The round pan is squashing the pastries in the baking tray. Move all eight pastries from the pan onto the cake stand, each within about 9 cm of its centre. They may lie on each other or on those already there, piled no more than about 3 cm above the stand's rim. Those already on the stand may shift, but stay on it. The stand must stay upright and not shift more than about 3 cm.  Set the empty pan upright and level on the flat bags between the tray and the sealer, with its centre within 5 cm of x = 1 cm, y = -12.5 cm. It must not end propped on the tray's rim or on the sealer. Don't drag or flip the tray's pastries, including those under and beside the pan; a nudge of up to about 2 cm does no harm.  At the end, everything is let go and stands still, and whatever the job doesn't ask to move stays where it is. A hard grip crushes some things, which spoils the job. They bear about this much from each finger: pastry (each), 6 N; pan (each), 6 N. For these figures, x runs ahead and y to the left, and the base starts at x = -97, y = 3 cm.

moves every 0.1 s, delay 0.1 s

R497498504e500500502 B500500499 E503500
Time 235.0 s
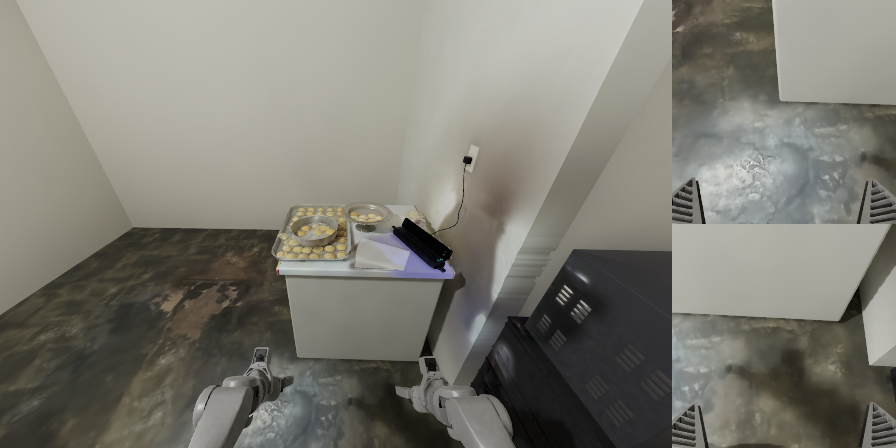C530 R562716348502586551600500497119e551609230 L446712353499584554600499503119e436609233 E500530

R488491515502497501500e502501506
R474480532505493502500e504502512
R462468547508490503500e506502518
R451456559510488504500e508502525
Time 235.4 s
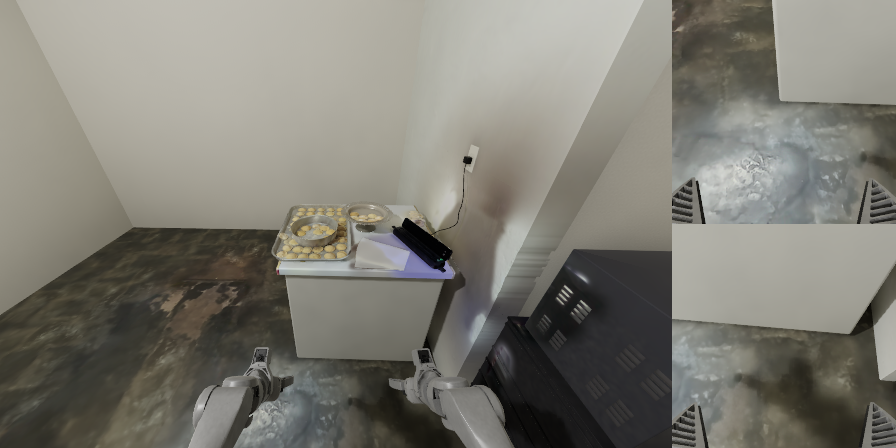C530 R555711355497584554600501503119e552609233 L446712353499584554600499503119e436609233 E500530

R442446566512485503500e510502532
R434436568513482503500e512501537
R428428565513479502500e514499542
R425424558514477500500e516496546
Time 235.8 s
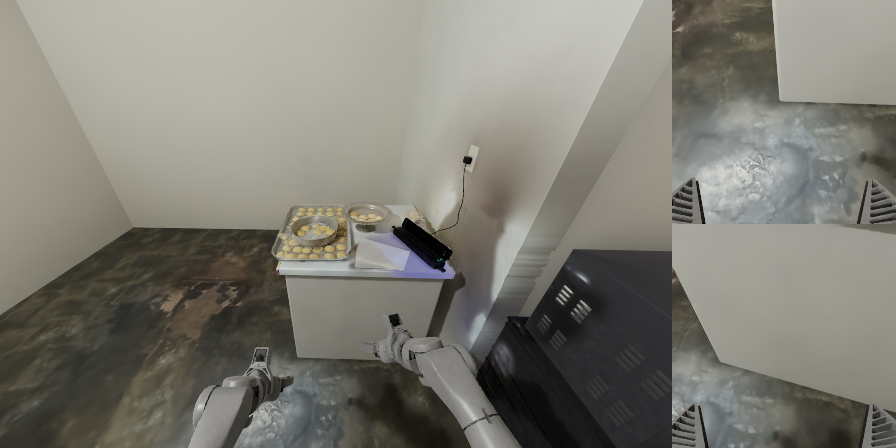C530 R528690379479574563596504527119e557609245 L446712353499584554600499503119e436609233 E500530

R425423547513476499500e519492548
R428426536513475497500e521488551
R436432525512474494500e524483553
R446441515510474491500e526478554
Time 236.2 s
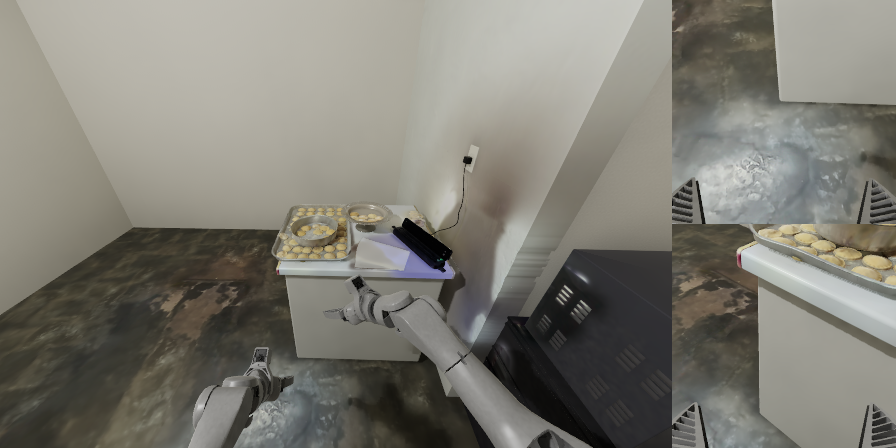C530 R495663392456565563580495560119e564606264 L446712353499584554600499503119e436609233 E500530

R461452508509475488500e528472554
R479465503508477486500e531467552
R499477501506479484500e533461549
R519485502503482481500e534456545
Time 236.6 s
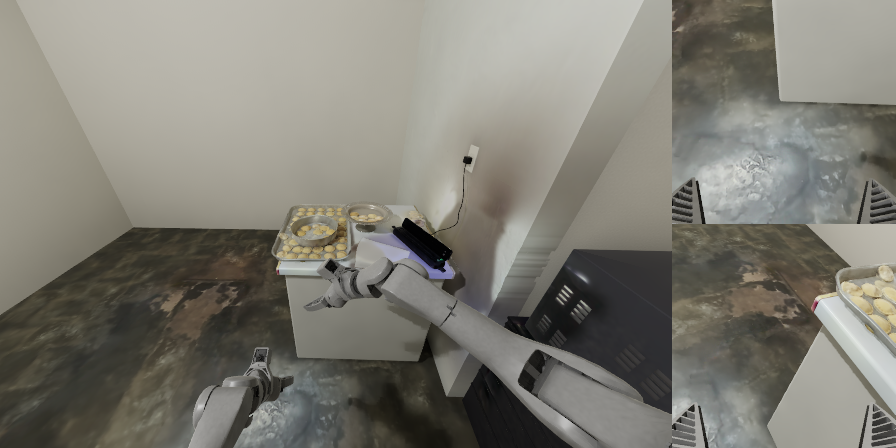C530 R480650390447568550550478584119e576595284 L446712353499584554600499503119e436609233 E500530

R540491504502486480500e534451541
R560494507500490479500e537447534
R578494510498493479500e537444527
R591490512497497480500e537442520
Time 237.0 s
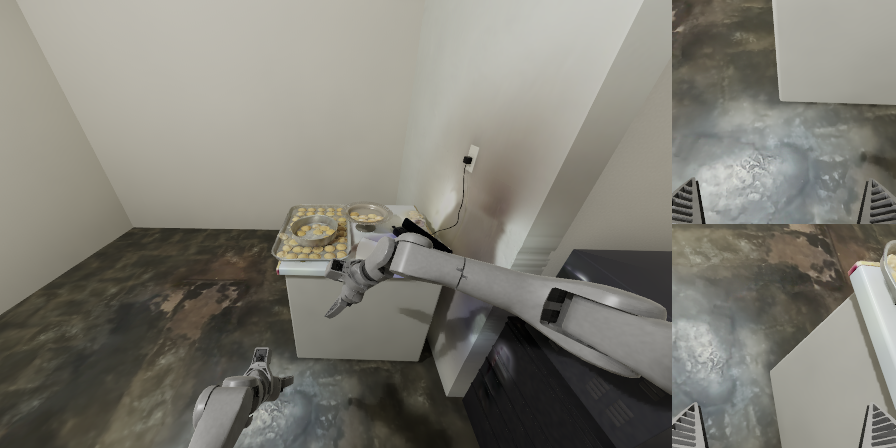C530 R498652386460584537523470592119e590576298 L446712353499584554600499503119e436609233 E500530

R600486510496501481500e536442512
R605479507495504483500e535443505
R606474502495508485500e533445498
R603471496494510487500e531448491
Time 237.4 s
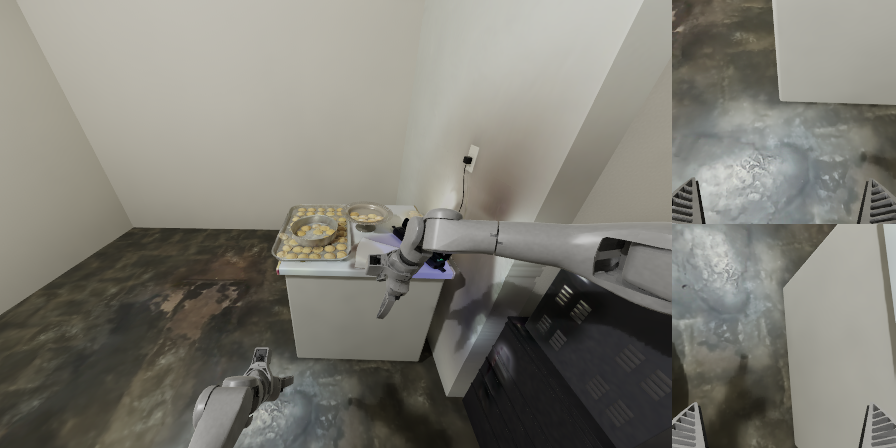C530 R539651383485595528516475595119e604554301 L446712353499584554600499503119e436609233 E500530

R596469489493511490500e529453486
R587468483494513493500e527458481
R576469478494514496500e525464477
R564471474494513498500e522470476
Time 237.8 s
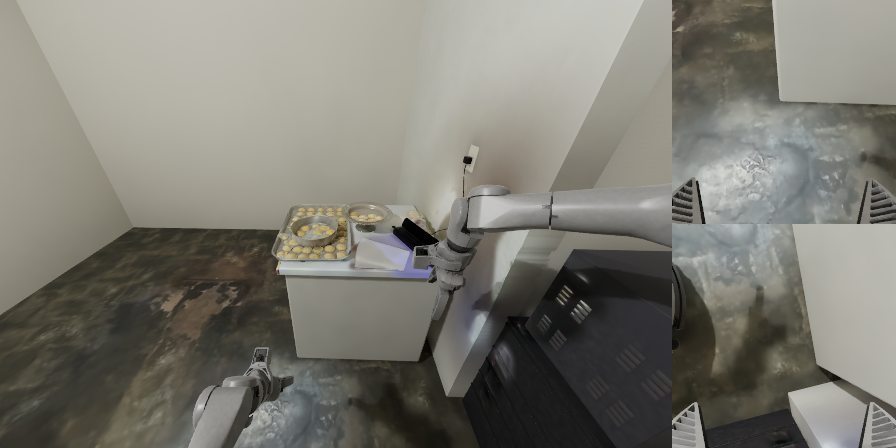C530 R577643374502599517529484594119e615537295 L446712353499584554600499503119e436609233 E500530

R553475472494512500500e519475475
R541478471495512502500e516480476
R530481474496511503500e513484477
R521484476496509503500e510488480
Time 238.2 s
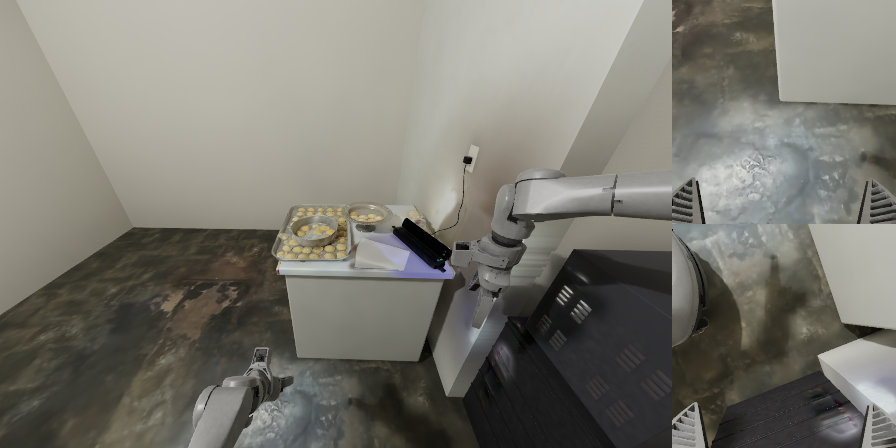C530 R598636360504600506545493589119e623528286 L446712353499584554600499503119e436609233 E500530

R515488479497507503500e508492483
R509491483497506503500e507494486
R505493488498505503500e504496490
R503496493499503502500e503498493
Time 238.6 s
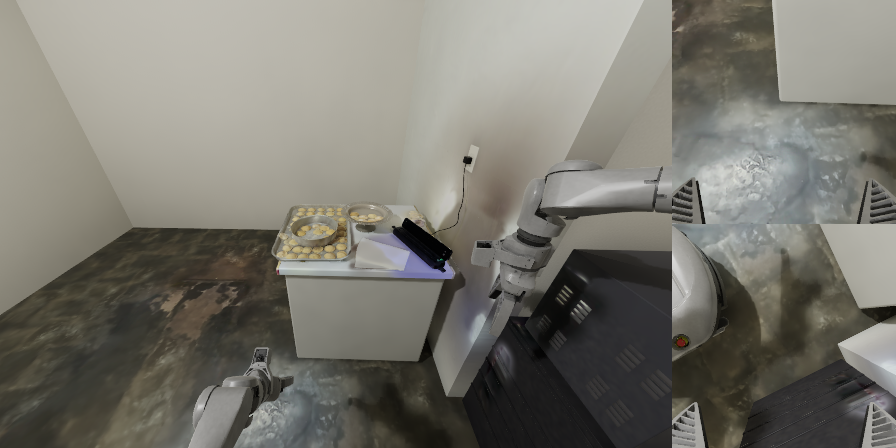C530 R603632351500600500553500585119e626525280 L446712353499584554600499503119e436609233 E500530

R501497497e502499497
hold
hold
hold
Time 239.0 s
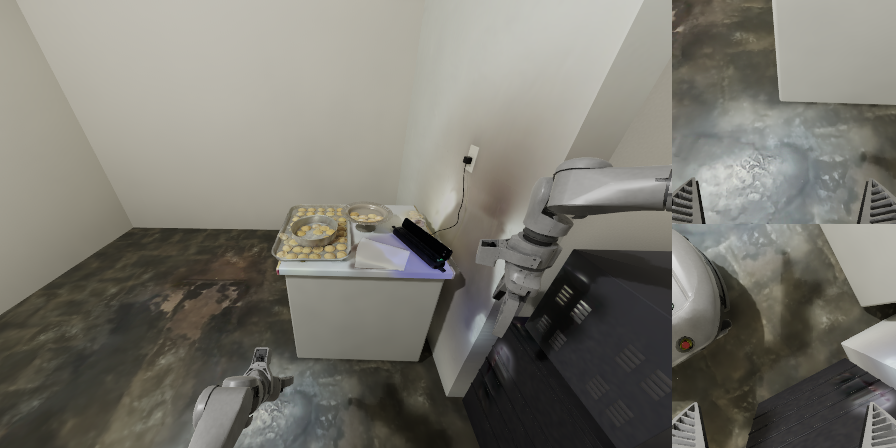C530 R604631350499600500555501584119e626524278 L446712353499584554600499503119e436609233 E500530

hold
B505500503
B510501506
B515501508
B519501509
B521501510
B521501510
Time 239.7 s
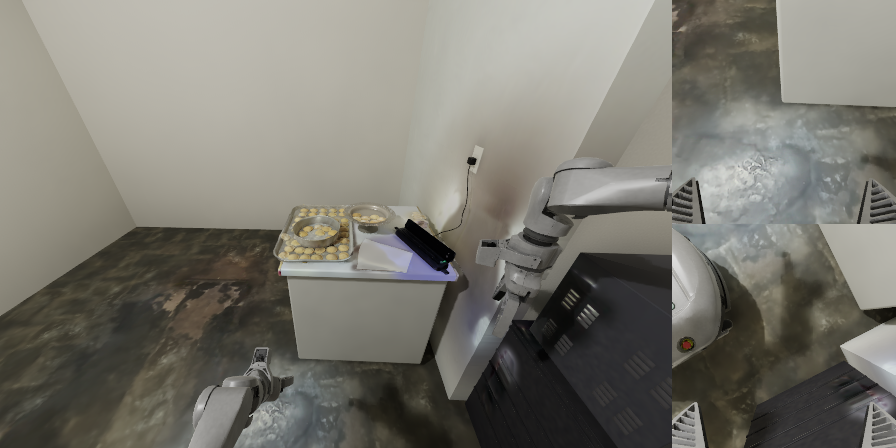C531 R605635349499600500554501584119e628529277 L447717351499584554600499503119e438613230 E500530

B522501510
B522502511
B522502511
B522502511
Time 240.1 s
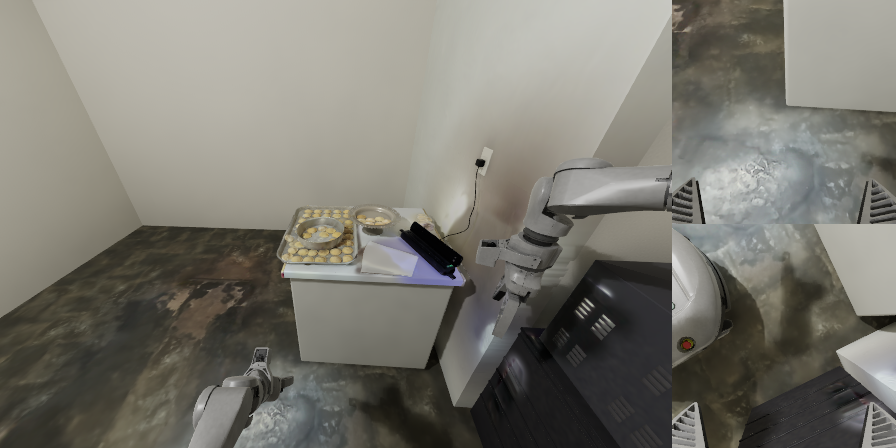C530 R605633352499600500554501584119e628526280 L447714354499584554600499503119e438610234 E500530

B522502510
B521502510
B521502510
B521503510
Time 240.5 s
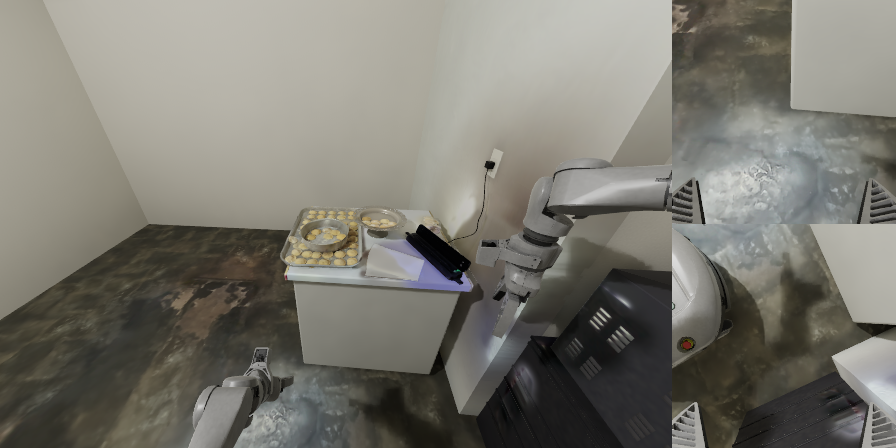C529 R603629352499600500555501583119e626522280 L446711356499584554600499502119e436607235 E500530

B522503511
B522503511
B522503511
B522502510
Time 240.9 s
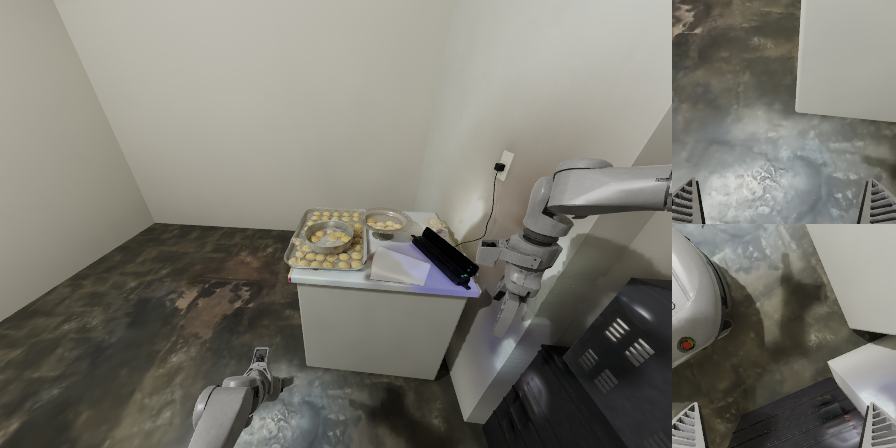C530 R605630353499600500554501584119e629523281 L448712355499584554600499504119e439608234 E500530

B522502510
B522502510
B522502510
B522502511
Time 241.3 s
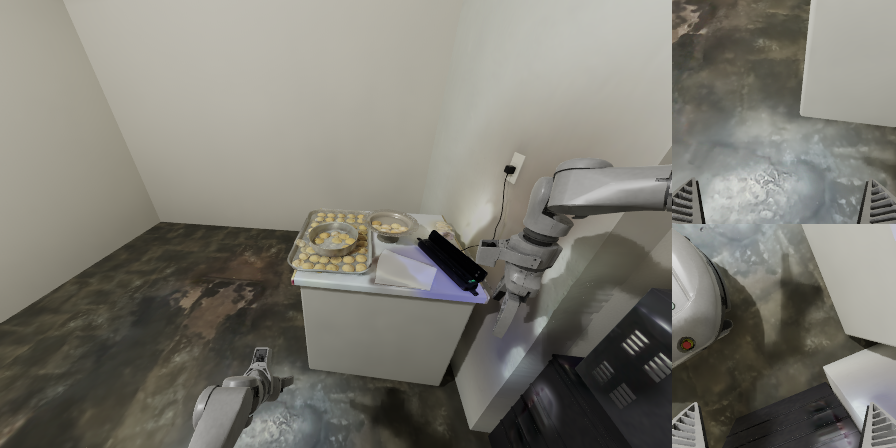C530 R603633350499600500554501584119e627526279 L446714353499584554600499503119e437610232 E500530

B522502511
B522502510
B522502510
B522503510
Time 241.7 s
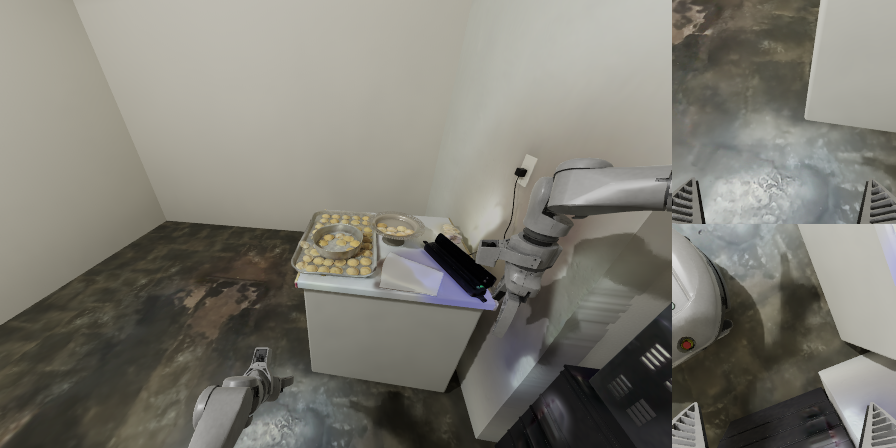C530 R609633351499600500554501584119e633527279 L452715352499584554600499504119e443611232 E500530

B522503511
B522503511
B522502511
B522502510
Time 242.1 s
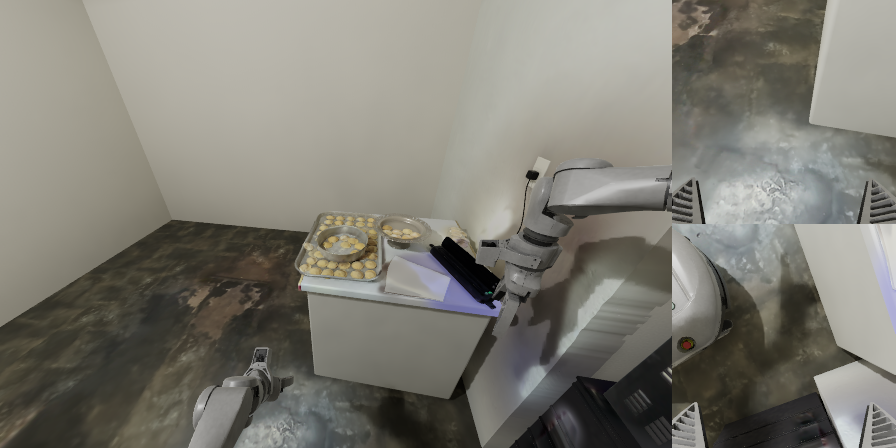C531 R604631351498600500554501584119e627525279 L447713353499584554600499503119e438609233 E500530

B522502510
B522502510
B522502510
B522502511
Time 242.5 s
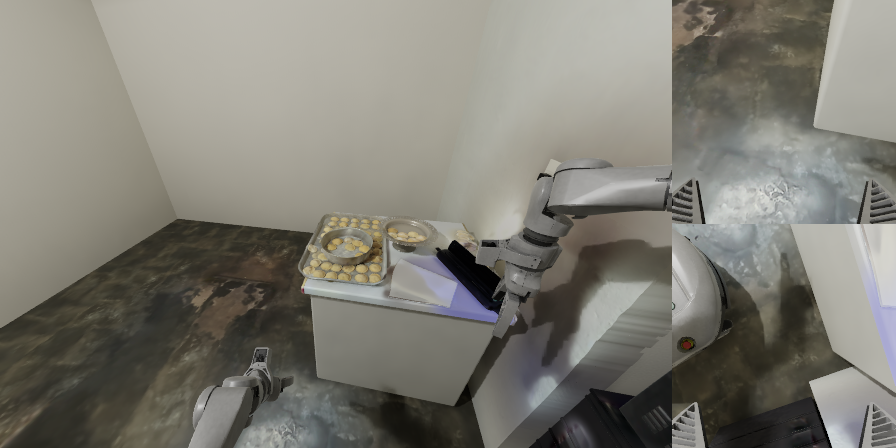C531 R598635346498600500555501583119e620528274 L441716351500584554600499502119e430612230 E500530

B522502511
B522502510
B522502510
B522502510
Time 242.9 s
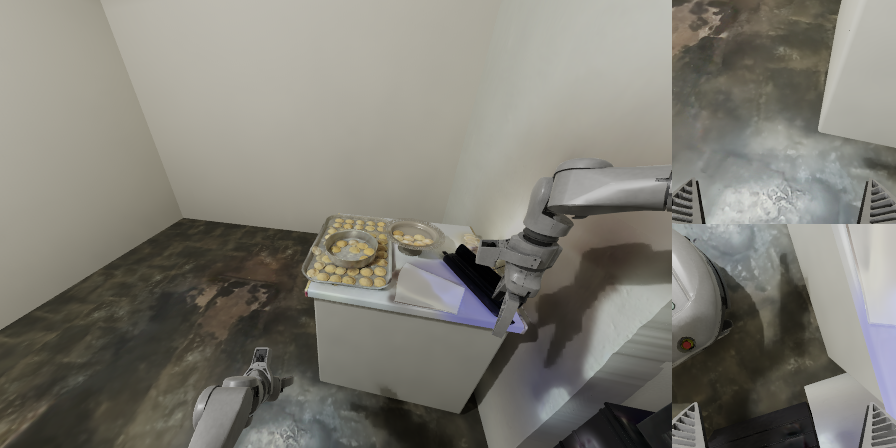C530 R602631352498600500554501584119e625524281 L444712354499584554600499504119e436608234 E500530

B521502511
B521503511
B522503510
B522503510
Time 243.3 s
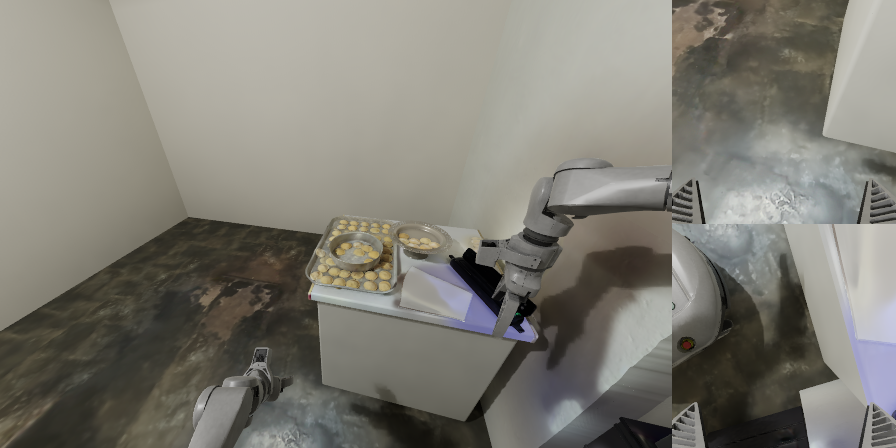C529 R608633354498600500554501584119e631526282 L450714356499584554600499504119e442610235 E500530

B522502510
B522502510
B522502510
B522502511
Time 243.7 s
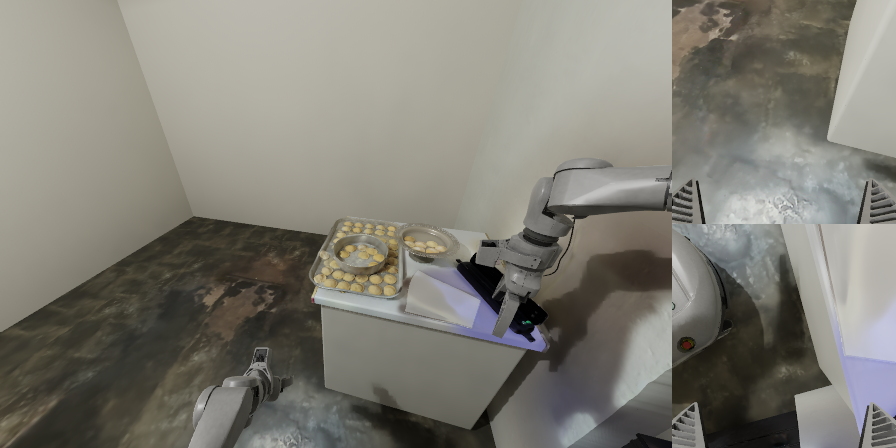C530 R606633352498600500554501584119e630526280 L449714354499584554600499504119e440610233 E500530

B522502511
B522502511
B522502510
B522502510
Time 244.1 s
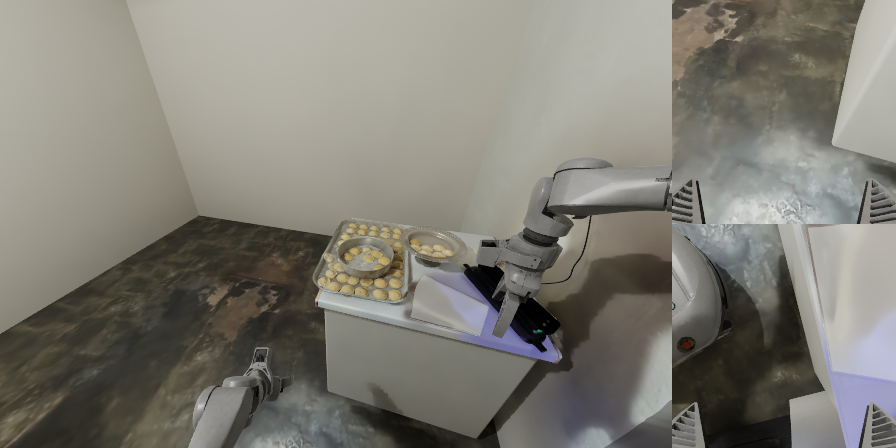C530 R605633351498600500554501584119e628527279 L447715352499584554600499504119e439611232 E500530

B522502510
B522502510
B522502511
B522502511
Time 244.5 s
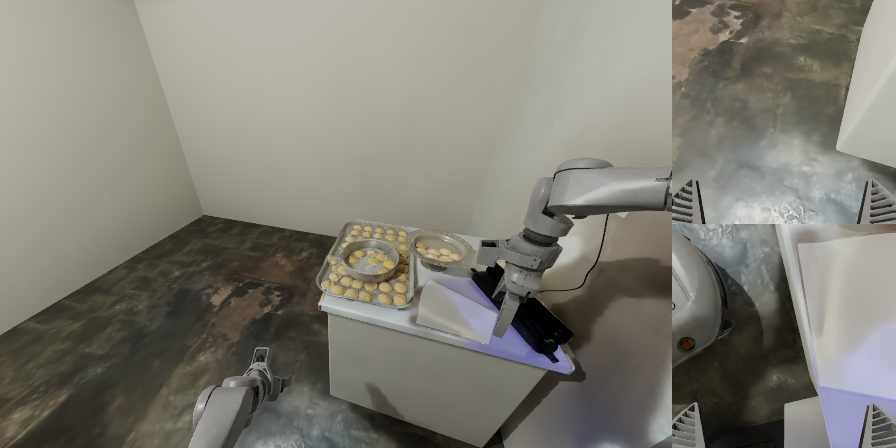C531 R606633349498600500555501584119e629527277 L448715353499584554600499502119e438611232 E500530

B522502511
B522502510
B522502510
B522502510
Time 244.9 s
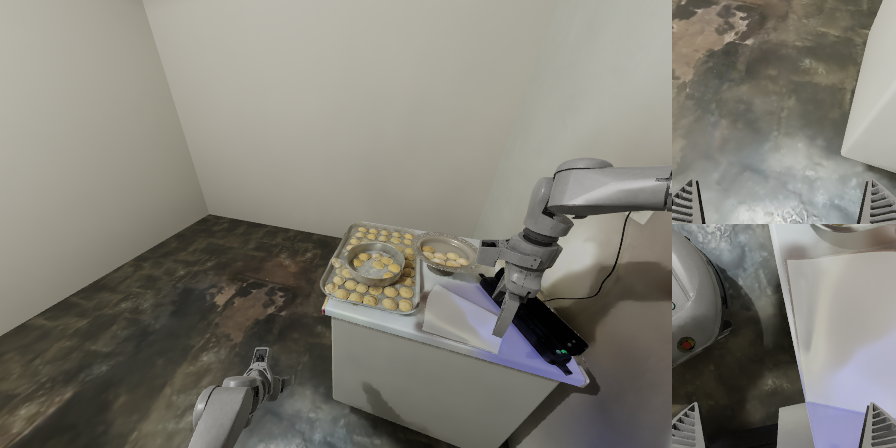C530 R602628352498600500554501584119e625522280 L445710355499584554600499503119e435606234 E500530

B522502510
B522502511
B522502511
B522502510
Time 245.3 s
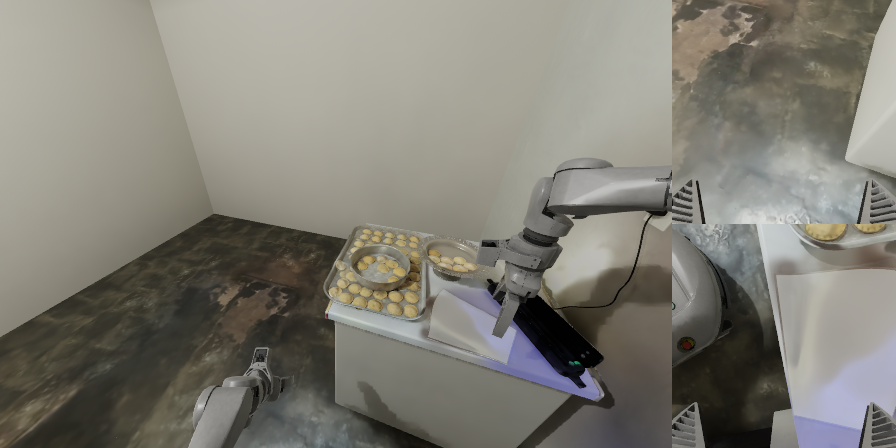C531 R602637353498600500555501584119e625530281 L444718356499584554600499503119e435615235 E500530

B522502510
B522502510
B522502510
B522502511
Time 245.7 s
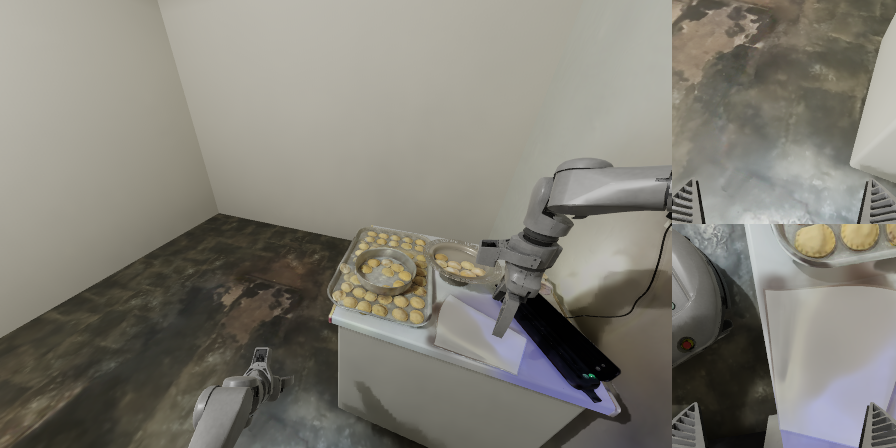C530 R605631354498600500554501584119e629524282 L448712355498584554600499504119e440609234 E500530

B522502511
B522501510
B522501510
B523501510
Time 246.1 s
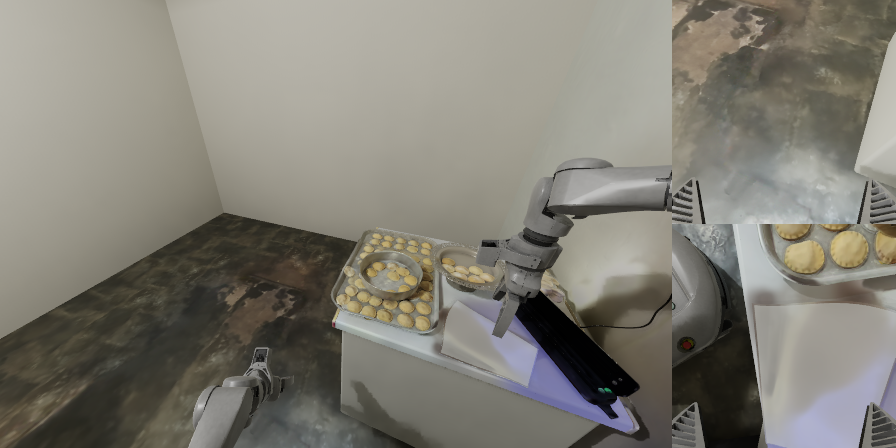C530 R606629349498600500554501584119e630522278 L449710351499584554600499504119e441607230 E500530

B523502511
B523502511
B522502511
B522502510
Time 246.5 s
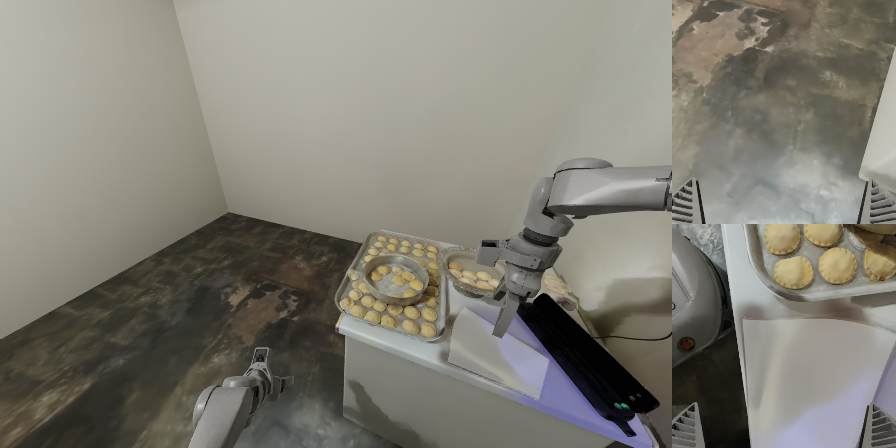C530 R604635350498600500554501584119e627528279 L446716353499584554600499503119e438613232 E500530

B522502510
B522502510
B522502510
B522502511
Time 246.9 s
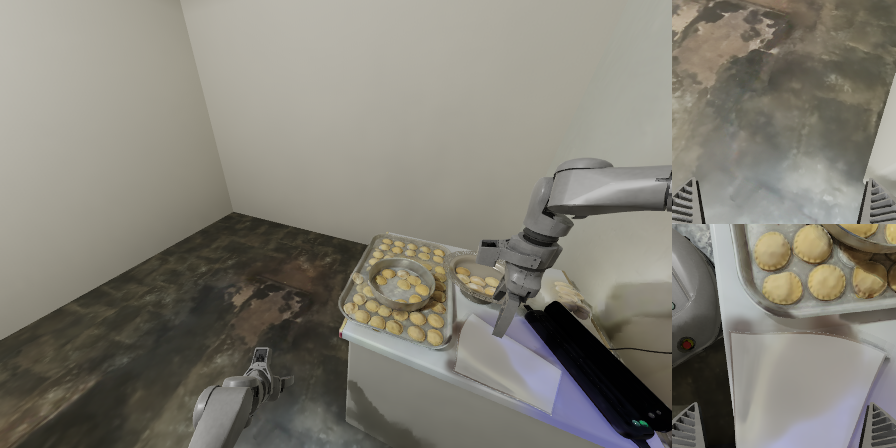C530 R604632351498600500555501584119e627526279 L446714354499584554600499503119e437610233 E500530

B522501511
B522501510
B522501510
B522502510
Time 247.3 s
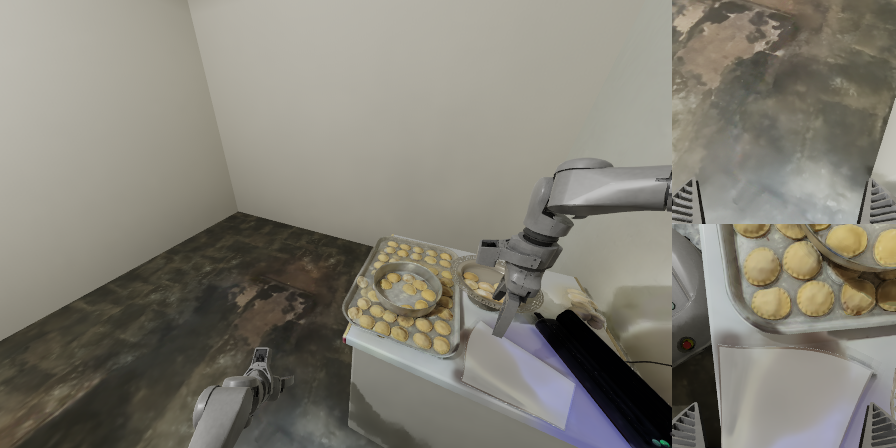C530 R607631350498600500554501584119e631524278 L450712352499584554600499503119e441609231 E500530

B522502510
B523502511
B523502511
B523502511
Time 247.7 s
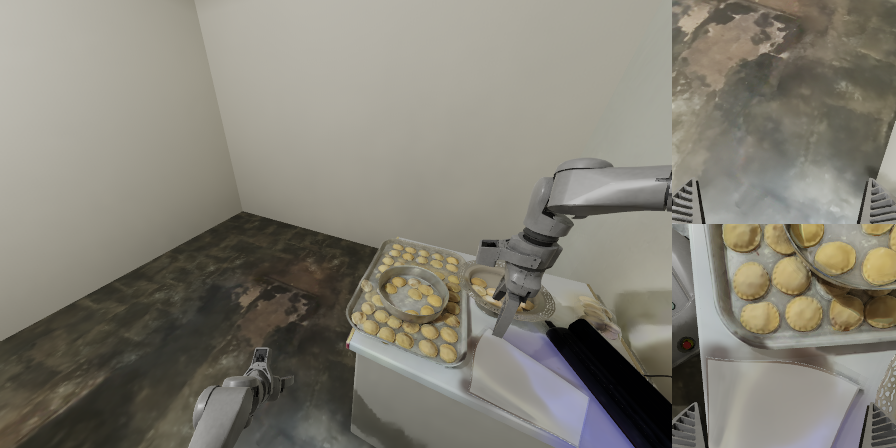C530 R605630352498600500554501584119e628523280 L447712353499584554600499504119e439608232 E500530

B522501510
B522501510
B522501510
B522501510
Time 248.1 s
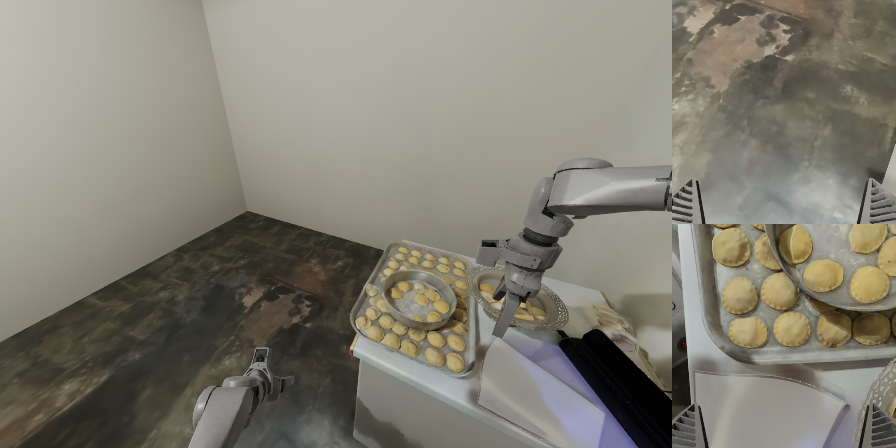C531 R605632353498600500554501584119e628526282 L447714355499584554600499504119e439610234 E500530

B522502510
B522502511
B522502511
B522502511
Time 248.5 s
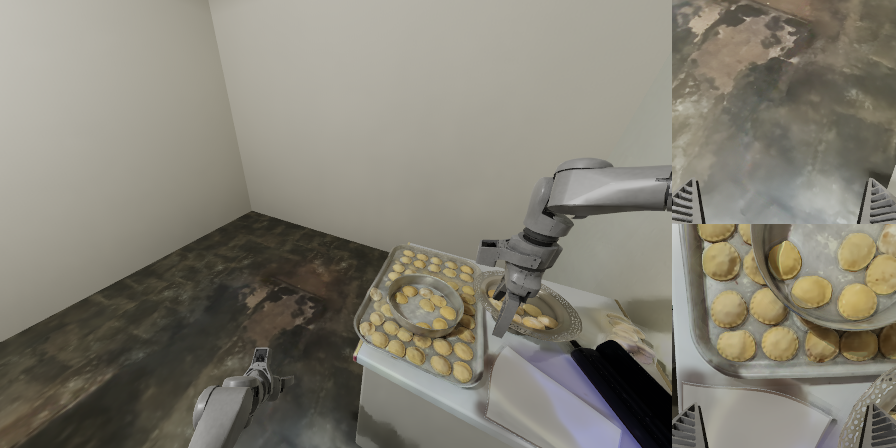C530 R604632351498600500554501584119e628526280 L447714353499584554600499503119e438610233 E500530

B523501510
B523501510
B523501510
B523501510
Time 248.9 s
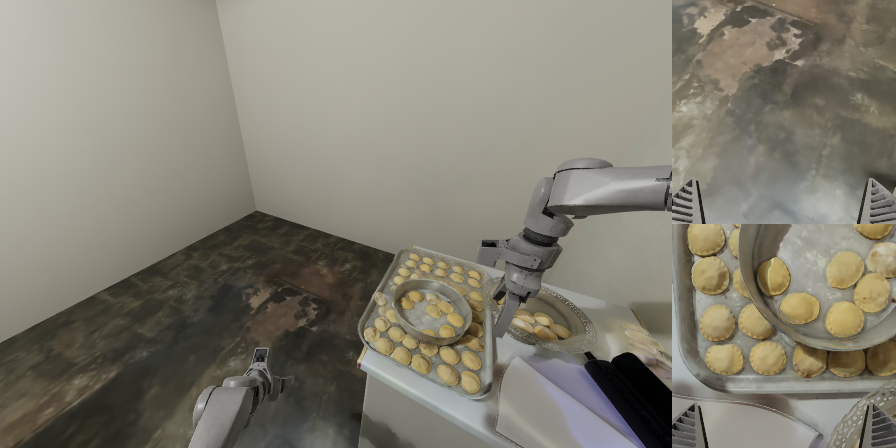C530 R605632350498600500554501584119e628525279 L447713352499584554600499504119e439610232 E500530

B522502510
B522502511
B522502511
B522502511
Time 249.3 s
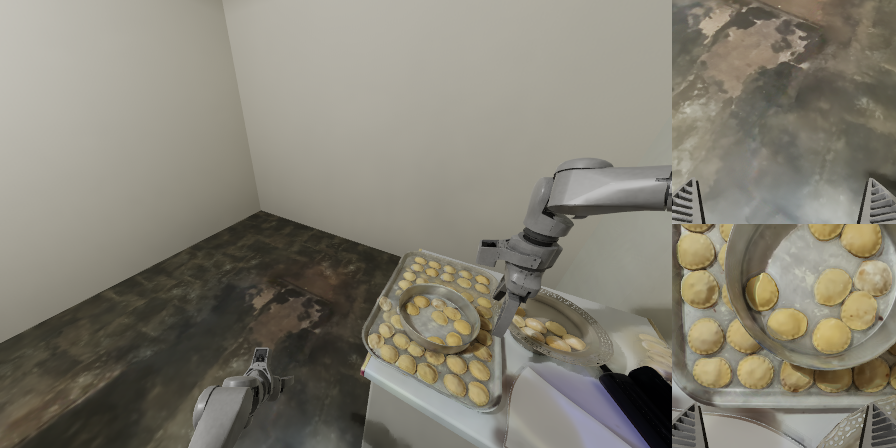C530 R604632351498600500554501584119e628526279 L447714353499584554600499503119e438610232 E500530

B522501510
B522501510
B522501510
B522501511
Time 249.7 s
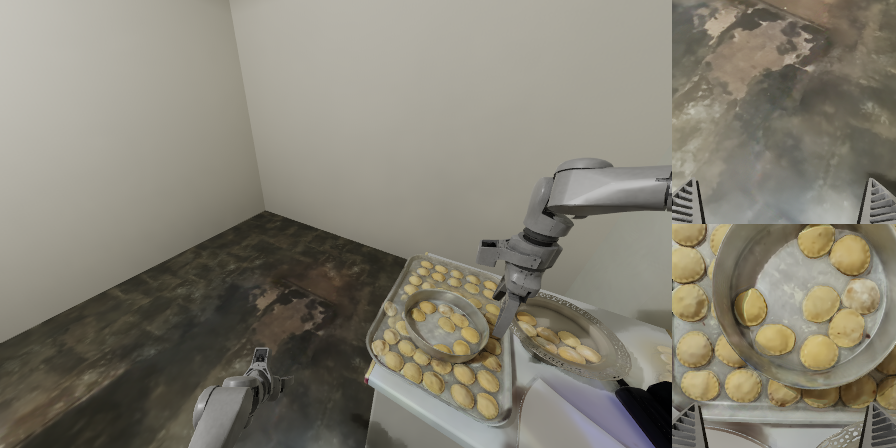C529 R607631353498600500554501584119e630524281 L449712355499584554600499503119e440608234 E500530

B523501511
B523501511
B518501507
B512501504
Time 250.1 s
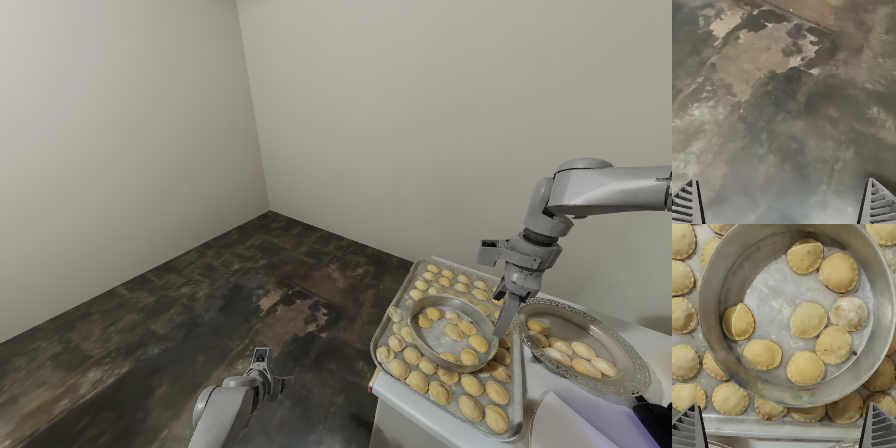C531 R607633351498600500554501584119e631526279 L449714352498584554600499504119e441610231 E500530

B508501502
hold
hold
hold
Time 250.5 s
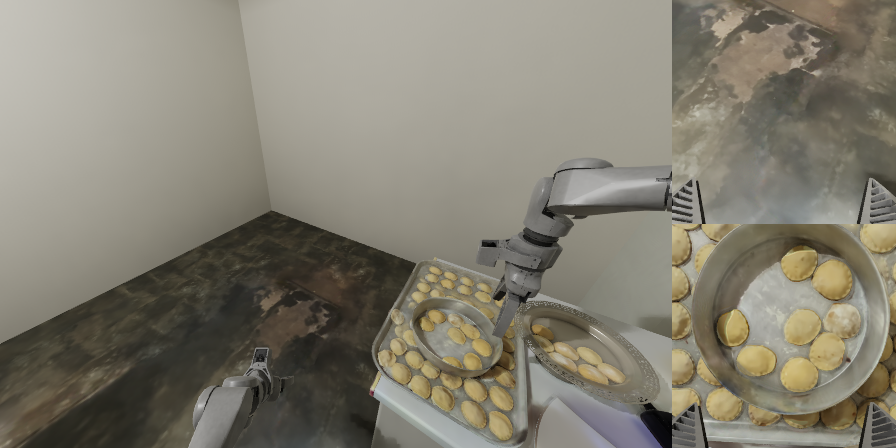C530 R606630349498600500555501583119e629524277 L449712353499584554600499502119e439608232 E500530

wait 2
R498504503500495500460
R495507506500490499460
R490516511500480499471
R485524515500471499494
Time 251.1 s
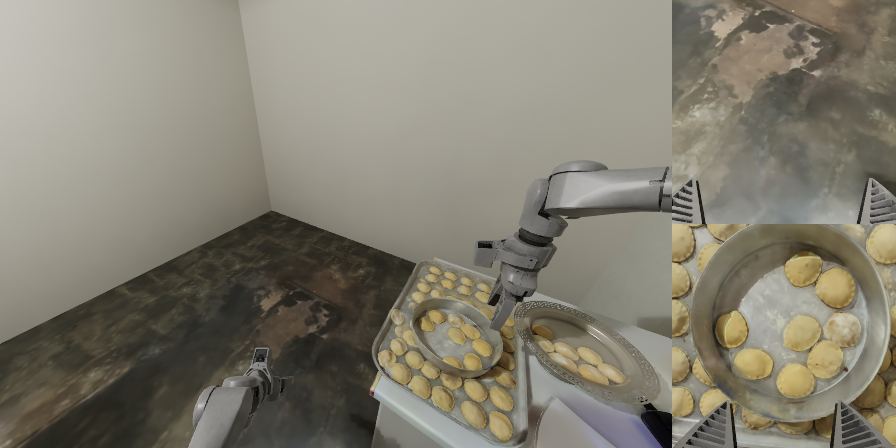C530 R605632351499600500546500589074e628523278 L449712353499584554600499502119e439608232 E500530

R481529517500465498500
R480531517500463498500
R483541513499469499500
R487552510499475499500
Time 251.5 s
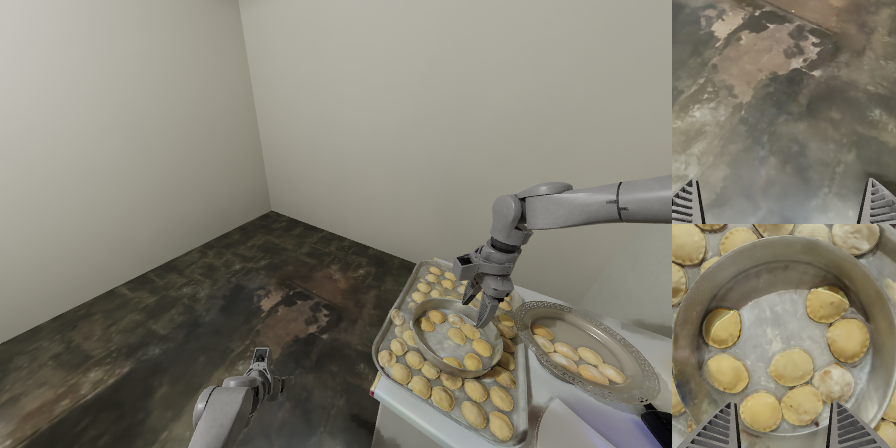C530 R599643359501600502499498600069e625525285 L449712353499584554600499502119e439608232 E500530

R493553504499487499489
R497549499498496500489
R500535498
R499524497
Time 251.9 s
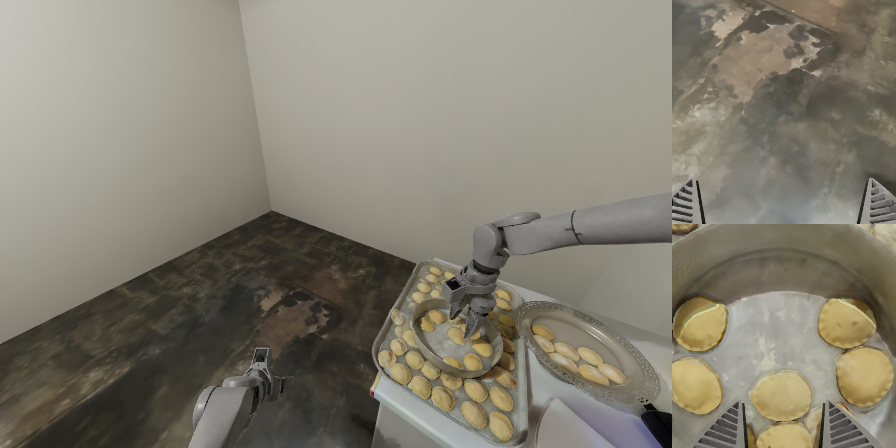C530 R598661361502600501483499599057e620532292 L449712353499584554600499502119e439608232 E500530

R498512499
R498505500
R497501501
R497500501
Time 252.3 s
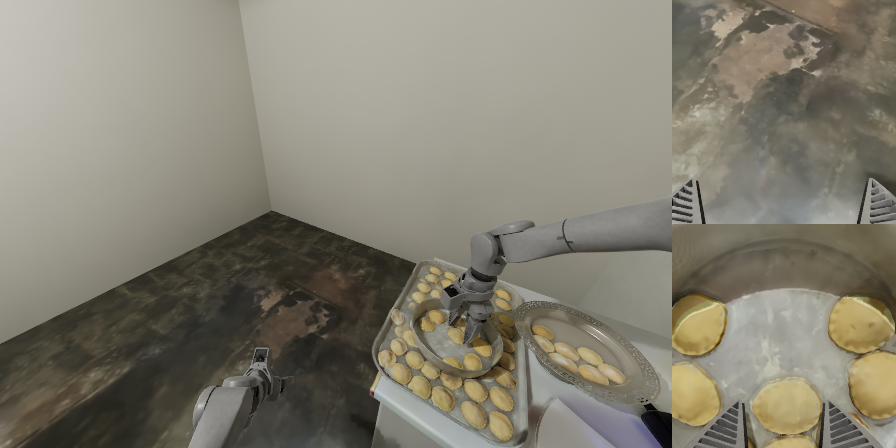C530 R598666361502600500483500599057e619535293 L449712353499584554600499502119e439608232 E500530

R498500501
R498500501
R498501500
hold
hold
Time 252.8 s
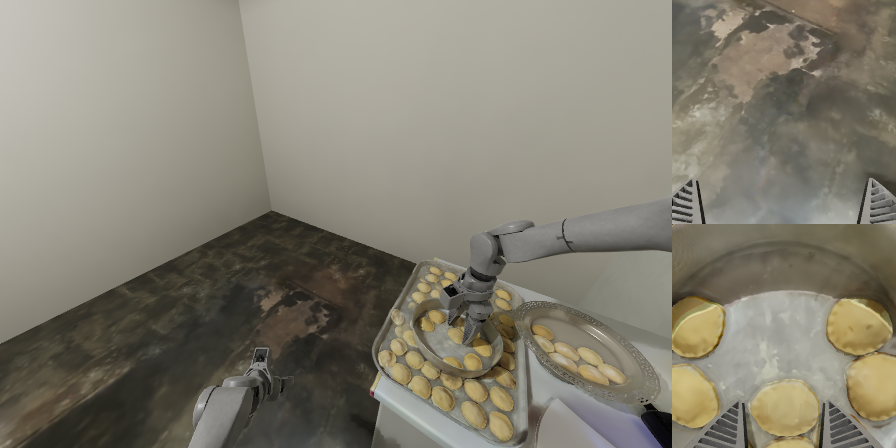C530 R598666361502600500483500599057e619535293 L449712353499584554600499502119e439608232 E500530

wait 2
R501503500500497499500
R502506500500494499500
R503507500500496499500
R504508498
R504507499
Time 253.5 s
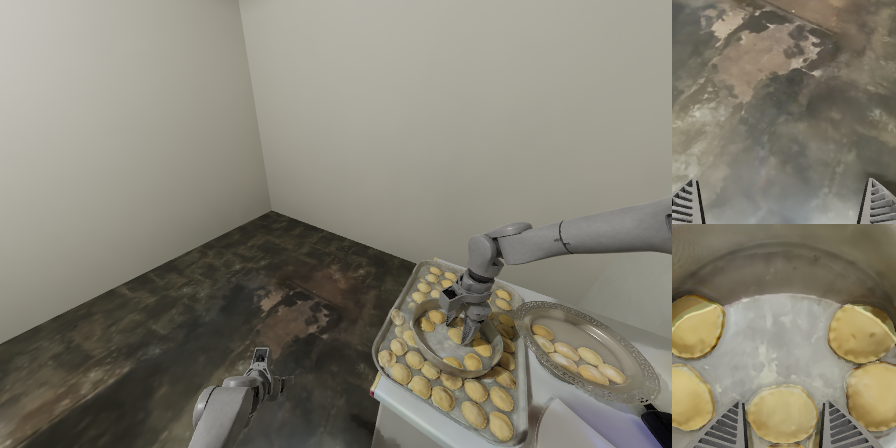C530 R597668361502600501478500598057e619536294 L449712353499584554600499502119e439608232 E500530

R504505499
R503503499500499500494
R502502500500499500494
R503501500
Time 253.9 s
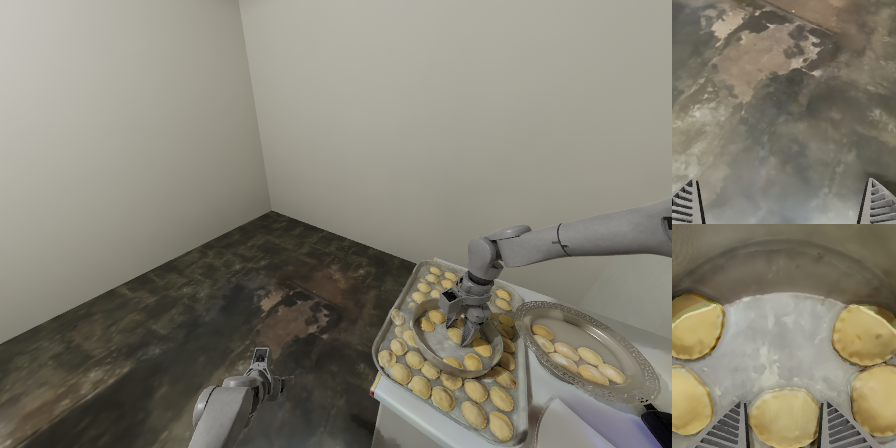C530 R597669361501600501478500597053e618536294 L449712353499584554600499502119e439608232 E500530

R503501500
R503501500
R503501500
R503500500
R502500500
hold
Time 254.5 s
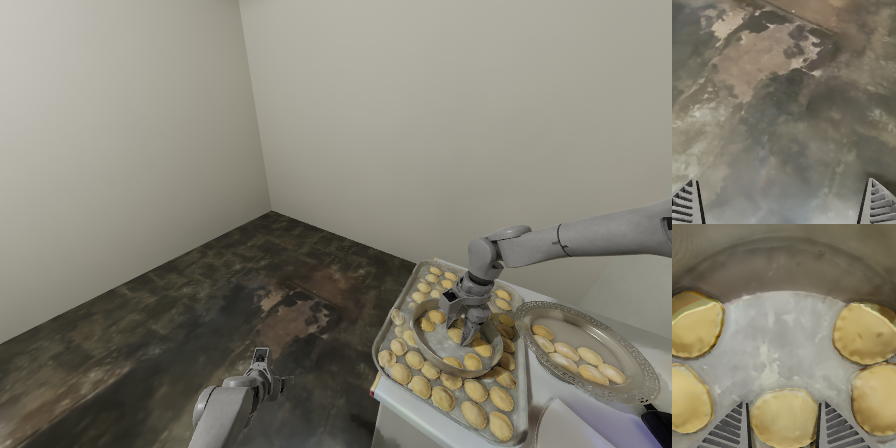C530 R598669361502600501477500597052e618537294 L449712353499584554600499502119e439608232 E500530

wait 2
R501500499500500499507
R501500499500501500507
hold
R499499501
R498499501500500500493
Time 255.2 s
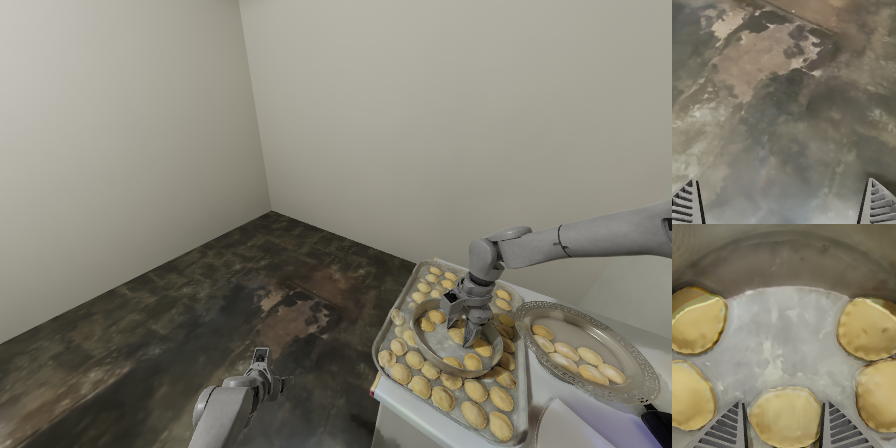C530 R599670361503600500478500597057e619537294 L449712353499584554600499502119e439608232 E500530

R498499501500500500493
hold
hold
hold
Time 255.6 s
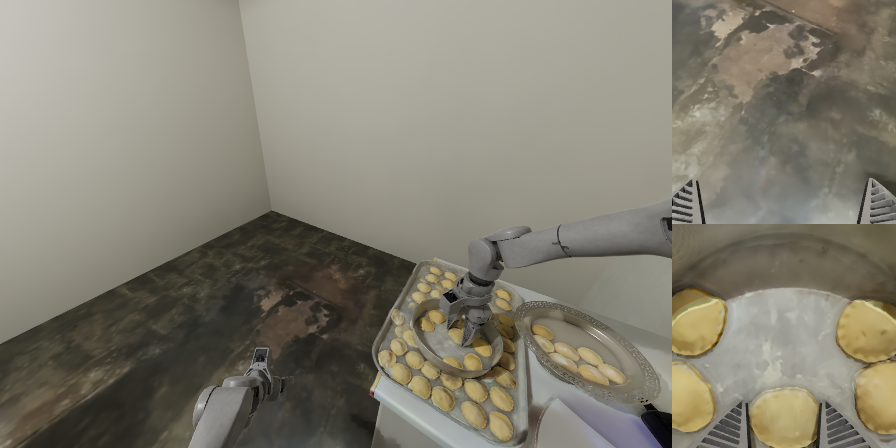C530 R598669361502600500478500597052e619536294 L449712353499584554600499502119e439608232 E500530

hold
R500494500
R499488500
R499473500
R499462498
R500460500
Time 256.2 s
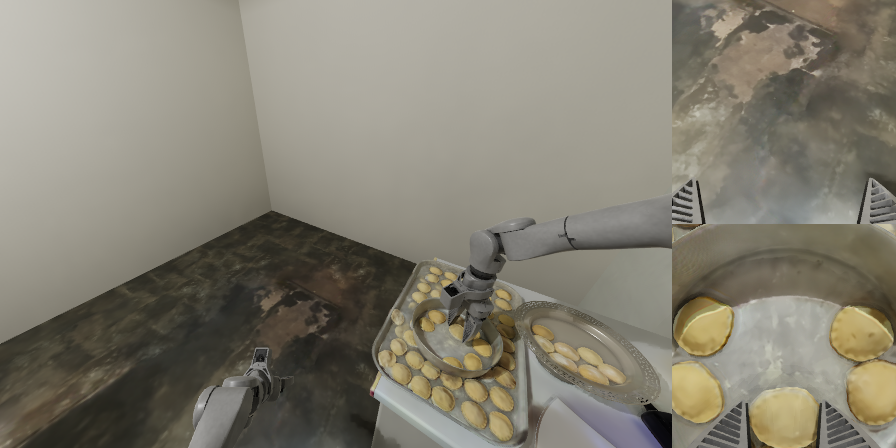C530 R597662360502600500478501598052e620533292 L449712353499584554600499502119e439608232 E500530

R500463501
R501475501
R502485501
R503494499
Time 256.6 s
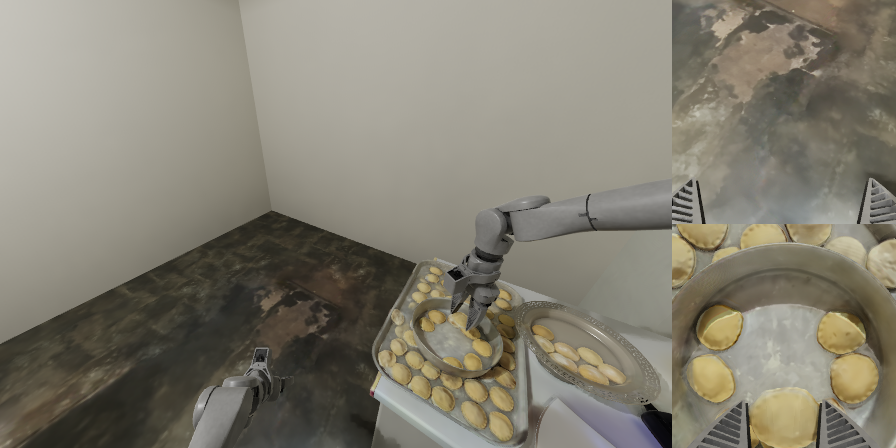C530 R596649360502600500478500598052e622527290 L449712353499584554600499502119e439608232 E500530

R503499499
R503501499
R503501499
R502501499
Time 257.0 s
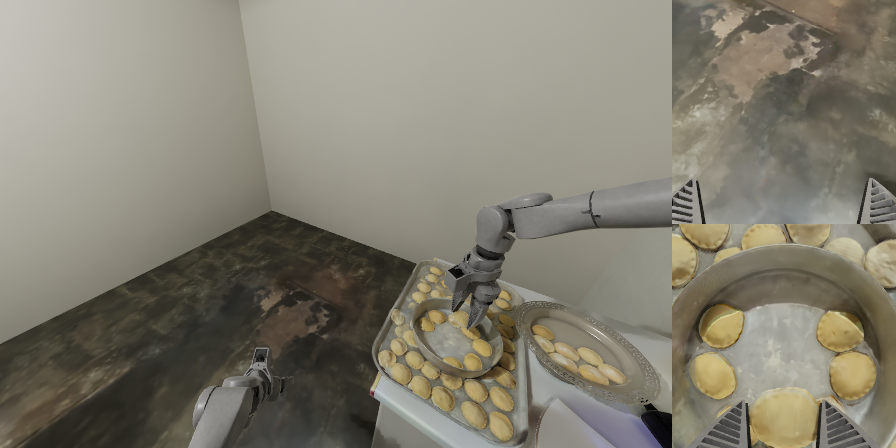C530 R596648360502600501478500598052e622526289 L449712353499584554600499502119e439608232 E500530

hold
hold
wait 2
R508498500500503500500
R515497499501505500500
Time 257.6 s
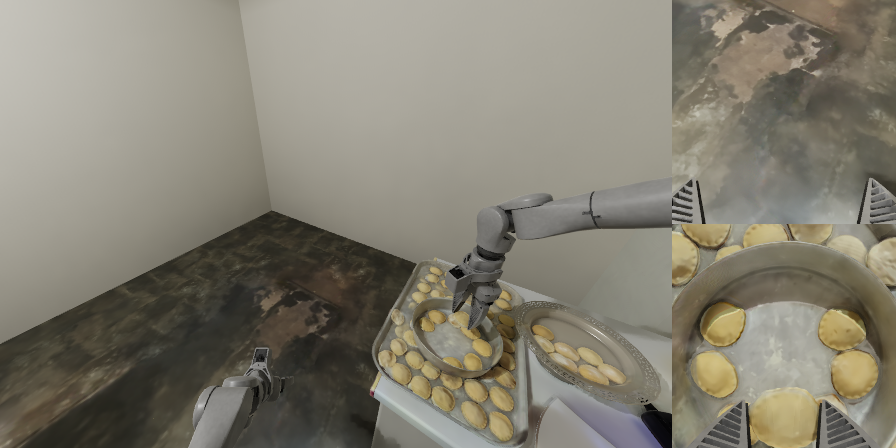C530 R597648360502600500478500598052e623526288 L449712353499584554600499502119e439608232 E500530

R534493498501511500500
R548489497501516500500
R558489497502520501500
R561491496503521501500
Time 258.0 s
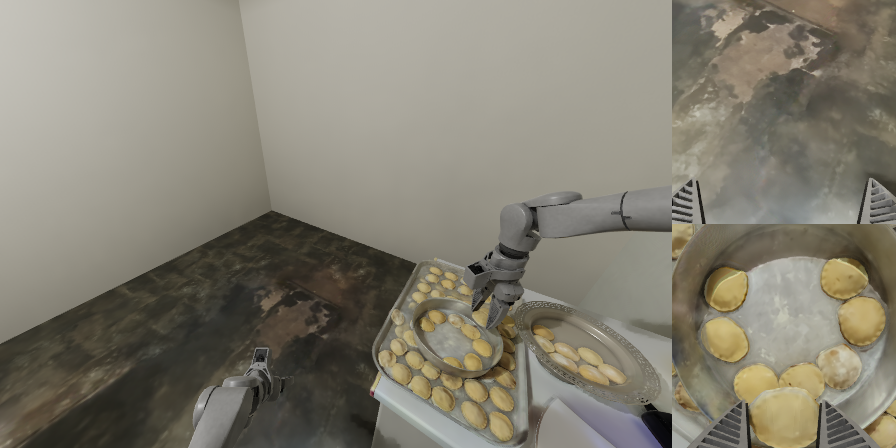C530 R612645359503600501495499600052e626527283 L449712353499584554600499502119e439608232 E500530

R563495495502521501500
R562497496502521501500
R562499495502521501500
R562501494502521502500e501503497
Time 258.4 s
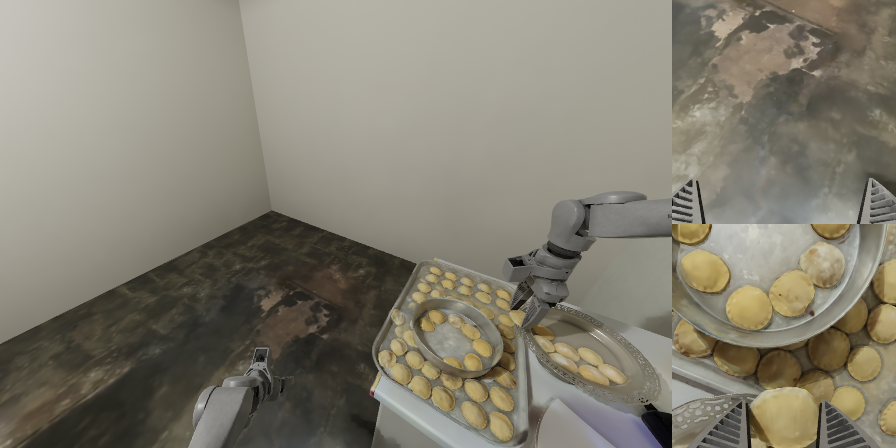C530 R637643357503600504525496597052e630529275 L449712353499584554600499502119e439608232 E500530

R562502495502521502500e499503503
R563498499502520500500
R549512498501516500500
R535526496501511501500
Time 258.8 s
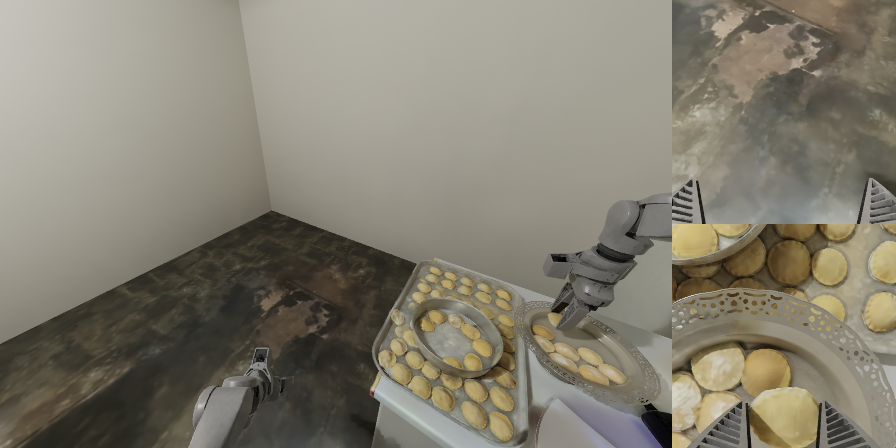C530 R662643355503600506552494585052e629531276 L449712353499584554600499502119e439608232 E500530

R518527495500505500500
R507522495
R499511501500500501510
R498504501500500501510
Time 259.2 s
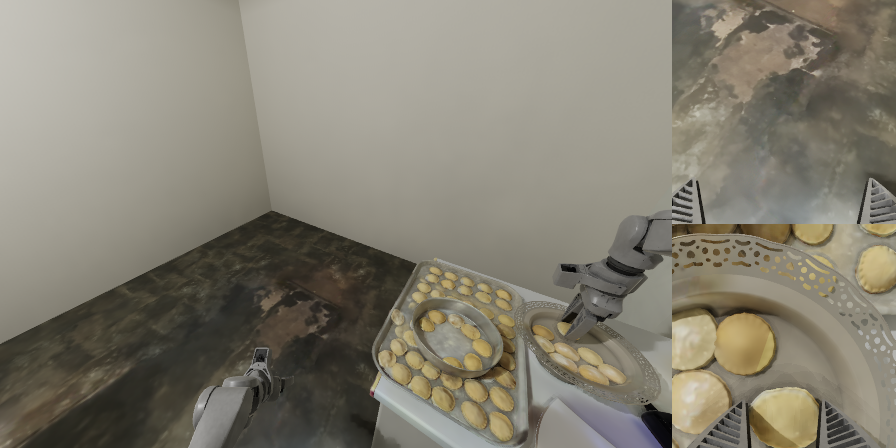C530 R669652354503600506558493581054e627537279 L449712353499584554600499502119e439608232 E500530

R497501501500500500506
R497501502
hold
hold
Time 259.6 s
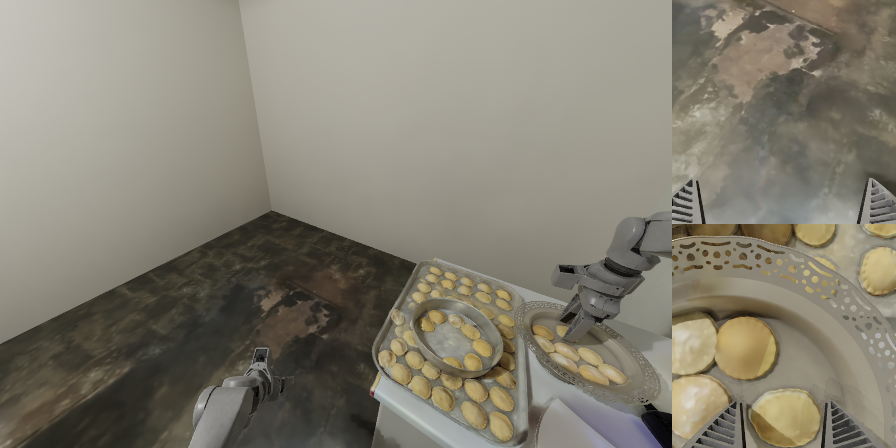C530 R668652354503600506558494581061e627538280 L449712353499584554600499502119e439608232 E500530

hold
hold
R498492501
R498483501
R479477504500503501500
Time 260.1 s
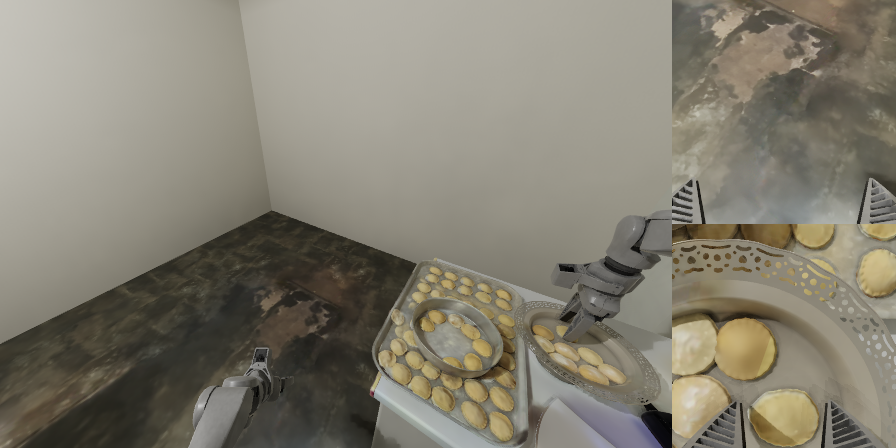C530 R668651354503600506558494581061e627537279 L449712353499584554600499502119e439608232 E500530

R459477507500505501500
R443484512500506501489
R437492514500506500489
R433497512499506500495
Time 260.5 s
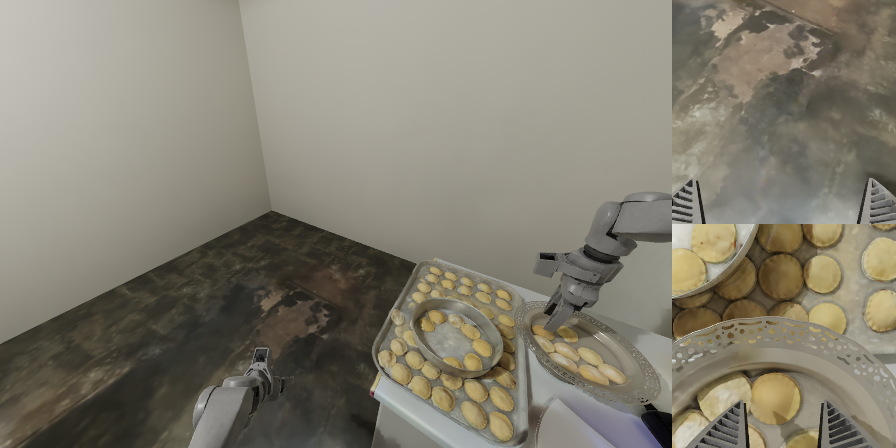C530 R650645357502600504564495577052e628530278 L449712353499584554600499502119e439608232 E500530

R433498512499506500500
R434499511499506500500
R434502507498506500500
R445519505497505500500
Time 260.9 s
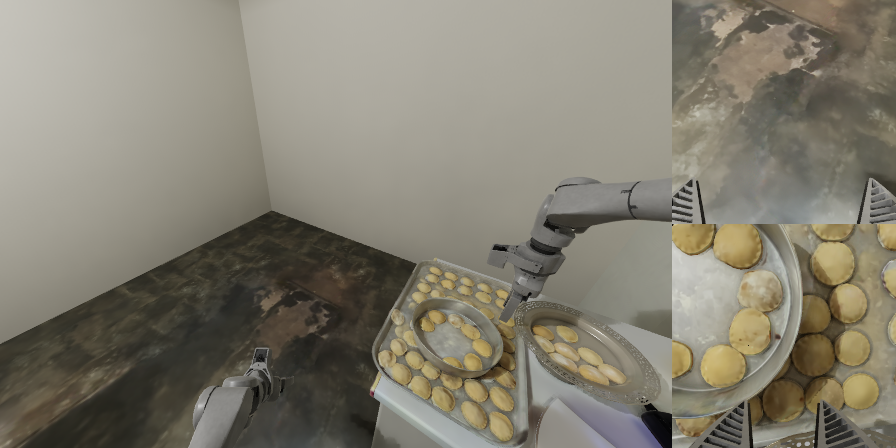C530 R622644363502600504571496570049e624528286 L449712353499584554600499502119e439608232 E500530

R455536503497504499500
R478546498498503499500
R495549495
R501537497
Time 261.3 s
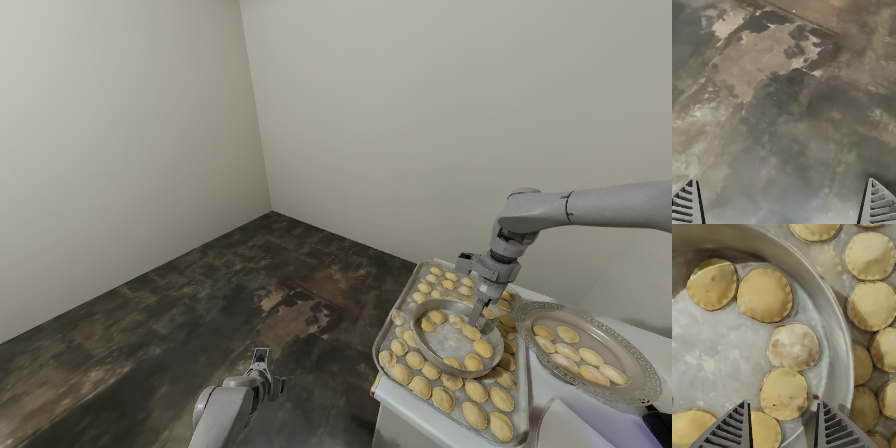C530 R608657366502600503575497567049e617534295 L449712353499584554600499502119e439608232 E500530

R499524498
R499511499
R499504499
hold
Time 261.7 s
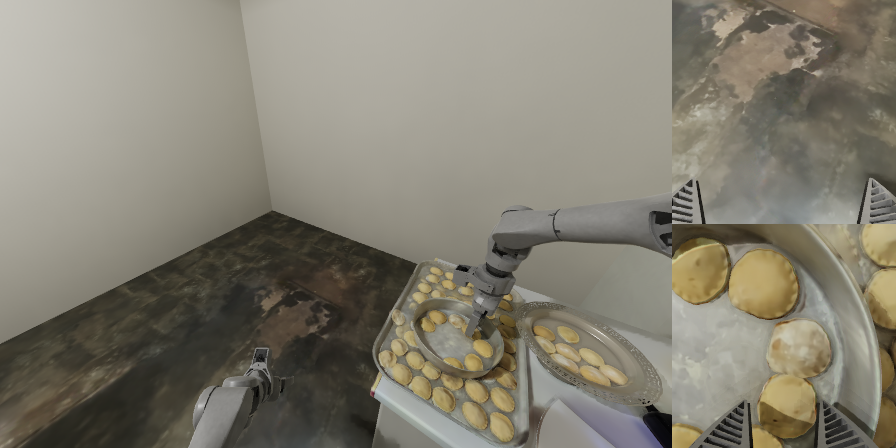C530 R608665365502600502575497567049e616539296 L449712353499584554600499502119e439608232 E500530

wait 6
R501504500500498500500
R503509500499496500500
R504510499499497500500
R503509498
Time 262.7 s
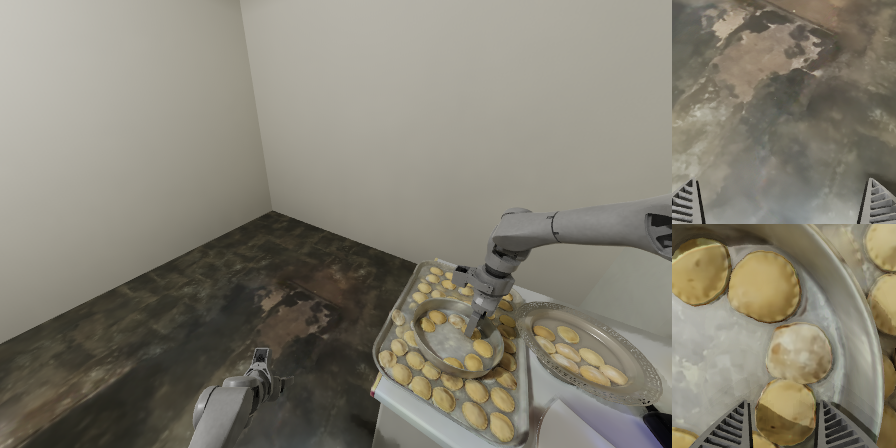C530 R608667366501600502573498568049e615540297 L449712353499584554600499502119e439608232 E500530

R503506498
R502505499
R502503499500499499494
R502502499500499499494
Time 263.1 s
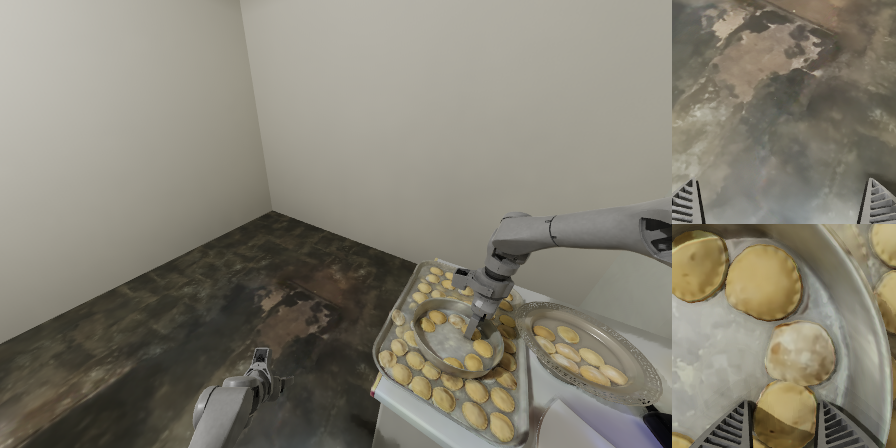C530 R609669366501600502573498569048e615541297 L449712353499584554600499502119e439608232 E500530

R501501499
hold
hold
hold
hold
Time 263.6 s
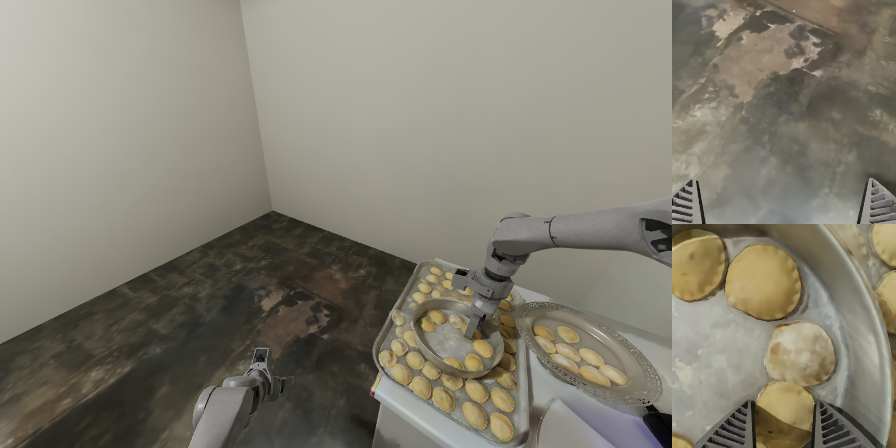C530 R609669366502600502572498569044e615541297 L449712353499584554600499502119e439608232 E500530

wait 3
R501494499
R500488499
R499471500
R498459501
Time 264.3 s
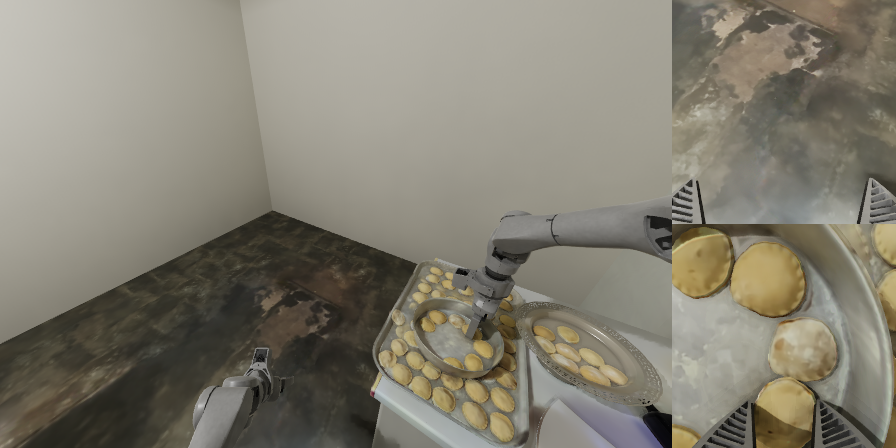C530 R608666364502600501572498570044e616539296 L449712353499584554600499502119e439608232 E500530

R498456503
R497459503
R498471503
R499481503
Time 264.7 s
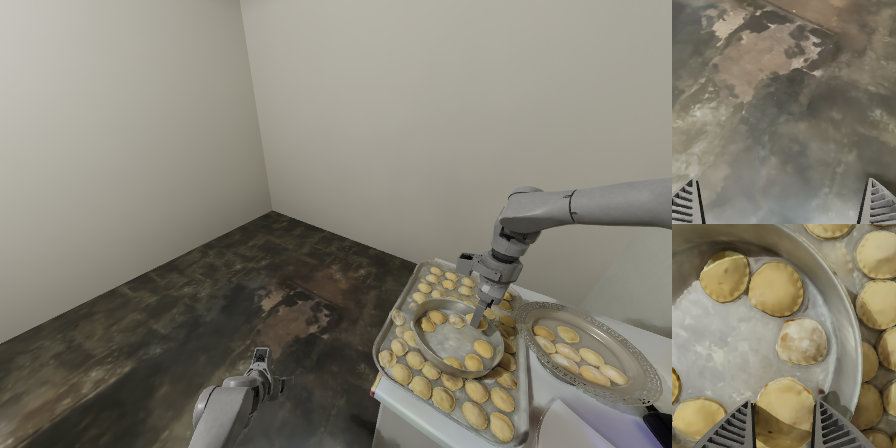C530 R607652364502600501572498570044e618532294 L449712353499584554600499502119e439608232 E500530

R500490501
R500495501
R500498501
R500498501
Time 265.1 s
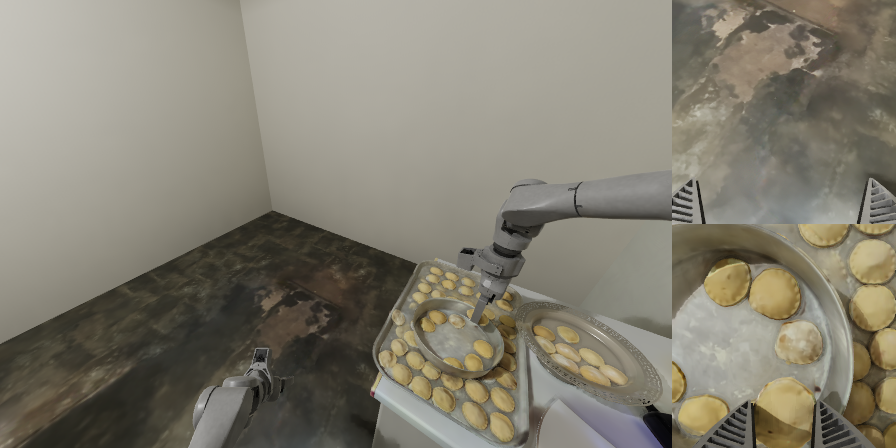C530 R607649364502600502572497569044e619530294 L449712353499584554600499502119e439608232 E500530

R500498501
R501498501
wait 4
R507498497500499500500
R515495495500498501500
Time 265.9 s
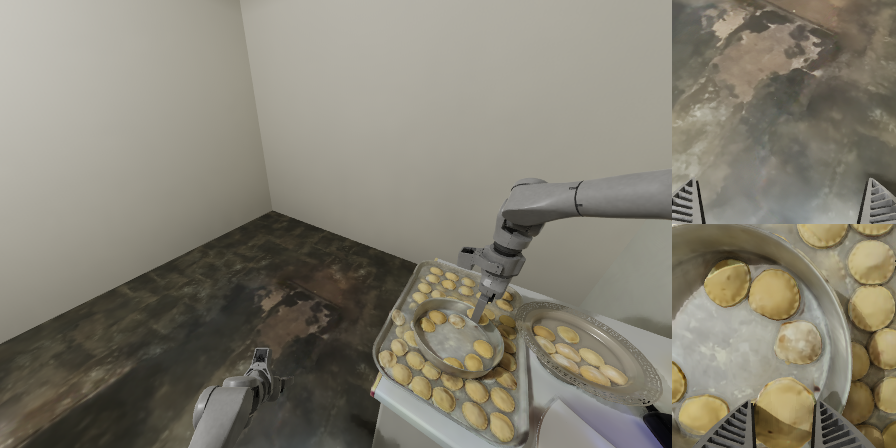C530 R608648364502600501572497569044e620529293 L449712353499584554600499502119e439608232 E500530

R529491491500495502500
R542487487500493501500
R549488485500492502500
R552491485500491503500
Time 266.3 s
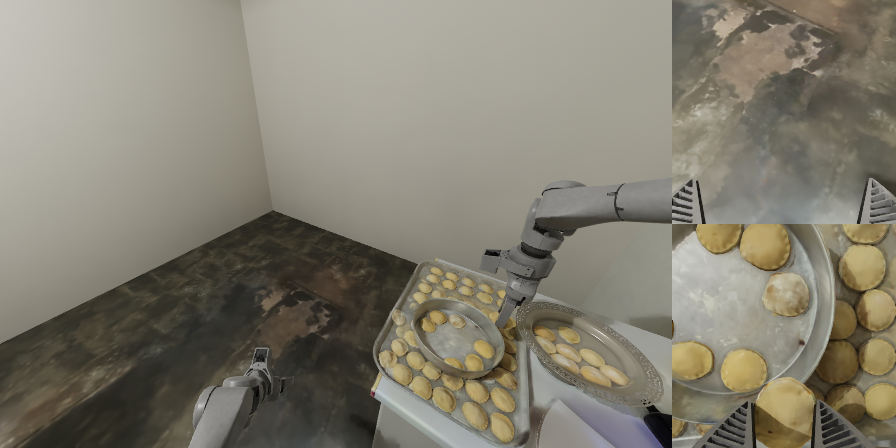C530 R623645358502600500566499575044e625527285 L449712353499584554600499502119e439608232 E500530

R556494484501491503500
R556497483501491502500
R546507486501493502500
R536515489501494502500
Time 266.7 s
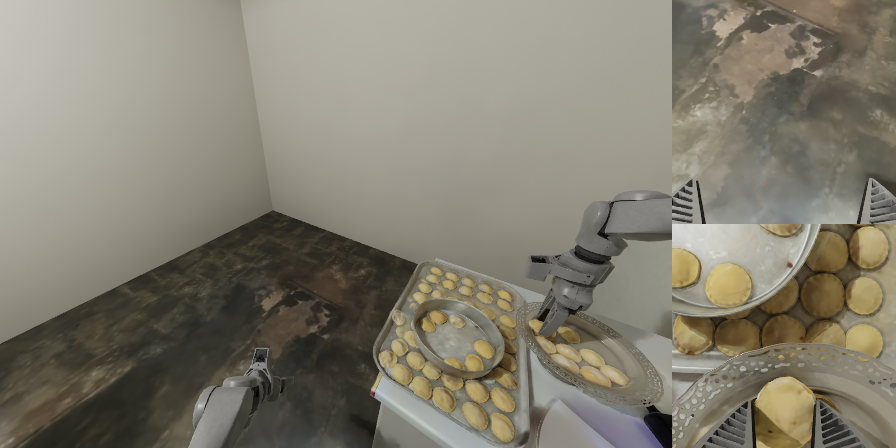C530 R647644350500600500556500583044e630529275 L449712353499584554600499502119e439608232 E500530

R520519490499496501500
R507519494
R498511500500499501512
R497504501500500500512e499496503
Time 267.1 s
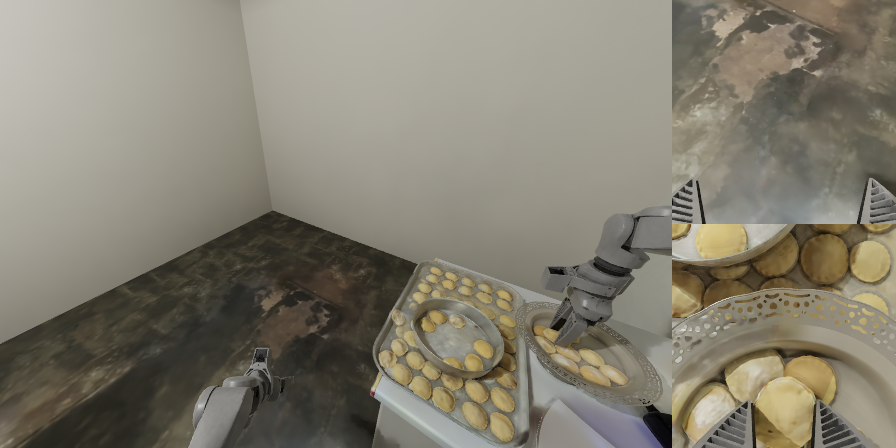C530 R655650347499600499552501585047e630532274 L449712353499584554600499502119e439608232 E500530

R497501503501500500507e499494503
R497497506
R496498505
R496500502
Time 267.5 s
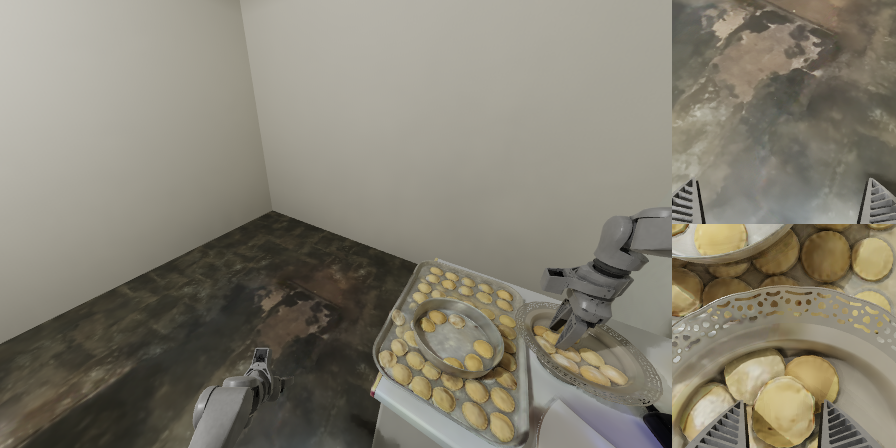C530 R655650347500600500552501585055e630531275 L449712353499584554600499502119e439608232 E500530

R498501500
hold
hold
hold
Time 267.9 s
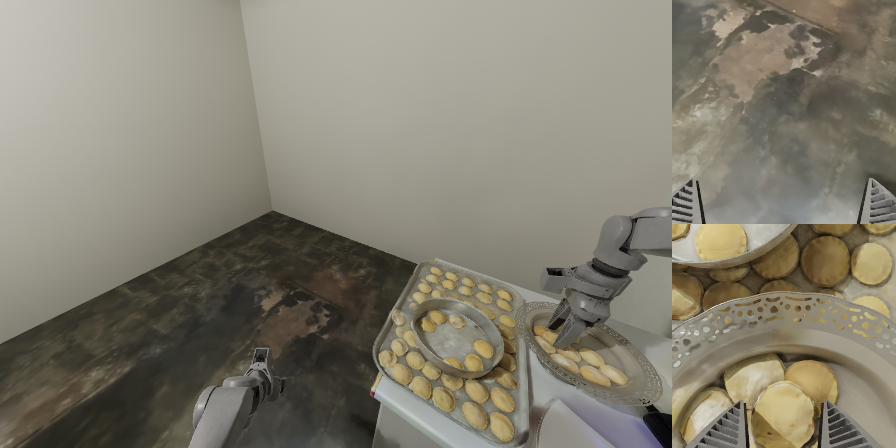C530 R654651347499600500552501585055e630531275 L449712353499584554600499502119e439608232 E500530

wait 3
R498492501
R496485501
R479482502500496500500
R461483503500493499500
R446489506501491499500
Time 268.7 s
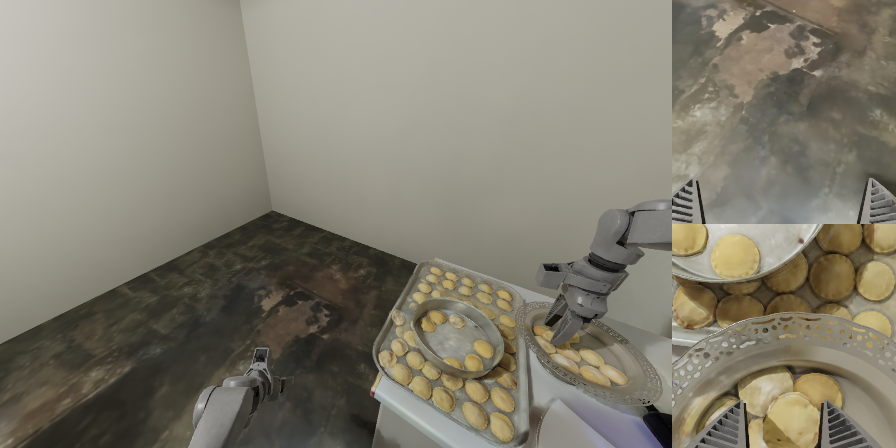C530 R648646347499600499549501587055e630528274 L449712353499584554600499502119e439608232 E500530

R441496508501490498500
R440500506500489498500
R439501506500489498500
R451518506501491499500
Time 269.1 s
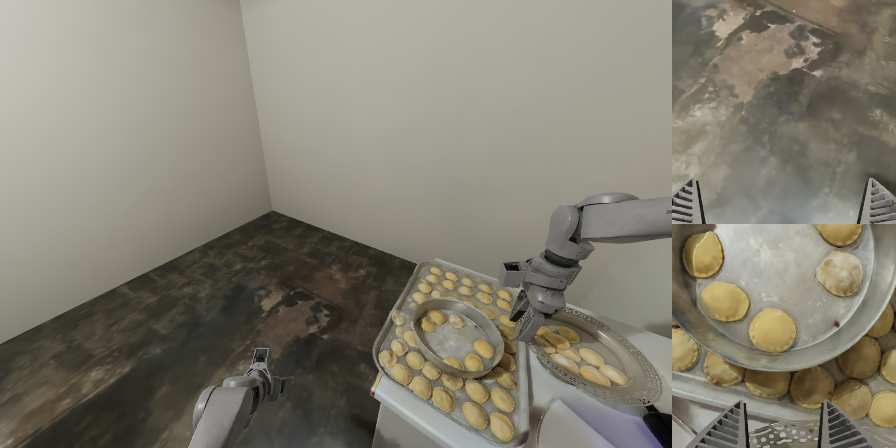C530 R624645350501600500535500594055e629524276 L449712353499584554600499502119e439608232 E500530

R464538502500493499500
R483547496498497499500
R497546494
R502534495
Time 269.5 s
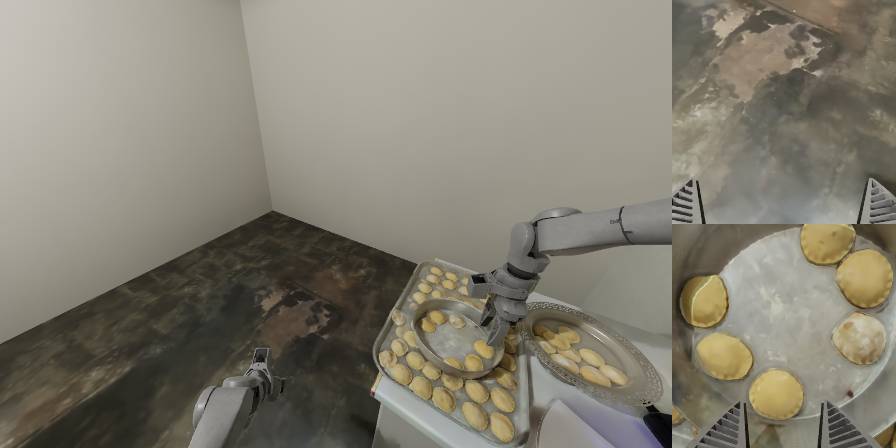C530 R612657353502600501528498596055e626526283 L449712353499584554600499502119e439608232 E500530

R501523496
R500511499
R500504499
hold
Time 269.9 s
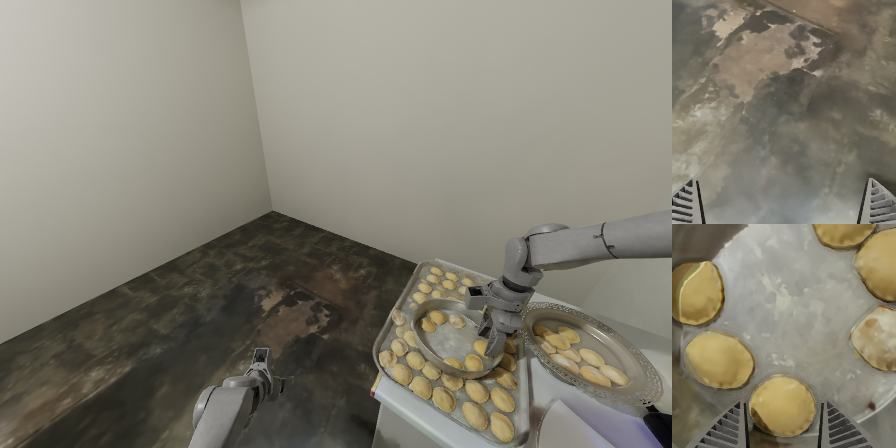C530 R612665351502600500528499596055e625531285 L449712353499584554600499502119e439608232 E500530

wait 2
R500504500500501500500
R500507499501502500500
R501508498
R501508498
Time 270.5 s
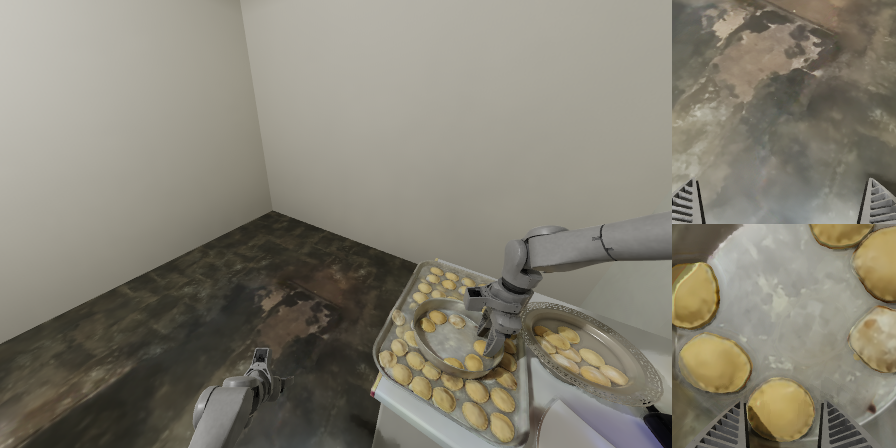C530 R612667351502600501529498596055e625531285 L449712353499584554600499502119e439608232 E500530

R501506499
R500504500
R500502500499500500493
R500501500500500500493
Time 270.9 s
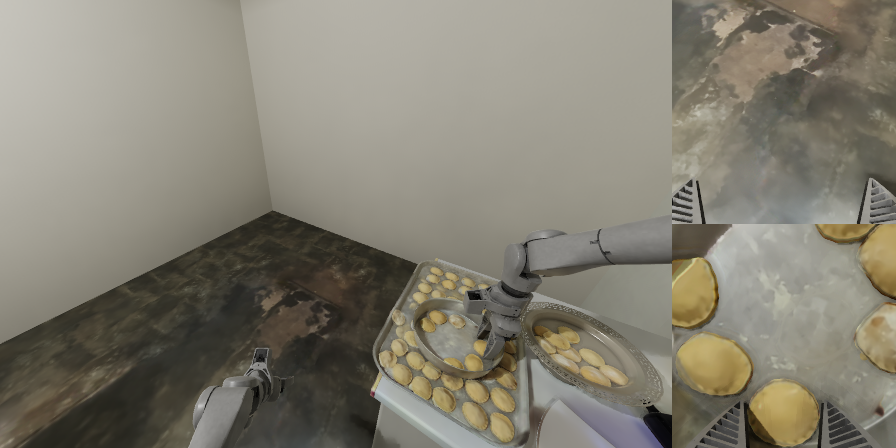C530 R612669351502600501530498596054e625532286 L449712353499584554600499502119e439608232 E500530

hold
hold
hold
hold
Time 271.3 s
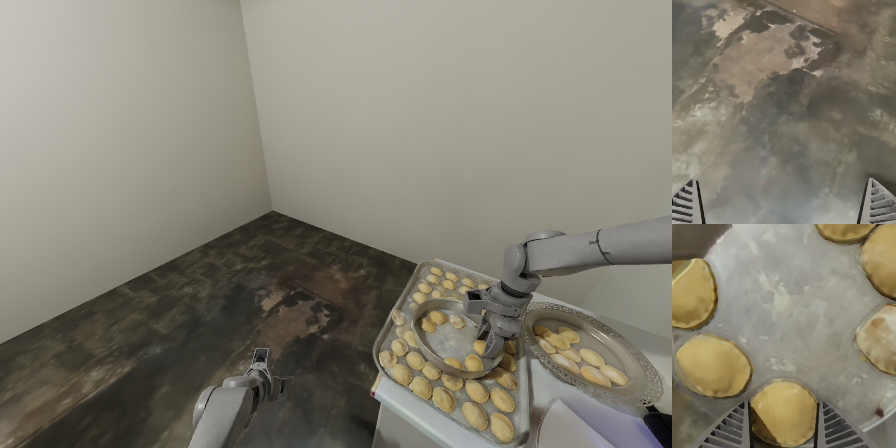C530 R612669351502600501530498596049e625533286 L449712353499584554600499502119e439608232 E500530

R500500500500500500507
R500499500500500500507
hold
hold
R500499500500500500493
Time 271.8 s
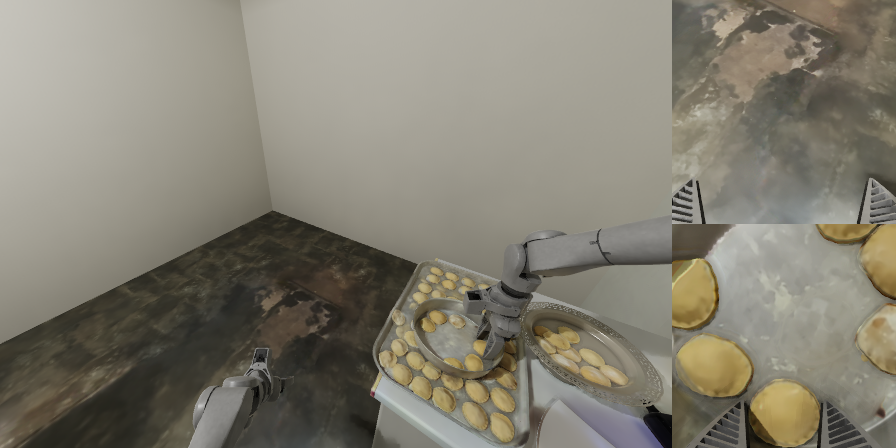C530 R612669351502600501530498596054e625533286 L449712353499584554600499502119e439608232 E500530

R500500500500500500493
hold
hold
hold
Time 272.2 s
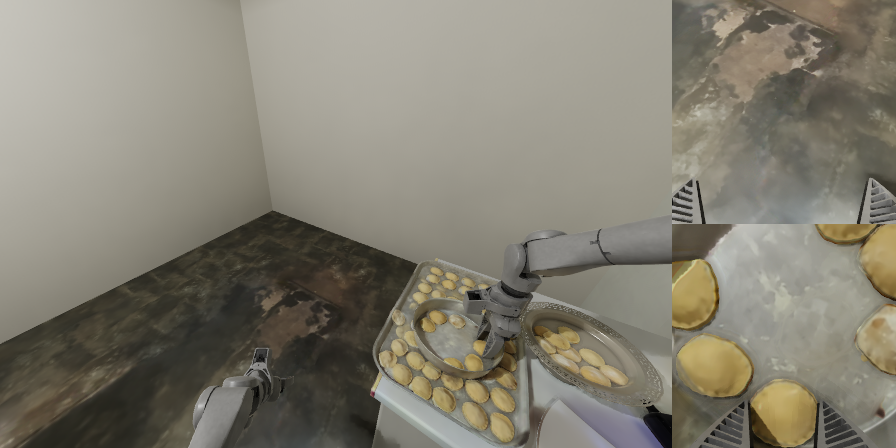C530 R612669351502600501530498595049e625532285 L449712353499584554600499502119e439608232 E500530

hold
R500494500
R500488500
R500474500
R499462500
R497459503
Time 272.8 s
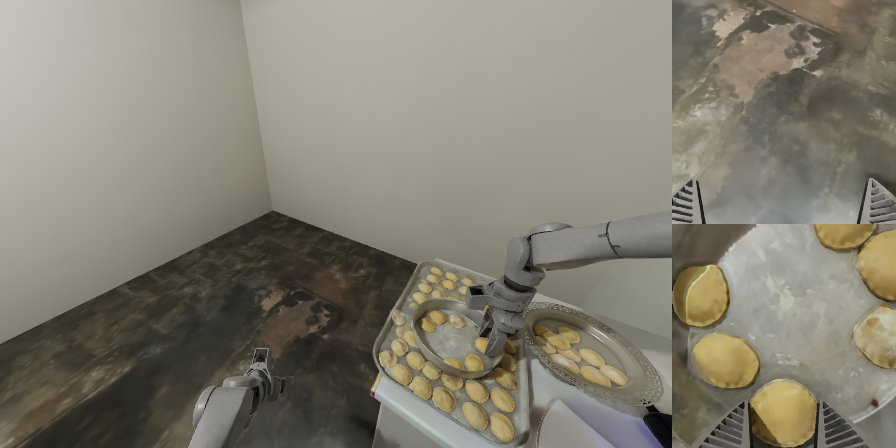C530 R612662350502600500529499596049e626529284 L449712353499584554600499502119e439608232 E500530

R497462504
R498473503
R499482503
R500492501
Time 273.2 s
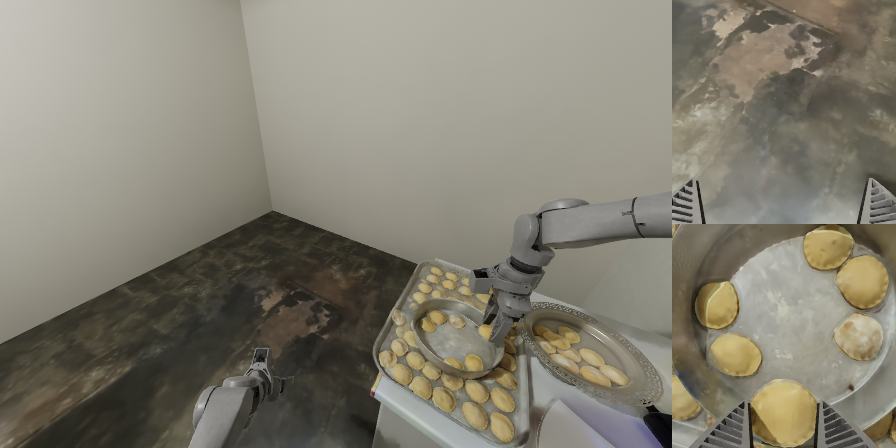C530 R611649351502600501530499596049e627523281 L449712353499584554600499502119e439608232 E500530

R501498500
hold
hold
R508499497499499500500
R515497496
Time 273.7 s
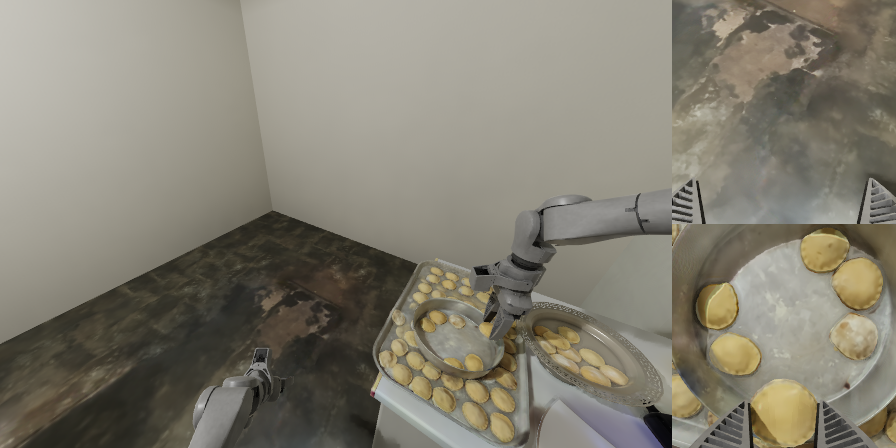C530 R611648351502600501529499596049e628523280 L449712353499584554600499502119e439608232 E500530

R530492495500496500500
R544489492500494501500
R551489492500493502500
R555490492501493502500
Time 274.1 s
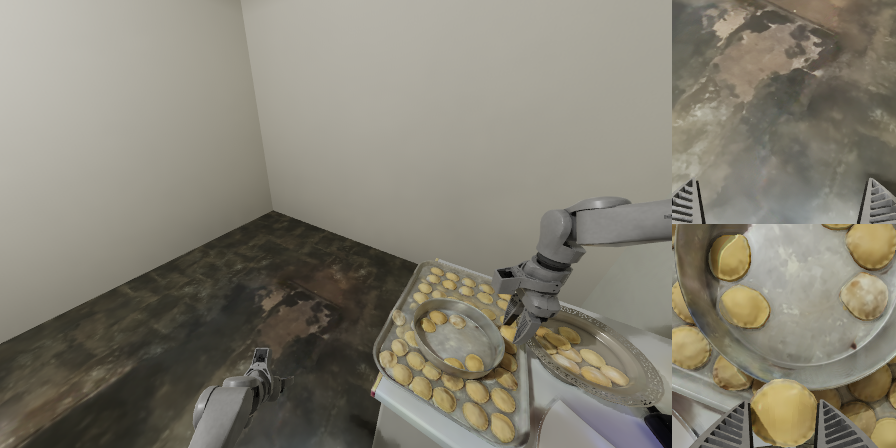C530 R626645347502600499522501597049e630523273 L449712353499584554600499502119e439608232 E500530

R557494490501493502500
R558497490500492502500
R559500488500492501500
R559502485499492501500
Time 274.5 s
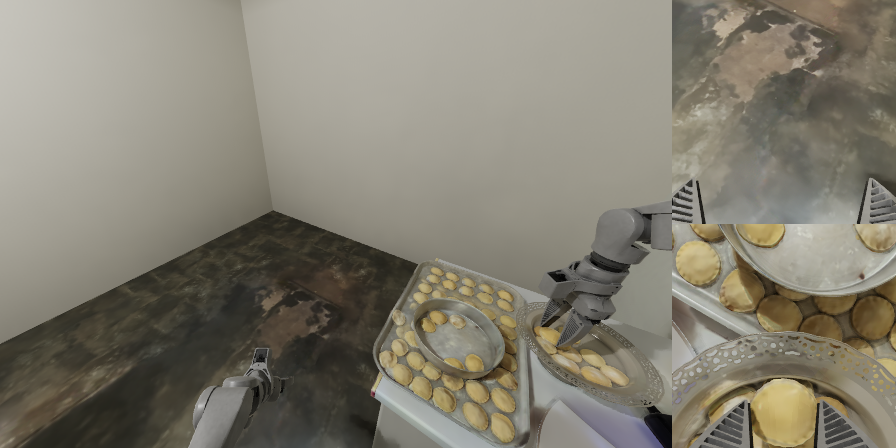C530 R650643343500600500511500599049e632527267 L449712353499584554600499502119e439608232 E500530

R547511487499494501500
R536522488499495501500
R519523491499497500500
R507521492
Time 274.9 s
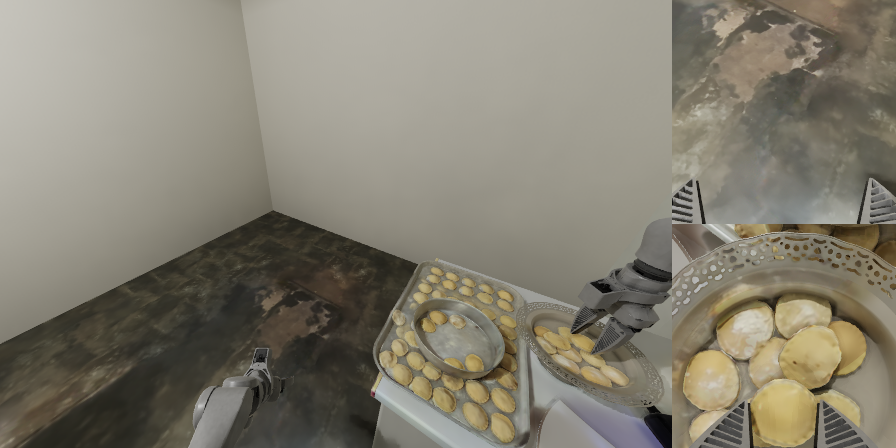C530 R668647339499600500503500600049e631532271 L449712353499584554600499502119e439608232 E500530

R500510498499500500514
R498503500500500501514
R498501501500500501508
R498501501
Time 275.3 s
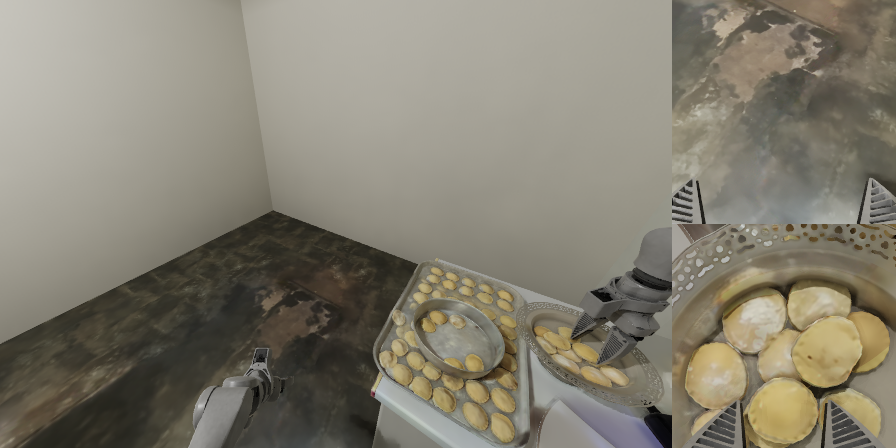C530 R669650337500600499503501600061e630534273 L449712353499584554600499502119e439608232 E500530

hold
R498500501
R498500501
hold
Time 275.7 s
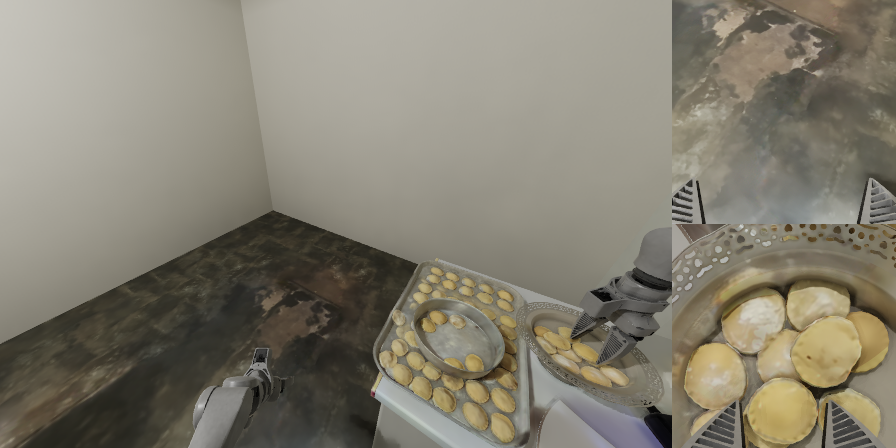C530 R669650338499600499503501600061e630534273 L449712353499584554600499502119e439608232 E500530

hold
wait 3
R499492501
R497483502500499500500
R481481513501493499500
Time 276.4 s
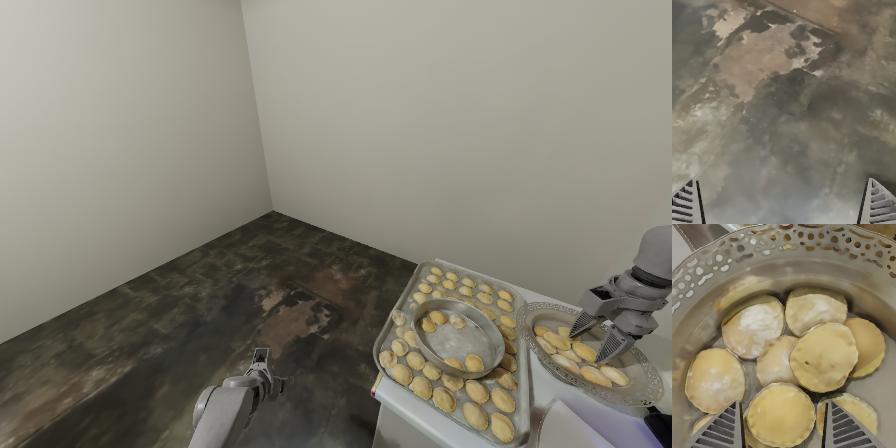C530 R668649338499600498502502600061e630533273 L449712353499584554600499502119e439608232 E500530

R463484524501488499500
R449489533501485500486
R446496534501484499486
R445499535501483498494
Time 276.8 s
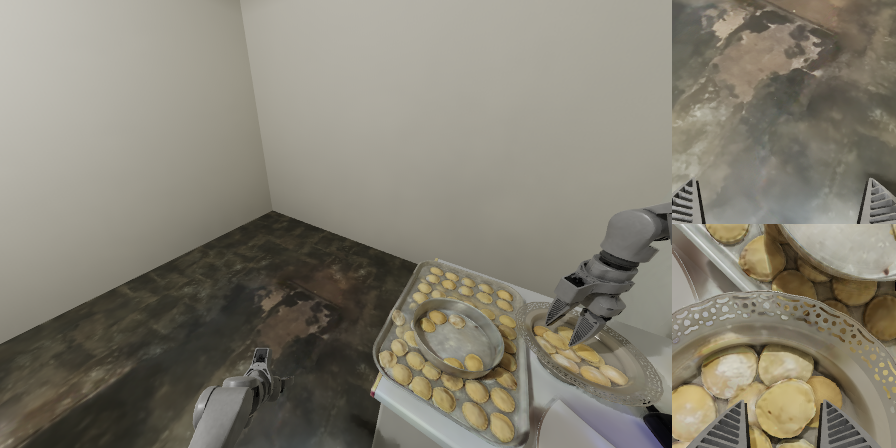C530 R652644347499600498485501599050e630528275 L449712353499584554600499502119e439608232 E500530

R444499535501482498500
R444501533500482498500
R444503532500483498500
R444504531499482499500
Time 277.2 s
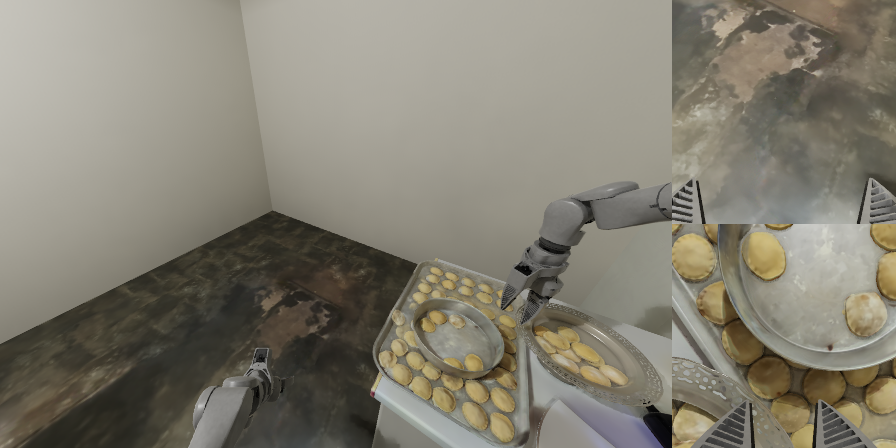C530 R630643362501600500462500592047e624525286 L449712353499584554600499502119e439608232 E500530

R444504530499482499500
R453520526499485498500
R461536522500488499500
R480546509499493499500
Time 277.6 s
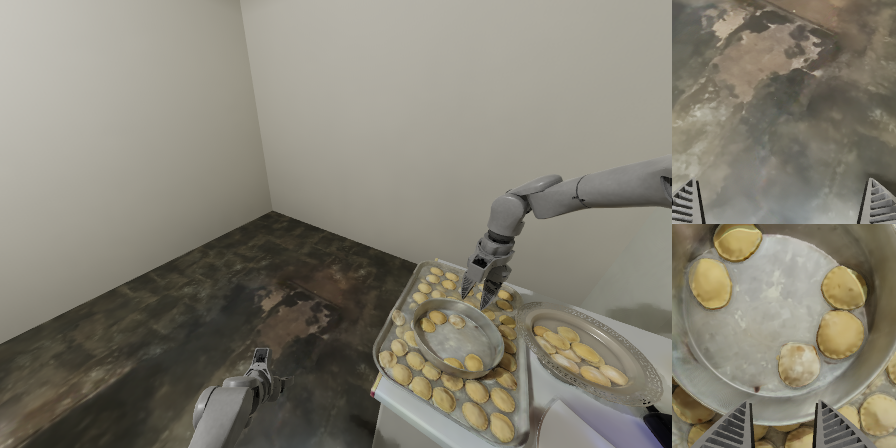C530 R609648375502600501442501582047e614528299 L449712353499584554600499502119e439608232 E500530

R496549499499497499500
R502537497
R502524497
R501511499
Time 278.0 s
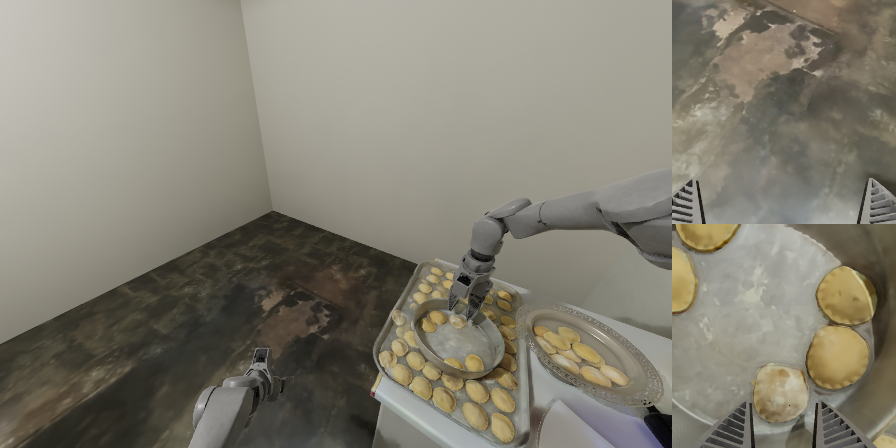C530 R606663377503600500439502579047e608538304 L449712353499584554600499502119e439608232 E500530

R502505499
hold
hold
hold
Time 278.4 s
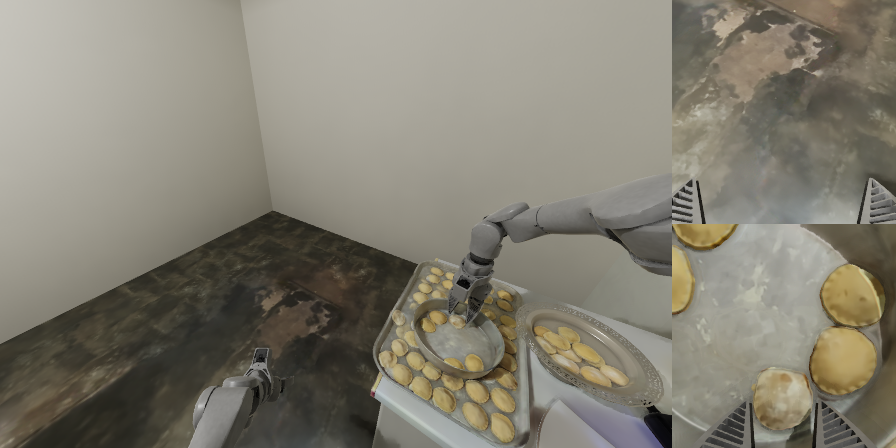C530 R606665376503600500439502579047e607540304 L449712353499584554600499502119e439608232 E500530

hold
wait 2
R500503500500502500500
R500507499500504500500
R500508499500504500500
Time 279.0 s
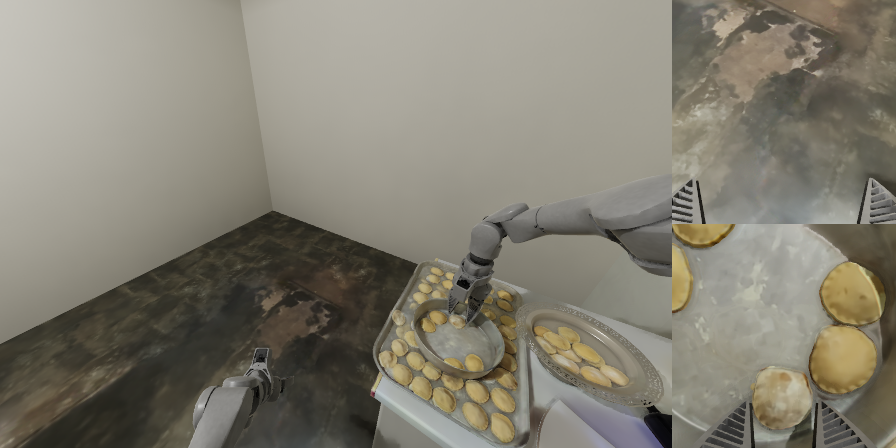C530 R607666377503600500440502580047e607541304 L449712353499584554600499502119e439608232 E500530

R500508499
R500506499
R500504499
R499502500500500500494
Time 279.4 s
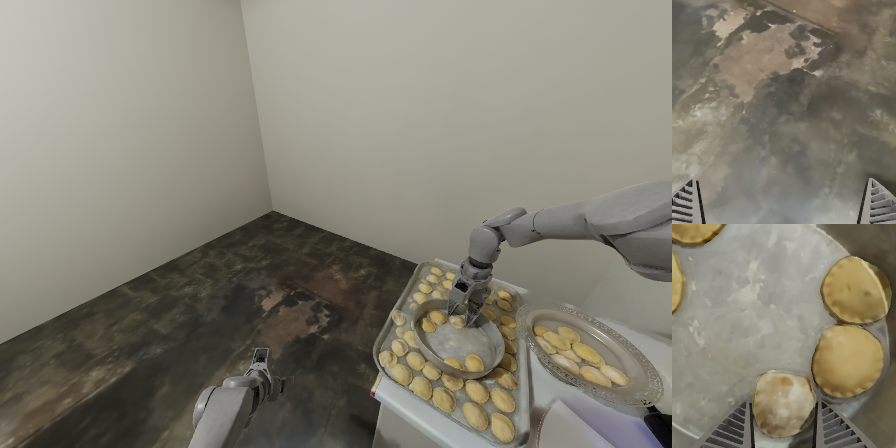C530 R607668376503600500441502581047e606542304 L449712353499584554600499502119e439608232 E500530

R499501501500500500494
hold
hold
hold
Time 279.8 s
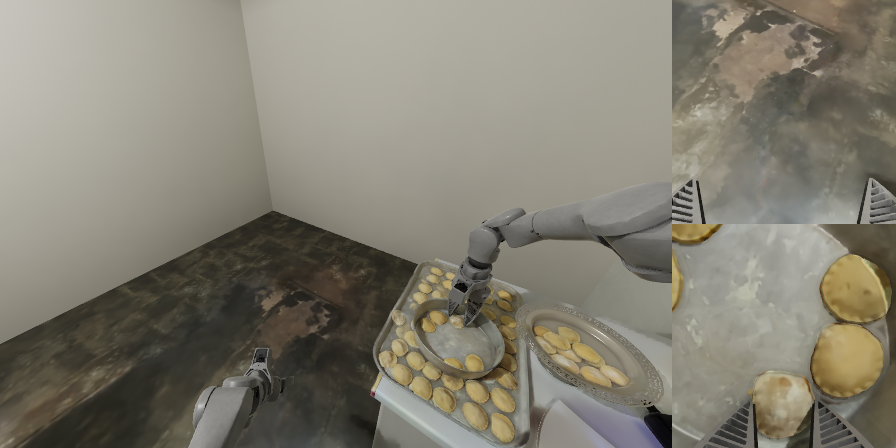C530 R607669377504600500441502581042e606543304 L449712353499584554600499502119e439608232 E500530

hold
R499494499
R499488499
R500472500
R501460500
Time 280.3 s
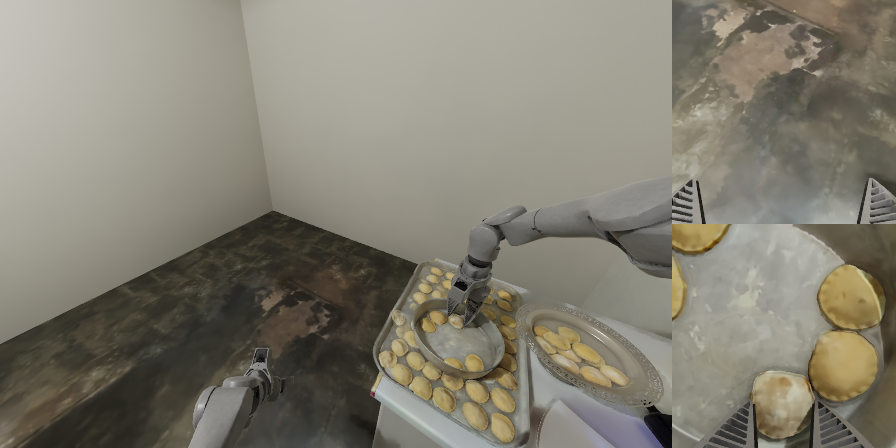C530 R606666376503600499441502581042e607540304 L449712353499584554600499502119e439608232 E500530

R500457502
R500460502
R501471501
R502481502
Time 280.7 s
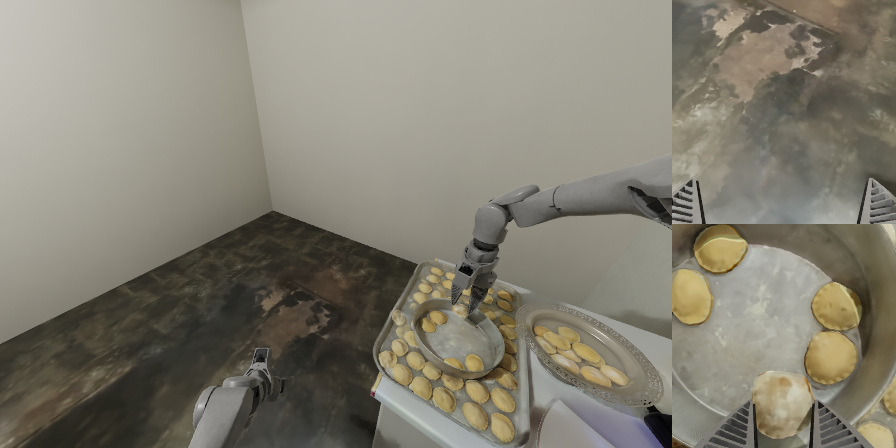C530 R605653375503600499441502581042e611530302 L449712353499584554600499502119e439608232 E500530

R503491501
R503497500
R503499499
R503499500
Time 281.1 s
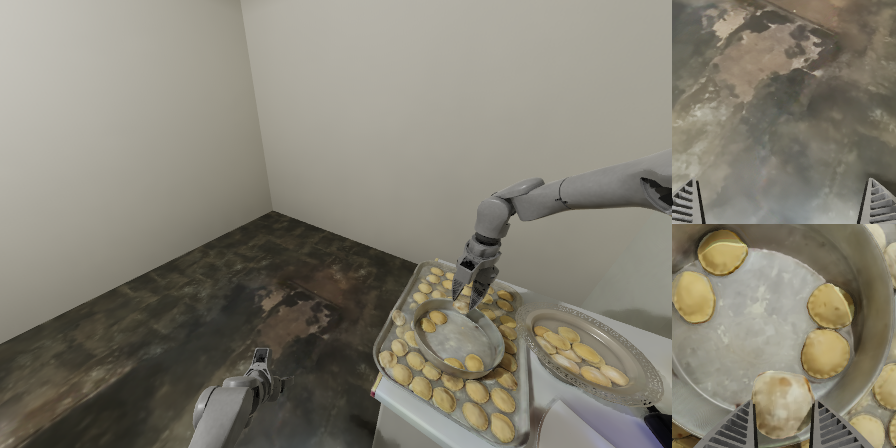C530 R604648375503600500441502581042e612527301 L449712353499584554600499502119e439608232 E500530

R503499500
R503499500
R502499500
hold
hold
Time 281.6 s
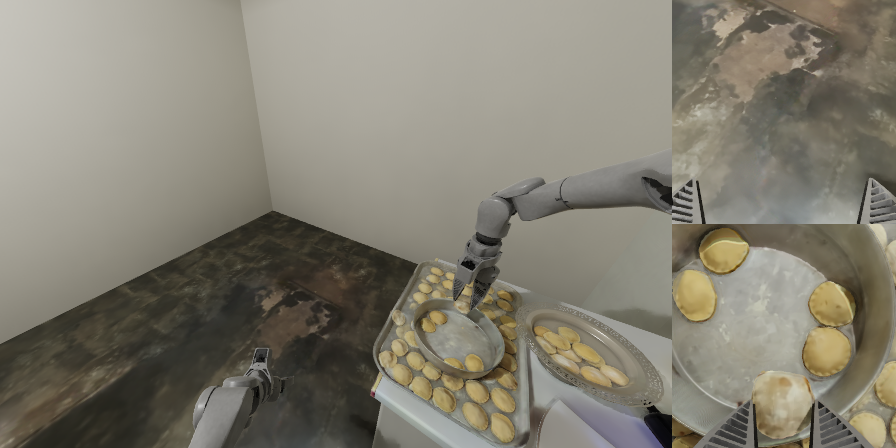C530 R605648375503600500441502581042e613527301 L449712353499584554600499502119e439608232 E500530

hold
R509498497500503500500
R517496495500505500500
R537492490501510499500
R552490486502514498500
R561490484502517498500
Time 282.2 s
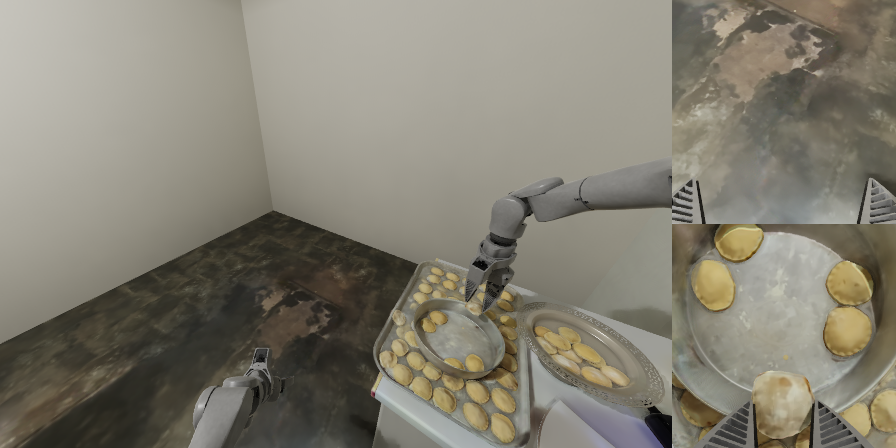C530 R616646371504600500450502587042e617526296 L449712353499584554600499502119e439608232 E500530

R564491484502517498500
R567495483503518498500
R567497483503518498500
R566498483503518498500
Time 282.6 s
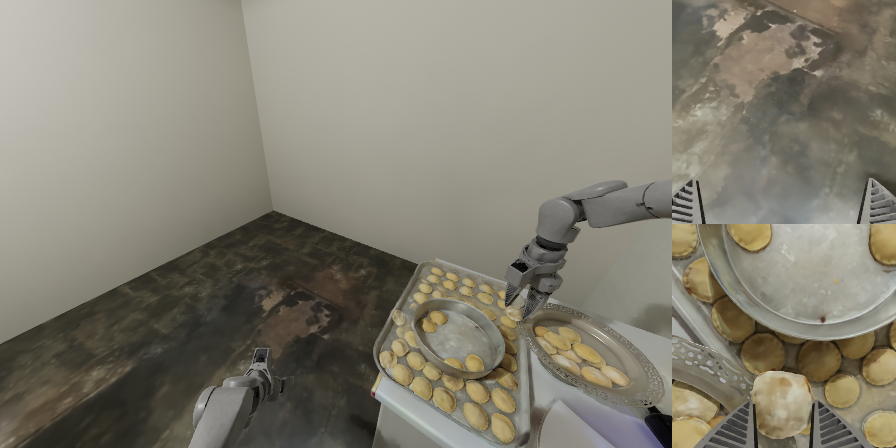C530 R641644363508600501473501596042e624526287 L449712353499584554600499502119e439608232 E500530

R566499482503518497500
R560505481502516498500
R553510482502514498500
R531514489501508499500
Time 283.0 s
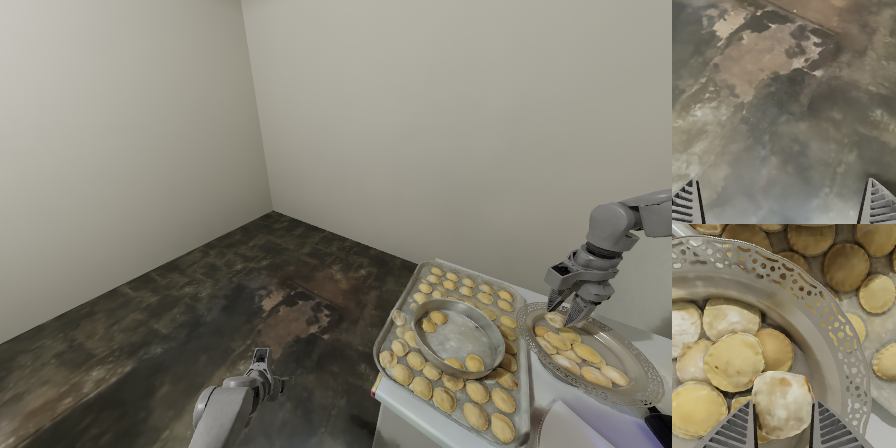C530 R666644356512599503497497600042e627530282 L449712353499584554600499502119e439608232 E500530

R513517495500503500500
R503511499500500500519
R500505499500500500519
R499501501500500500510
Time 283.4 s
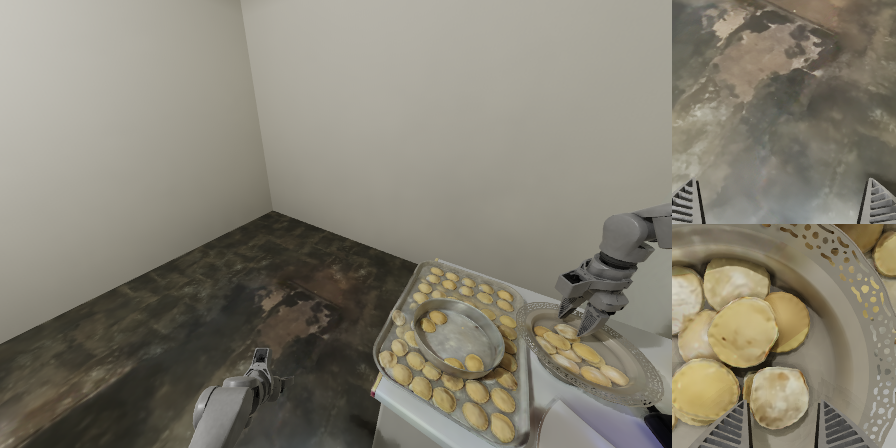C530 R672648354512599503502497600054e627534282 L449712353499584554600499502119e439608232 E500530

hold
hold
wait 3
R498493500500499500500
R496485499500498500500
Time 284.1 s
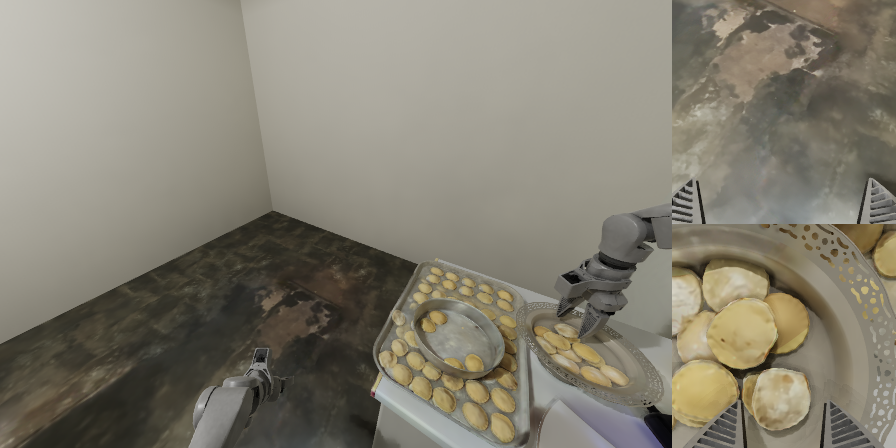C530 R672648354512599503502497600059e627533281 L449712353499584554600499502119e439608232 E500530

R476484496498488500500
R456486494497478501500
R440490496498473503487
R435495496498471503487
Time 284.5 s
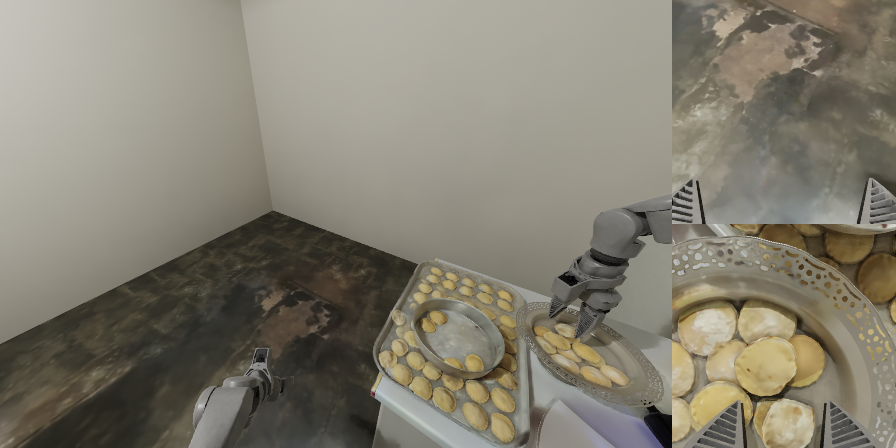C530 R660644351512599501481502598055e629527277 L449712353499584554600499502119e439608232 E500530

R433498494498470503495
R433499493498470503500e503499492
R434499491497469502500e501502496
R434502487497470502500
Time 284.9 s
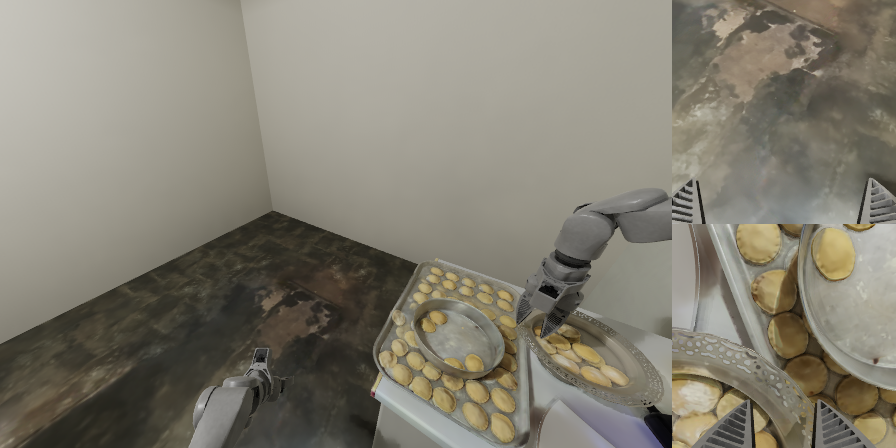C530 R635643349508600501441504581045e630523274 L449712353499584554600499502119e439608232 E500530

R435504487497470503500
R434502491498469503500
R448520491498475502500
R461538490498481501500
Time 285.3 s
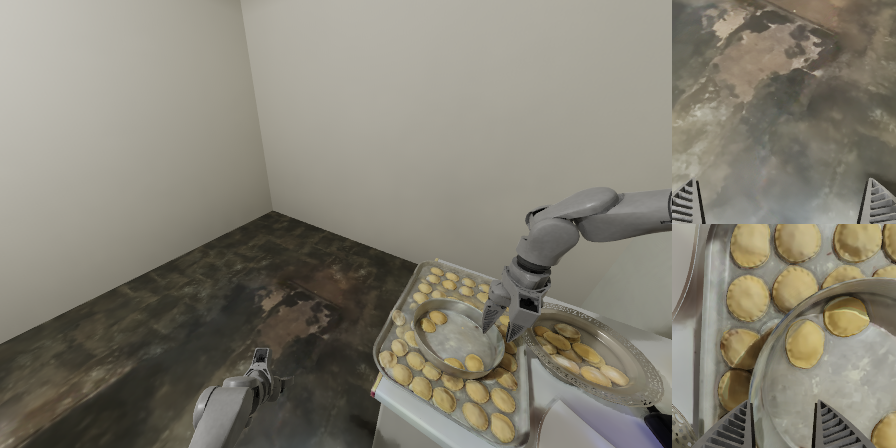C530 R610645347505600501413503550045e629522277 L449712353499584554600499502119e439608232 E500530

R482546490498490500500
R495546493498497500500
R503534496
R503523496
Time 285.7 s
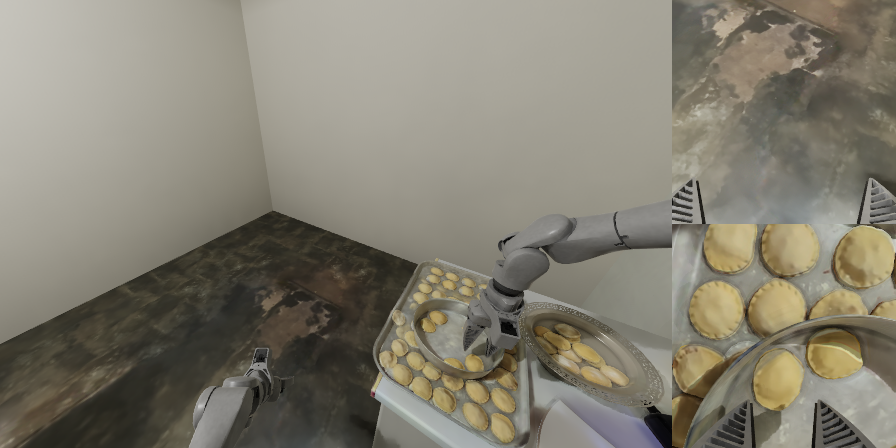C530 R603661345504600500408503539045e626526284 L449712353499584554600499502119e439608232 E500530

R501511499
R500504500
hold
hold
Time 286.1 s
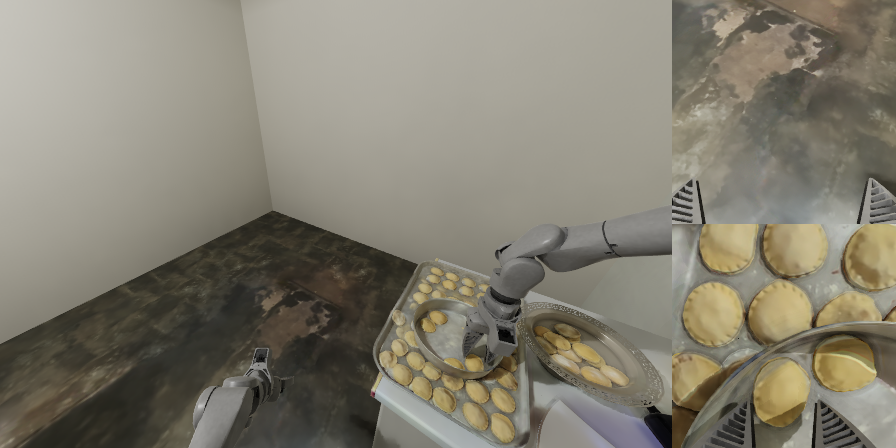C530 R603666344504600499408504538045e625528286 L449712353499584554600499502119e439608232 E500530

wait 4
R501504499500497500500
R502508499500494500500
R501509497500495500500
R500508497
R500506497
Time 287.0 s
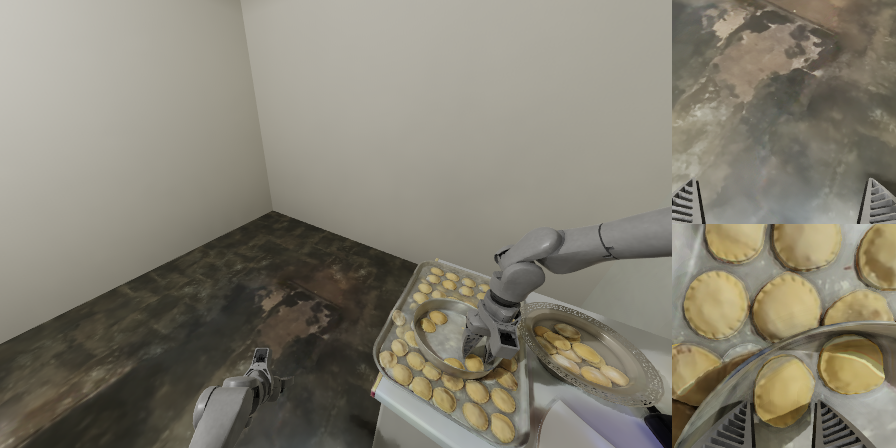C530 R604668345504600501406504533045e624529286 L449712353499584554600499502119e439608232 E500530

R500504498
R500502500499500500494
R500501500499500500494
R499501498
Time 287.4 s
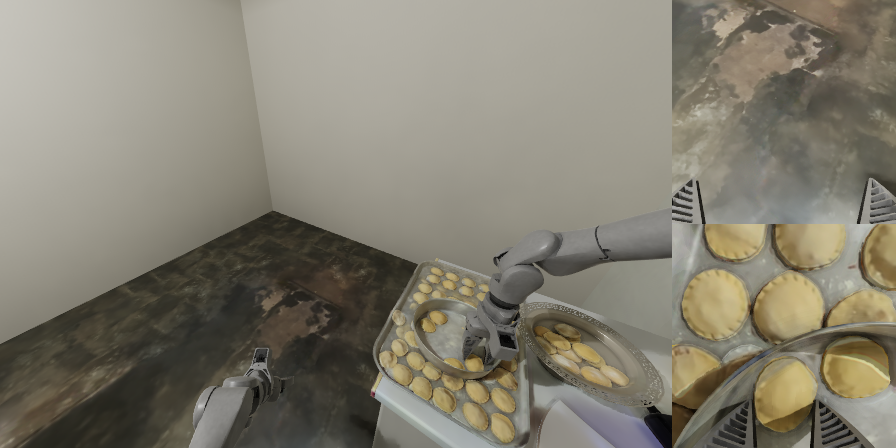C530 R604670345504600500406504533041e624529287 L449712353499584554600499502119e439608232 E500530

R498501497
R498500497
R499500498
hold
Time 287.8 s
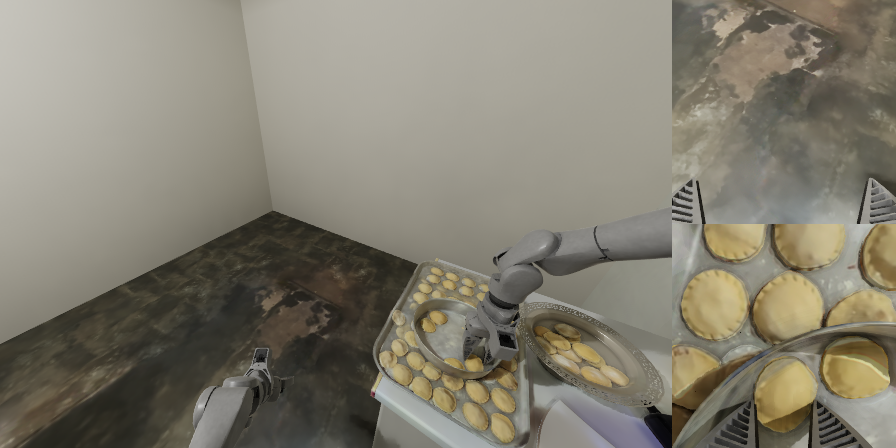C530 R604670345504600500406504533040e624529287 L449712353499584554600499502119e439608232 E500530

hold
hold
R500500500500500500507
R500500500500500500507
hold
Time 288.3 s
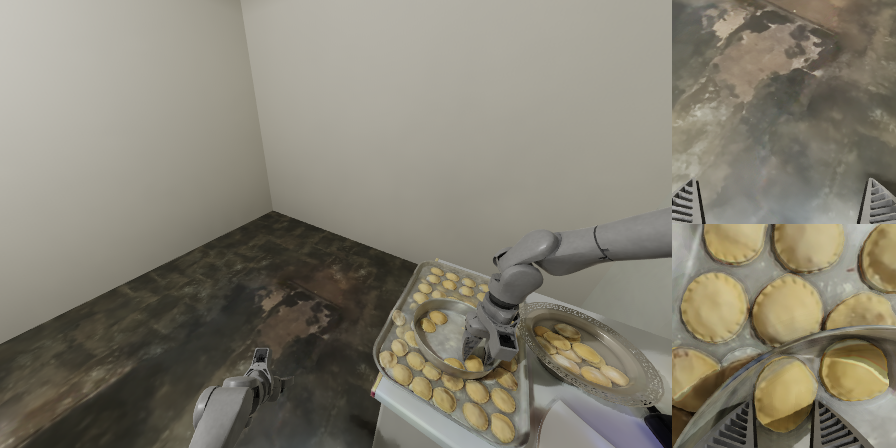C530 R604670344504600500406504533044e624529287 L449712353499584554600499502119e439608232 E500530

R500499500
R500500500500500500493
R500500500501500500493
hold
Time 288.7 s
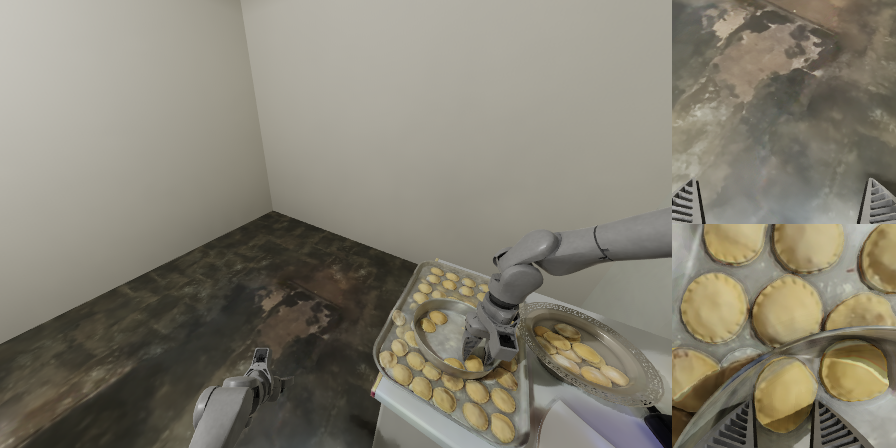C530 R603670344504600500406504533041e624529287 L449712353499584554600499502119e439608232 E500530

hold
R503500501
R502500500
hold
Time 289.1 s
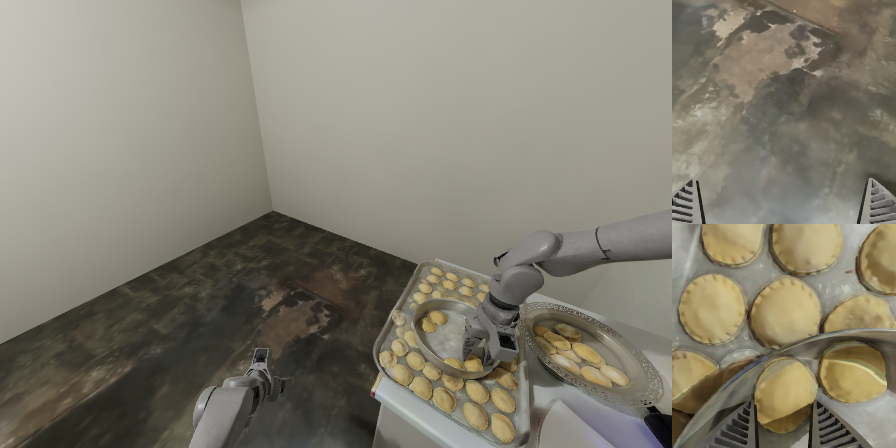C530 R603670344504600500406503533040e624529287 L449712353499584554600499502119e439608232 E500530

hold
R501494500
R500488500
R498473500
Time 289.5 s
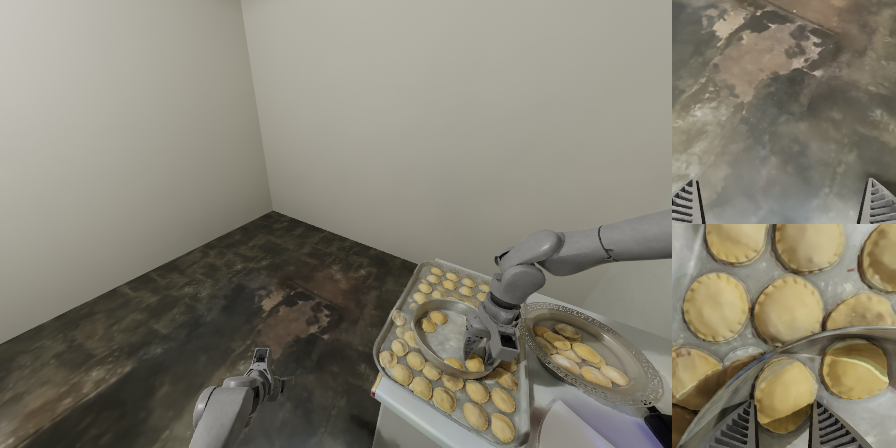C530 R604668344504600501406504533040e625528286 L449712353499584554600499502119e439608232 E500530

R496462500
R495459503
R495462503
R495473502
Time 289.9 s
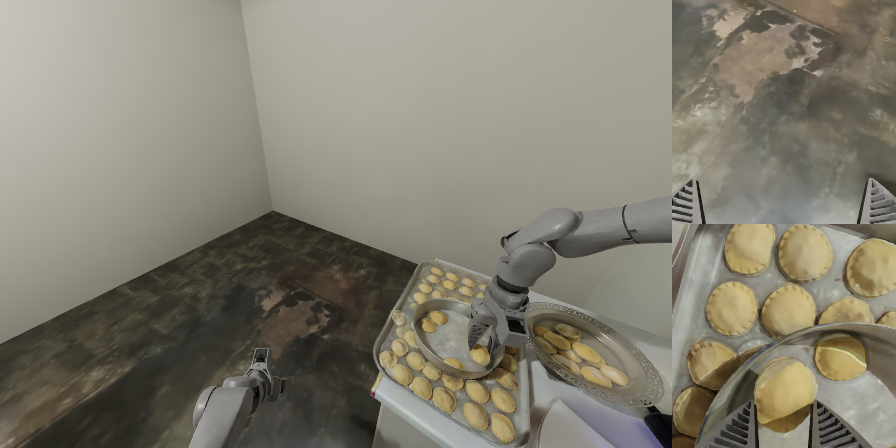C530 R604655344505600500406504533040e626523283 L449712353499584554600499502119e439608232 E500530

R496483502
R498492499
R498498498
R498500498
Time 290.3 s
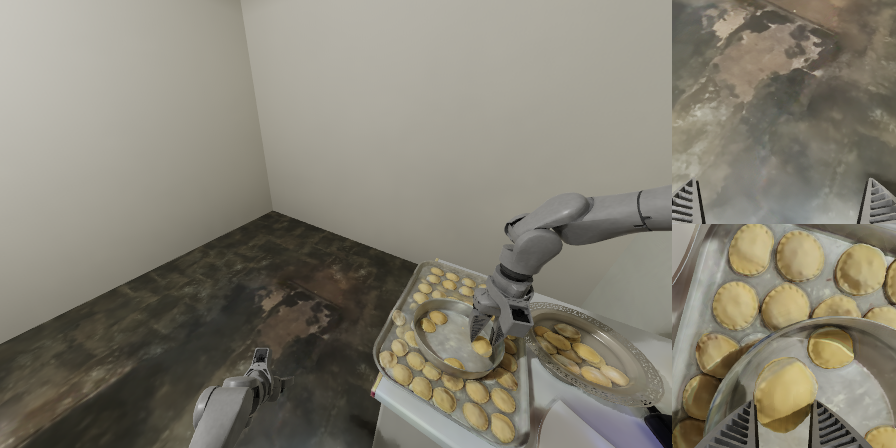C530 R603649345504600501406504533040e627521281 L449712353499584554600499502119e439608232 E500530

R498500498
R498500498
R498500498
R498500499
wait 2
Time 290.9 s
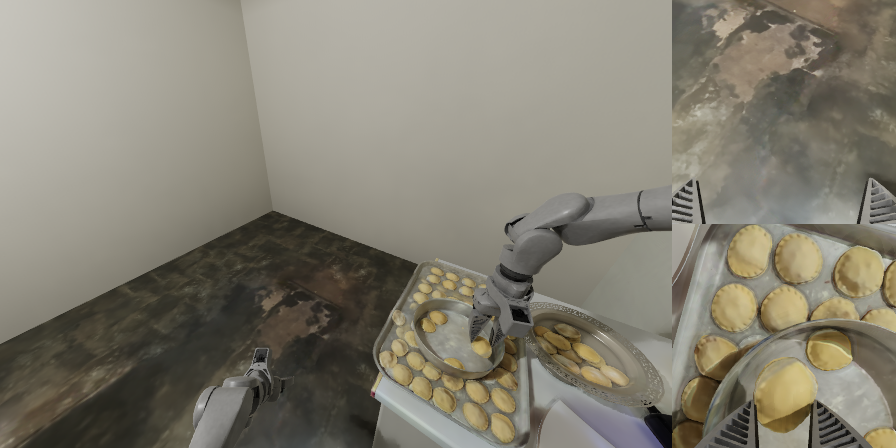C530 R603649345504600501406503533040e627521280 L449712353499584554600499502119e439608232 E500530

hold
R507498499499505500500
R514496498500509500500
R534491497501519500500
R546487497501528501500
R555487500502533501500
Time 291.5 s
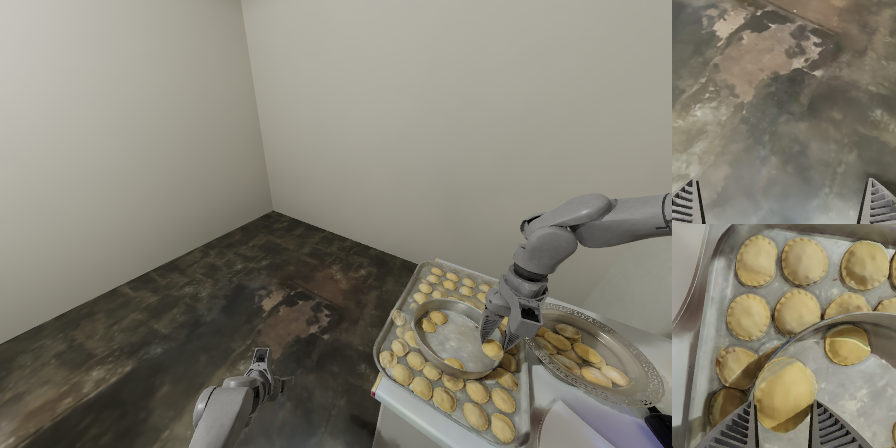C530 R611647341503600498414504550040e630522275 L449712353499584554600499502119e439608232 E500530

R559490499502535501500
R560494497502536501500
R561497497502536501500e505516478
R561499496501536501500
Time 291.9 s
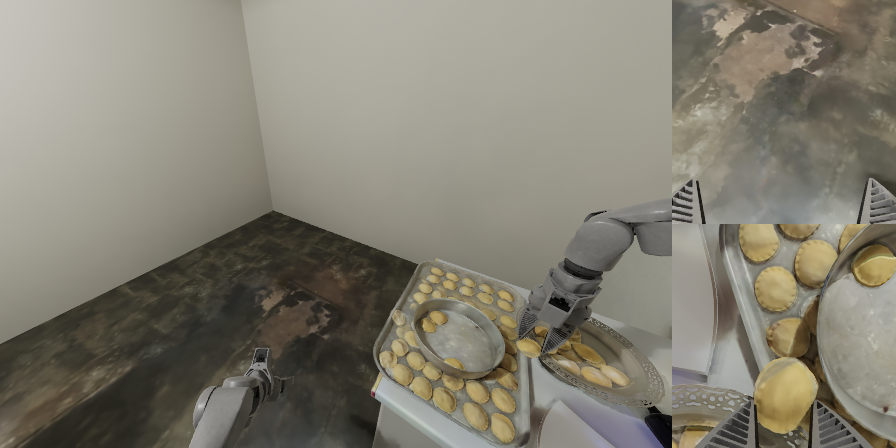C530 R634644338501600498448502585040e633526264 L449712353499584554600499502119e439608232 E500530

R561499495501535501500
R554504494500530500500
R546508494500526500500
R529512495499516499500
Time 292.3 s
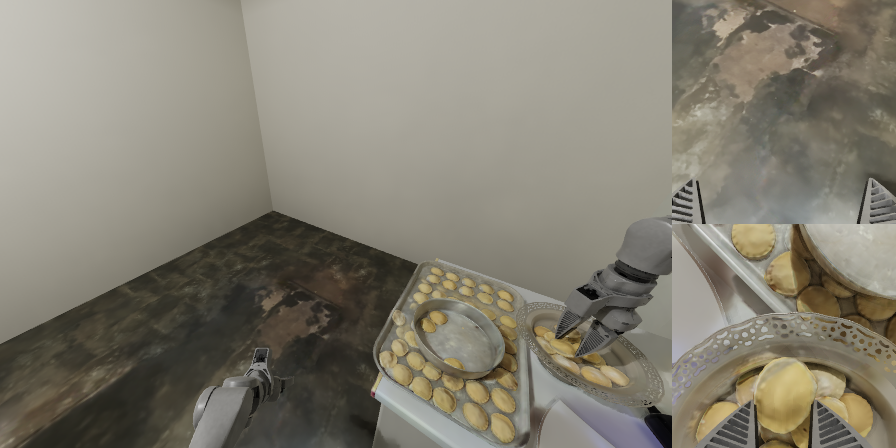C530 R654644336498600499492501600040e633530261 L449712353499584554600499502119e439608232 E500530

R515514497499507499500
R506509499500502499527
R504503499500500499527
R502501500500500499514
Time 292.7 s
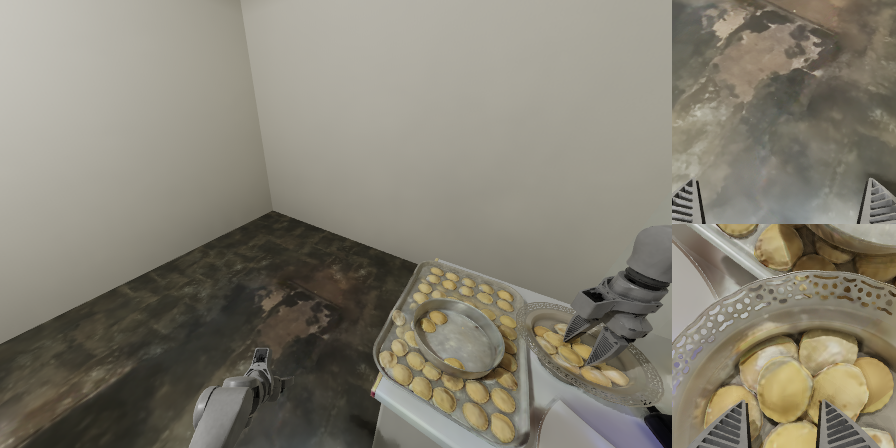C530 R659648334498600499502501600058e633531263 L449712353499584554600499502119e439608232 E500530

R502500501
R503500501
R503500501
R502500500
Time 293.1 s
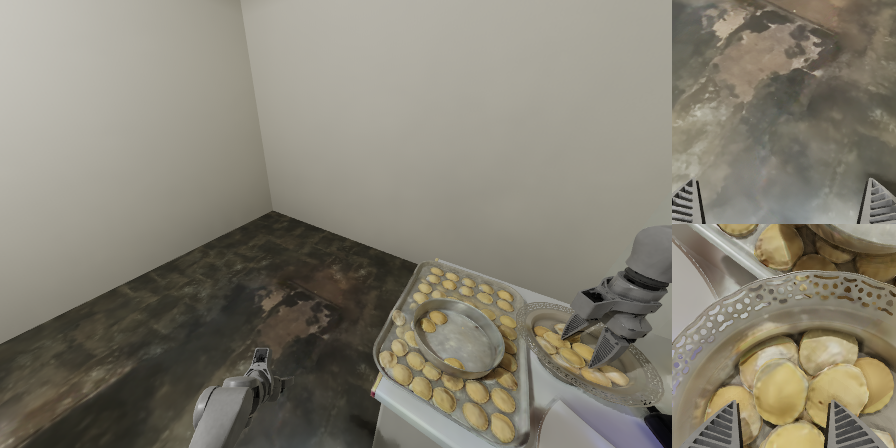C530 R659648335499600499502501600065e633531263 L449712353499584554600499502119e439608232 E500530

hold
hold
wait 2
R498492500
R495484500500498500500
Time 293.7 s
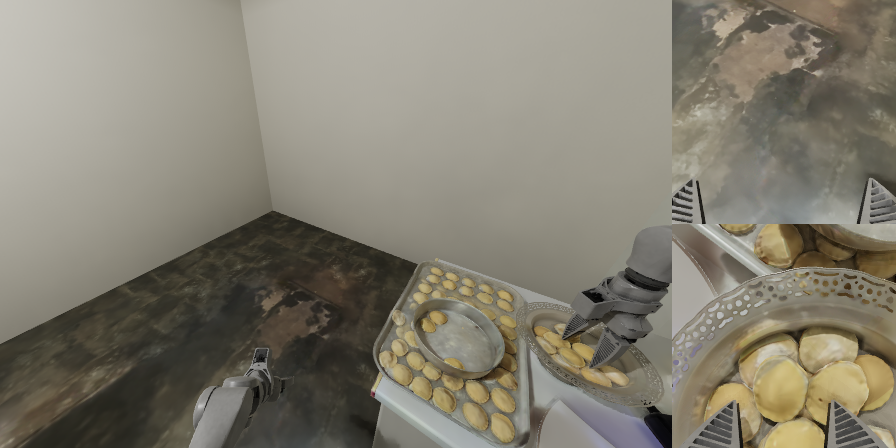C530 R660648335499600499502501600065e633531263 L449712353499584554600499502119e439608232 E500530

R473484503499490500500
R452488505498482500500
R438494507499477500489
R434499506498476500489
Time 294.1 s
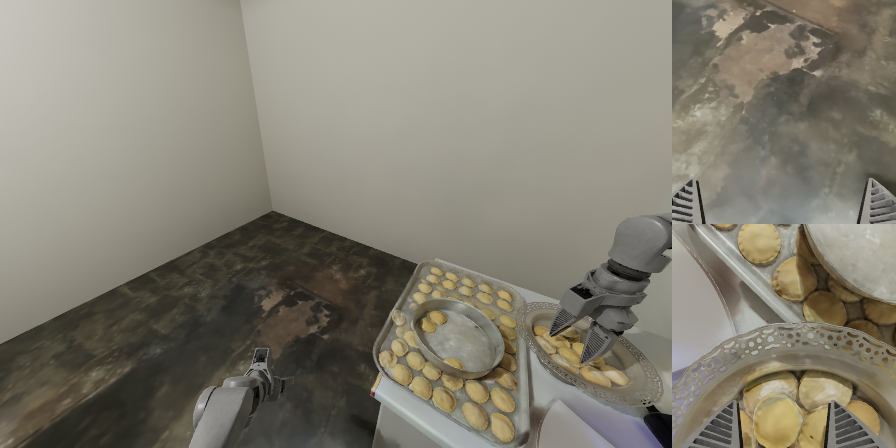C530 R647643335501600496484504599062e633529262 L449712353499584554600499502119e439608232 E500530

R433500505498475501495e497483516
R435502503499474500500
R434503502499474500500
R433503503500475500500
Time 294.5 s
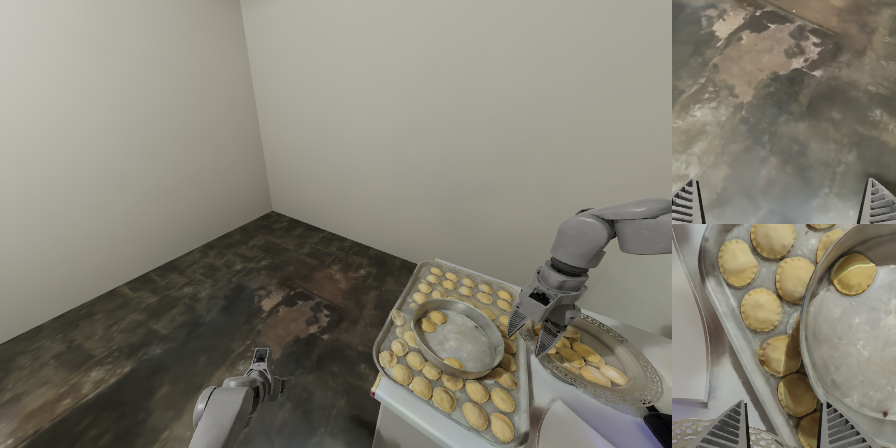C530 R621643338502600495451505587054e632523267 L449712353499584554600499502119e439608232 E500530

R434505501501475500500
R434505500502474500500
R448523500501479500500
R461540499501485499500e486512530
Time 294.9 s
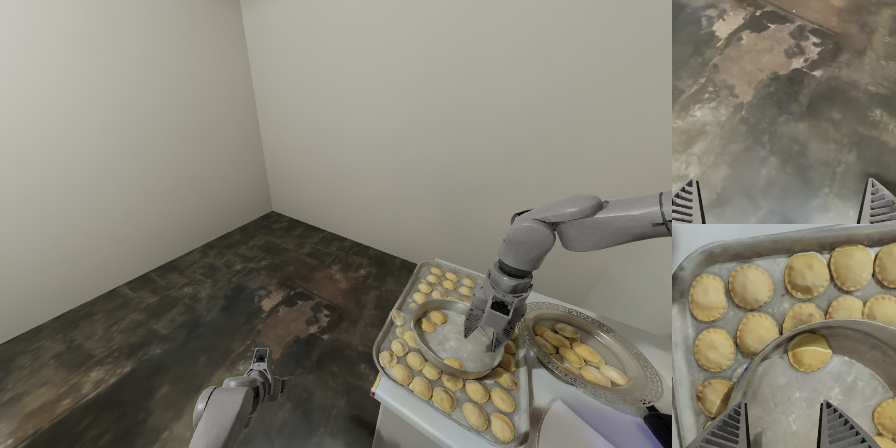C530 R595645341503600499424502564054e629520277 L449712353499584554600499502119e439608232 E500530

R481549494499492499500e489520523
R494550491498498500500
R502536494
R501524496
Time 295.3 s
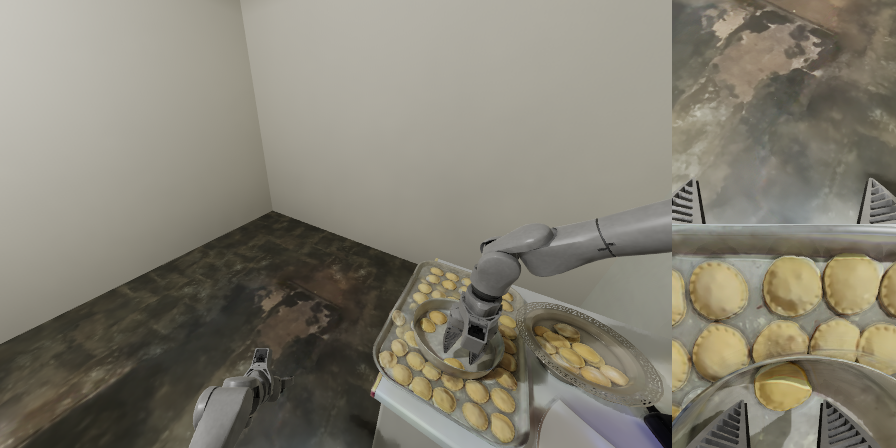C530 R588662341503600500418503557054e625525286 L449712353499584554600499502119e439608232 E500530

R499511499
R499504499
hold
hold
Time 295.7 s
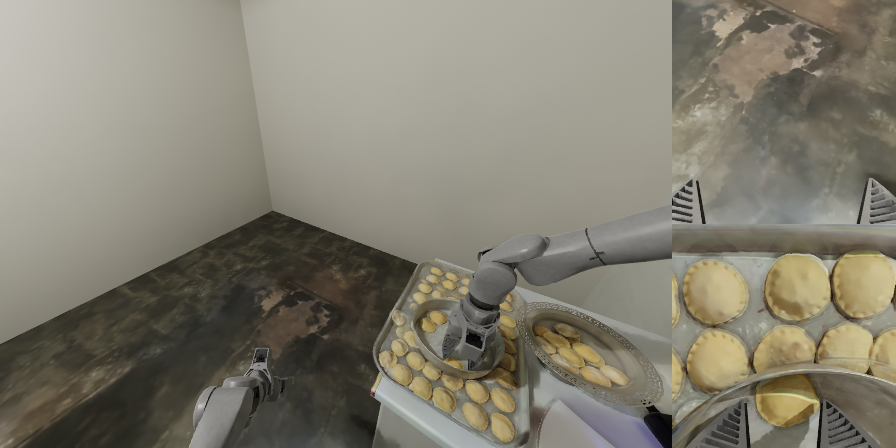C530 R589666340504600500418503557054e624527287 L449712353499584554600499502119e439608232 E500530

R498504501
R498508501
R500509500
R500508500
R500506500
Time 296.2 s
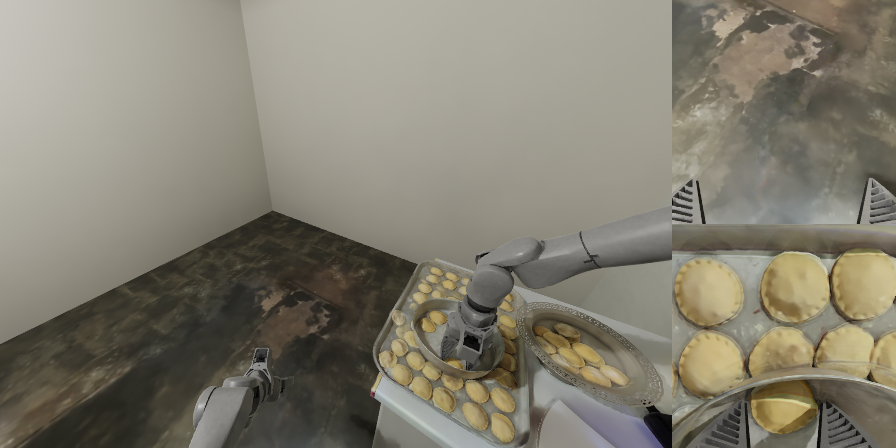C530 R588669340504600500418503557054e623528288 L449712353499584554600499502119e439608232 E500530

R500504500
R501502501500500500493
R500501501500500500493
hold
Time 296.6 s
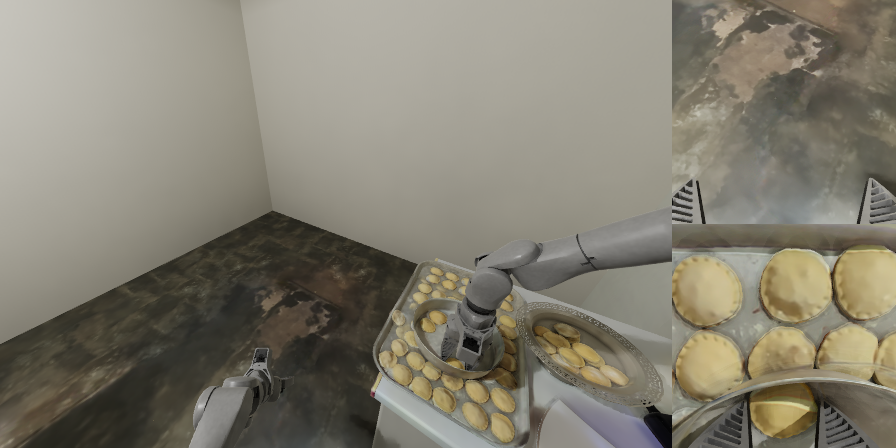C530 R588670341504600500418503557049e623529289 L449712353499584554600499502119e439608232 E500530

hold
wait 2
R500494500
R500488500
R499472501
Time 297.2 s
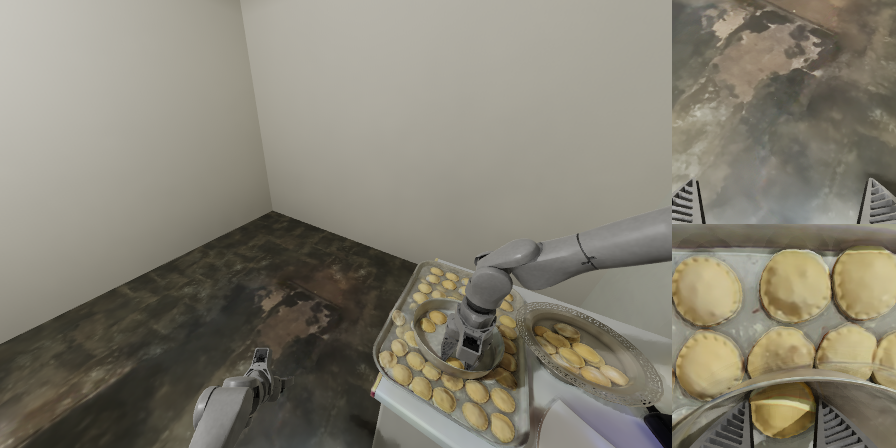C530 R588669341504600500418503557048e623528288 L449712353499584554600499502119e439608232 E500530

R499461500
R499459502
R500462502
R500473502
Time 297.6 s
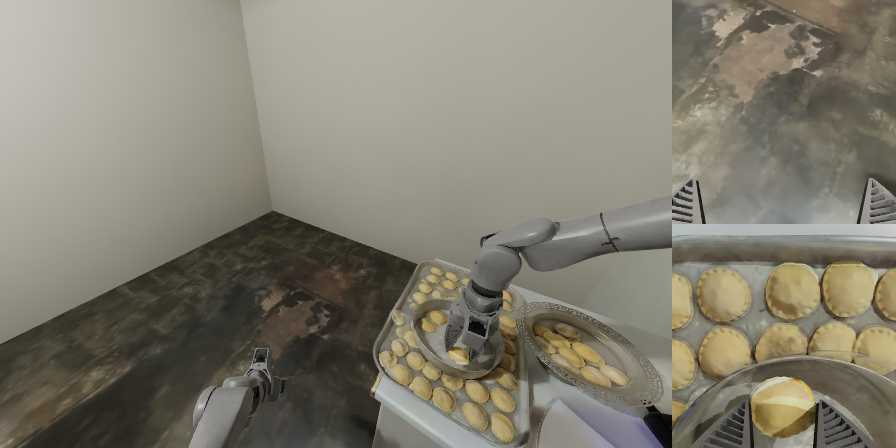C530 R588657341504600500417503556048e625523285 L449712353499584554600499502119e439608232 E500530

R499483501
R500492498
R500497498
R500500497
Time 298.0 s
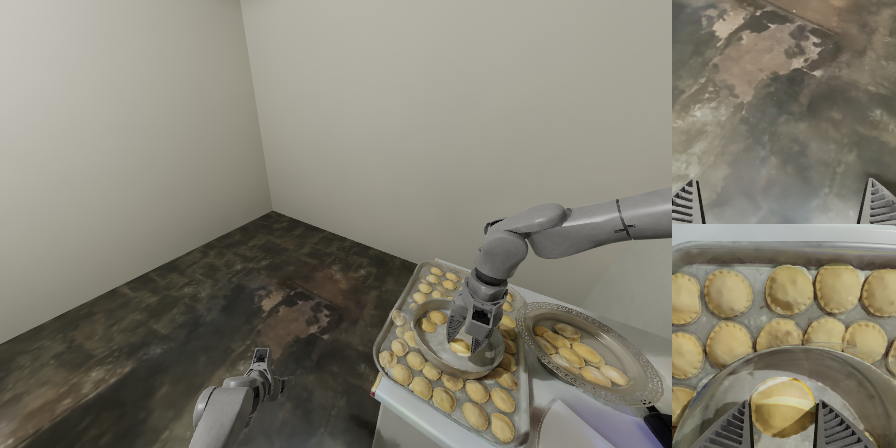C530 R588649342504600500417503556048e626520283 L449712353499584554600499502119e439608232 E500530

R500500497
R501500497
R501500497
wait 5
R509497501500503500500
R517495502500507500500
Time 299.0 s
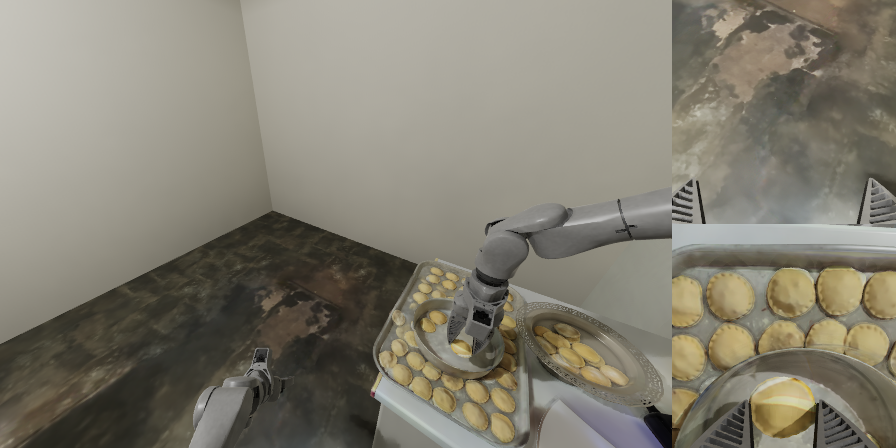C530 R588649341504600500418503557048e626520283 L449712353499584554600499502119e439608232 E500530

R538490507500515500500
R555486509500522500500
R564487511500526500500
R567489512500527500500
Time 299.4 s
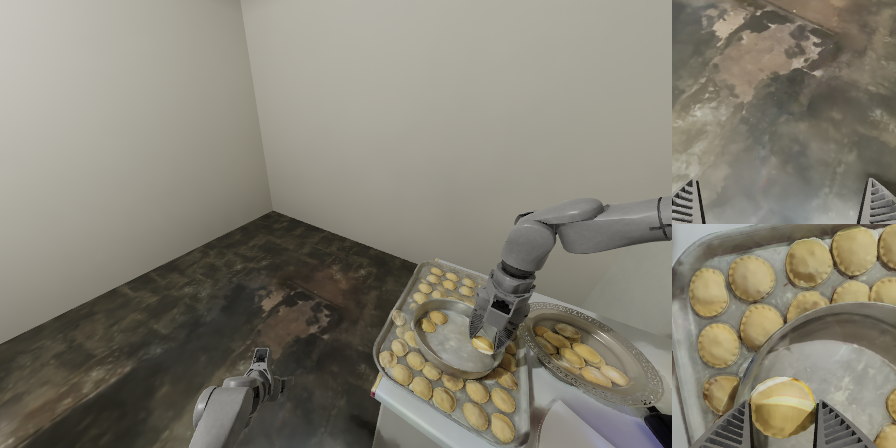C530 R605645342503600497434504575048e630522275 L449712353499584554600499502119e439608232 E500530

R570494511500527499500
R570498509499527499500
R570501507499527499500
R571502507499527498500
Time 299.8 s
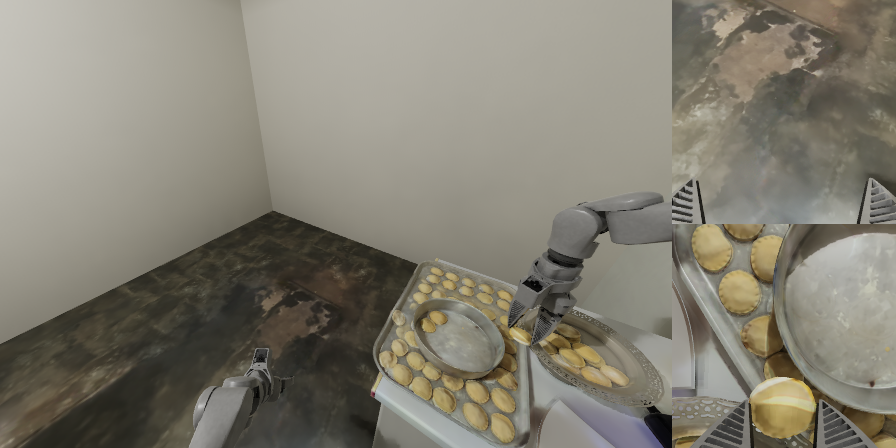C530 R631642345502600495468505594048e631525272 L449712353499584554600499502119e439608232 E500530

R564505505499524498500
R557509504498520498500
R535514500498512498500e491512520
R518519497498505498500
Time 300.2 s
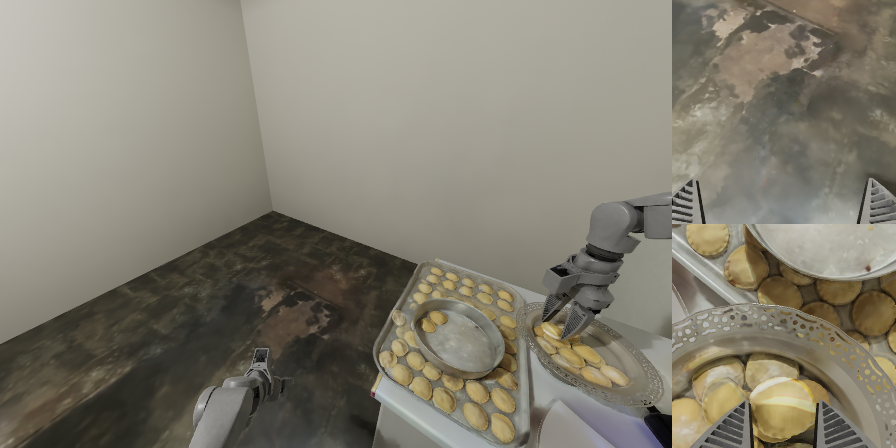C530 R654644348501600494499506600048e629530278 L449712353499584554600499502119e439608232 E500530

R506510500500502499517
R502504500500500500517
R502501500500500500509
hold
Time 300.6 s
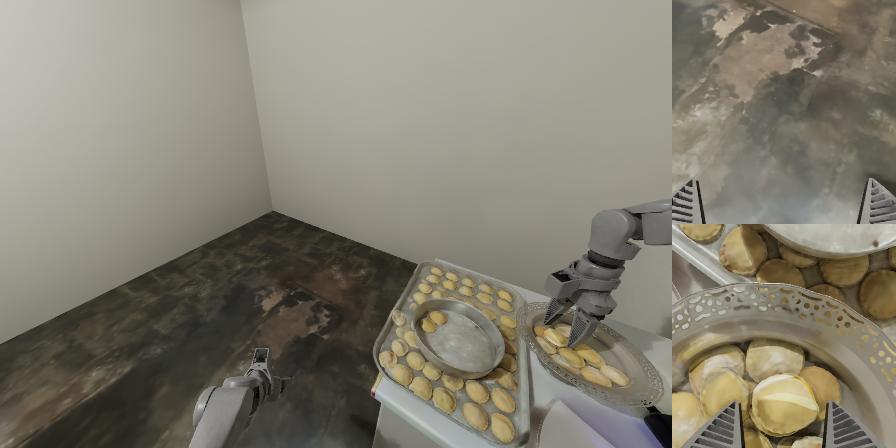C530 R657647347502600493502507600063e627531281 L449712353499584554600499502119e439608232 E500530

hold
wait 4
R498493501
R496485502
R478484507
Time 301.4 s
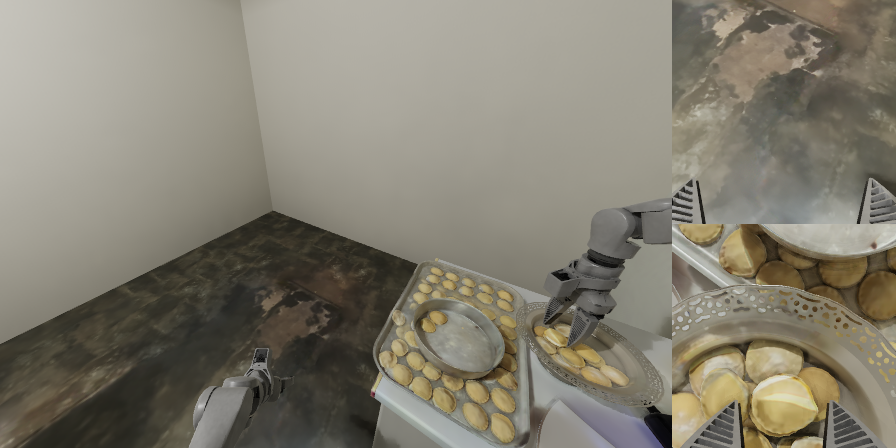C530 R656646347501600493502507600063e627531280 L449712353499584554600499502119e439608232 E500530

R461487512501501499500
R447492517502502499490
R443497519503502500490
R440500518
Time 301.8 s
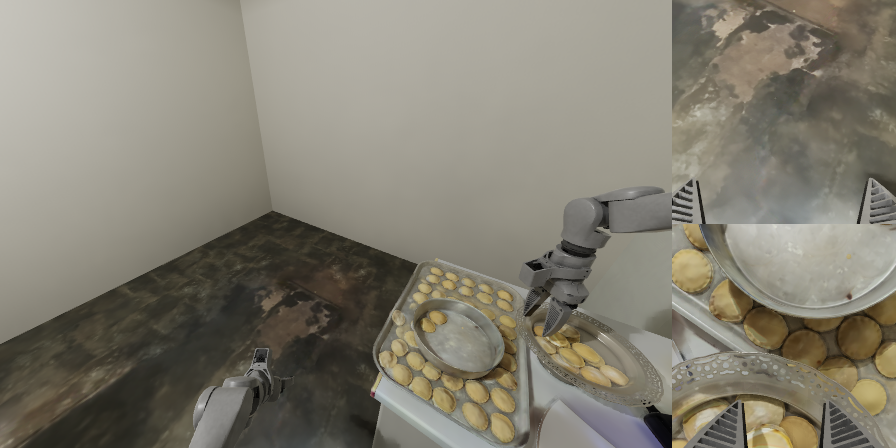C530 R639643352502600494505506600055e627525281 L449712353499584554600499502119e439608232 E500530

R440500519502501499500
R440501519502501499500
R440503516501501500500
R441505515501501499500
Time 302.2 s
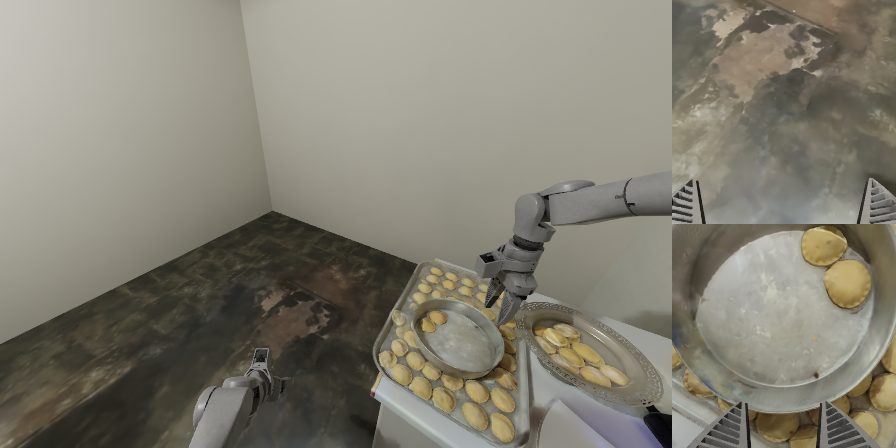C530 R614642361501600497508502600053e623521288 L449712353499584554600499502119e439608232 E500530

R441505514501501499500
R441506514501501499500
R442508514501501499500
R457527510
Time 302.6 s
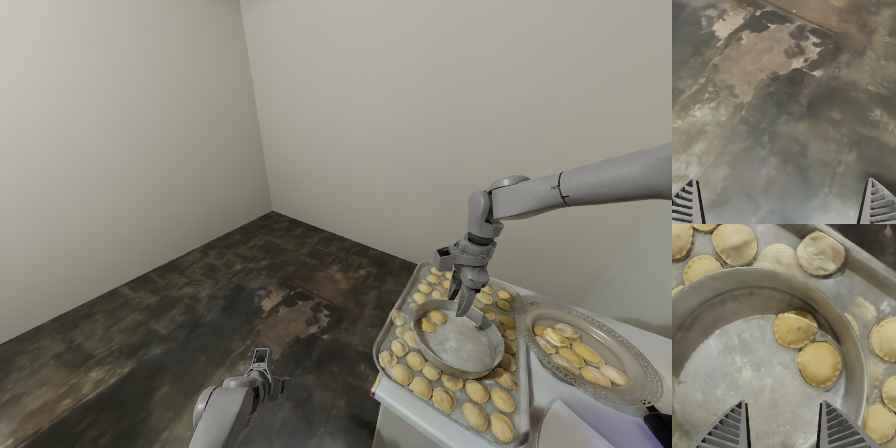C530 R589644369501600500511500599053e614522299 L449712353499584554600499502119e439608232 E500530

R472544507500500499500
R488549501
R497546497
R500533497
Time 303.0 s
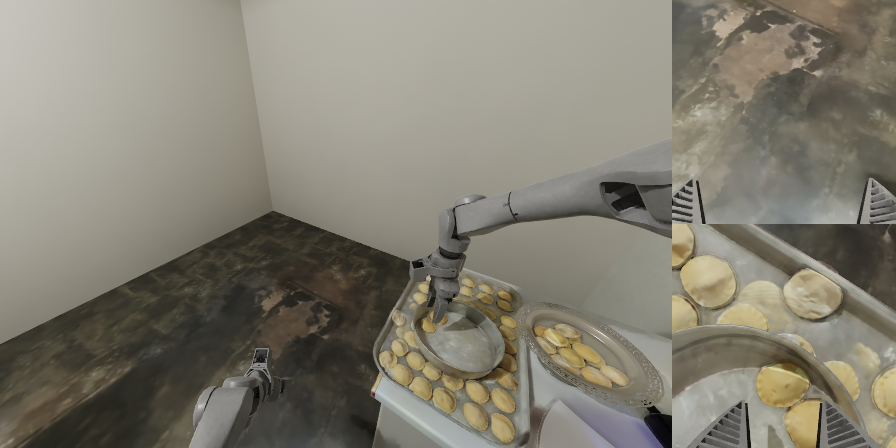C530 R579659372502600501511499599053e606530306 L449712353499584554600499502119e439608232 E500530

R499522498
R498510500
R499503500
hold
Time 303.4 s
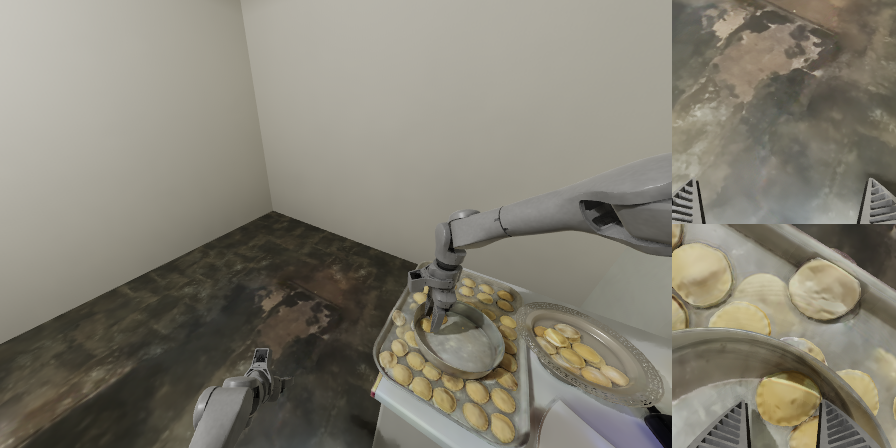C530 R579666371502600500511500599053e604536307 L449712353499584554600499502119e439608232 E500530

hold
R499504502
R498508503501498500500
R499509501
R500507500
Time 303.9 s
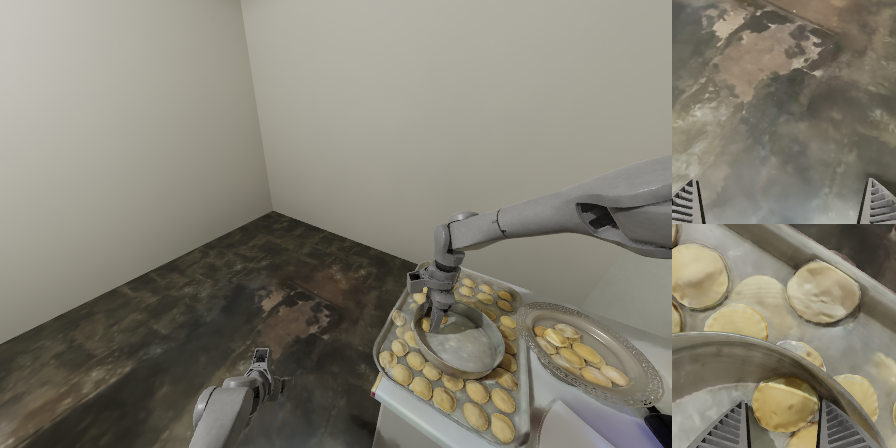C530 R579667372502600500510499599053e604536307 L449712353499584554600499502119e439608232 E500530

R501506501
R501504501
R501502501500499500493
R500501501500499500493
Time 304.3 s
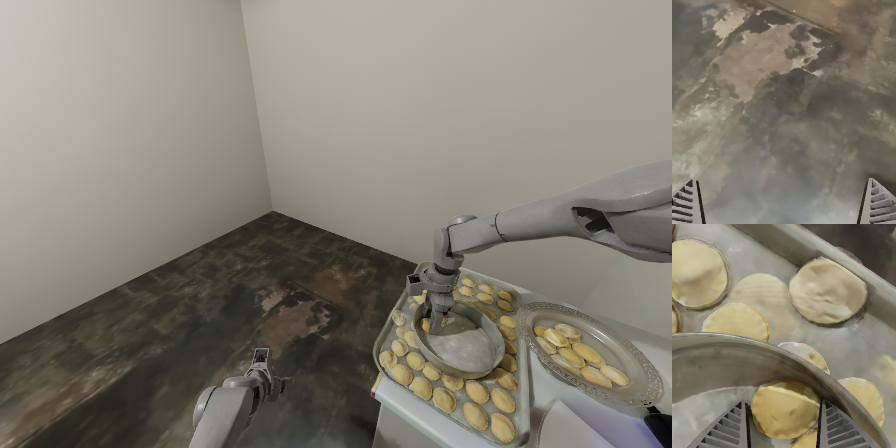C530 R579670372502600501510499600051e603538307 L449712353499584554600499502119e439608232 E500530

hold
hold
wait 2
R500494500
R500488500
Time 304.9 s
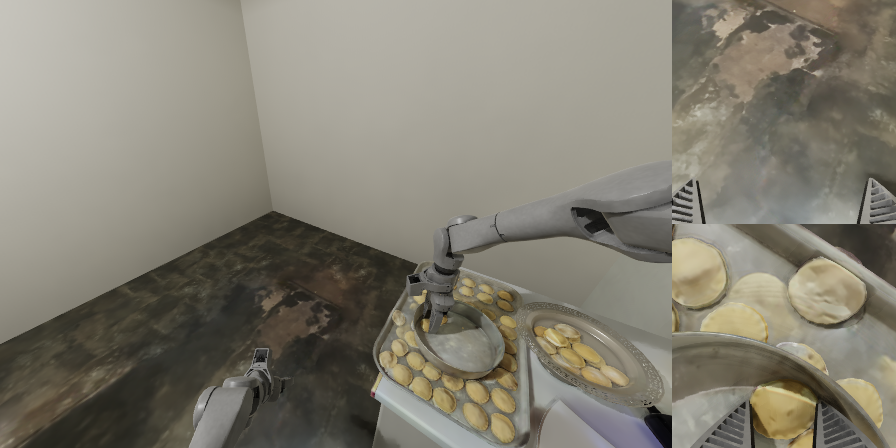C530 R579670372502600500509499600047e603537307 L449712353499584554600499502119e439608232 E500530

R501472501
R503460500
R504458501
R503461501
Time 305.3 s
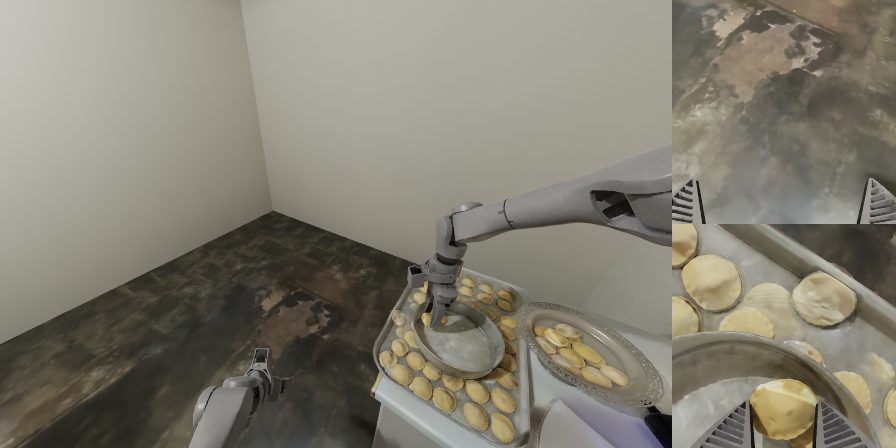C530 R578661371502600500508500600047e605532307 L449712353499584554600499502119e439608232 E500530

R503472501
R503482501
R503492499
R503497499
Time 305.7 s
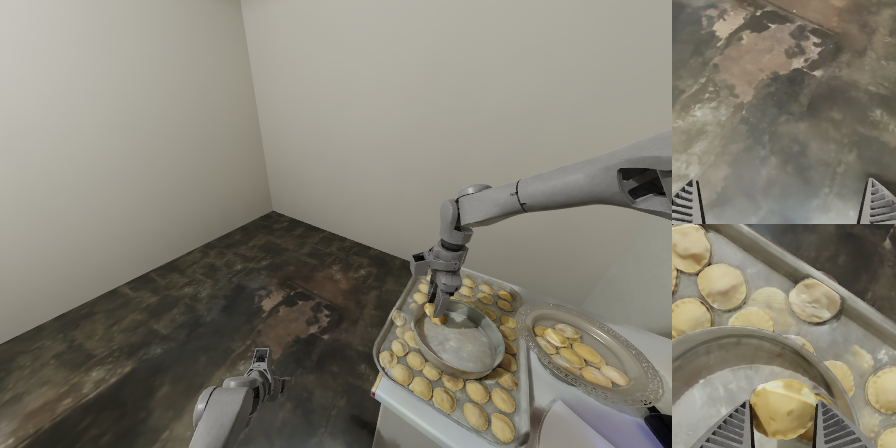C530 R578649371502600501508499600047e608525305 L449712353499584554600499502119e439608232 E500530

R503499499
R502499499
R502499499
R502499499
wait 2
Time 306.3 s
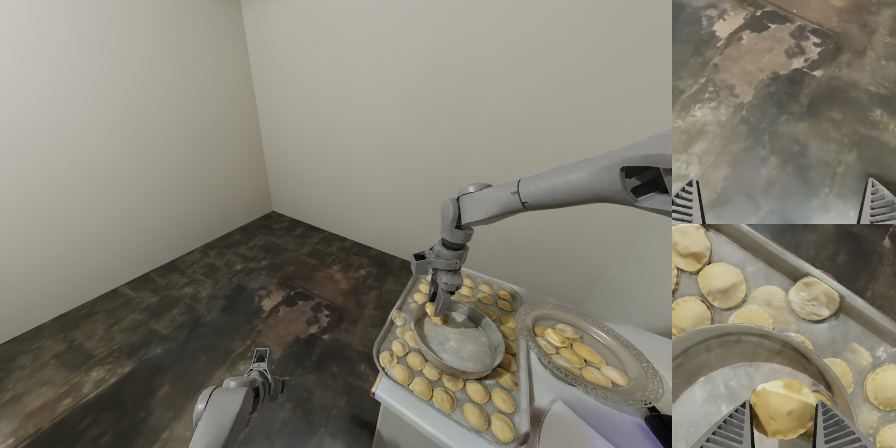C530 R579649371502600501509499600047e608524304 L449712353499584554600499502119e439608232 E500530

hold
R509498497500501500500
R517496495500503500500
R535490492500505501500
R550486489500507501500
R558484488501508501500
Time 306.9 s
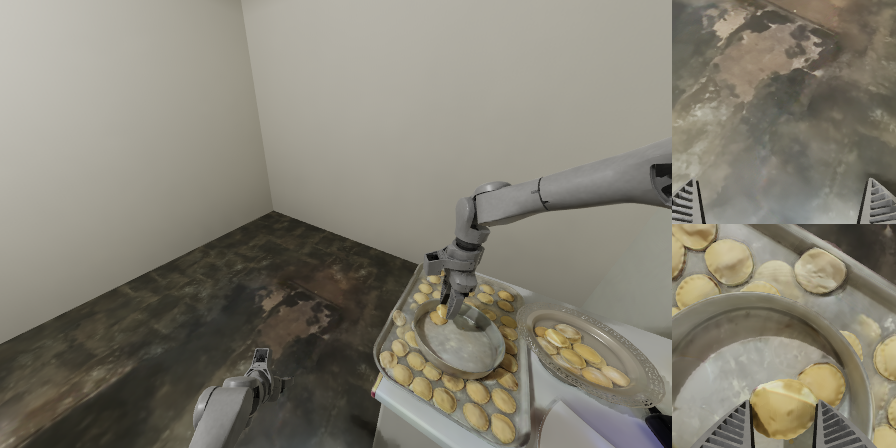C530 R589647367502600499515500599047e613522299 L449712353499584554600499502119e439608232 E500530

R560485487502508501500
R562489487501508501500
R562492487501509501500
R564495487501509501500
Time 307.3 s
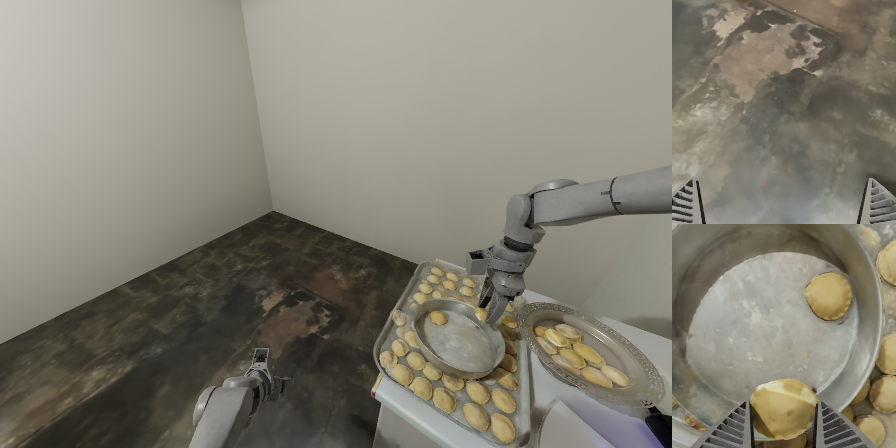C530 R614643360501600499526500597047e624521287 L449712353499584554600499502119e439608232 E500530

R564497486501509501500
R565498486501509501500
R565498485501509501500
R566499484500509500500
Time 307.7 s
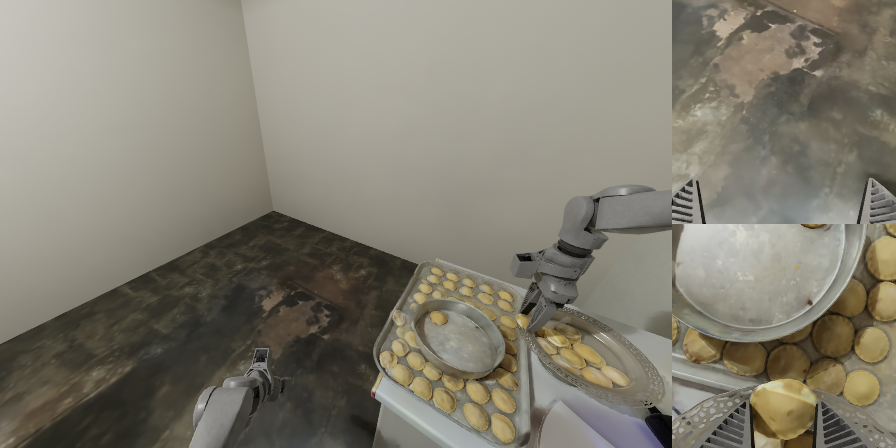C530 R640642353499600500539500592047e629524277 L449712353499584554600499502119e439608232 E500530

R566501482500509500500
R557507483500507500500
R548511486500506501500
R529515490499504501500
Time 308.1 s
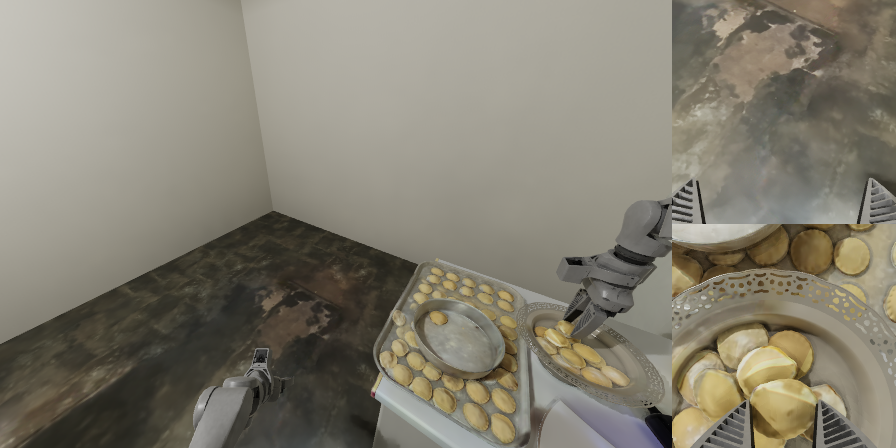C530 R664642348499600501549500587047e630530275 L449712353499584554600499502119e439608232 E500530

R514519492
R504512496499500499524
R501505499500499499524
R501501500500499500512
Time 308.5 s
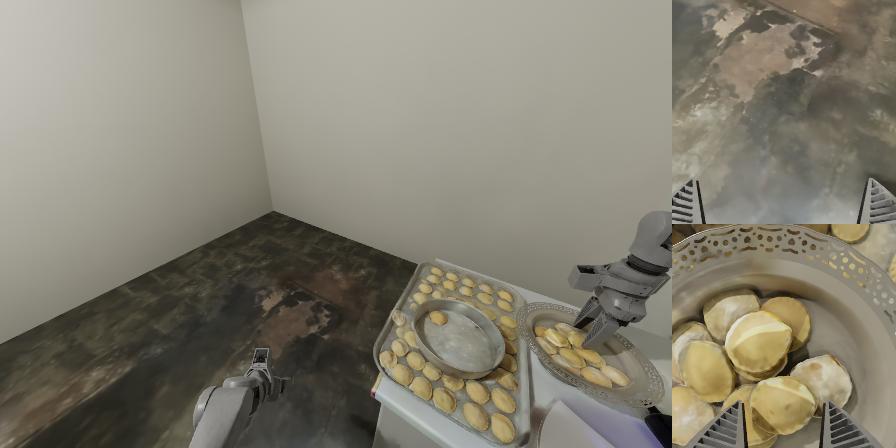C530 R669647345498600500551501586063e629535277 L449712353499584554600499502119e439608232 E500530

hold
hold
R498500501
hold
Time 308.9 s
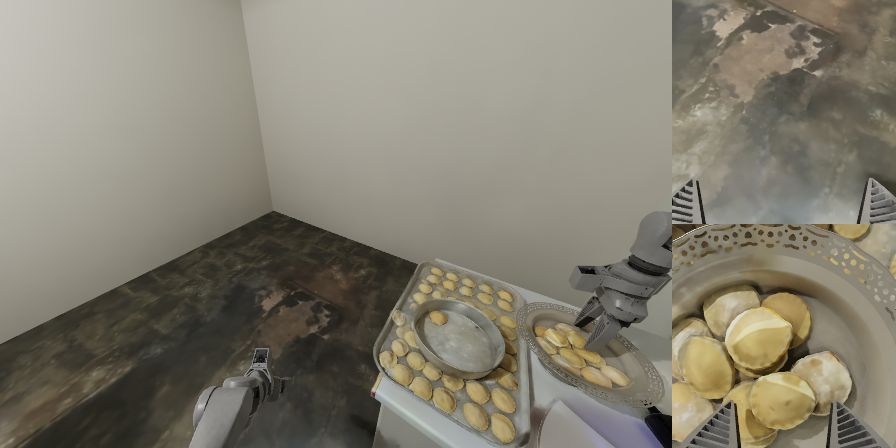C530 R670647345498600500551501586069e629535277 L449712353499584554600499502119e439608232 E500530

hold
R501499501
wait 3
R499492502
R497484502500501500500
R475486508500504500500
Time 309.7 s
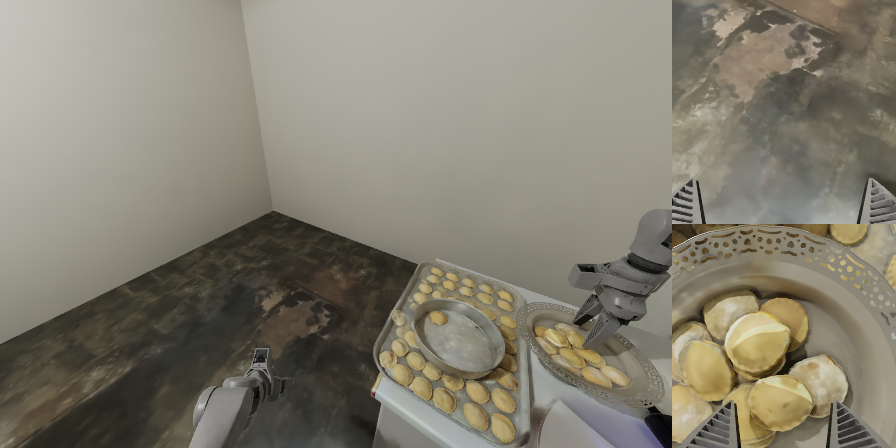C530 R669645346499600500551501586069e629533277 L449712353499584554600499502119e439608232 E500530

R456489515500507499500
R443493522500509500488
R439499523500509500488
R437502523500509499495
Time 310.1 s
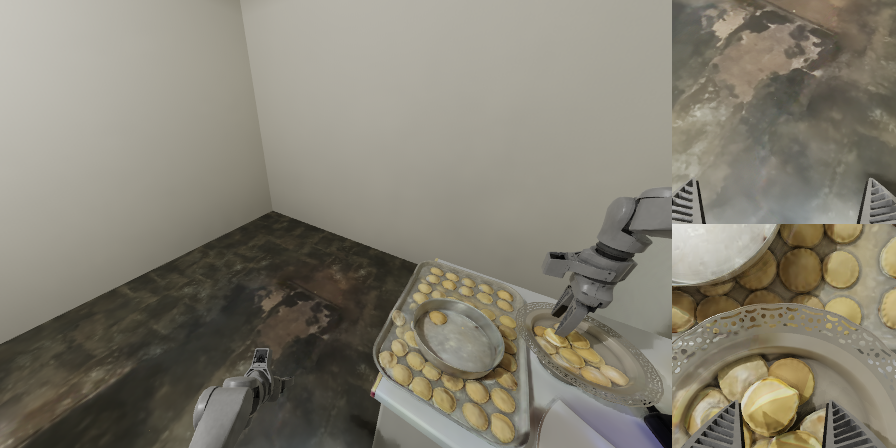C530 R652642353499600500560500580059e628527278 L449712353499584554600499502119e439608232 E500530

R438503521500509499500
R439506518499508499500
R439508516498508499500
R439508516498508499500
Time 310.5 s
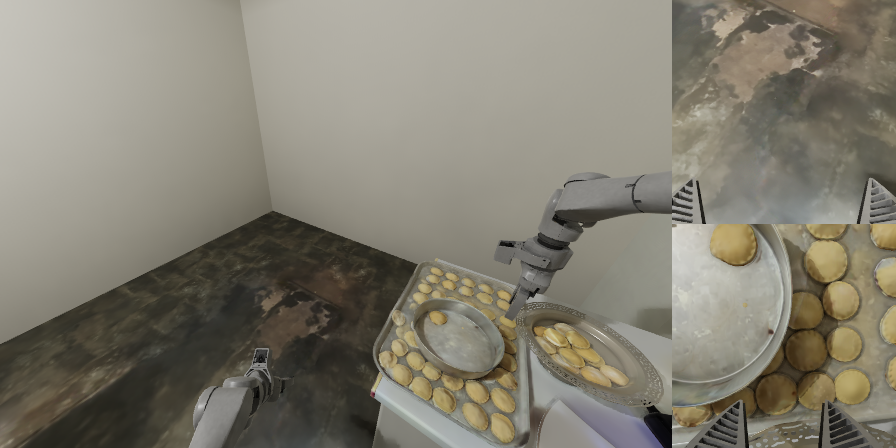C530 R626641365500600503571498571056e623525288 L449712353499584554600499502119e439608232 E500530

R440509515498509499500
R441510514498509499500
R441511514498508499500
R452528511499507499500
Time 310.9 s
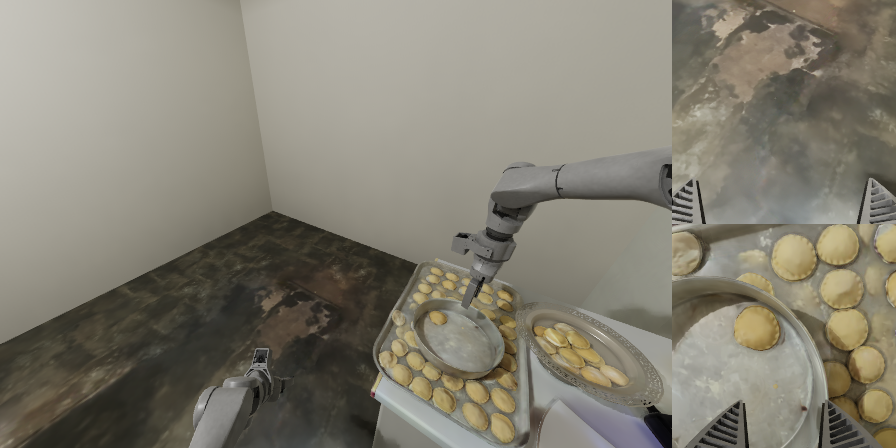C530 R601642375501600503580498560056e612528301 L449712353499584554600499502119e439608232 E500530

R464544508499505499500
R483552499497503499500
R494551495
R497538495e490519502
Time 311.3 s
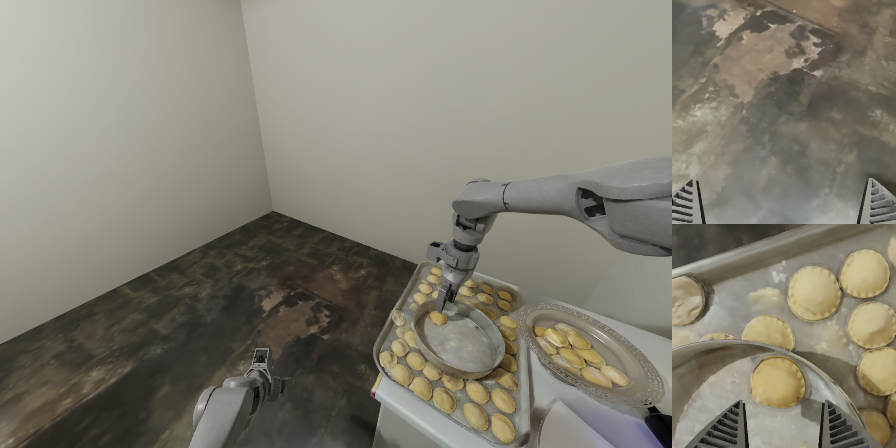C530 R589657380502600503584497555056e600538309 L449712353499584554600499502119e439608232 E500530

R498526495
R497512498
R498506496
R499504496
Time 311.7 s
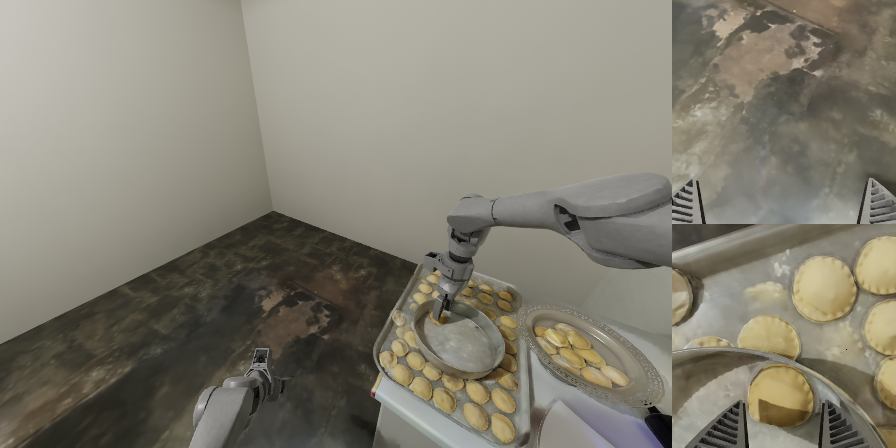C530 R589665379502600502583497555056e597543310 L449712353499584554600499502119e439608232 E500530

R499504496
R499504496
R499504496
R499502497
R499501498
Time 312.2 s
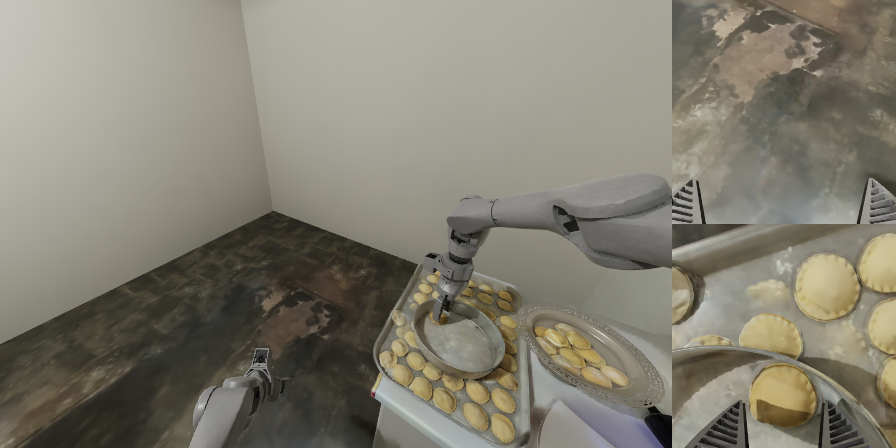C530 R589665379502600502583497555056e597544310 L449712353499584554600499502119e439608232 E500530

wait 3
R499505501500505500500
R499509502501510500500
R500508502501506500500
R501507499
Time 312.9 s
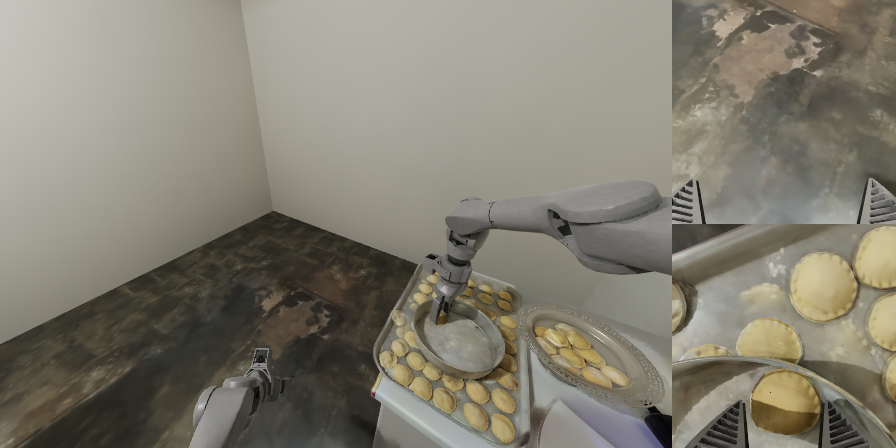C530 R588668379502600502587497549056e596546310 L449712353499584554600499502119e439608232 E500530

R500505501
R501503502
R501501502500500499493
R501500502500500499493
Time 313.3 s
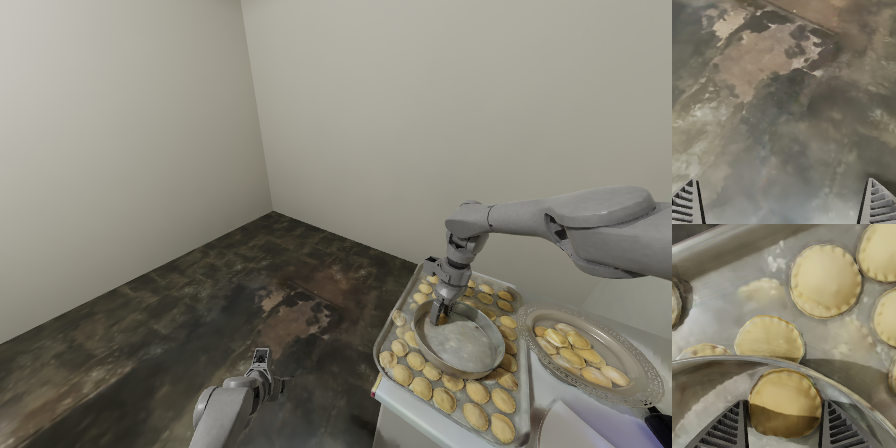C530 R588670379502600502588498548055e595547310 L449712353499584554600499502119e439608232 E500530

hold
R502500501
R502500501
hold
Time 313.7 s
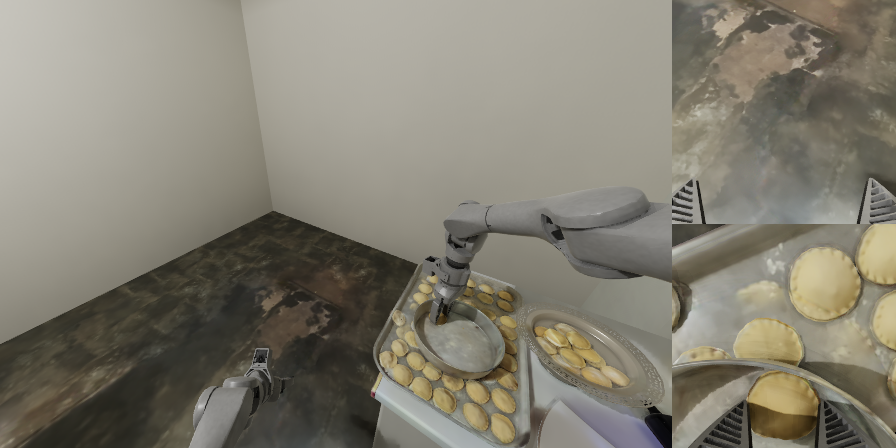C530 R588670379502600502588497548050e594548310 L449712353499584554600499502119e439608232 E500530

hold
R500494500
R500488500
R499471501
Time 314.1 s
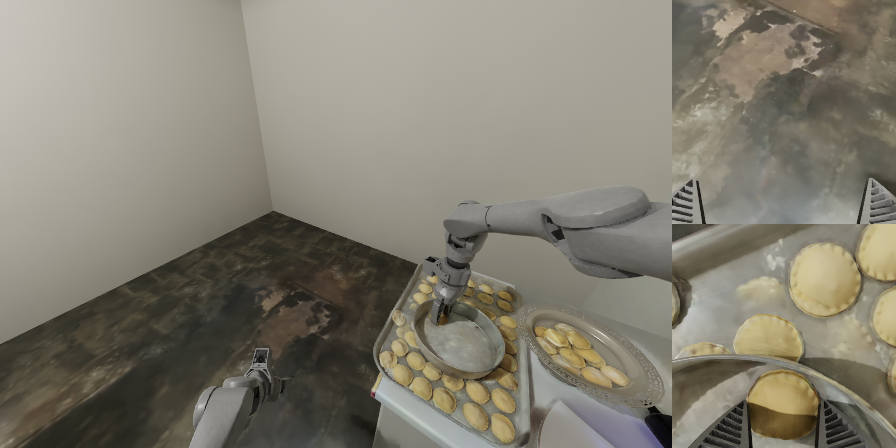C530 R589669379503600501588497548050e595546310 L449712353499584554600499502119e439608232 E500530

R497458501
R497456502
R497459503
R497470503
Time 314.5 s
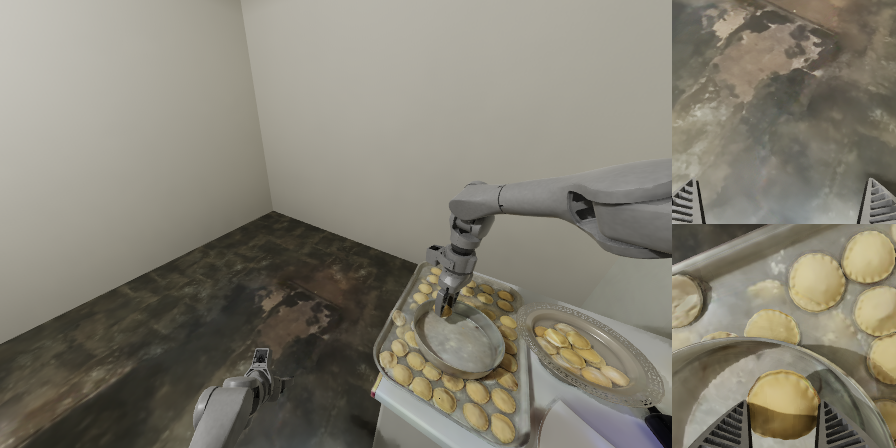C530 R589655377503600501587497548050e599538310 L449712353499584554600499502119e439608232 E500530

R497480503
R497490502e501487500
R497494503e499490501
R497494507
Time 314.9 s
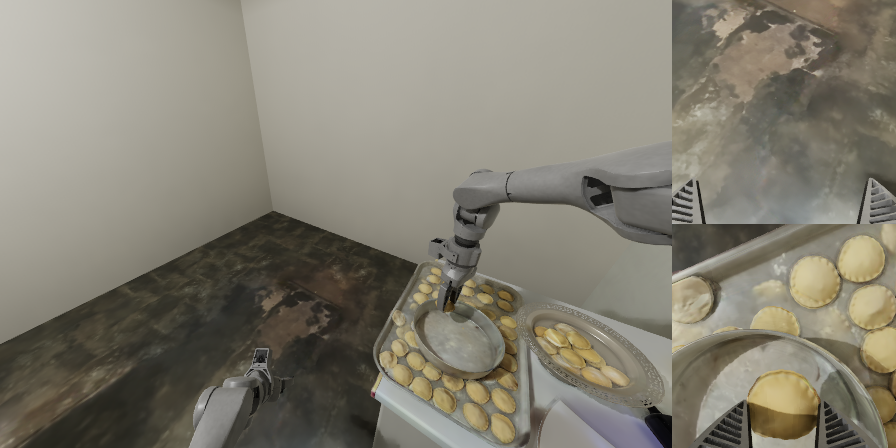C530 R588650376503600500588498548050e601533309 L449712353499584554600499502119e439608232 E500530

R498497505
R498498504
R498498503
R499498502
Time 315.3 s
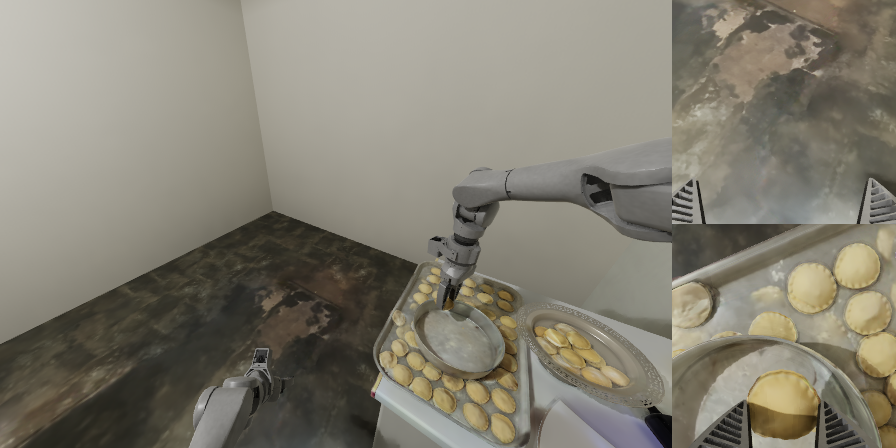C530 R588649378503600502588497548050e601532310 L449712353499584554600499502119e439608232 E500530

R499499501
hold
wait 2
R507498496
R514496491500499501500
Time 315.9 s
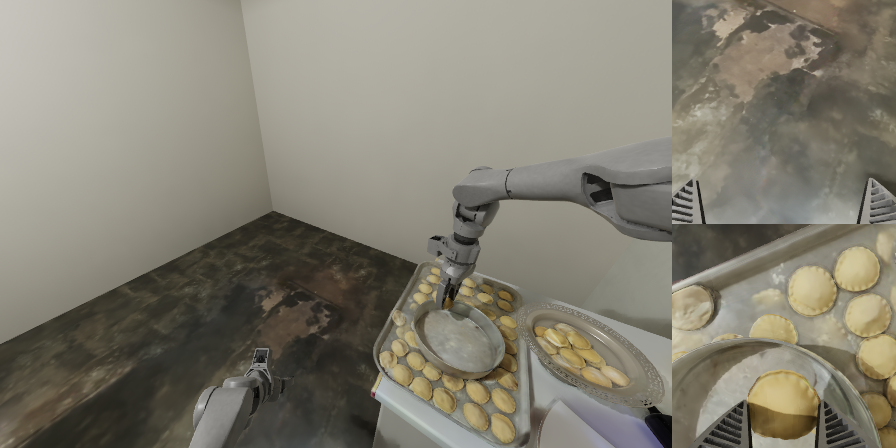C530 R588648378502600502588497548050e602532309 L449712353499584554600499502119e439608232 E500530

R532491482500497501500
R545487475500496500500
R551485472500496501500
R553485471500495501500
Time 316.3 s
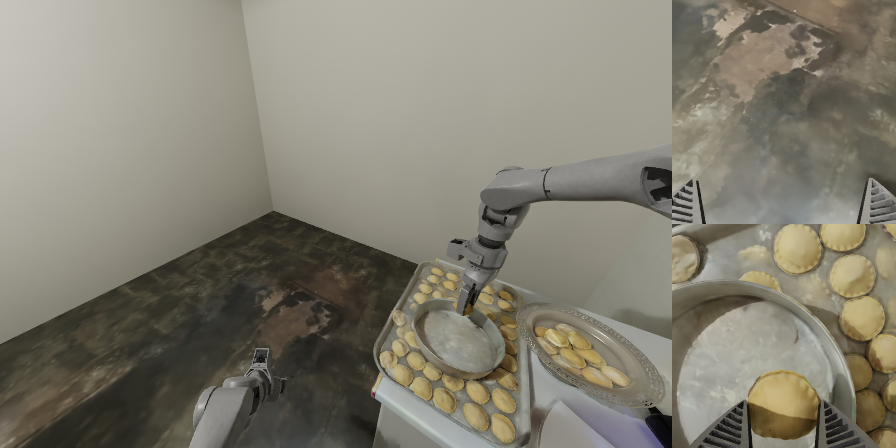C530 R602646368502600501585498552050e613527300 L449712353499584554600499502119e439608232 E500530

R554488470501495501500e533483460
R552491471501496502500
R551492474502495502500
R552495473501495502500
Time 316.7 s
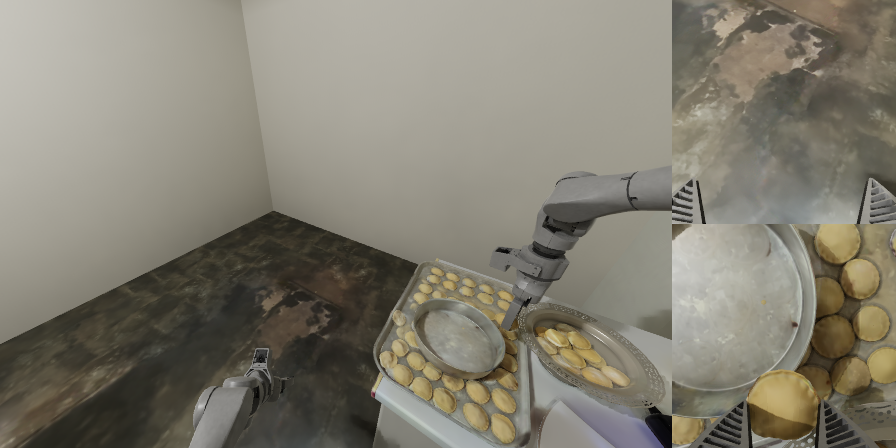C530 R626643354502600500581499559050e625522284 L449712353499584554600499502119e439608232 E500530

R551496472501496502500
R553495473502496502500
R553496473502495502500
R553496474501495502500
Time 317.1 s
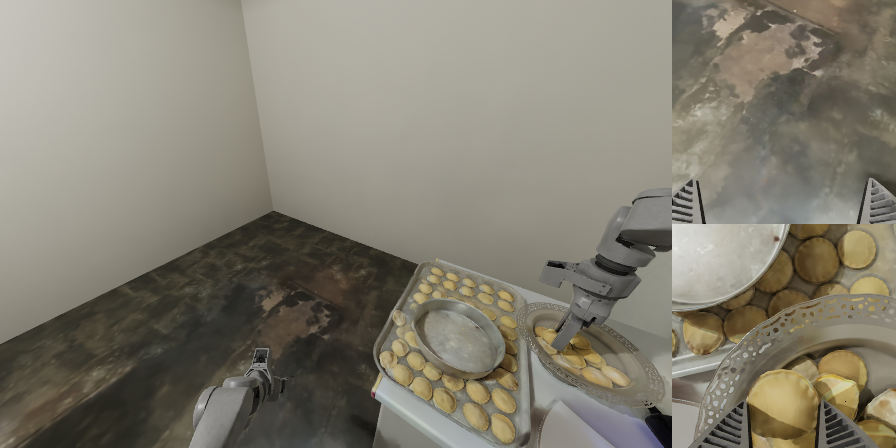C530 R649643339500600499576501565050e632523269 L449712353499584554600499502119e439608232 E500530

R546502478501496501500e504520476
R540509481501497500500e502522483
R521517484
R509518490
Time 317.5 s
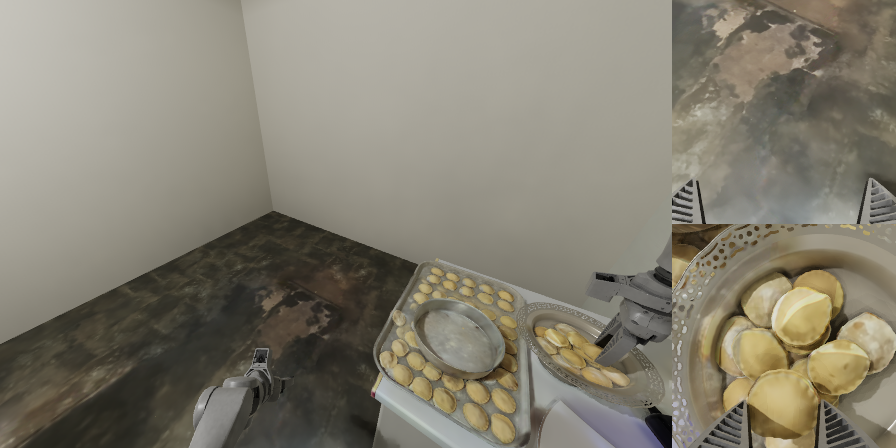C530 R666644330499600500573501569050e634529260 L449712353499584554600499502119e439608232 E500530

R503511497500500500512
R502504498500500500512
R501500501500500500507
hold
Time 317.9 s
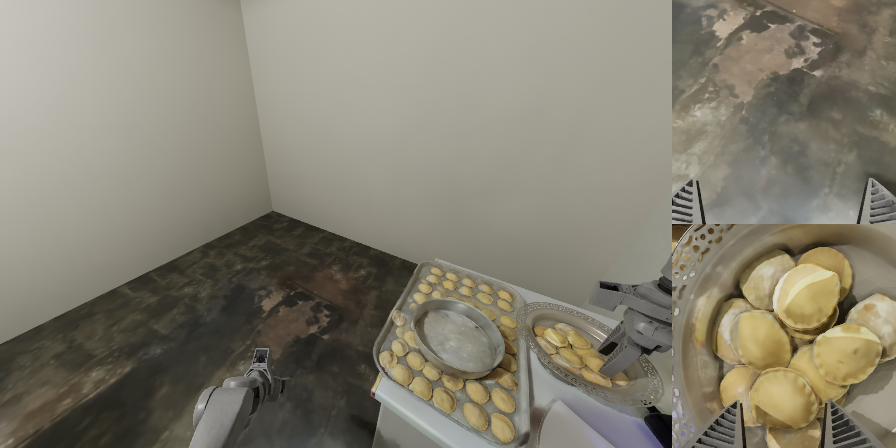C530 R668648329499600500573501569061e634531260 L449712353499584554600499502119e439608232 E500530

hold
hold
hold
R498493500
R496485501
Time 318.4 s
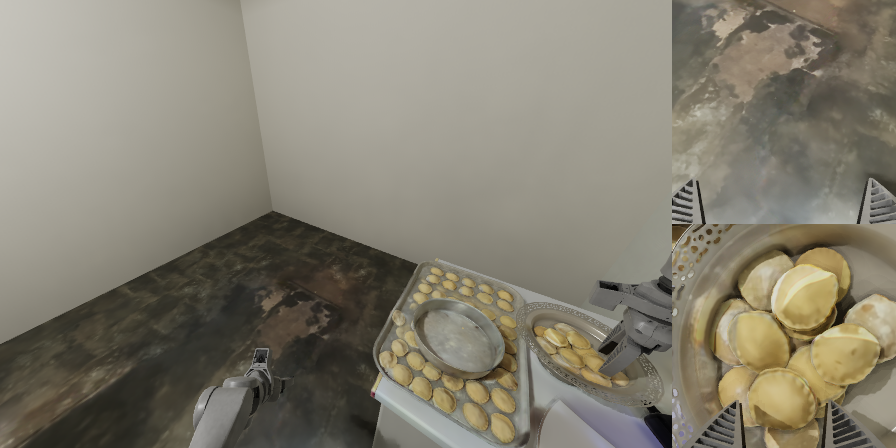C530 R668647329499600500572501569061e634530260 L449712353499584554600499502119e439608232 E500530

R477484507498498499500
R459487513497497497500
R447493514496496496472
R442499514496496497472
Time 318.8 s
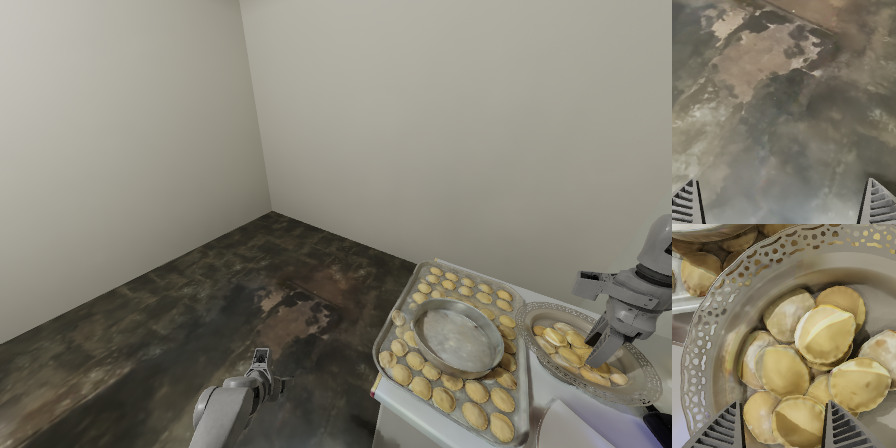C530 R656642332501600497571502571053e633527262 L449712353499584554600499502119e439608232 E500530

R440502510496496497490
R441505504496496496500
R440505501498496496500
R440506497499496497500
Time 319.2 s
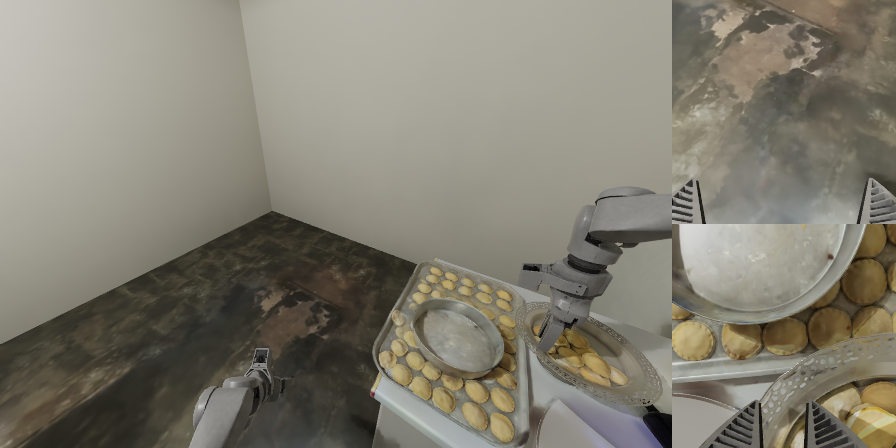C530 R631642338505600494567501574033e631523272 L449712353499584554600499502119e439608232 E500530

R440506493501496497500
R441506491503496497500
R442506485504496498500
R443506482505496498500
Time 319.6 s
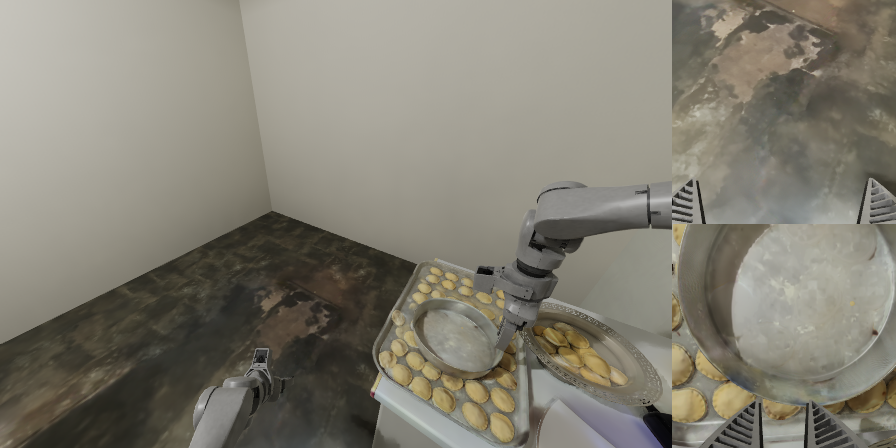C530 R608643339507600499564496577033e629523278 L449712353499584554600499502119e439608232 E500530

R443507481506496498500
R444509480506496498500e489499520
R454518485505496498500e486494523
R463521498506496498500
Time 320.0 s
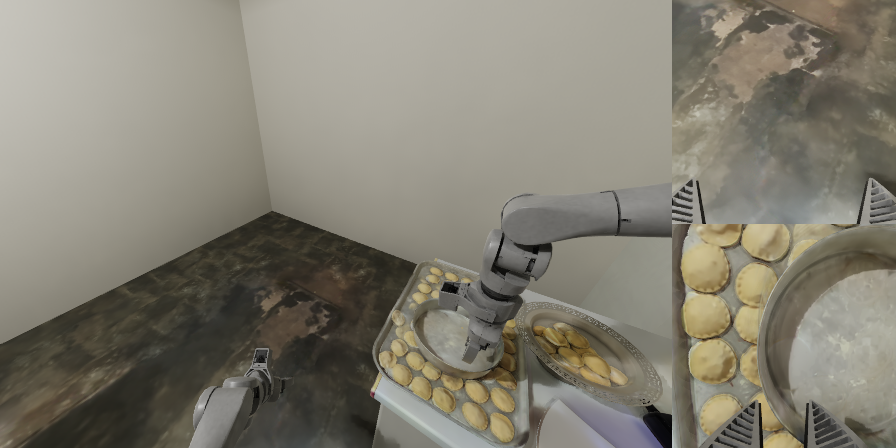C530 R582646333509599509561487578033e625527284 L449712353499584554600499502119e439608232 E500530

R480520500503497499500
R494519496
R501511498
R501504498e499496501
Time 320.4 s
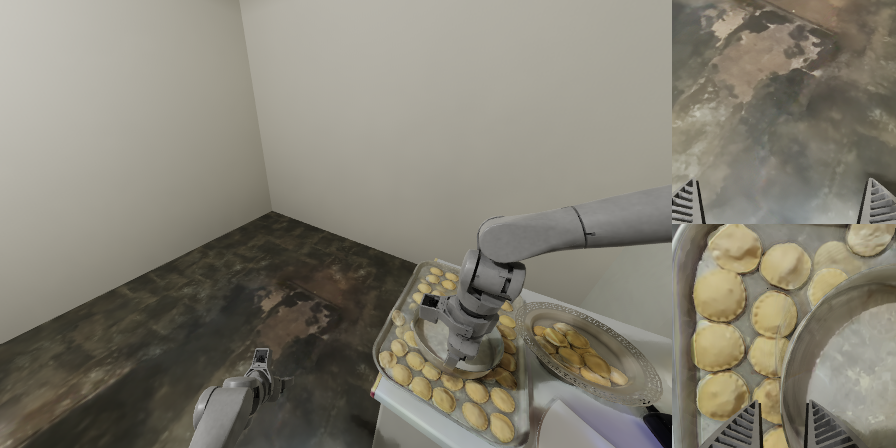C530 R574653334510599514558483580033e622528290 L449712353499584554600499502119e439608232 E500530

R502502500e499494501
R500499503
R501499502
hold
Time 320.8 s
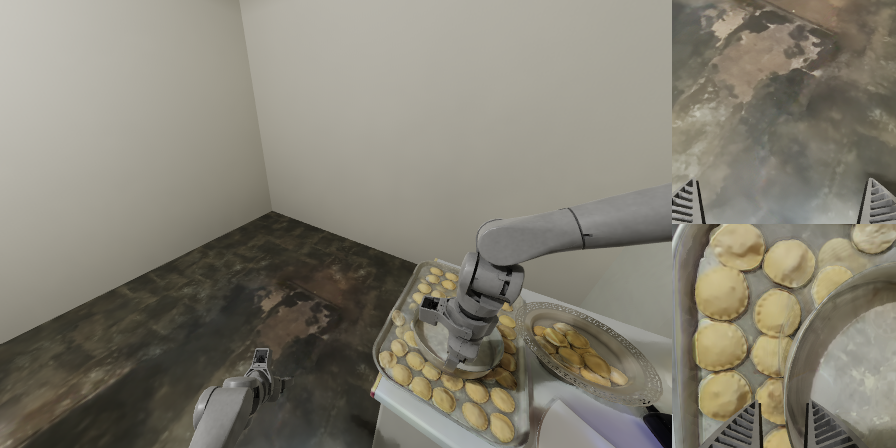C530 R574654333510599513558484580033e621527291 L449712353499584554600499502119e439608232 E500530

hold
R501503501
R501508501
R501515501
R501519500
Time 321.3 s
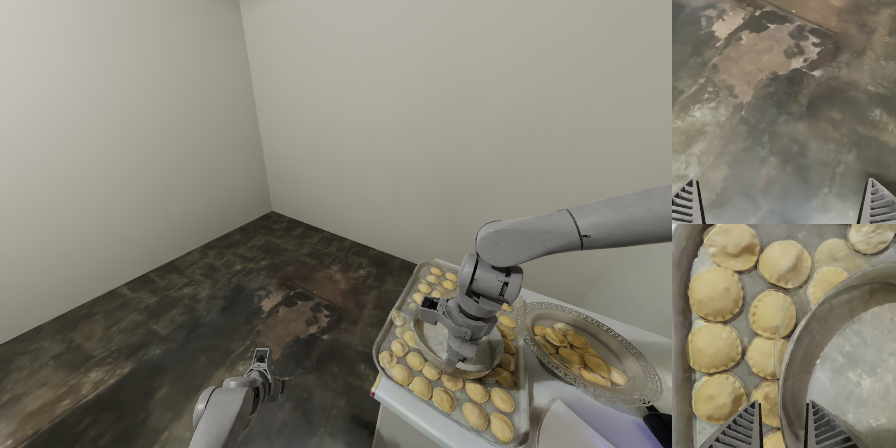C530 R574654334510598514558483580033e621527291 L449712353499584554600499502119e439608232 E500530

R501521499
R501522499
R501522499499500500486
R501522499499500500486
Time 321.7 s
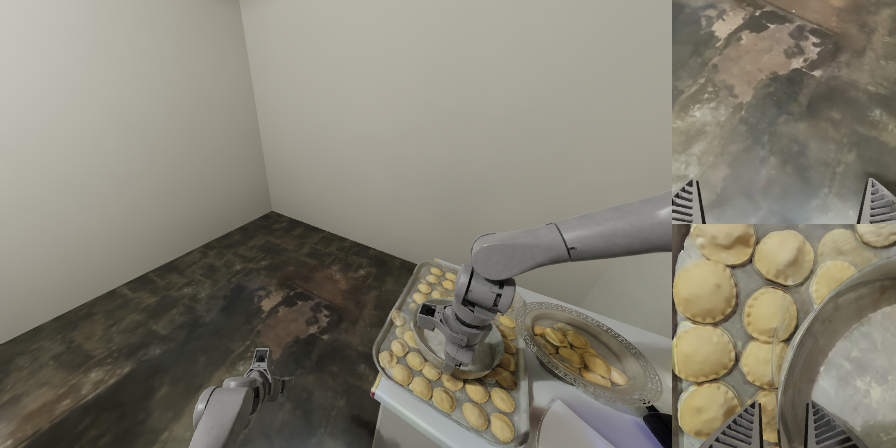C530 R575663336510598514558483580029e620531293 L449712353499584554600499502119e439608232 E500530

R501519499499500501494
R501515498
R500510498500501500490
R500506497500500500490
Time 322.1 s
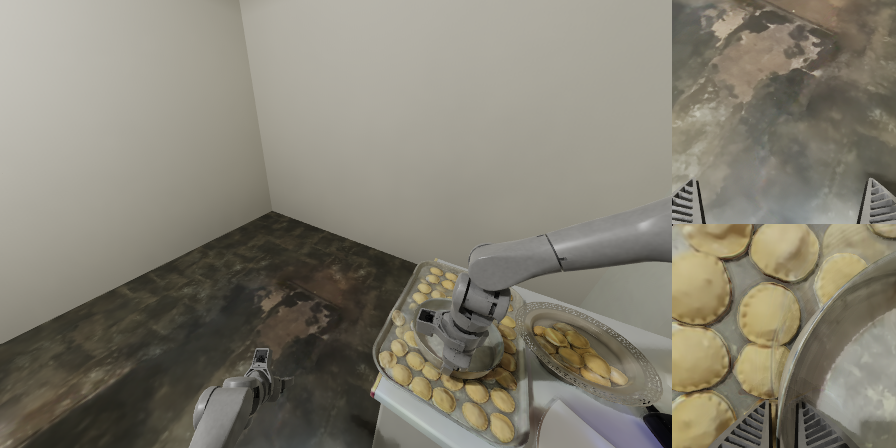C530 R576669336510599514558483579015e619534293 L449712353499584554600499502119e439608232 E500530

R499503497
R499502498e498498503
R499502498
hold
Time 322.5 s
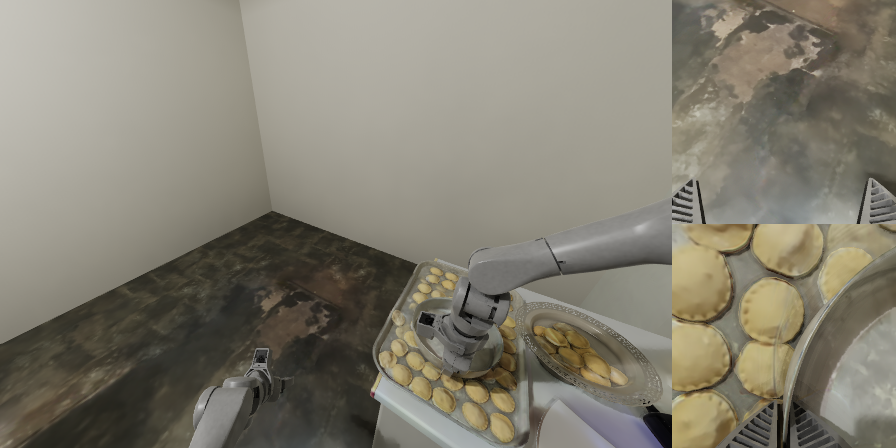C530 R576670336510599514558483580006e619534294 L449712353499584554600499502119e439608232 E500530

hold
hold
R499500500501501499500
R500500501502501498500
R500500502503499498500
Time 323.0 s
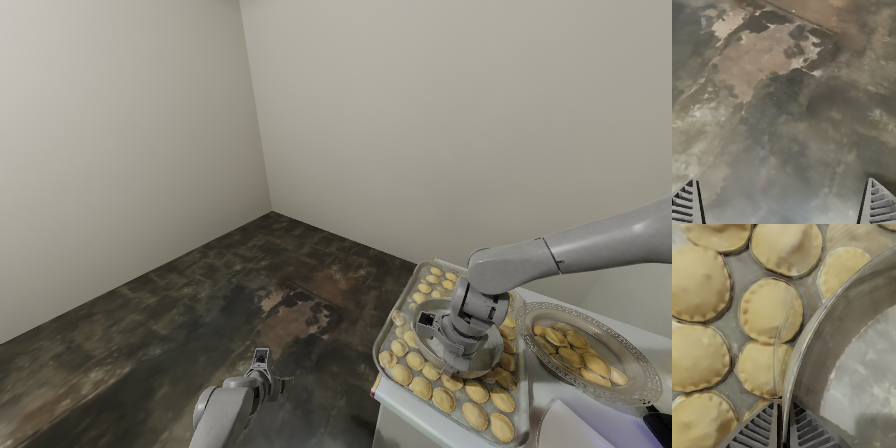C530 R576670336511598514559482579006e619534294 L449712353499584554600499502119e439608232 E500530

R499500501503499498500
R499500500503500498500
R500500499503500498500
R500500500
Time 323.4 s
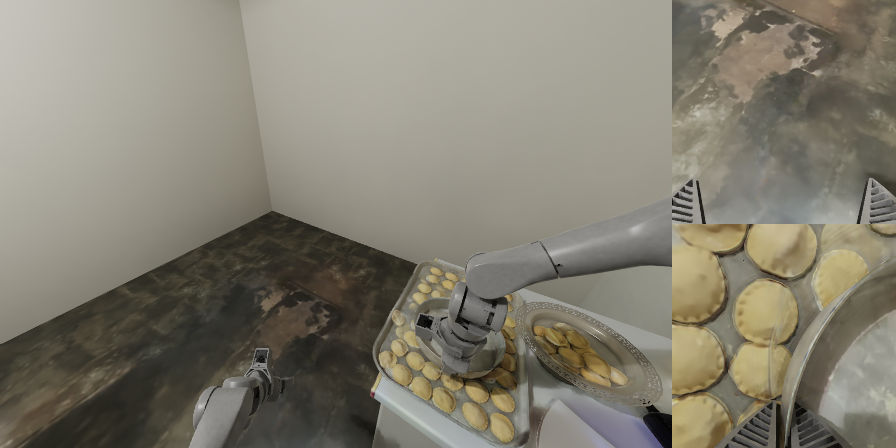C530 R576670337514597519558477578007e618535294 L449712353499584554600499502119e439608232 E500530

R500500500502500499500
R500497500
R500494498
R501486499
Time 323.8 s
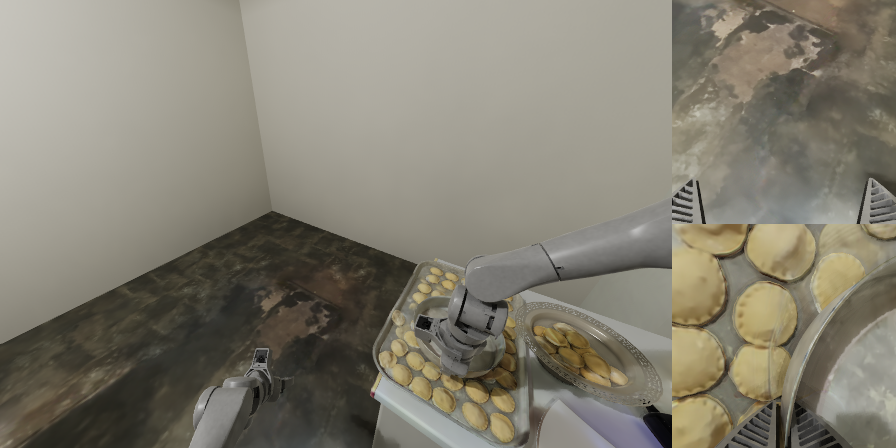C530 R576669337514597521557475578007e618535294 L449712353499584554600499502119e439608232 E500530

R502479501500500500500
R502474503
R501470503500500501500
R498472495
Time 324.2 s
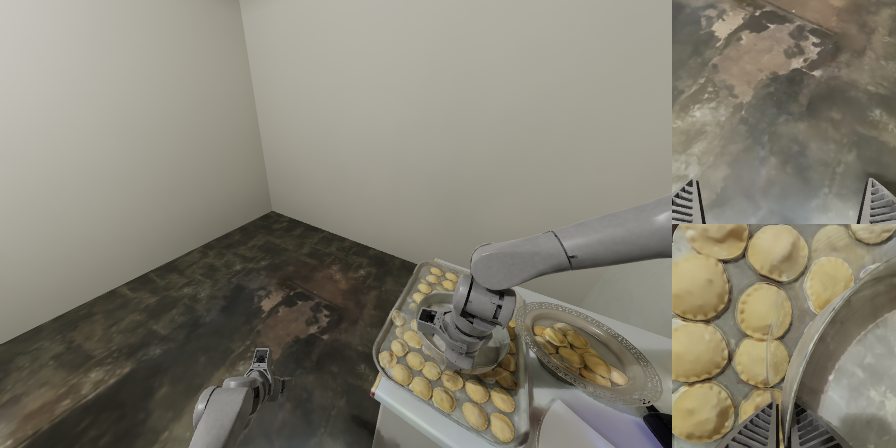C530 R576661336513597519558476578007e620531292 L449712353499584554600499502119e439608232 E500530

R495475488500500501500
R493486478
R492494473500500500500
R491499470
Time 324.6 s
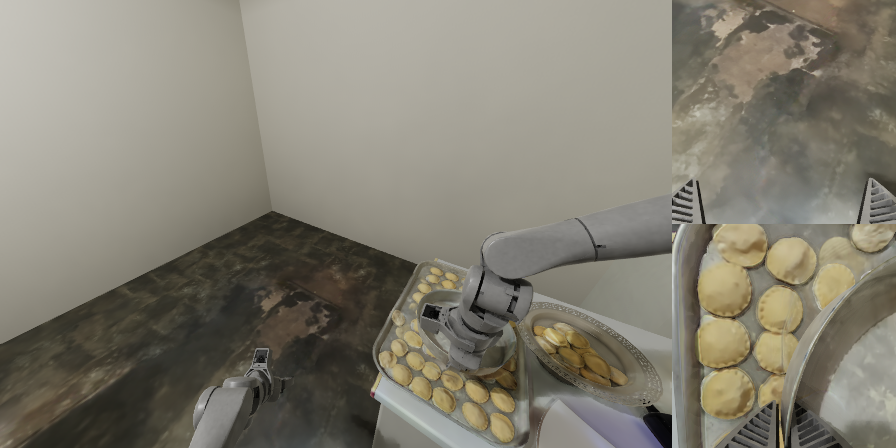C530 R573654329512598519558478579007e623528289 L449712353499584554600499502119e439608232 E500530

R491499474500500501500
R493500478
R494499482
R497499488e500494500
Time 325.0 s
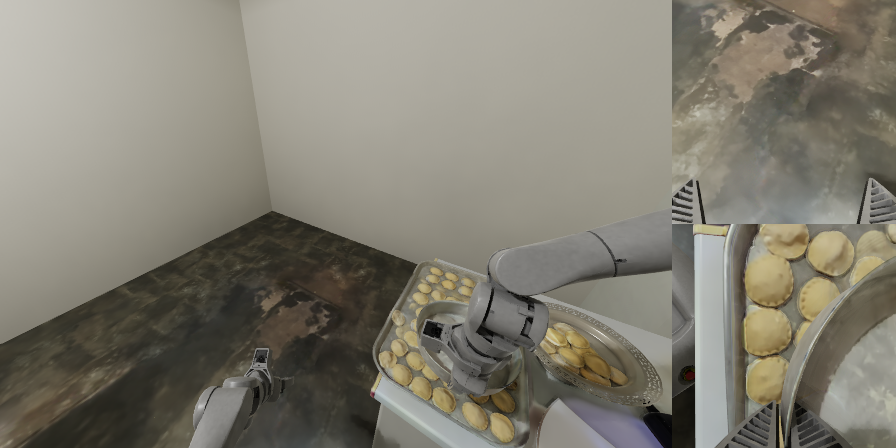C530 R570654319511598518558479579007e624528286 L449712353499584554600499502119e439608232 E500530

R499500492e499492501
R499498499
hold
hold
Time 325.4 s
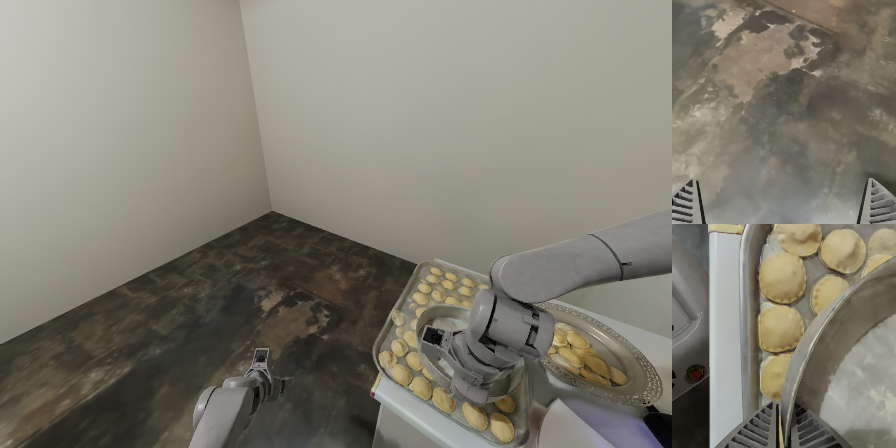C530 R569654316510598518558479579007e624527287 L449712353499584554600499502119e439608232 E500530

hold
B497499496
B492497492
B488495488
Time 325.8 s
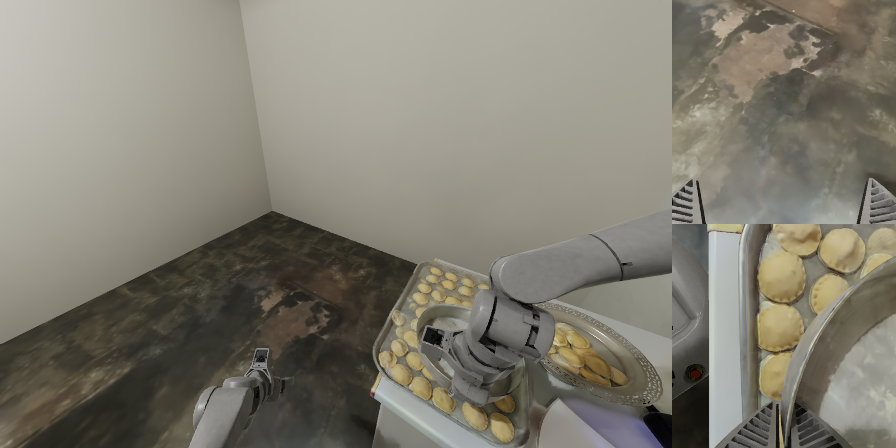C530 R569654316511598518558479579007e624527286 L449712353499584554600499502119e439608232 E500530

B484494488
B481493486
B480493486
B479493486
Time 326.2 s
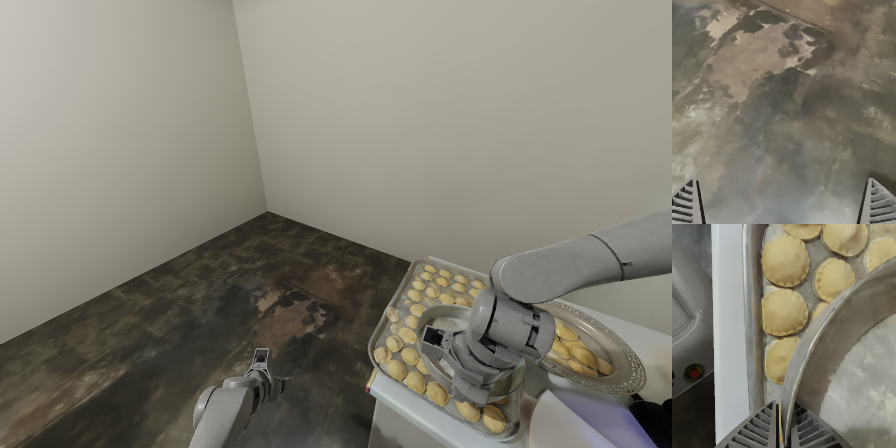C531 R570658315511598518558479579007e625531286 L451716352499584554600499502119e440612231 E500530

B479492486
B479492486
B480492486
B480492486
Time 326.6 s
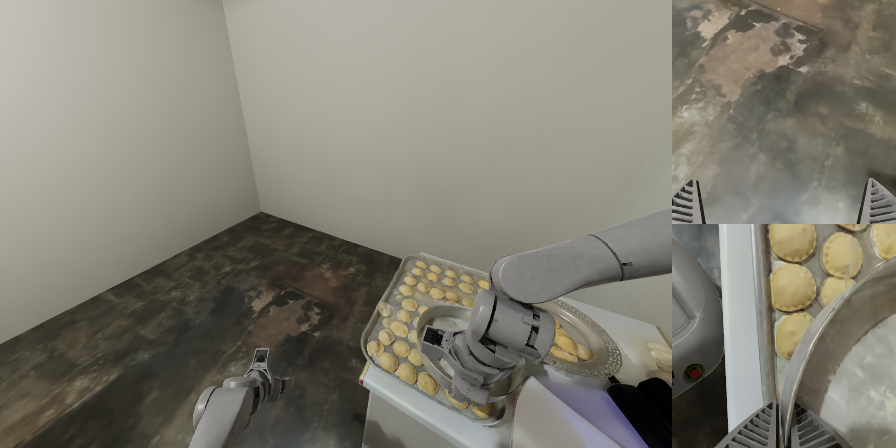C530 R566655316511598518558479579007e621528287 L446713352499584554600499502119e436609231 E500530

B480493486
B480493486
B479493486
B479493486
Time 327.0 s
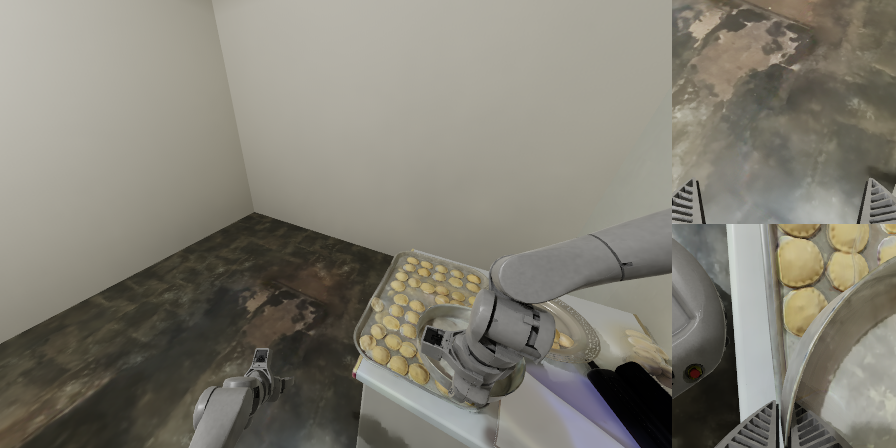C530 R568655316511598518558479579007e623528287 L449713352499584554600499502119e438610232 E500530

B479492486
B480492486
B480492486
B480492486
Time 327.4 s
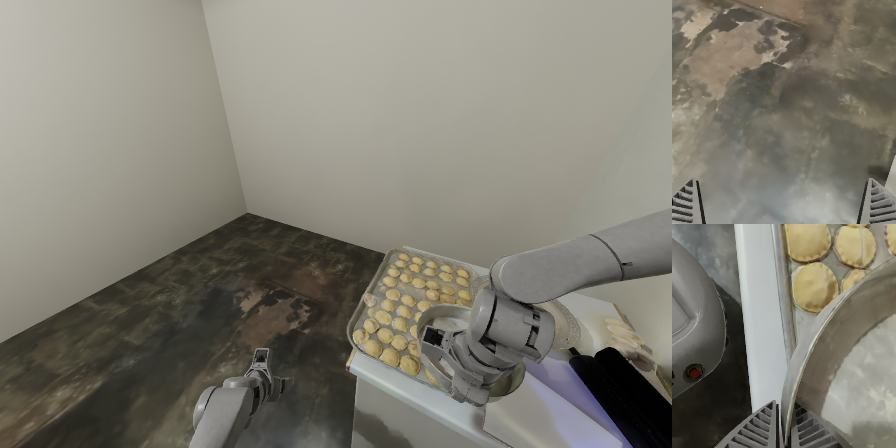C530 R570658317511598518557479579007e625531289 L450716353499584554600499503119e440613232 E500530

B480493486
B479493486
B479493486
B479492486
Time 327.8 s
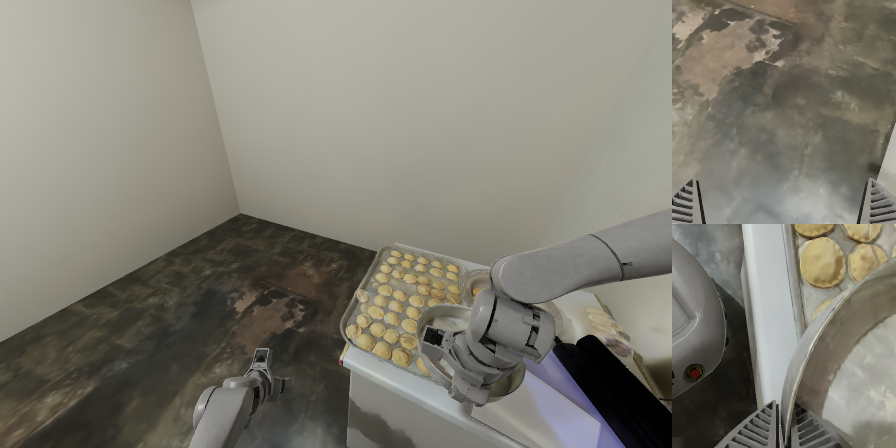C531 R567656314511598518558479579007e622529285 L447714351499584554600499502119e437610230 E500530

B480492486
B480492487
B480492486
B480492486
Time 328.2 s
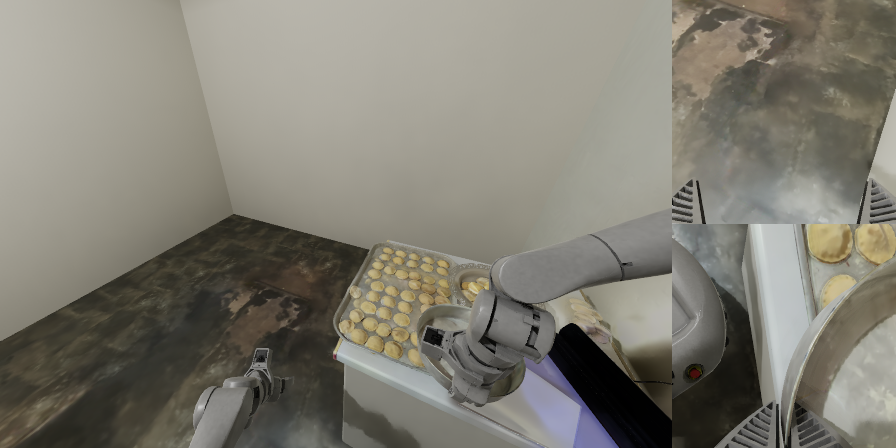C531 R575659316511598518558479579007e630532287 L455717352499584554600499502119e445613232 E500530

B480492486
B480492486
B480492486
B479493486
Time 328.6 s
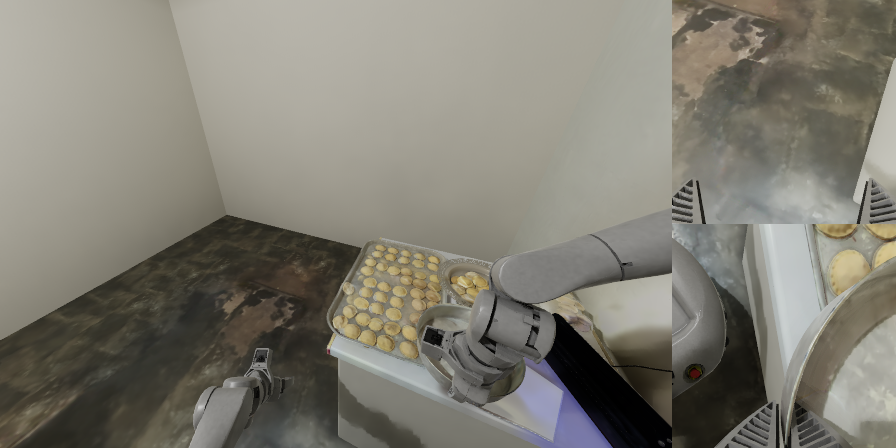C530 R569655317511598518558479578007e624528288 L450713354500584554600499502119e439610234 E500530

B479493486
B479493486
B484494490
B489495495
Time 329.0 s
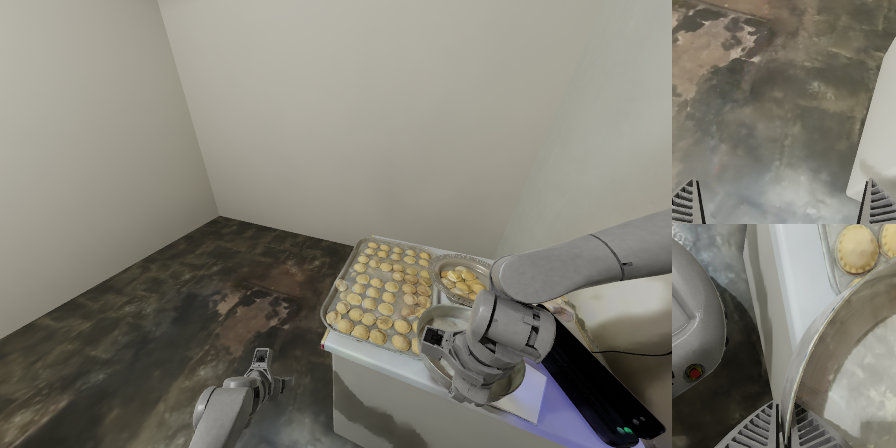C530 R571655313511598518558479579007e626528285 L452713349499584554600499503119e442609228 E500530

B493497498
hold
hold
hold
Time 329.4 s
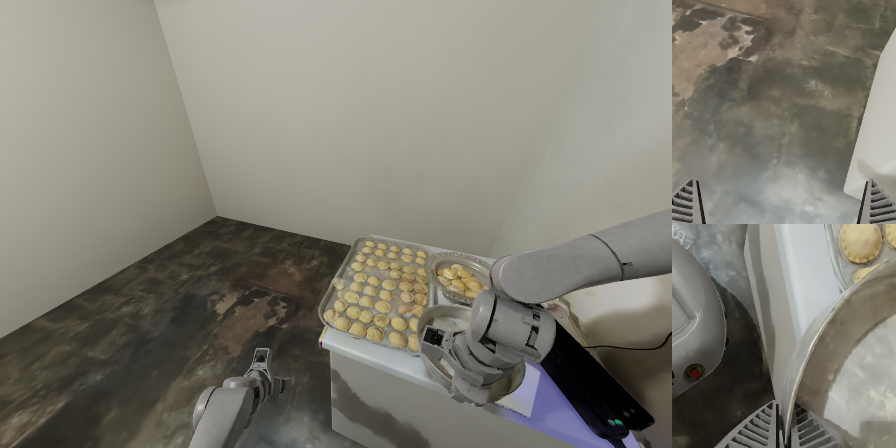C530 R567652317511598518558479579007e623526288 L447711353499584554600499503119e438607233 E500530

hold
R502501501
R505503501
R512506502
R518509502
R522511502
R525512502
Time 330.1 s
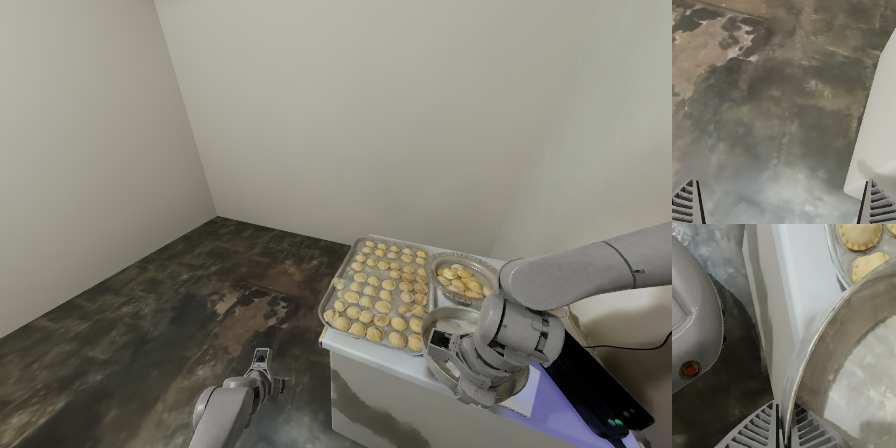C530 R572655317511598518557479579007e625527284 L447711353499584554600499503119e438607233 E500530

R526512502
R526512502
R526513502
R526512502e506498482
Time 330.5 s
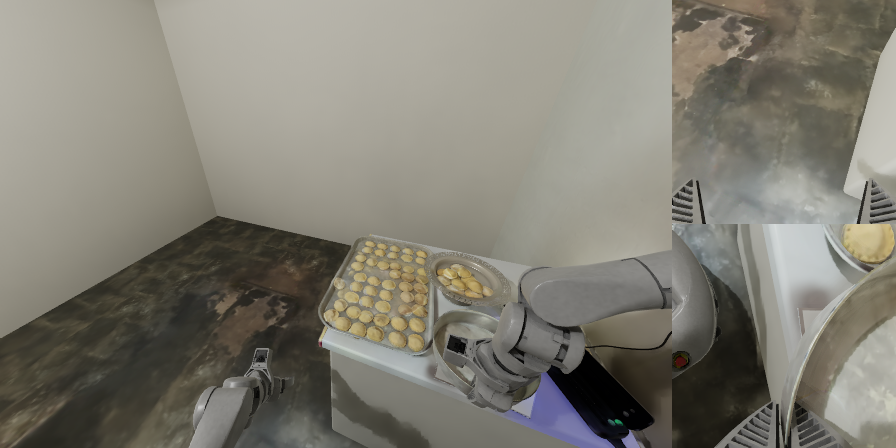C530 R582661318510598518557479579007e629530276 L447711353499584554600499503119e438607233 E500530

R523512505e504496489
R517509514
R511509513
R506509510
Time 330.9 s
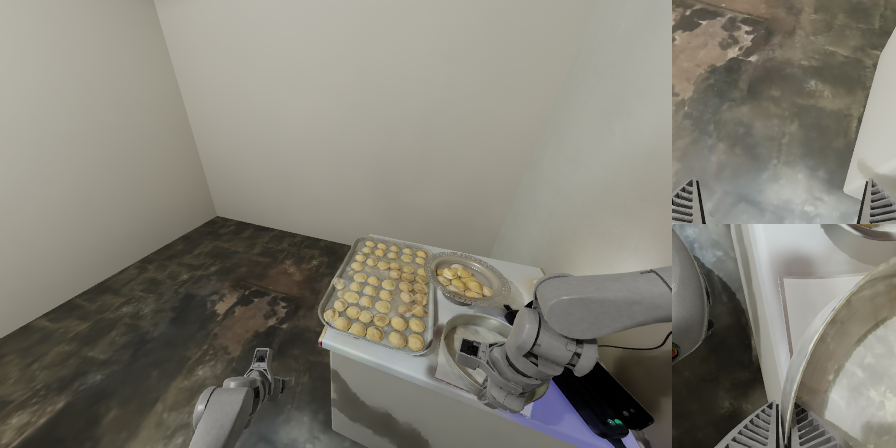C530 R590666320511598518558479579007e630530272 L447711353499584554600499503119e438607233 E500530

R503509510
R502508510
R501506508
R501505506
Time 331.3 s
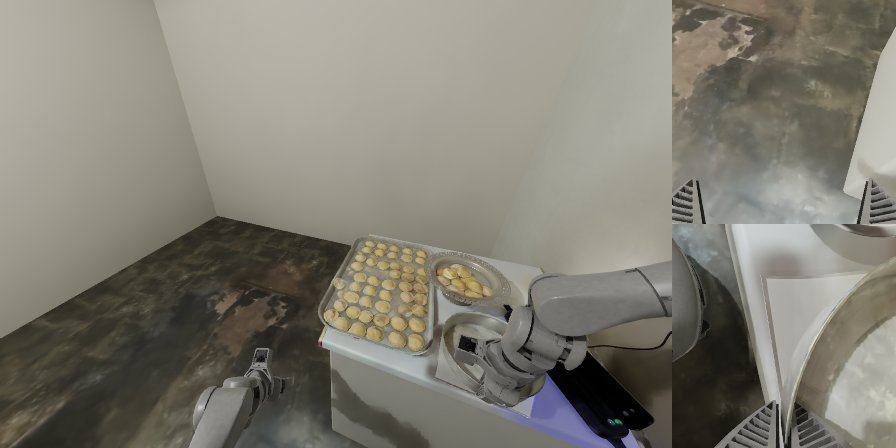C530 R591668323511598518558479579007e629530275 L447711353499584554600499503119e438607233 E500530

R501504503498500501500
R500503501497500502500
R500501502
R500501503499500502500
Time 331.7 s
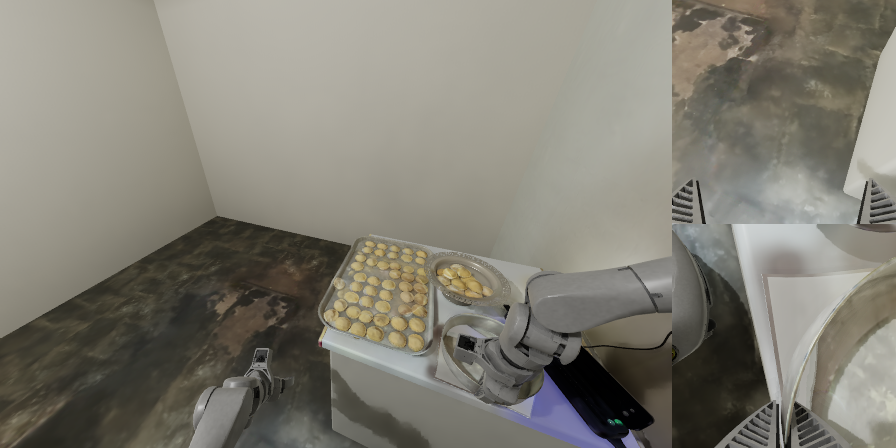C530 R591670323509598515558482579007e629530276 L447711353499584554600499503119e437607233 E500530

R500501503499500501515
R502500502500500500515
R501500501500500500508
hold
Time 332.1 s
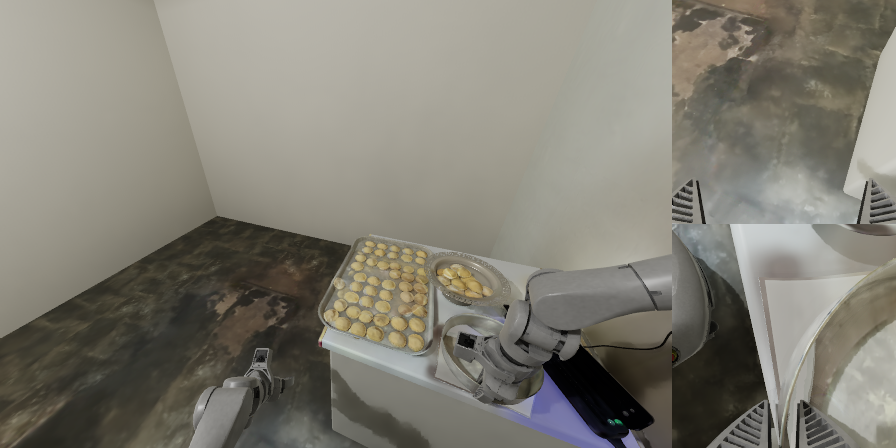C530 R591670324508599515558484579020e629529276 L447711353499584554600499503119e438607233 E500530

hold
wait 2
R499491499
R498482497
R496467494
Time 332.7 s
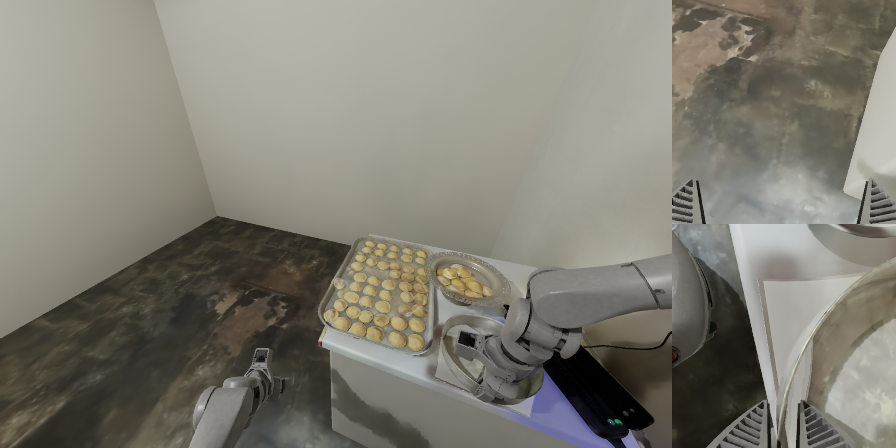C530 R591668324508599515558483580020e629529275 L447711353499584554600499503119e438607233 E500530

R495455493
R495451496500500500540
R495451497501500500540
R496464498501500500530
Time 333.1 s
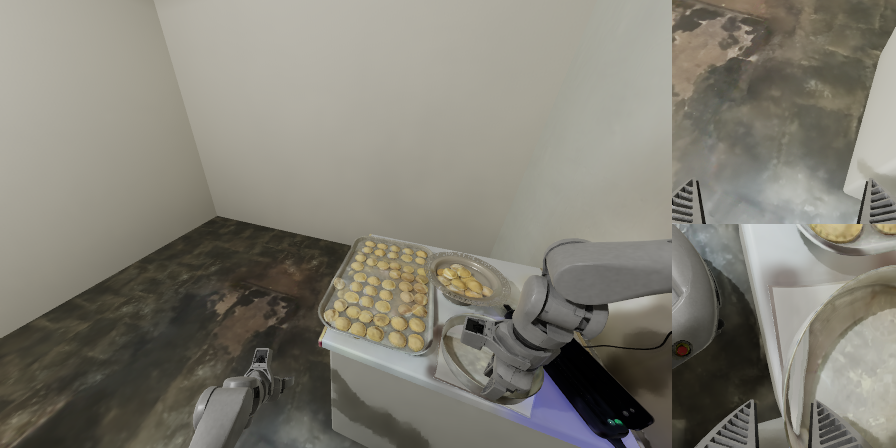C530 R590651321509599513558484580048e631525268 L447711353499584554600499503119e438607233 E500530

R496476499501500501513e501485494
R498488498500500501506e500486499
R497491507
R498498502
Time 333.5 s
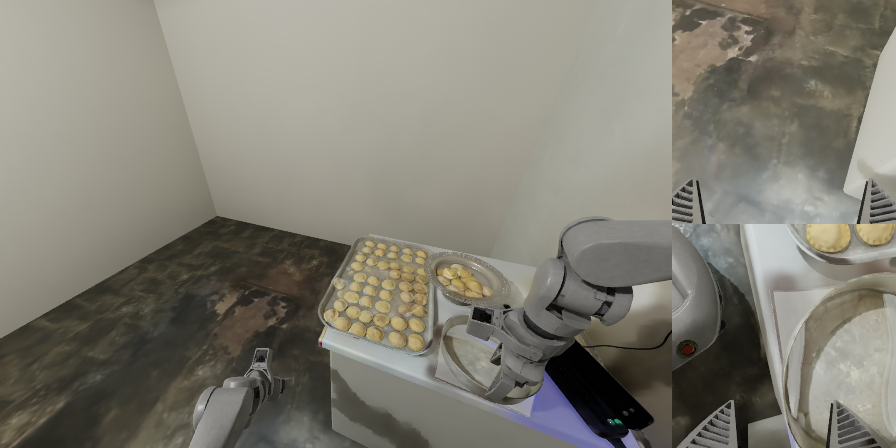C530 R589643320508599514558484580069e632521265 L447711353499584554600499503119e438607233 E500530

hold
hold
hold
hold
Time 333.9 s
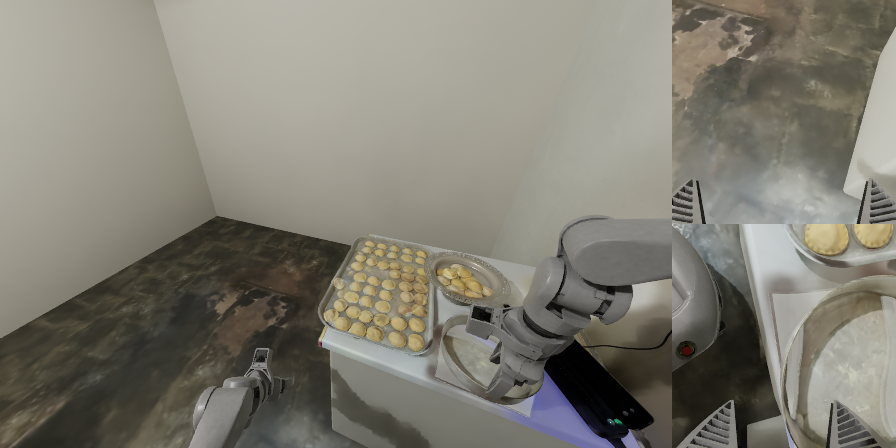C530 R589643320508599514558484580069e632521265 L447711353499584554600499503119e438607233 E500530

hold
hold
hold
hold
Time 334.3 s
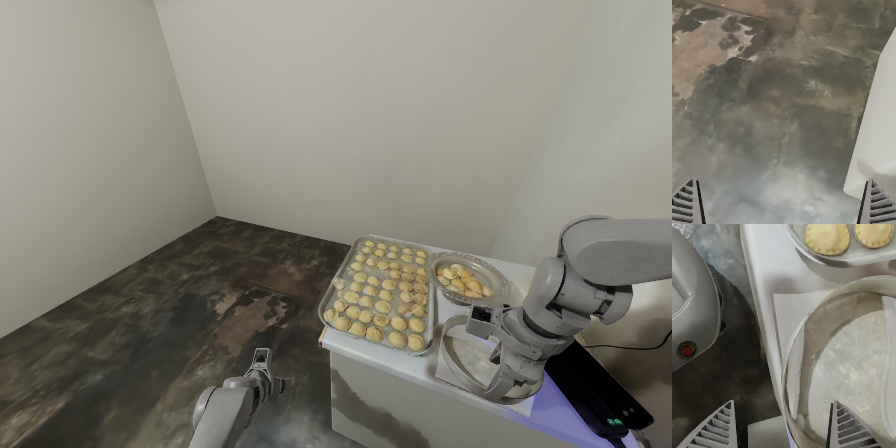C530 R589643320508599514558484580069e632521265 L447711353499584554600499502119e438607233 E500530

hold
hold
hold
hold
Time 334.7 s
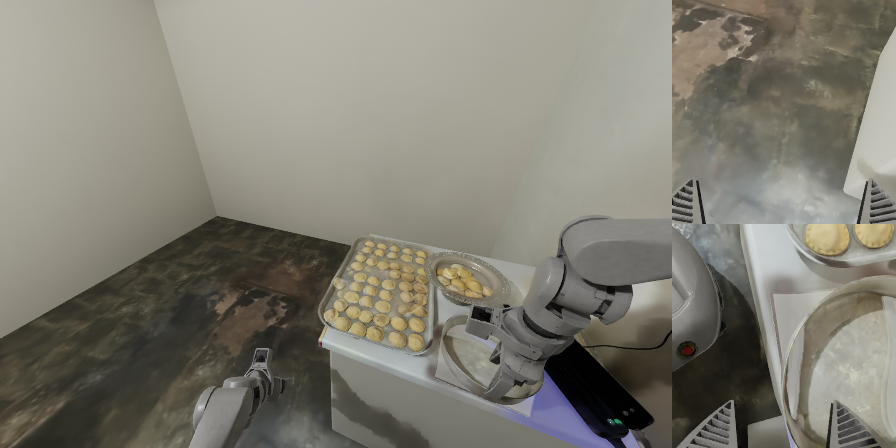C530 R589643320508599514558484580069e632521265 L447711353499584554600499502119e438607233 E500530

done
